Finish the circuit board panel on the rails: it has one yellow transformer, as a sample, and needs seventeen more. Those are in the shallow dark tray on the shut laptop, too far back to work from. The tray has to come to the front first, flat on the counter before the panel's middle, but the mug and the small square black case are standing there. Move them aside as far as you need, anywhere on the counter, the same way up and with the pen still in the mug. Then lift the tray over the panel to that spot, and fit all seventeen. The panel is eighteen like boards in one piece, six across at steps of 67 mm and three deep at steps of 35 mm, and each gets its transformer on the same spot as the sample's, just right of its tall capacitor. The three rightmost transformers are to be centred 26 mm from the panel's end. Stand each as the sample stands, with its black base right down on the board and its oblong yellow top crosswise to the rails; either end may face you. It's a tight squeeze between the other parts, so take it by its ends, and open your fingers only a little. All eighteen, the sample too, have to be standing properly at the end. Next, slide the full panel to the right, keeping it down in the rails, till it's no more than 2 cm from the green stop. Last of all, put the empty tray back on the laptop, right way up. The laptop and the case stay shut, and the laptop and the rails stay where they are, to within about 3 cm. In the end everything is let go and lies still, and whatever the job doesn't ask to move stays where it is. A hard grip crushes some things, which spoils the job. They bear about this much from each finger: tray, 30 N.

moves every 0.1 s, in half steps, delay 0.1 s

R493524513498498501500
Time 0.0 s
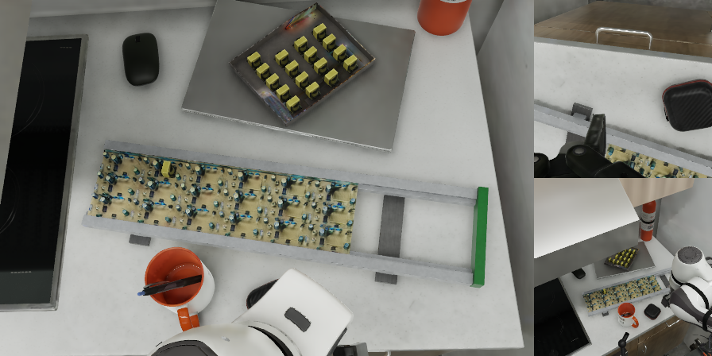C569 R494665260516598511402517491084e492582134

R486546525498496501500
R481568540496490505500
R474582548493484508500
R472588554491480509500
R477566542493484508500
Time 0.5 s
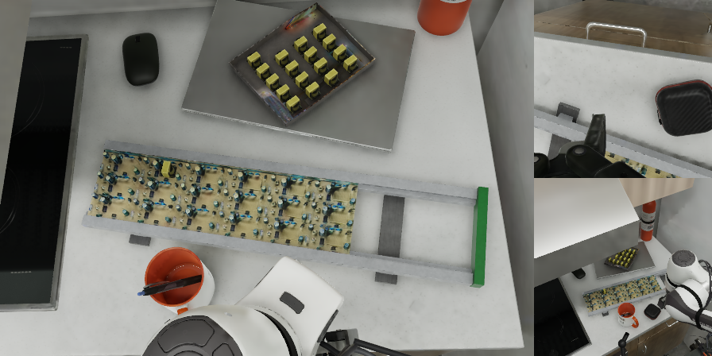C569 R492674264514599510402515487084e492578141

R477566542492482511500
R474564548491478514500
R470570554491474516500
R475554547491480514500
R476556549490482512500
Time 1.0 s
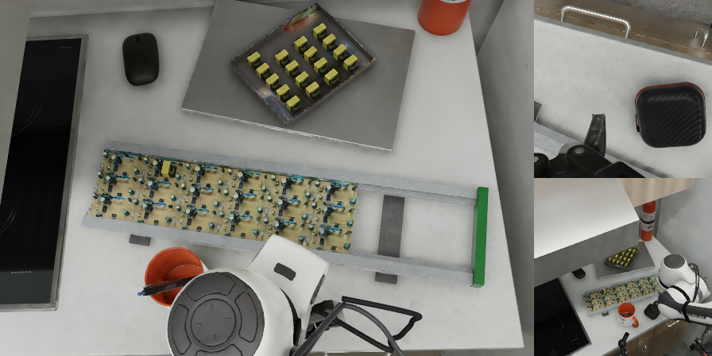C569 R489688270508599506404510474084e494573157

R476554549492484511500
R475552550494484510500
R477548546494486510500
R481540542496488509500
R485532535498492508500
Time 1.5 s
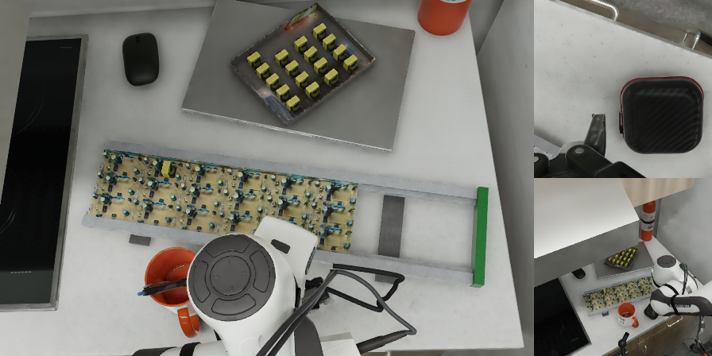C569 R486698275504600501406504465084e494571172

R487526532499494507500
R489520526499496507500
R490518524501496506500
R491516521500496504500
R491516521
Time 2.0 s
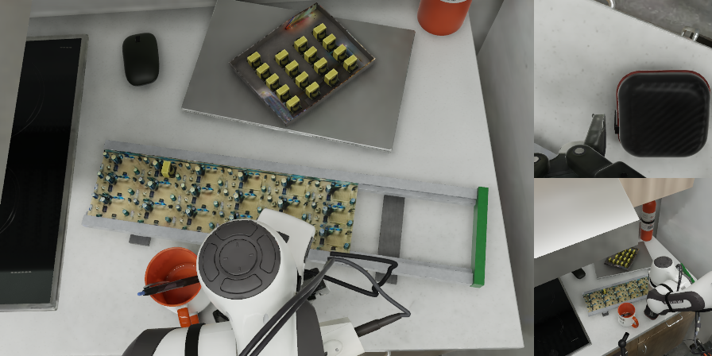C569 R485704278502600499407502462084e493571180

R491514521
R492510520
R493504517
R495500516
R495496516
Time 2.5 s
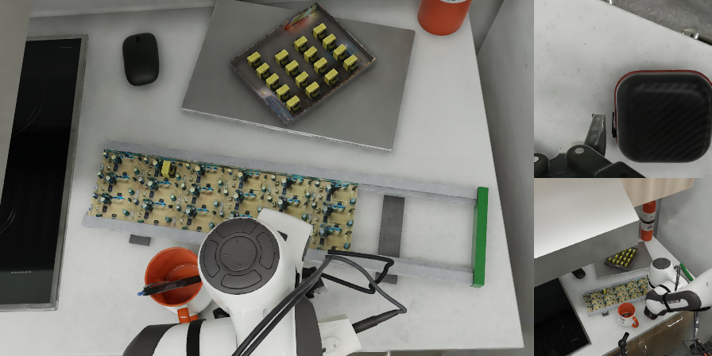C569 R484707278502600499408501462084e493571183

R495496516
R494496514
R495496512
R496498509
R497500504
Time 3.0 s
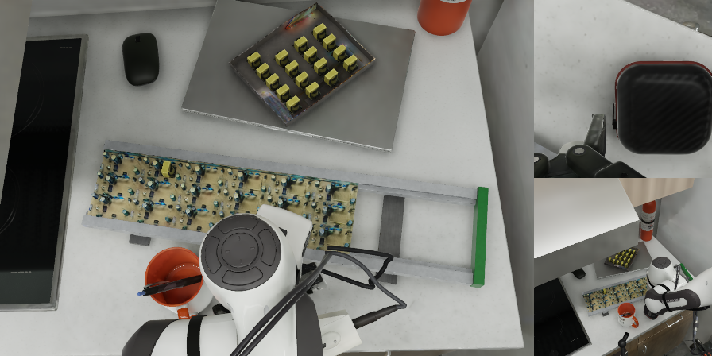C569 R484706280501600500408501461084e493571184

hold
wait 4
R500506500
R500514500
R500522500
R502526499
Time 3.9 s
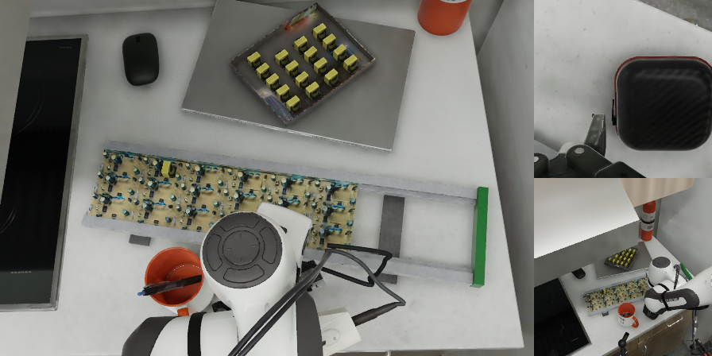C569 R483707281500600500408500461084e493572185

R502534499
R503536496
R503536496
R502528495
R503524494500498500500
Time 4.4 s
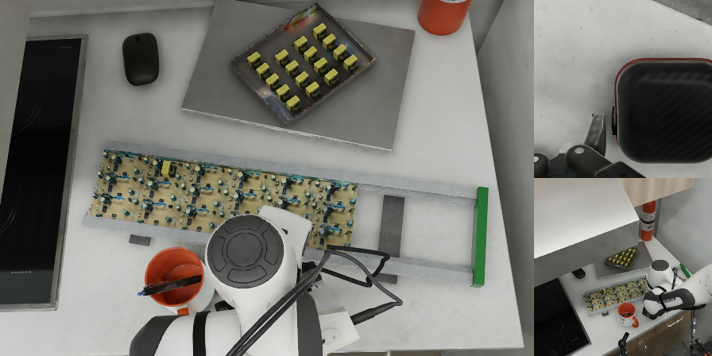C569 R483712281500600500408500461084e493572190

R503520494
R502520492
R502520492
R502520492
R502516490
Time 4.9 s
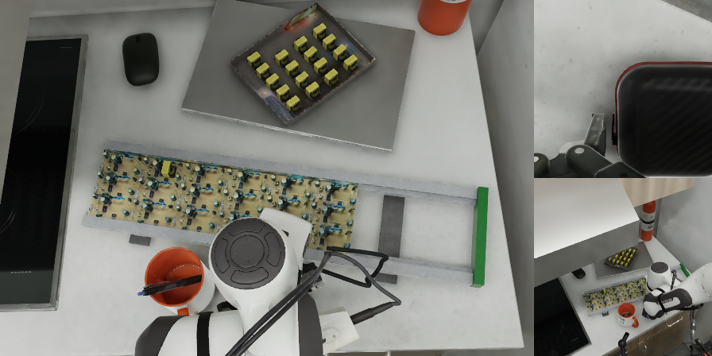C569 R483716282500600500408500461084e493573193

R502510490
R502506490
R502502492
R502502492
R502502490
R502502492
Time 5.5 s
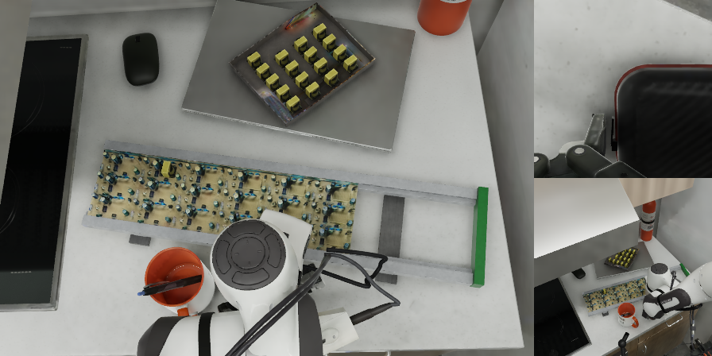C569 R483717282500600499408500460084e492574195

R502500492
R502498495
R501496497
R502494499
R502494499
R502494499
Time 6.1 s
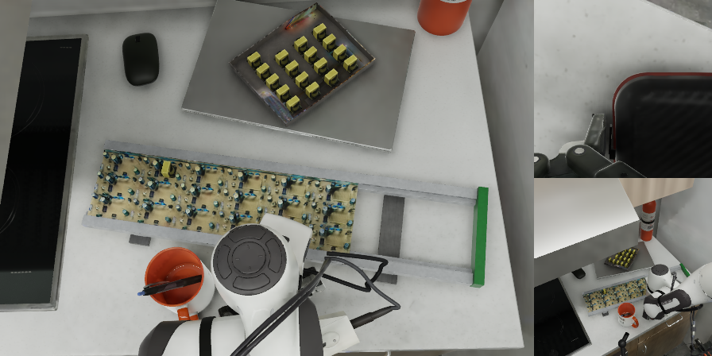C569 R484718281500600500408500460084e492573194

hold
hold
hold
hold
hold
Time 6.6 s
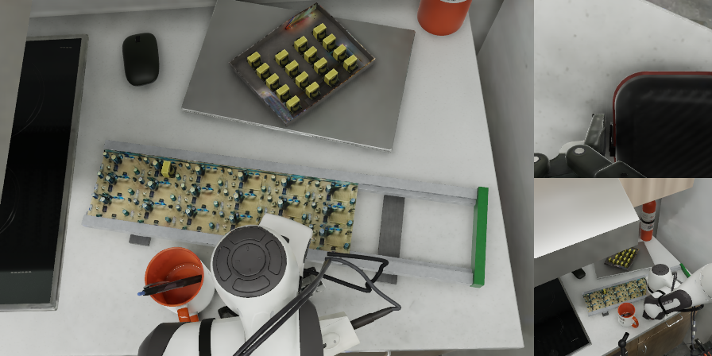C569 R484717281500600500408500460084e493573193

hold
R500502500500500500467
R500502500500500500467
R500502500500500500469
R500502500500500500475
R500502500500500500475
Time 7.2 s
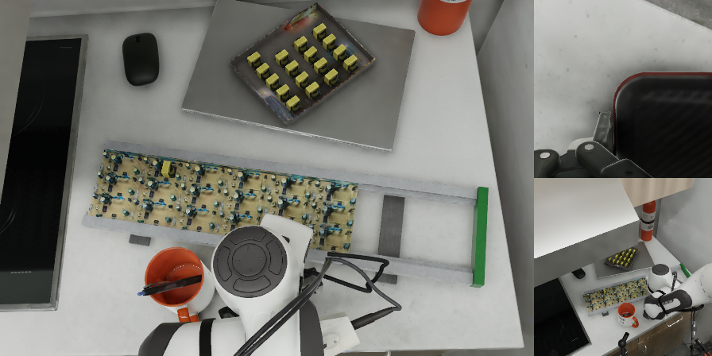C569 R484717281500600500408500460076e493573193

R500502500500500500475
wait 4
R502482499
R506464499
R529462498
R546464496
R554472494
R553480492
R538494491
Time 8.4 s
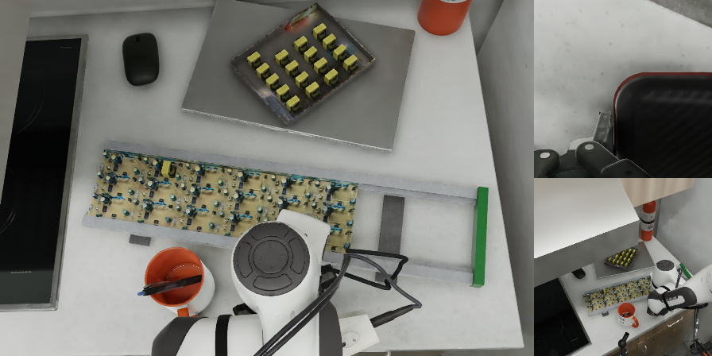C569 R490713281500600501408501460076e494572190

R526504493
R515510494
R511512499
R511514503
R508512507
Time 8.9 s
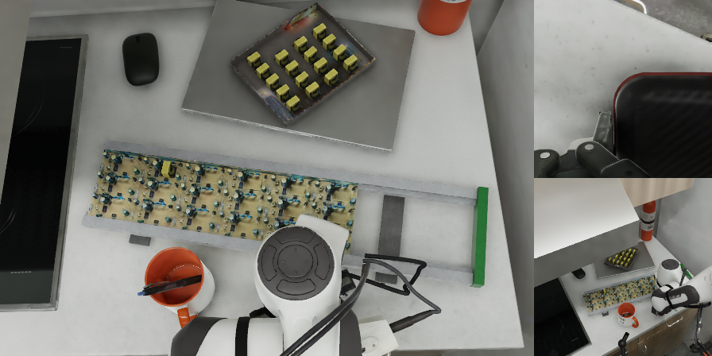C569 R494714279500600500408500460076e495572190

R507516510
R506518511
R503516510
R503512510
R503506510
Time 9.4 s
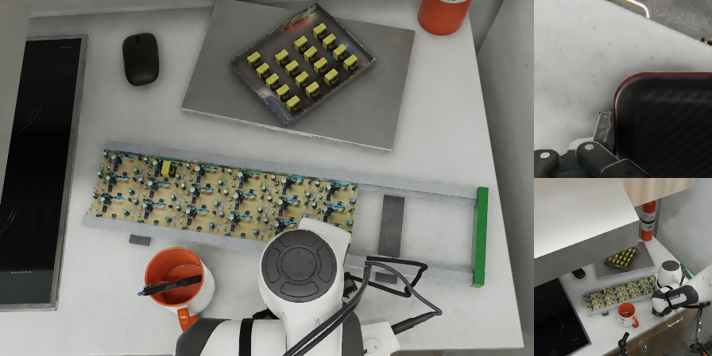C569 R495717279500600499408500460076e495573191

R504504512
R504502512
R503502510
R499502507
R497502506
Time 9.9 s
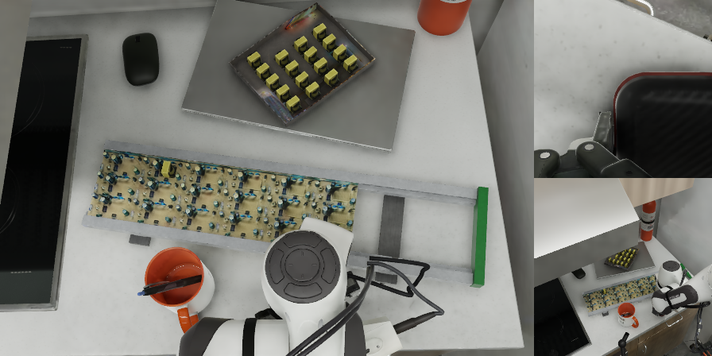C569 R496717279500600500408500460076e495573192

R496502505
R496502505
R497502504
hold
hold
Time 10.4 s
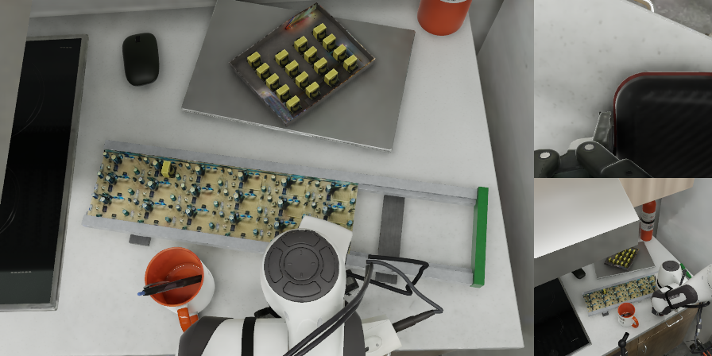C569 R495717280500600500408500460076e495573192

hold
hold
hold
R499502498498500501514
R499500498498500501508
R499500498498500501508
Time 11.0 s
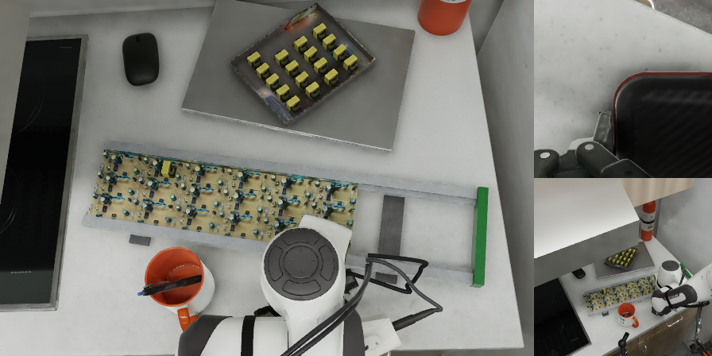C569 R495717280500600500408500460078e495573193

hold
R500496500
R498492501
R500492500
R499494498
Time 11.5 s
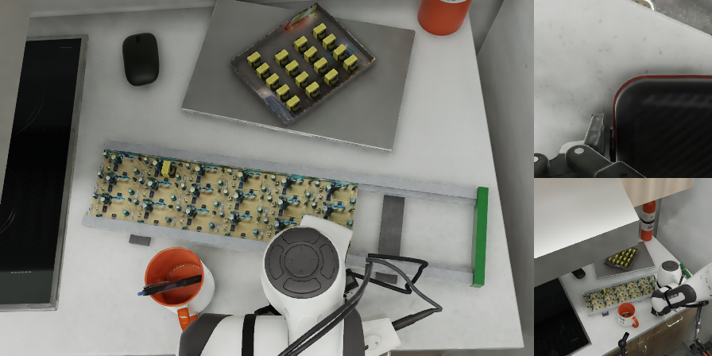C569 R495718280500600500408500460084e495573194

R499494498
R500496496
R500496496
R500480496496500500500
R500464496493500499500
R499446498488500499500
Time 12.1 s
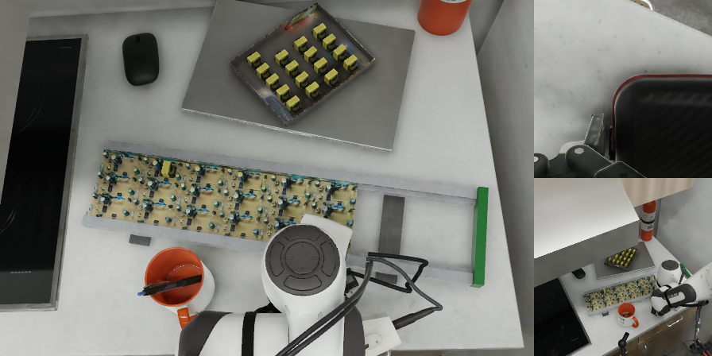C569 R495718280500600499408499460084e495573193

R500434500487500500500
R479428507493506499500
R456426512497510499500
R429420515503524496500
R409414517504538495500
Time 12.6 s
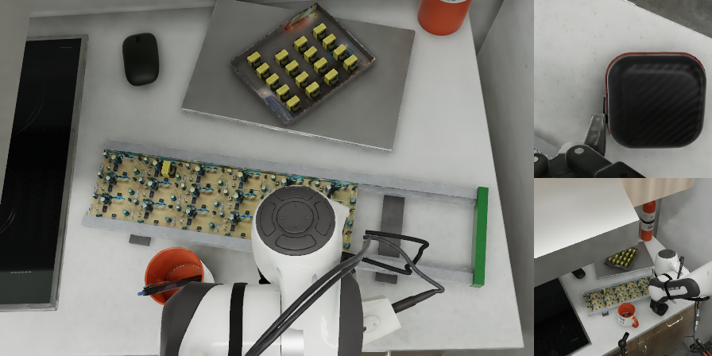C569 R492705281499600493408496462084e495572187

R395416520507548496500
R390420523509554495500
R386438525509552495500
R383454526507550496500
R403482522505538497500
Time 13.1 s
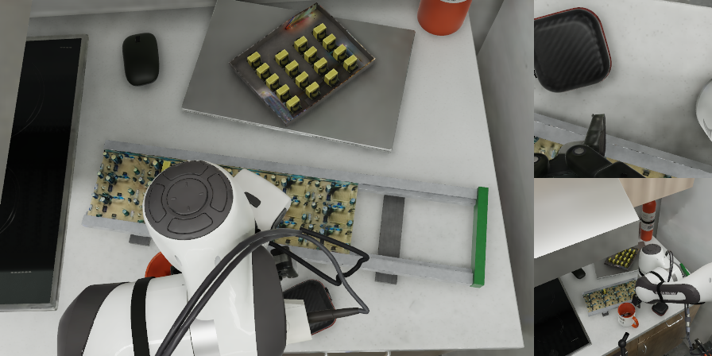C569 R471689285499600498401499487084e492571180

R424502520503528496500
R460514515499520498500
R482518514499514498500
R496516514499510498500
R498512513499508498500
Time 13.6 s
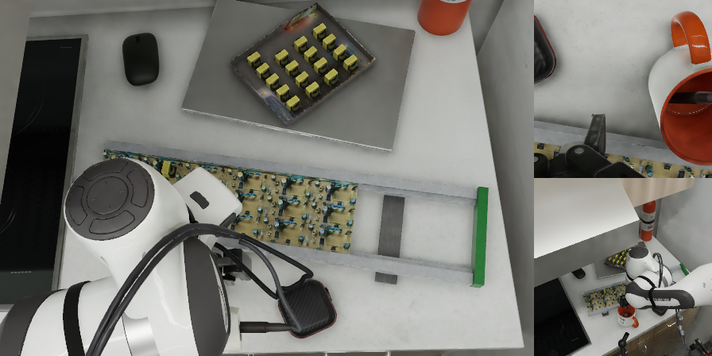C569 R460687286499600500400499499084e490571181

R499510512501508497500
R499510512501508497500
R500510509
R500508509
R502504508
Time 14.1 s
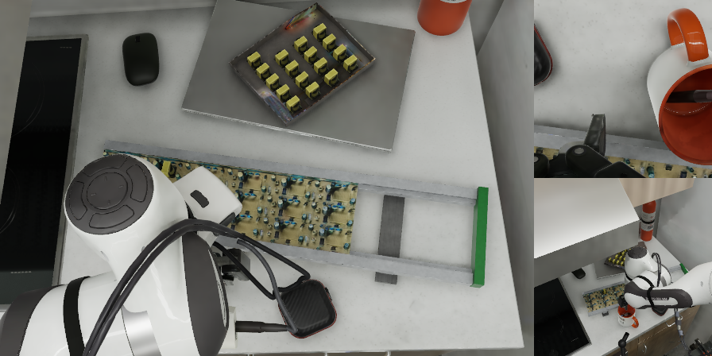C569 R459688287499600499400499502084e490571183

R504502507
R506500506
R505500502
hold
hold
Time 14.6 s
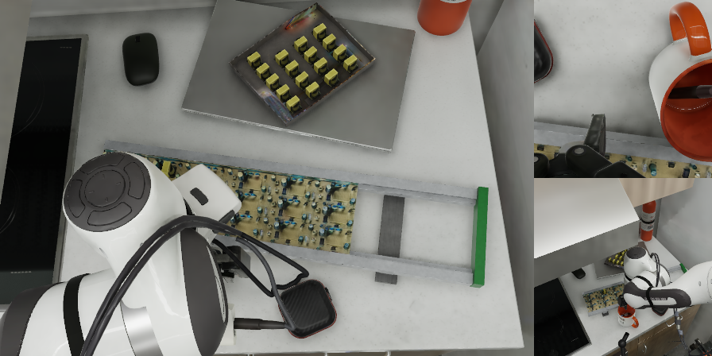C569 R460688288500600500400500502084e490572184

hold
hold
R502504499500500500460
R502508499500500500460
R503512501500500500460
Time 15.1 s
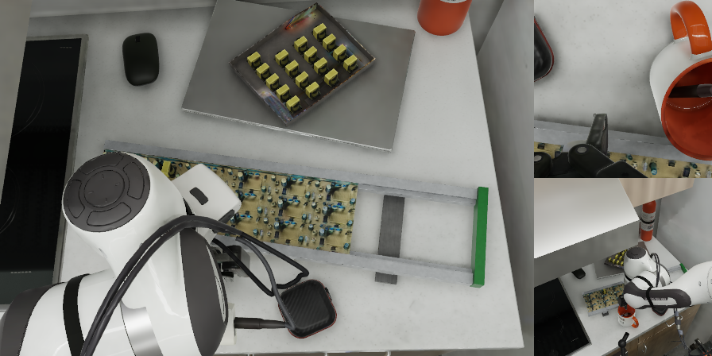C569 R460688288500600500400500502077e490572184

R503516501500500500460
R503518501500500500468
R504518500498500501478
R504524498498500501487
R504528498
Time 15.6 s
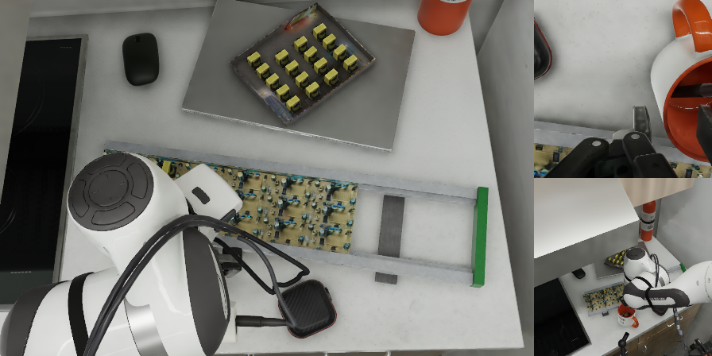C569 R460690289500600500400500502032e490572185

R504526498
R503526496
R503524496
R503522496
R504522495
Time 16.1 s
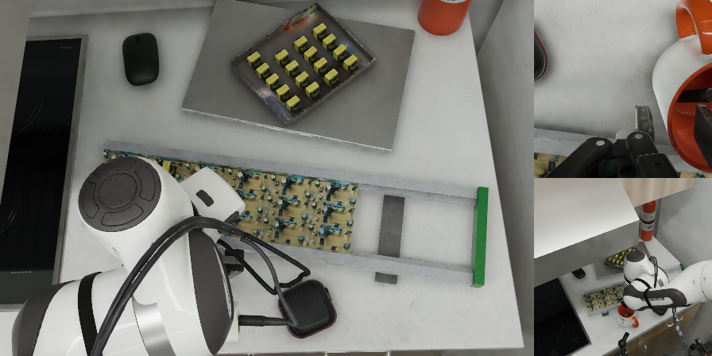C569 R460694289500600500400500502030e489572188

R504524495
R504520495
R504514495
R503508496
R503504496
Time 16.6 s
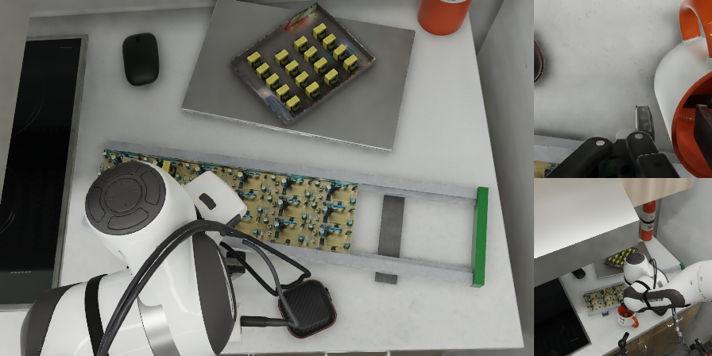C569 R460697289500600499400500502030e489573190

R502504495
R502504495
R503502496
hold
hold
hold
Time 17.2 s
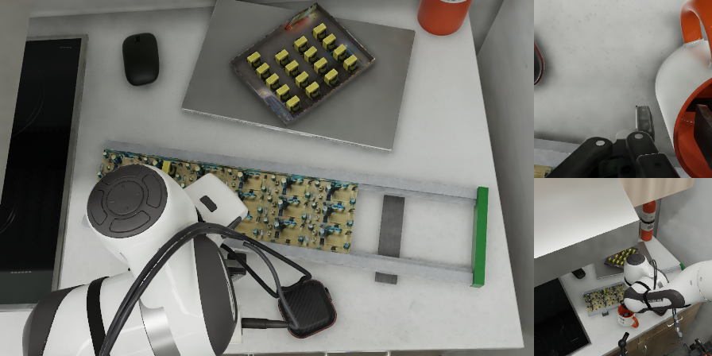C569 R460698289500600499400500502030e489573190

R502498499502500499470
R502498499502500499470
R501498497500500500472
R501498497500500500482
R501496497500500500492
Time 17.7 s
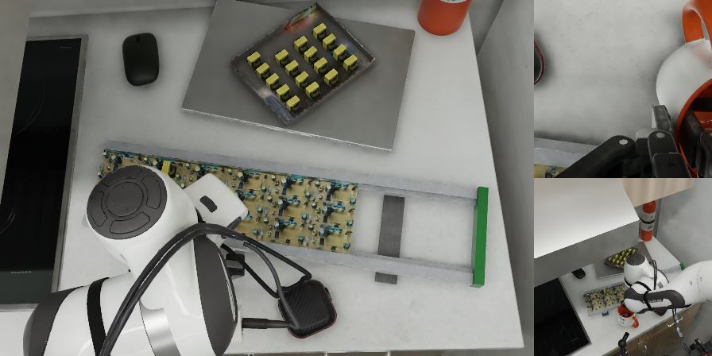C569 R460698289500600500400500502007e489573190

R501498497500500500495
R501498497500500500495
R501498497500500500495
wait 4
R498476501
R498452501
R519424497
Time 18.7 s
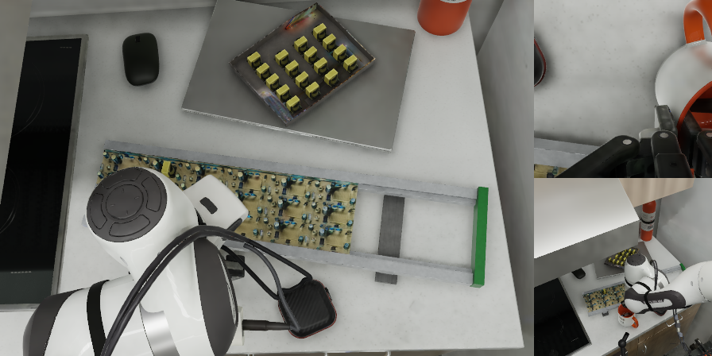C569 R460698289500600500400500502005e489572189

R538402495
R562416494
R580440493
R581468491
R586488486496496502495
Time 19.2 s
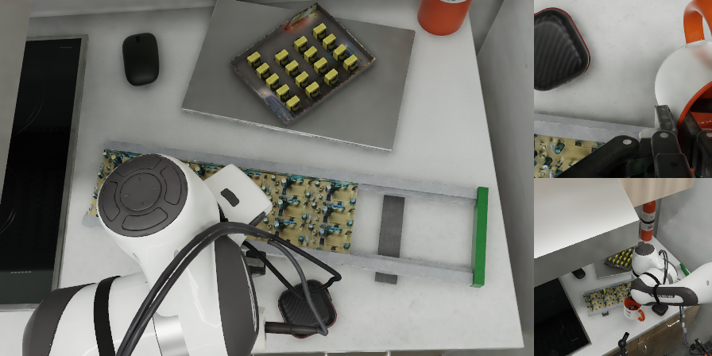C569 R470686288501600501400501504005e491571180

R585494482496494502495
R582492483496494502495
R585490484499494503495
R589488484499494503495
R586486486500494500495
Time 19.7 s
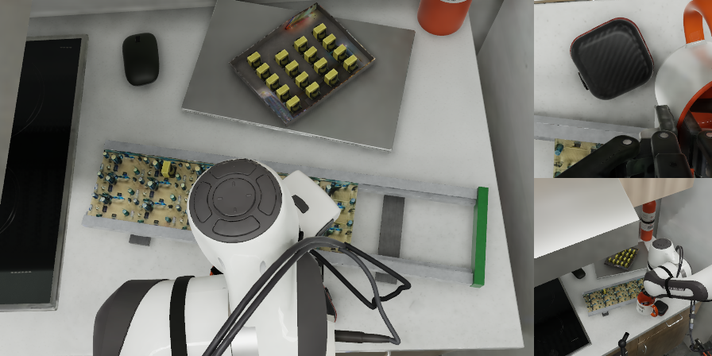C569 R486687285500600500400500504005e494571176

R587486485500494500495
R588486487500494500495
R584488487500494500495
R588488487500494500495
R591488488500494500495
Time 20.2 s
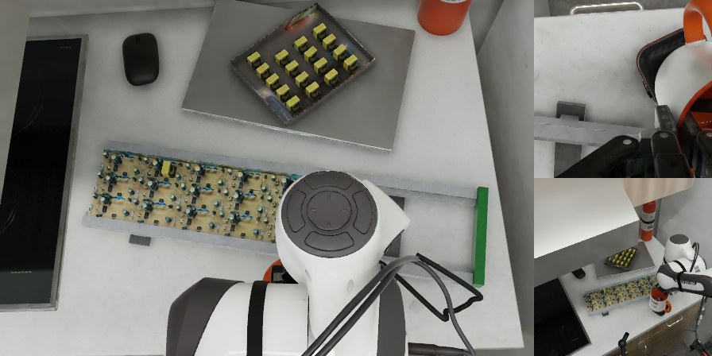C569 R503687282500600500400500505005e496571173

R586488491501494502495
R589488489501494502495
R592488489500494500495
R588488491500494500495
R580504493500494500495
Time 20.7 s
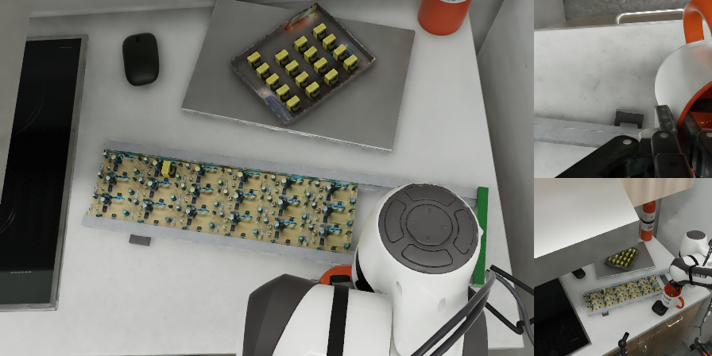C569 R520687278500600500400500505005e497571172

R571516496500494500495
R562526501502494499495
R547524507502494499495
R532528513502494499495
R519528515502494499495
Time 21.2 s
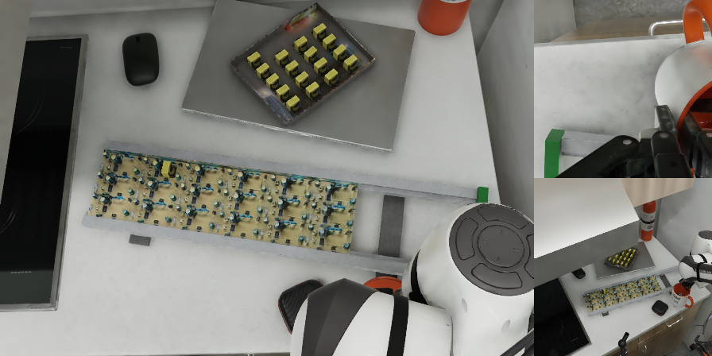C569 R531690275500600499400500505005e499571173

R513528516502494499495
R511526517502494499495
R511522517502494499495
R511518517502494499495
R510518515
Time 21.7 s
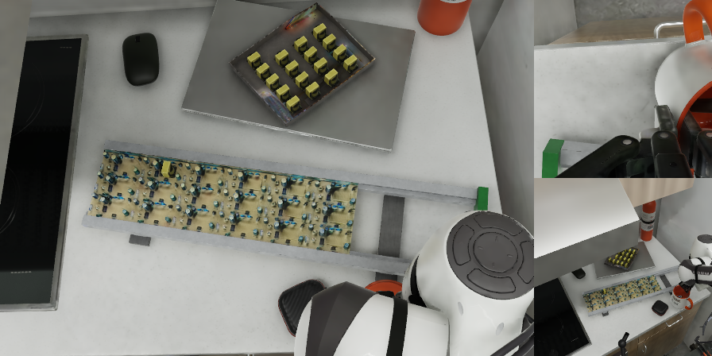C569 R531695275500600499400500504005e499571176

R510518515
R510514515
R510508515
R510504515
R510500515
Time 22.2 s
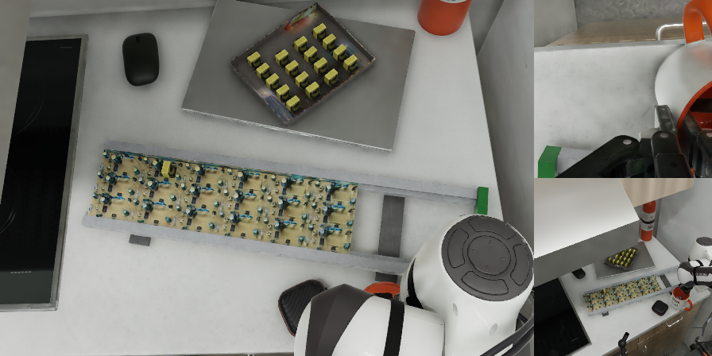C569 R531698275500600499400500504005e500571178

R510500515
R509500513
R508500511
R506500511
R502500508
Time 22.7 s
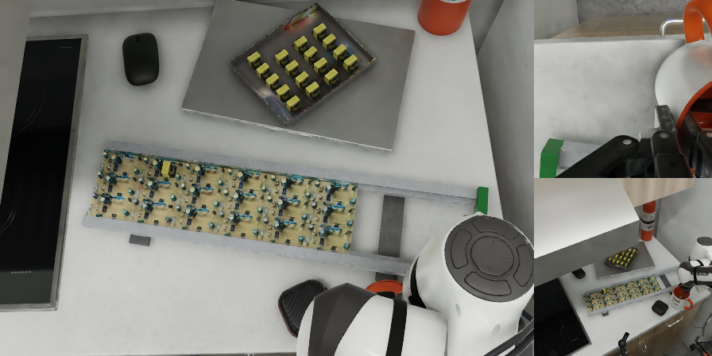C569 R532698276501600500400501502005e500571179

R501500506
hold
hold
R496500497
R496500497
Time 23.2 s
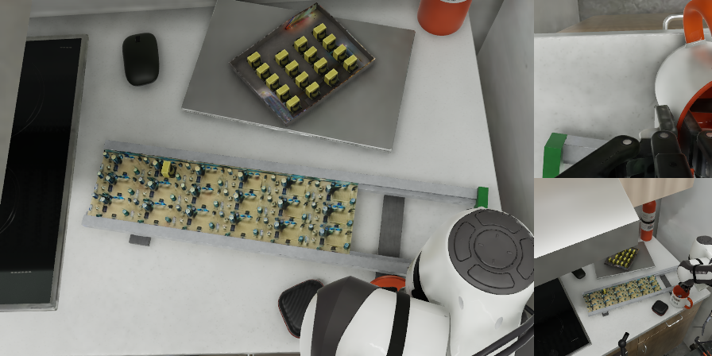C569 R533698278501600500400501502005e500571180

R496500497
R496500497
R496500497
R496500497
R496500497
R496500497498500501522
R496500497498500501522
R498500496498500501522
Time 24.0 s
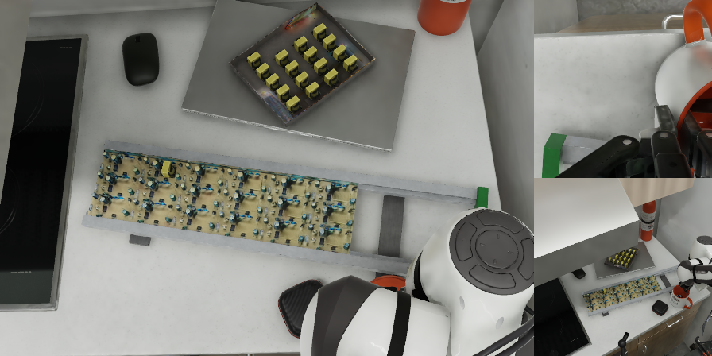C569 R533698278500600500400500502007e500571180

R498500496498500501518
R498500496498500501509
hold
hold
hold
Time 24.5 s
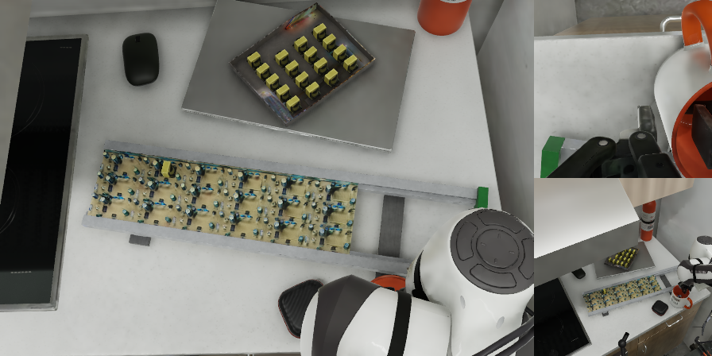C569 R533698277500600500400500502027e500571180

hold
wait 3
R500486500498500501500
R500472500494500501500
R500452500490500503500
R500440500487500505500
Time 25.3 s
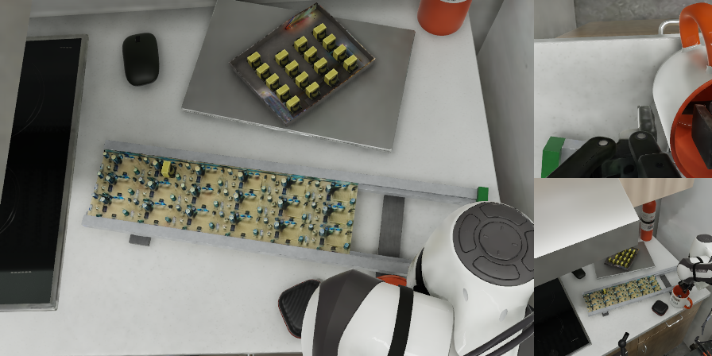C569 R533696277499600497400499502027e500571180

R488454533492498502500
R477476567496494502500
R462500602500488500500
R455520624498482501500
R455528637497478499500
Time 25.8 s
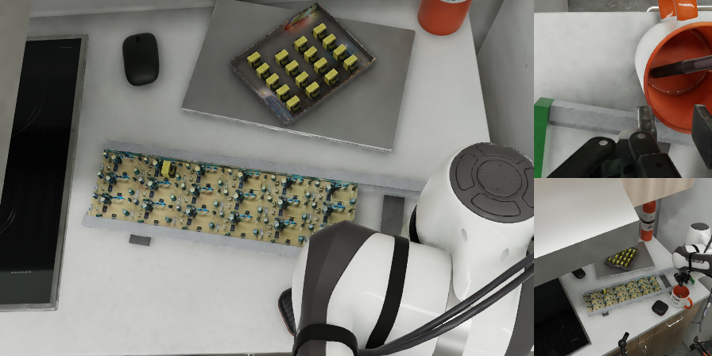C569 R528688286497600495400497498027e499572184

R457532645499474498500
R461530648499470498500
R462528650501468497500
R462526650502468499500
R462526650502466499500
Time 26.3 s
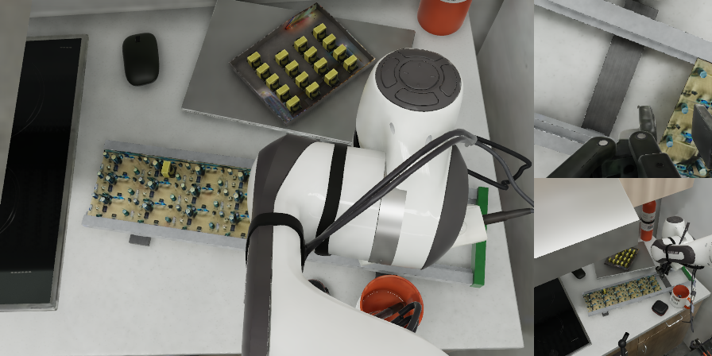C569 R518692310498600496402498479027e499577204

R460524651502466499500
R461524652501466497500
R461526652501466497500
R460526655502466499500
R463528656503468496500
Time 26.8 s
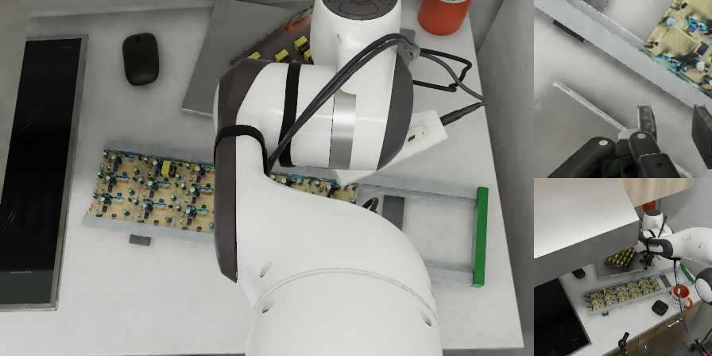C569 R507694335499600498410498457027e498588223

R464528658503470496500
R467528658503474496500
R467530658502478495500
R480540633503484494500
R491548611505490493500
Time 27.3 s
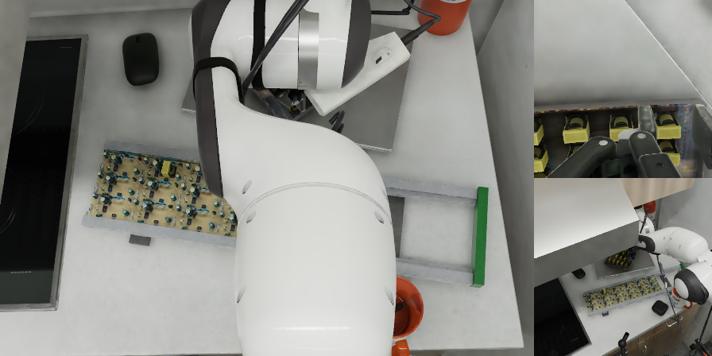C569 R497697359497600498419496442027e497606241

R505536577505494493500
R513524550504498491500
R517512532502498492500
R518504520502500490500
R517502516502500490500
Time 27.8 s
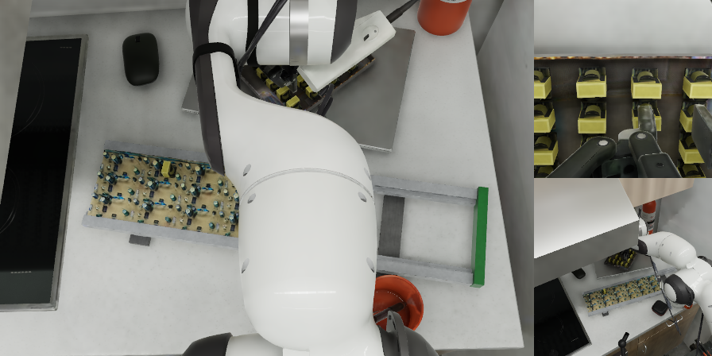C569 R495702369496600499421496439027e496621249

R518504513502500490500
R514506509502502492500
R507508505
R504504503
hold
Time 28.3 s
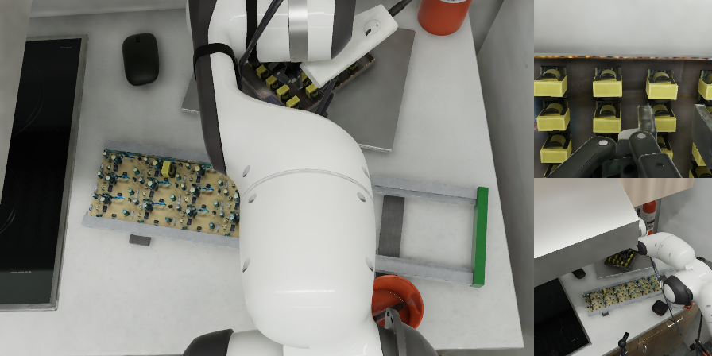C569 R497703370500600499422499438027e496624250

hold
hold
hold
hold
hold
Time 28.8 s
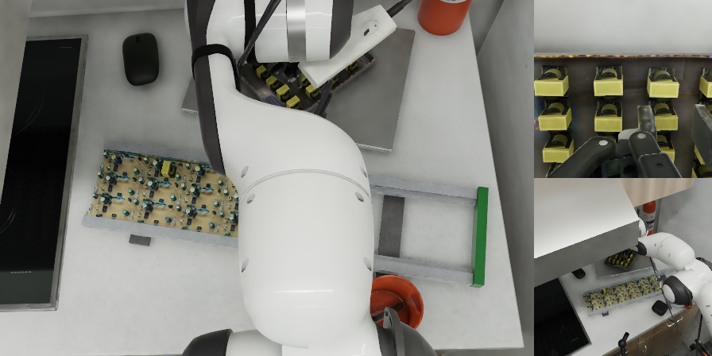C569 R497703371500600500421500439027e496624251

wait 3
R500502496
R498502496
R498502496
hold
hold
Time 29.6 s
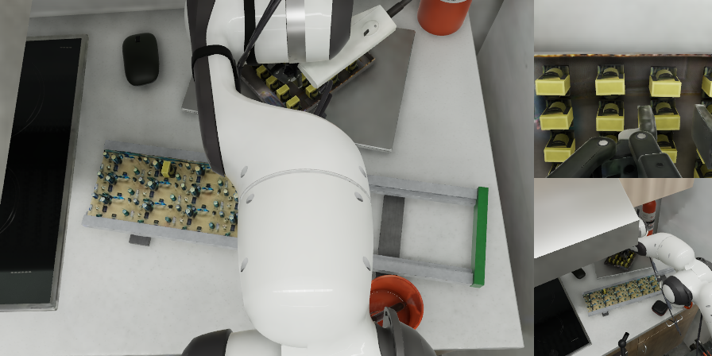C569 R497703371501600500421501439027e496624250

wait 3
R507500492
R513504486
R511504487
R512506484
R512506484
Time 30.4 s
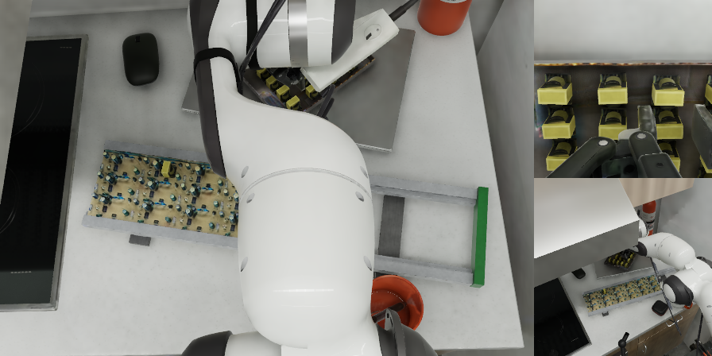C569 R498704370501600500420501440027e496622250

R512506484
R510510485
R508512489
R504514491
R502510495
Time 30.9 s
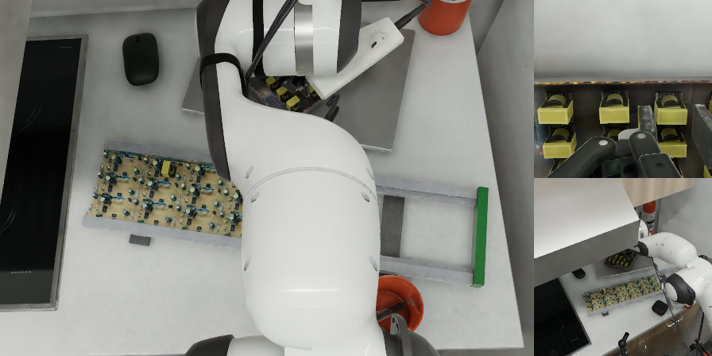C569 R500706368501600500420501440027e496619249

R501504497
hold
hold
hold
hold
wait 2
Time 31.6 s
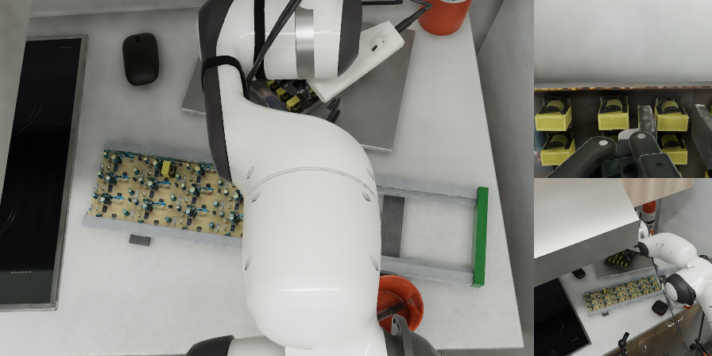C569 R500707368501600500420501440027e497619249

hold
R496500500
R495500498
R496500500
hold
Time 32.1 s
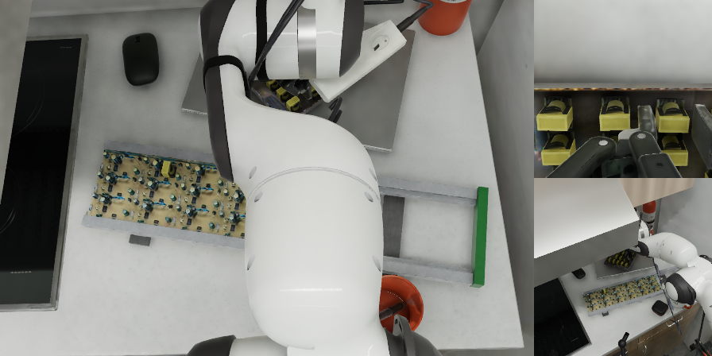C569 R501707368501600500421501439027e497619249

hold
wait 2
R498508501
R498514501
R498514501
R497516499
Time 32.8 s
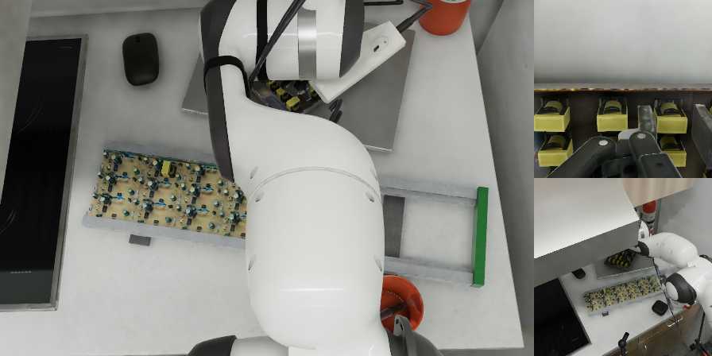C569 R500707367501600500421500439027e497619248

R495514498
R491512496
R490508494
R489502492
R488500490
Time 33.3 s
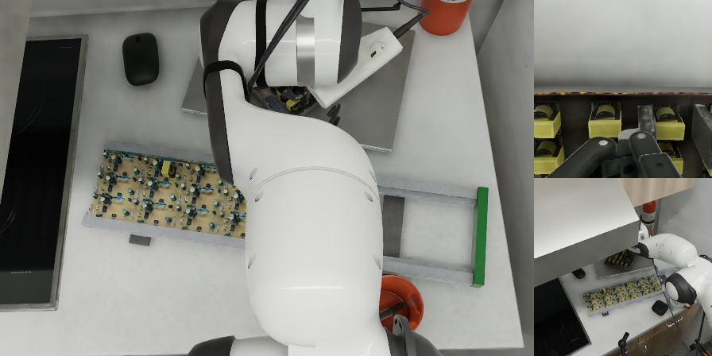C569 R499710367500600500421500439027e497619248

R489498492
R492498493
R495500496
R496500497
hold
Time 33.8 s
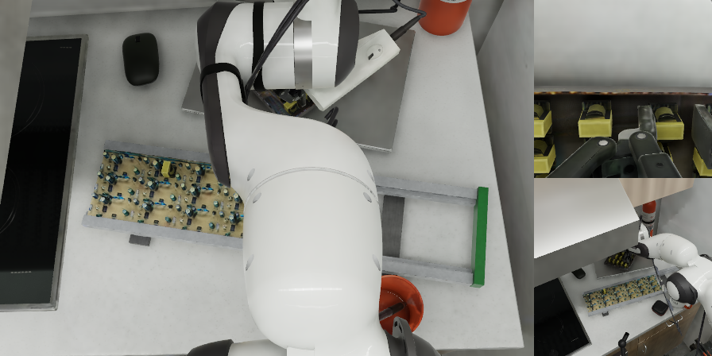C569 R498709366500600500421500438027e497617248

hold
hold
hold
hold
hold
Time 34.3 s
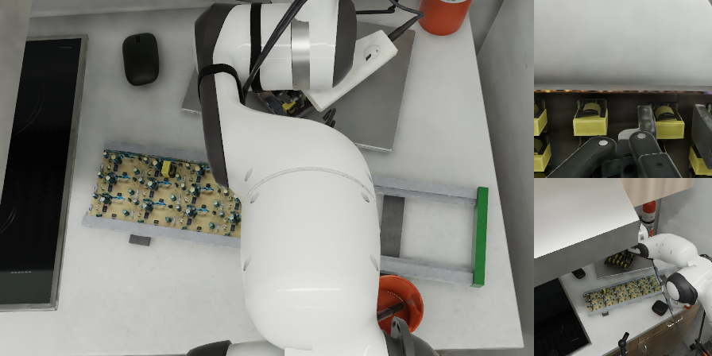C569 R497709366500600500421500438027e496617248

R504500500
R504500500
hold
hold
hold
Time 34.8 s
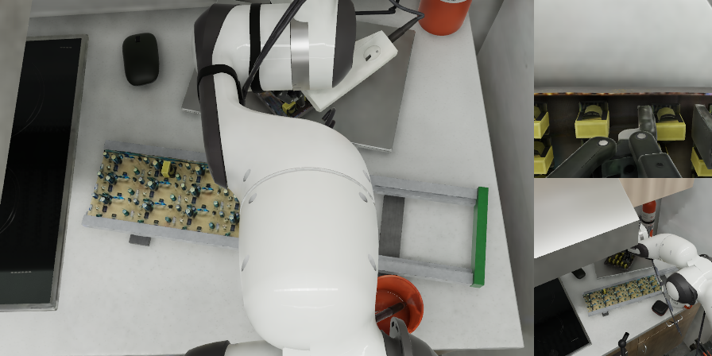C569 R498709366500600500421500439027e496617248

hold
R501482502
R502464504
R505456502498522501500
R509454500498544501500
R512466498496570502500
R511480499497586504500
R511492499497596504500
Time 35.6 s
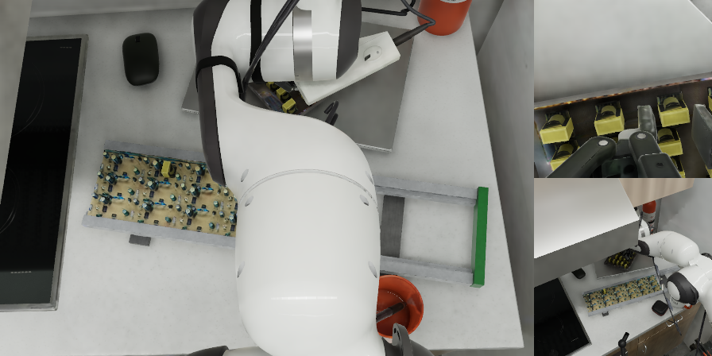C569 R500703366501600502408502460027e496614246

R511500499496602505500
R510502497495604503500
R508502498495604503500
R507502501496604502500
R508504502497604504500
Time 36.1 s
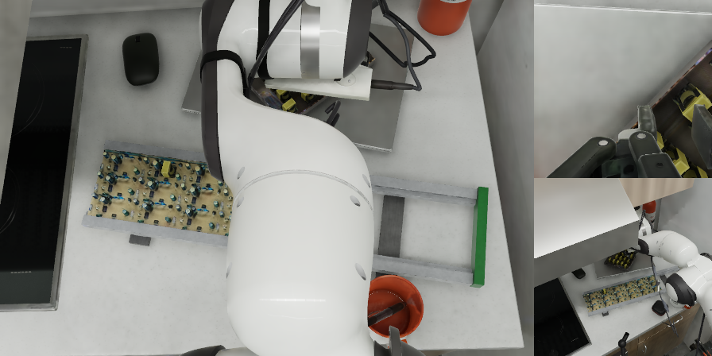C569 R504702365501600501404501526027e494614246

R511506503497604504500
R513508502496604505500
R507510501495572503500
R499512503495538503500
R491512505495516503500
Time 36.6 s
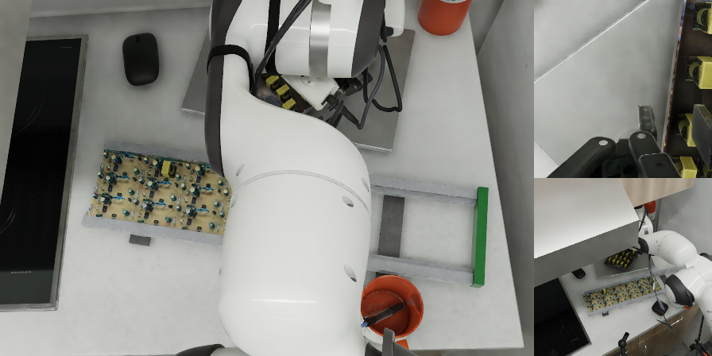C569 R507701365501600502435499576027e494614246

R488512507495506503500
R488510507
R489510506
R492506511
R494498514
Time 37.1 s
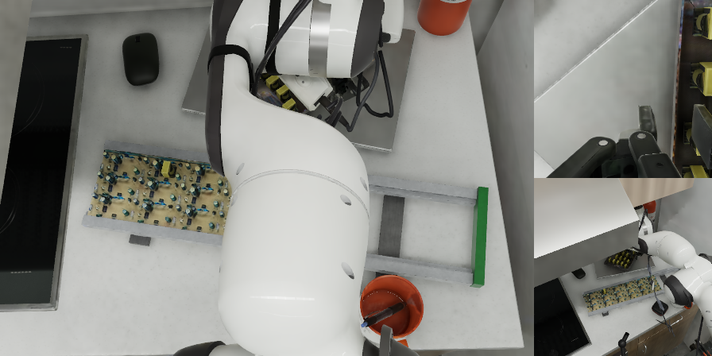C569 R507703364500600499440501580027e493615247

R497488515
R498484513
R501486506
R501494502
hold
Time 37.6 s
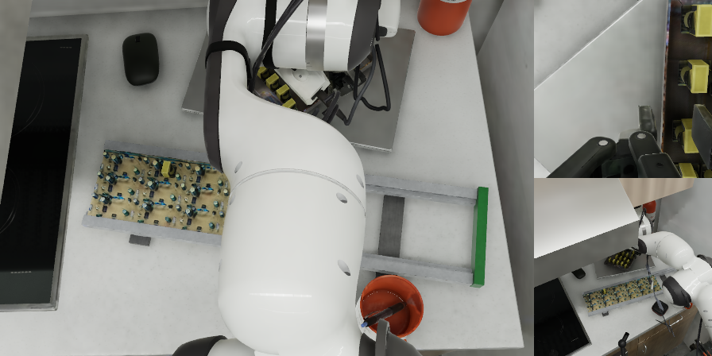C569 R506702366500600499440501580027e493618248

R503502496
R503502496
hold
hold
hold
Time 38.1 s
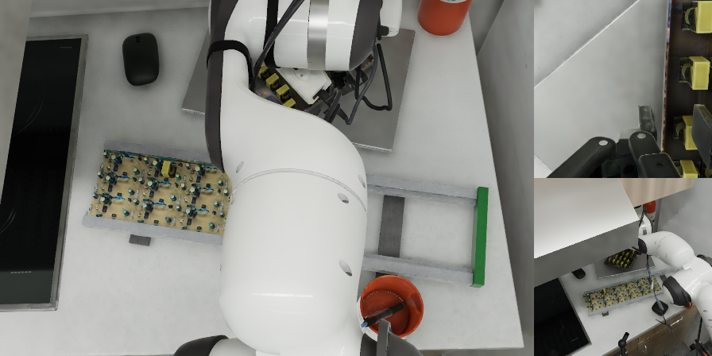C569 R507702366500600499440501580027e494618248

R496502497
R496502497
R496502497
hold
hold
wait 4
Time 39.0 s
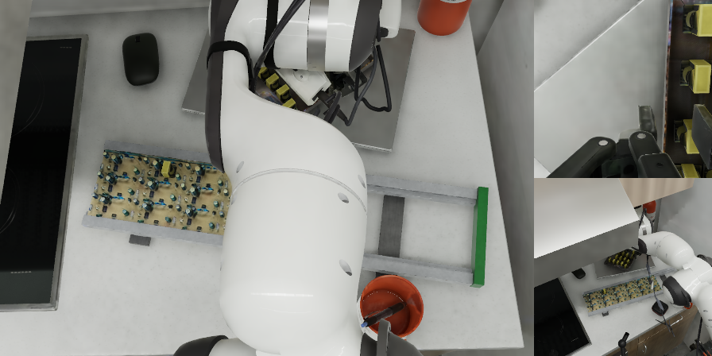C569 R506703366500600499440501580027e494618248

hold
R502508499502500499491
R500518500502500499491
R500518500502500499493
R500520500
R501520502
R501520502
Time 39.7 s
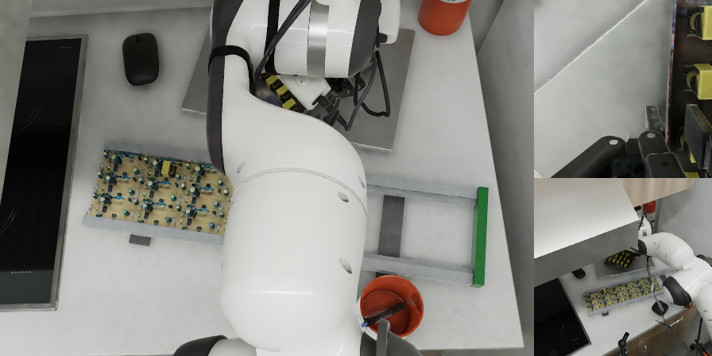C569 R506706365500600499440500580018e494618248

R501516502
R500518504
R500518504
R501522506
R501520506
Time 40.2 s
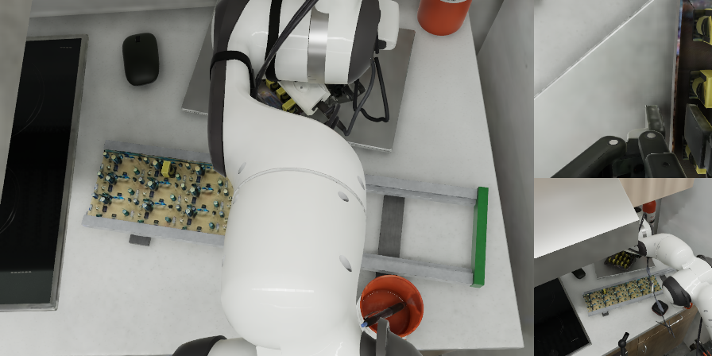C569 R506708365499600499440500580018e493618248

R501516506
R502510508
R502508508
R500506509
R502506508
R502506508
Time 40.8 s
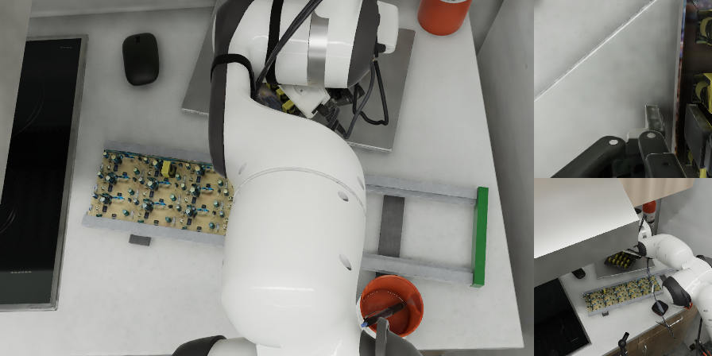C569 R506710365499600499440500580018e493618248

R501504506
R501502506
R502500504
R502498504
R502498504
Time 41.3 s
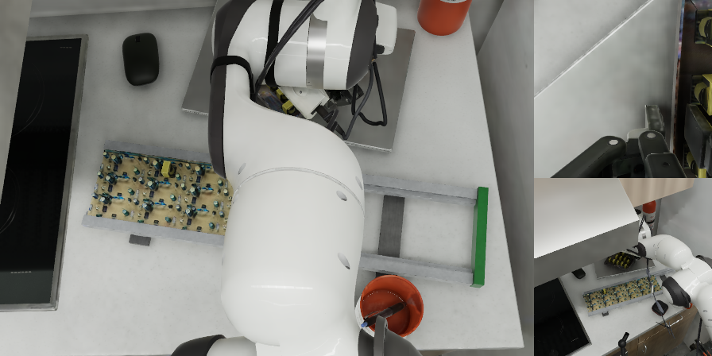C569 R506711365500600500440500580018e493619248

R502498504
R504498503
hold
hold
hold
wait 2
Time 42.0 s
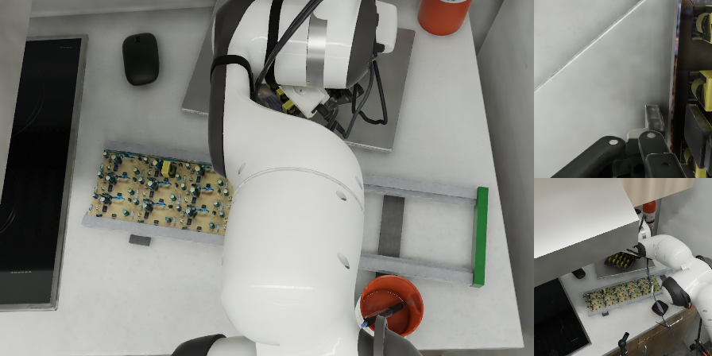C569 R506710366500600500440500580018e493619249

hold
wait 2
R499500498498500501485
R499500498498500501485
R499500498498500501487
hold
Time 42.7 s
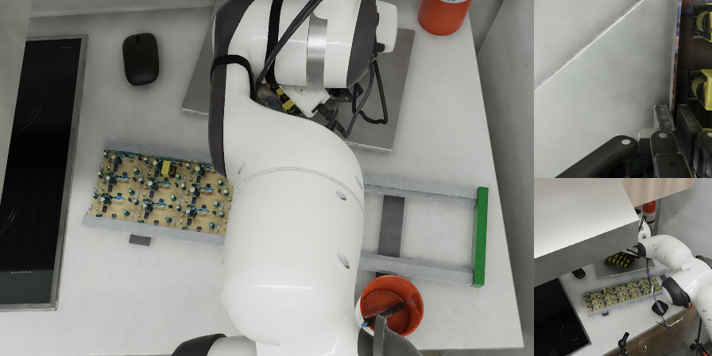C569 R506710366500600500440500580005e493619249

hold
hold
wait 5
R499490498
R499482498
R500468500
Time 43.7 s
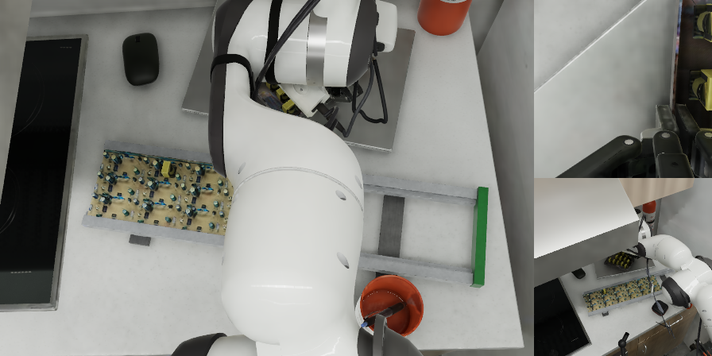C569 R506710366500600499440501580003e493620249

R500458500
R501462502
R501468502
R500476500
R500480500
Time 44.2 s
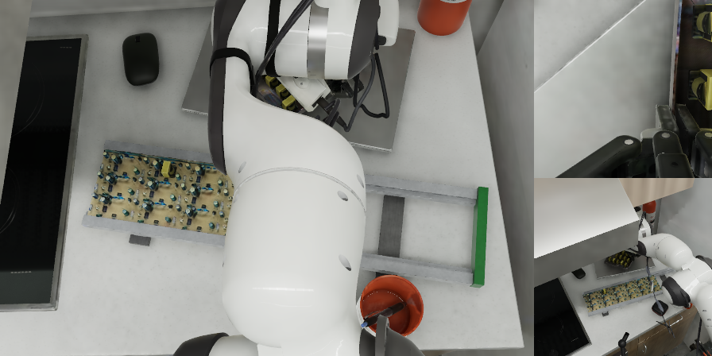C569 R506707366500600499440501580003e494619249

R500482500
R500480500
R500482500
R499486498
R500494496
R500500496
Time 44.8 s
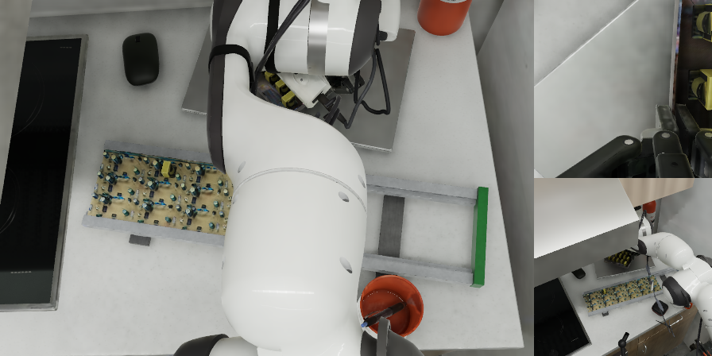C569 R506705366500600500440500580003e494618248

R501504493
R501506493
R500504496
hold
hold
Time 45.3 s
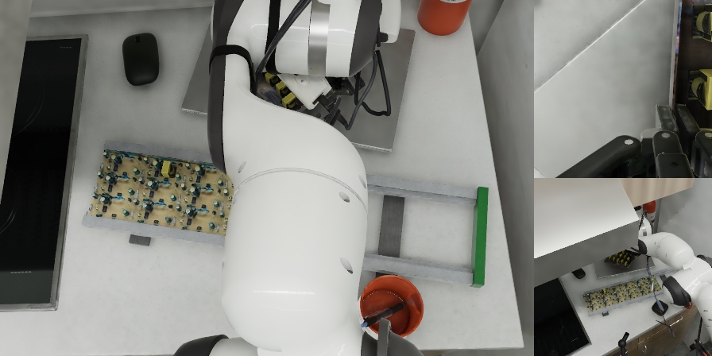C569 R506705366500600499440500580003e494618248

hold
hold
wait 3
R499484503
R499468503
R493440490
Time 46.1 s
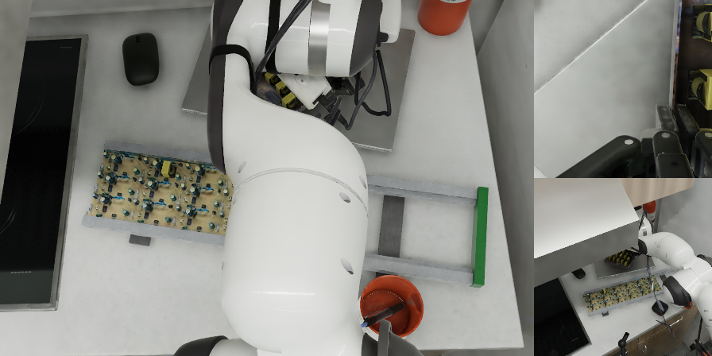C569 R506704366499600499440500580003e494617247

R487420475
R473432446497506499497
R464454420497510499497
R465478412495514498497
R463494406497516499497
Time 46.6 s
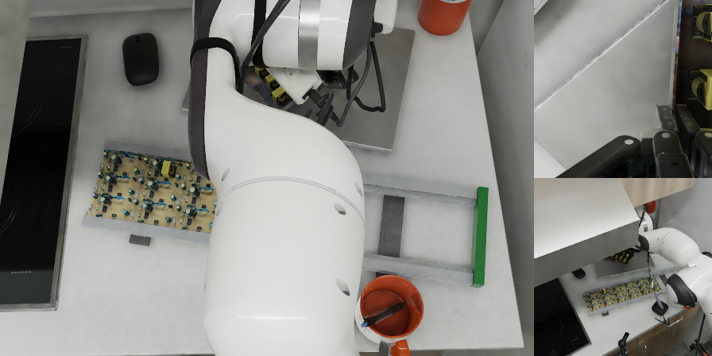C569 R502693361499600501441499581003e492608242

R466500402499518498497
R473502410501518497497
R473498408501520497497
R471496407501524497497
R475494416501522497497
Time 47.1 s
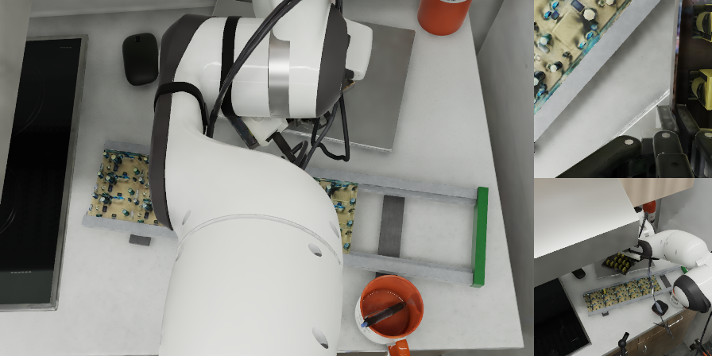C569 R494694346499600499448500585003e488594231

R473492415501524497497
R473492415504526498497
R477492424504524498497
R475492420504524498497
R473490419504526498497
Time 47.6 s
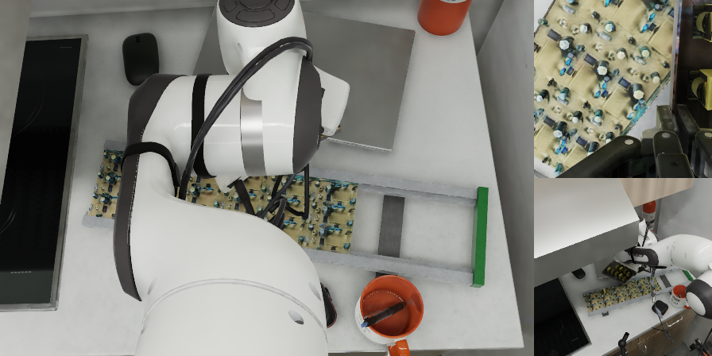C569 R486694330499600498458501591003e487585219

R476490429504526498497
R474490426504526498497
R473490424504528498497
R478490433504526498497
R474488430504528500497
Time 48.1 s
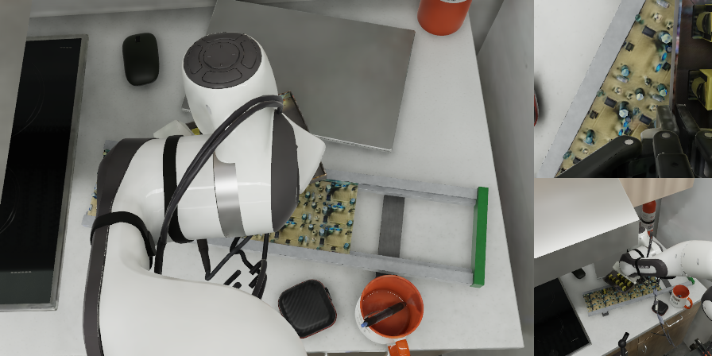C569 R479694315500600498471502596003e488579208

R471488429506528499497
R472488435506526499497
R469486433504526500497
R467486429504528500497
R470486439504526500497
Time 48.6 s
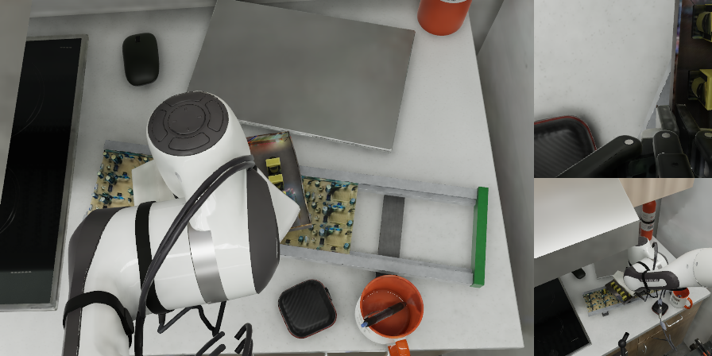C569 R472694300500600497484502599003e490574197

R469486437506526499497
R465486435506526499497
R469486442504524500497
R467486438505524502497
R466484436505526502497
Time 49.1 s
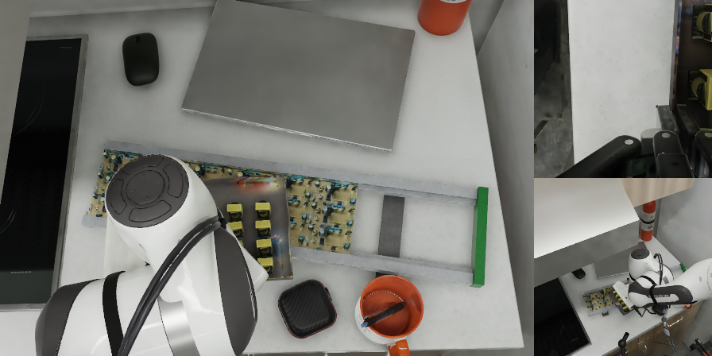C569 R465694285500600497497503600003e493572186

R469484442507524501497
R465484439506522499497
R462484437507522501497
R465484444505520502497
R465502448505520502497
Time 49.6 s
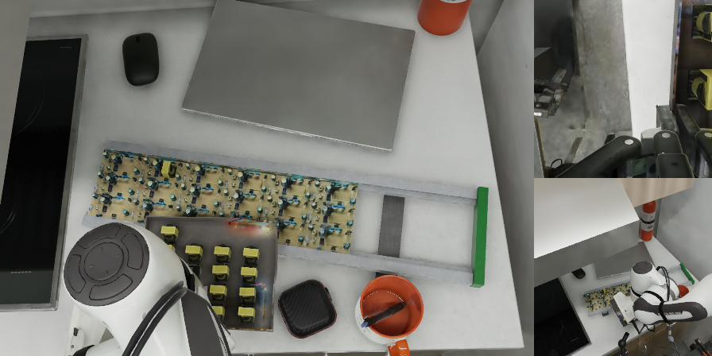C569 R458695271501600498507502600003e496571176

R465520451505520502497
R470522466504518503497
R480542488504514503497
R487550509503512505497
R489556522503510505497
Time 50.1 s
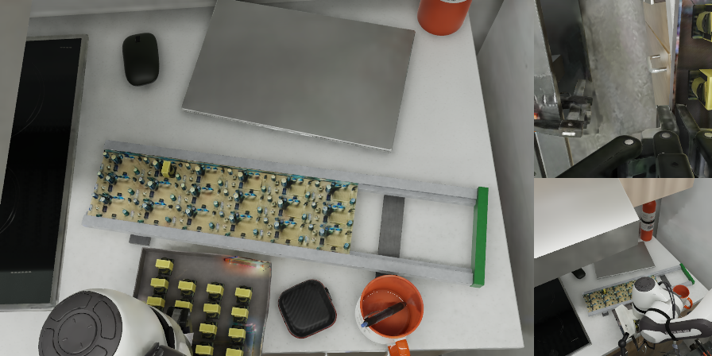C569 R454700260502600499513501599003e497571171

R488542524500510504497
R488540529499510503497
R489534531499510503497
R489530531500510504497
R488526529500510504497
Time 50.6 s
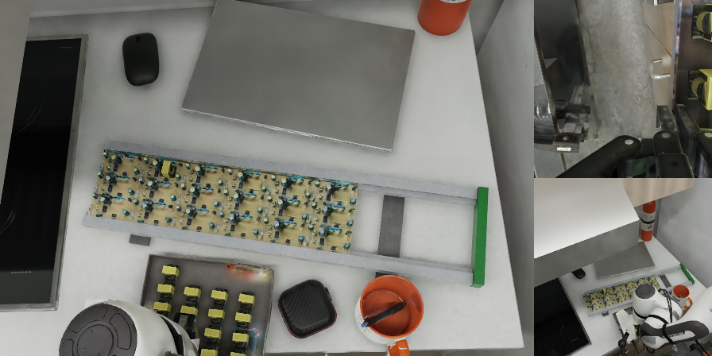C569 R454709260502600500514500599003e494571176

R490522528500510504497
R490520528500510504497
R490516528502510504497
R492516527502508504497
R492516527500508504497
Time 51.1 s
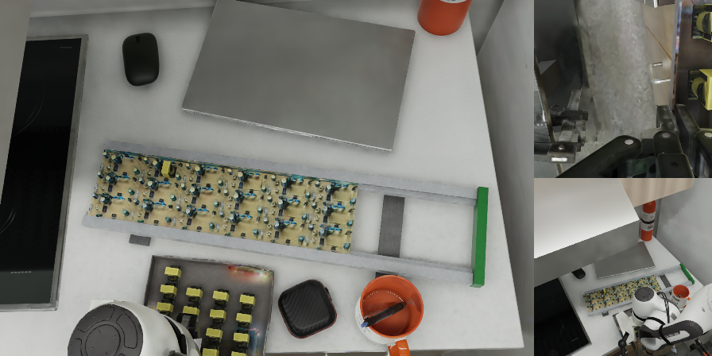C569 R454714260501600500514500599003e492571180

R492514527499508503497
R494510526499508503497
R494506526499508503497
R494504526499508503497
R494502526499508503497
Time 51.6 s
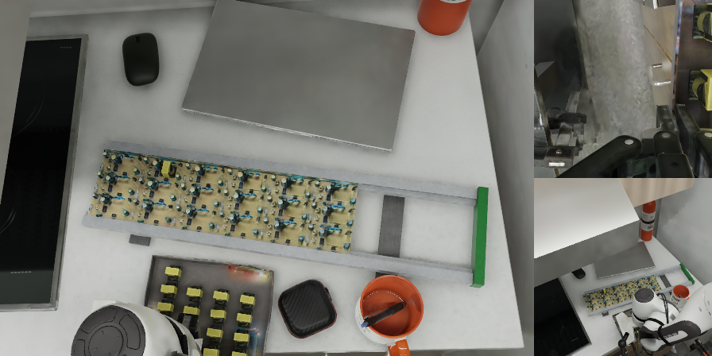C569 R454715261501600500514500599003e491571182

R494502526499508503497
R493502524499508503497
R493502522501506502497
R494500514
R497502506
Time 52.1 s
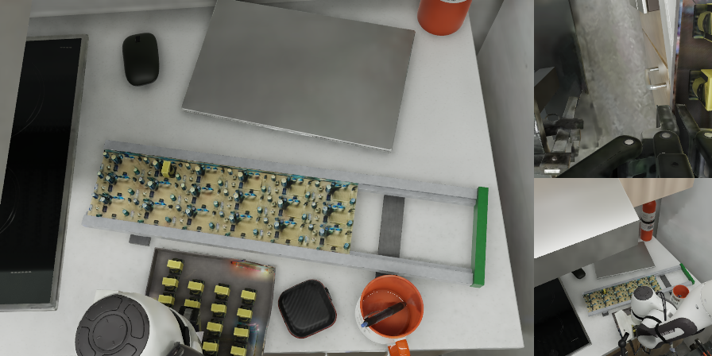C569 R453715263500600500517500598003e490572184

hold
hold
hold
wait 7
R501500497500500500520
R501500497500500500520
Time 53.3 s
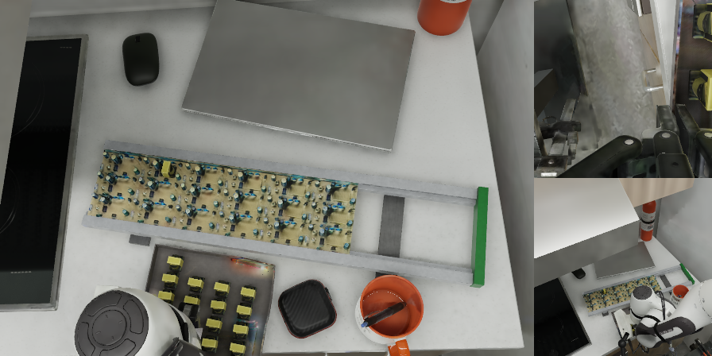C569 R453716264500600500518500598004e490572185

R501500497500500500518
R500500496500500500508
R501498497
R501496497
R501496497
R501496497
R501496497
R501496497
R502496499
R501482497495500498500
R501468497492500498500
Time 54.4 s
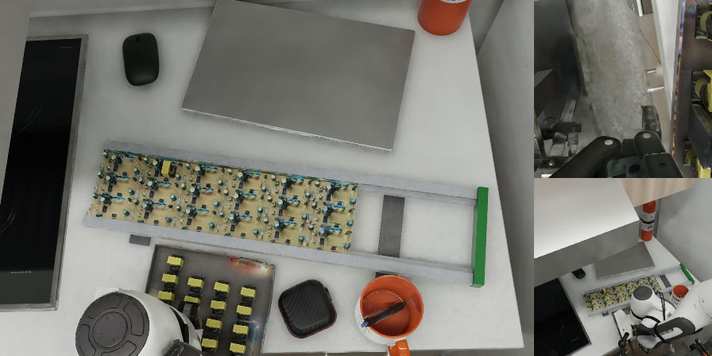C569 R453716264500600500518500598022e490572185

R501452497488500495500
R499440503486500494500
R518444529489470497500
R535452554495440498500
R553466569496410500500
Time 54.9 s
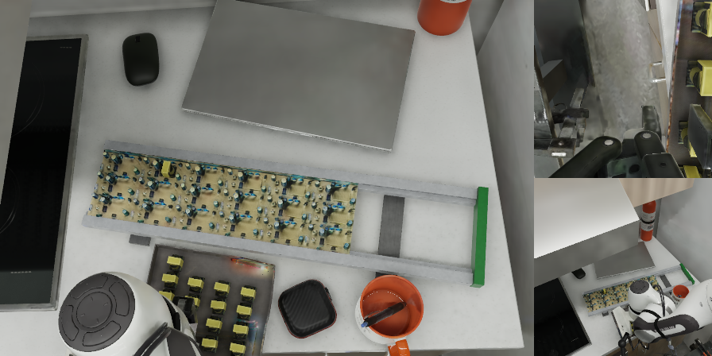C569 R453709264502600496516504599022e492571181

R567474578497392499500
R568480577497382499500
R566484576499378498500
R565486574498376496500
R564488577499374498500
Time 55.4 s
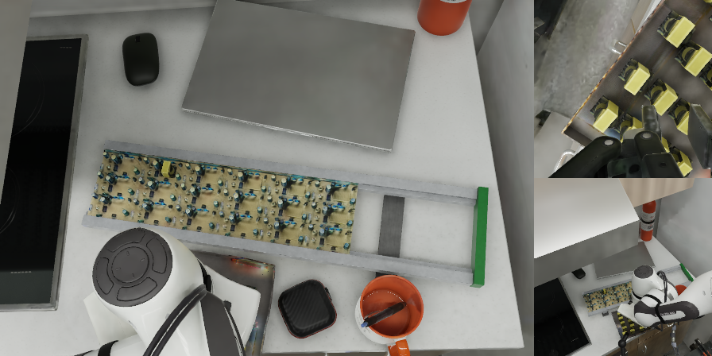C569 R462703276500600499447501585022e494571183

R569496583499374498500
R575504589499374498500
R558534566499404498500
R538560541499434498500
R517556523499462498500
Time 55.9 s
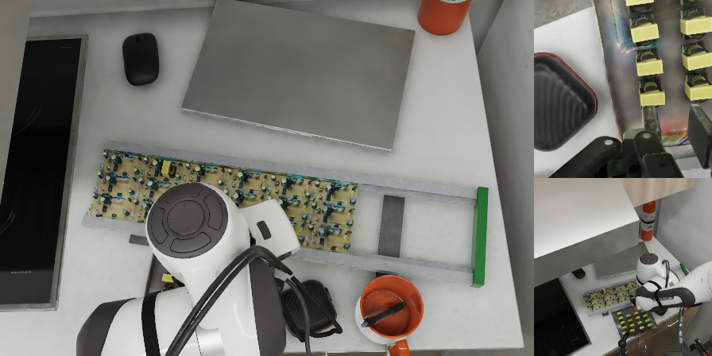C569 R473702287499600501405499530022e494572188

R508542516496478497500
R507524512497488499500
R505510513500492500500
R504504516500494500500
R503504514
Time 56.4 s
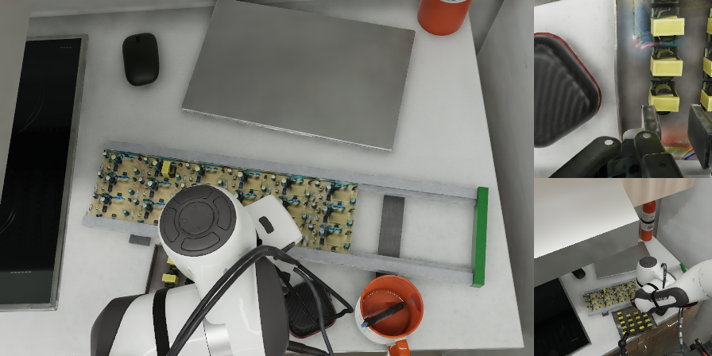C569 R474707288500600500402500519022e492573192

R505506513
R504506512
R505504509
R506502506
R504500503
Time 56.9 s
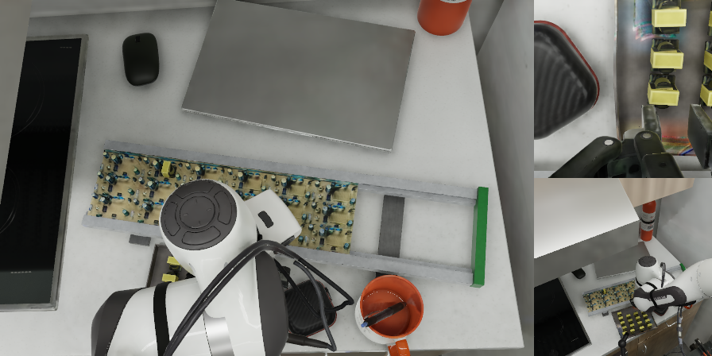C569 R474708289500600500401500517022e491573194

hold
hold
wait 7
R501506488500506500507
R500510482500510500507
R501516477500512500506
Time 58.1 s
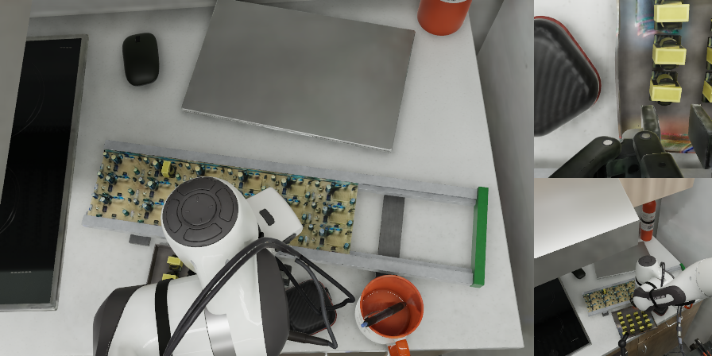C569 R474708289500600500402500518026e491574194

R500516475500514500500
R499518480503512501500
R498520488503508501500
R497518490503506501500
R497518495
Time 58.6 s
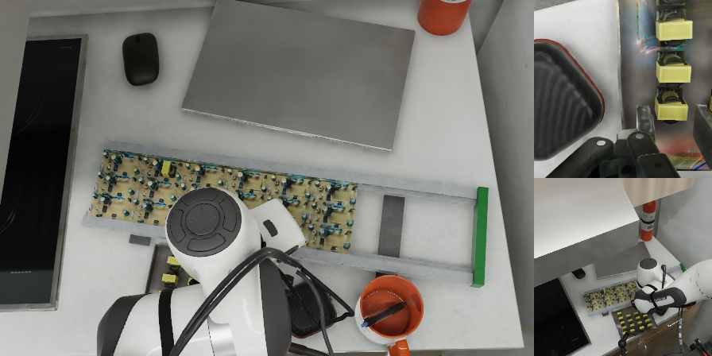C569 R474711287500600499402500522029e491574194

R498518496
R496516497
R498514496
R496512497
R496510497
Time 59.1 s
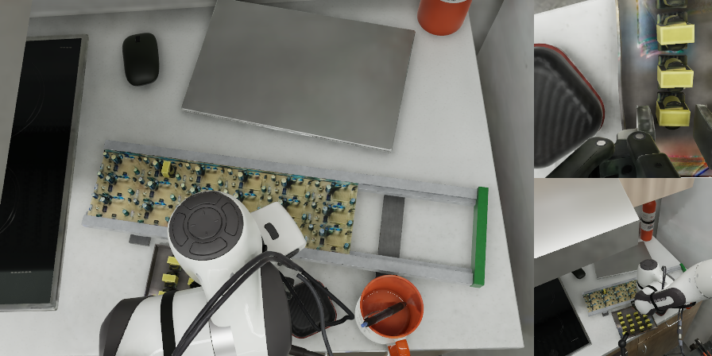C569 R474712287500600499402500522029e491574195

R496510497
R496510497
R498510496
R496506497
R497502499
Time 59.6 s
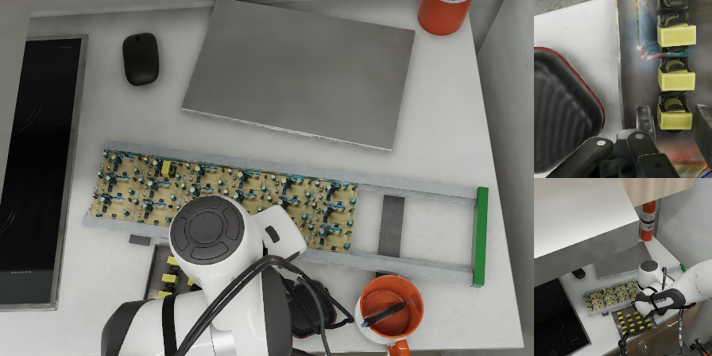C569 R474713286500600500403500523029e490574195

hold
hold
hold
hold
hold
R500500500500500500480
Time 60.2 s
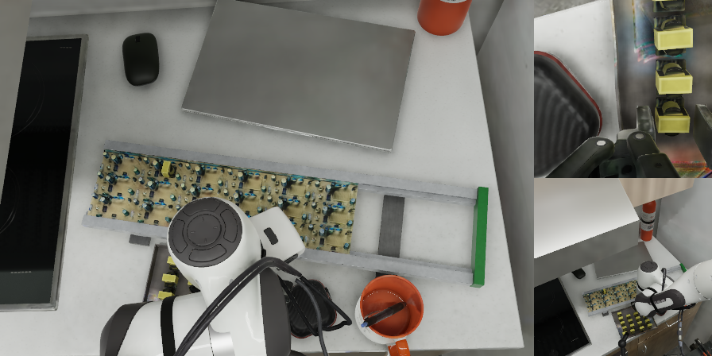C569 R474713286500600500403500524029e490574195

R500500500500500500480
R500500500500500500482
R500500500500500500491
R500500500500500500491
R500500500500500500491
R500500500
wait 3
R503472501
R504446503
R524412524500528500490
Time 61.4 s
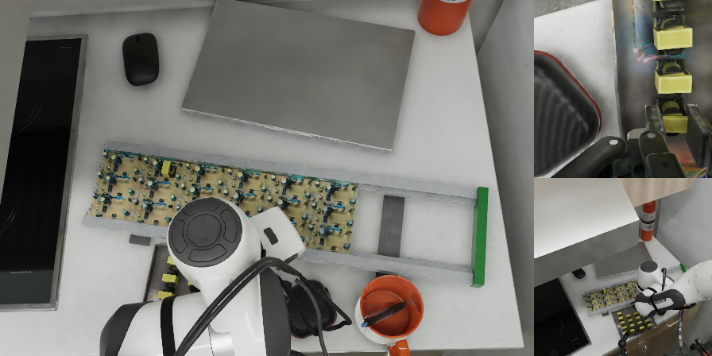C569 R474713286500600500403500524018e491574195

R544386540497558499490
R568400559496586497490
R583424571496602497490
R591460576495610496490
R592486578494614497490
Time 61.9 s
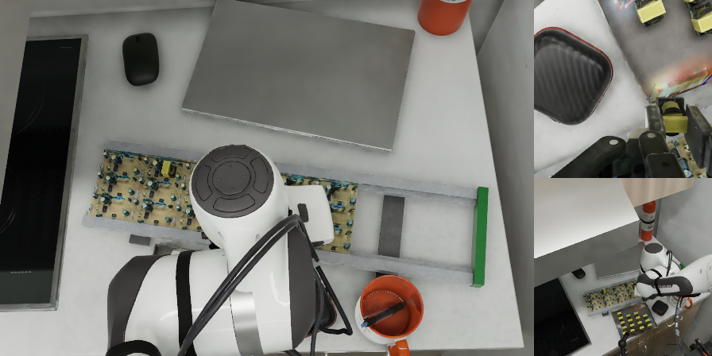C569 R482697296498600502423497564018e494573191

R589502582492616498490
R586508588492616498490
R588508596491614500490
R592506605492610502490
R579514592492580502490
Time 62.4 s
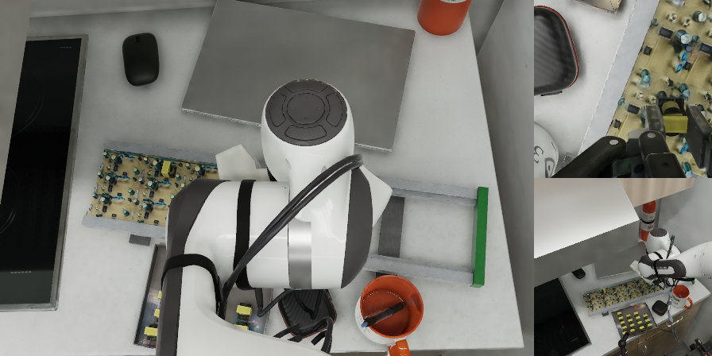C569 R498696309500600503481497598018e493575200

R563522575494550501490
R534522547493526499490
R514514526493512499490
R502504512494506501490
R498494505494504501490
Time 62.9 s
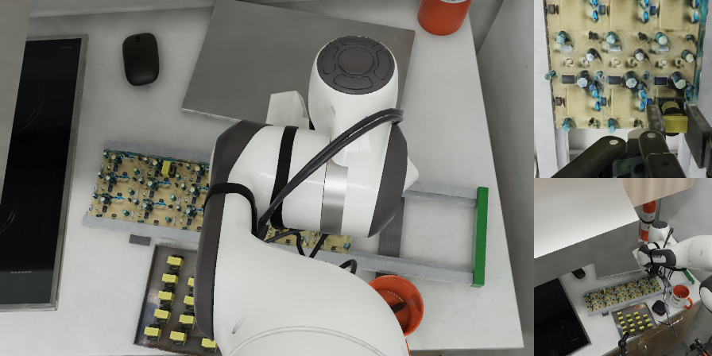C569 R509699321501600502516498599018e493581213

R497492504
R498492501
R499494503
hold
hold
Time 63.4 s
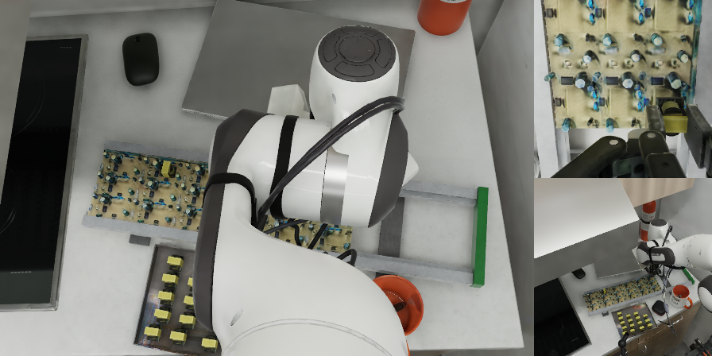C569 R509698321500600500518500598018e492581214

hold
hold
hold
hold
hold
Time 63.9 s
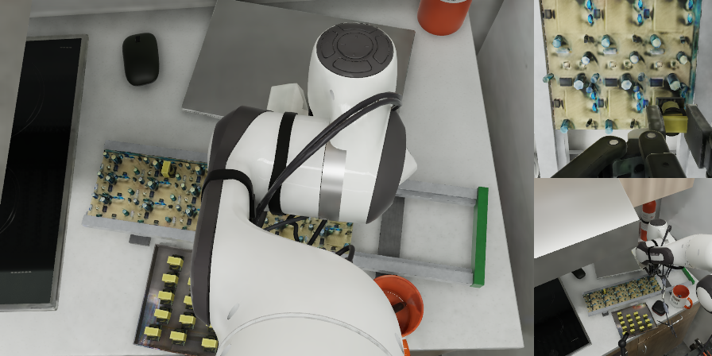C569 R509699322500600499518501598018e492582215

R499506498
R499512498
R499518498
R499522498
R500524500
R501524502
R499518503
R500512504
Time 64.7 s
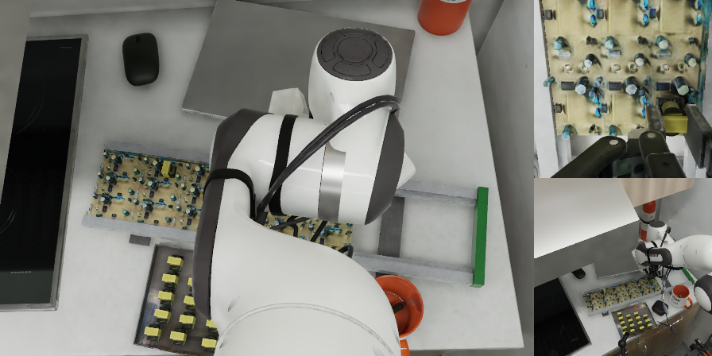C569 R509702321500600497518503598018e492583216

R500508504505498502490
R498506505505498502490
R500506504507496501490
R501506502
R499506498
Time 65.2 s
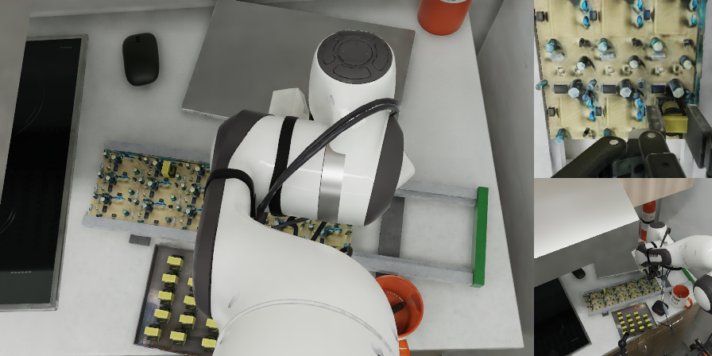C569 R509703322500600499518501598018e491583217

R497502495
R497500495
R498496496
R498494496
R499494498
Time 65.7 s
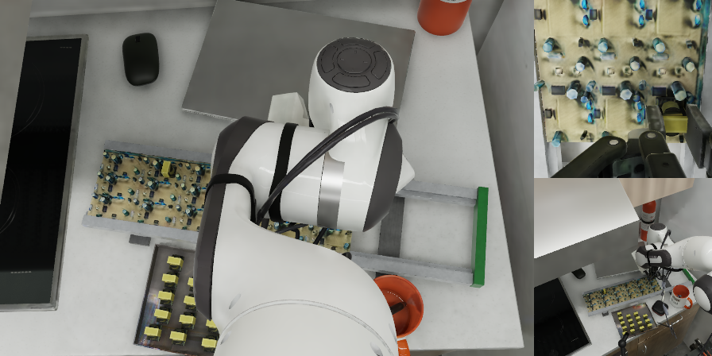C569 R509704322500600500517500599018e491583217

R499494498
R501496497
hold
hold
hold
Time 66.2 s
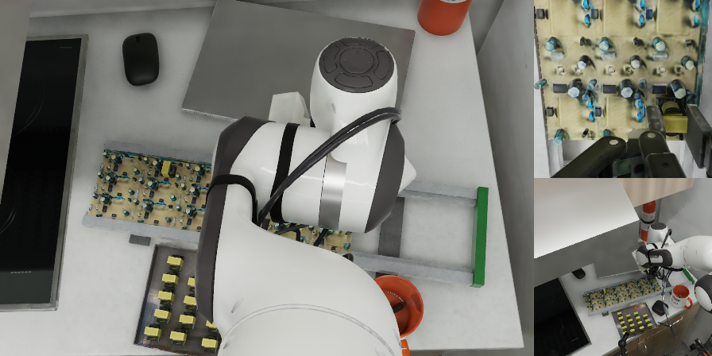C569 R509703322500600501517500599017e492583216

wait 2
R499506503
R499510503
R499510503
R500510504
R503508505
R504506507
R504506507
R502506508
R501506506
R501506506
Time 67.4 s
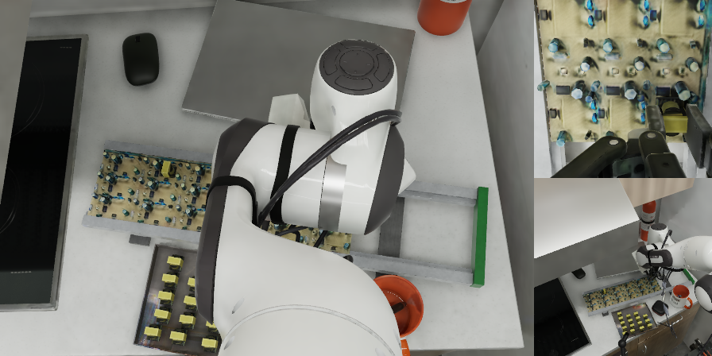C569 R509704321499600500517500599017e492583216

R501506506
R500504504
R500500504
R500500504
R500500504
R500500504
R500500504
hold
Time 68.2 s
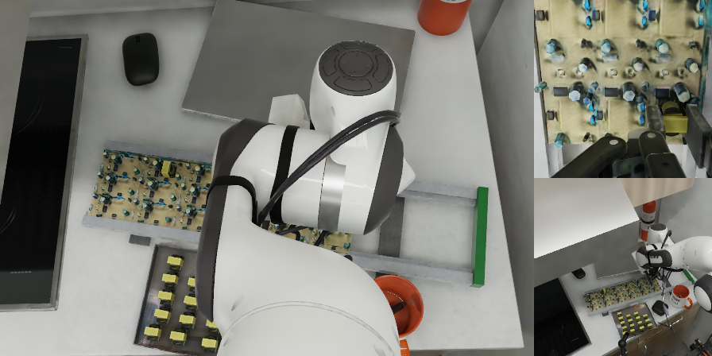C569 R509704322500600500517500599017e492583217

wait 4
R500500496
R501500493
R501500493
R501500493
R501500493
R501500493
R501500493
R501500493
R499500494
R501500493
R499500494
R499500494
R501500493
R501500493
R499500494
R499500494
R499500494
R500500496
R500500496
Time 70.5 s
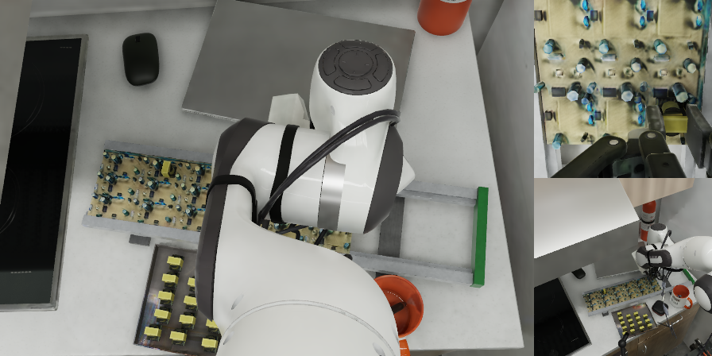C569 R509704322500600500517500599017e492583217

hold
hold
hold
hold
R501500502499500498514
R501500502499500498505
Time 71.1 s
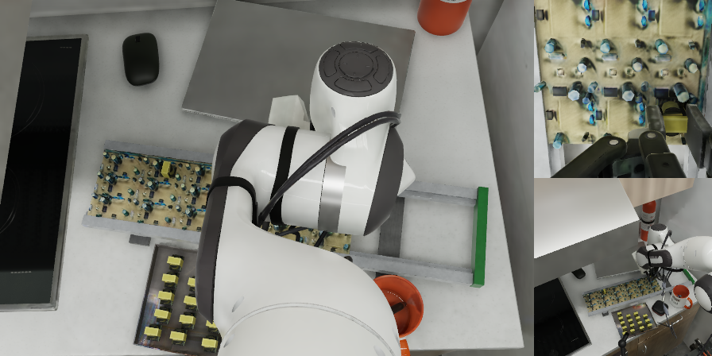C569 R509704321499600500517500599017e492583217

R501500502499500498505
R500498504
R500494509
R500494509
R503494510
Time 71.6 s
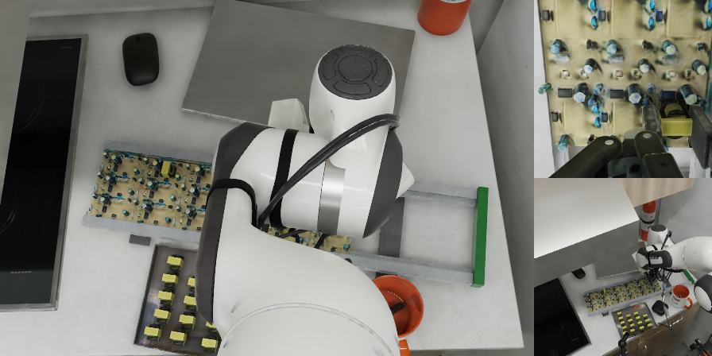C569 R508705320499600499517501599022e492583217

R505494509
R505494509
R503496505
R504498503
R503486501496502500500
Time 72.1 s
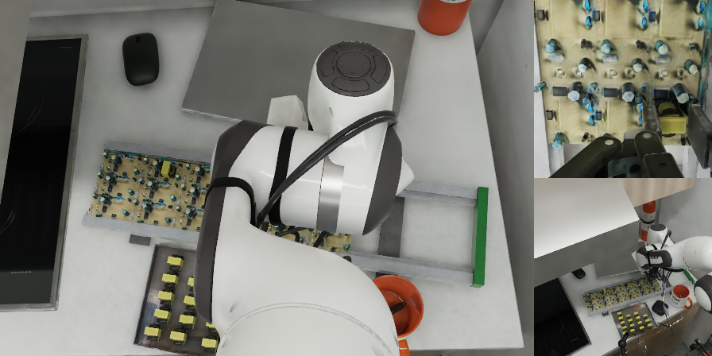C569 R509704321500600500516500599022e492583217

R502472499491502500500
R500460500488502502500
R498452501488502502500
R472468474492478502500
R447484447496454502500
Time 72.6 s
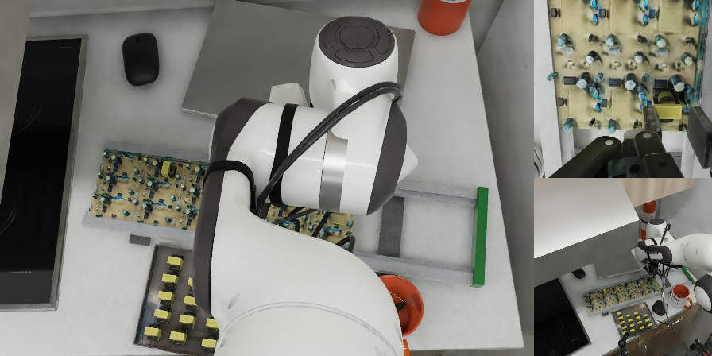C569 R509698321500600495516505599022e492582216

R417500417499420503500
R398506394503394505500
R397506387506380508500
R403504386507374510500
R407502386509372509500
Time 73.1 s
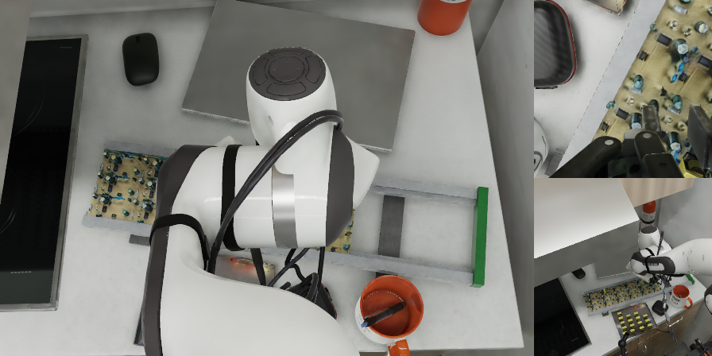C569 R494698309502600493463507593022e491578207

R411502389509370509500
R408516383509372509500
R405528378509376509500
R434548397508408507500
R460562417507438505500
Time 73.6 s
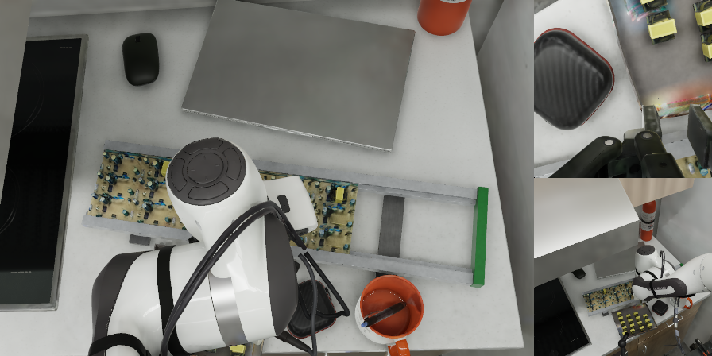C569 R476701291502600496408503540022e492573193

R487546450506464503500
R499528473506480503500
R501510488506488503500
R500502496506492503500
R498500496505494502500
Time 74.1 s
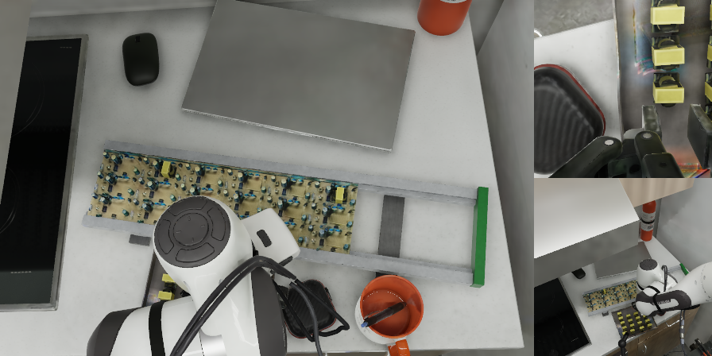C569 R473708283501600497403502522022e492573190

R500500496505494502500
R499500494504496503500
R501500493
R500498496
hold
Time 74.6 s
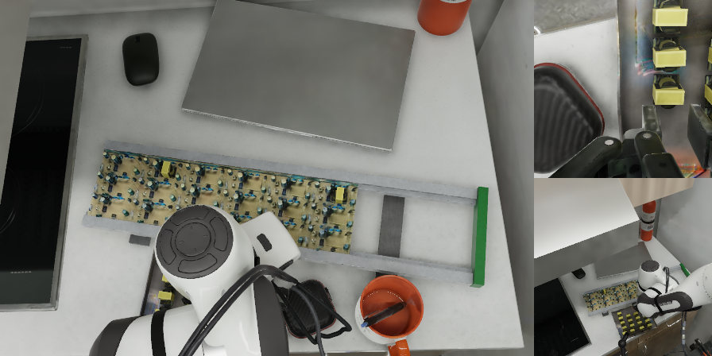C569 R473708282500600500402500520022e492572189

hold
hold
hold
hold
R497510495500500500507
R494516489500500500507
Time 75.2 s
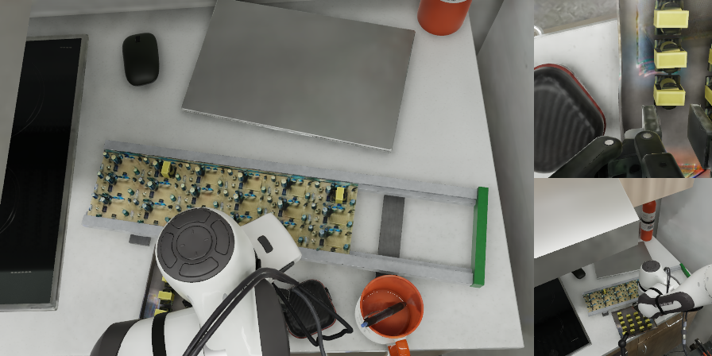C569 R473708282500600500402500520023e493572188

R495520487500500500506
R495518487
R496518493
R498520496
R498520501
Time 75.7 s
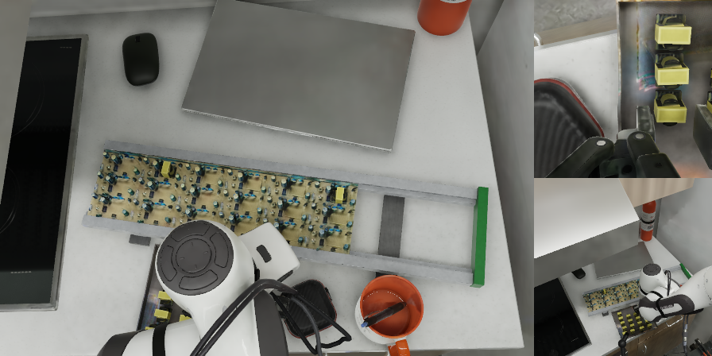C569 R473710280500600500402500519029e493572188

R498520501
R497520504
R497516504
R497514504
R497510504
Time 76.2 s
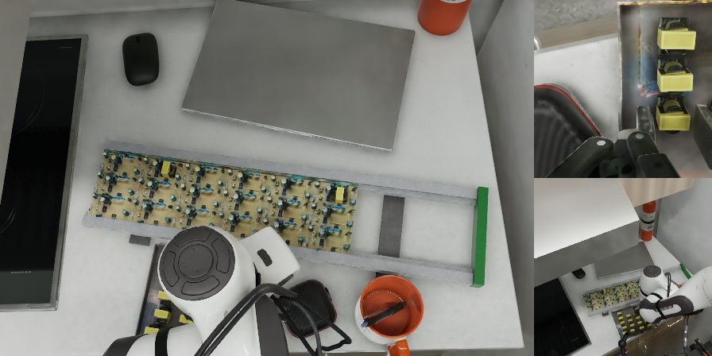C569 R473712279500600500402500519029e492572189

R497508504
R497508504
R497508504
R497508504
R497506504
R496502505
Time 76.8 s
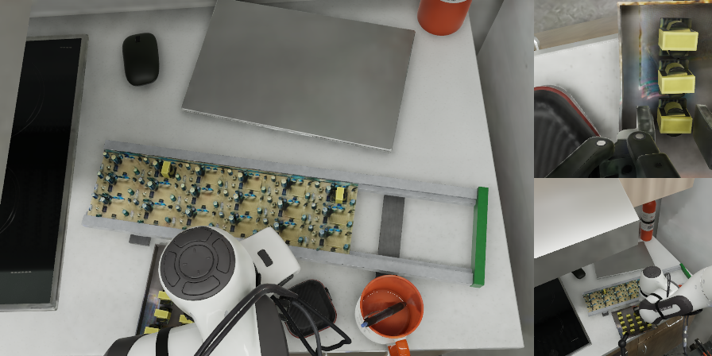C569 R473713279500600500402500519029e492573190

R496500505
R496498505
R498498505
R497498504
hold
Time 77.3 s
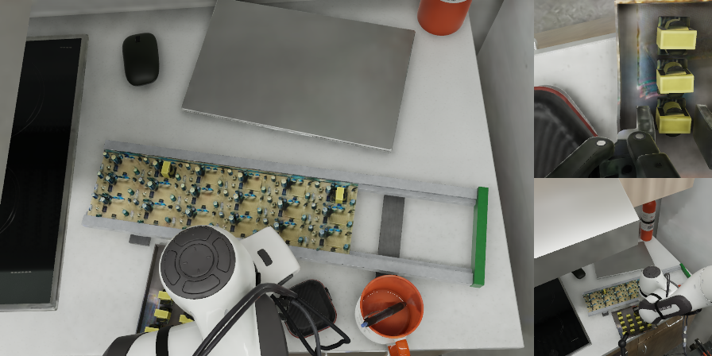C569 R473713280500600500402500519029e492573191

hold
hold
hold
hold
R499500498498500501480
R499500498498500501480
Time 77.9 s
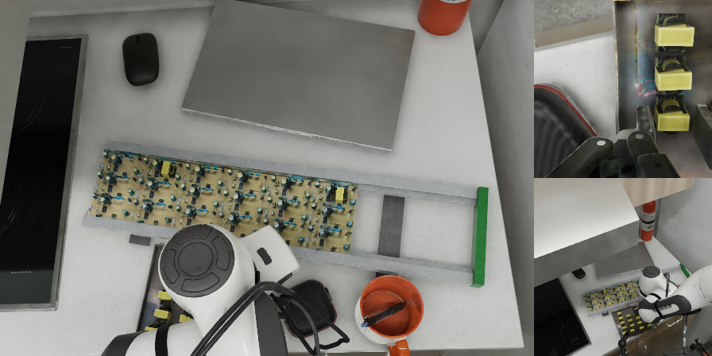C569 R472713280500600500402500520028e491573191

R501500497498500501482
R502498499499498498491
R502498499499498498491
R502498499499498498491
hold
R504500498
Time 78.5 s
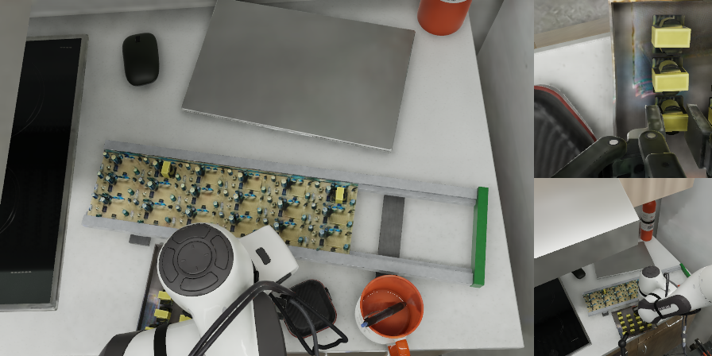C569 R472713280500600500402500520018e491573191

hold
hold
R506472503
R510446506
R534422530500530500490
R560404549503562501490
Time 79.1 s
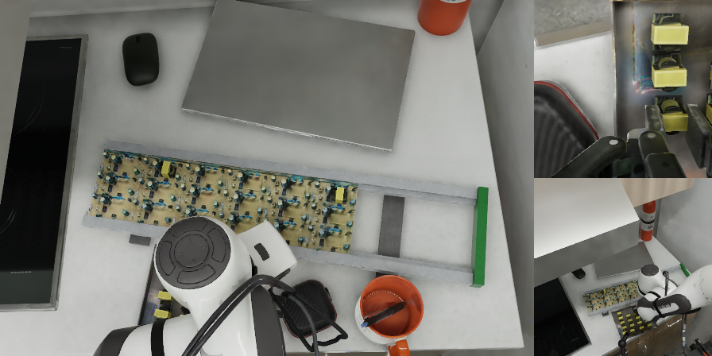C569 R472710281500600499402501521018e492573190

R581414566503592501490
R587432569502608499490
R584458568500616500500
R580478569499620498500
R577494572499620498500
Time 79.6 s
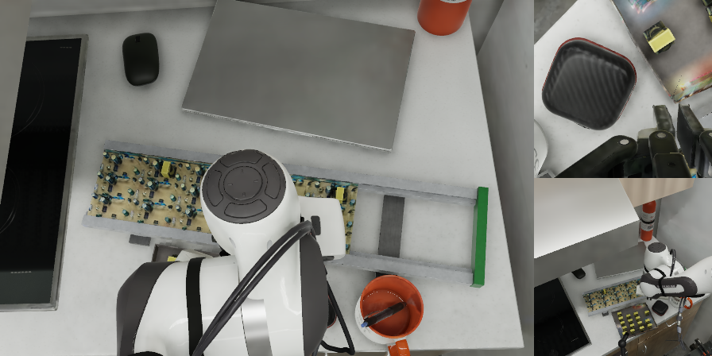C569 R486696292499600500431499572008e495572188

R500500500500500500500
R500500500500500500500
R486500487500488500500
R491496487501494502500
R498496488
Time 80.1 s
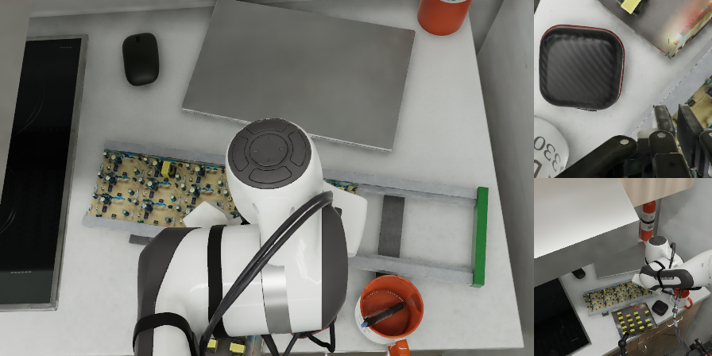C569 R490695297500600500451500587008e494573192

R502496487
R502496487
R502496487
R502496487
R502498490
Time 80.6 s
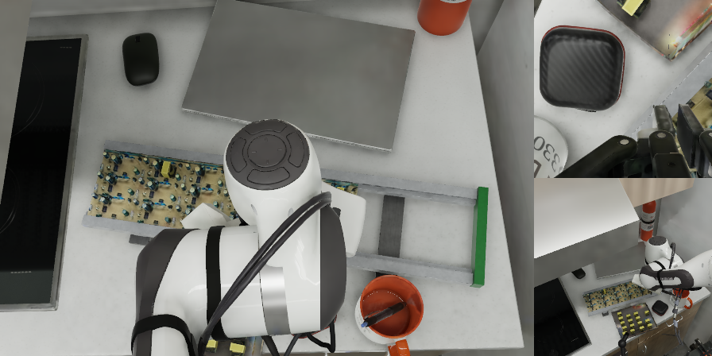C569 R490695297500600500449500586008e494573192

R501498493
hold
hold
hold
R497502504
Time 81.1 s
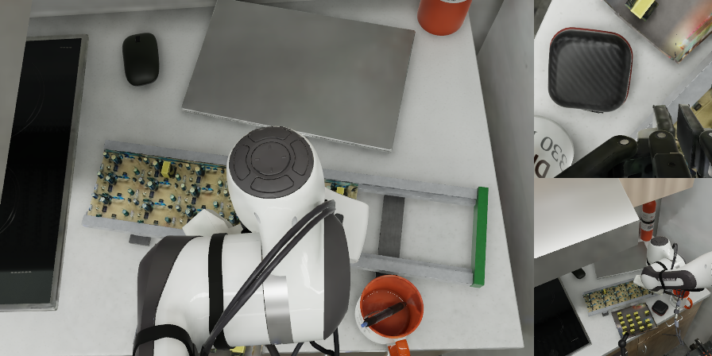C569 R490695295500600500449500586008e495572190

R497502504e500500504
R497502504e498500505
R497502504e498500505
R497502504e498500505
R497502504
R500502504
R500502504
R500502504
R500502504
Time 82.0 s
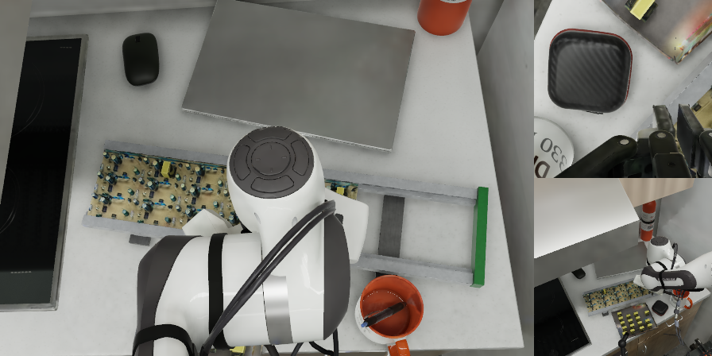C569 R490695295500600500449499586008e495572190

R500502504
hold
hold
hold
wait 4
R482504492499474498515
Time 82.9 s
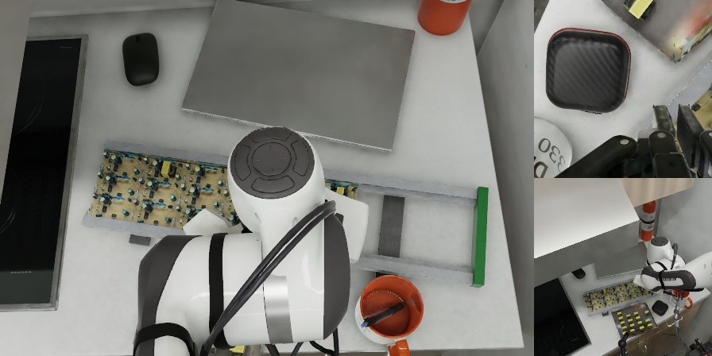C569 R490695296500600501449499586008e495572190

R463512481499446498515
R448518471499418498513
R443524465499400498500
R445534457499392498500
R452542453500388500500
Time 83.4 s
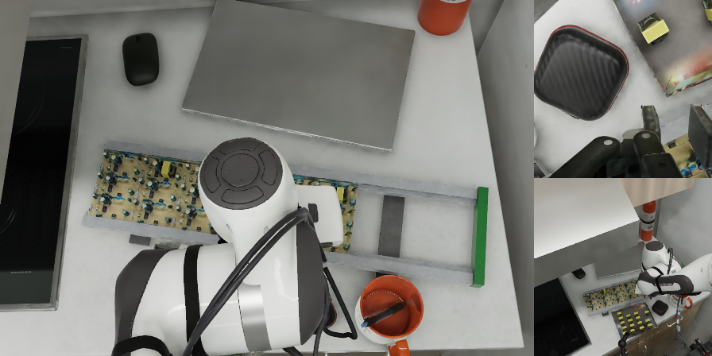C569 R483698293500600500418500557023e494572190

R467552452500414500500
R480560454500440500500
R491546466500468500500
R495528478500484500500
R495510487502492499500
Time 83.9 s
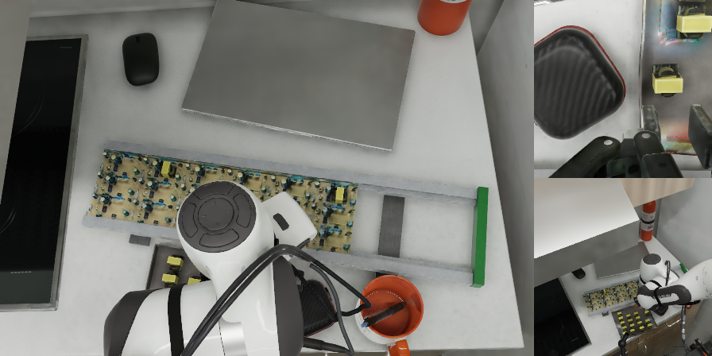C569 R478707287500600499401500516023e492573191

R495500491
R495498491
R495500491
R498498492
R501498493
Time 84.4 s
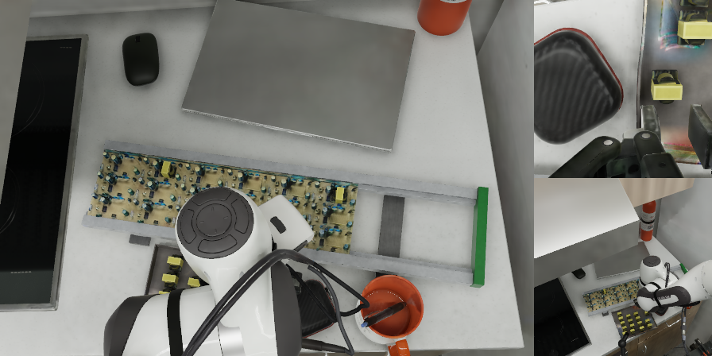C569 R477708286500600499401500513023e492573191

R503496494
R505494497
R506496499
R504498500
hold
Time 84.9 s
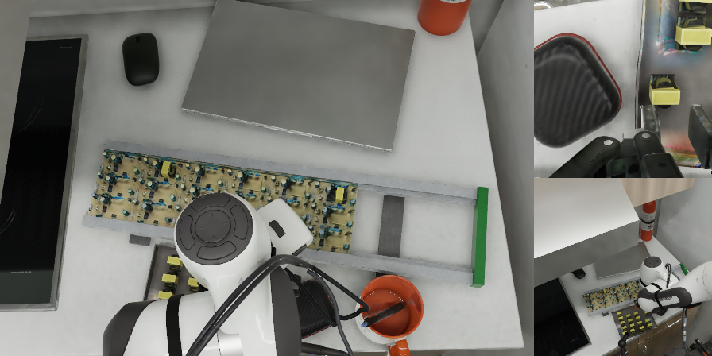C569 R477707285500600500401500513023e493573190

hold
hold
hold
R499508494500500500507
R499514489500498500507
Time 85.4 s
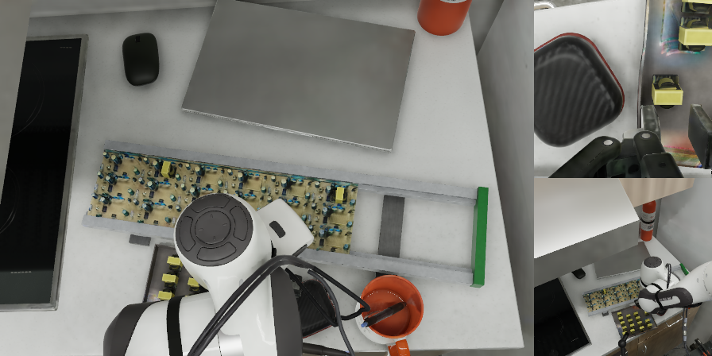C569 R477707285500600500401500512023e493572190

R499518485500498500505
R498516488
R498516492
R498516496
R500516500
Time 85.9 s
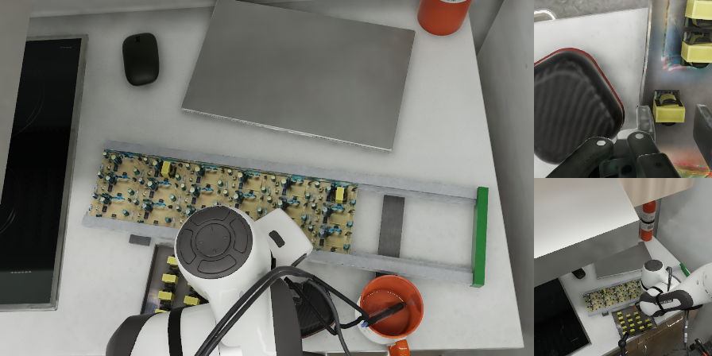C569 R477710283500600500401500512029e493572190

R499518503
R500518504
R500516504
R500514504
R498510505
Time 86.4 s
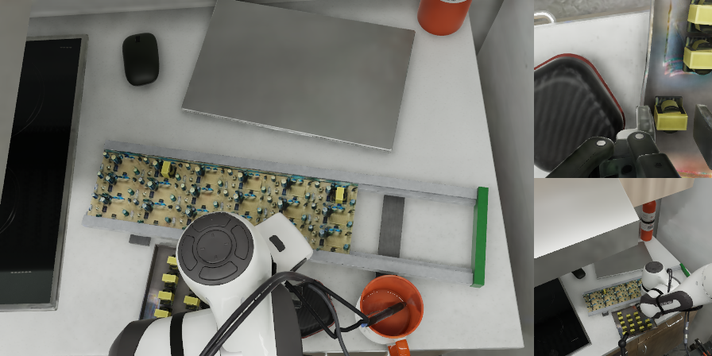C569 R477711282500600500401500512029e492573191

R498508505
R498508505
R498508505
R498508505
R498506505
R498502505
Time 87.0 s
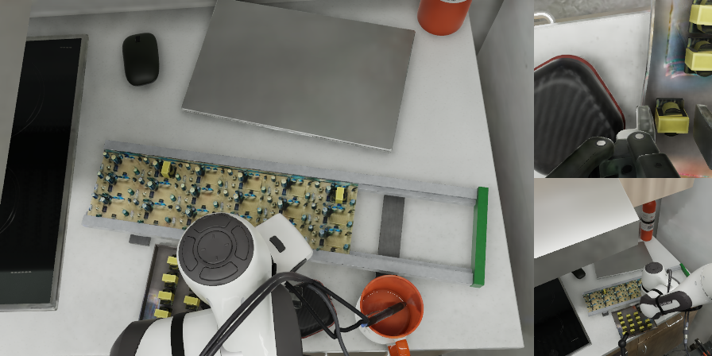C569 R477712282500600500401500512029e492573191

R498500505
R498498505
R498498505
hold
hold
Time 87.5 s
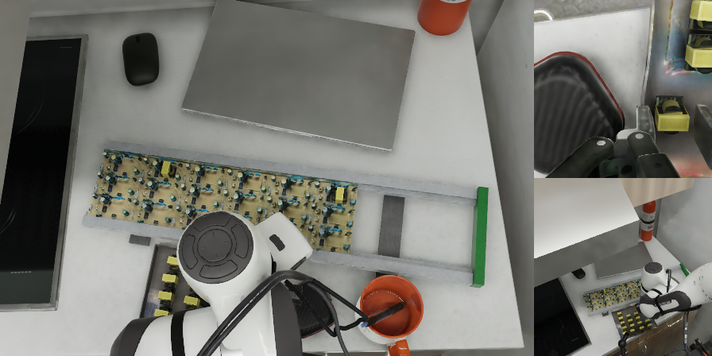C569 R477713283501600500401501512029e492573192

hold
hold
hold
R499498498498500501479
R501498497498500501479
R501498497498500501482
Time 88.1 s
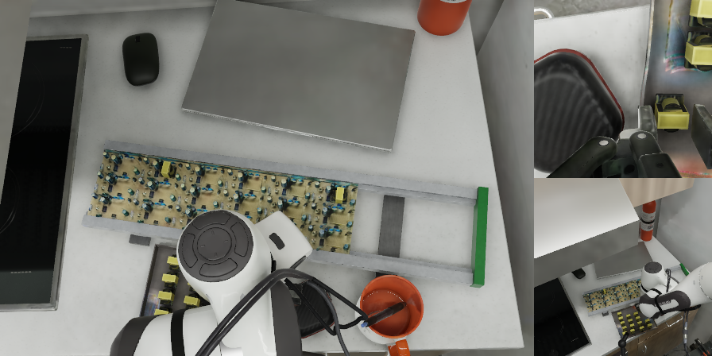C569 R477713283501600500401501512022e492573192

R500498496498500501491
R500498496498500501491
R501498497498500501492
hold
hold
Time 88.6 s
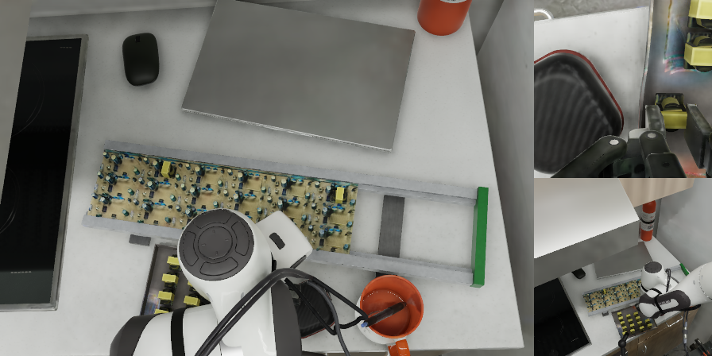C569 R477713283500600500401500512017e492573192

hold
hold
R504472503
R505444504
R525418525502534499490
R545402542502570499490
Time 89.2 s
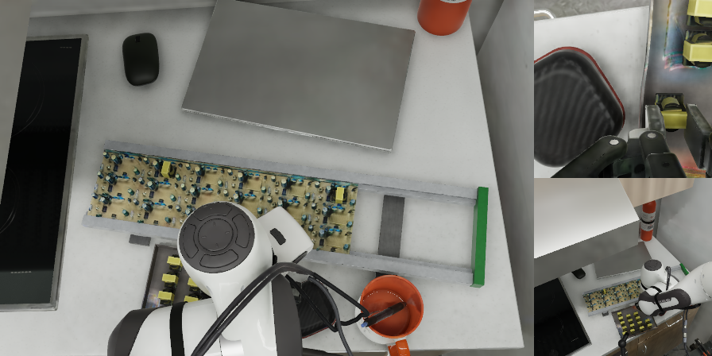C569 R478709284500600499401500513017e492573191

R561418554502600499490
R568440559502614499490
R567468562501622497490
R563488562499624498490
R563502566499626498490
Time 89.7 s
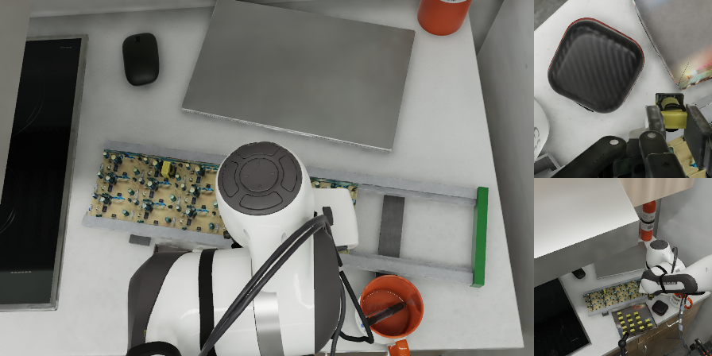C569 R489695293499600500427499568017e495572189

R563510571497626499490
R572512579497626499490
R578512587496626497490
R572520579496596497490
R561528572496566497490
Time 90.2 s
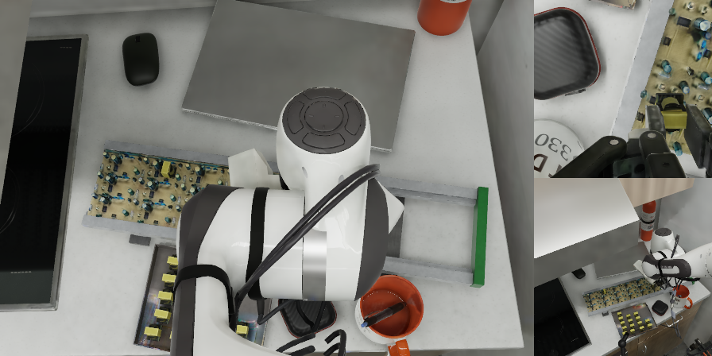C569 R502695306499600501495499600017e495575198

R537526548496538497490
R518520529498522496490
R507512517499514498490
R502504508499510498490
R501502506499508498490
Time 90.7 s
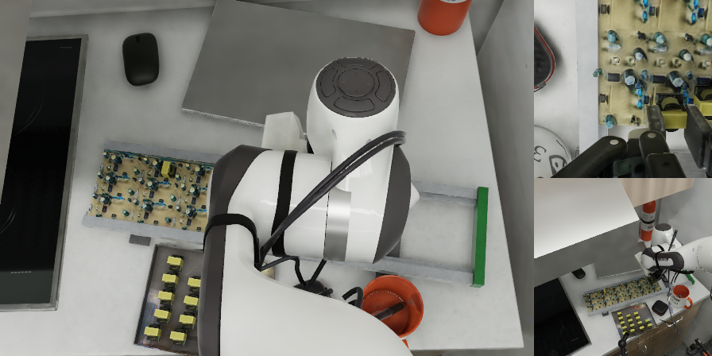C569 R508698312499600500514500599017e495578207

R502502504499508498490
R502504504
R501504502
R501504502
hold
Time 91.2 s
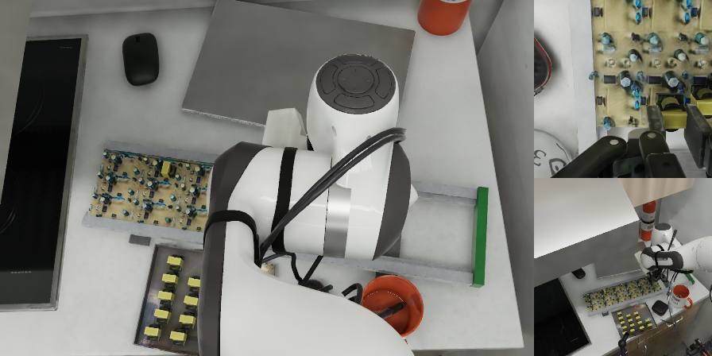C569 R508698313499600500518501598017e495578208

hold
hold
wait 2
R501506497
R503512496
R503518496
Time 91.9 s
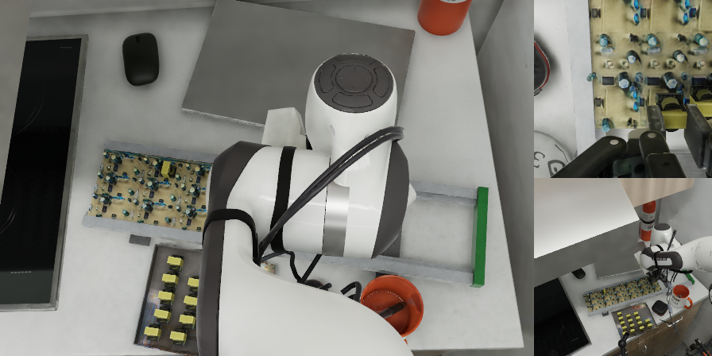C569 R508698313500600499518501598017e495578208

R503522496
R503524496
R502522499
R501516502
R501510502
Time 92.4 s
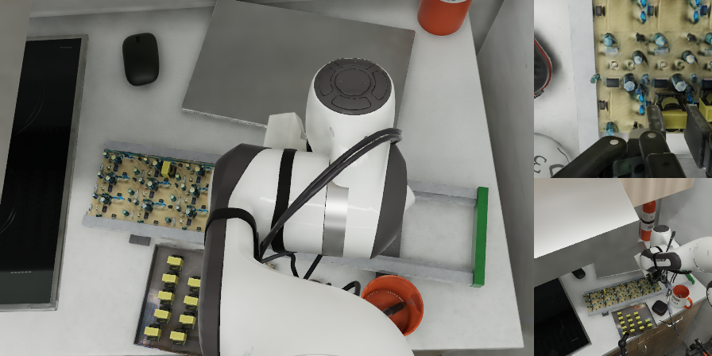C569 R508702312500600497518503598017e495579210

R502506504
R500504504506500499490
R500504504506500499490
R500506500
R500506496
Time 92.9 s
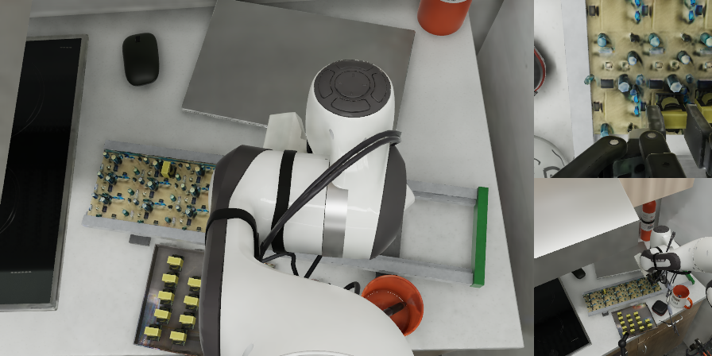C569 R508702313500600499518501598017e495579210

R499504494
R498500496
R498496496
R499494498
R499494498
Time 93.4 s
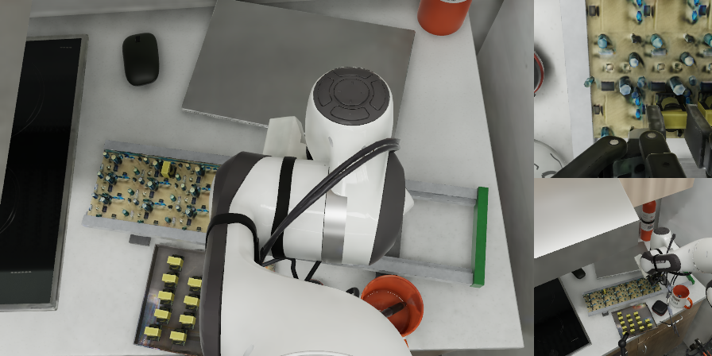C569 R508703313500600500518500598017e495579210

R499494498
R501496497
R500498496
hold
R500504500
R501510502
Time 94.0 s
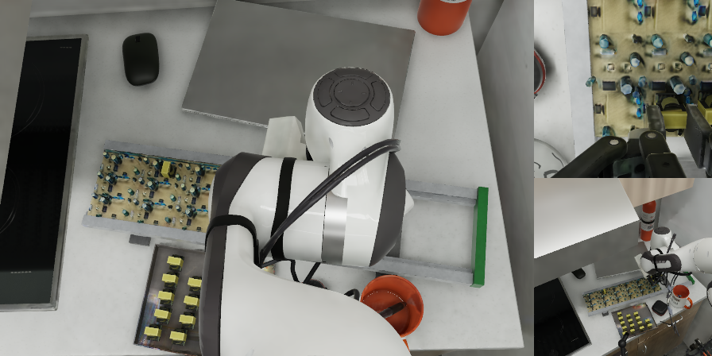C569 R508703313500600500518500598017e495579209

R501510502
R502508504
R501506506
R501506506
R501506506
R501506506
R501506506
R501506506
R500506504
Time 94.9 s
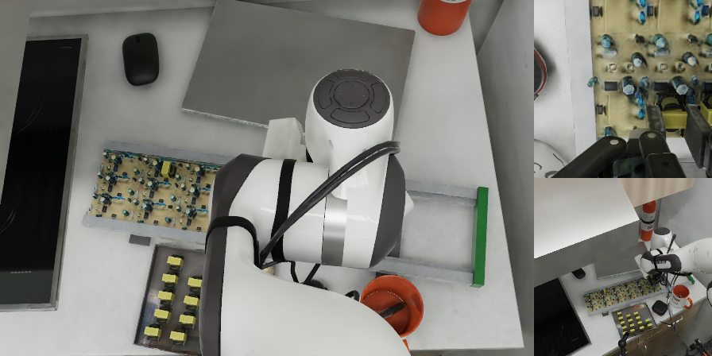C569 R508703312500600500518500598017e495579209

R500504504
R500502504
R500500504
R500500504
R500500504
R500500504
R500500504
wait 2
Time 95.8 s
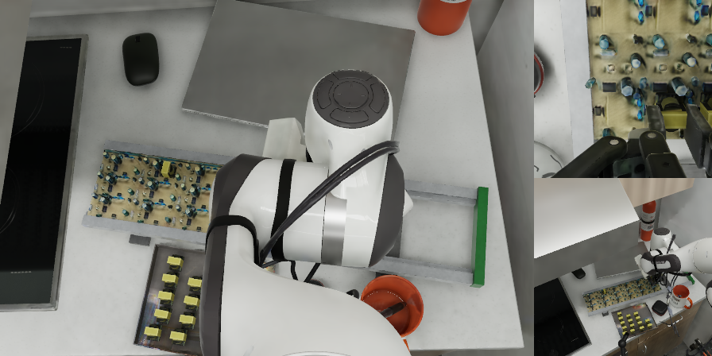C569 R508704313500600500518500598017e495579210

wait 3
R500500496
R501500493
R501500493
R501500493
R501500493
R501500493
R501500493
R501500493
R501500493
R501500493
R501500493
R501500493
R501500493
R501500493
R501500493
R501500493
R499500494
R500500496
hold
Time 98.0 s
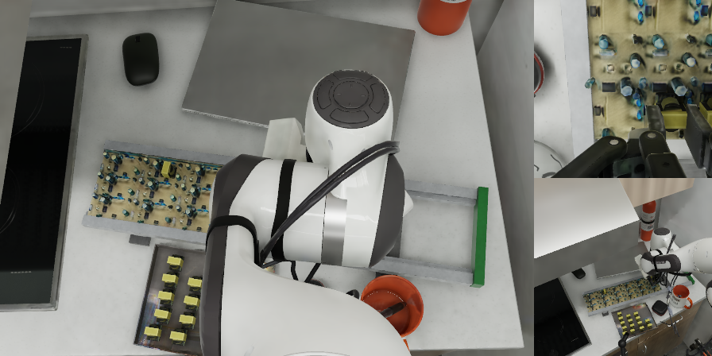C569 R508704313500600500518500598017e495579210

hold
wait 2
R500500500500500500514
R500500500501500502505
R498500501501500502505
R498496505
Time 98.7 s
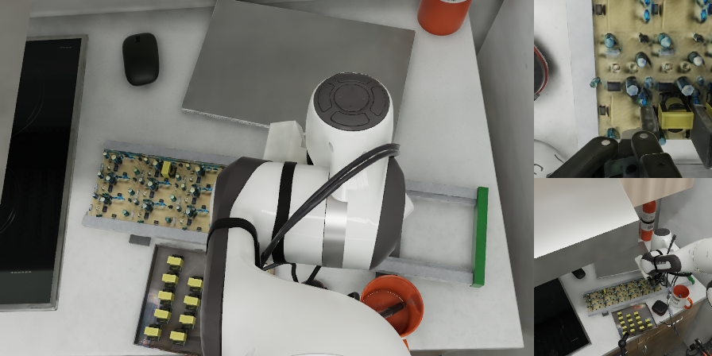C569 R508705311500600499518501598023e495579210

R497492511
R497490511
R498492510
R498496510
R500498509
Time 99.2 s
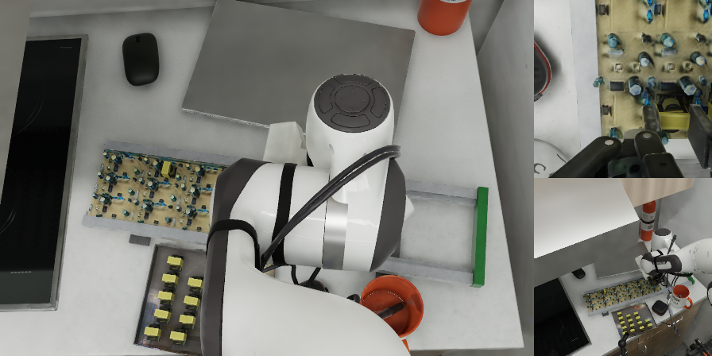C569 R508704311500600499518501598022e495579209

R499502507
R499502507
R498488505496500500500
R498472505492500502500
R498460501488500502500
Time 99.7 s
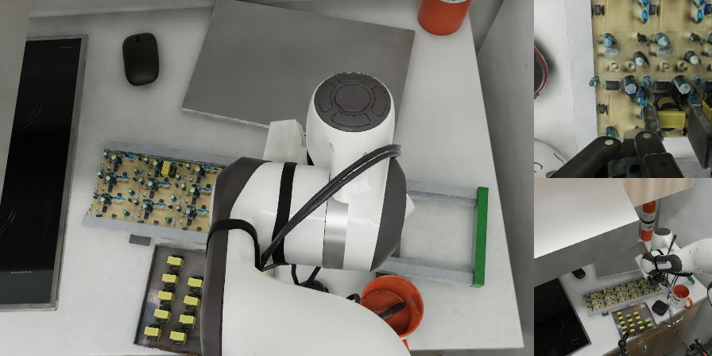C569 R508703312500600500518500598022e495579209

R499452498485500501500
R475466475488480502500
R453480450492460502500
R431496426496430500500
R421502406497410499500
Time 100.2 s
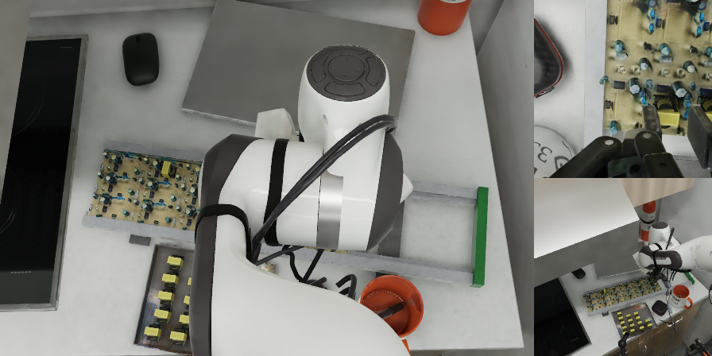C569 R504697311499600495507505600022e495578207

R421504399500396500500
R426504404504390500500
R434504406505388502500
R438504409507388501500
R435506408507388501500
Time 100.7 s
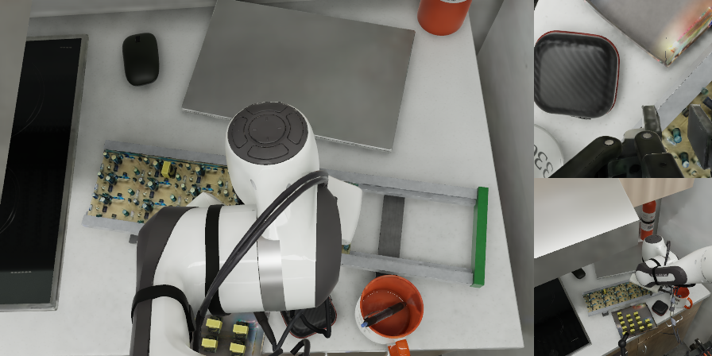C569 R488698297499600495444504583022e493574196

R432506407507386501500
R432520403506390499500
R433534400506396499500
R455548415506424499500
R478556433504452498500
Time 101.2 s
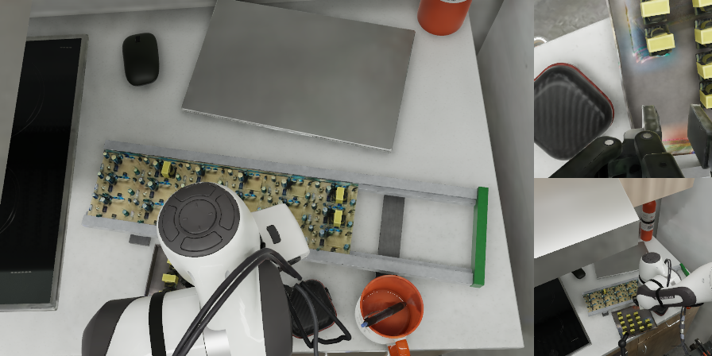C569 R473702282499600498405500530022e493572185

R498542458504474498500
R506524477504486498500
R506510490502492499500
R504502495501494497500
R504500495501494497500
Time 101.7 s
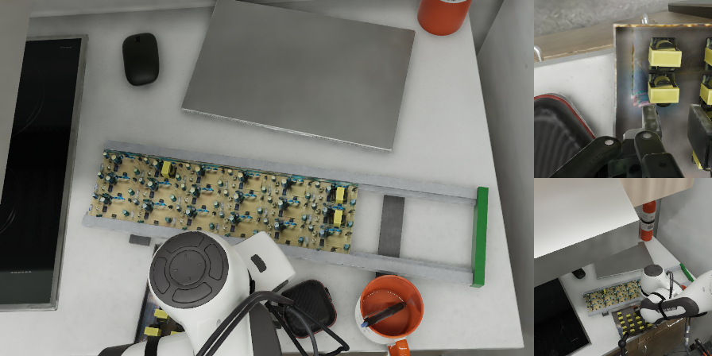C569 R471707276499600499401499517022e493571184

R504500495
R504500495
R503500496
R503500496
hold
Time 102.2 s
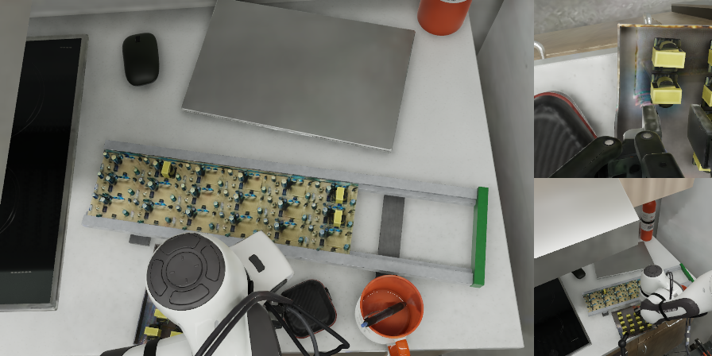C569 R471708276500600499401500514022e493571183

hold
hold
hold
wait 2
R499508494500500500507
R498514488500500500507
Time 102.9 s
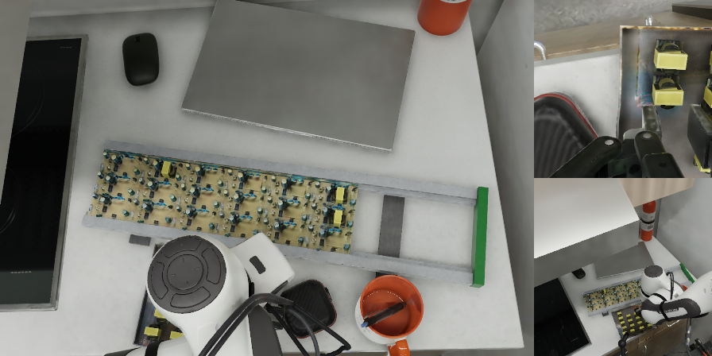C569 R472708275500600500401500514023e494571183

R498518483500500500506
R499516485
R499516489
R500516496
R499516498
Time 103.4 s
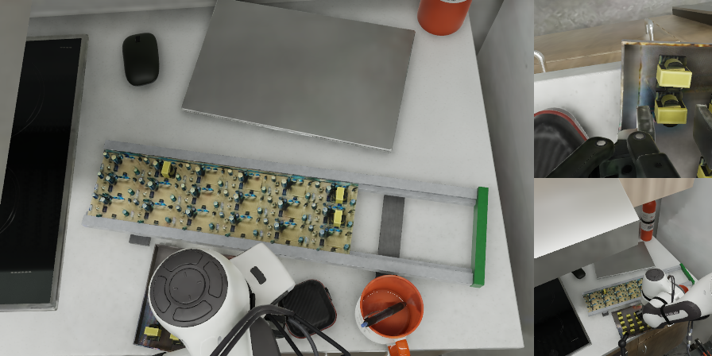C569 R472710273500600500401500513029e494571183

R498516501
R499518503
R497516504
R497514504
R497512504
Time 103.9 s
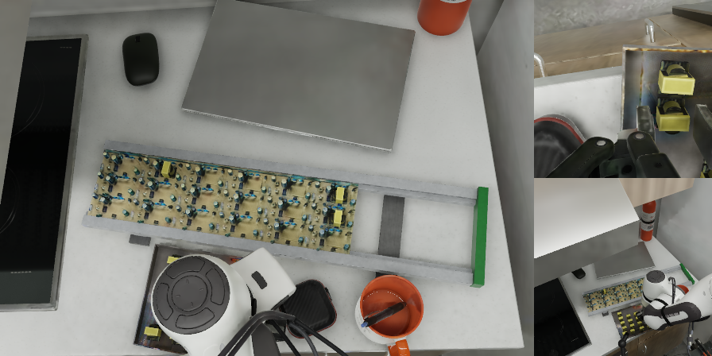C569 R472712272500600500401500513029e493571183

R498510505
R498508505
R498508505
R498504505
R498502505
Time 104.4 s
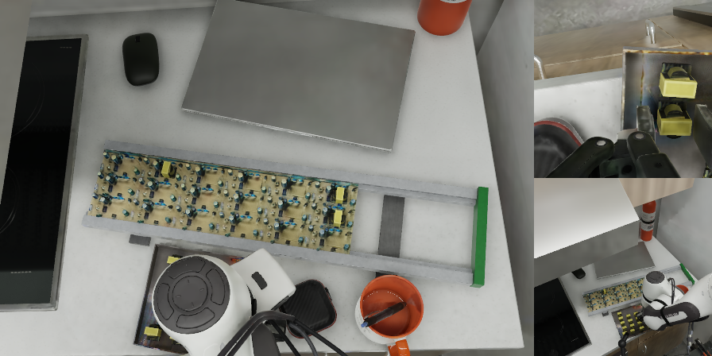C569 R472713272500600500401500513029e493572184

R498498505
R498498505
R497498504
hold
hold
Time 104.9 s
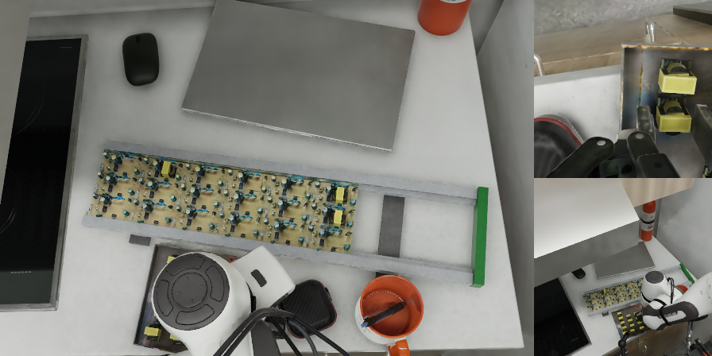C569 R472713273500600500401500513029e493572185

hold
hold
hold
R499498498500500500480
R499498498500500500480
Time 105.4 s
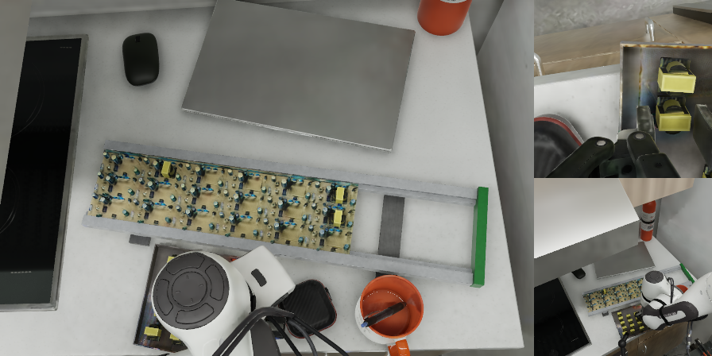C569 R471713273500600500401500514028e493572185

R499498498500500500482
R501498497500500500491
R501500497500500500491
R501500497500500500491
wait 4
R505472502
R510446506
R537428530500534500490
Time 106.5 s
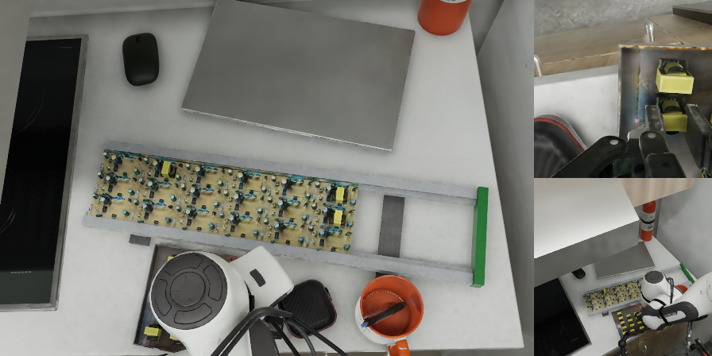C569 R471712273500600500401500514017e493572185

R563418555500568500490
R580428569500596500490
R583442571500608500490
R578460569500616500490
R572472566498618501490
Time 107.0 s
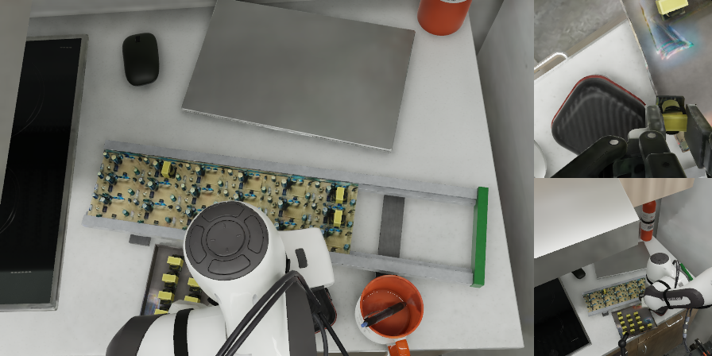C569 R482699282500600501420499560017e495571182

R571484569496620500490
R573492572496620500490
R580500582496620502490
R587506590496618502490
R576518582496588502490
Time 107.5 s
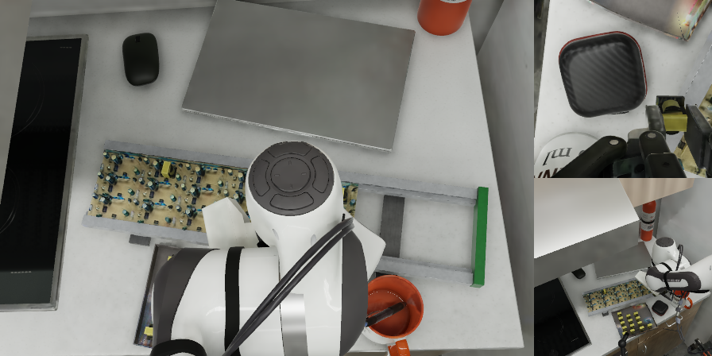C569 R497695294501600502485498599017e496572188

R560528570495558503490
R534528547496532505490
R513520529497516504490
R503510519497508504490
R499502512
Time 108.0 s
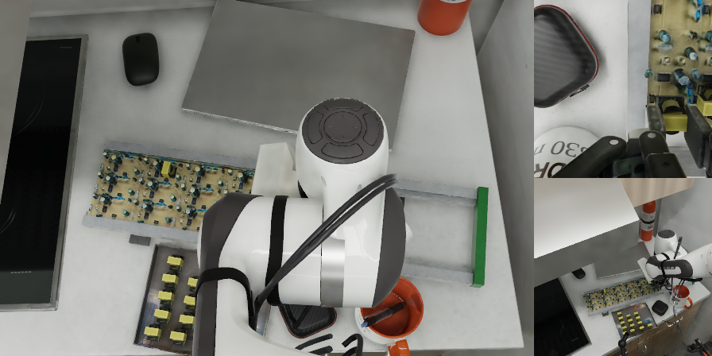C569 R506698303501600500516500599017e496575199

R498500510
R498500508
R498502505
R500502504
hold
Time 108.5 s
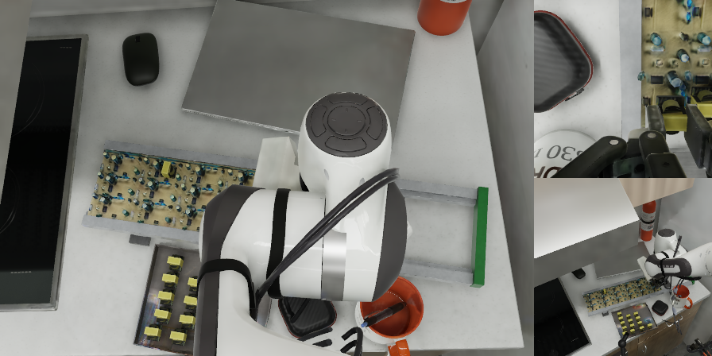C569 R506698304500600500519500598017e496575200

hold
hold
hold
hold
hold
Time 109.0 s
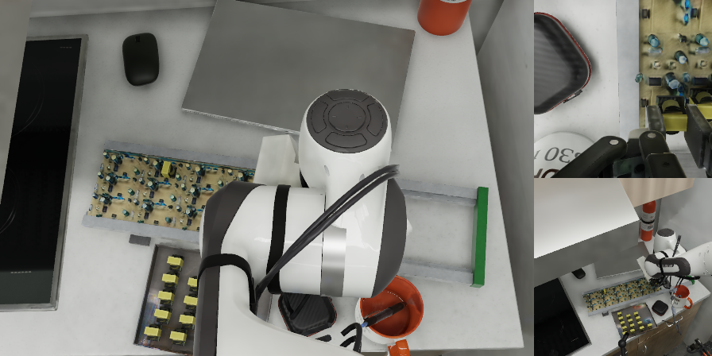C569 R506699304500600500519500598017e496575201

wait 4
R499506494
R499510489
R499512489
R499518489
R500522491
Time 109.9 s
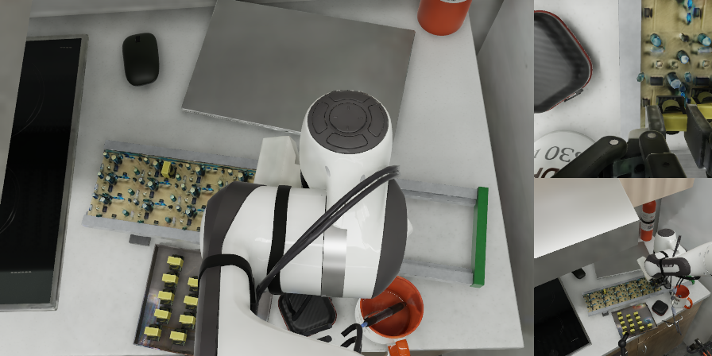C569 R506699304500600499518501598017e496575201

R499526494
R500524496
R499520498
R500514500
R500512500
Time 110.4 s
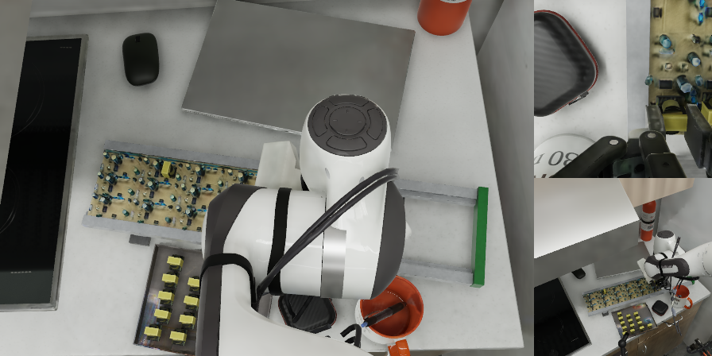C569 R506701303500600497518503598017e496576202

R500510500
R500508500
R499504498
hold
hold
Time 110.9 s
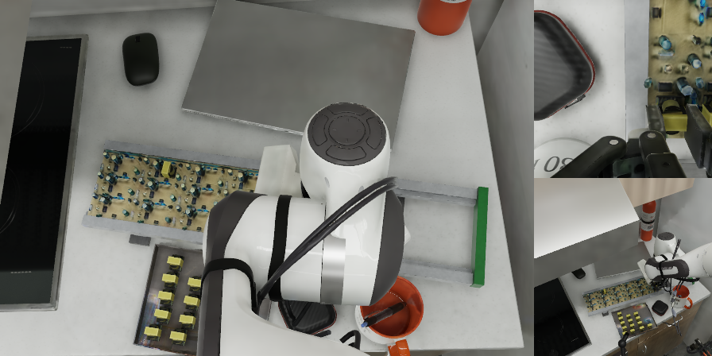C569 R506703303500600499518501598017e496576202

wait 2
R499498503
R500498504
R501500506
R500502509
R502504508
R502508508
R502508508
R501508506
R501508506
R501508506
R501506506
R501506506
R501506506
R501504506
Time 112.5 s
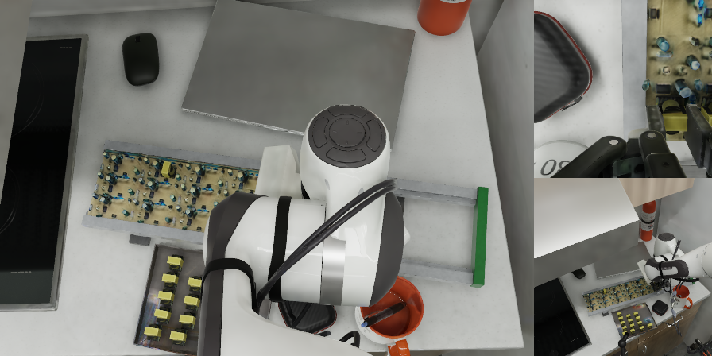C569 R506704304500600500518500598017e496576202

R501500506
R501500506
R501500506
hold
hold
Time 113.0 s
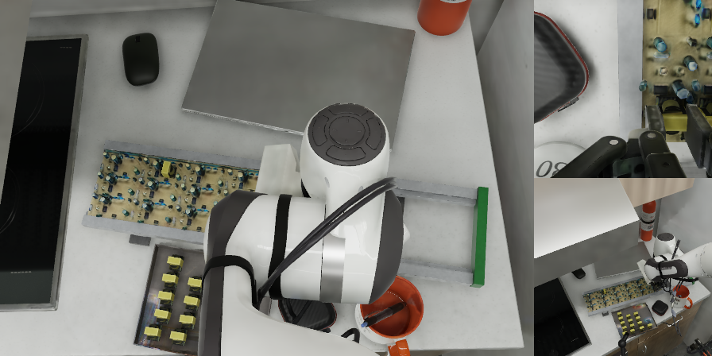C569 R506704304500600500518500598017e496576203

hold
hold
hold
R501500497500500500514
R501500497500500500512
R501500497500500500512
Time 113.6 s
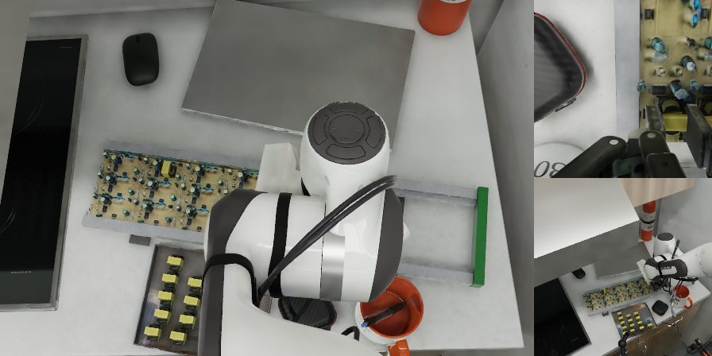C569 R506704305500600500518500598021e496576204

hold
hold
hold
hold
hold
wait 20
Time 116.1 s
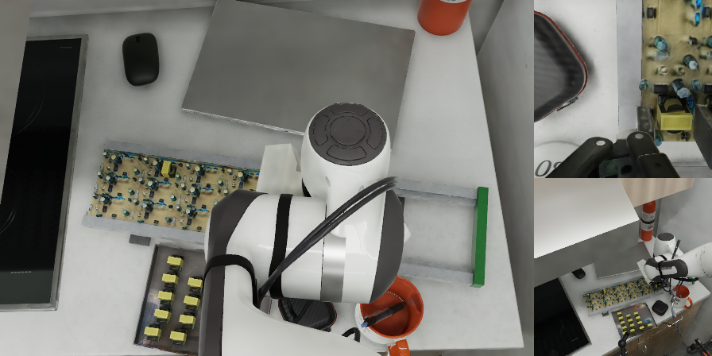C569 R506704304500600500518500598030e496576203

hold
R500498500
R500496500
R500488500
R500478500
R499464498
R499452498
R473462471497476499500
R445476448496450497500
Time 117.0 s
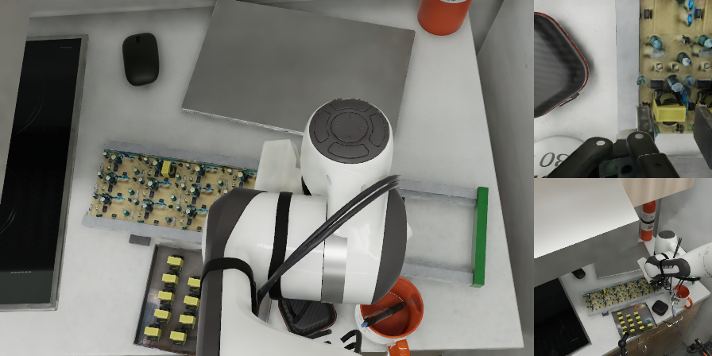C569 R506700304499600501517499599030e496575200

R423492423496420497500
R412502407498398496500
R412504404500384496500
R419502407503380496500
R422502413503376496500
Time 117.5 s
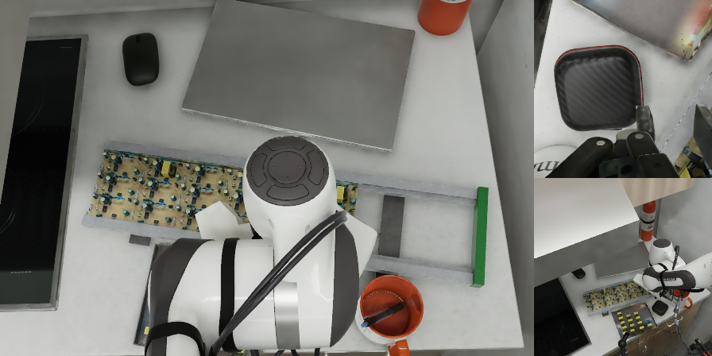C569 R490699291498600498462501592030e495572190

R423502416505376497500
R420512414505378497500
R417524408505380497500
R441542423505412497500
R466558441505442497500
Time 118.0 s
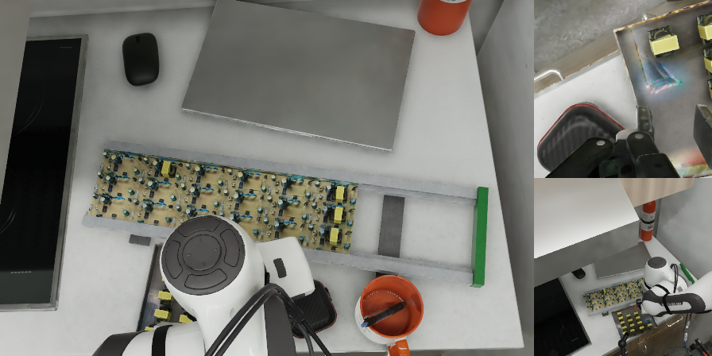C569 R474701274499600498408500539030e495571178

R490544469504468498500
R501526488504484498500
R502510504504492498500
R501502511504496498500
R499500512
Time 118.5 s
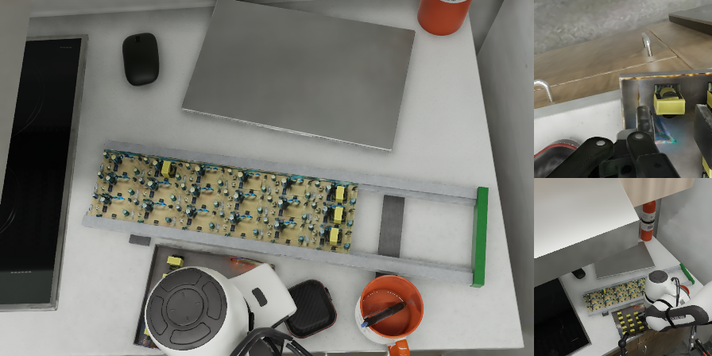C569 R471708267499600499402499522030e495571176

R499500512
R500500509
R499500507
R501502506
R500502504
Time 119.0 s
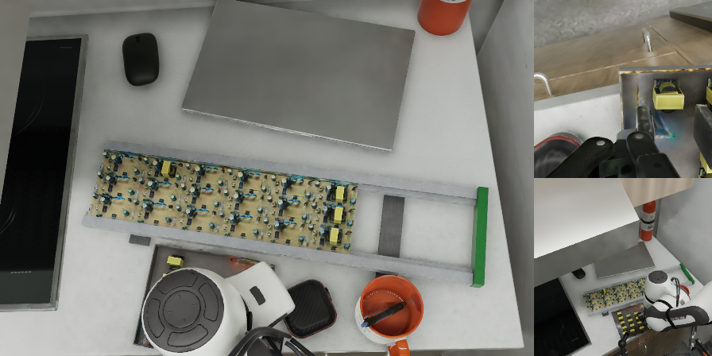C569 R471707268500600500402500520030e495571176

R500502504
hold
hold
hold
hold
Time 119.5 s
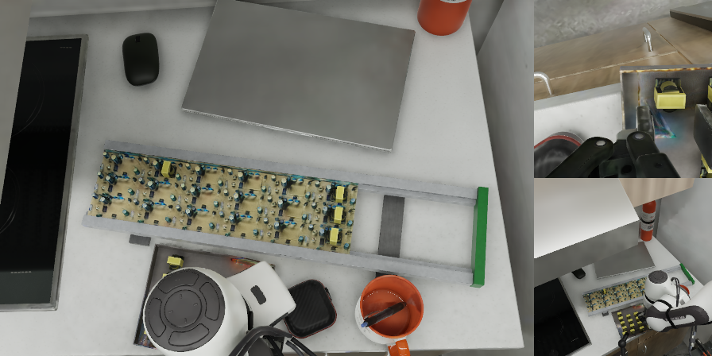C569 R471708268500600500402500520030e495571177

hold
hold
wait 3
R498506492
R496512488
R496516484
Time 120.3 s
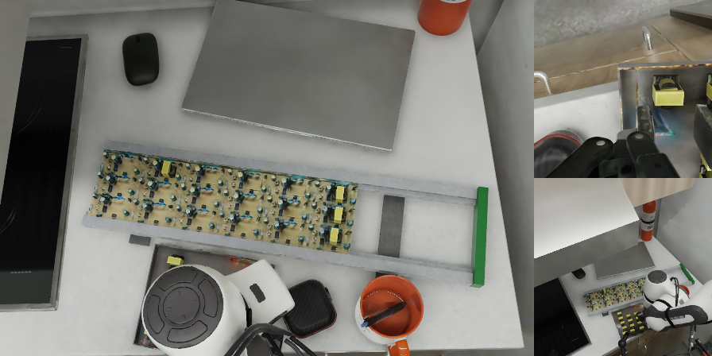C569 R471708269500600500402500521030e495571178

R496518484
R497520486
R498522488
R499520489
R502518490
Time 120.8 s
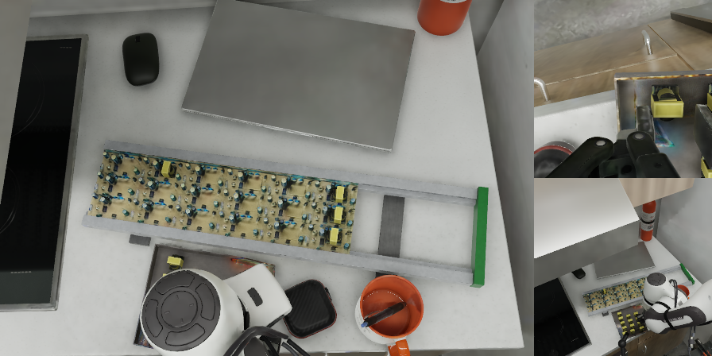C569 R470710268500600499402500521030e494571179

R500516491
R500512491
R500508491
R500506491
R500504491
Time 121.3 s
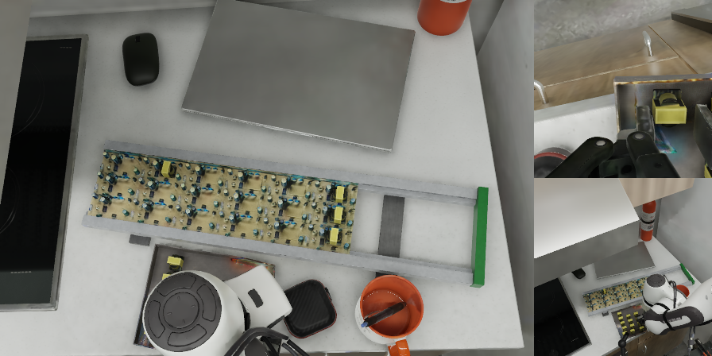C569 R470712268500600499402500521030e494571181

R500504491
R501502493
R500498496
R499496498
R499496498
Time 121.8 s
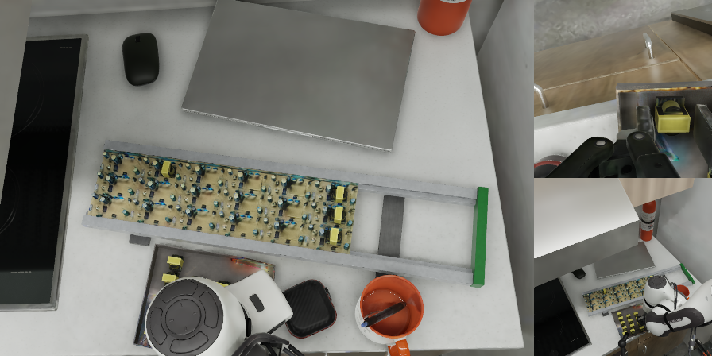C569 R470714267500600500402500521030e494571181

R500494500
R502496499
R502496499
hold
hold
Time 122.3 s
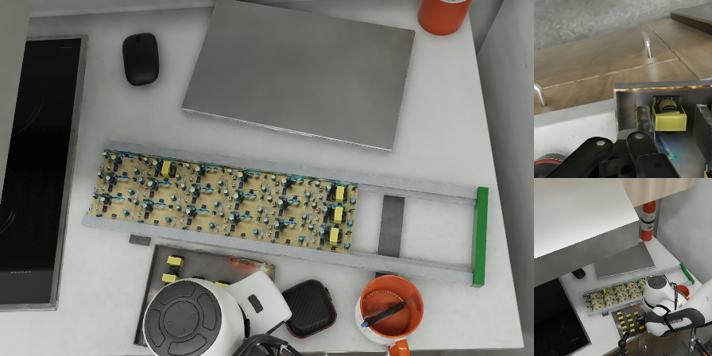C569 R470713267500600500402500521030e494571180

hold
hold
R502500499499498498479
R500500500499498498479
R500500500499498498481
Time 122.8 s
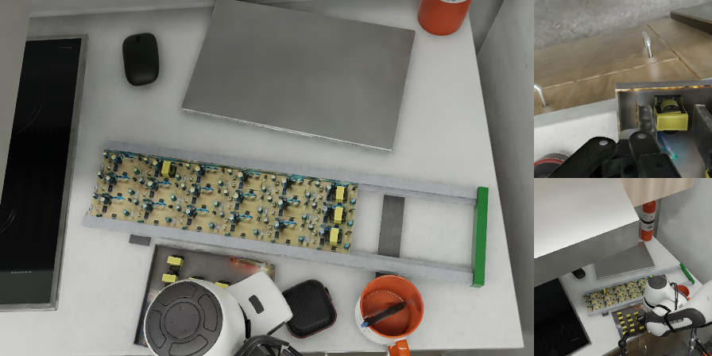C569 R470713267500600500402500521022e494571180

R502500499499498498491
R503500501500500500491
R503500501500500500491
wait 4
R504474507
R507446512
R522426554500528500490
R535416595500556500490
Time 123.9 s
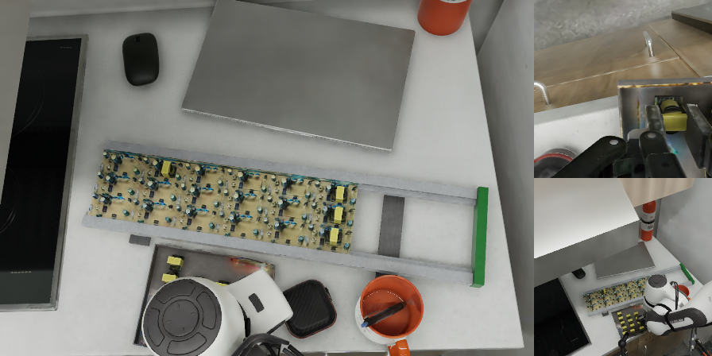C569 R471710267500600500402500522017e494571179

R545426623500588500490
R550442636498606501490
R548466640496618500490
R544486642494622501490
R540502647494624501490
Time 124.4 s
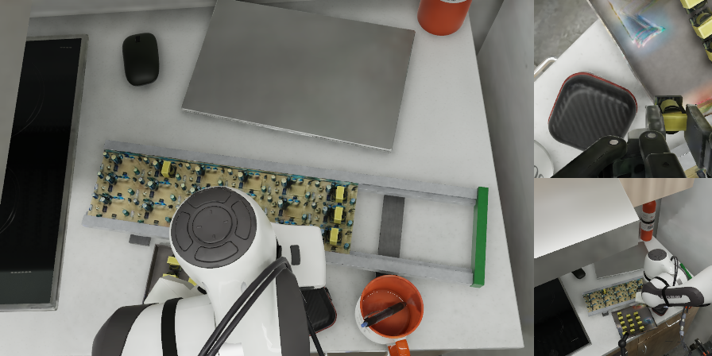C569 R480695287500600503431498573017e494572182

R540512651493626504490
R541518657493620504490
R542520663494614506490
R531530642496582505490
R520540618496554505490
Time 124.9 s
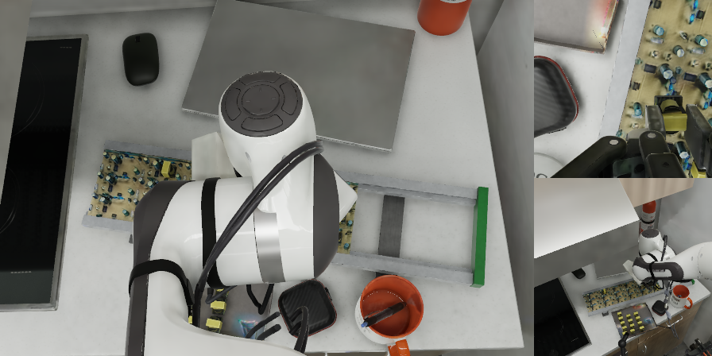C569 R491694312502600502500498600017e493576202

R503536578496530505490
R491528548496516505490
R486516528496508505490
R484508517497506506490
R485504515497504506490
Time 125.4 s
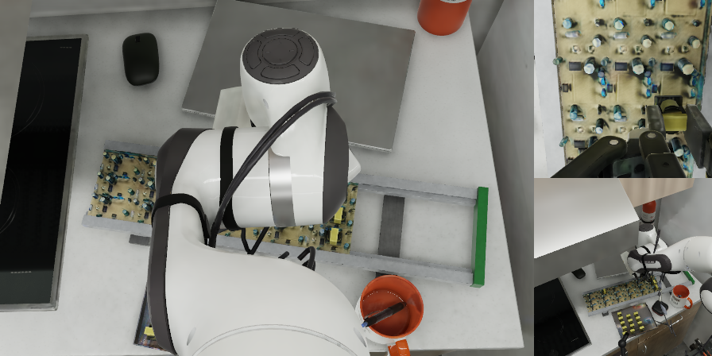C569 R495698322503600501516499599017e492581214

R484506513498504505490
R488508511
R490508507
R496506505
hold
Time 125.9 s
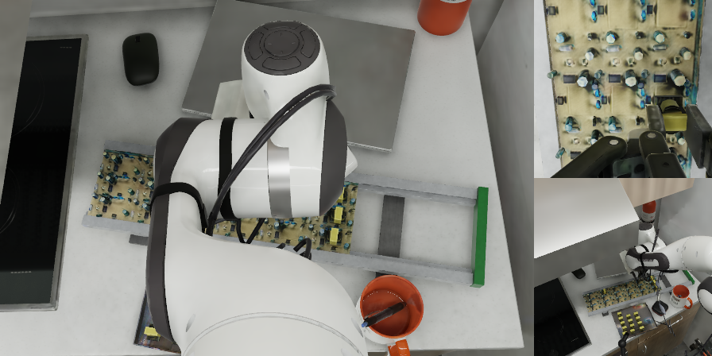C569 R493699324500600500518500598017e492582215

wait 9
R500506496
R501512497
R501518497
R501524497
R499528498500498500490
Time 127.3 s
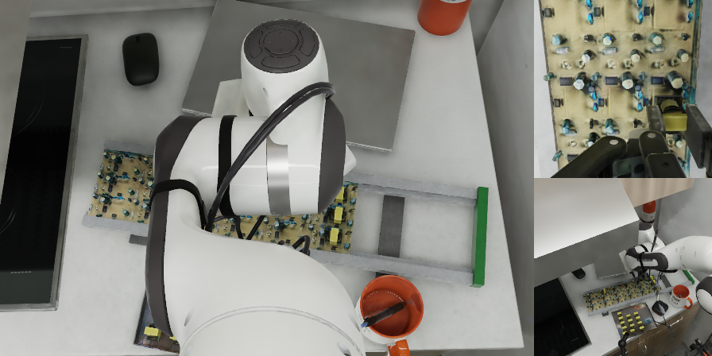C569 R493699324500600500518500598017e491583216

R500528500
R499524503
R500518504
R500514504
R499512507
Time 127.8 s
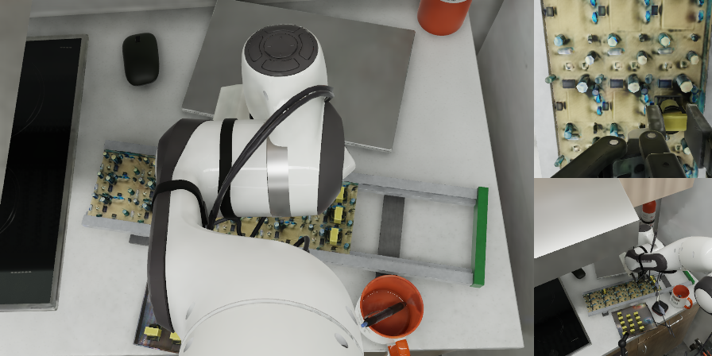C569 R493702323501600498518502598017e491583217

R499510507
R500510504
R501508502
R500504500
hold
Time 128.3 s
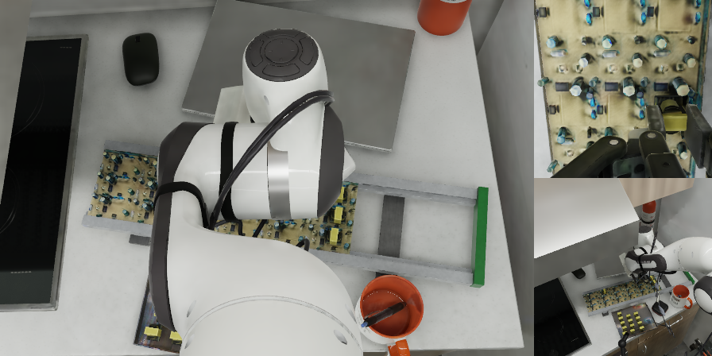C569 R493703324500600500518500598017e491583217

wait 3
R500502500
R499508498
R499508498
R500506500
R500504500
hold
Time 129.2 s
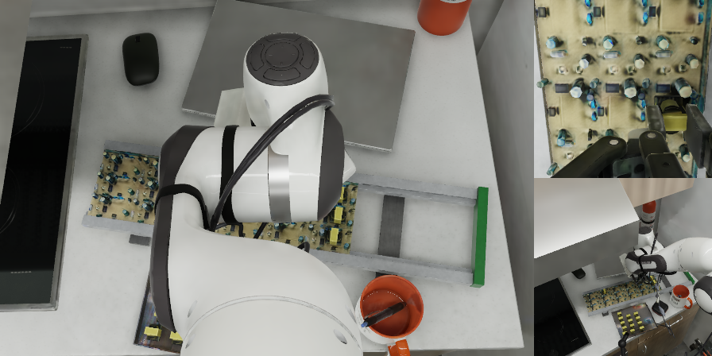C569 R493704324500600500518500598017e491583218

hold
R500502500500498500514
R500502500500498500508
R500502500500500500508
hold
hold
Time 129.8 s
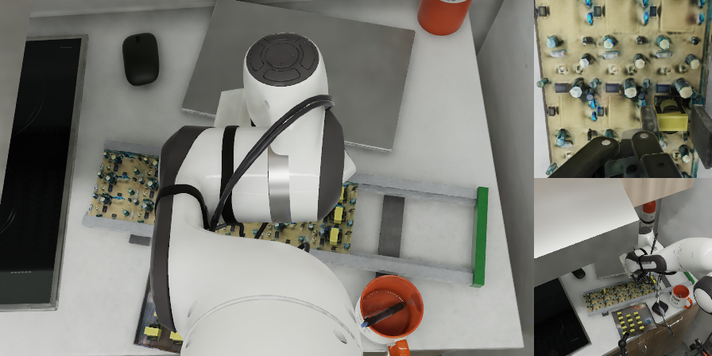C569 R493704324500600500517500599025e491583217

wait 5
R500492500
R500482500
R500464500
R500446500
R477452474498474501500
R454464443497448499500
R436478419496418500500
R428490400496398497500
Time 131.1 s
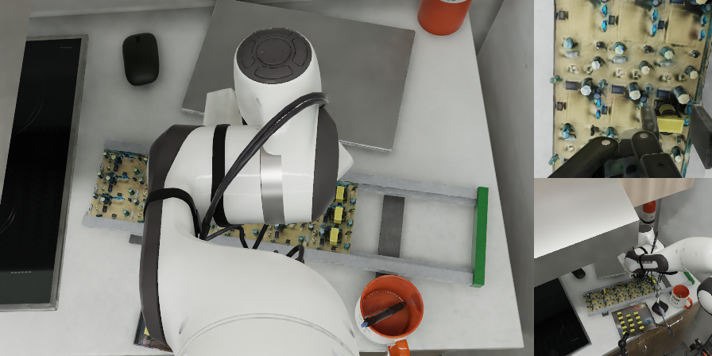C569 R488699322499600501502499600025e491581214

R435492399498386496500
R441492402502380495500
R446492407503378494500
R447492408504378495500
R444504403504378495500
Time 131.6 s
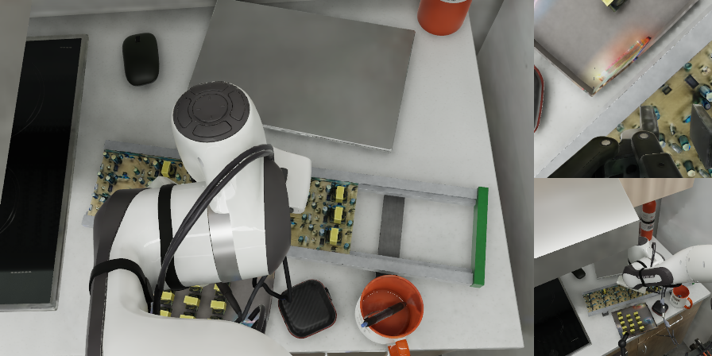C569 R474700307498600499436500576025e490577204

R441514398504378495500
R460534417504410495500
R480548438503440494500
R501536463503466494500
R511518483502480495500
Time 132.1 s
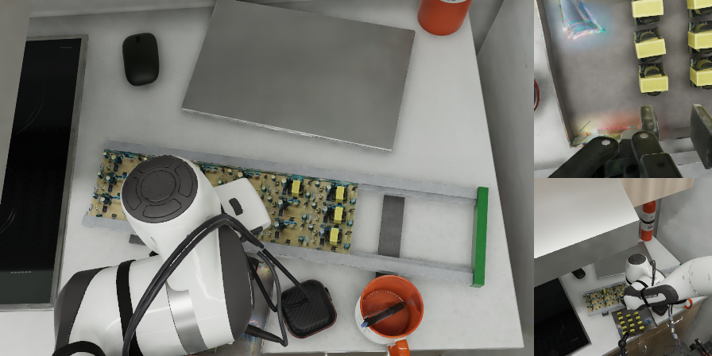C569 R463706292498600499404498528025e489574197

R509504495503488496500
R508496502503492496500
R508494502503494496500
R508496502503496496500
R507496501
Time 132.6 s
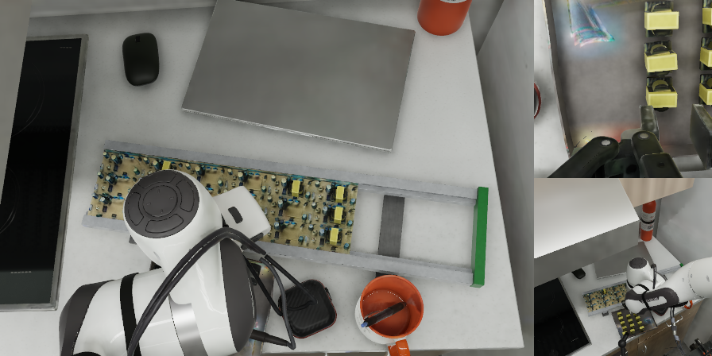C569 R463708291498600499403499523025e489574197

R507496501
R506496499
R504496498
R501496497
hold
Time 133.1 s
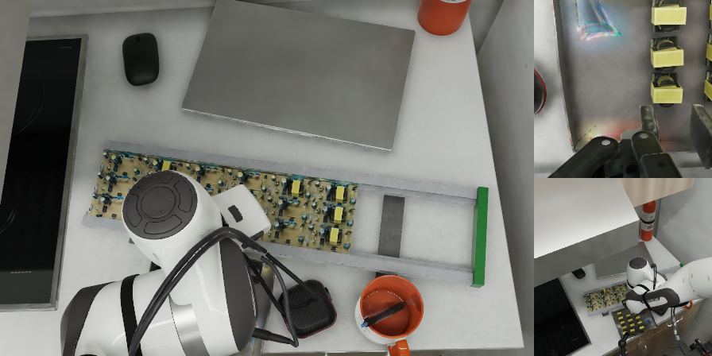C569 R464708291500600500402500521025e489574197

hold
hold
hold
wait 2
R498508492500502500505
R498514488499502498505
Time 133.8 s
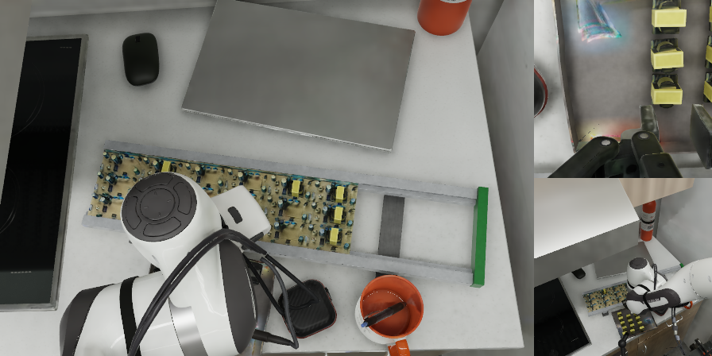C569 R464708291500600500402500521025e489574196

R498518483
R497516486
R497516490
R498518496
R500516500
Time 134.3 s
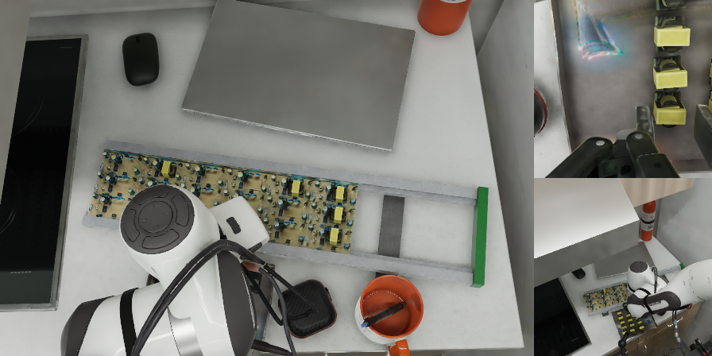C569 R464710288500600499402501522030e489574196

R499518503
R498518505
R498516505
R498514505
R498512505
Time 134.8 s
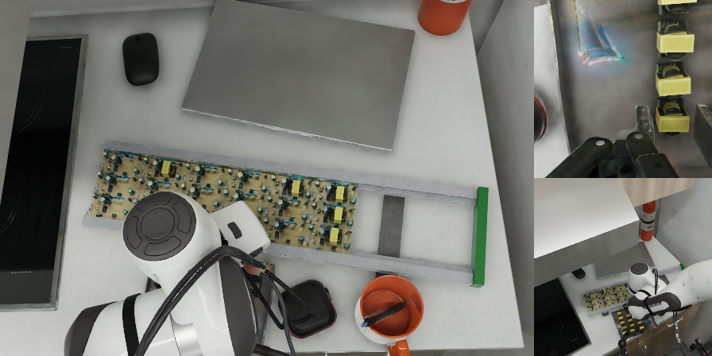C569 R464712287500600500402500522030e489574197

R498510505
R499510507
R498508505
R498506505
R498502505
R498500505
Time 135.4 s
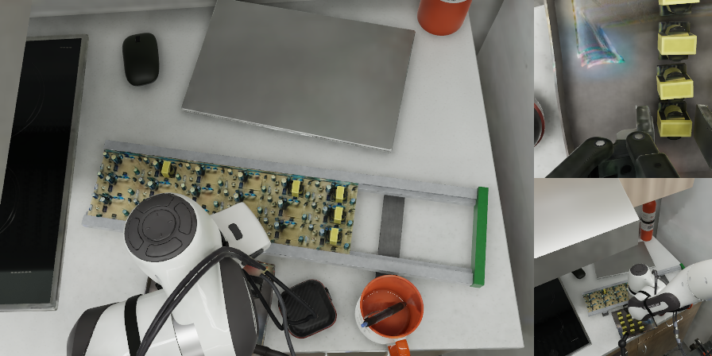C569 R464713287501600500402501522030e488575198

R498498505
R498498505
R498498505
hold
hold
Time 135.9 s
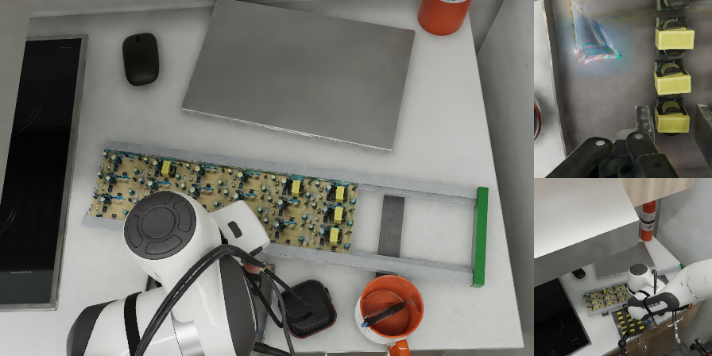C569 R464713288500600500402500522030e488575198

hold
hold
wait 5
R501498497500500500479
R501498497500500500479
R501498497500500500481
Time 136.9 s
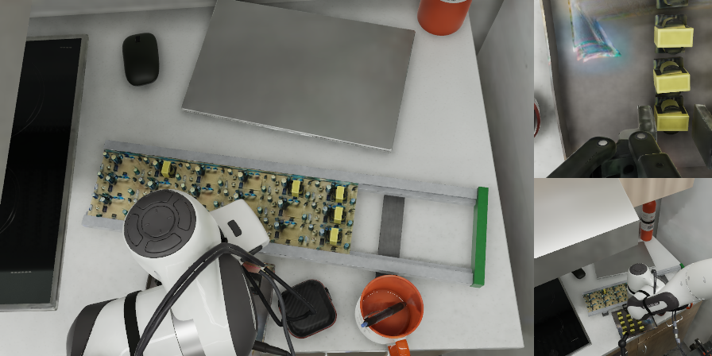C569 R464713289500600500402500522023e488575198

R501498497500500500491
R501498497500500500491
R501498497500500500491
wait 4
R502472499
R503446501
R518418517501532502490
R531398533501562502490
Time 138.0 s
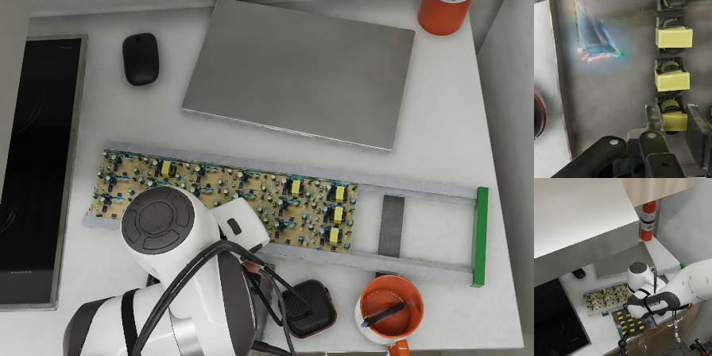C569 R464710288501600499403501524017e489574197

R546414548501590502490
R553436558501604502490
R556468563501610502490
R555492566499612503490
R554506571499614503490
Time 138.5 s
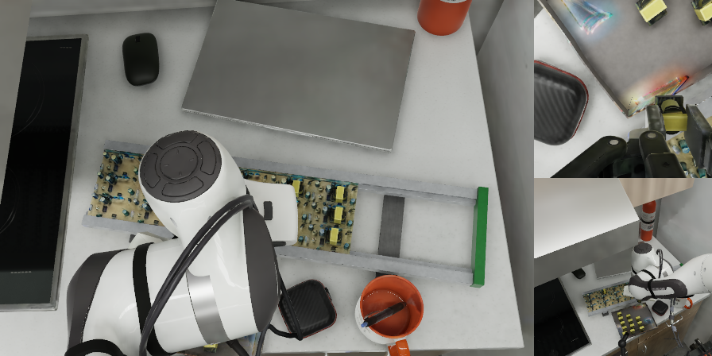C569 R474695296501600500433500574017e491573192

R553514574499614503490
R560516583499614503490
R566516589497614504490
R558524583497584504490
R544534574497554504490
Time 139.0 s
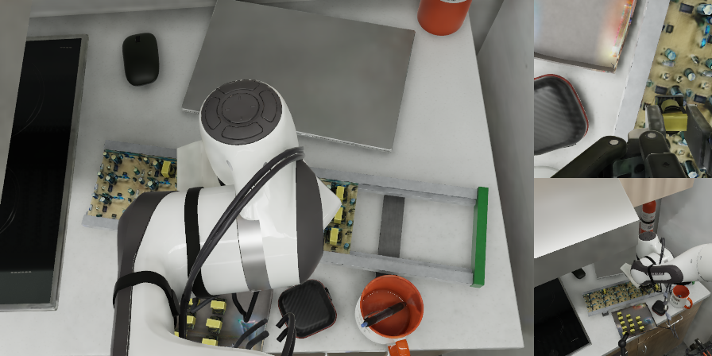C569 R487694308502600501499499600017e493575200

R518532551498528505490
R500526534498516505490
R491516521498508505490
R488510516501504506490
R489506513501504506490
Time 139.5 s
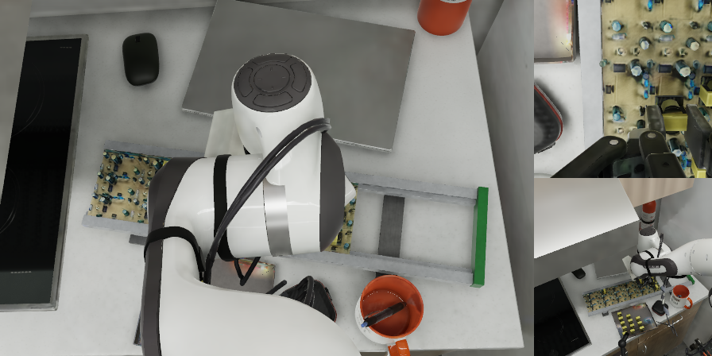C569 R493698314503600500516500599017e493578208

R488508511501502506490
R490508512
R494508510
R498506508
R500502504
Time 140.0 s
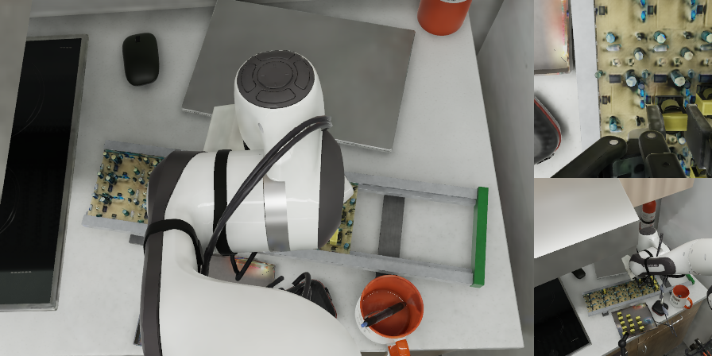C569 R491698315500600500518500598017e493579209

hold
hold
hold
hold
hold
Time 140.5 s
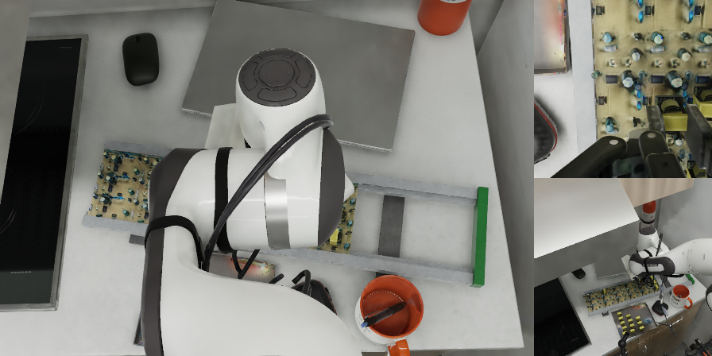C569 R491699316500600500517500599017e492579209

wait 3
R501508497
R501514497
R500520496
R500524496
R500526496
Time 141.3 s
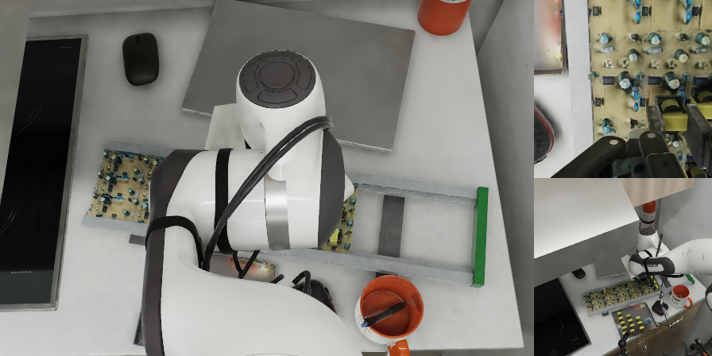C569 R491699316500600500517500599017e492579210

R500524496
R500518496
R500514496
R500508496
R500506496
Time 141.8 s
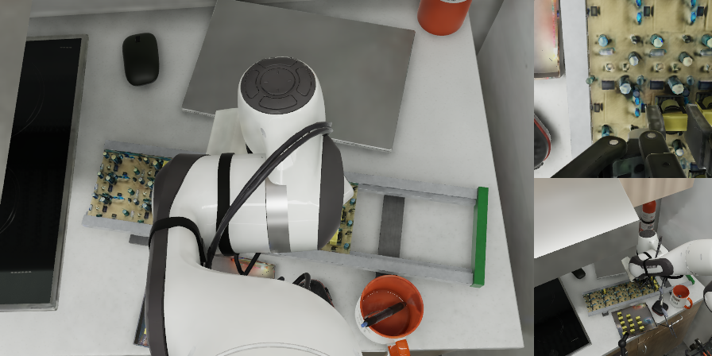C569 R491702316500600500517500599017e492580211

R500506496
R500506496
R500506496
R499504498
hold
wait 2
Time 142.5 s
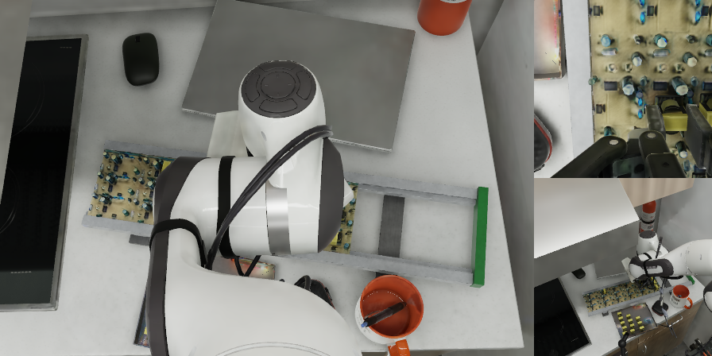C569 R491703316500600500517500599017e492580211

R500504500
R500508500
R500508500
R500506500
hold
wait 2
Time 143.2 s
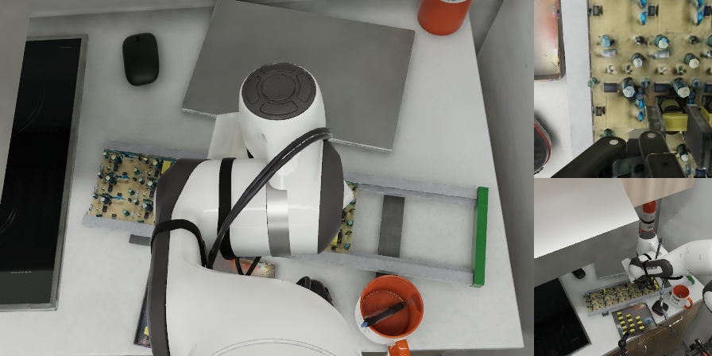C569 R491704316500600500517500599017e492580212

hold
R500500500500502500514
R500500500500502500508
R500500500500502500508
hold
hold
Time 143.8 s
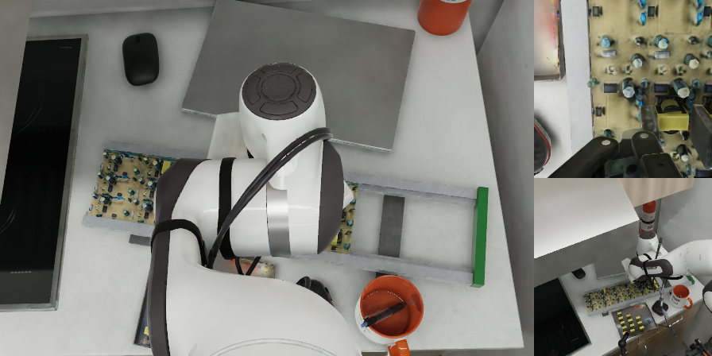C569 R491704316500600500517500599025e492580211

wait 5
R500492500
R500482500
R500464500
R500446500
R475452475497472499500
R452464444497442499500
R433480422496408497500
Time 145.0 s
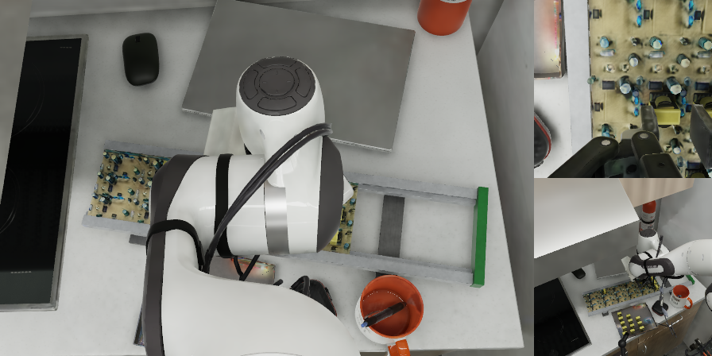C569 R491700316499600502516499599025e492579210

R428490407496388497500
R434494406498376496500
R444494412502372495500
R449494416503370496500
R449494418504370495500
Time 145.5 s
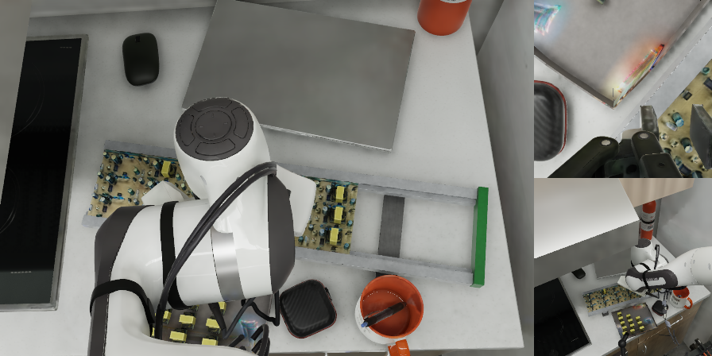C569 R475700303498600499446500584025e491575200

R447504413504368495500
R444516408504368495500
R461534419504400495500
R480550433504430495500
R499538460503458496500
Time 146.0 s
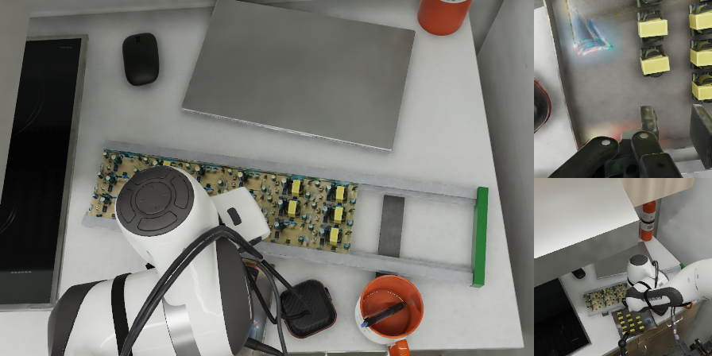C569 R463704288498600499403499526025e490573193

R508520477503476496500
R508502494503484496500
R507494501503488496500
R505494502503490496500
R507494501503492496500
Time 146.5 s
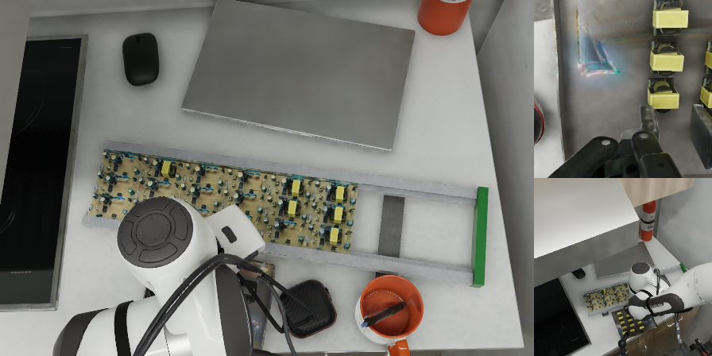C569 R462708284498600499401499515025e489573192

R505494502503494496500
R504494500
R504496498
R503498496
R501500497
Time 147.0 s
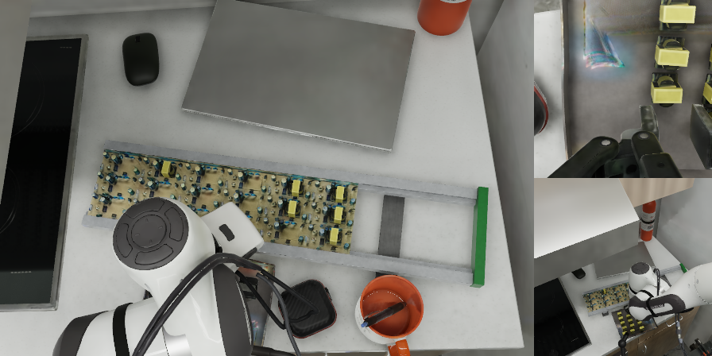C569 R463708285500600500401500512025e489573192

hold
hold
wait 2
R501508493500500500505
R500512487500500500505
R499516485
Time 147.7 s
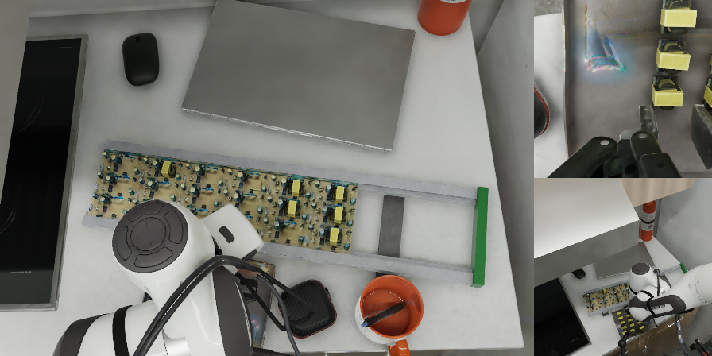C569 R463708284500600500401500512028e489573191

R499514485
R498514492
R498516496
R499516498
R498516501
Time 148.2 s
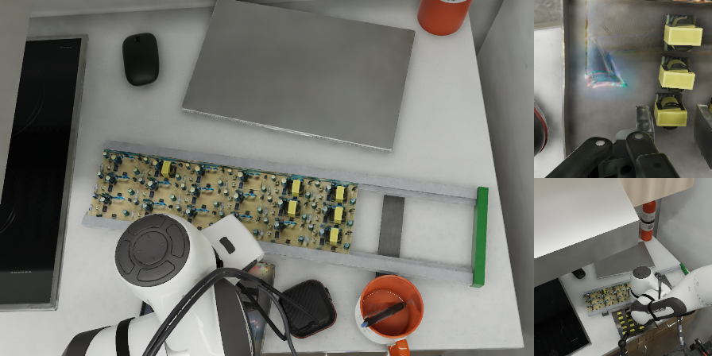C569 R463711281500600500401500511030e489573191

R499516503
R498514505
R498512505
R497512506
R497510506
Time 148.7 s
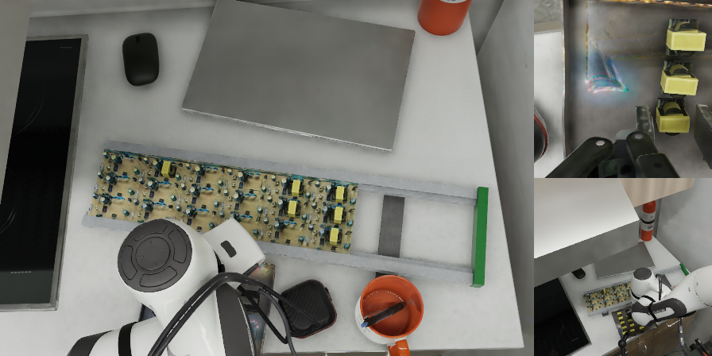C569 R463711281500600500401500511030e489573192

R497510506
R498508505
R498506505
R498502505
R498500505
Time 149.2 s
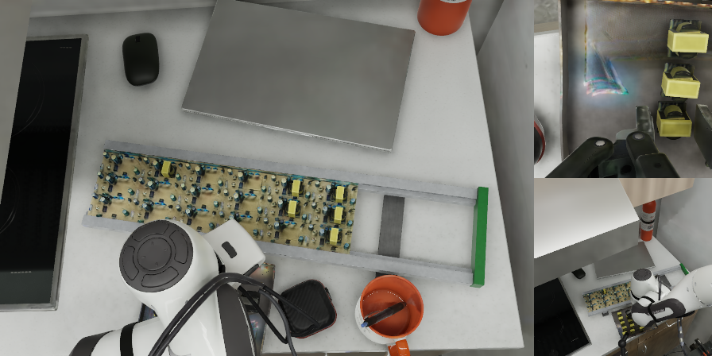C569 R463713281500600500401500511030e489573193

R498498505
R498498505
hold
hold
hold
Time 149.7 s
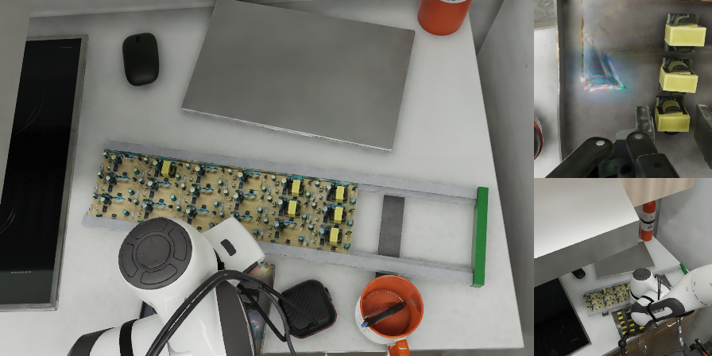C569 R463713282500600500401500512030e489573193

hold
hold
R501498497500500500479
R501498497500500500479
R501498497500500500481
R501498497500500500491
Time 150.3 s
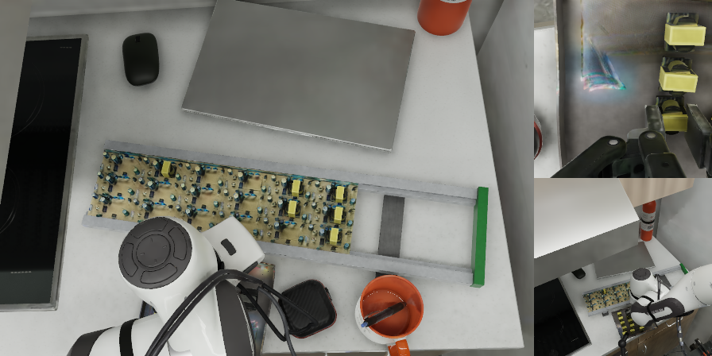C569 R463713282500600500401500512018e489573193

R501498497500500500491
R501498497500500500491
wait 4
R503472501
R506446503
R526424523500534500490
R544414540500570500490
R557426551500598500490
R561442554498610501490
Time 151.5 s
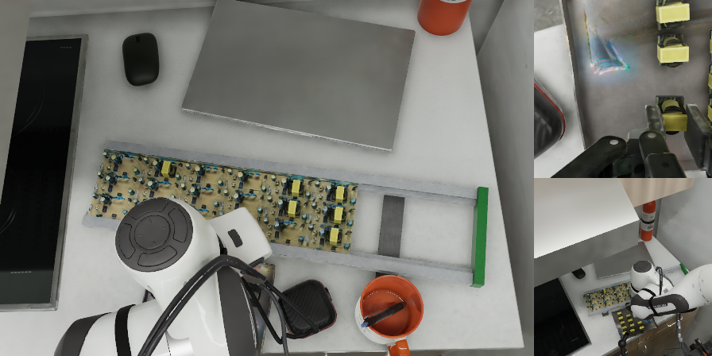C569 R466703285500600501405500532017e490572189

R558464553498614501490
R555476552498618501490
R554488555496618502490
R554496559496618502490
R561504567496620502490
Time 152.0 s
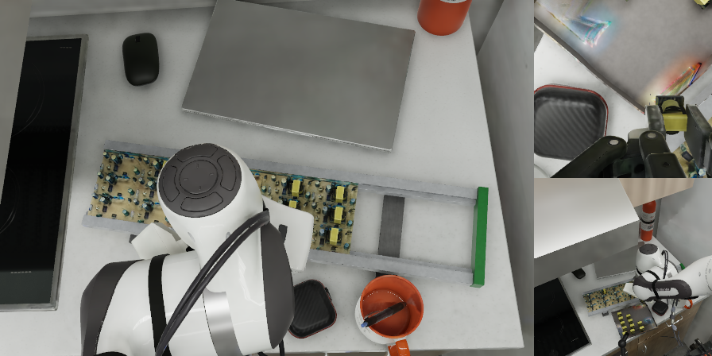C569 R477695294500600502453499588017e492572190

R565510574496620502490
R560520570496590500490
R550530564494560501490
R531528545495532503490
R513522529496516502490
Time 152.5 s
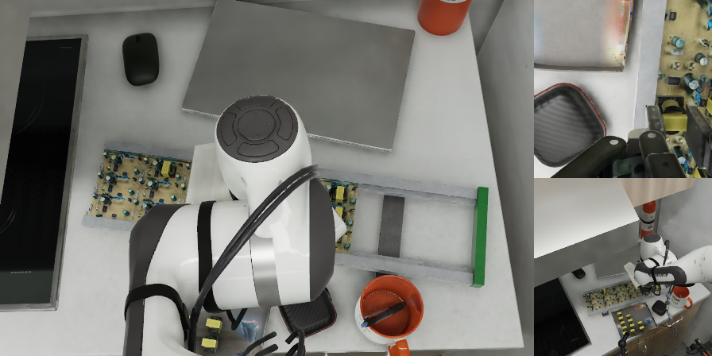C569 R489696305501600501512499599017e493574198

R502514517496508502490
R497508511
R496504509
R495504507
R497504506
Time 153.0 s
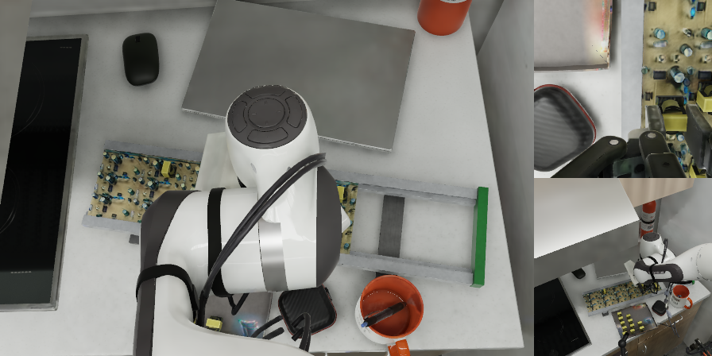C569 R490698307501600500517499599017e493576201

R496506505
R495504503
R496502500
hold
hold
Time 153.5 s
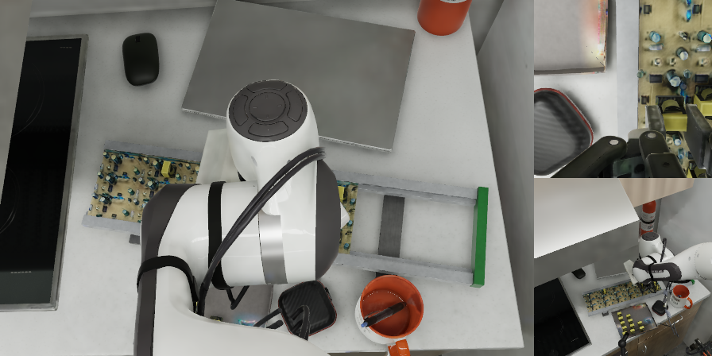C569 R490699308501600499517501598017e493576203

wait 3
R499506498
R499512498
R499518498
R499522498
R500526500
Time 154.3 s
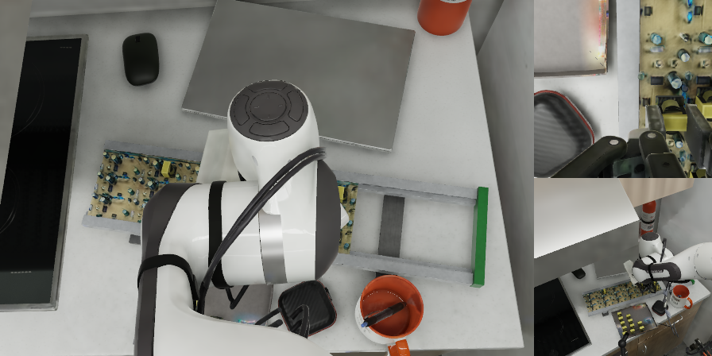C569 R490699307500600499518501598017e493576203

R500524500
R499520503
R500514504
R498510505
R498508505
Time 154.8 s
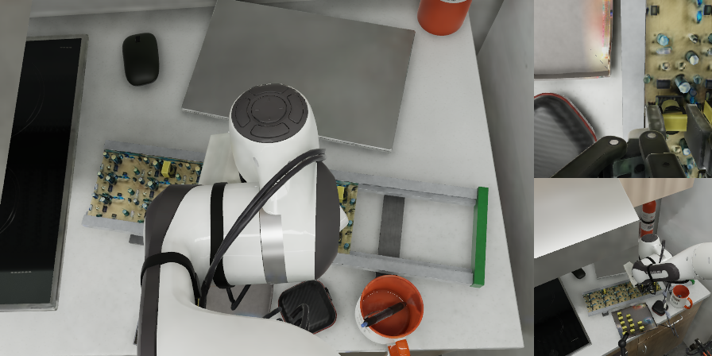C569 R490702307500600497518503598017e493577205

R498506505505498502490
R499506503
R499506498
R501504497
hold
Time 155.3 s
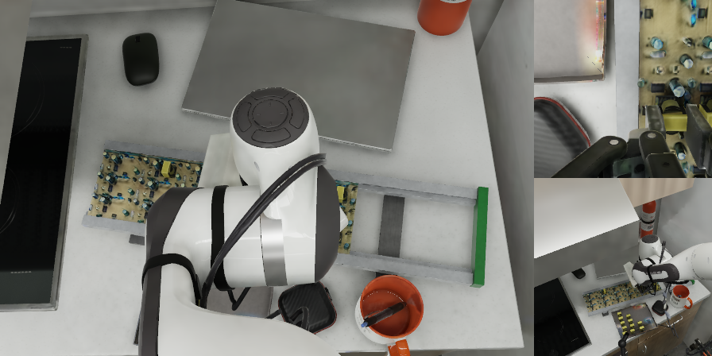C569 R489703308500600499518501598017e493577205

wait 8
R502502499
R502506499
R502506499
R500506500
R500504500
R500504500
R500504500
R500504500
hold
hold
hold
hold
R500502500500500500514
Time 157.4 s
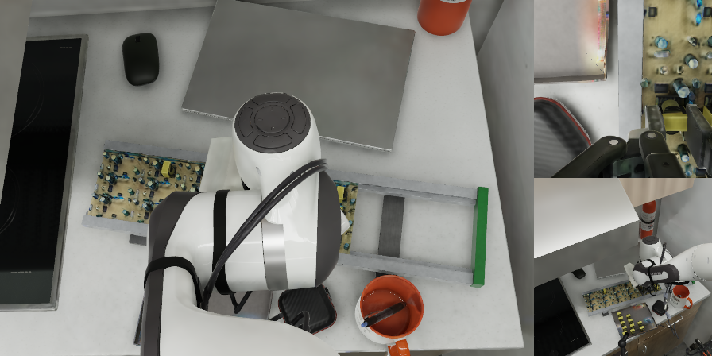C569 R490704307500600500517500599017e493577205

R500502500500500500508
R500502500500500500508
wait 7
R501490502
R501482502
R501464502
R501446502
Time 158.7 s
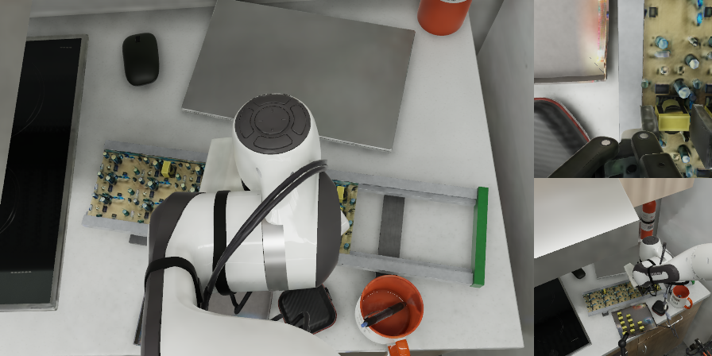C569 R490704307500600500517500599025e493577205

R476450476500474500500
R452462449497446499500
R431478426496416497500
R423488412496398497500
R427492410498386496500
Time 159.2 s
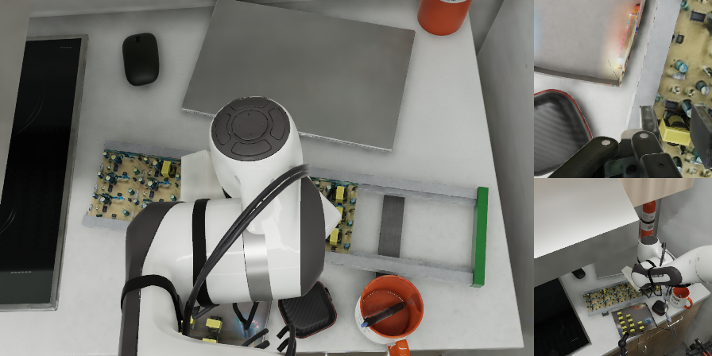C569 R483699304499600500488499599025e492575200

R436492414501382497500
R441492420503380496500
R442494422504380498500
R440506417504380498500
R437516411504380498500
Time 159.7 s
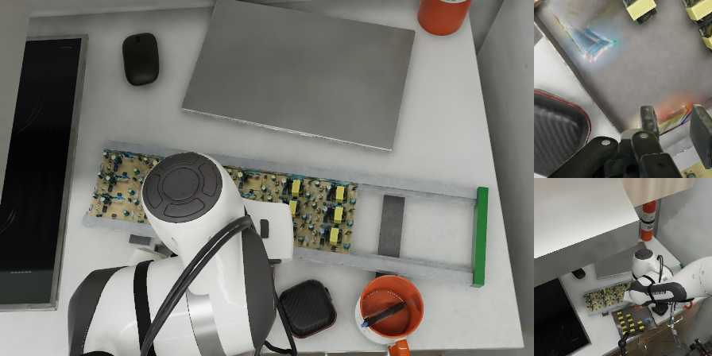C569 R469700290499600499423500563025e491573191

R454534423504410498500
R472548435504440498500
R492534459502468499500
R501518477502484499500
R501502493502492499500
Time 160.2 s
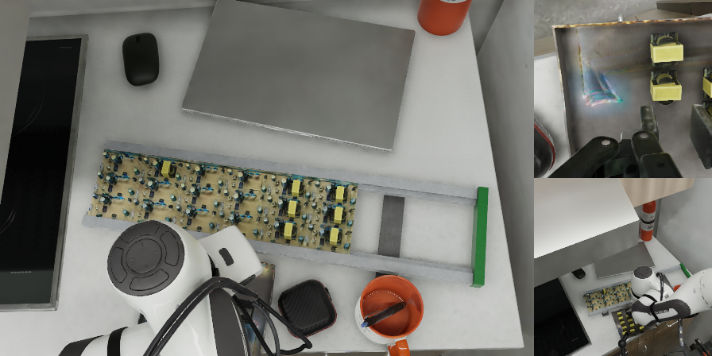C569 R462708278499600499402500521025e490572187

R499494498
R497492499
R499492498
R499492498
R499494498
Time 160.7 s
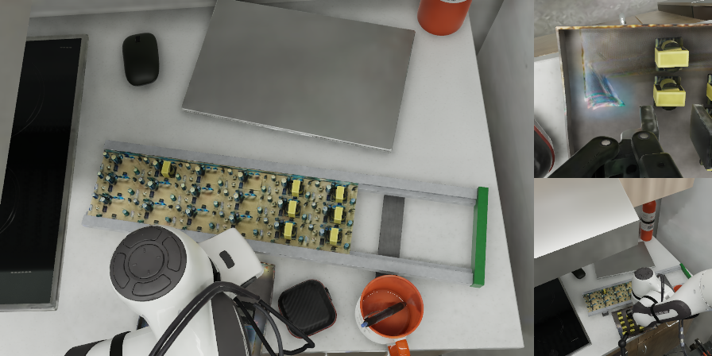C569 R462708278499600499402499519025e490572187

R499496498
R500498496
hold
hold
hold
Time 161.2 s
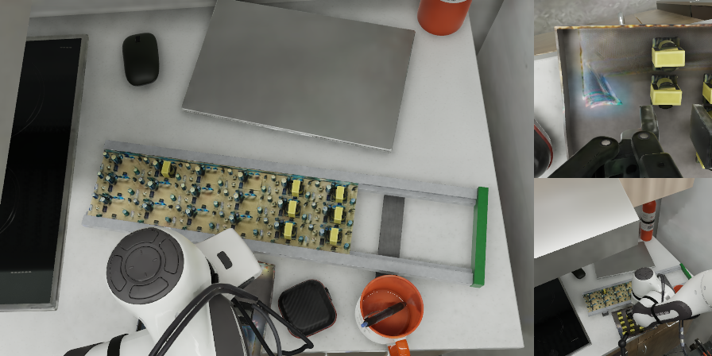C569 R462707277499600500402499518025e490572186

hold
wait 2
R502508495499502498505
R499514489
R497516486
R495516487
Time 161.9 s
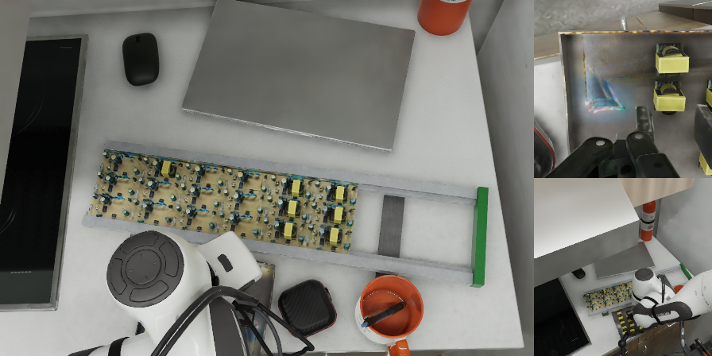C569 R462708276500600499402500518030e490572186

R494518494
R496520500
R497520504
R496520505
R497520506
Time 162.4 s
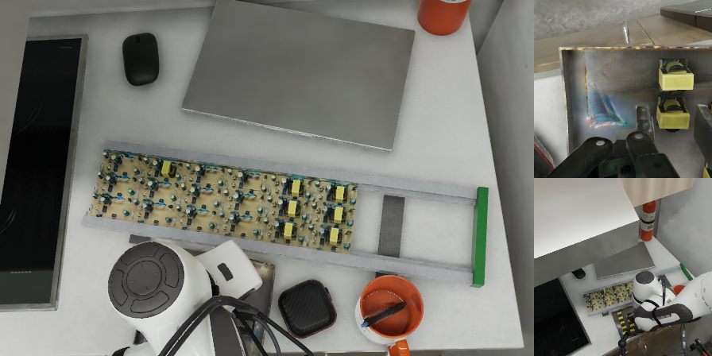C569 R462710274500600499402500518030e490572186

R495518507
R495516507
R495512507
R495512507
R496510509
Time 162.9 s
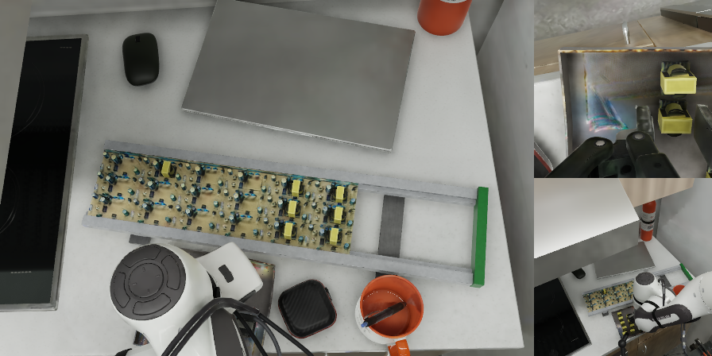C569 R462711274500600499402500518030e490572187

R495510507
R497510506
R497506506
R498504505
R498500505
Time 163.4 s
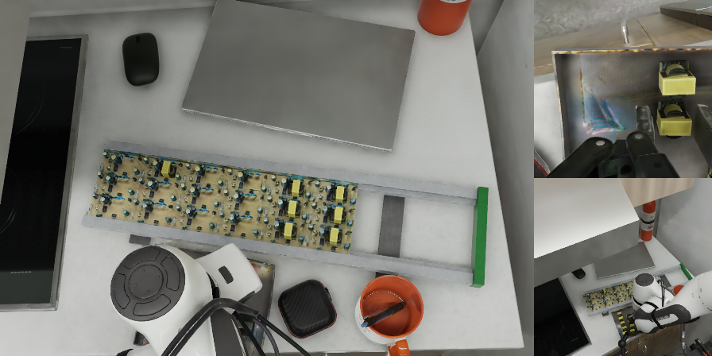C569 R462713274500600499402500519030e490572188

R498498505
R498496505
R499496503
hold
hold
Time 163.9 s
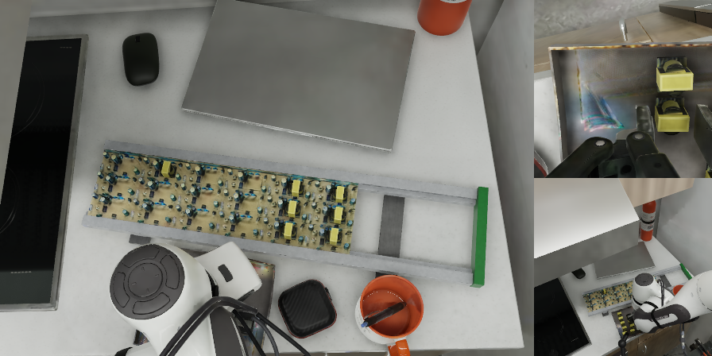C569 R461713275500600500402500519030e489572188

hold
hold
R501500497500500500479
R501500497500500500479
R501500497500500500481
R501500497500500500491
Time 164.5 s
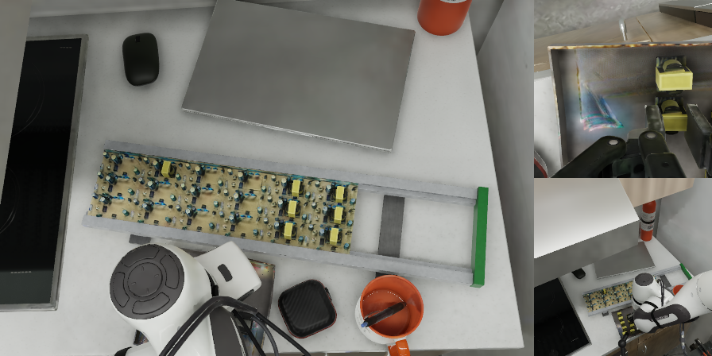C569 R461713275500600500402500519018e490572188

R501500497500500500491
R501500497500500500491
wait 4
R502474504
R505446509
R514422547500532500490
R525406584500562500490
R534414611500590500490
R540432621500606500490
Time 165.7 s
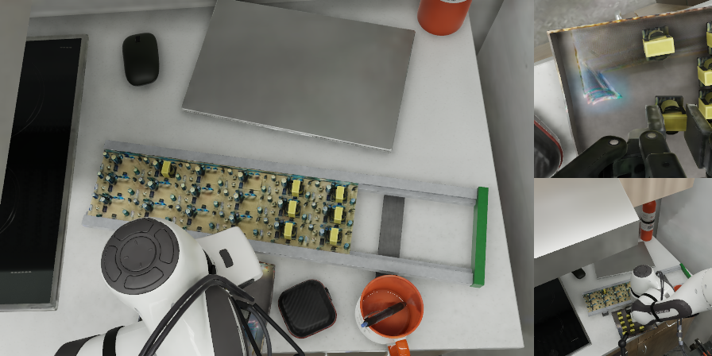C569 R462703281500600500407500537017e490572187

R541460623497614499490
R536484623496618500490
R534500627496620500490
R534508632496620500490
R537510641496618500490
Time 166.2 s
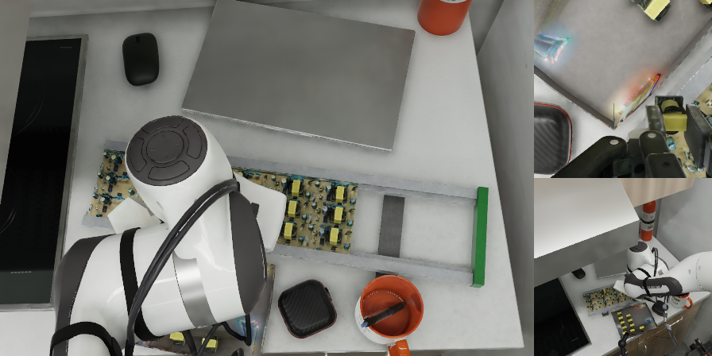C569 R469695302500600501457499590017e490574197

R540510651496614500490
R532518632496584500490
R525526611496554502490
R511524571496528502490
R502516542497514504490
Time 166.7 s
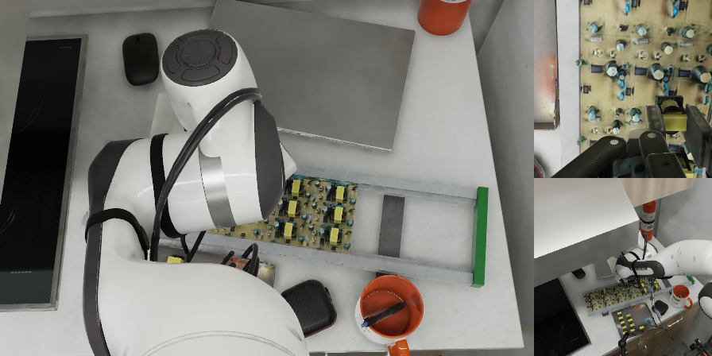C569 R476697323502600501513499599017e489581213

R498506522497508504490
R498498513497504504490
R498494508498502505490
R498496508
R498498508
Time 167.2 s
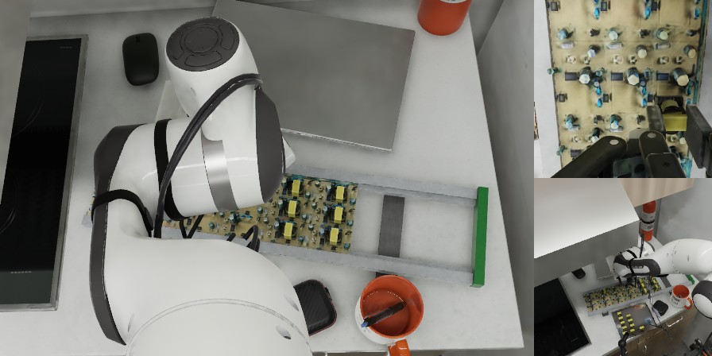C569 R476699326502600501517499599017e488584217

R498502505
R499502503
hold
hold
hold
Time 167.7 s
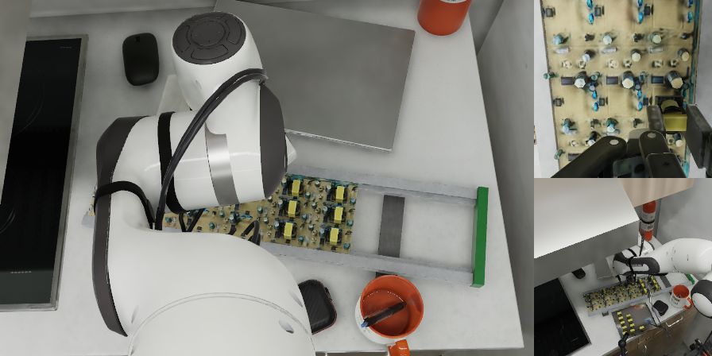C569 R476699327500600500518500598017e488584218

hold
hold
R502506499
R502512499
R502518499
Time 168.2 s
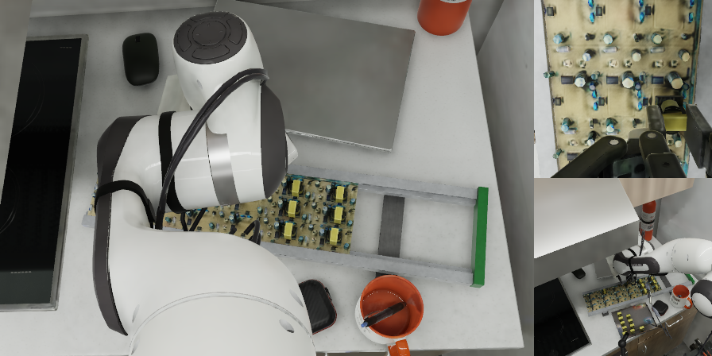C569 R476699327500600500517500599017e488584218

R500522500
R500524500
R499522503
R500516504
R498510505
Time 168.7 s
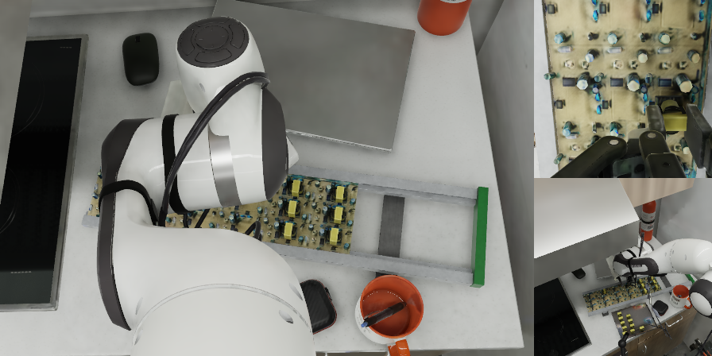C569 R476702326500600498517502599017e488585220

R499506507
R499504507
R499504507
R499504507
R499504503
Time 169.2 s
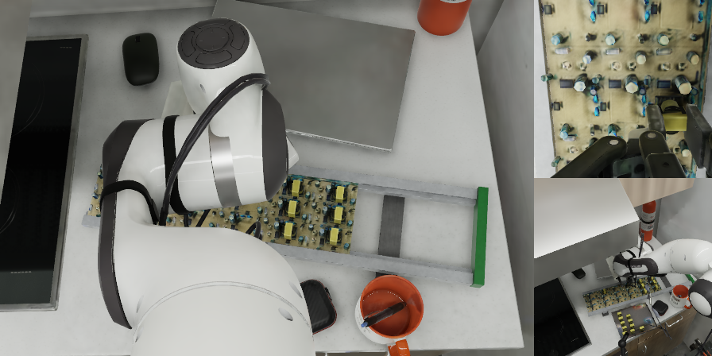C569 R476702327500600499517501599017e488585220

R500504500
R500504496
R500502496
R500500496
R500498496
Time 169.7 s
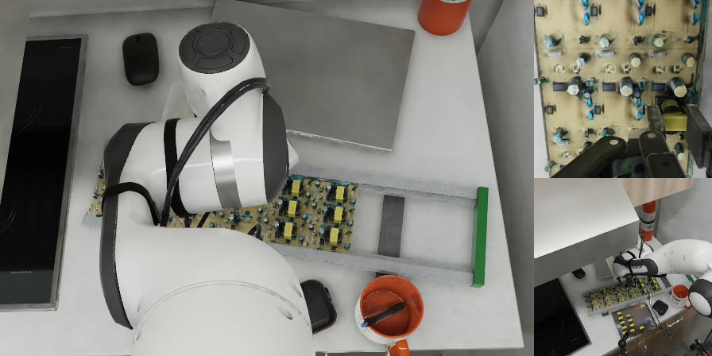C569 R476703327500600500517500599017e488586220

R501498497
R501496497
R499496498
R499496498
R499500498
R500506500
R500506500
R500504500
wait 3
R498502501499500498514
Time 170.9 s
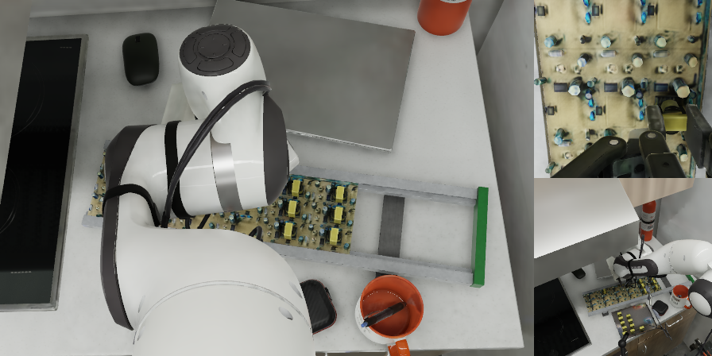C569 R476704327500600500517500599017e488585220

R498502501499500498508
R498502501499500498508
hold
hold
hold
hold
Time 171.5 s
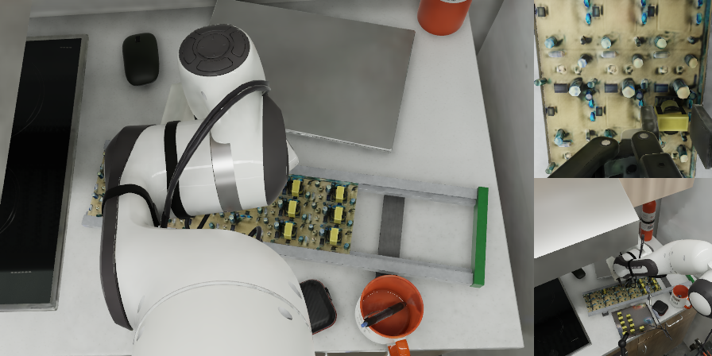C569 R476704327500600500517500599025e488585220

hold
R503502501
R504502503
R504492503
R504482503
R504464503
R503448501
R493452465500482500500
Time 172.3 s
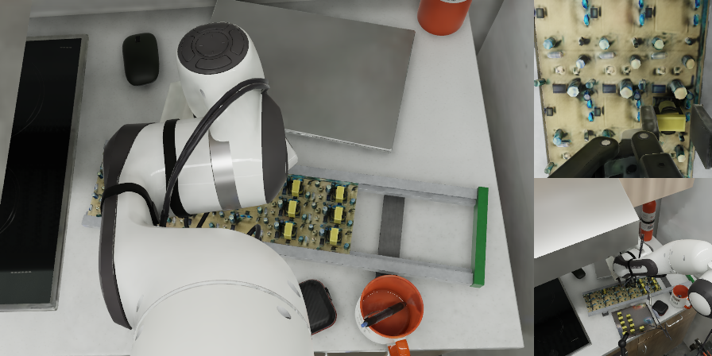C569 R476703328500600500517500599025e488585220

R483464430500464500500
R473480390499432498500
R468490360499410498500
R467494354500394500500
R473492356503388501500
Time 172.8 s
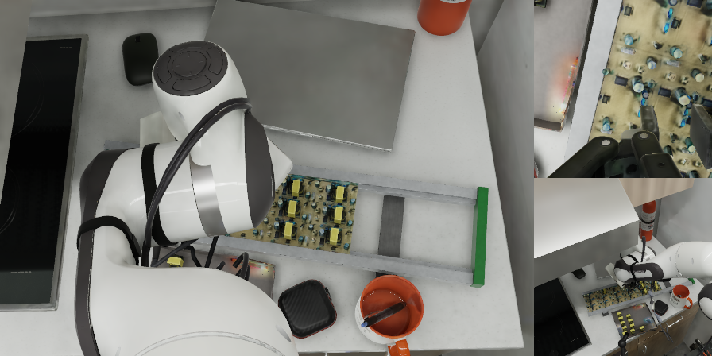C569 R471699316500600498485502599025e488580211

R476492361505384502500
R478492366505382502500
R478494365507382501500
R476494361507382501500
R475508359507390501500
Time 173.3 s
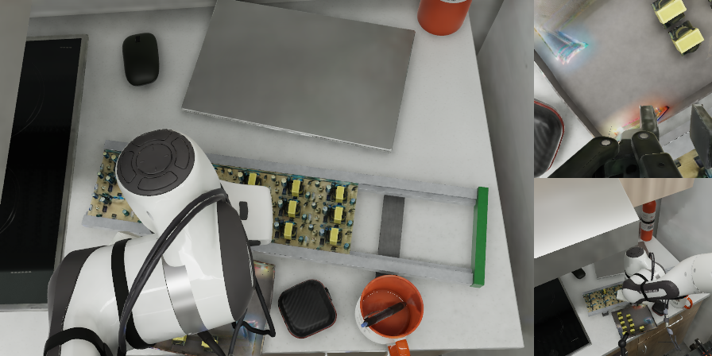C569 R465700293500600497423502564025e489574195

R475522359505396502500
R484538389505426502500
R493548420505452502500
R501534454505474502500
R502518478505486502500
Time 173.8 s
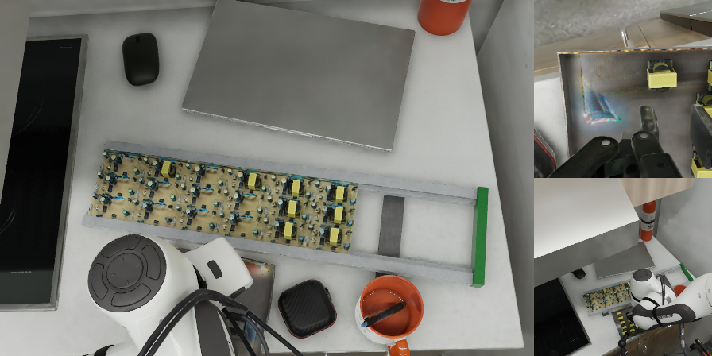C569 R460706273501600497402501519025e491571183

R501502493505492502500
R499496498505494502500
R499494498505494502500
R498494496505494502500
R500496496503496501500
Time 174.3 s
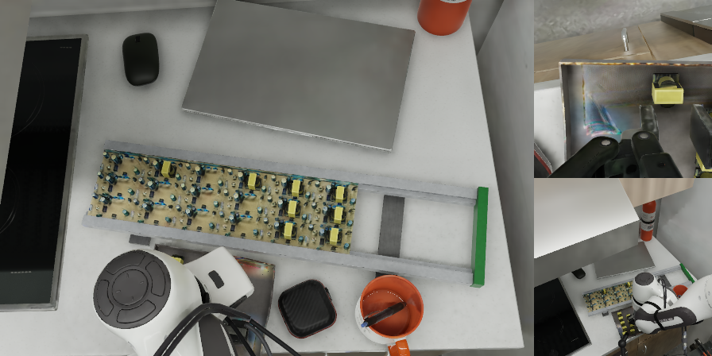C569 R460708271501600498401501516025e491571182

R502496495
R504498498
R504498500
hold
hold
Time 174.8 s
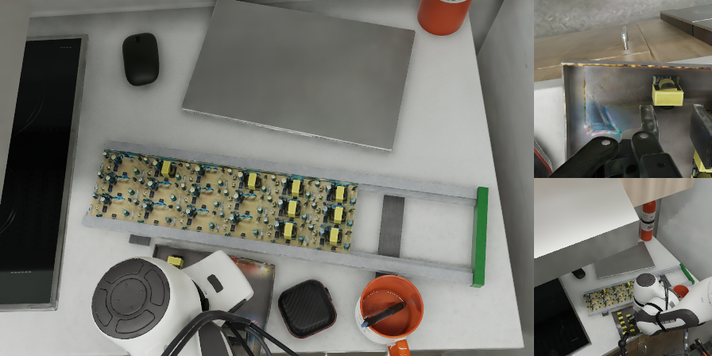C569 R461707271501600500401501514025e491571181

hold
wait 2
R496508493500500500505
R496514488500500500505
R496518484
R497518486
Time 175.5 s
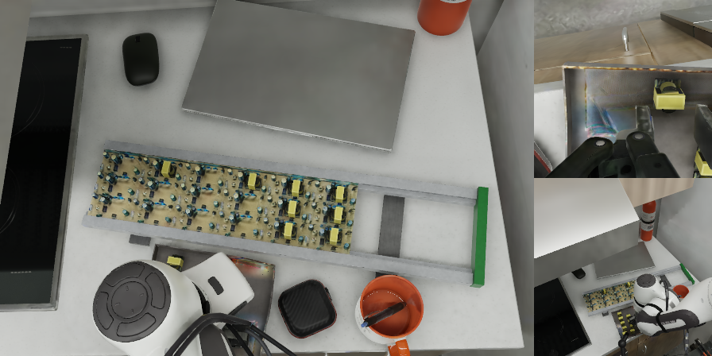C569 R461708270501600500401501513030e491571180

R497518490
R495520496
R496518500
R496518500
R495520503
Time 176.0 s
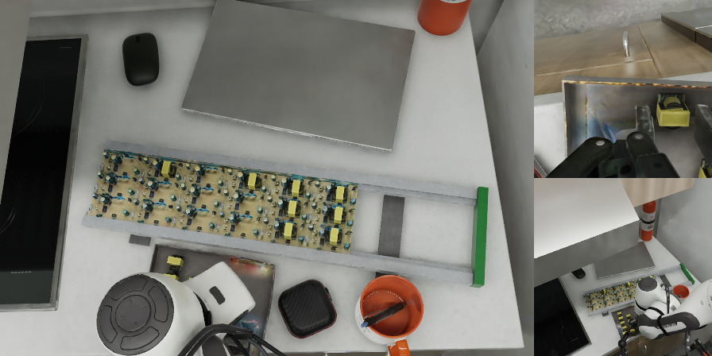C569 R461711268501600500401501513030e491571181

R495516503
R495514503
R495510503
R495508503
R495506503
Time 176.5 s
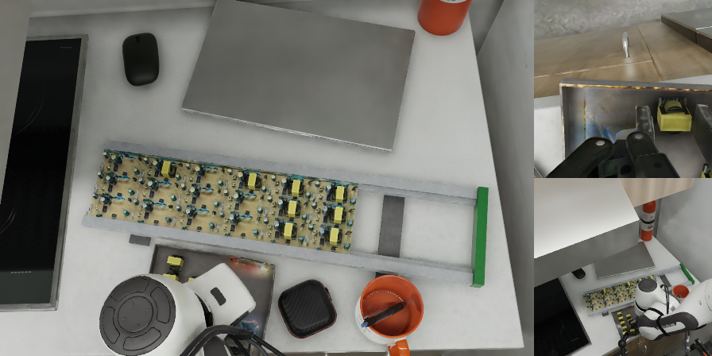C569 R461712268500600500401500513030e491571182

R495506503
R496506502
R497506504
R497502504
R497500504
R497498504
R497498504
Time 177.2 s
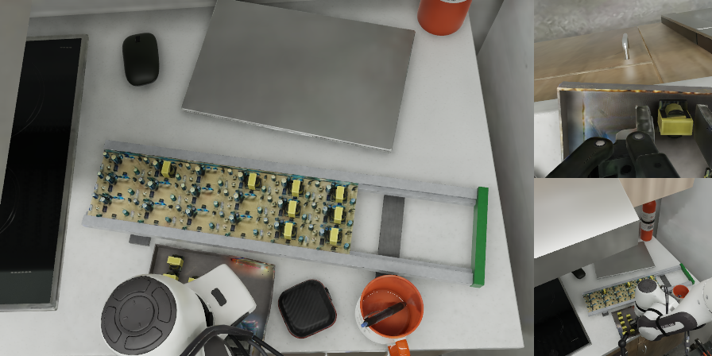C569 R460713268500600500401500514030e490572183

R497498504
hold
hold
hold
hold
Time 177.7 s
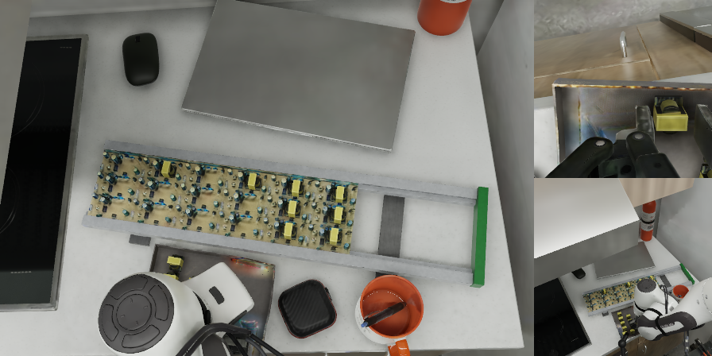C569 R460713268500600500401500514030e490572183

hold
R502500499500500500479
R502500499500500500479
R502500499500500500481
R502500499500500500491
R502500499500500500491
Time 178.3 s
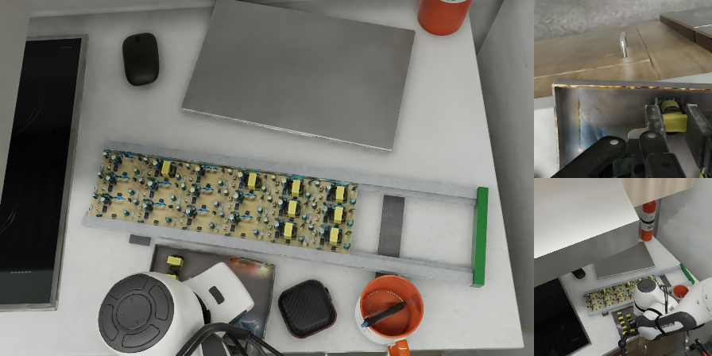C569 R460713268500600500401500514017e490572183

R502500499500500500491
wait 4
R502472504
R505446509
R517426548500534500490
R526416583500566500490
R533426605500594500490
R537440612498608501490
R536462610497616499490
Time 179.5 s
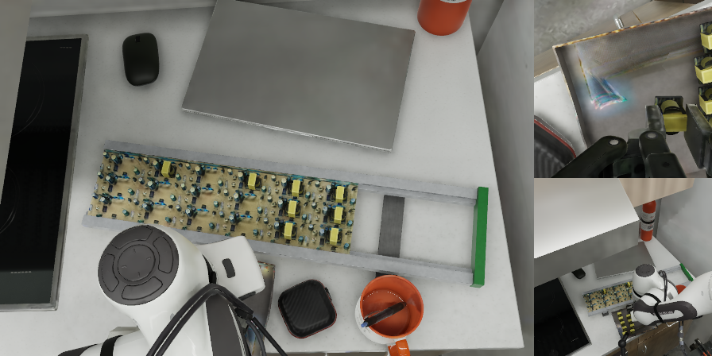C569 R463701280500600501411499546017e491571183

R532478610496620500490
R531490613495620498490
R532496615495620498490
R536502626495620498490
R540504638496618500490
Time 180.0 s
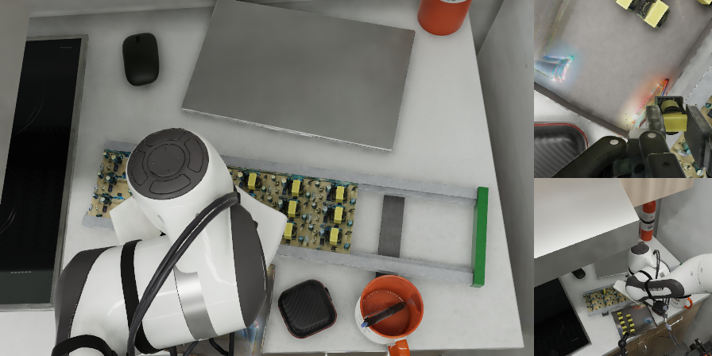C569 R469695299499600502470498595017e490574195

R534516623496586500490
R527526601495556498490
R513524563496528500490
R503516535496514500490
R500504516496506500490
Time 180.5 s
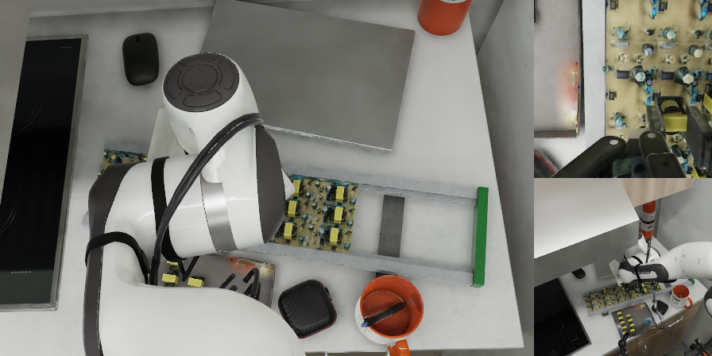C569 R475699317500600501515499599017e489579210

R499496507
R500492504
R499494503
R499496503
hold
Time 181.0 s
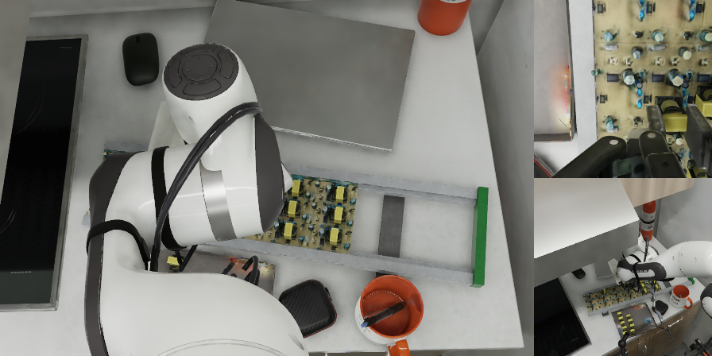C569 R475698319500600500517500599017e489580212

hold
hold
hold
hold
hold
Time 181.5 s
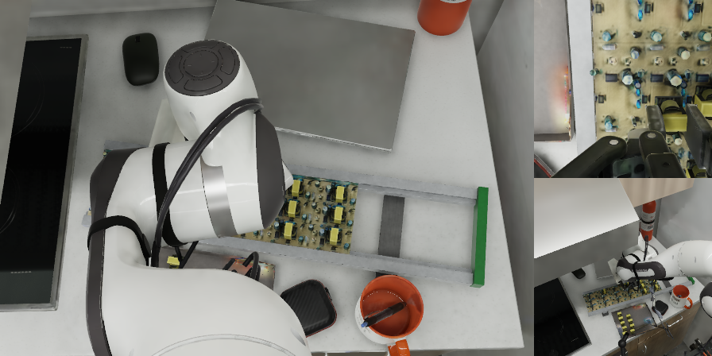C569 R475699319500600499517501599017e489581213

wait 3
R499506498
R499512498
R499518498
R500522500
R500524500
R499522503
R500516504
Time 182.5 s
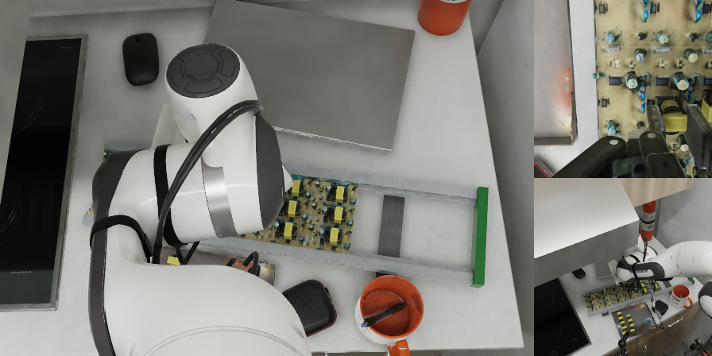C569 R475701318500600498517502599017e489581214

R498512505
R499506507
R499504507
R499504507
R499504507
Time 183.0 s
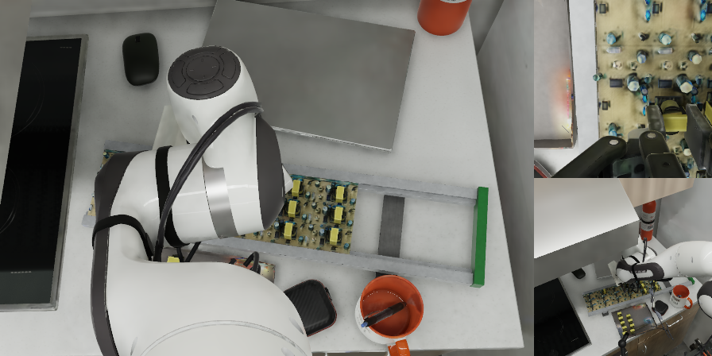C569 R475702318500600497517502599017e489582214

R499504503
R500506500
R500504496
R502502495
R500500496
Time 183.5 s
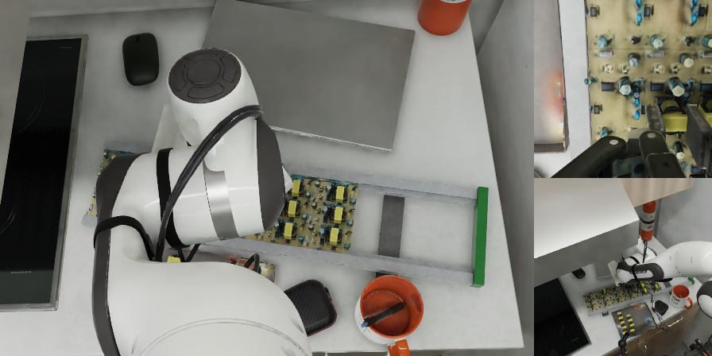C569 R475703319500600499517501599017e489582215

hold
R501498497
R501496497
R501496497
R501496497
R499500498
R500506500
R500506500
R500504500
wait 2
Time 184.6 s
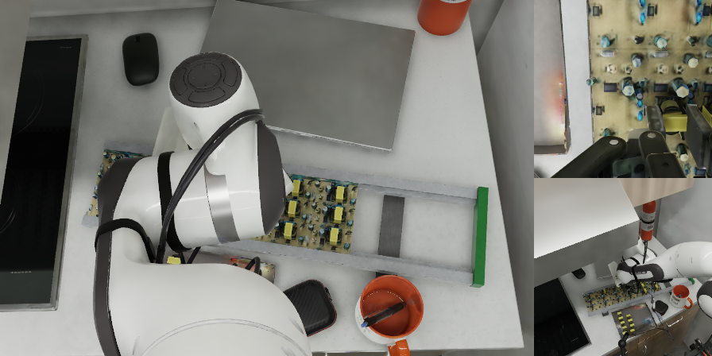C569 R475704319500600499517500599017e489582215

hold
R499502503500502500514
R499502503500502500508
R498502501500500500508
R500502500
hold
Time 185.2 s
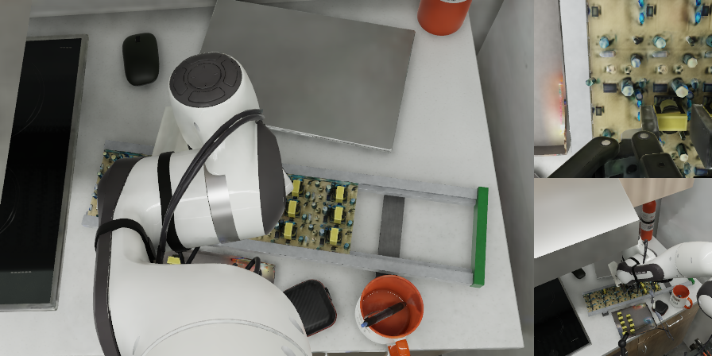C569 R475704319500600500517500599025e489582214

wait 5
R499492503
R499484503
R499466503
R499448503
R482452478500470500500
R463464452497442499500
R452480431497412499500
R448492419496394497500
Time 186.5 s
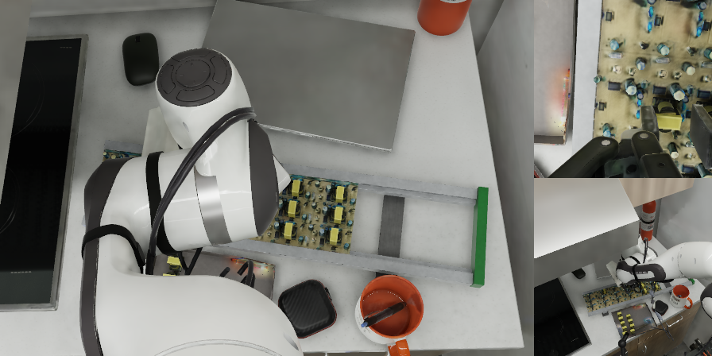C569 R471699318499600501501499600025e489580211

R454496418496384497500
R460494426499380498500
R465496430501380497500
R466496432504378498500
R464508428504378498500
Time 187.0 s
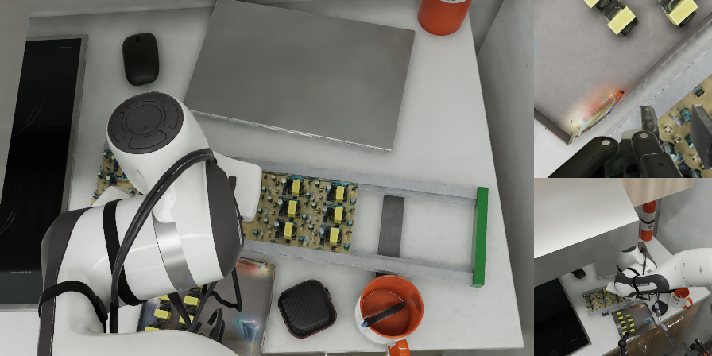C569 R460700305499600498435500576025e488577204

R462518425504378498500
R473534437503408496500
R487548450503436496500
R500536470503464496500
R507520487503478496500
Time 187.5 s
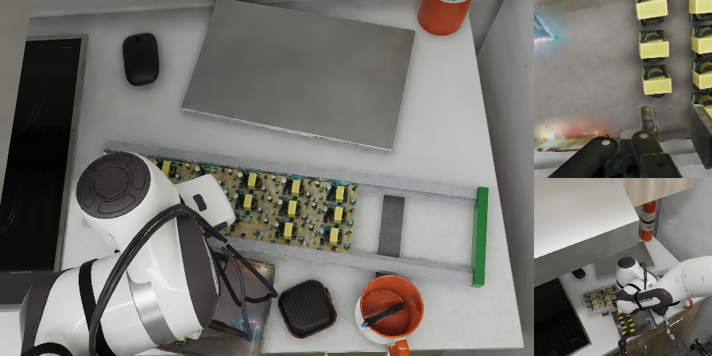C569 R454706294499600499404499527025e487575200

R506504499503486496500
R505498504504490498500
R505496504502492499500
R504496503501494497500
R505496502
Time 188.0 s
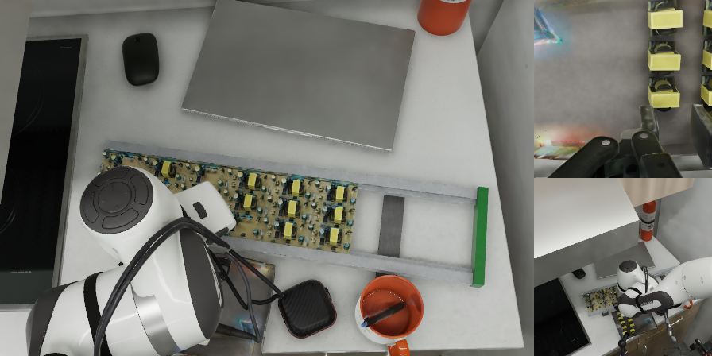C569 R454708292499600499402499521025e487575200

R503496501
R503496501
R503496501
R503496501
hold
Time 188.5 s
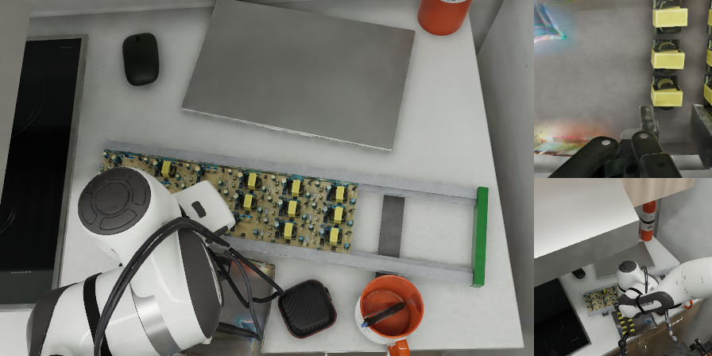C569 R454708293500600500402500520025e487575200

hold
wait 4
R498508492500500500505
R497512486500498500505
R497518481
R497518481
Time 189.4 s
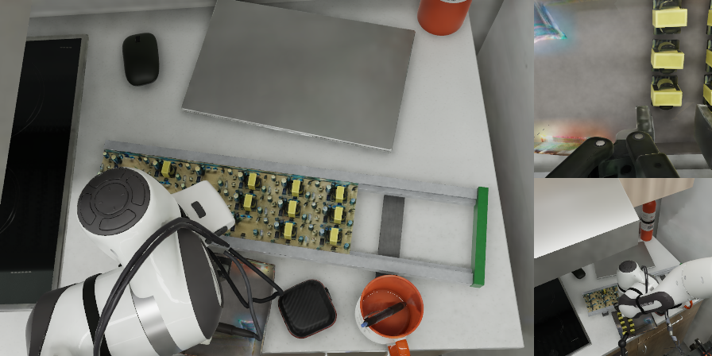C569 R454708292500600500402500519030e487575200

R500520487
R499522494
R499522498
R498524501
R496524502
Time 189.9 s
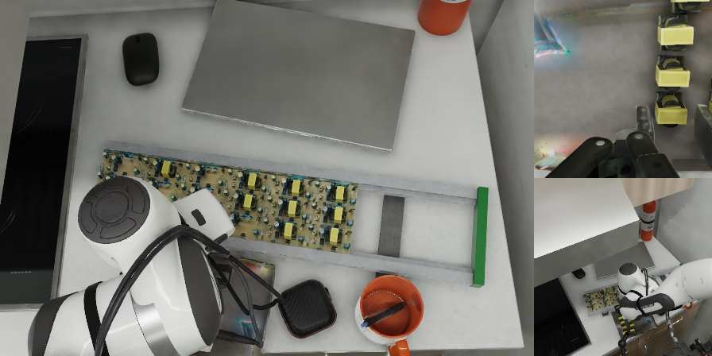C569 R454710290501600499402501519030e487575200

R496522502
R496520505
R496516505
R496514505
R496514505
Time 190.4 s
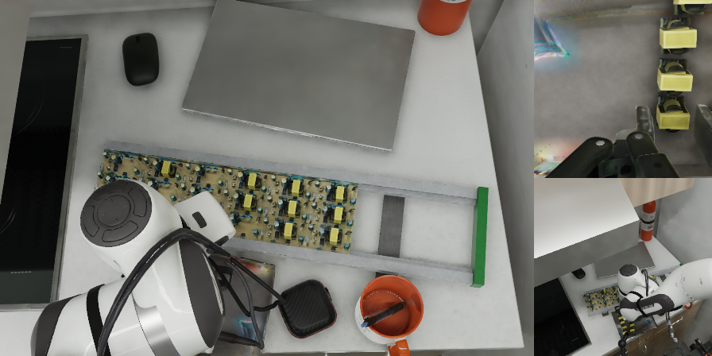C569 R454711290501600499402501518030e487576200

R496514505
R497514504
R498510501
R498504501
hold
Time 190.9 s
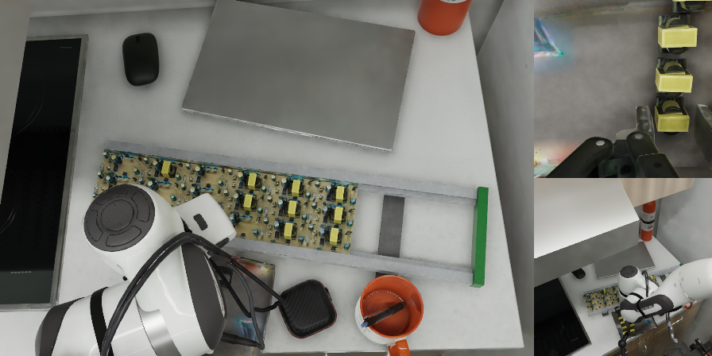C569 R454713290500600500402500518030e486576201

hold
hold
R500498500500502500479
R500498500500502500479
R502498499500502500481
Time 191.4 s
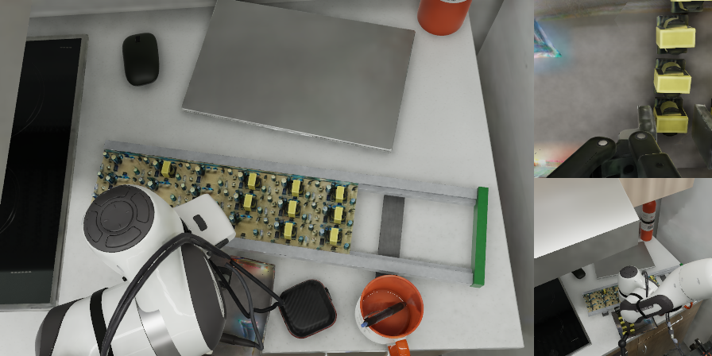C569 R454713290500600500402500519023e486576201

R502498499500500500491
R502498499500500500491
R500498500500500500491
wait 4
R503472501
R504446503
R513424511498532501490
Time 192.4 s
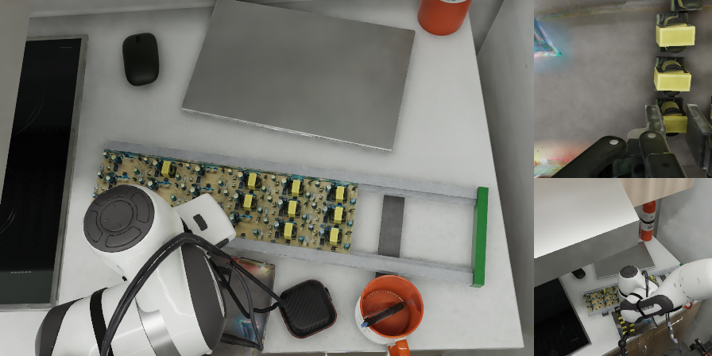C569 R454712291500600501402500519017e487576201

R521410518497564499490
R528420526496592502490
R529436530495606503490
R533460532495612503490
R535476536493614504490
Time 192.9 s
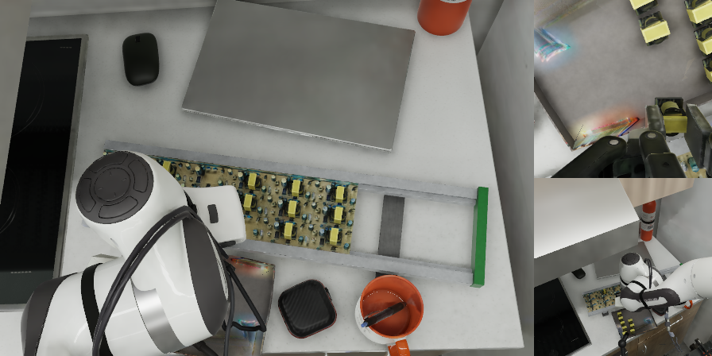C569 R459698295501600503421499561017e489574195

R535490540494616506490
R535498545494616506490
R539506552494616506490
R542510557492616506490
R538520554492588506490
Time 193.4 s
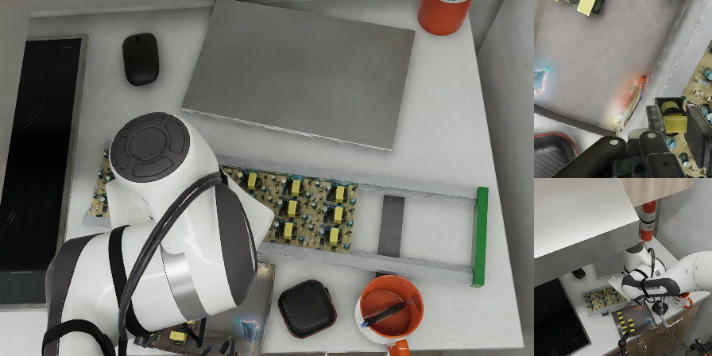C569 R468695303502600503484497599017e490574197

R533528553492560506490
R516528534491534505490
R501522522491518505490
R490514512494508506490
R488506507494504506490
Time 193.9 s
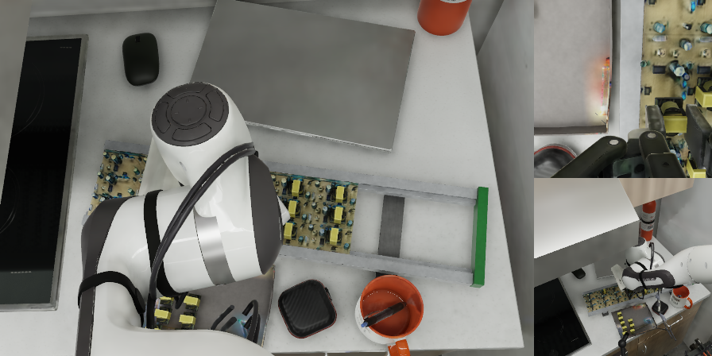C569 R474698310502600502515497599017e490577204

R488504504494504506490
R488504504494504506490
R490504503496502505490
R495504503
R496504502
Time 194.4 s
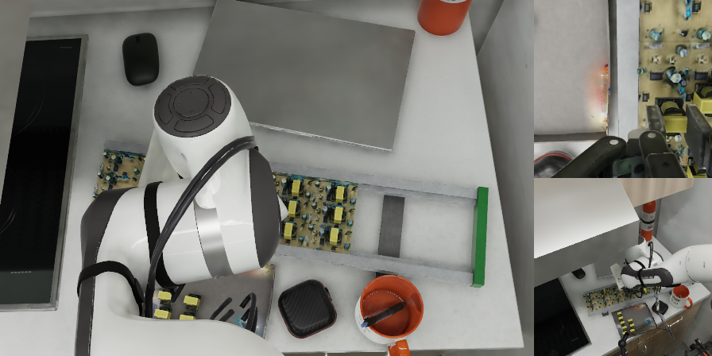C569 R473698310500600501518499598017e490577205

hold
hold
hold
hold
hold
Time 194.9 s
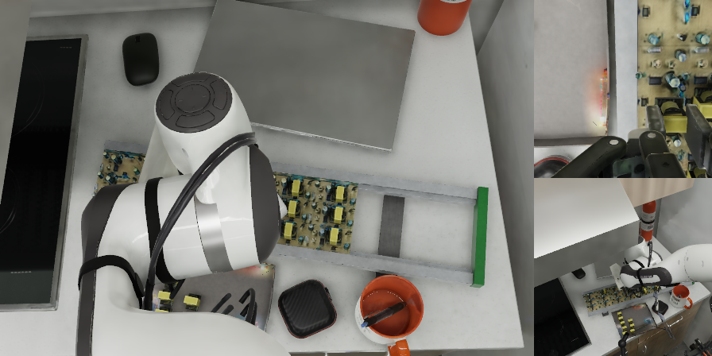C569 R473699311500600500518500598017e490578206

hold
hold
hold
hold
R501506497
R501512497
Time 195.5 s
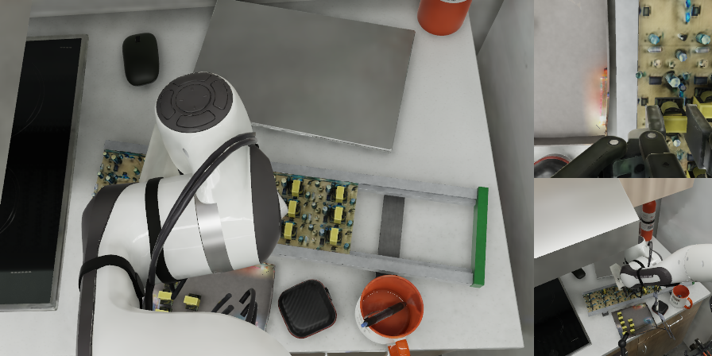C569 R473699311500600500517500599017e490578206

R501518497
R499522498
R499526498
R500526500
R498522501
R499516503
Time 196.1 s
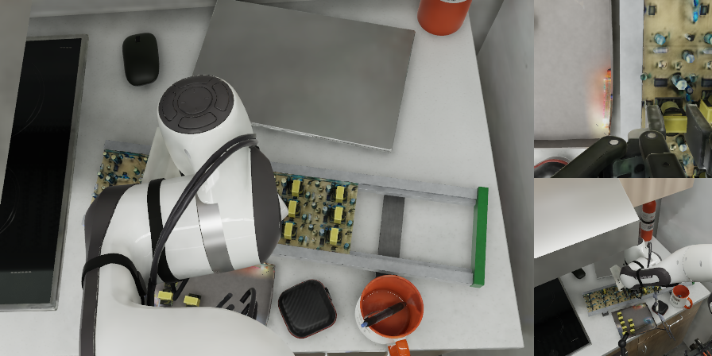C569 R473701310500600498517502599017e490578207

R497512504
R497510504
R497508504
R498508501
R500506500
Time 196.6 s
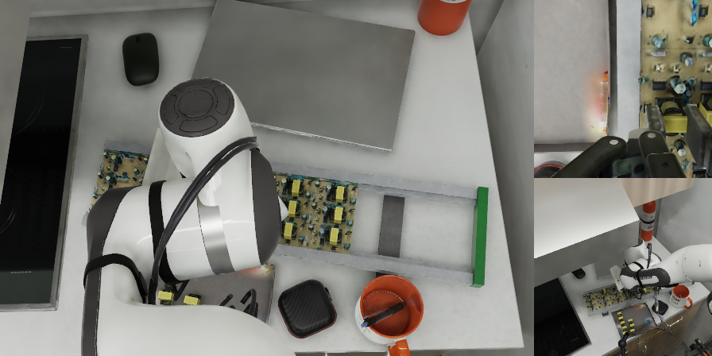C569 R473702310500600499517501599017e490578208

hold
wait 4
R500504500
R498508501
R498508501
R499506503
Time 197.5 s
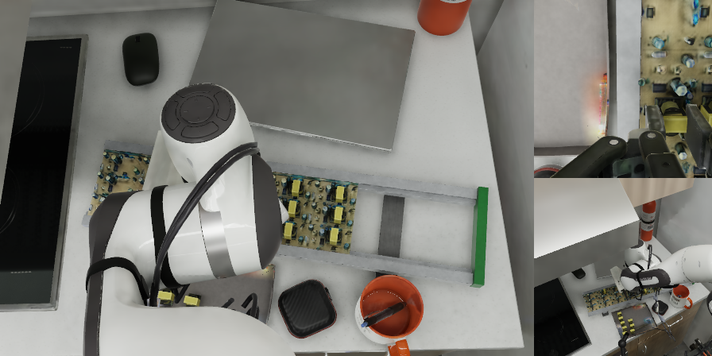C569 R473703310500600500517500599017e490578208

R499504503
R499502503
R501502502
R500502500
R500502500499502498514
R500502500499502498508
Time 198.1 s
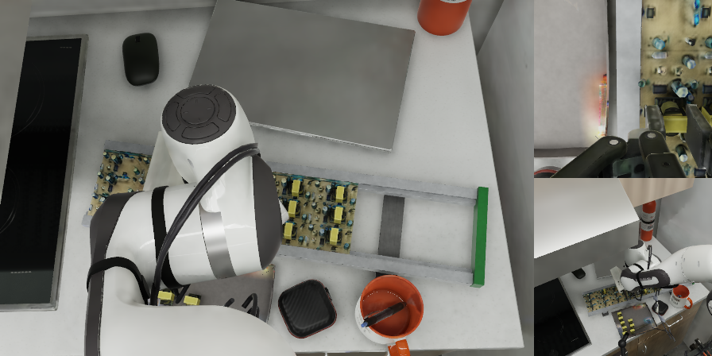C569 R473704310500600500517500599017e490579208

R499500503499502498508
R501500502
hold
hold
hold
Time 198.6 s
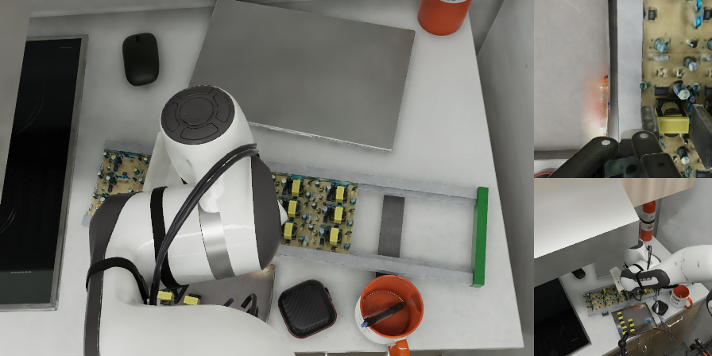C569 R473704310500600500517500598025e490579208

hold
hold
R504498503
R504490503
R503482501
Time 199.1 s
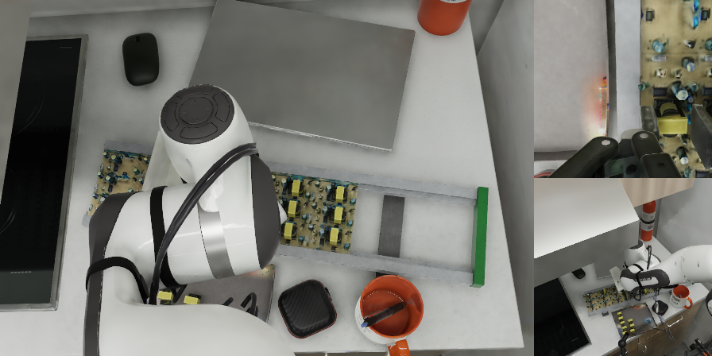C569 R473704311500600500518500598025e489579208

R502464499
R502450495
R485458472497468499500
R465470448499438498500
R454484431500410500500
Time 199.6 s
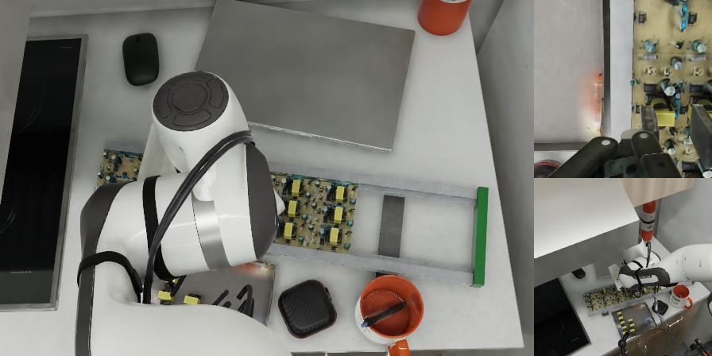C569 R471699312500600500512500599025e489578207

R450494420498392501500
R457498419500384500500
R461498423500380500500
R463500427503380501500
R464502428503378501500
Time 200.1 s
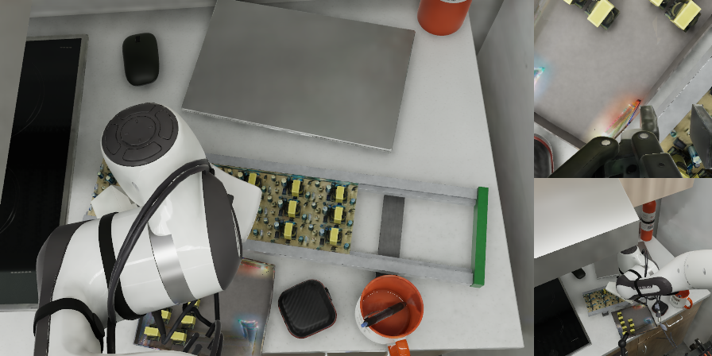C569 R461699301500600498448502585025e488576201

R464514424505378502500
R465524421505378502500
R477540428504406500500
R489550438503436501500
R501538456503462501500
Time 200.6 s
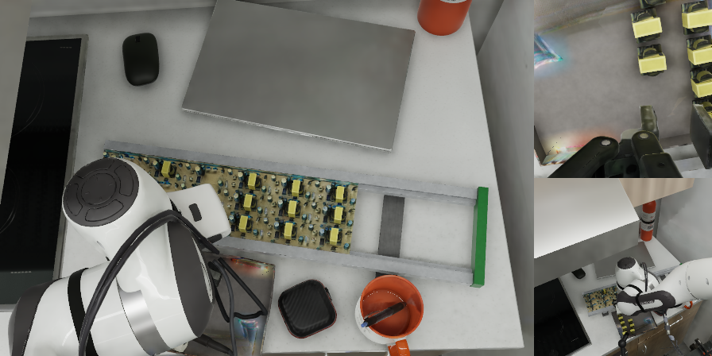C569 R453703291500600498407501536025e487574197

R508520473504478500500
R508506485504486500500
R506500490504490500500
R504498491503492501500
R504498491503492501500
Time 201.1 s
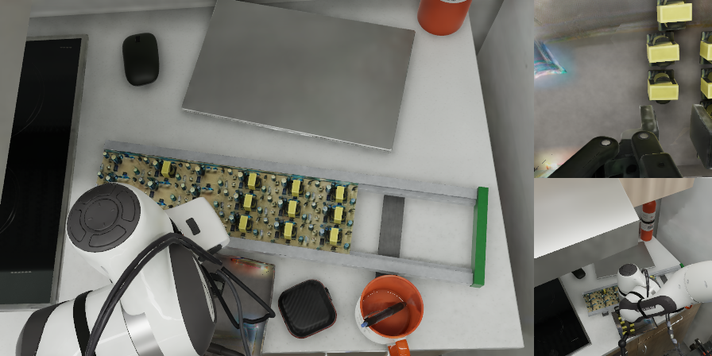C569 R453708287501600498403501524025e487574197

R506498490503494501500
R504496491
R506496494
R505496497
hold
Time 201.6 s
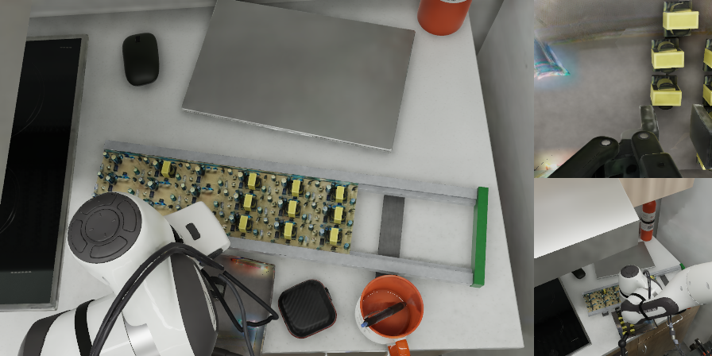C569 R453707286500600499402500520025e487574195

hold
hold
R496502502
R496502502
R496502502
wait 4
R497510495500502500505
R494516489500502500505
R494520485
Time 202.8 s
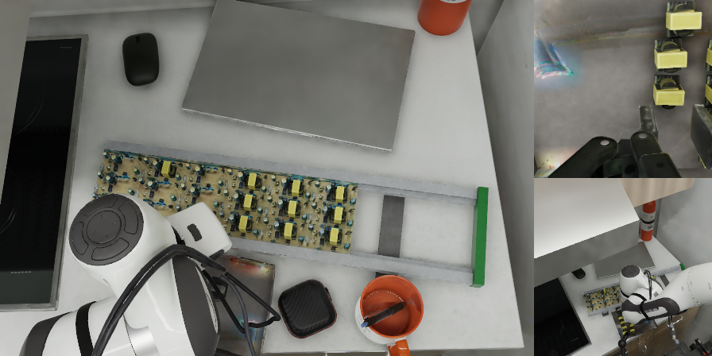C569 R453707286500600500402500520028e487574194

R496518484
R496518488
R498520492
R497518495
R498518496
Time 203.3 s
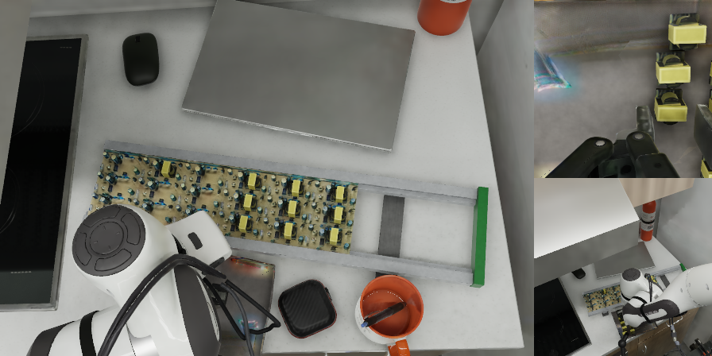C569 R453710284500600500402500520030e487574195

R496516497
R496512497
R498508496
R499506498
R499504498
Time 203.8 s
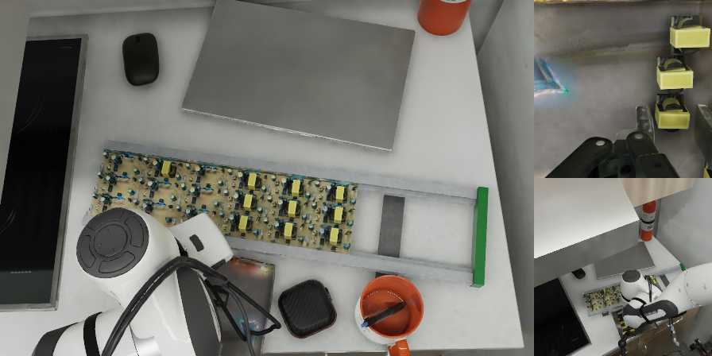C569 R453712284500600499402500520030e487574196

R499504498
R499504498
R499504498
hold
hold
hold
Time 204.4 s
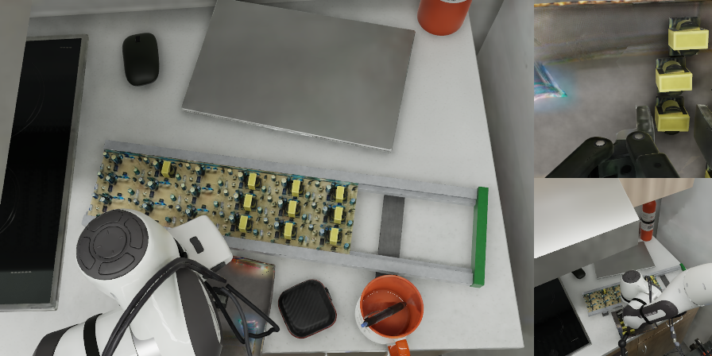C569 R453713283500600500402500521030e487574197

hold
hold
hold
R502498499500500500479
R500498500500500500479
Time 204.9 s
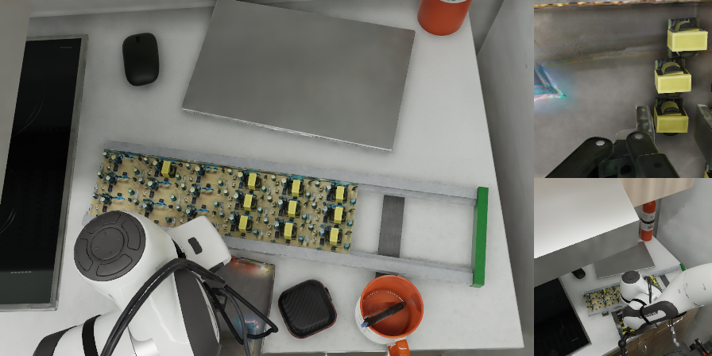C569 R453713283500600500402500521029e486574197

R500498500500500500481
R500498500500500500491
R500498500500500500491
R500498500500500500492
R500498500
R500498500
R500498500
R500498500
R502472504
R502446508
R506420537500532500490
R512400564498562501490
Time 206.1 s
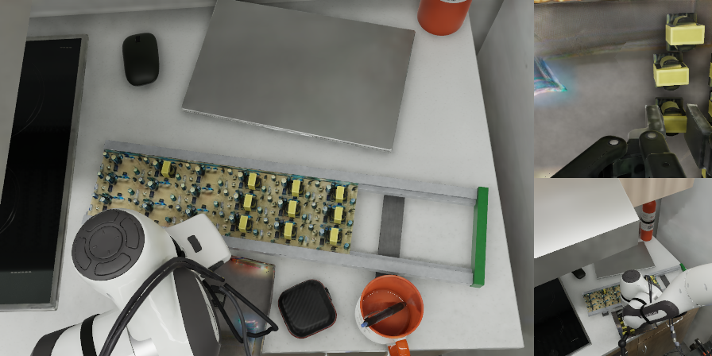C569 R453710285500600501403500523017e487574196

R512412586496590502490
R513432597496604502490
R512464603495612503490
R511488605492616502490
R511506610492618502490
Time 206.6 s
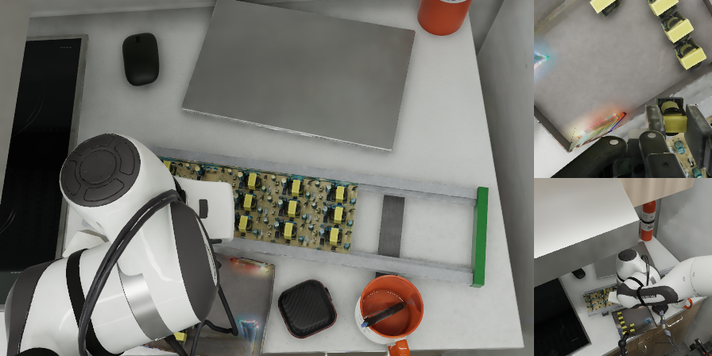C569 R456695300500600504432497573017e488574196

R511512614492618502490
R512514625492616502490
R510512633492612502490
R506520617492582502490
R497530597492552502490
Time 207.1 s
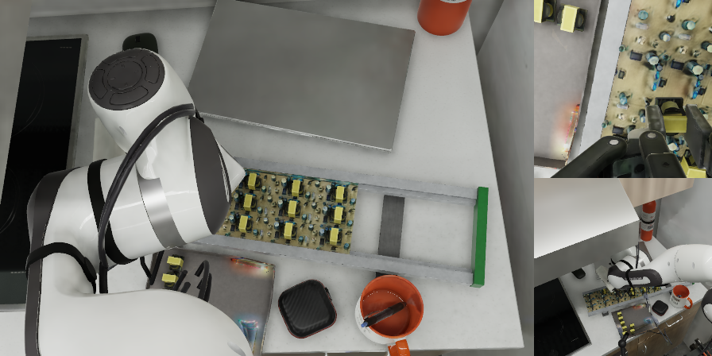C569 R460695320501600503500497600017e486580211

R492528561492528502490
R488520533493514504490
R488510516493508504490
R488502507493504504490
R489498501493502504490
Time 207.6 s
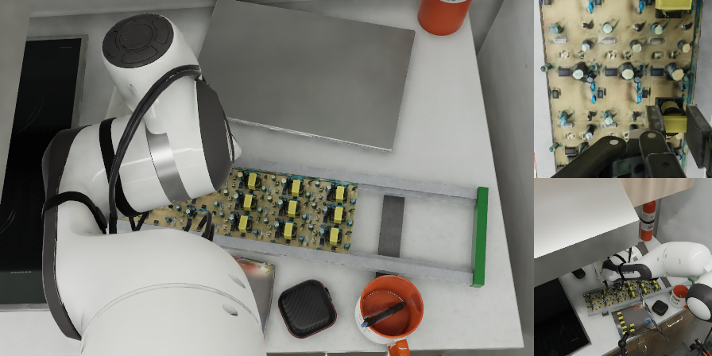C569 R461699330502600503516497599017e484586221

R489500501493502504490
R491502500496502505490
R494504501
R496504502
hold
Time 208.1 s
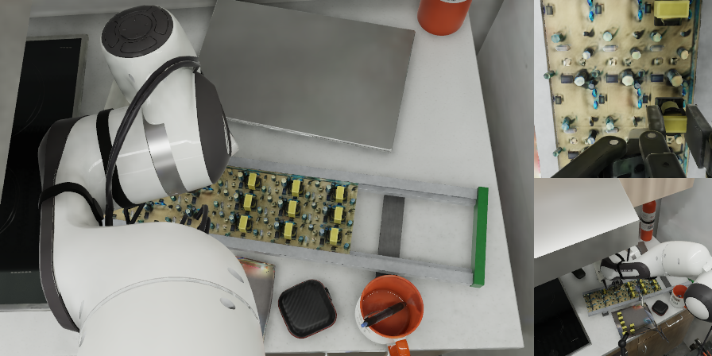C569 R459698330500600500518500598017e484587222

hold
hold
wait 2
R501506497
R501512497
R501518497
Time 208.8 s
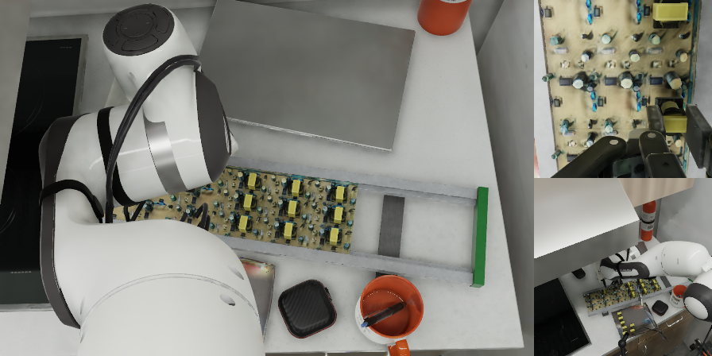C569 R459699330500600500518500598017e484587222

R501522497
R502524499
R500522500
R499516503
R499510503
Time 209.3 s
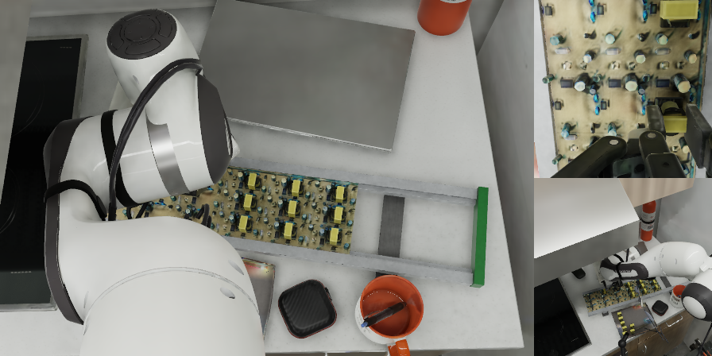C569 R459702329500600498518502598017e484588223

R498506505
R498506505
R498504505
R498504505
R499506503
R501506497
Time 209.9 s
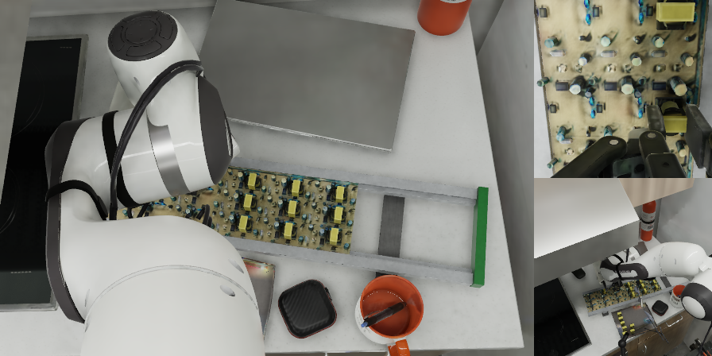C569 R459702330500600499518501598017e484589224

R502504495
R502502495
R501498497
R501496497
R501496497
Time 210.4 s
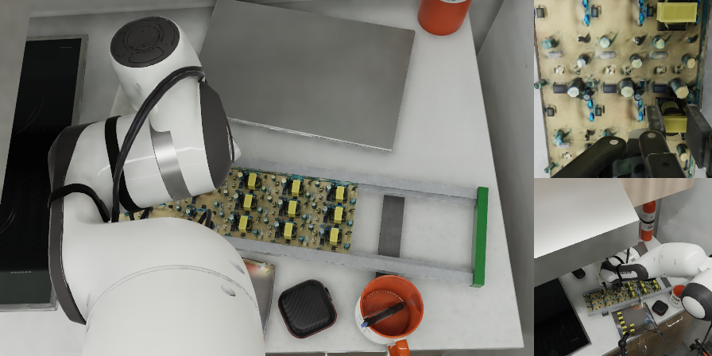C569 R459704330500600500517500598017e484589224

R501496497
R499500498
R500504500
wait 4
R500502500498500501514
R500502500498500501508
R500502500499500498508
hold
hold
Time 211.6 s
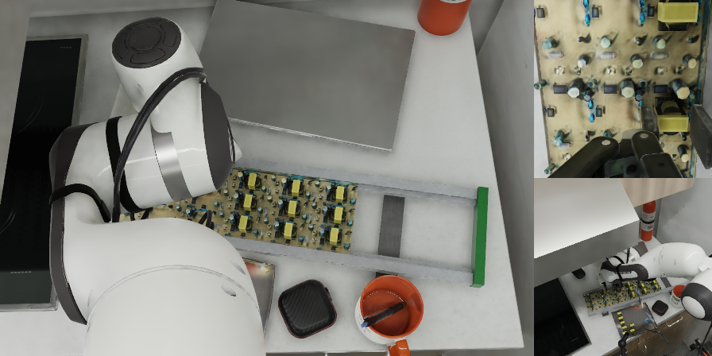C569 R459704330500600500517500598025e484588223

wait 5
R504490503
R504480503
R504462503
R503446501
R496452468500480500500
R492464434500460500500
R489480399499430498500
R488490375499410498500
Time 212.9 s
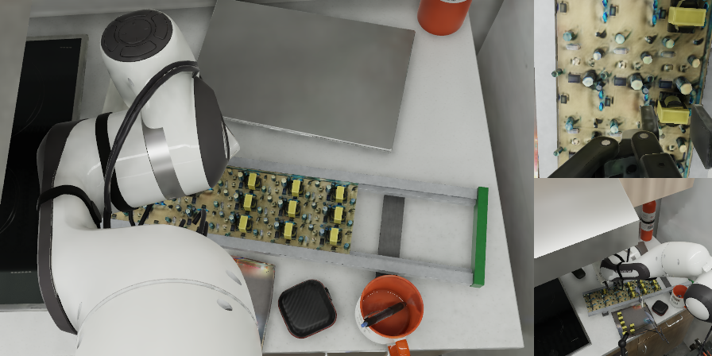C569 R458699327500600499506501600025e484586220

R490494371502398499500
R492494375503392501500
R497492379505390502500
R499492383505388502500
R499494383505388502500
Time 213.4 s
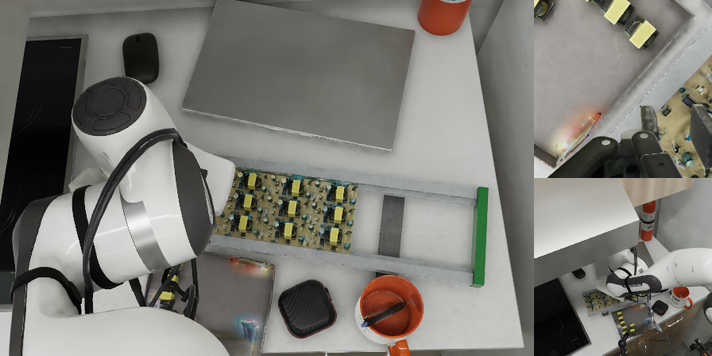C569 R454699307500600497444503583025e486579207

R499494383505388502500
R497508379506392503500
R495522376506396503500
R495538398506426503500
R495546423506454503500
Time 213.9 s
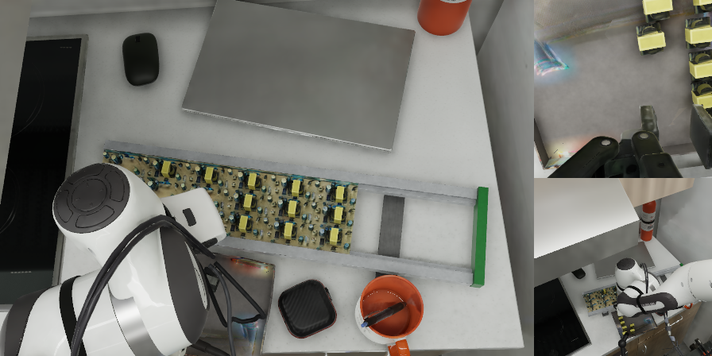C569 R452702287501600497404502528025e487574194

R497532456505478504500
R498514479505490504500
R496500493505494504500
R495494498505496504500
R495492498504498503500
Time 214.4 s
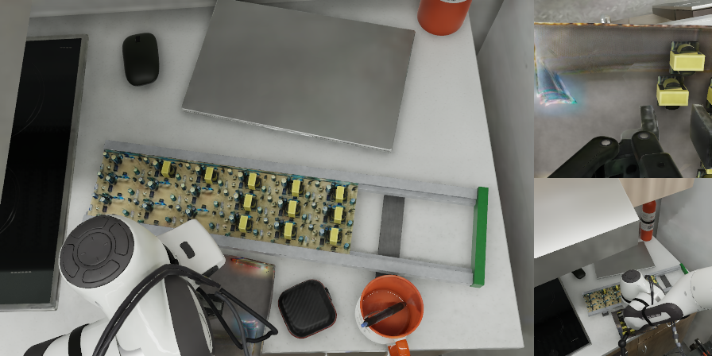C569 R453708279502600498401502515025e487573191

R495492498
R496494497
R498496496
R501498497
hold
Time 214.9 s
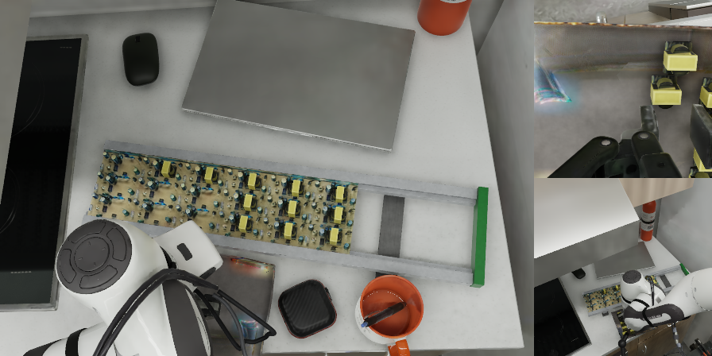C569 R452707279500600499401501514025e487573190

hold
hold
hold
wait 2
R499508494500500500505
R499514489500500500505
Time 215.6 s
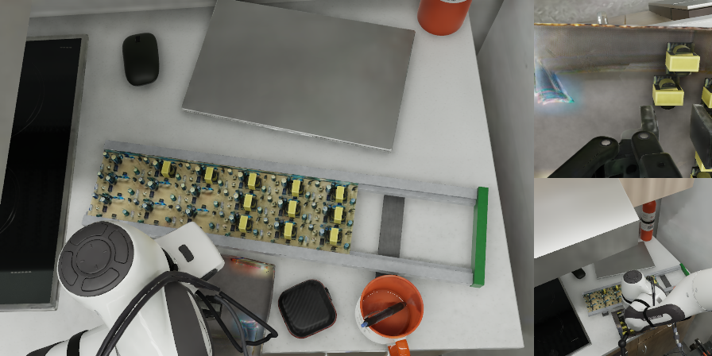C569 R452707279500600500401500514025e488573189

R497518486
R497516486
R497518490
R497518495
R497518499
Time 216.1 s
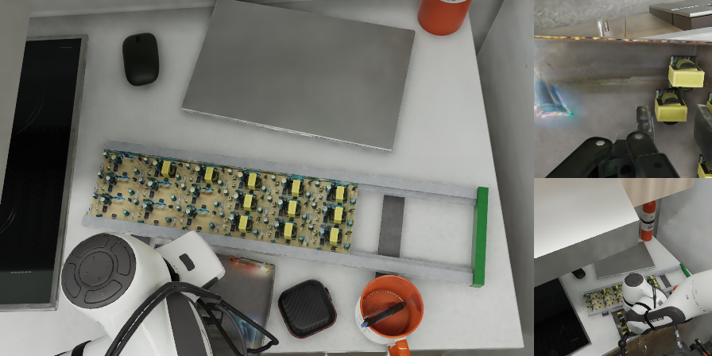C569 R452710277500600500401500514030e487573189

R496518500
R496520502
R496516502
R496514502
R496510505
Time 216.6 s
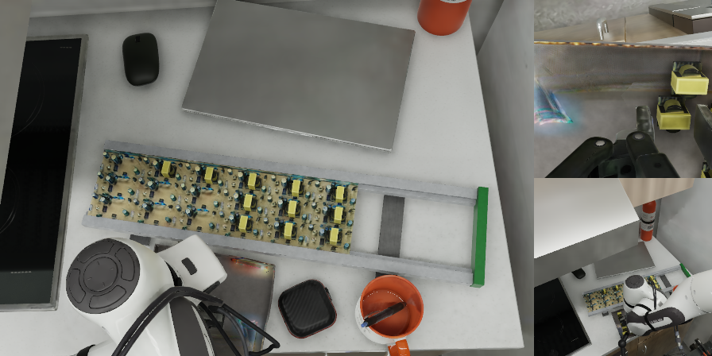C569 R452711276500600500401500514030e487573190

R496508505
R497508504
R497508504
R497506504
R497504504
R497502504
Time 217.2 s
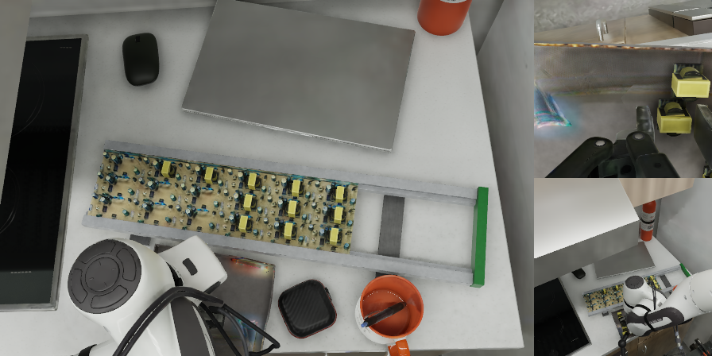C569 R452712276500600499401500514030e487573191

R497500504
R497498504
R497498504
R497498504
hold
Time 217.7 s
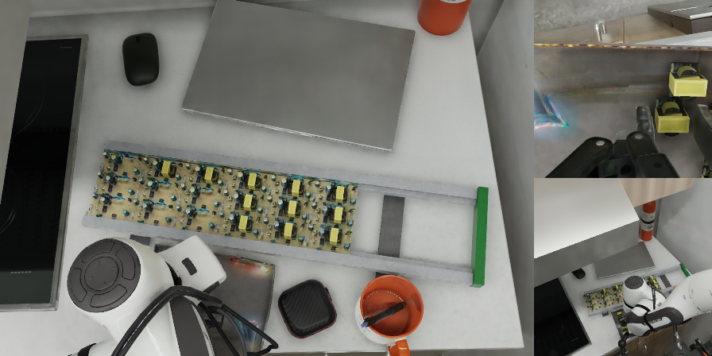C569 R451713276500600500401500515030e487573192

hold
hold
R504500498
hold
R504500498500498500479
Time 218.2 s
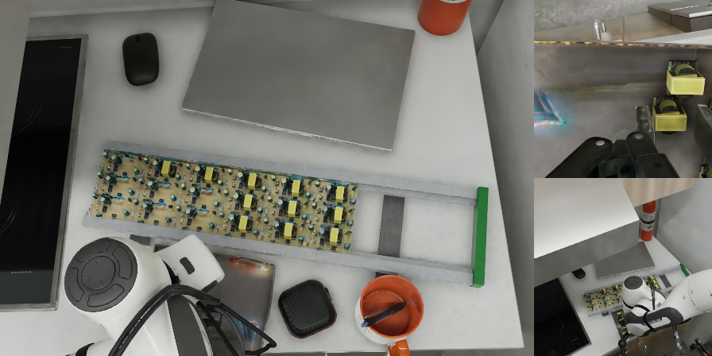C569 R451713277500600500401500514030e487573192

R504500498500498500479
R504500498500500500481
R504500498500500500491
R502500499500500500491
R501500497500498500491
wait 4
R504472503
R505446509
R509424543500534500490
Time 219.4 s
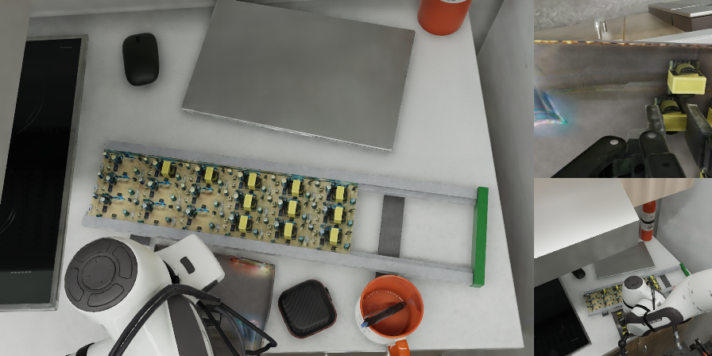C569 R451712277500600500401500514017e487573192

R511410576500568500490
R511420594501598502490
R510438599499612503490
R510460599496618502490
R507478598496622502490
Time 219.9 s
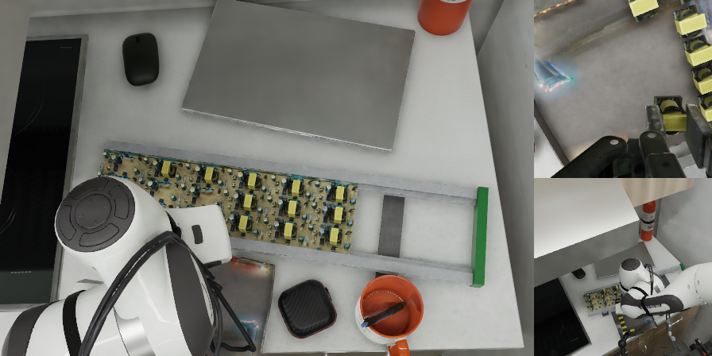C569 R454698290500600502418499558017e488573191

R506492601496624500490
R506500605496624500490
R508504616496624500490
R510506629496622500490
R508516616496592500490
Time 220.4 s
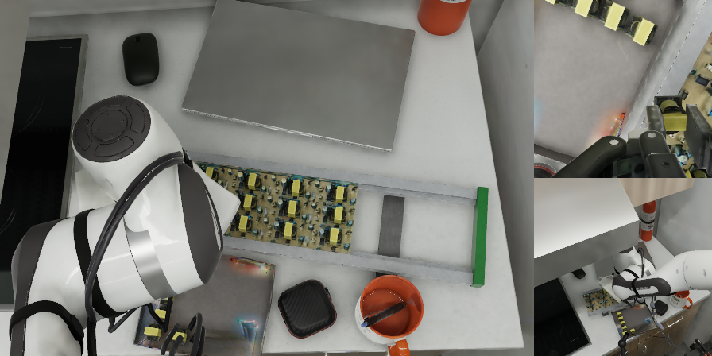C569 R457695305500600502475499597017e487576201

R504526600496560500490
R496524565496534500490
R491516539496518502490
R488504520496510502490
R490496510498508501490
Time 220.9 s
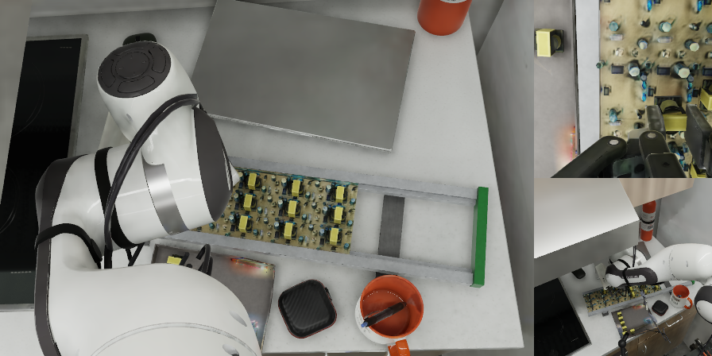C569 R459699321500600501514499599017e486582215

R489494506498506501490
R491494505
R490498503
R493500504
R494502501
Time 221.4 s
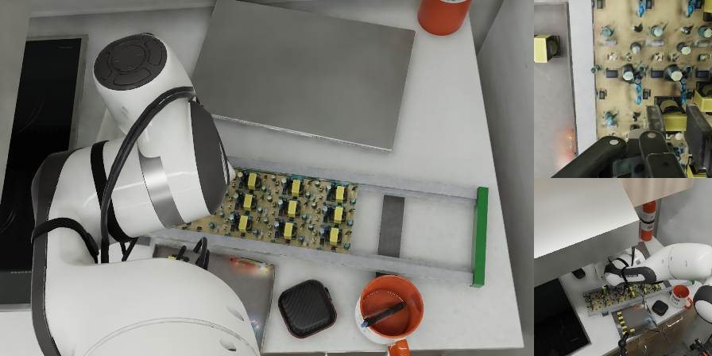C569 R459698321501600500517500599017e485583215

R496504500
R497502499
hold
hold
hold
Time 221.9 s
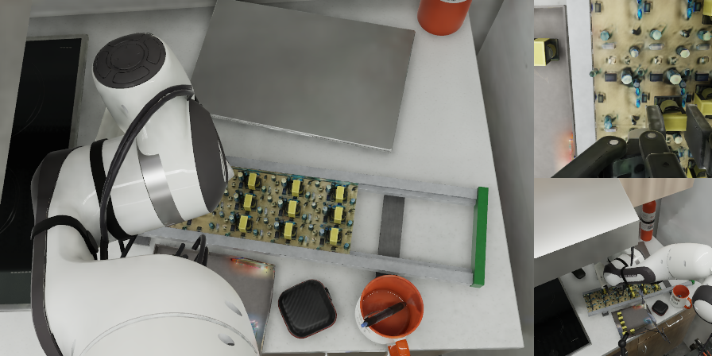C569 R458698322501600500517500599017e485583216

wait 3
R499506498
R499512498
R499518498
R500522500
R500526500
R499524503
R499518503
R498512505
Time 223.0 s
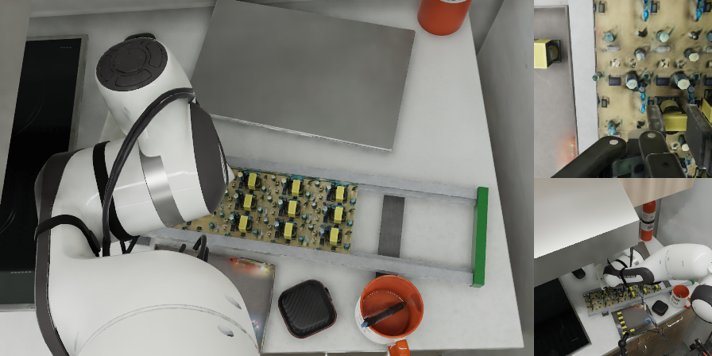C569 R458701321501600498517502599017e485584217

R498508505
R498506505
R498506505
R498506505
R499506503
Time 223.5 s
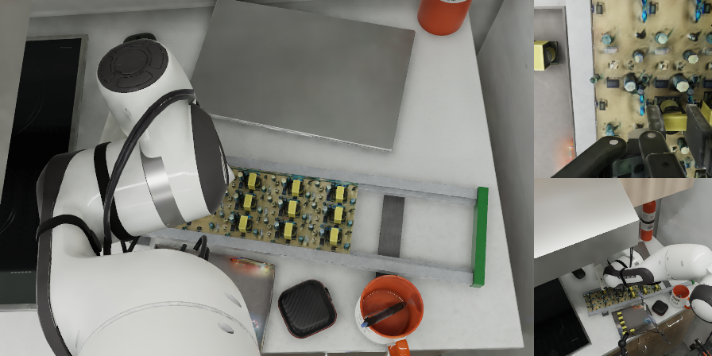C569 R458702321501600499517501599017e485584218

R502504499
R501502497
R500500496
R500498496
R500498496
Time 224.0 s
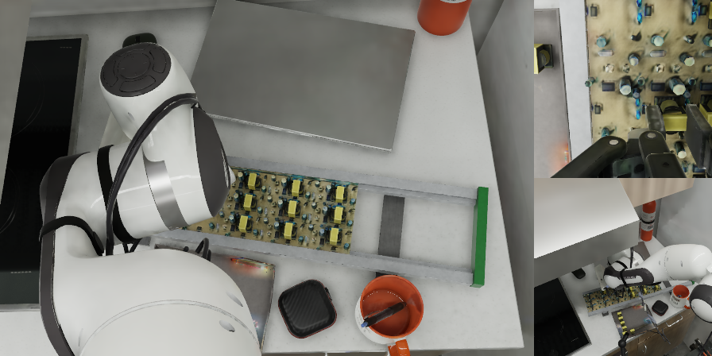C569 R458703322500600500517500598017e485584218

R501496497
R501496497
R501496497
R501496497
R502500499
R500506500
R500506500
R500506500
R501504502
R501504502
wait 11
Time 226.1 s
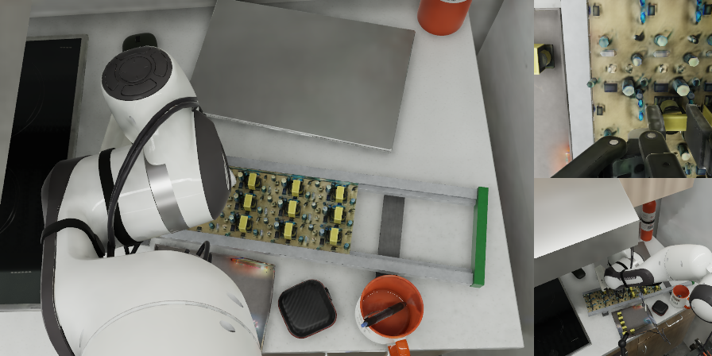C569 R458704321500600500517500598017e485584218

hold
R499500503500500500514
R499500503500500500508
R499500503500500500508
hold
hold
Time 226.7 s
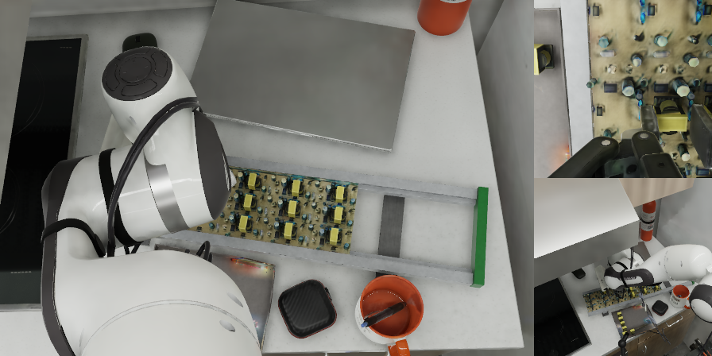C569 R458704322500600500517500598025e485584218

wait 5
R500490500
R500482500
R499466498
R502450495
R503458455497474499500
R503468417497448499500
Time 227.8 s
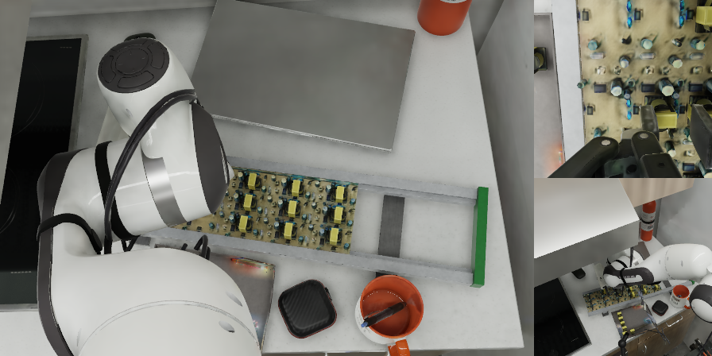C569 R457701324500600501516499599025e485584217

R500482382495416498500
R498492356496396497500
R496494352499382498500
R497496354502376499500
R495496355502374499500
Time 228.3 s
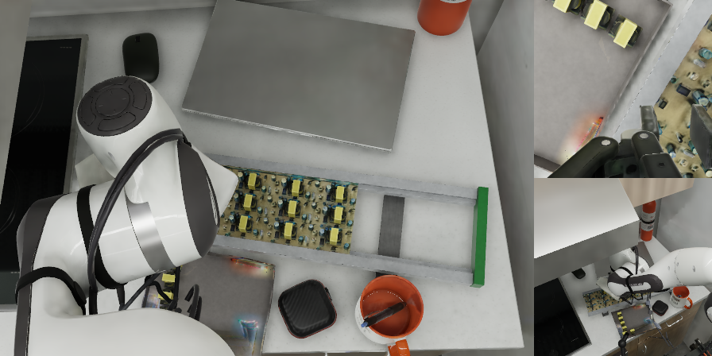C569 R455699308500600499460501592025e486578207

R492496354503374501500
R484508347503376501500
R478520340503376501500
R481540363504408500500
R487554391504438500500
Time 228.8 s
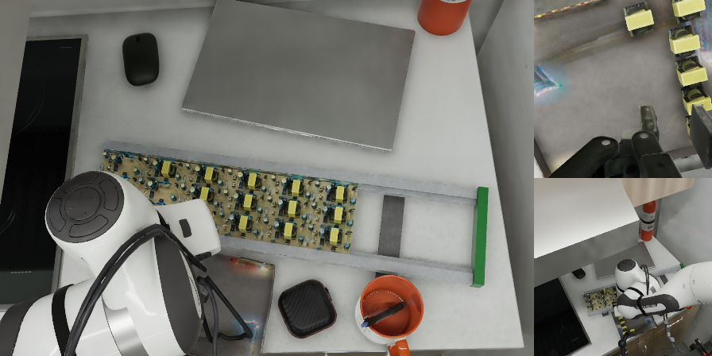C569 R449701285500600498407500537025e487573192

R501540429504466500500
R507524458502482499500
R510506476502490499500
R508498485503494501500
R506496486
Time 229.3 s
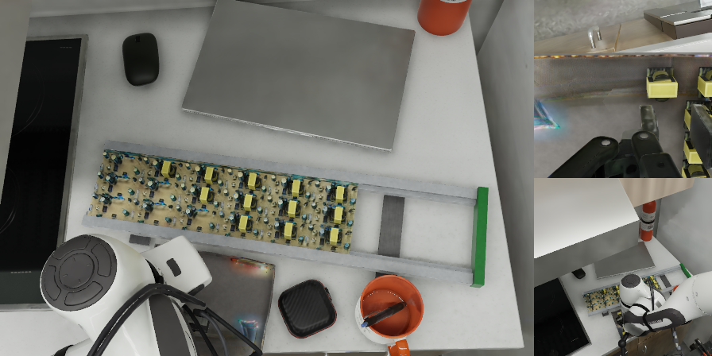C569 R448708275500600498402500518025e487572188

R506496486
R506496486
R505496488
R502498492
hold
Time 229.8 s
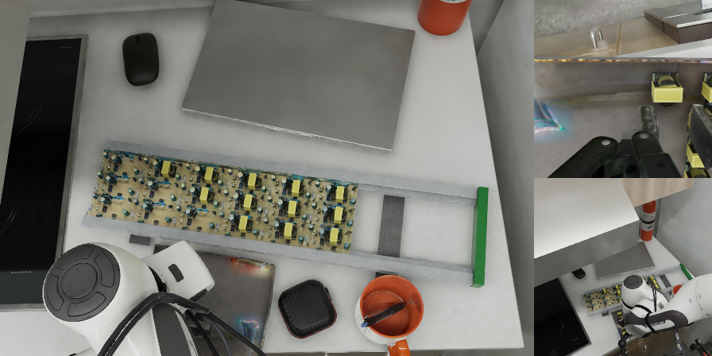C569 R449707274500600499401500517025e488572186

hold
hold
R496502502
R496502502
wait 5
R498508496499500498505
R497514490
R496518488
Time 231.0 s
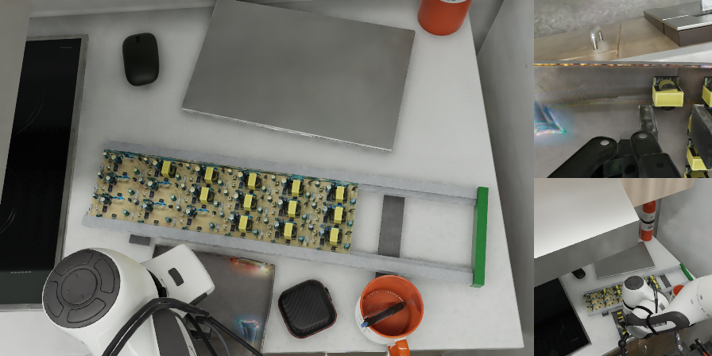C569 R449707273500600500401500516028e488572185

R498518488
R500520491
R501520493
R503520496
R503518496
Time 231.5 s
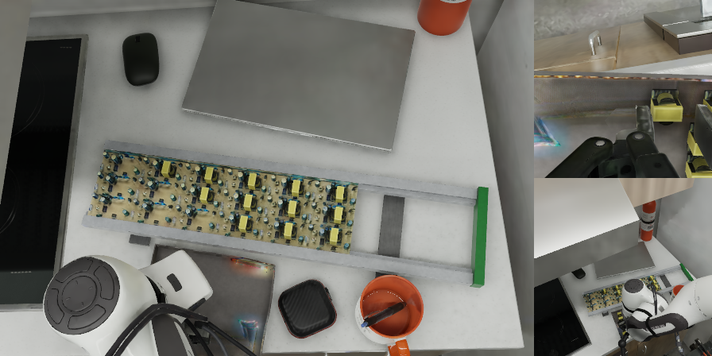C569 R448710271500600499401500515030e487572186

R504516498
R504512498
R504508498
R504506498
R504504498
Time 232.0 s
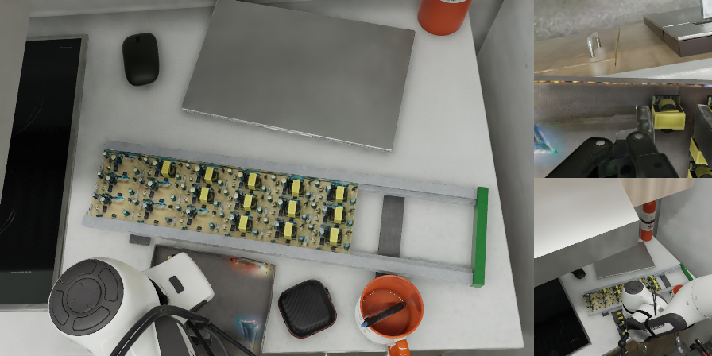C569 R448712271499600499401500515030e487572188

R504502498
hold
hold
hold
hold
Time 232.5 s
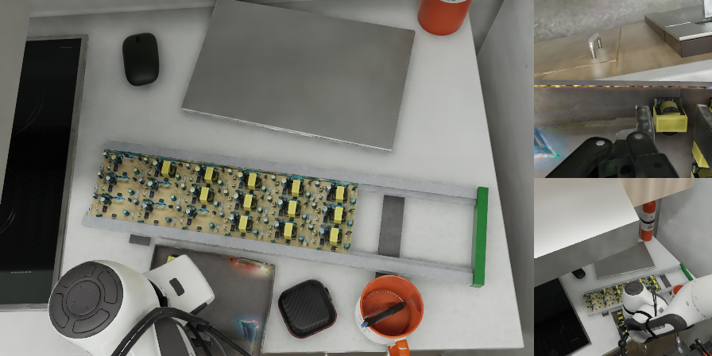C569 R448712271500600499401500517030e487572188

R501500502500498500479
R501500502500498500479
R501500502500498500481
R501500502500498500491
R500500500500498500491
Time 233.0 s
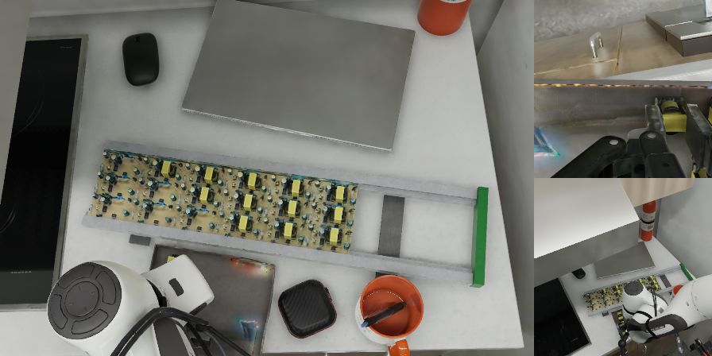C569 R448712271500600500401500516017e487572188

R500500500500498500491
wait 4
R501474506
R503448510
R510430544500534500490
R516420573498568501490
R521428591498598501490
R523442594496612500490
R521460591494620501490
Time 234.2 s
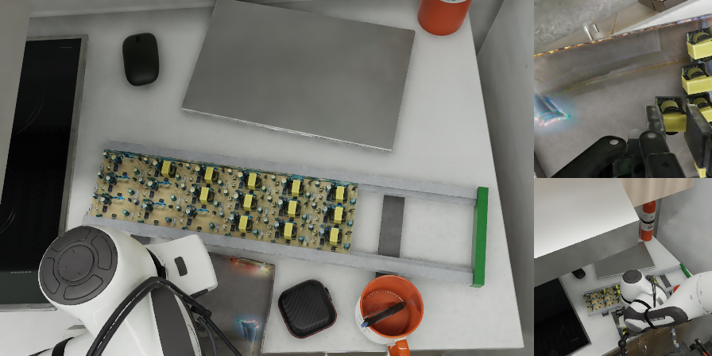C569 R450702281500600502411498545017e488572187

R518472588493622499490
R519480590493624499490
R518484593493624499490
R519490603493624499490
R522494613493622499490
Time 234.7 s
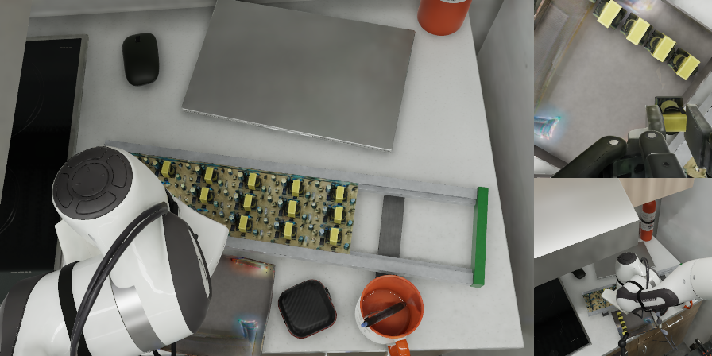C569 R453696296499600503468497595017e488574195

R522508604493592499490
R519520590493562499490
R511520560493536499490
R506514533492520498490
R504502516492512498490
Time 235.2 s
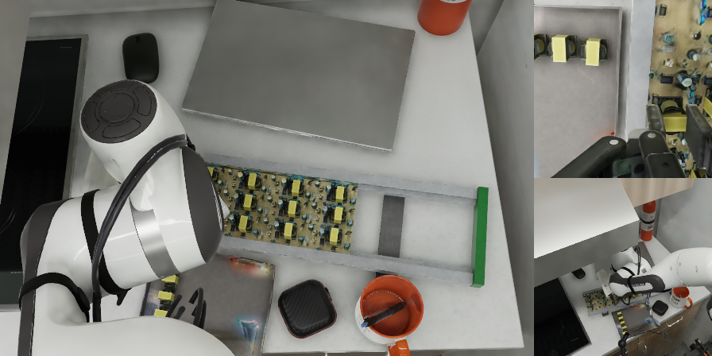C569 R456698311499600503512497599017e487578207

R504494507495508498490
R505490504495508498490
R504492503495506498490
R504494503495504498490
R504498503
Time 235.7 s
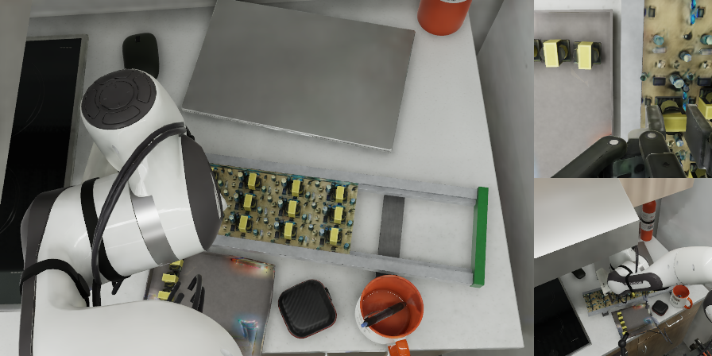C569 R456698313500600500516500599017e486579209

R504502503
R501504502
hold
hold
hold
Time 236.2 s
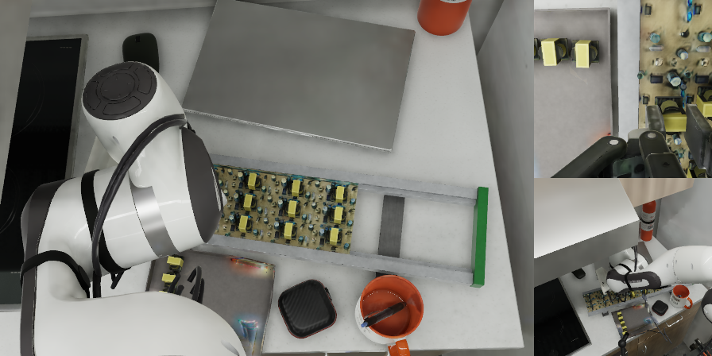C569 R456698313500600499517501599017e486580211

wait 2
R499504498
R499510498
R499516498
R499522498
R500524500
R498524501
R499518503
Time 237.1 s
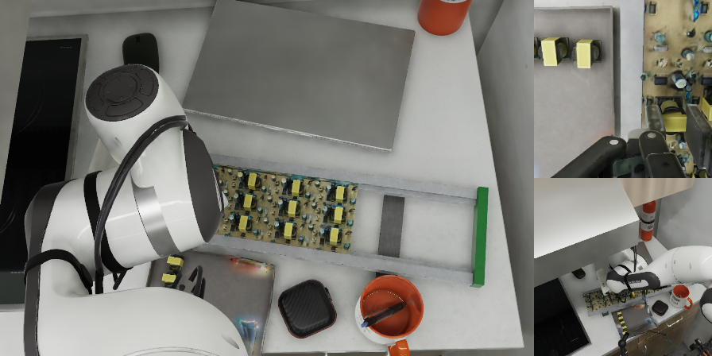C569 R457700313501600498517502599017e486581212

R498512505
R498506505505500502490
R498504505505500502490
R498504505505500502490
R498504505505500502490
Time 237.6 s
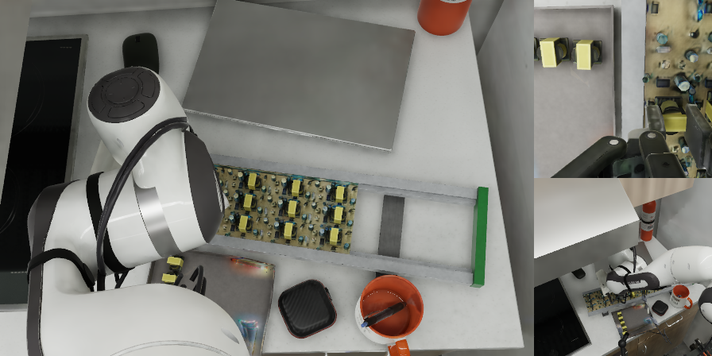C569 R457702313501600497517503599017e486581212

R498504501
R501506497
R502504495
R502502495
hold
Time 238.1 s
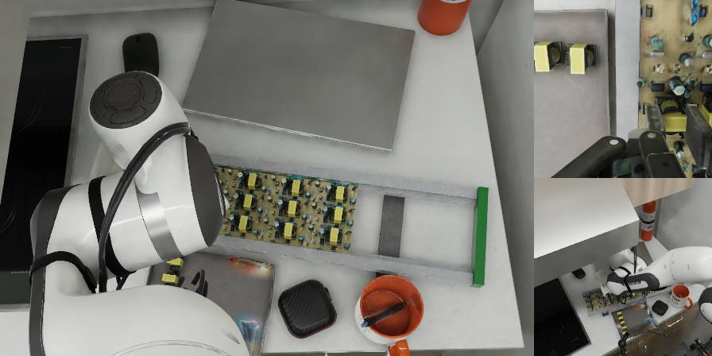C569 R456703313500600499517501599017e486581212

R501496497
R502496499
R502494499
R500500500
R498504501
R498506501
R498504501
R498504501
R498504501
R498504501
R498504501
R498504501
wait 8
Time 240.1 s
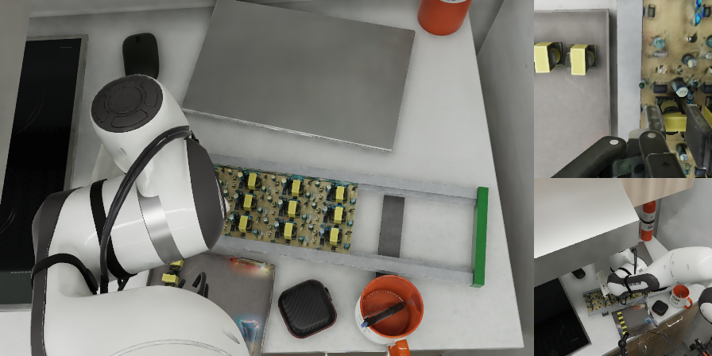C569 R456704313500600499517501599017e486581213

hold
R501500502500502500514
R501500502500502500508
R501500502500500500508
hold
hold
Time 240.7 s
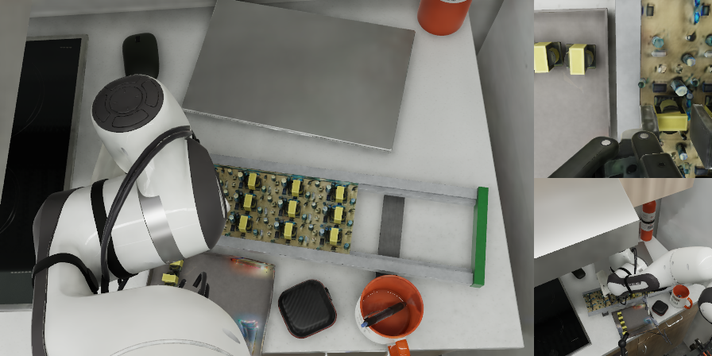C569 R456704313500600499517501598025e486581213

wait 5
R498490501
R498480501
R500464500
R501448497
R492456477497466499500
R481468456497432499500
R474484443497404499500
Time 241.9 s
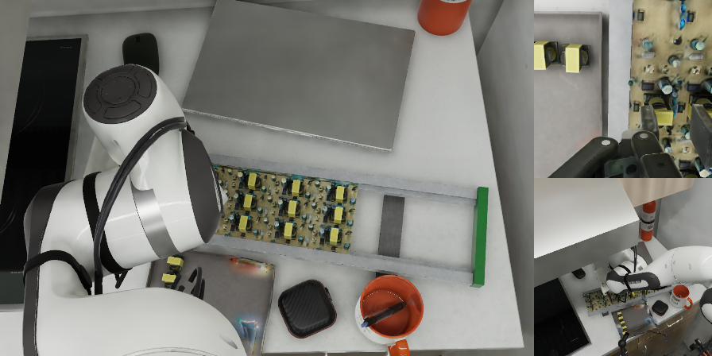C569 R455699315500600501509499600025e486580211

R474494434496392497500
R479498436496386497500
R483498439499382498500
R486500444500380500500
R487504446500380500500
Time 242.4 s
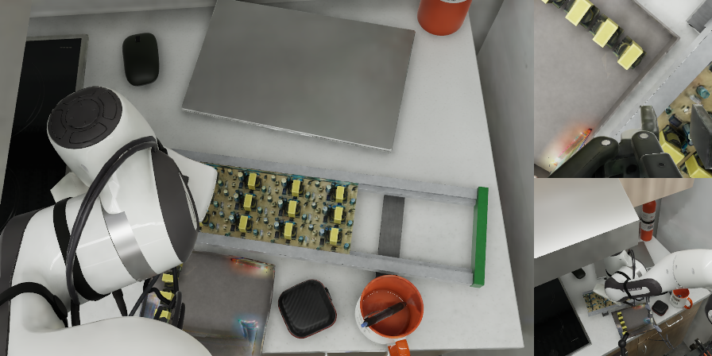C569 R449699308500600500444500583025e485579208

R487514450500382500500
R489524454500382500500
R497538470500408500500
R506550486502436499500
R510540493500462500500
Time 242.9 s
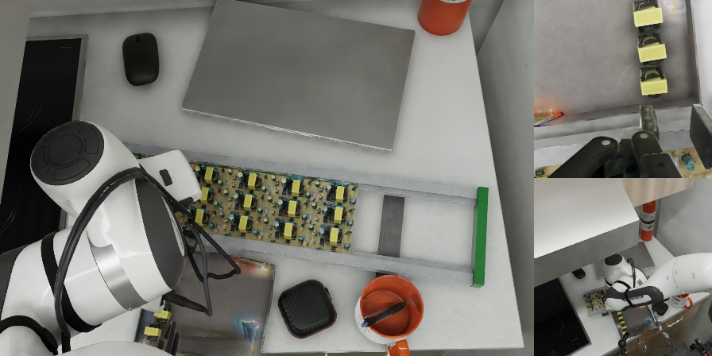C569 R445703302500600499404500528025e485578206

R509528495500480500500
R507512496501488502500
R504502495501492502500
R505498493
R505498493
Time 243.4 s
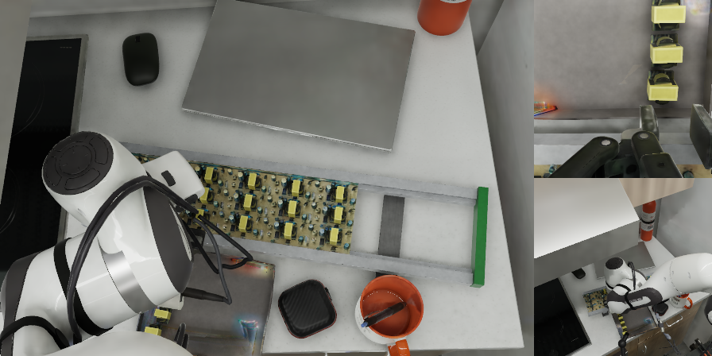C569 R445707302500600500402500518025e485579208

R505500493
R505498493
R503498494
R502496495
R500494496
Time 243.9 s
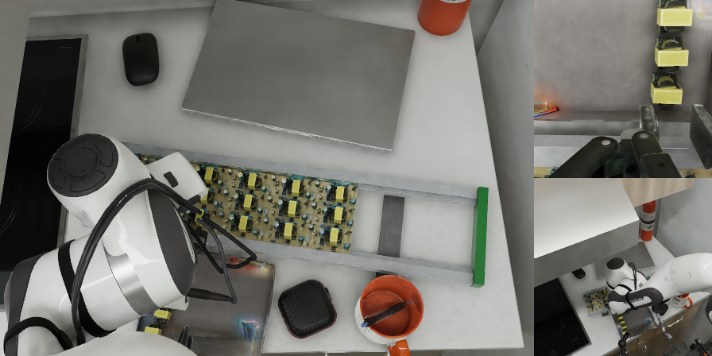C569 R446708301500600500401500516025e485579208

R499496498
hold
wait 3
R499508494500504500500
R498514488500506500505
R496518484500508500505
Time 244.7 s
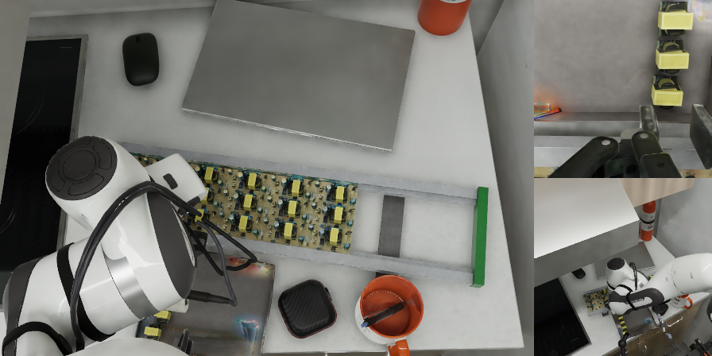C569 R446708301500600500401500515025e485579207

R497516486500510500500
R495516491500508500500
R493516495500506500500
R493516499
R493516499
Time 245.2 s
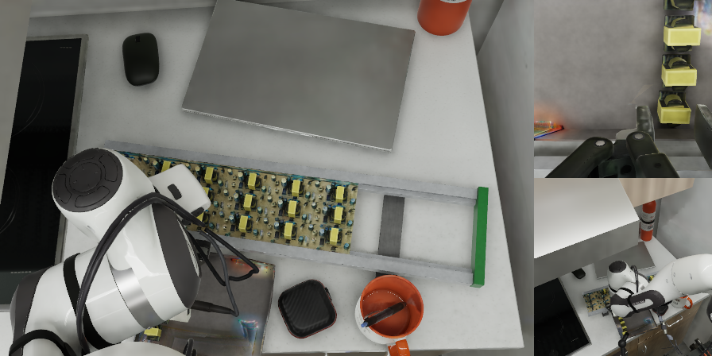C569 R447710298500600500401500517030e485579207

R492518502
R492516502
R491514505
R491512505
R492510506
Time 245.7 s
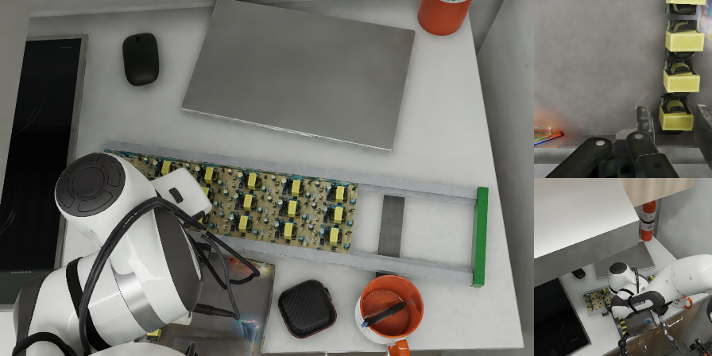C569 R447711298500600500401500517030e485579208

R492508506
R492508506
R494508506
R494506506
R499502507
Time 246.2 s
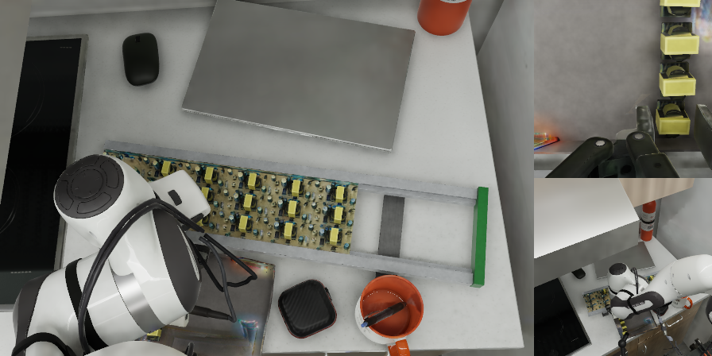C569 R446712297500600500402500519030e485579208

R500500509
R502498508
R503498505
hold
hold
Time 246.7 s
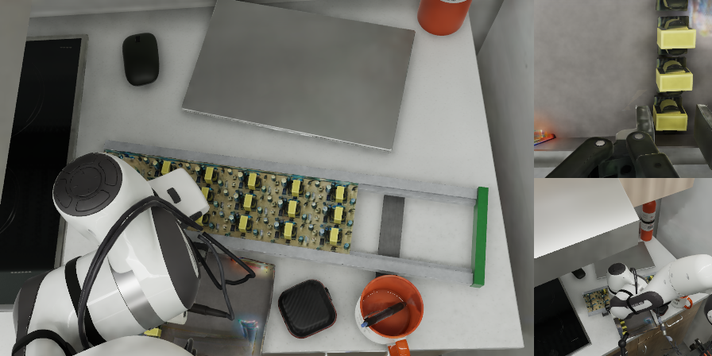C569 R445713299500600500402500519030e485579209

hold
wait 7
R501500497500500500479
R501500497500500500479
R501500497500500500481
R501500497500500500491
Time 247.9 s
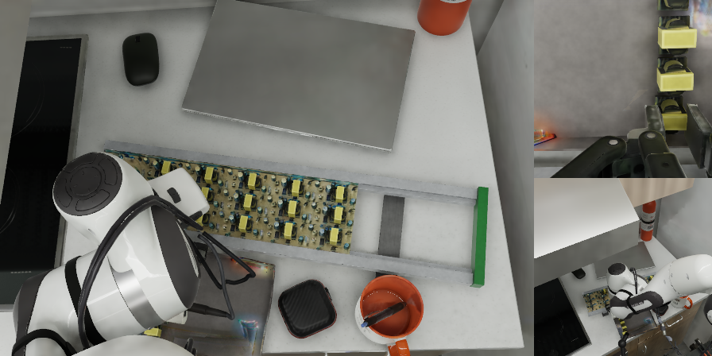C569 R446713299500600500402500519018e485579209

R501500497500500500492
R501500497500500500492
R501500497
R501500497
R501500497
R501500497
R501474497
R501448497
R498420505500532500490
R496398514501566502490
R489408531501594502490
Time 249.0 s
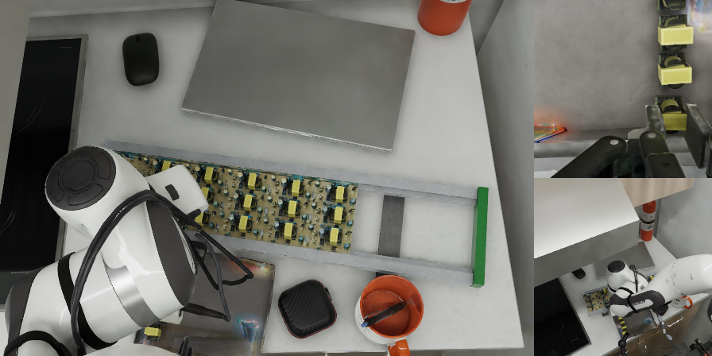C569 R446707299501600500404501527017e485578207

R483428541500606504490
R480458552500612504490
R477480560498616505490
R477496567498618505490
R473504573497618506490
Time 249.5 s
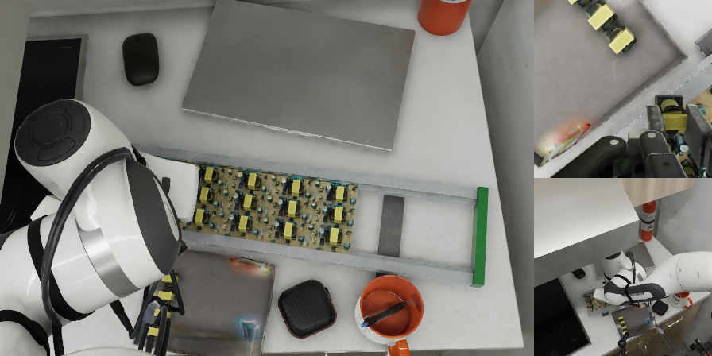C569 R446695306502600502442500581017e485578205

R472510583497618506490
R469510591497616506490
R469518587497588506490
R468526580497560506490
R473524555497534506490
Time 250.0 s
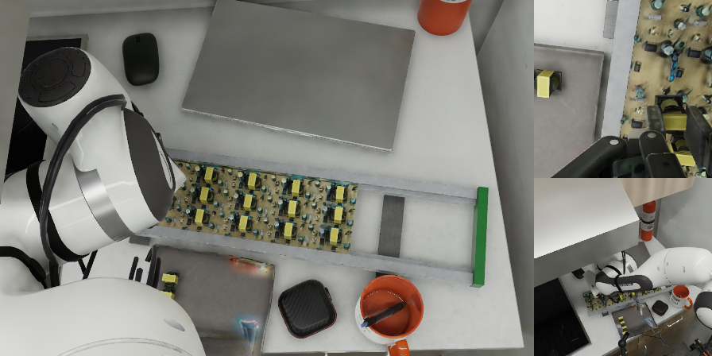C569 R445696319503600501506499600017e482583214

R476518536497520506490
R479508520497510506490
R482500512498506505490
R482498509498504505490
R484498508498504505490
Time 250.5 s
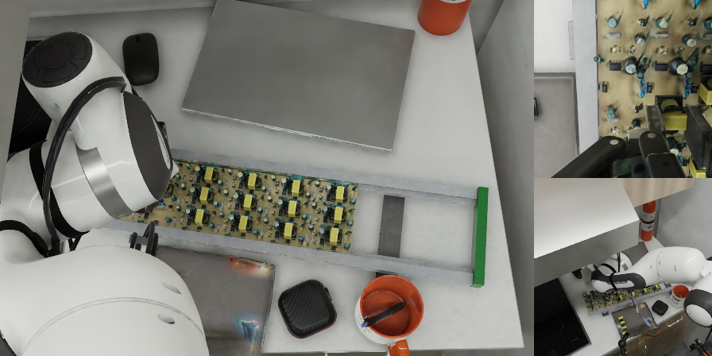C569 R443698324503600501515499599017e480586220

R488502507498504505490
R494504506
R497504504
hold
hold
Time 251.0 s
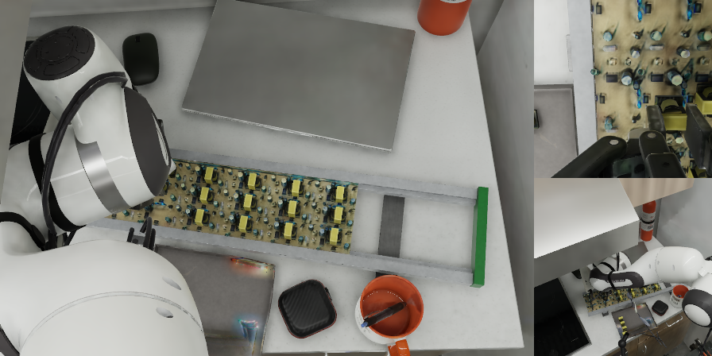C569 R441698325500600500518500598017e480587221

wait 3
R501506497
R501512497
R501518497
R501522497
R500524500
R500522500
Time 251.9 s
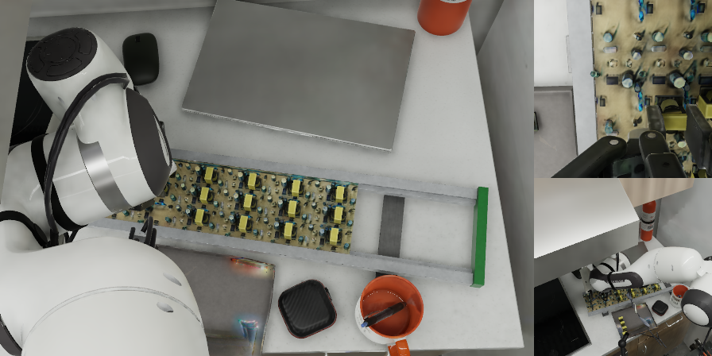C569 R441700324500600499518501598017e480588221

R499516503
R500510504
R498506505
R498504505
R498504505
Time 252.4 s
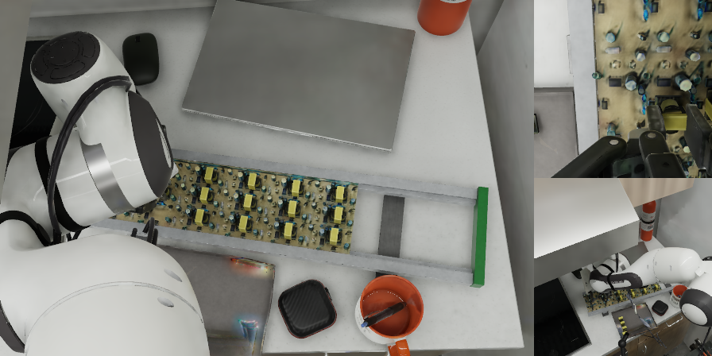C569 R441702324501600498518502598017e479588222

R499506503
R502506499
R503504496
R503502496
hold
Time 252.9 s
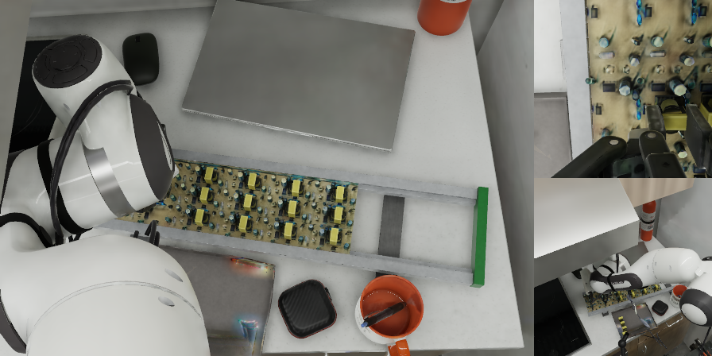C569 R441703325500600500518500598017e479588222

R501498497
R502496499
R502496499
R502496499
R502496499
R502500499
R500504500
R500506500
R500506500
R501504502
R501504502
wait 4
R501502502500498500514
R501502502500498500508
R501502502500498500508
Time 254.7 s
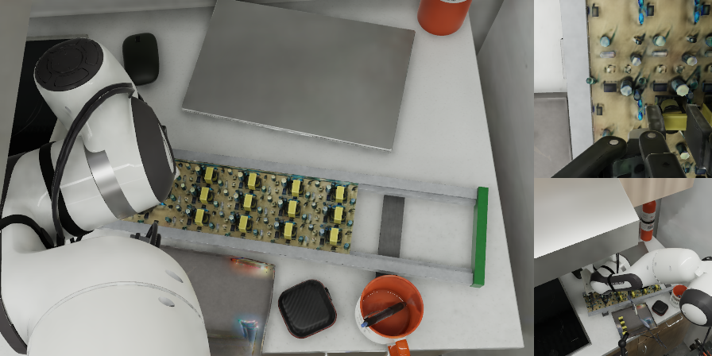C569 R441703325500600500517500598021e479588222

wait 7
R500490500
R500482500
R500464500
R500446500
R521452480499470498500
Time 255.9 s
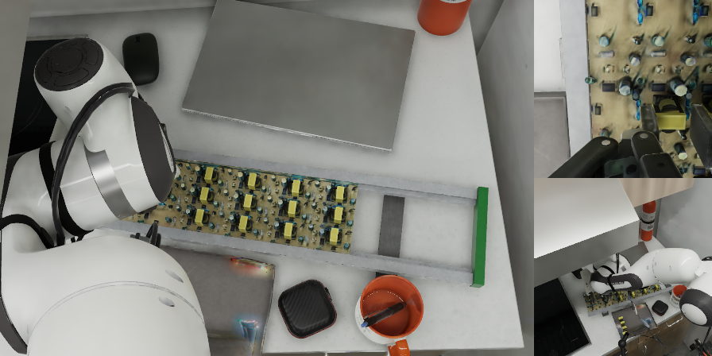C569 R441703325500600501517500599025e480588222

R543464454498438496500
R552480431499410494500
R551490416501394493500
R534494411503386494500
R523494411503382494500
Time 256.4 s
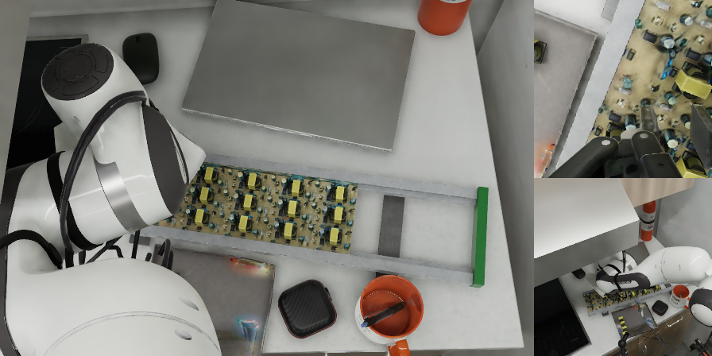C569 R447699320501600501471499596025e482584216

R512494408505380493500
R507494408505380493500
R499504401506380494500
R492514396506380494500
R487532407506408494500
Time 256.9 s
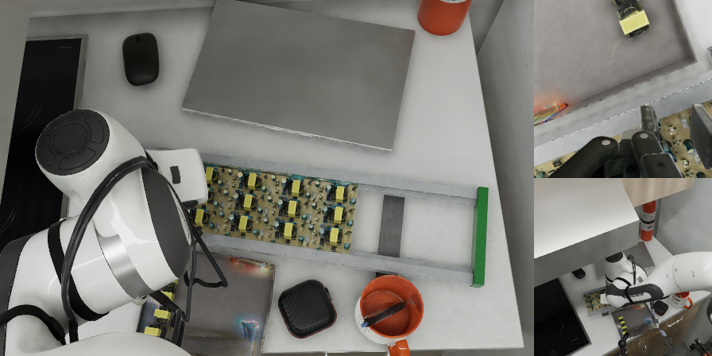C569 R447701306501600504412499547025e485578206

R485546422504436495500
R493534449503464496500
R499518473503482496500
R503500489503492496500
R503492496504496498500
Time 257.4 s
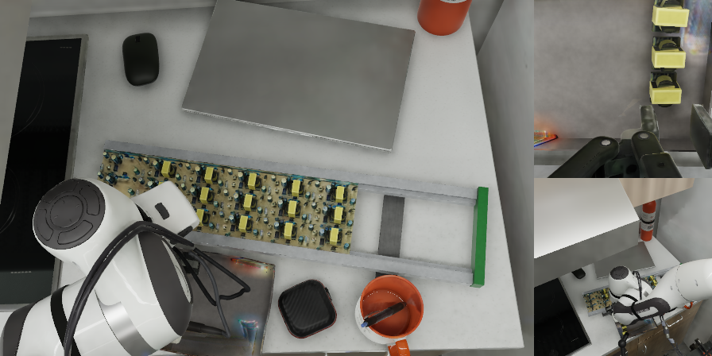C569 R444708295500600505401499515025e485576202

R503492496
R503492496
R503492494
R502494495
R503496496
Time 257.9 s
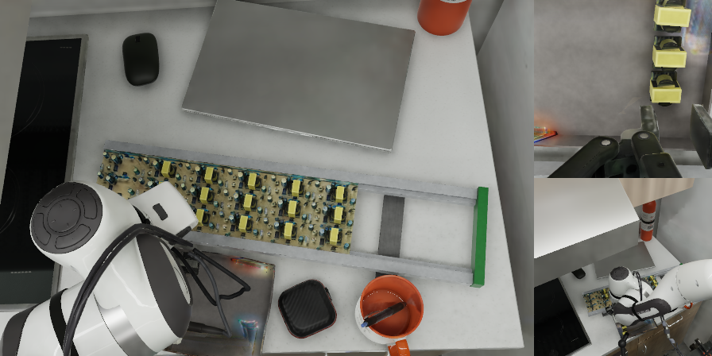C569 R444708295501600507401500513025e485576201

R504498498
hold
hold
hold
hold
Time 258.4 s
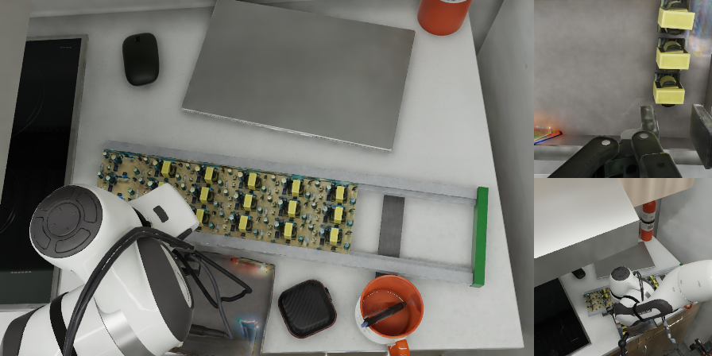C569 R445707294501600507401500513025e485576200

hold
R497508495500502500505
R497514490500502500505
R497518486
R495518487
R495518491
R496520497
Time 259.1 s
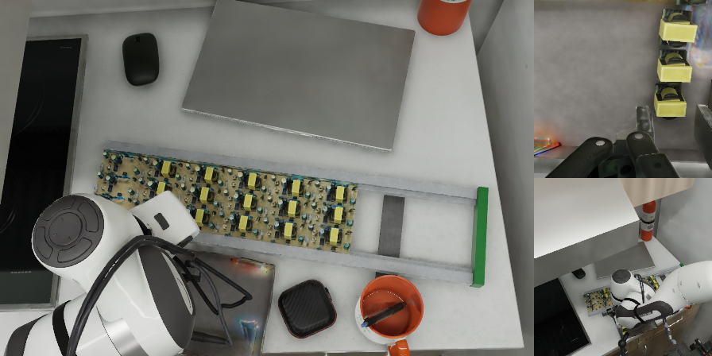C569 R444709292501600507401500513030e485576200

R496518500
R496520502
R495520503
R496518505
R496514505
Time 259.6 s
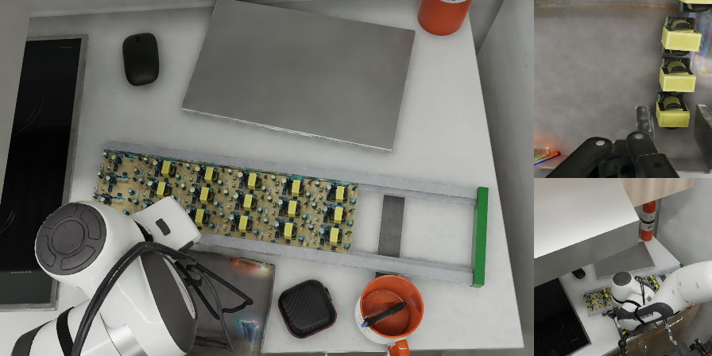C569 R445711291501600507401500513030e485576201

R496510505
R496508505
R496508505
R496508505
R496506505
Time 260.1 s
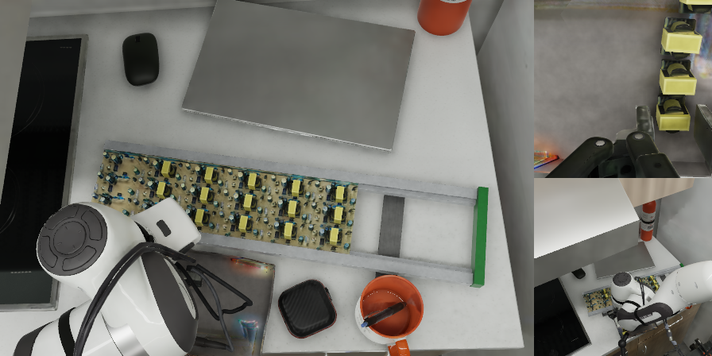C569 R444712291501600507401500514030e485576201

R497502504
R498500505
R498498505
R498498505
hold
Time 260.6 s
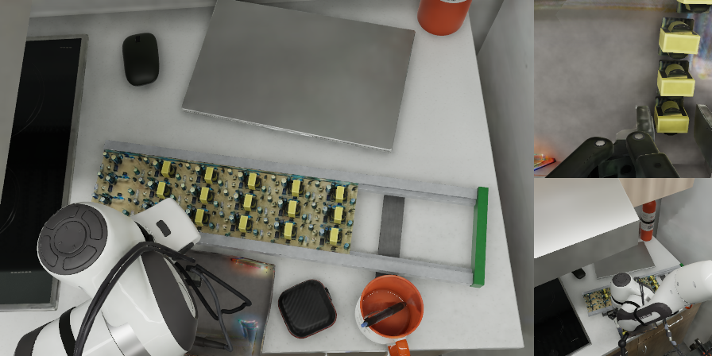C569 R444713292501600507401500514030e485577202

hold
hold
hold
hold
R501498497499500498479
R501498497499500498479
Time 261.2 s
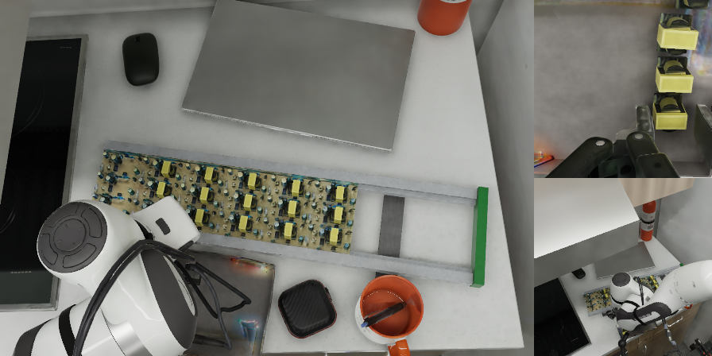C569 R444713292501600507401500514029e484577203

R501498497497502499481
R503498496497502499491
R502498499497500499491
R502500499500500500491
hold
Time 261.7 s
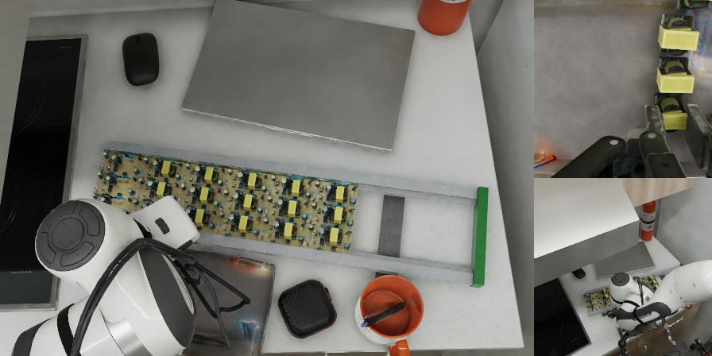C569 R444712292501600507401500514017e484577203

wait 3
R504474503
R507448505499500503490
R518426520497534506490
R527410533494566510490
R531418545492594511490
R527434551491608509490
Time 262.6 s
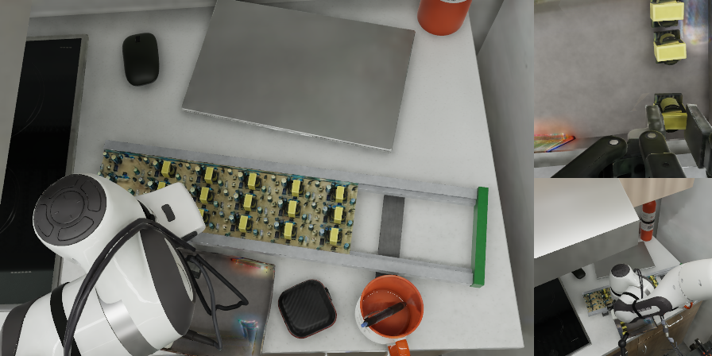C569 R447704296501600505406499534017e485576200

R517456552490614507490
R506472554490616507490
R493488556489618506490
R484498559488618504490
R467504561491618500490
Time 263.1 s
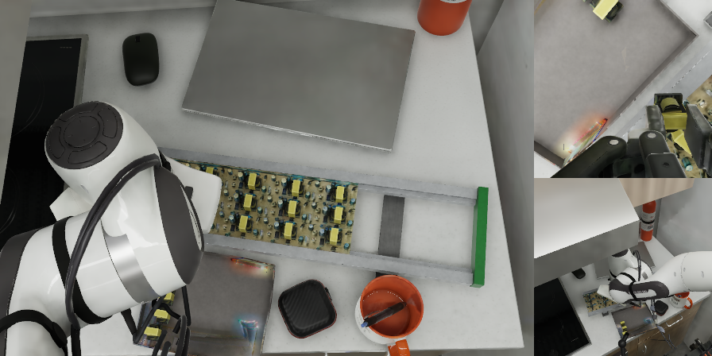C569 R452695305501600502453499588017e486577203

R452506562494618497490
R433516554498590492490
R423524546500562487490
R443522533501534488490
R467516522501518493490
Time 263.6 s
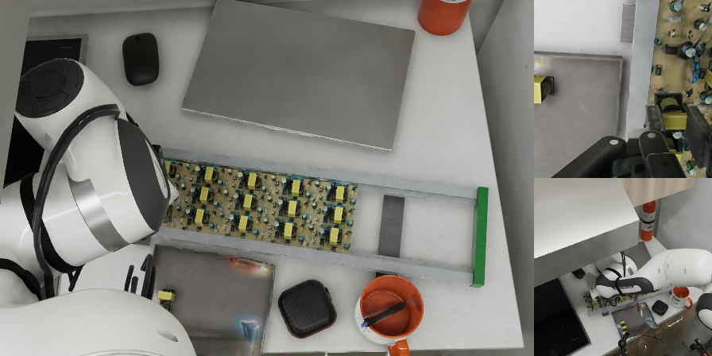C569 R444696313504600499509501600017e482582212

R491506516501510497490
R504498512
R506496508
R503496505
hold
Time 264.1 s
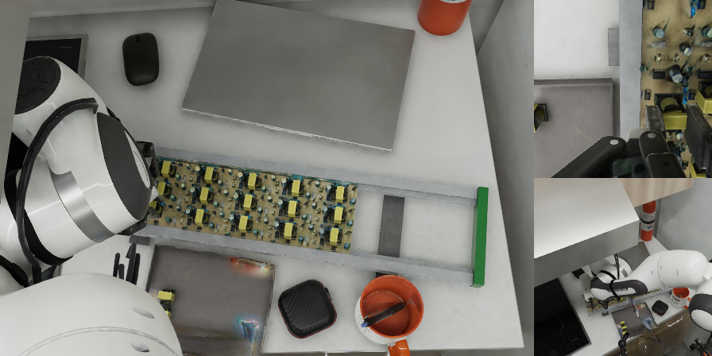C569 R440698316507600499517500598017e479584216

hold
hold
hold
hold
hold
hold
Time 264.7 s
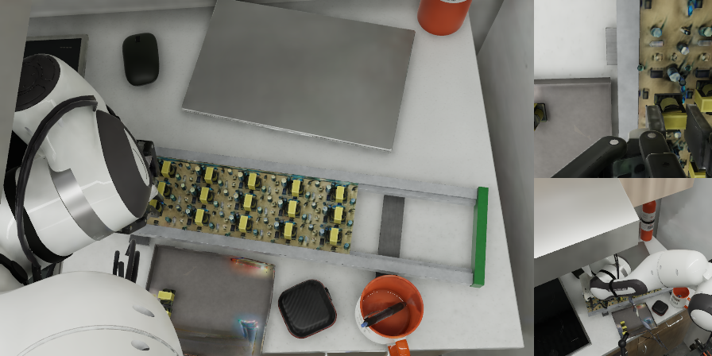C569 R440698316507600499518500598017e479584216

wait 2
R499506498
R499512498
R499518498
R497522499
R498524501
R496522502
R496514505
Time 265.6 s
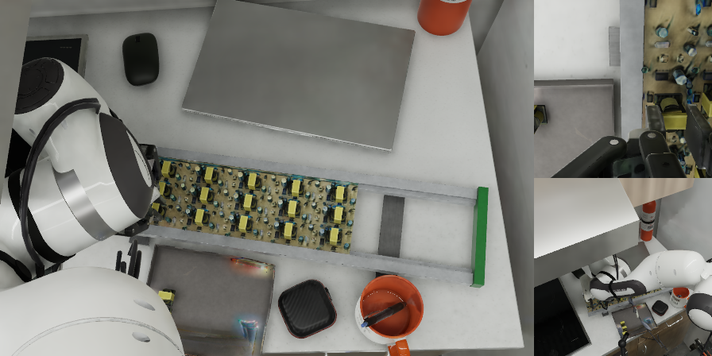C569 R441701315508600497518502598017e479585217

R496508505
R496504505
R496502505
R496502505
R496504502
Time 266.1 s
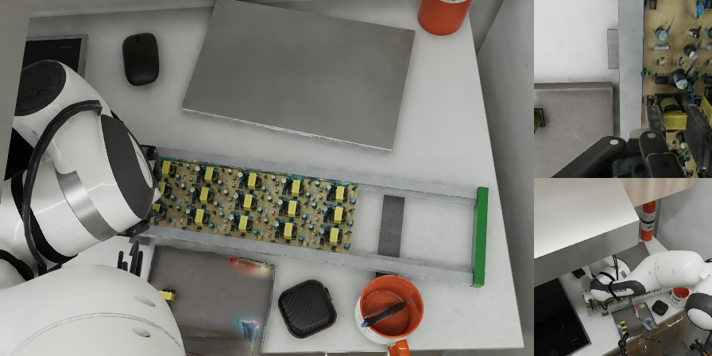C569 R440702316507600498518501598017e479586218

R499504498
R500504496
R502504495
R502500495
R503498496
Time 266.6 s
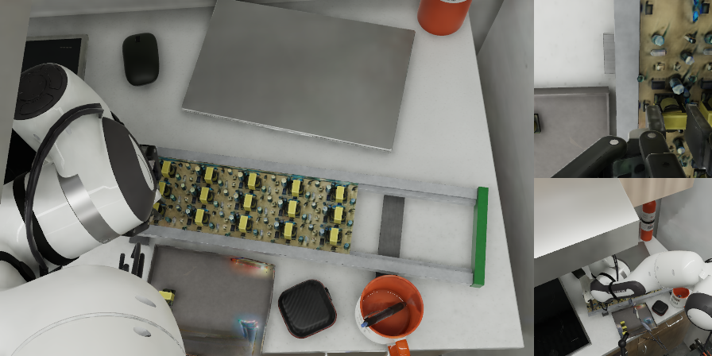C569 R440703316507600499518500598017e479586218

R501496497
R501496497
R502496499
R502496499
R502500499
R500506500
R500506500
R500506500
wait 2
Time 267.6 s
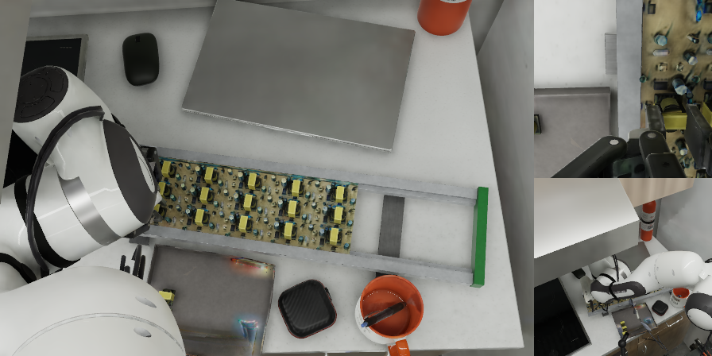C569 R440703316507600499518500598017e479586218

hold
R501502502499500498514
R501502502499500498508
R499502503498500501508
hold
hold
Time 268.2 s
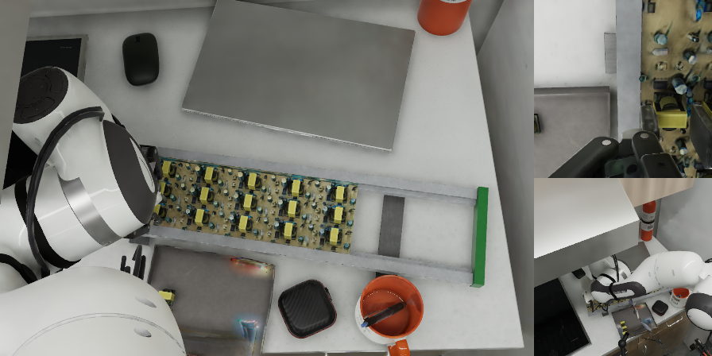C569 R440703316507600499517500598024e479586218

hold
hold
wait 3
R499488503
R498480501
R499464498
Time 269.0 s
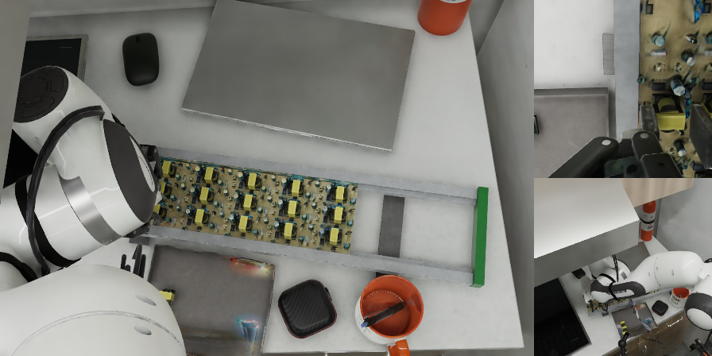C569 R440703317507600499518500598024e479586218

R500450496
R528458476497468506500
R557470458494434514500
R566484437495406516500
R562494426499392514500
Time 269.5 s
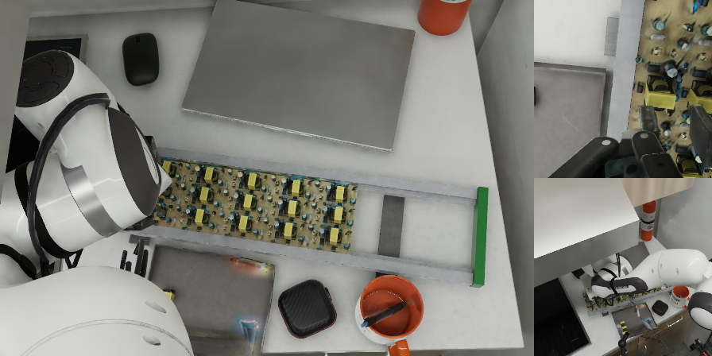C569 R443698317504600498499502600024e481584216

R543498418504386512500
R524500413507382510500
R507500408511380508500
R502502406514378504500
R493512397513378500500
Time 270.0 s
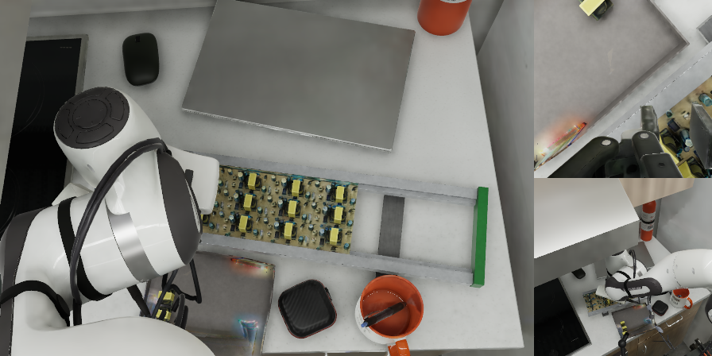C569 R449699307498600499432499574024e485578207

R485520390513380495500
R476536400511408492500
R471548411512434489500
R483536439510462490500
R495520462508478494500
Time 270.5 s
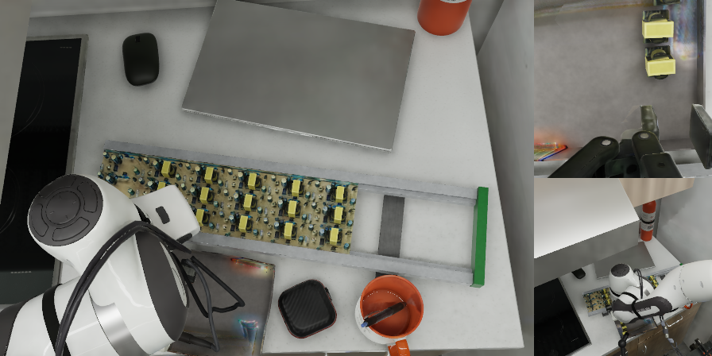C569 R443706292499600504403499523024e485575199

R499504478505486497500
R504496486505490497500
R505494488505492497500
R505494488505492497500
R505494488504494498500
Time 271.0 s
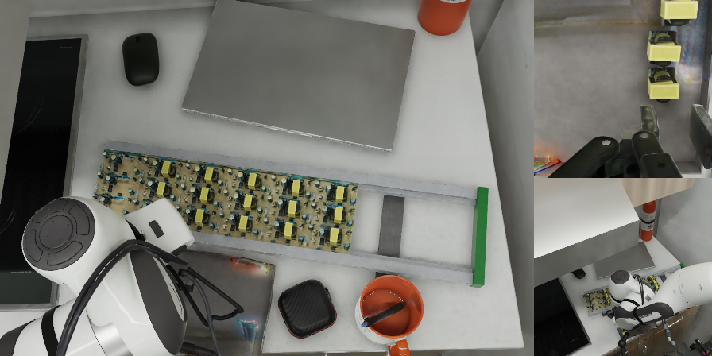C569 R443708289501600505402500517024e485575198

R503496489
R503496494
R504498498
hold
R502502504
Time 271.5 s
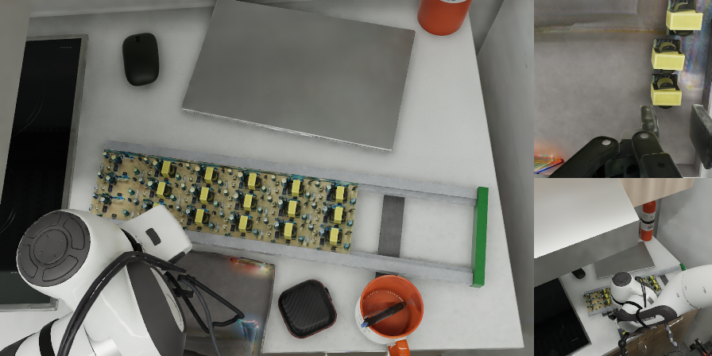C569 R443707287501600506401500515024e485574196

R502504504
R502504504
R502504504
R502504504
R502504504
R500504504
R499504503
R499502503
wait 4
R498506496500500500505
R497512490500502500505
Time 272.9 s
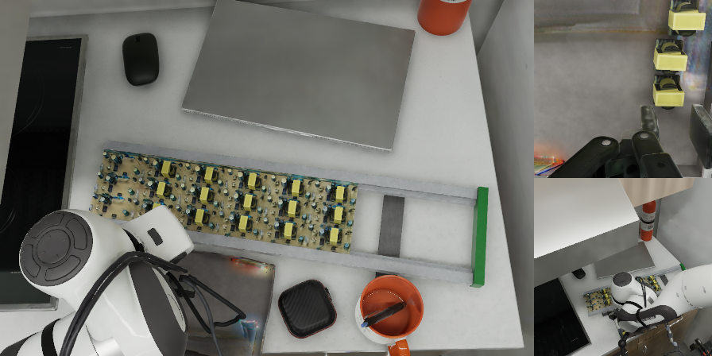C569 R443707287501600506401500515025e485574196

R497516486
R497516486
R497518486
R498518488
R496518488
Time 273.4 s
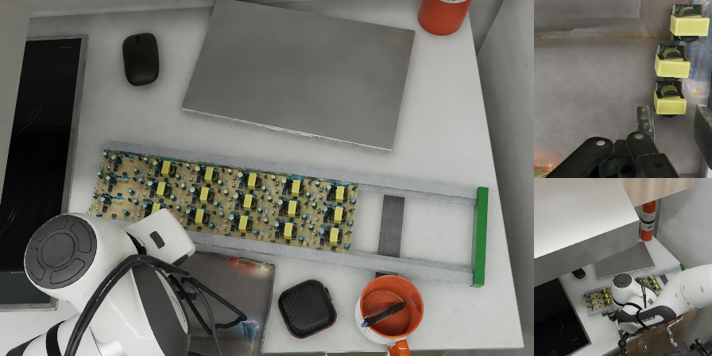C569 R443710287501600506401500515030e485575197

R497516490
R497514490
R497510490
R498506492
R498504492
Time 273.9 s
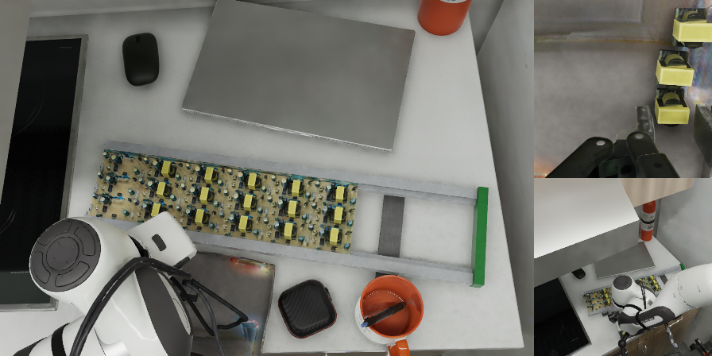C569 R443712286501600506401500514030e485575199

R498502492502506499500
R498502492502506499500
R500502491502506499500
R498500492
R498500492
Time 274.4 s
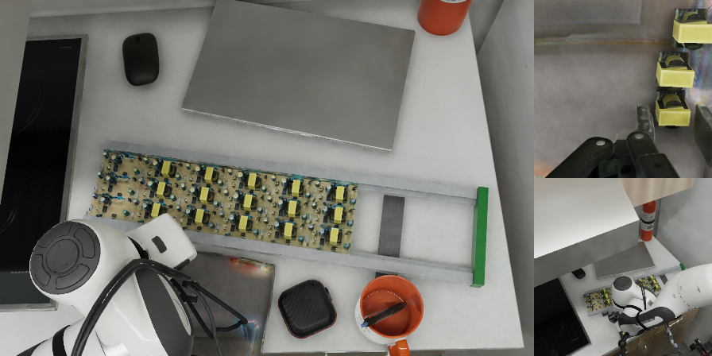C569 R443713286501600506401500516030e485575199

R499498494
R501496497
R502496499
R502494499
R502494499
R502496499
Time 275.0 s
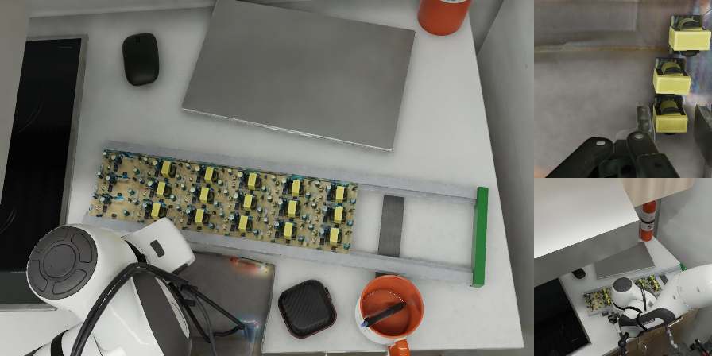C569 R443713286501600506401500517030e484575199

hold
hold
hold
hold
hold
R502500499500500500479
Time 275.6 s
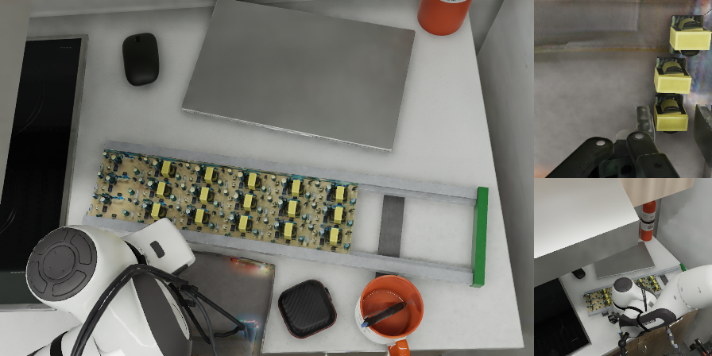C569 R443712285501600507401500517030e485575198

R500500500500500500479
R500500500500500500481
R500500500500500500491
R500500500500500500491
R500500500500500500491
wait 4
R506472508499500503490
R510444515497500504490
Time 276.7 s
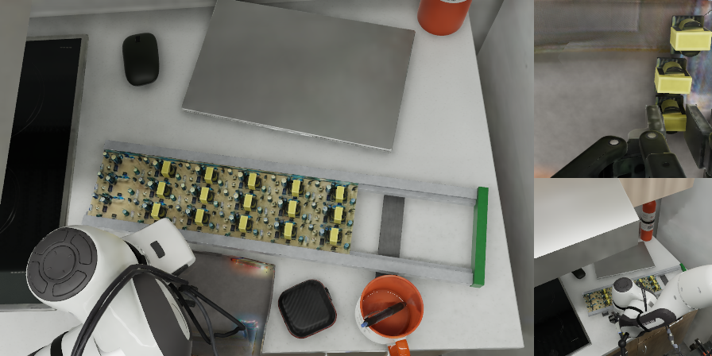C569 R443712285501600507401500517017e485575198

R522420558492532511490
R528402599487562518490
R521416629483590518490
R507440641480606518490
R482476636479616511490
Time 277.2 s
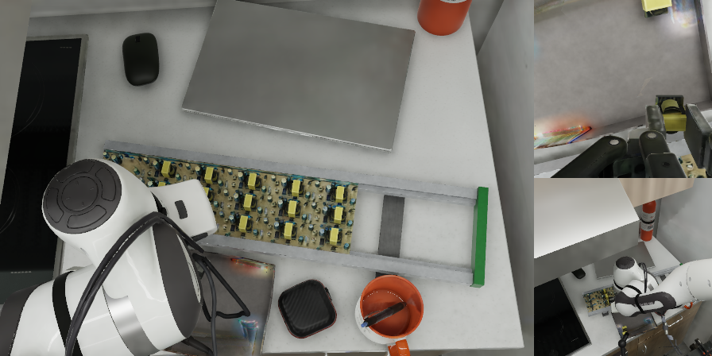C569 R449697298497600505412495547017e487575197

R462504632477620508490
R441518627477622503490
R429522626479622500490
R405522628485618492490
R388520630490616485490
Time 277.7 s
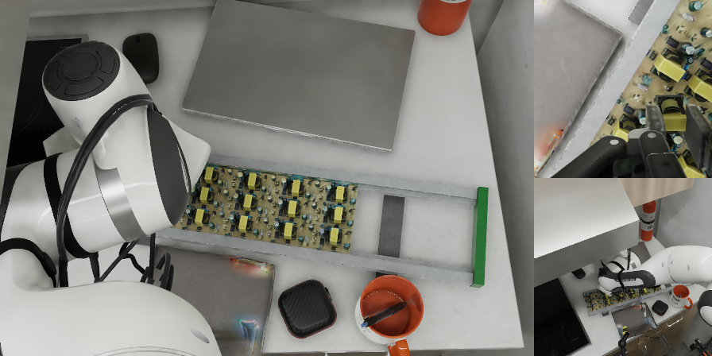C569 R445693319497600500471499596017e483583214

R387528608497584481490
R394538586500554479490
R431538557500528487490
R464530539498516492490
R492518527496508497490
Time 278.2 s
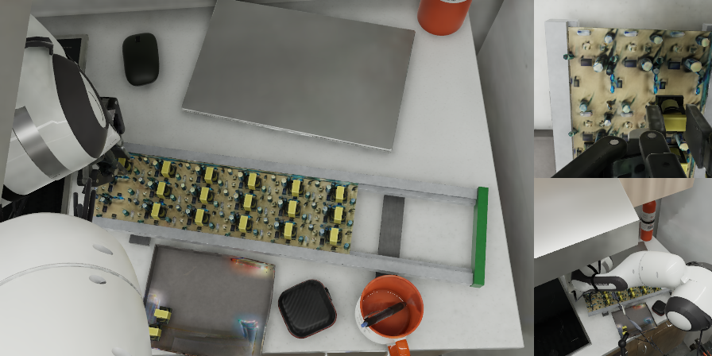C569 R427696332505600500514499599017e471595227

R504508520495506498490
R503506514
R498508510
R493510508
R494510506
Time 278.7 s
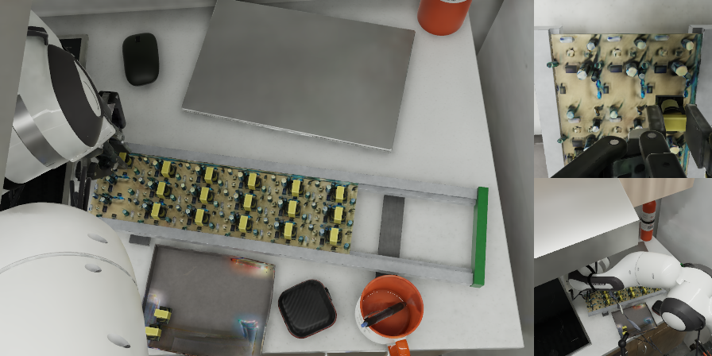C569 R427697335508600499517500599017e469599230

R495506503
R496502500
R496498497
R495496496
R495496496
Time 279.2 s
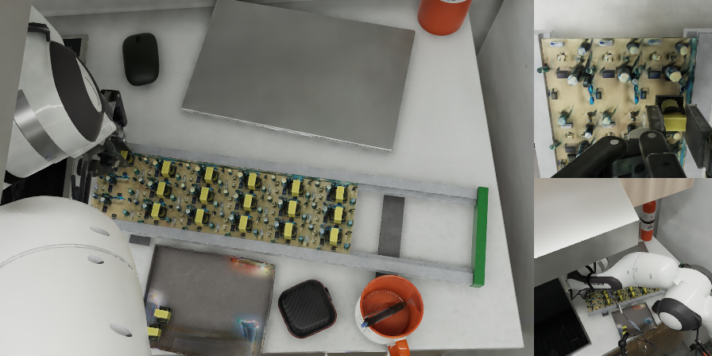C569 R427699336508600498518500598017e469601232

R497498495
R497498495
R500498496
R500498496
R500498496
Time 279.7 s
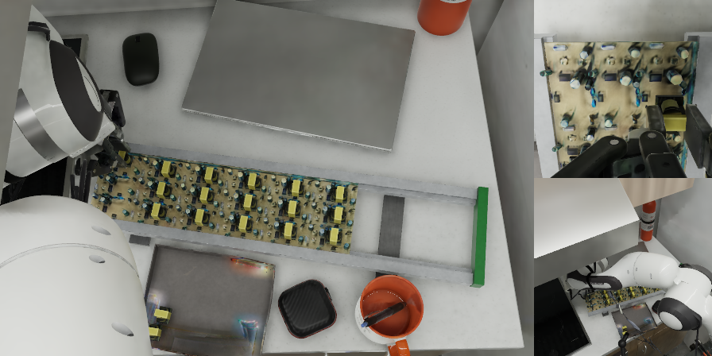C569 R426698336507600498518501598017e469601232

R503498496
R503506496
R503512496
R503518496
R501524497
R501526497
R500528500
R499522503
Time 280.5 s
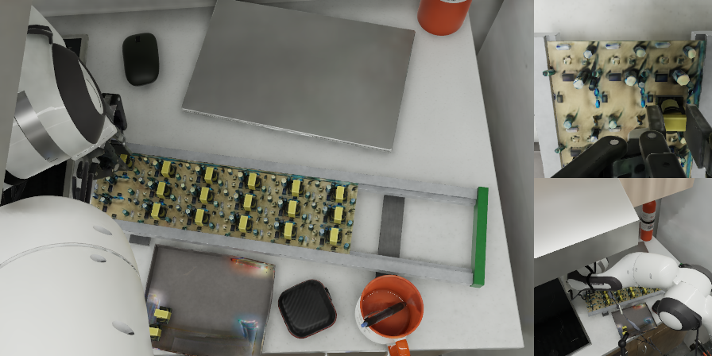C569 R426700335507600497518502598017e469601232

R497518506
R497514506
R496512509
R496512509
R496512509
R498512505
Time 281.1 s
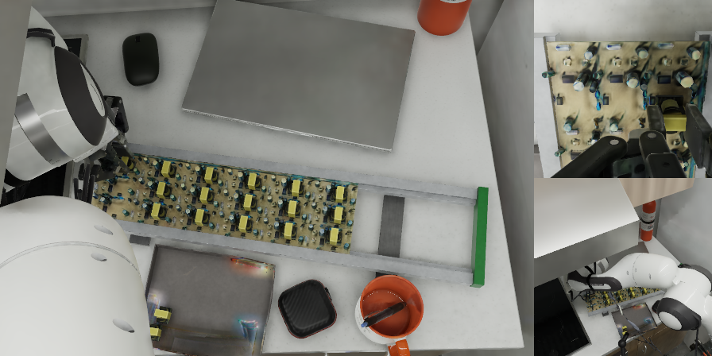C569 R426701335507600497518502598017e469602232

R499508503
R500504500
hold
hold
hold
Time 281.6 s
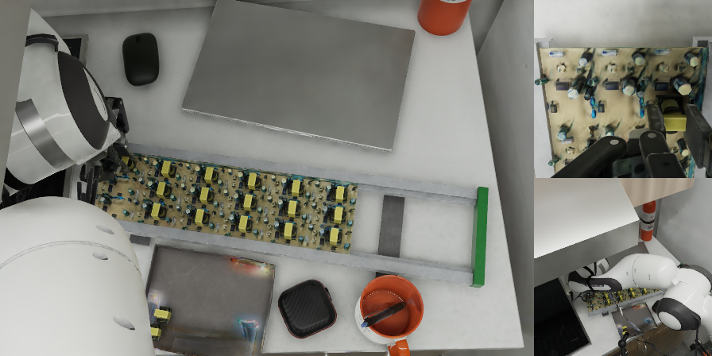C569 R426703336507600498518501598017e469602233

R501502502
R501506502
R499506503
R499506503
R499506503
R501504502
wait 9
R499502503502498499514
R499502503502498499508
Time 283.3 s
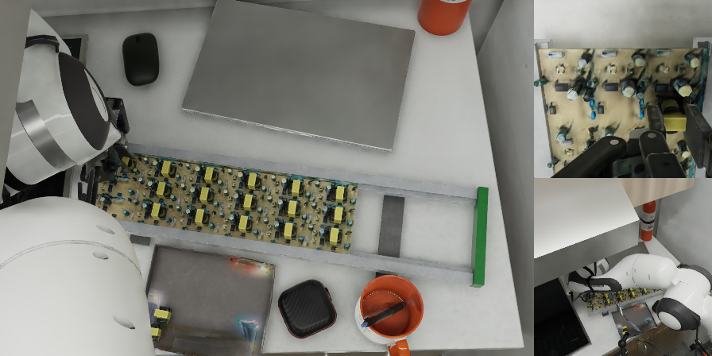C569 R426703336507600498518501598017e469602233

R499502503502498499508
hold
R502494499
R502490499
R502490499
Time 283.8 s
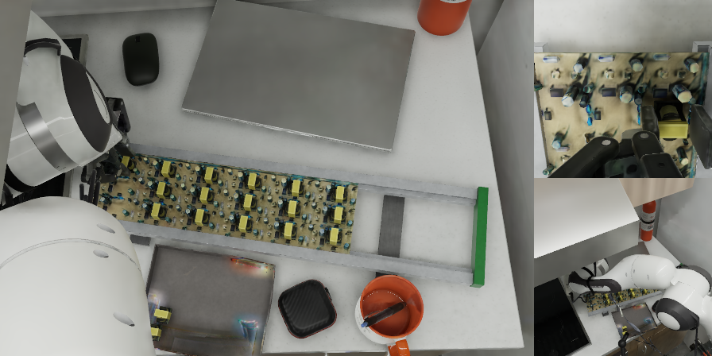C569 R426705336507600498517501598024e469603233

R502490499
R504490498
R504492498
R504486498
R503480496
R504466495
R503454494
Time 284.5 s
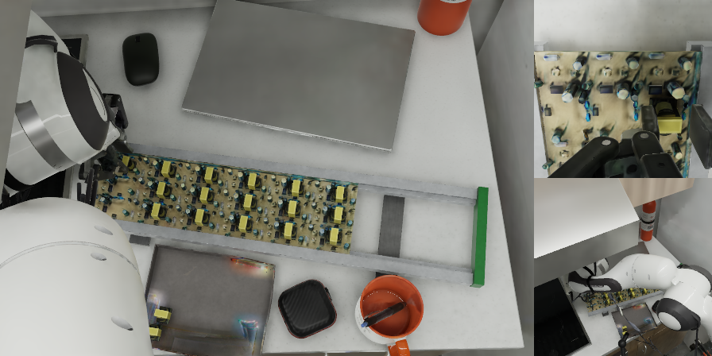C569 R425702337506600500517499599024e469601232

R543462475491484514500
R582478458486466528500
R610494425485440535500
R617502401491420539500
R592504380501406536500
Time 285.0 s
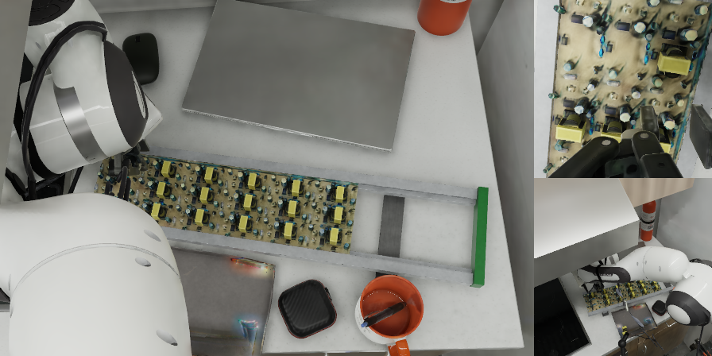C569 R437698334496600495495505600024e476595228

R565502363509400529500
R538500355516396521500
R523500352521394514500
R509502343523394506500
R503502335527394499500
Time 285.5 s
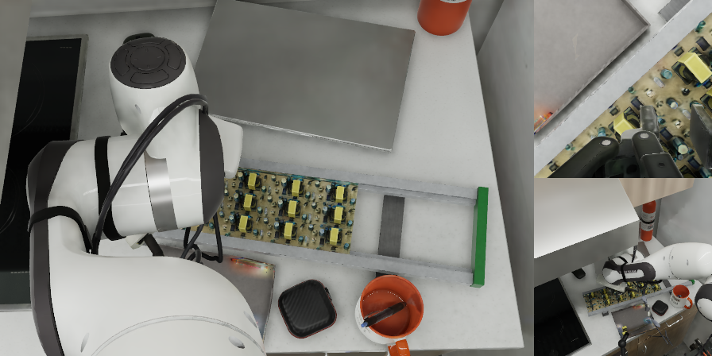C569 R450699314486599494434495575024e487582214

R485516327526402486500
R474528324526410477500
R467542354523436474500
R464550390518460474500
R480536438512482484500
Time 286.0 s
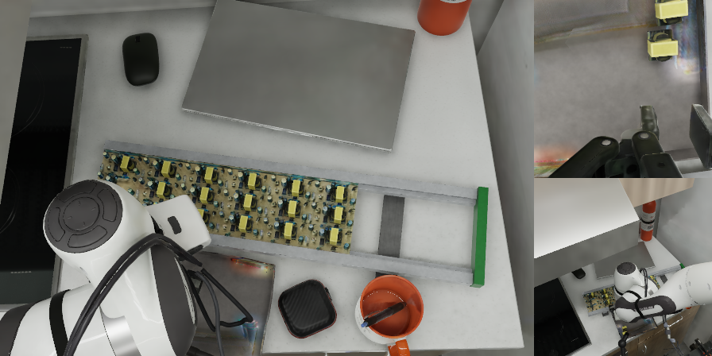C569 R445703287496600501404495528024e486574194

R500500500500500500500
R500500500500500500500
R506492511
R502492508
R497492506
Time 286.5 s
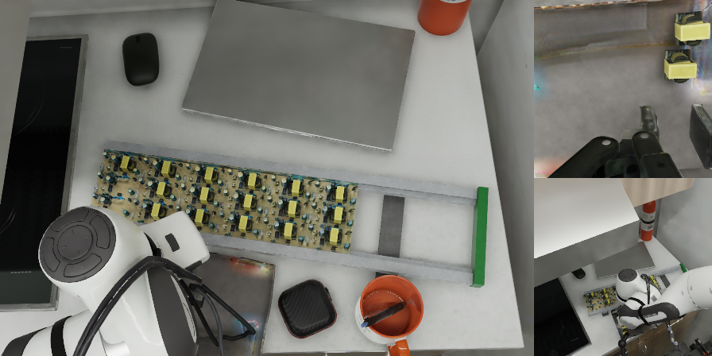C569 R446705285498600503403497524024e486573192

R496494505
R496494505
R496494505
R496494505
R496496502
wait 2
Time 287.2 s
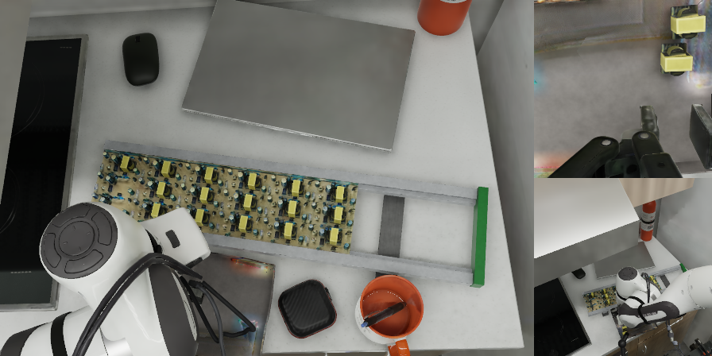C569 R446704286497600503403496525024e487573192

R498502496
hold
Re500500500
R501500502e500500500
R502500504503500501500e500500500
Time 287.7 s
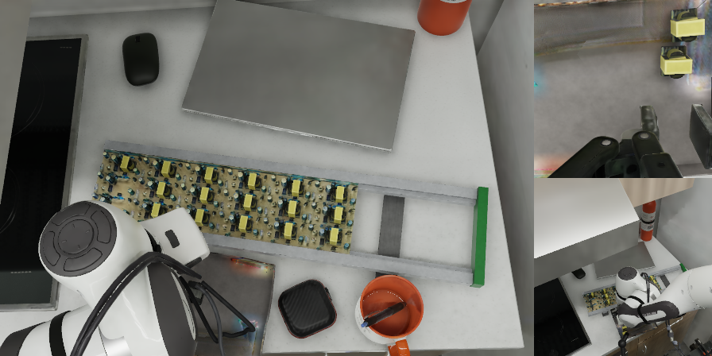C569 R446704285497600502403497525024e486573192

R500500504e500500500
hold
hold
hold
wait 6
R501502497
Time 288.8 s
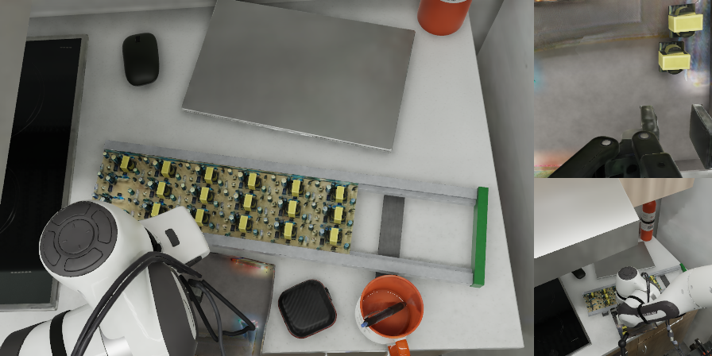C569 R446704286497600503403496525024e487573192

R503504496
R503504496
R503514494501498497500
R506524490504498495500
R500526487506496494500
R496524484507496492500
R492518484507498492500
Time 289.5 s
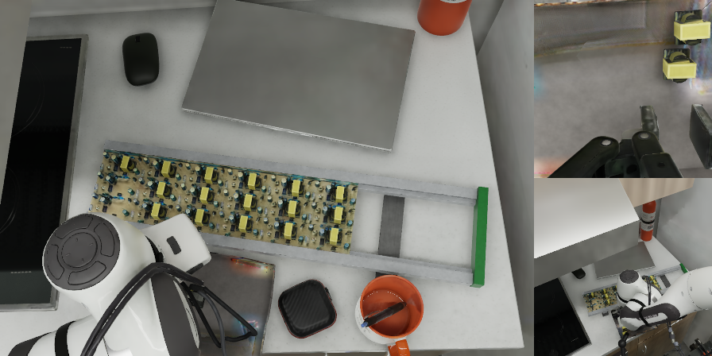C569 R446707284497600505403496523024e486573192

R492512489507500492500
R490506490505500493500
R488502490506500494500
R485500490506502494500
R487500489506502494500
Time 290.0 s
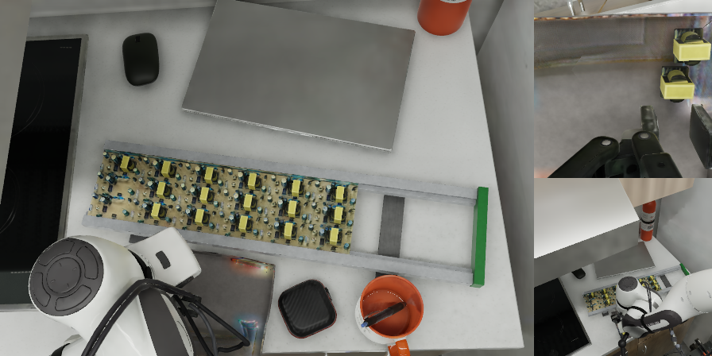C569 R444709282500600508402498520024e486573192

R491498491506502494500
R496498493504502495500
R501496497504502495500
R504494498503504496500
R504494498503504496500
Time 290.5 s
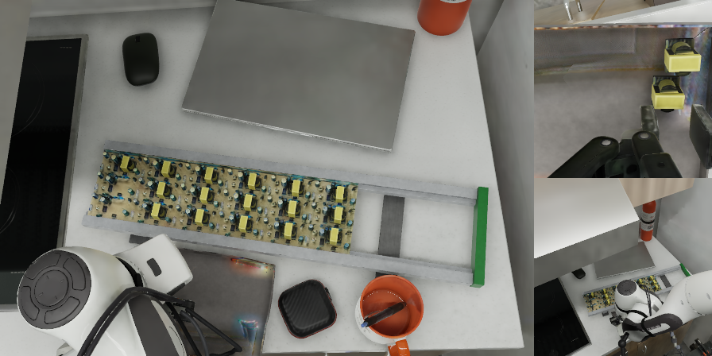C569 R442709281500600509402499519024e485573192

R502494499503504496500
R501496497
R503496496
R504498498
R504498500
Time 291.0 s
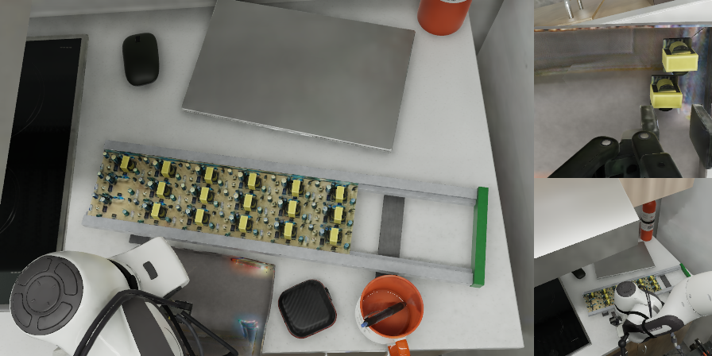C569 R442709281502599510402499521024e485573191

R504500500
hold
hold
hold
hold
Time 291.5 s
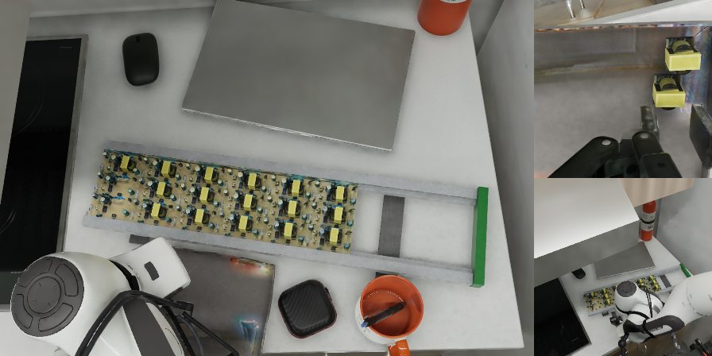C569 R443708281502599510402500521024e485573191

hold
R498504492499500498505
R496508488499500498505
R497510486
R496514488
R497516495
R497516499
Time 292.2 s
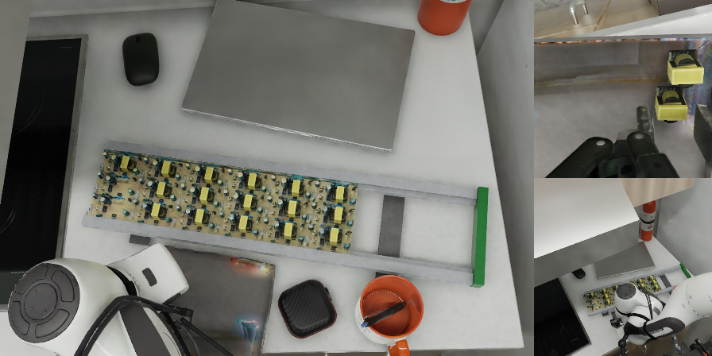C569 R442710279503599510402501521030e485573191

R496518502
R493518504
R492516506
R490514507
R490512507
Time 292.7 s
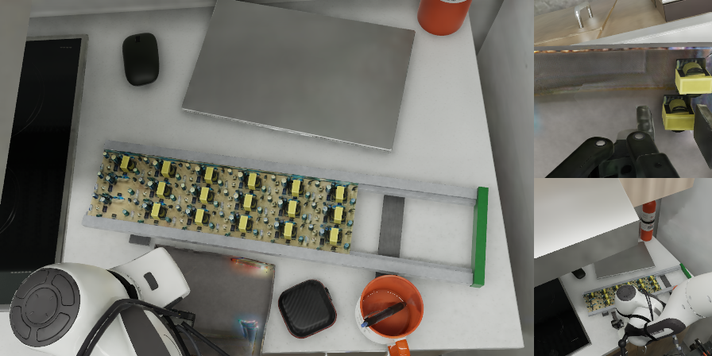C569 R443711278504600509402502521030e485573191

R490512507
R492512506
R496508505
R497504504
hold
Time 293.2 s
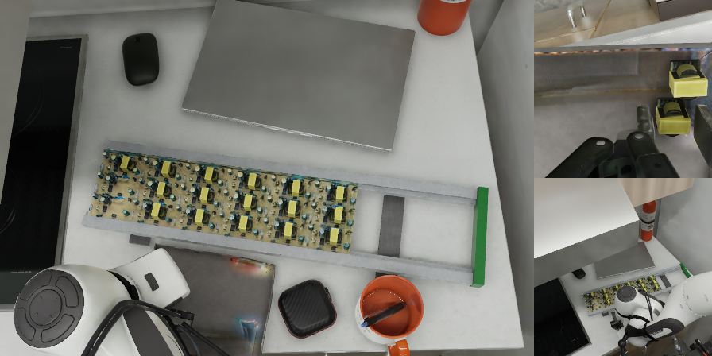C569 R442713278503599510402501521030e485574193

R500496504
R502496504
R502496504
R501496502
R499496503
R498496501
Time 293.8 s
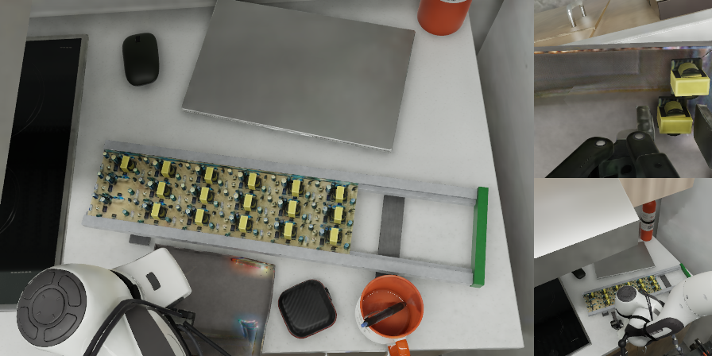C569 R442713279502599510402500521030e485574193

R498496501
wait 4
R501498497500498500479
R501498497500498500479
R501498497500498500481
R502500499500498500491
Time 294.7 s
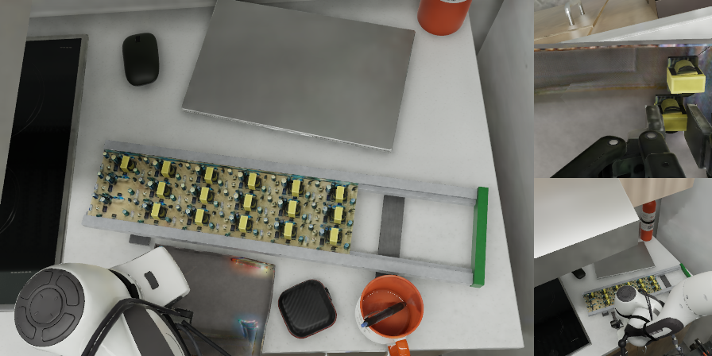C569 R442713279502599510402500521018e485574193

R502500499500500500491
R504500498500500500491
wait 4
R522488507500502500490
R541476517500506500490
R573464536497526499490
R595456551494548501490
R581434568484570504490
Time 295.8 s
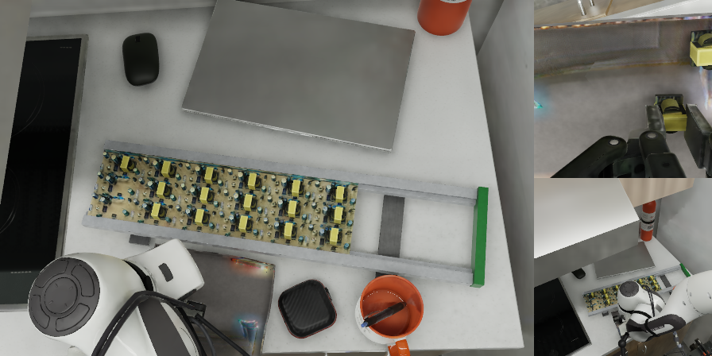C569 R449710282504599510404501527017e486573192

R556414579476586506490
R496420595472600503490
R449436609473608501490
R406474616478612498490
R382508618483614493490
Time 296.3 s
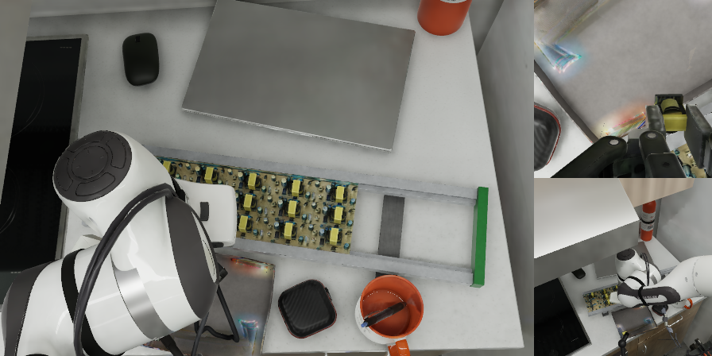C569 R458693296506600497433506574017e488575196

R372528616491612491490
R371534619498608488490
R378532620509598486490
R386530622518588483490
R406536605516564487490
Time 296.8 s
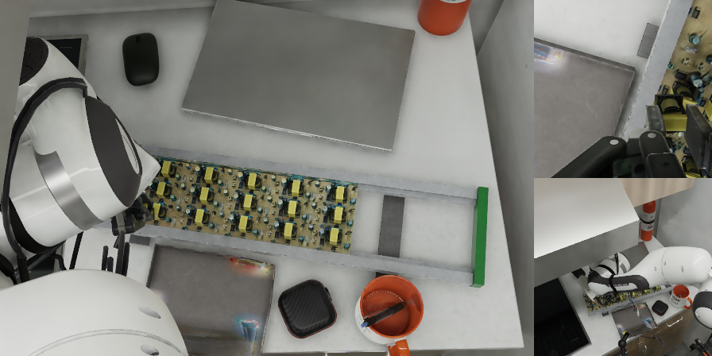C569 R436693315506600494493507600017e481584217

R425542585510544490490
R456538558503526494490
R479530541502516495490
R492520527499510494490
R495514516499508494490
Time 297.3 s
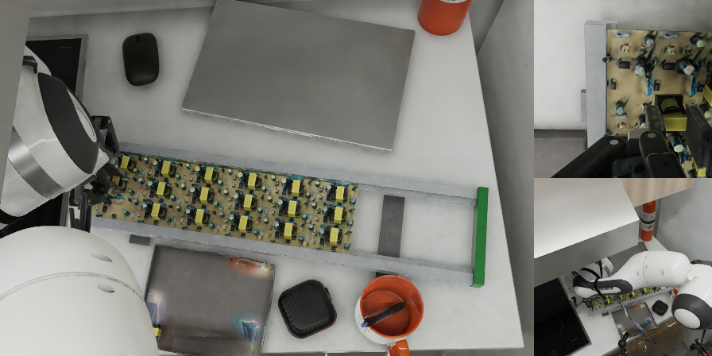C569 R426697325508600498514500599017e474593226

R493512513500506496490
R491514509500506496490
R493514508500504496490
R496512505
R497506504
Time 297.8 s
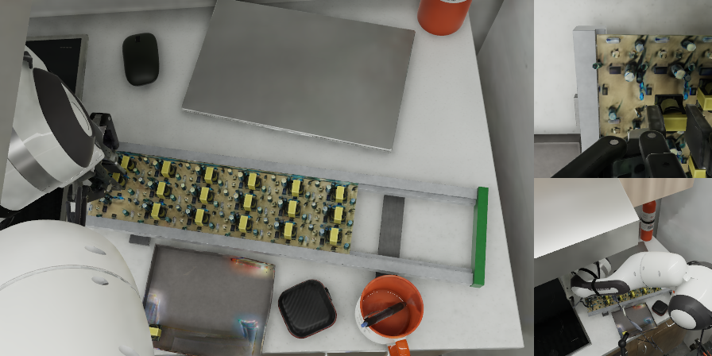C569 R425698327510599498517500599017e472595227

hold
hold
R502496499
hold
hold
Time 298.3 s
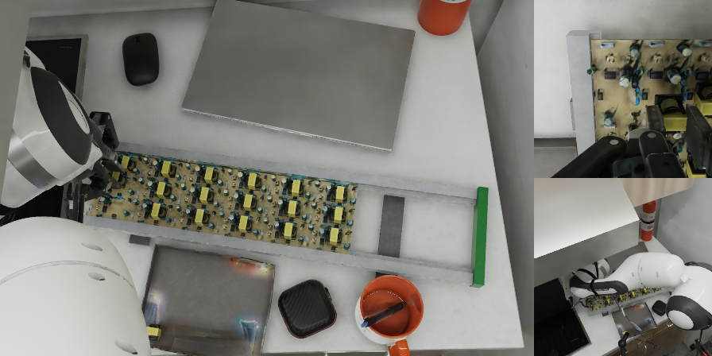C569 R425699328511599498517500599017e472596228

R503500496
R503500496
R503500496
R503500496
R503500496
R503506496
R503512496
R503518496
R501524497
R500526500
R499528503
R498522505
R498516508
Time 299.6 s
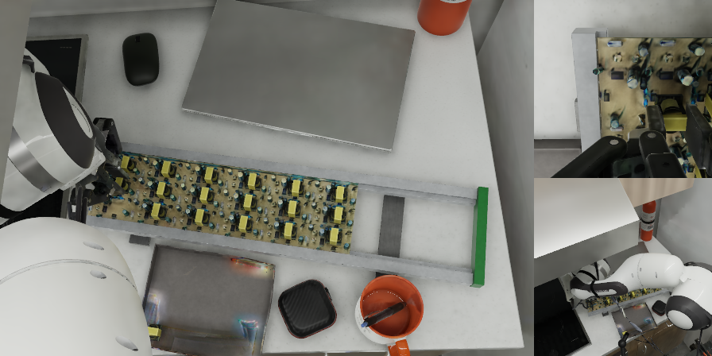C569 R425701326512599496517502599017e472596228

R496512509
R496510509
R496508509
R496508509
R497508506
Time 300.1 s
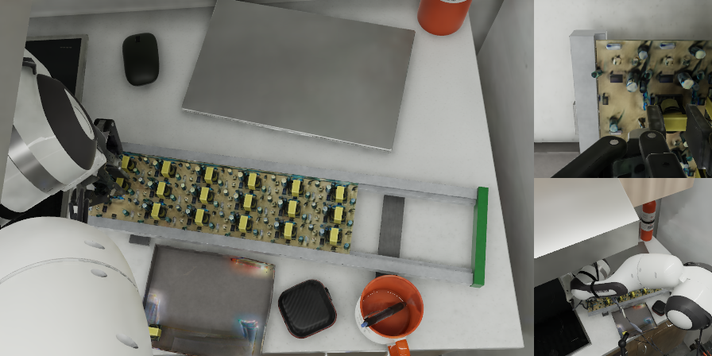C569 R425702327511599497517501599017e471597229

R500506504
R501504502
hold
hold
hold
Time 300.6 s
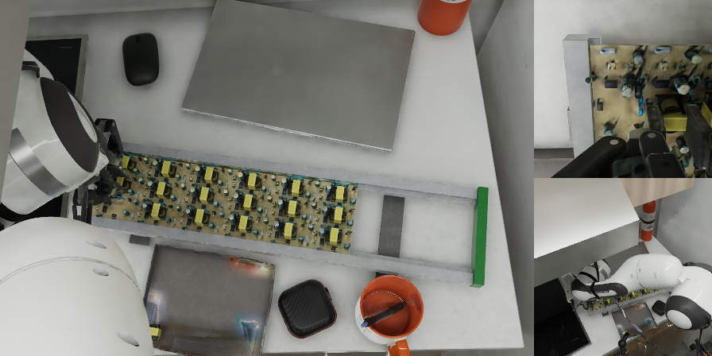C569 R425703327511599498517500599017e471597229

hold
R500502500
R499508503
R499508503
R498506501
R498504501
R498504501
R498504501
R498504501
R498504501
R498504501
R498504501
R498504501
R498504501
R498504501
R498504501
R498504501498500501514
R498504501498500501508
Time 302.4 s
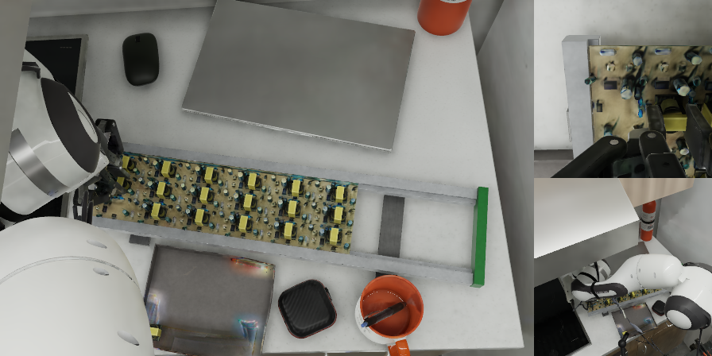C569 R425704327511599498517500599017e471597229

R498504501498500501508
hold
R499490503
R499486503
R499488503
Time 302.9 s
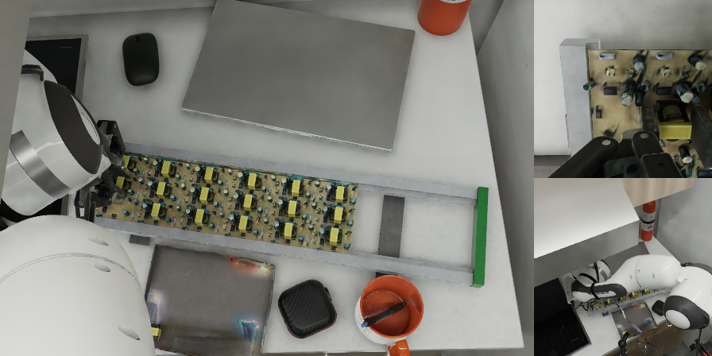C569 R425706327511599498517500599024e471598230

R500490500
R501494497
R502496495
R502488492
R501480493
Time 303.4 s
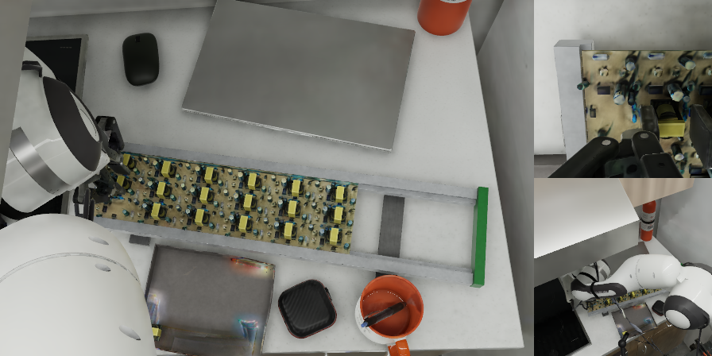C569 R425704328510599498517500599024e471598230

R501462493
R501448493
R523454467496486502500
R549468442493470504500
R576484414489448508500
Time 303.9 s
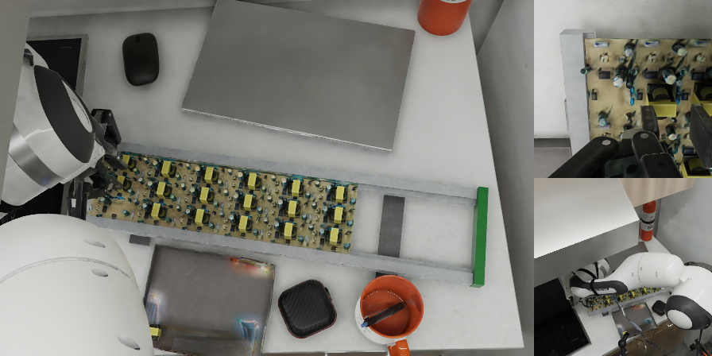C569 R426699328511599498515500599024e473595228

R596492392483432511500
R602496382485418515500
R602498377489408517500
R600502374495402516500
R598506370500396516500
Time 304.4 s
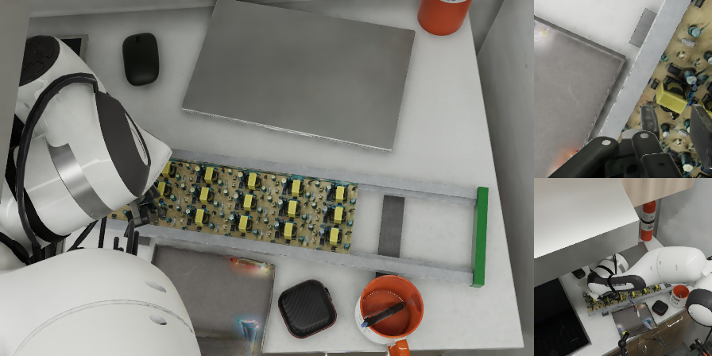C569 R442697314507599492469510594024e481585218

R580518362506394515500
R564530357509394513500
R526546354514400509500
R498558356517404507500
R458550371514414506500
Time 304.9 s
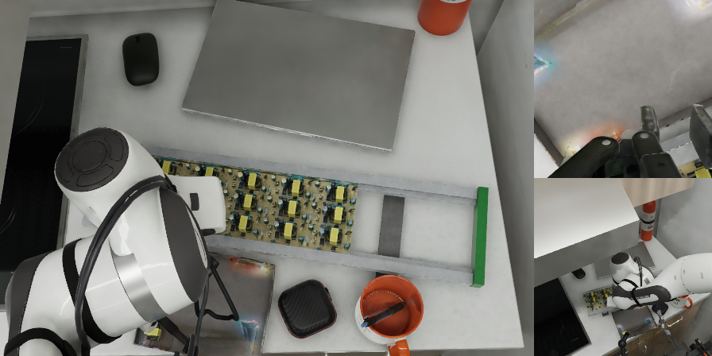C569 R453703294504600497417505555024e487576201

R431536383510422506500
R425516411507444505500
R428502434506464503500
R457496462506480503500
R482496478504490503500
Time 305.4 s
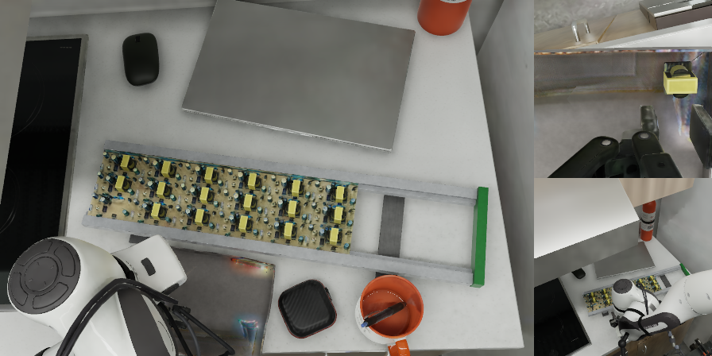C569 R441709277502600501402502519024e485574192

R496496488504494503500
R502498492
R504498491
R504498491
R504498491
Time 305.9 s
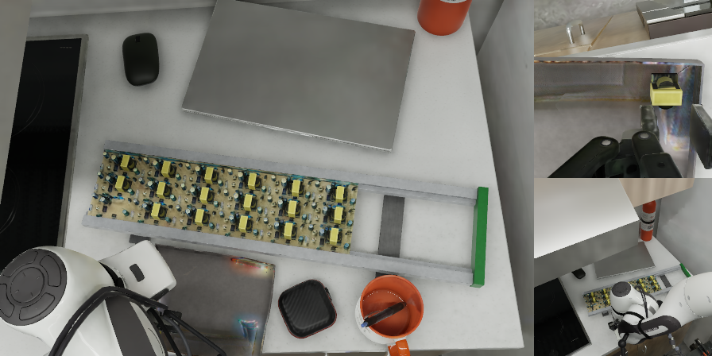C569 R439709276502600502401502517024e485573191

R503498494
R503498496
hold
hold
hold
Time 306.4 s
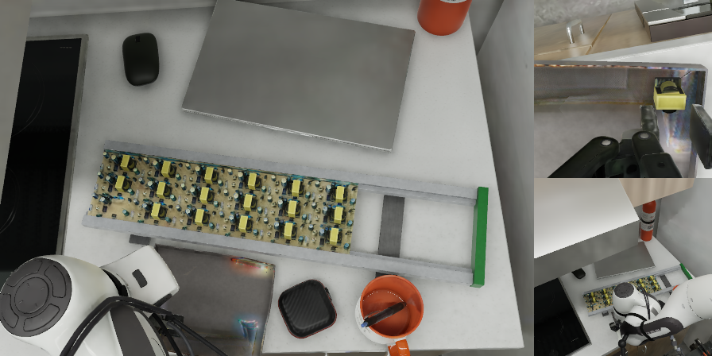C569 R439709275501600503401500516024e485573189

hold
hold
R497506495500500500505
R496508488500502500505
R495510487
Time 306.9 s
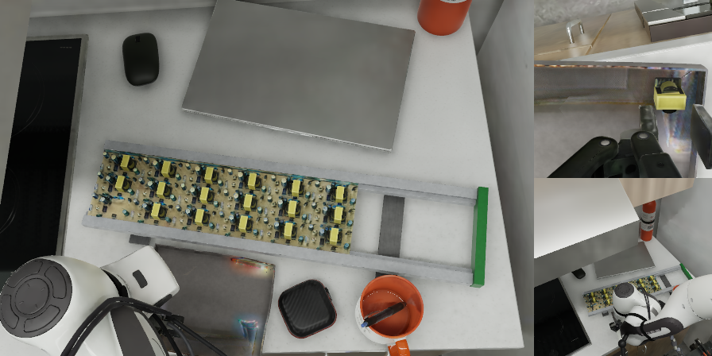C569 R439709274501600503401500516028e485573189

R496514488
R496516493
R498516496
R497516499
R497518499
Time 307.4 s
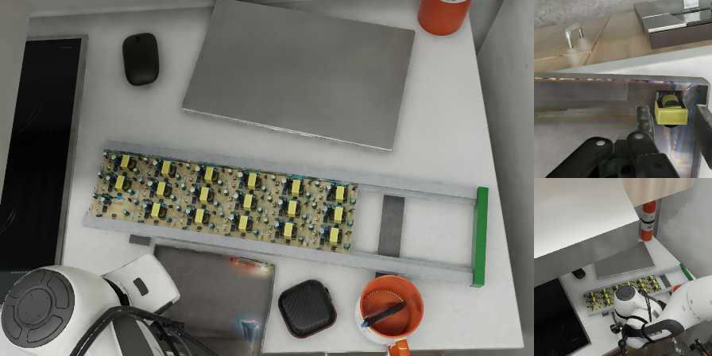C569 R439711273501600504401500515030e485573189

R496516502
R496514502
R497512504
R497510504
R497508504
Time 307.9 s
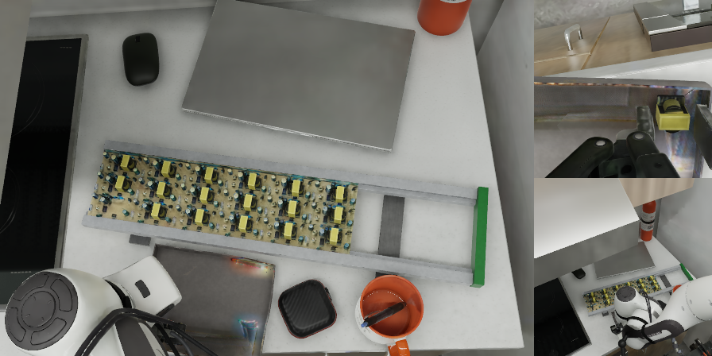C569 R439712272500600503401500515030e485573190

R497508504
R497508504
R497506504
R497502504
R498500505
R497498504
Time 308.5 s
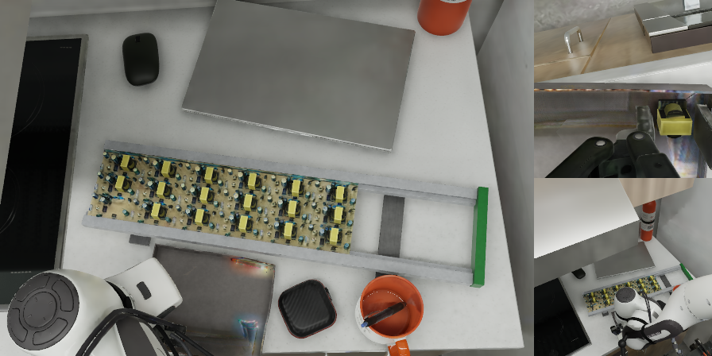C569 R439713272501600503401500517030e484573191

R497496504
R497498504
hold
hold
hold
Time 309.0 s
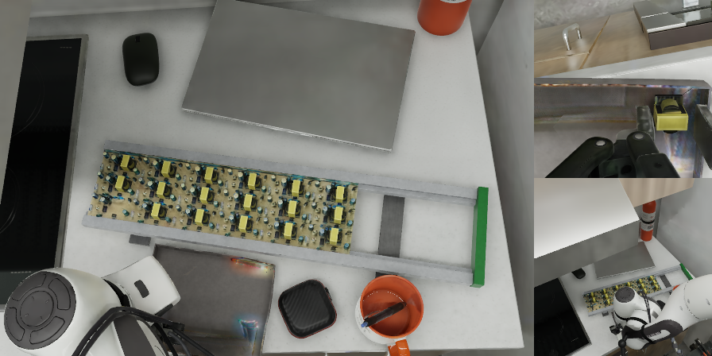C569 R439713273501600504401500517030e484573191

hold
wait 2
R502498499498500501479
R502498499498500501479
R502498499498500501481
R501500497498498501491
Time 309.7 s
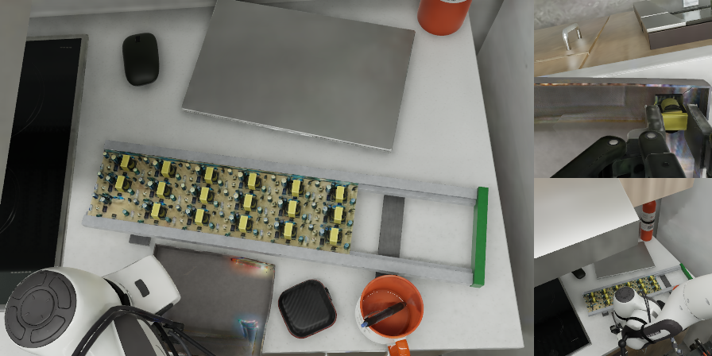C569 R439713273501600504401500517018e484573191

R500500496498498501491
R500500496498498501491
hold
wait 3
R516488505500502500490
R533476514
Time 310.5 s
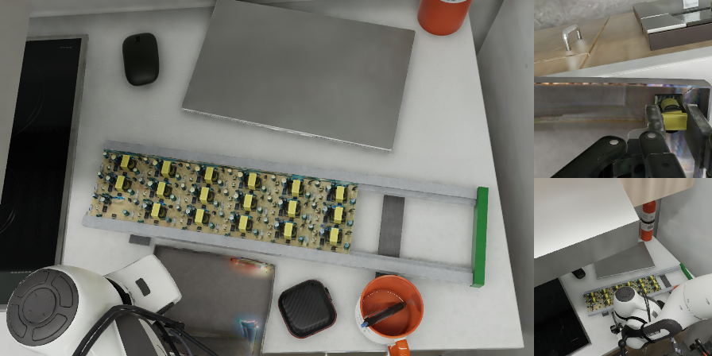C569 R439713273500600503401500516017e485573191

R564468534500522500490
R589462552502540499490
R588448571502560499490
R574436583502574499490
R545428594504586498490
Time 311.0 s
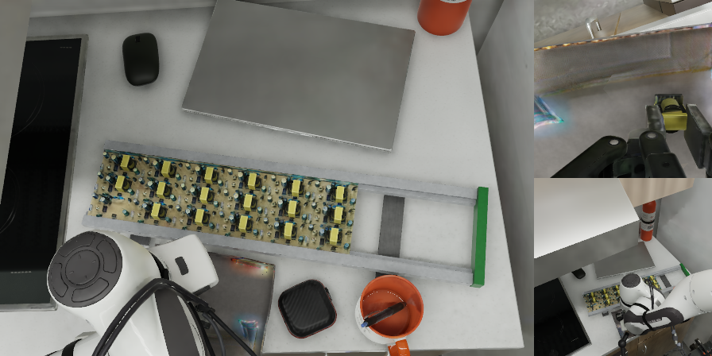C569 R451708280501600502406500535017e487573191

R527424601504594498490
R498440610502600499490
R476460620501604497490
R450486619500604496490
R433506620499604494490
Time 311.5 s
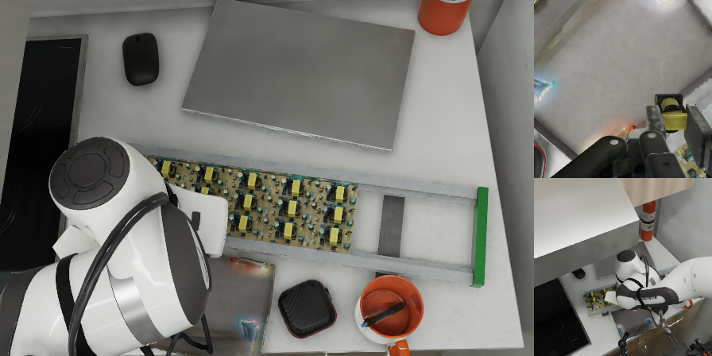C569 R453694297500600502442499582017e487574196

R410516607499598494490
R397520596499594494490
R389520582499584494490
R388518571501576493490
R409522560502556492490
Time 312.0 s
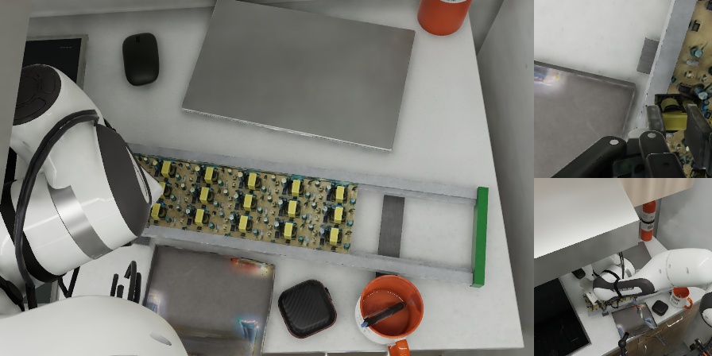C569 R434695311500600498497502600017e483582213

R433528552504536491490
R467526540504522491490
R490518532504514491490
R505510527504510491490
R510502522505508493490
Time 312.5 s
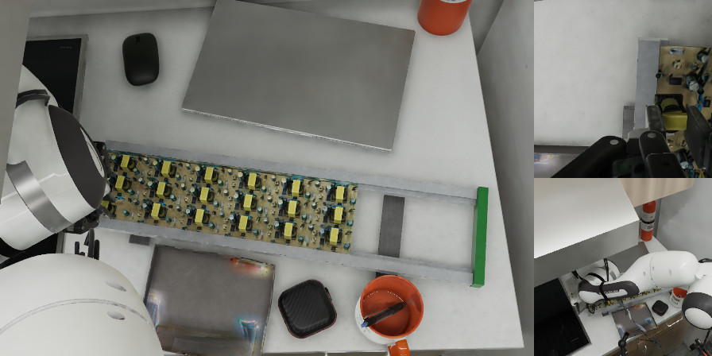C569 R422698316500600497514503599017e477588221

R510500519505506493490
R508502516505506493490
R507504512505504493490
R502504508503504496490
R500504504
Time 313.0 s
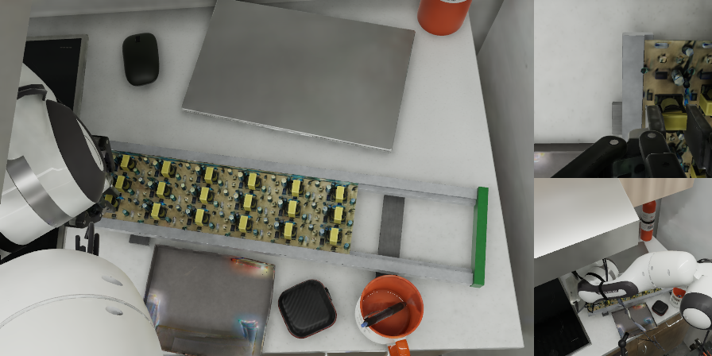C569 R423698318503600499517501599017e477589222

hold
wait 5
R499506498
R499512498
R499518498
R500522500
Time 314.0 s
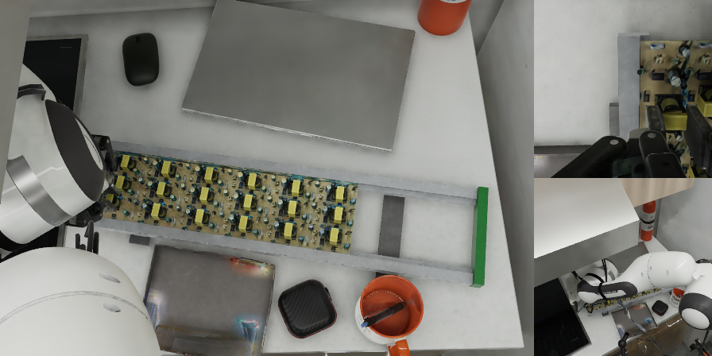C569 R423699319503600498518501598017e476589222

R500524500
R501522502
R499516503
R499510503
R499506503
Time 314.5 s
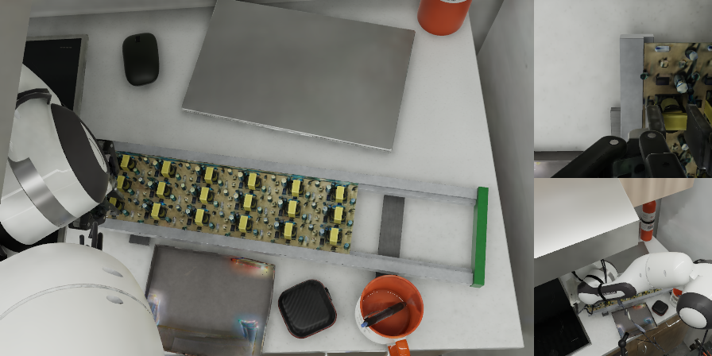C569 R424702318504600497518502598017e476590224

R499504503
R499504503
R500504500
R503504496
R503504496
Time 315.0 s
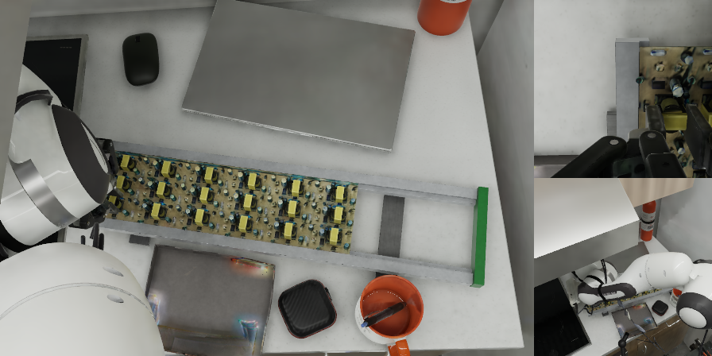C569 R423703319503600499517501598017e476591224

R503500496
R503498496
R503496496
R503496496
R503496496
R502500499
R500504500
R500504500
R500504500
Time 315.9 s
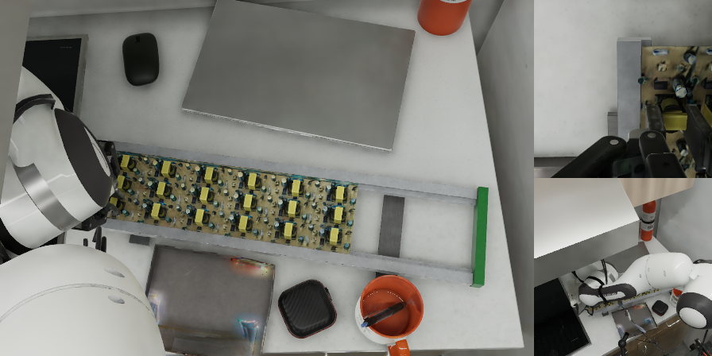C569 R423704319503600499517501598017e476590224

hold
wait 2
R499502503501500497514
R499502503501500497508
R498502501500500500508
hold
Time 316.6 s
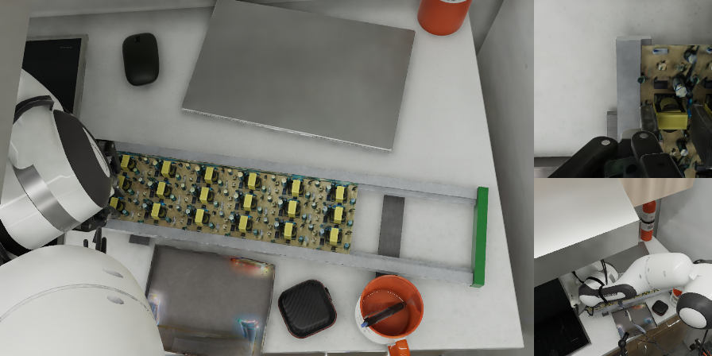C569 R424704319504600499517500598025e476590224

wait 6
R498492501
R498482501
R498464501
R498448501
R475448518
R453454532
R426468549496500502500
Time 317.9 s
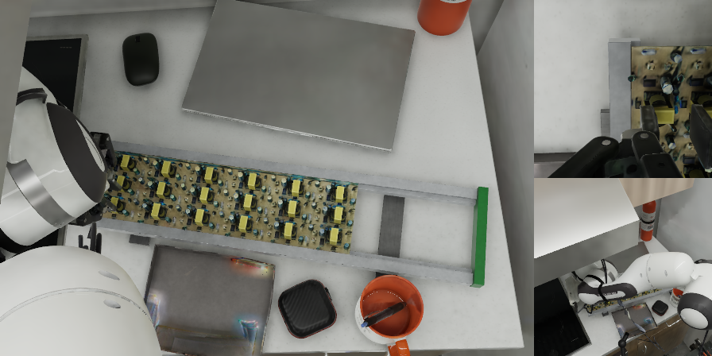C569 R422699321503600501517498598024e475591223

R408484565496500505500
R424514557496500505500
R448540543494502506500
R476536527495502503500
R489522517494502501500
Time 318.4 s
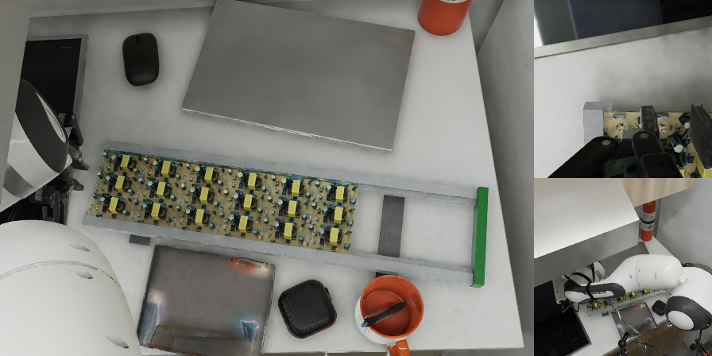C569 R410699328501600502516498599024e471597229

R493502513
R494490510
R497488506
R497490504
R498494501
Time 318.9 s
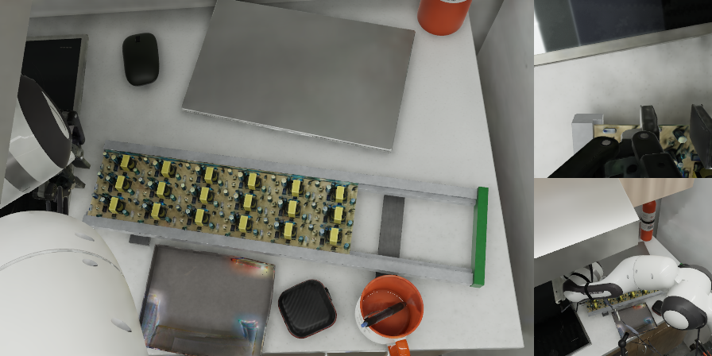C569 R410701330500600501516499599024e470600232

hold
R496502497
R496502497
hold
hold
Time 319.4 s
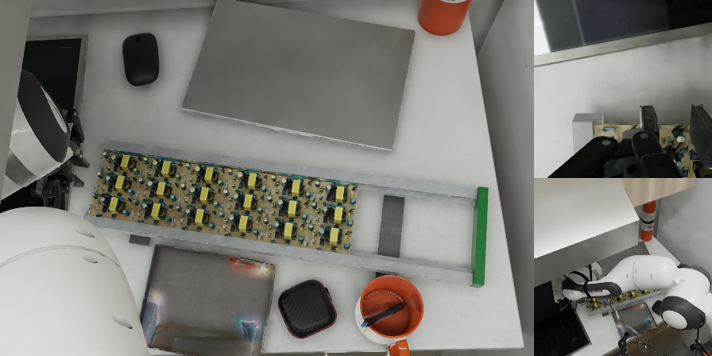C569 R409700330500600500517500599024e469601232

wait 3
R502520499
R502540499
R502556499
R501566502
R502550504
R506530503
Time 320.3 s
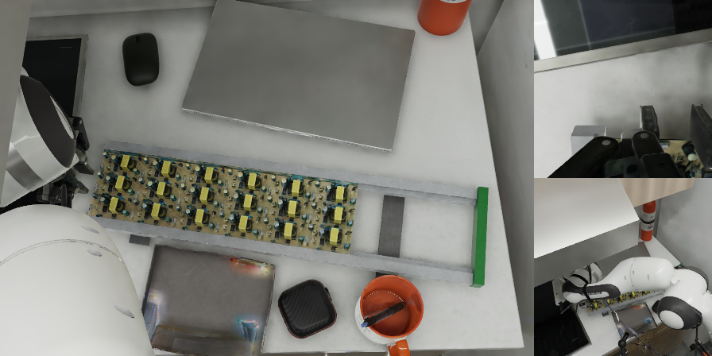C569 R409707330501600497517503598024e469604234

R511512503
R515502503507500501500
R519500501507500501500
R522502499
R526500498
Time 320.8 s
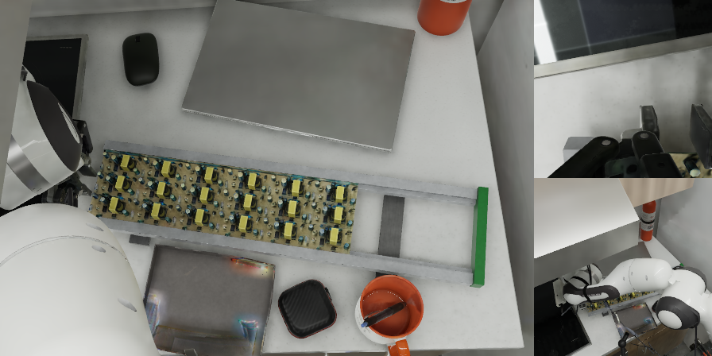C569 R409710330500600498517502598024e469605235

R528498494
R541496492
R554496487
R577494484
R599494477
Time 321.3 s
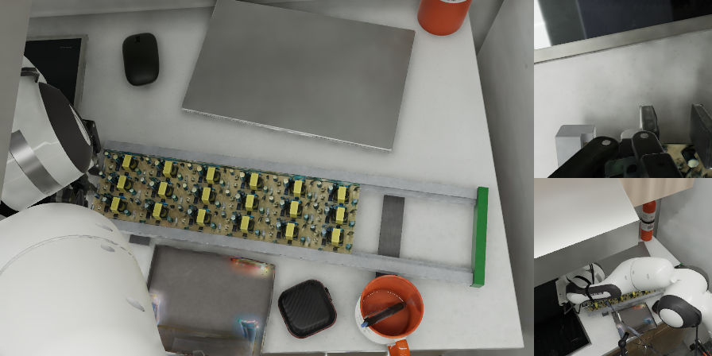C569 R413711330500600498518502598024e470603234

R587494476
R594494472
R597496469
R586496470
R594496468
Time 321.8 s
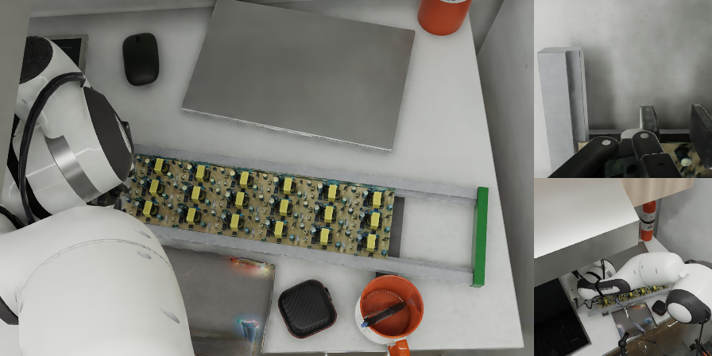C569 R426710329500600498518502598024e476598232

R594496468
R590496468
R582496470
R571494471
R560494472
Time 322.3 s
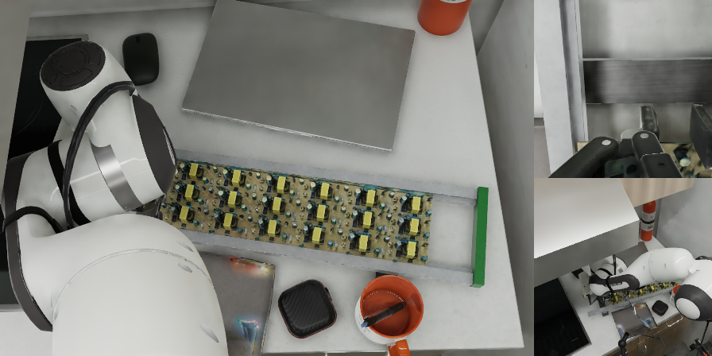C569 R440710327500600498518502598024e481593228

R550496475
R544496476
R536498478
R534498479
R534498482
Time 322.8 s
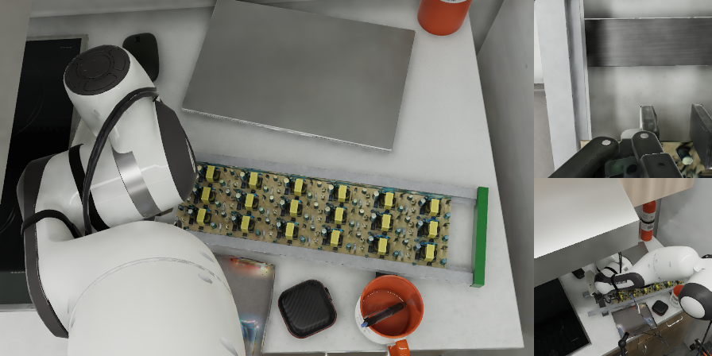C569 R446710325500600498518502598024e483591226

R536498483
R536498483
R532498483
R526498484
R521496484
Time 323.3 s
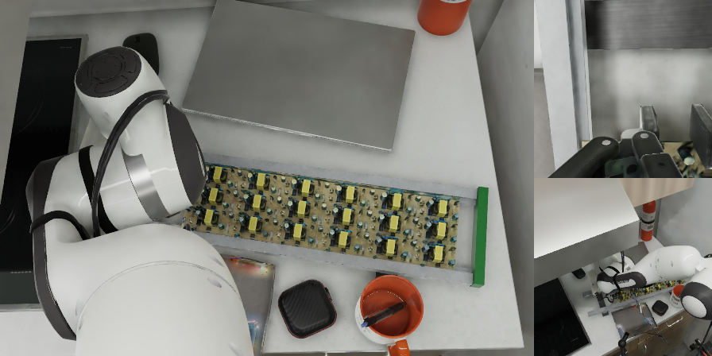C569 R449710325500600498518502598024e484590225

R519498485
R519498485
R519498485
R518498486
R513500486
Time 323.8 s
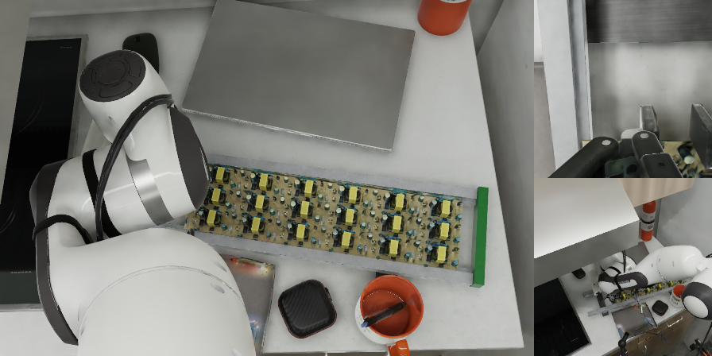C569 R450710324500600500518500598024e484589224

R506502490
R502502495
hold
R498502501
R497502504
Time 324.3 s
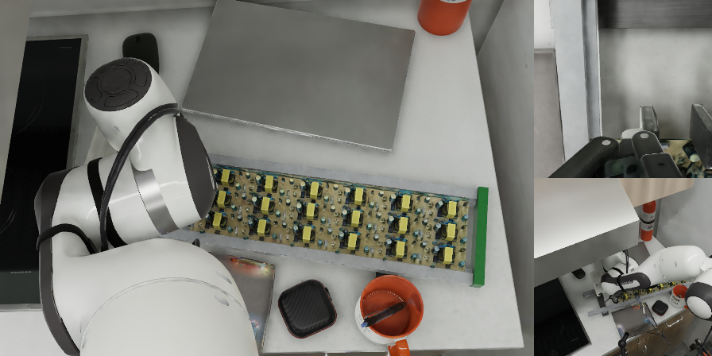C569 R452709323500600500517500599024e485587222

R497502504
R497502504
R497502504
R497502504
R497502504
R497502504
R493476504
R488448504
R488430470499500503500
R491416432498500505500
R497438402499500507500
R509464382499500507500
R516486373
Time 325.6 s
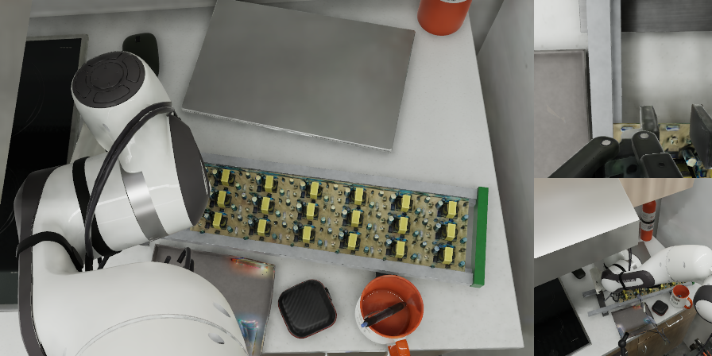C569 R450700317497600500518500598024e486583215

R517496405
R515502410503500505500
R515502408504500507500
R516504398505500509500
R514500420505500504500
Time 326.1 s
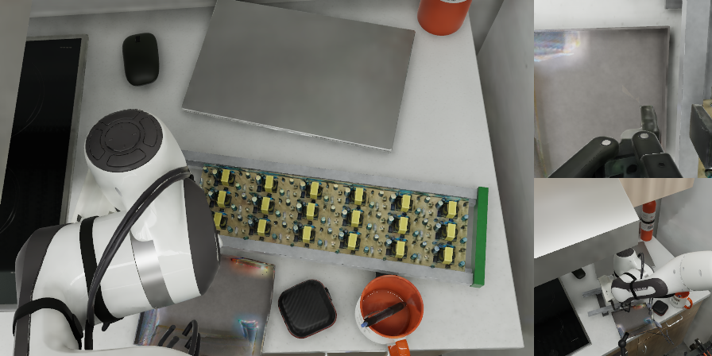C569 R452701300493600499518502598024e487576202

R512498416506500503500
R507500412506500503500
R506504401506500506500
R506500422505500504500
R500502423506500503500
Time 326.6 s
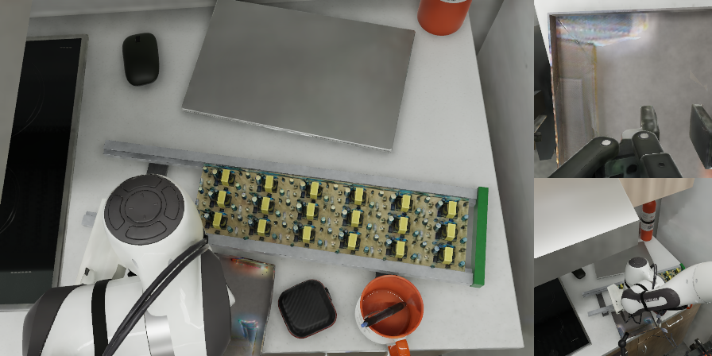C569 R453703286489599499518503598024e489573191

R491504428506500503500
R485506429506500503500
R483506434505498502500
R487504446
R488502456
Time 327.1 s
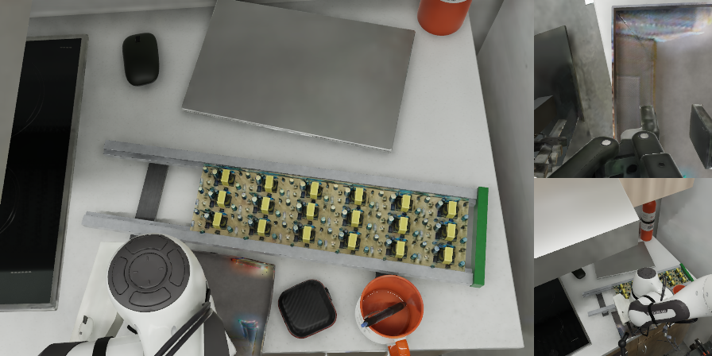C569 R452705274487599500518502598024e489571182

R488500465
R489500472
R489500474
R490500476
R488500477504502503500
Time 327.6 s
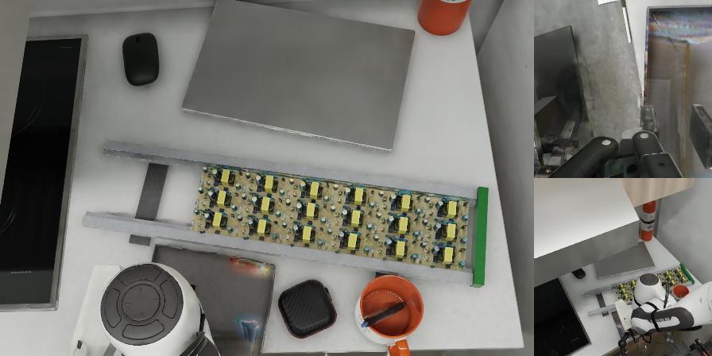C569 R451706268487599500517502599024e489571178

R488500477
R491498482
R493496488
R494494494
R495494496
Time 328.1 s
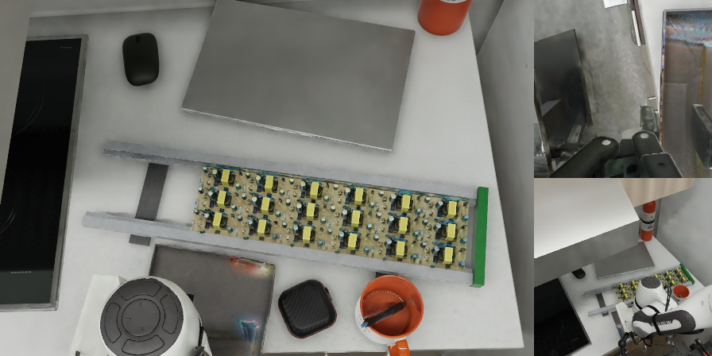C569 R450707266486599501518502598024e489571176

R495496496
R497498495
R498498496
hold
hold
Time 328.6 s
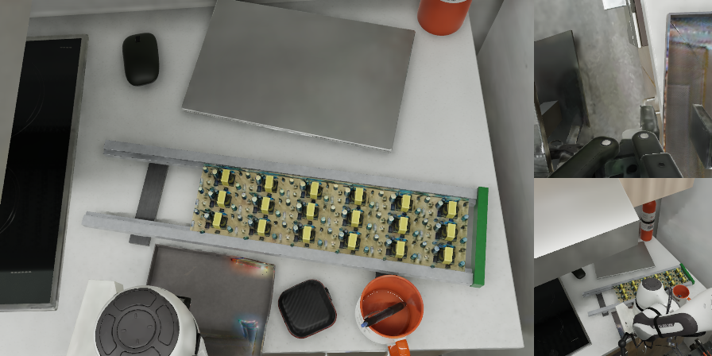C569 R449706265486599502518500598024e490571175

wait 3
R513510500
R527518499
R527516499
R530522500
R529524503
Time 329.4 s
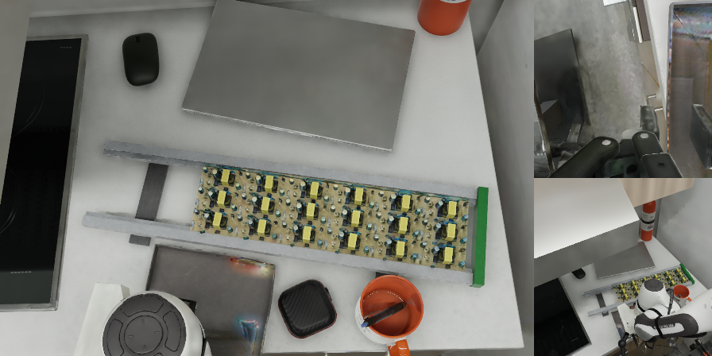C569 R451708264486599502519500598024e490571174

R527528504
R523524506
R517524507
R511524508
R508526507
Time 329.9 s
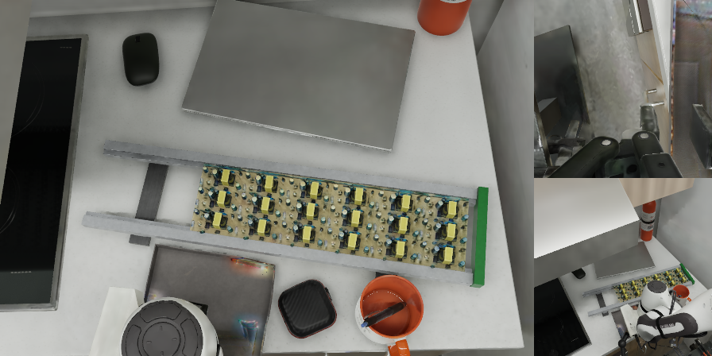C569 R454711263486599503520500598024e490571176

R508528507
R506528508
R506522508
R506516506
R506510506
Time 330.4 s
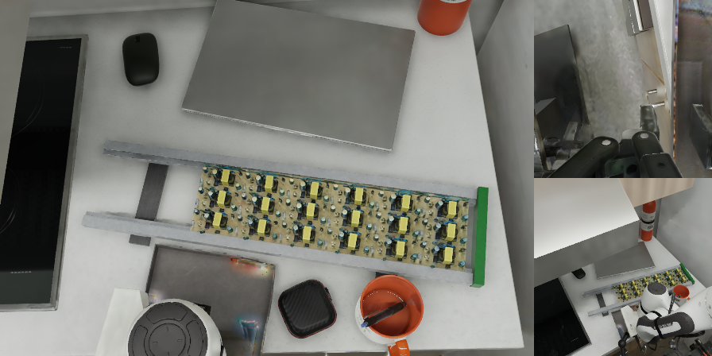C569 R454714263486599503520500598024e489571179

R504508507
R504506507
R504506507
R504506507
R504504507
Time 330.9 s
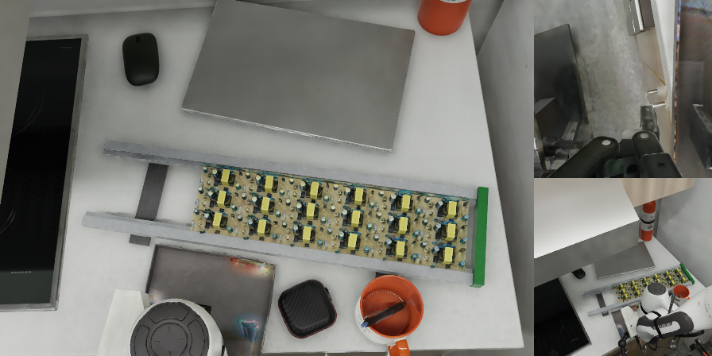C569 R454715263486599503519500598024e489571180

R501502506
R499500507
R498498505
R497498504
hold
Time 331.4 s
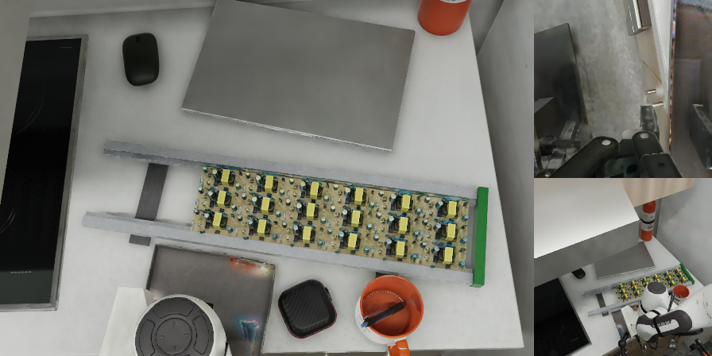C569 R455715264486599502518500598024e489571181

hold
hold
hold
R501500497499500498478
R501500497499500498478
R501500497499500498481
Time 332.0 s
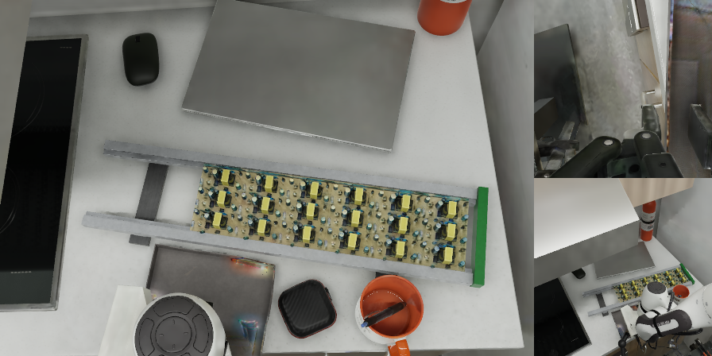C569 R455715265486599502518500598018e489571181

R501500497499500498491
hold
hold
hold
hold
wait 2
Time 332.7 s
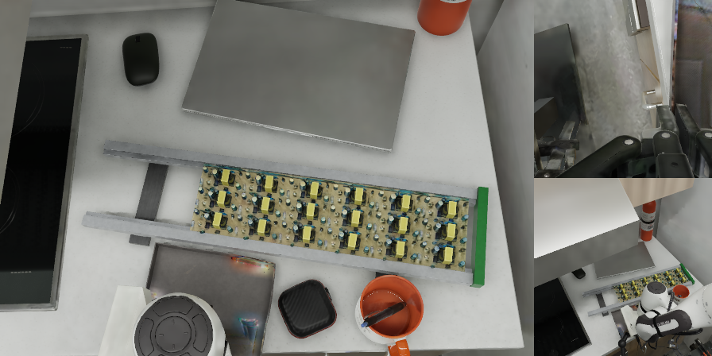C569 R455715265486599502518500598003e489571181

hold
R499490498
R499482498
R500468500
R500456500
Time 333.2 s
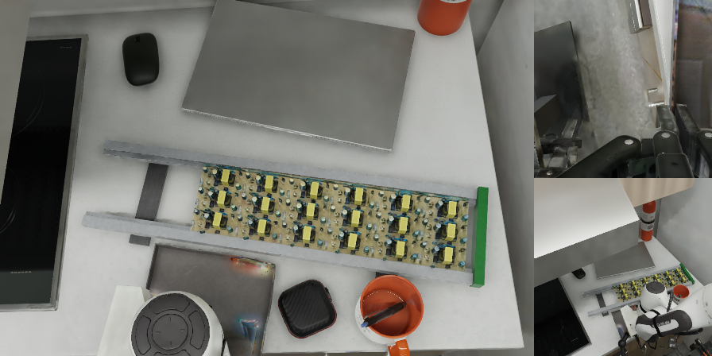C569 R455715264487599501518501598003e489571181

R501460502
R501470502
R502482499
R502488499
R502492499
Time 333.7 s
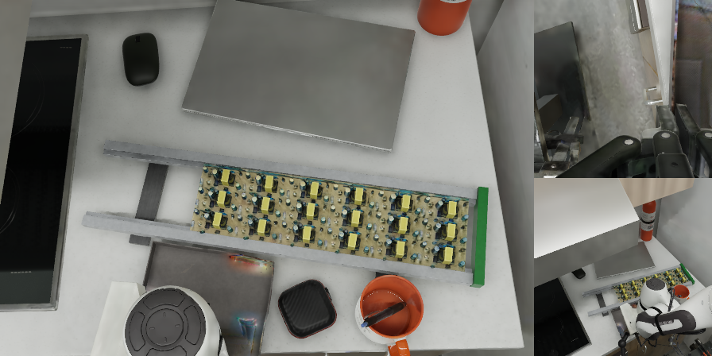C569 R455711264487599501518502598003e490571177

R502492499
R502492499
R502494499
R503498496
R503500496
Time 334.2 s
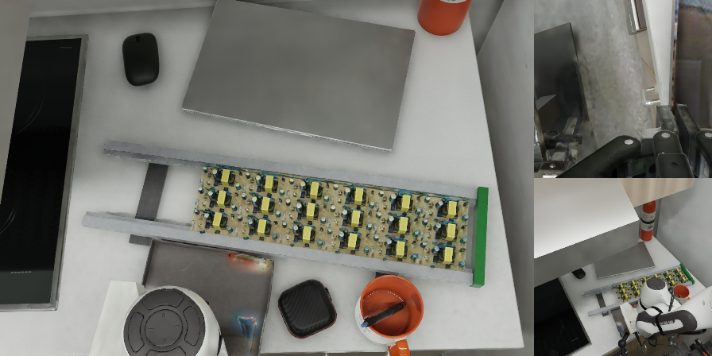C569 R455709265486599502518501598003e490571176

R503502496
hold
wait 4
R498482501
R498464501
R502432508
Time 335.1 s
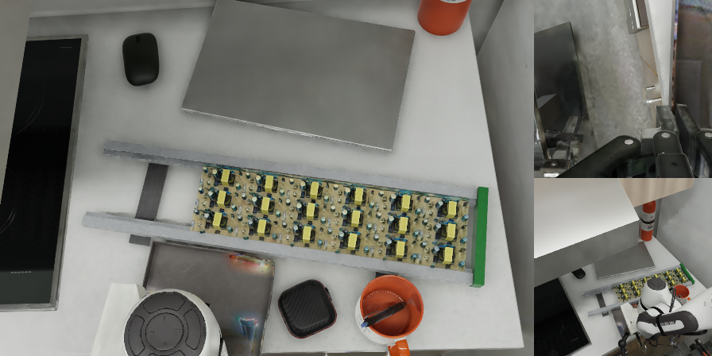C569 R455709264487599502518501598003e490571175

R504406516
R513414545
R522434570
R524462575
R527486585
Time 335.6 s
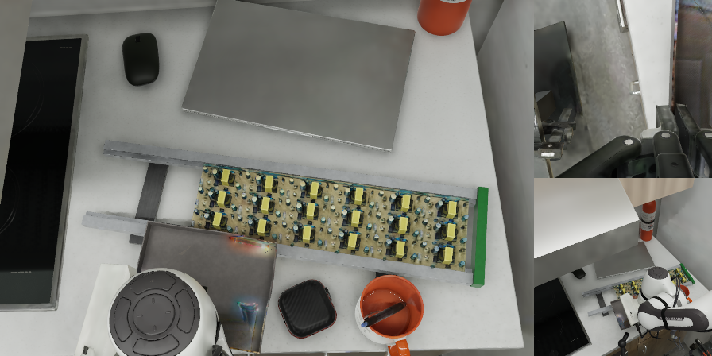C569 R457696269487599504518498598003e491571168

R528502594495500503497
R523510594495498503497
R523512599495498503497
R523512603495496503497
R523512599495496503497
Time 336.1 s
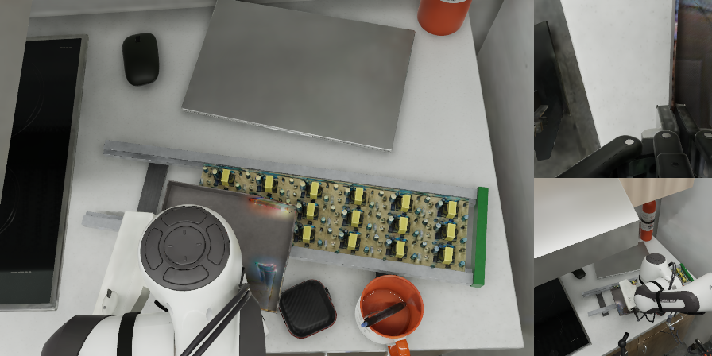C569 R463693283487599505522498598003e491571177

R525512602495496503497
R526512604495496503497
R523512599494496501497
R525512602494496501497
R527514606496496502497
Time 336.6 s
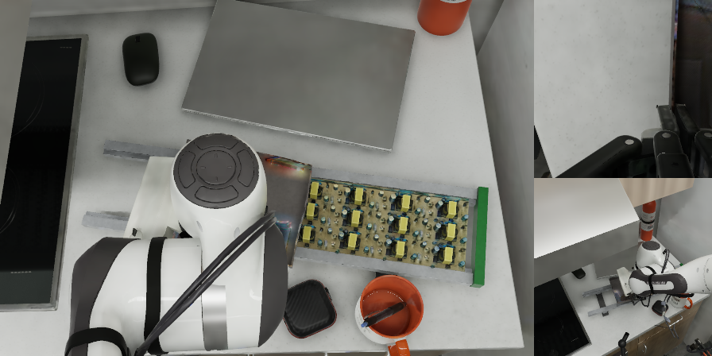C569 R468693298487599505524498597003e491573191

R526514600496496502497
R527516601496494502497
R529516605495494503497
R526516600495496503497
R528516603496496502497
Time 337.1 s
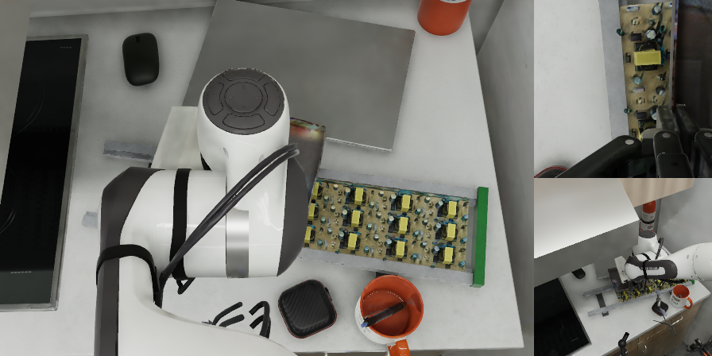C569 R474693314487599505525498597003e492576203

R530518607496496500497
R526518600496494500497
R528518603496494500497
R530518607496496502497
R527520601
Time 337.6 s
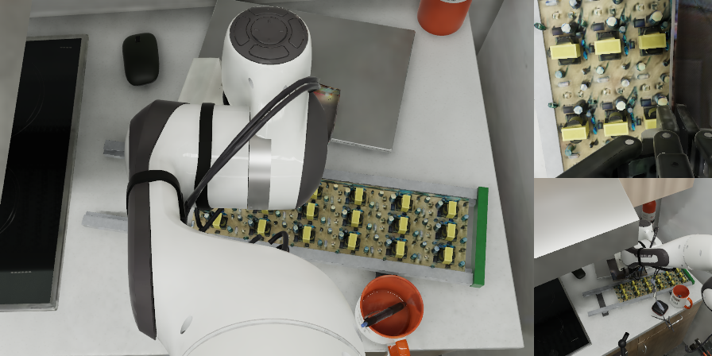C569 R479693329487599505526499596003e494582215

R529520605496494502497
R530522607496494502497
R528522603498494501497
R529524605498494501497
R531526608497494499497
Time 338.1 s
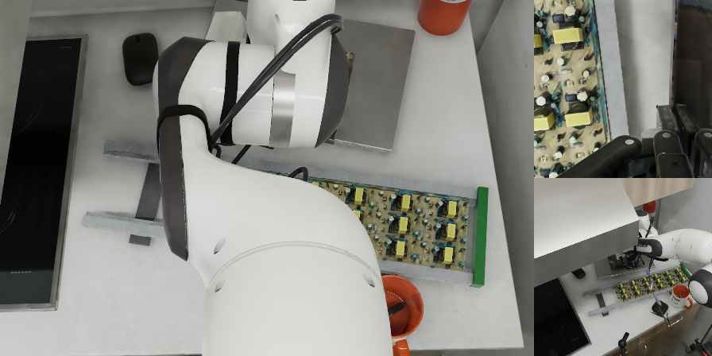C569 R485692345487599505528499596003e495591227

R527526601496494500497
R521548586498494501497
R513566568498492501497
R509574550498492501497
R505570538498492501497
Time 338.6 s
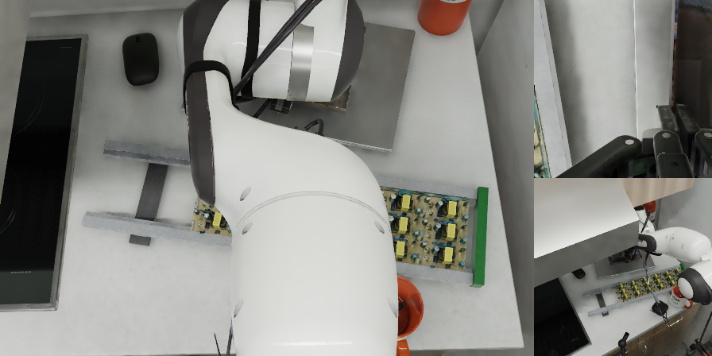C569 R489696358487599504528499596003e497601238

R503560530498492501497
R502550524500492500497
R500544521500492500497
R500540518500494500497
R500538518502494499497
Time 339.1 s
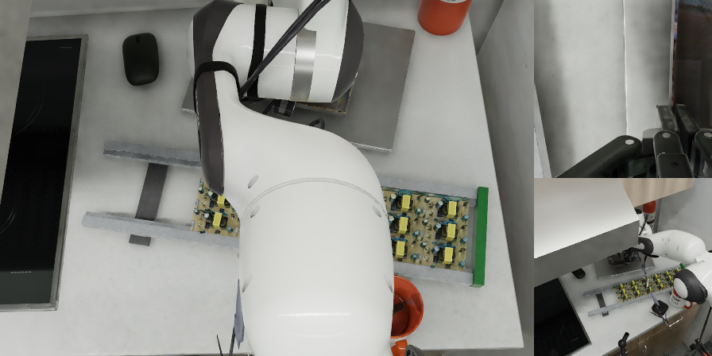C569 R490703360486599503528501596003e497607242

R500538518502494499497
R500540518502494499497
R500538518503494501497
R500534521504494500497
R500530521504494500497
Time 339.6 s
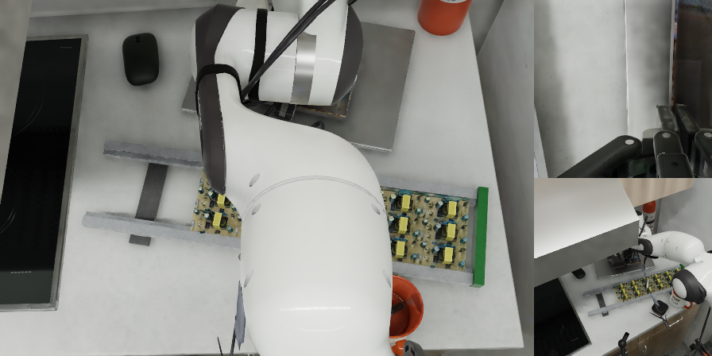C569 R490706359486599502528502596003e497608242

R500526518504492500497
R500524516503492501497
R500524516503494501498
R500524516502494499497
R500522516
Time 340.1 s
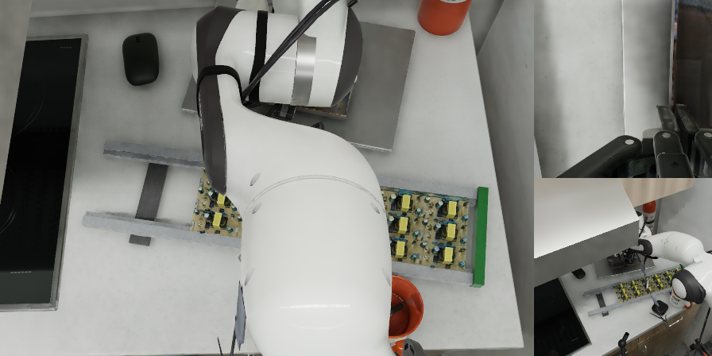C569 R490707360486599502527501596003e497609243

R499516512
R498508508
R496500505
R496496500
R496496497
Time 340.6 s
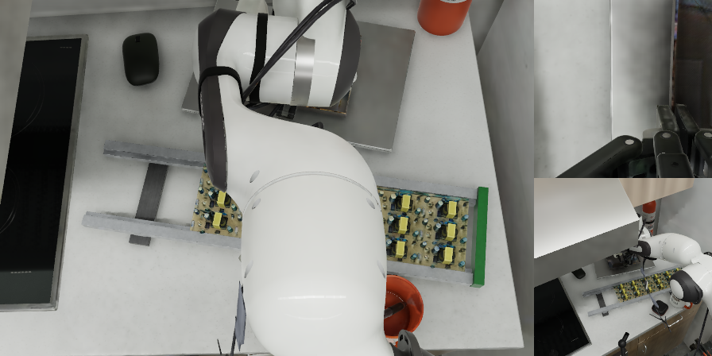C569 R490710362487599503525500597003e497611245

R498496496
R500498496
R500498496
R500498496
R497498495
R497498495
R498498496
R500498496
R500498496
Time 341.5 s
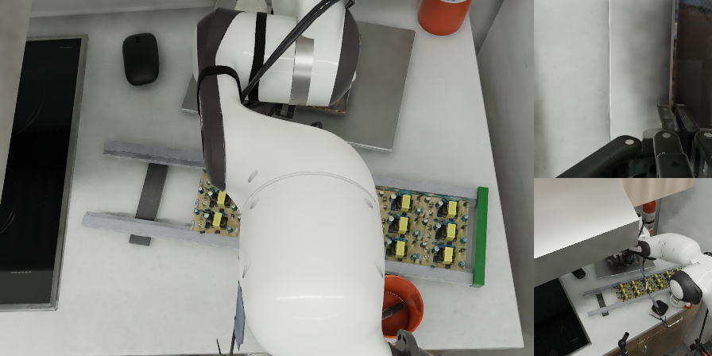C569 R490710362487599503525500597003e497611245

R500498496500500500520
R500498496500500500520
R500498496500500500518
R500498496500500500509
R500498496
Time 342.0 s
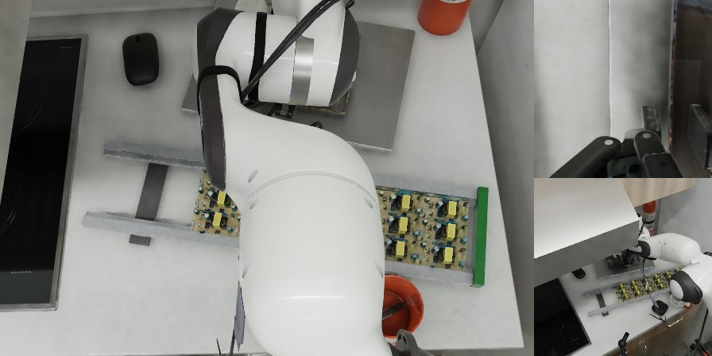C569 R490710362487599503525500597023e497611245

R500500496
R500500496
R500502496
R500502496
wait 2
R500486500
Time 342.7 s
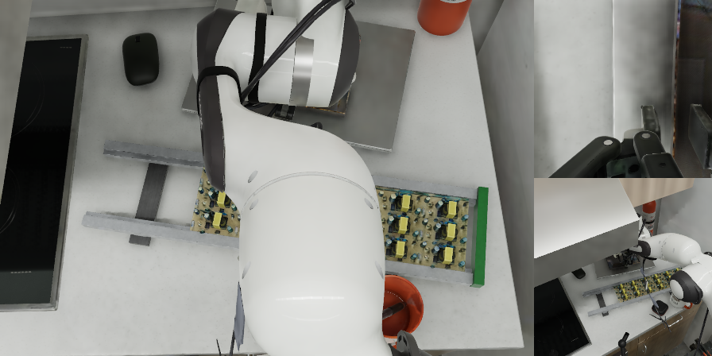C569 R490710362487599503525500597023e497611244

R501472502
R501456502
R500446500
R496428484
R491416471
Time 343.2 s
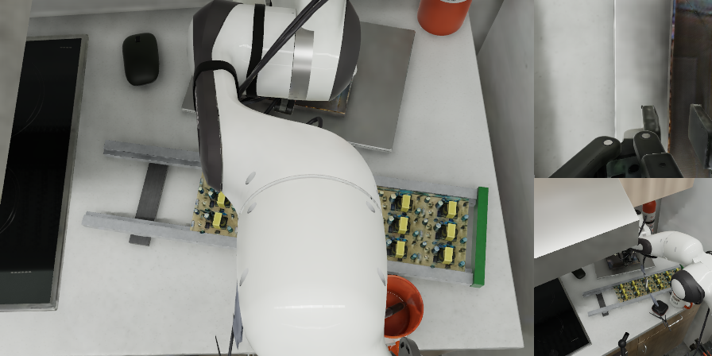C569 R490703362487599504525500597023e496607242

R475432427
R459452388
R448474356
R442484341
R450490355
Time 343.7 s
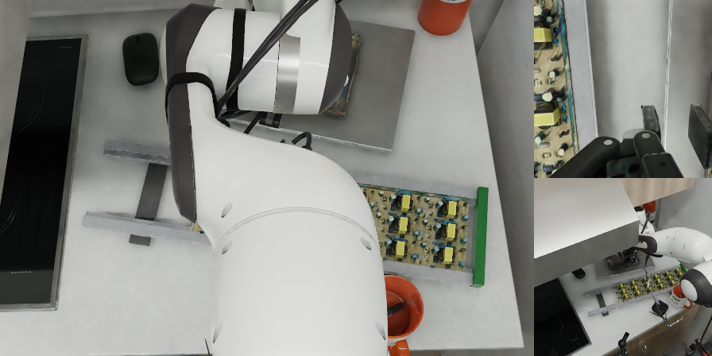C569 R484693348486599502523501597023e495595231

R458492375
R475494420
R487496459504504500500
R494498489504504500500
R494500506504504500500
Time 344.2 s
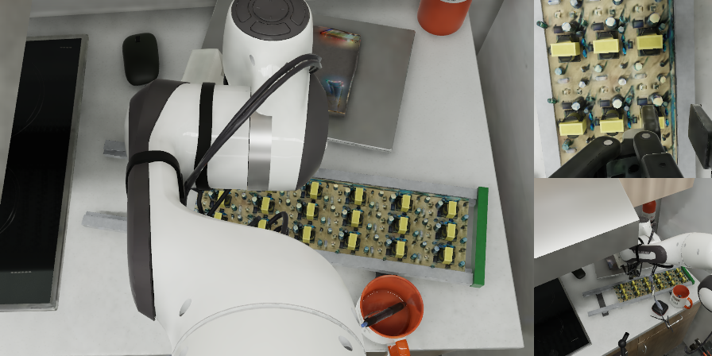C569 R479691328487599501523502597023e493583216

R494500514504504500500
R495500516504504500500
R494500514
R494500510
R497502506
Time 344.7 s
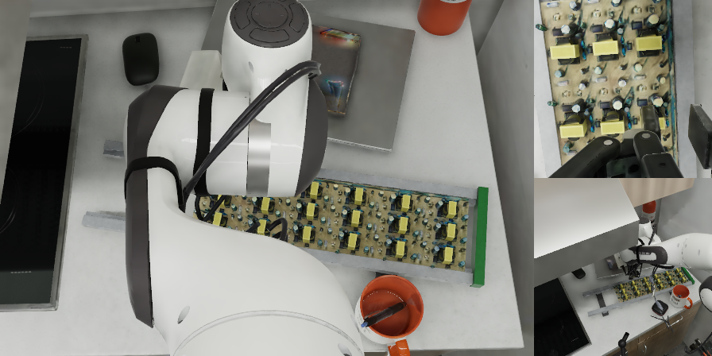C569 R478691329487599503525501597023e493582216

R498502505
R503502505
R503502505
R503502505
R502502504
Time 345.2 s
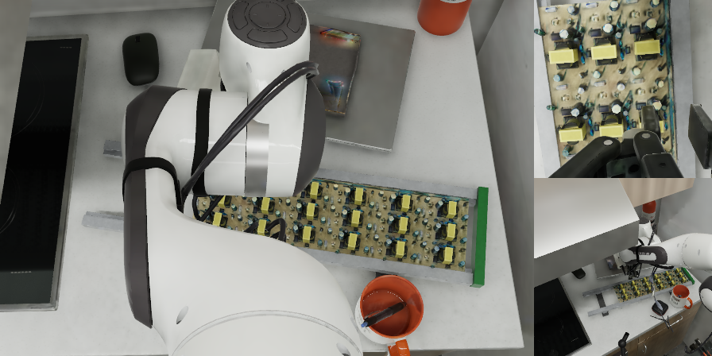C569 R478691329487599503525500597023e493582216

R500502504
R500500504
R500498504
R502498504
hold
hold
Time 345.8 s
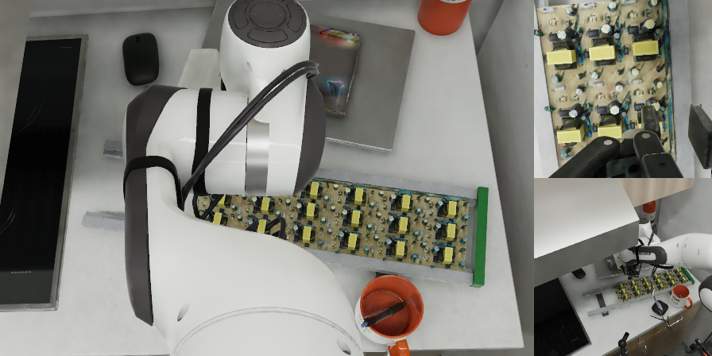C569 R478691330486599503525500597023e493582216

hold
hold
hold
hold
hold
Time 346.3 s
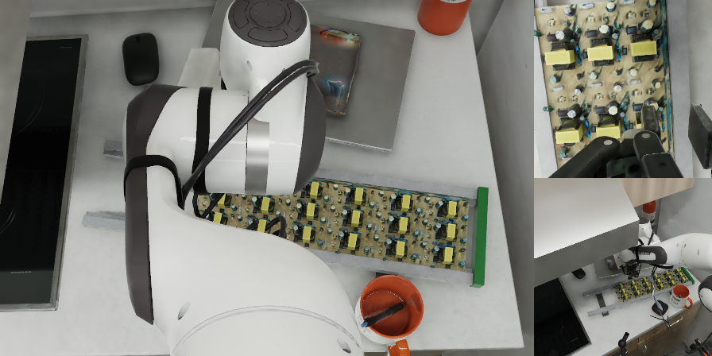C569 R478691330486599503525500597023e493583216

hold
hold
hold
hold
hold
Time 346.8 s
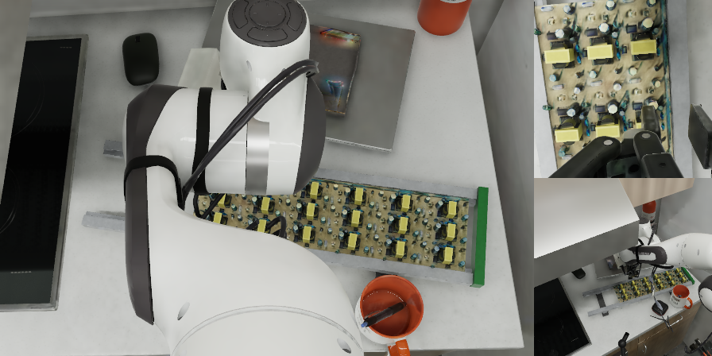C569 R478691330487599503525500597023e493583216

hold
hold
hold
hold
hold
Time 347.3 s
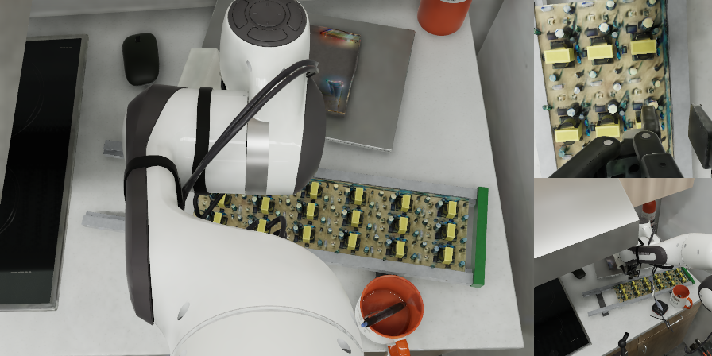C569 R478691330487599503525500597023e493583216

done
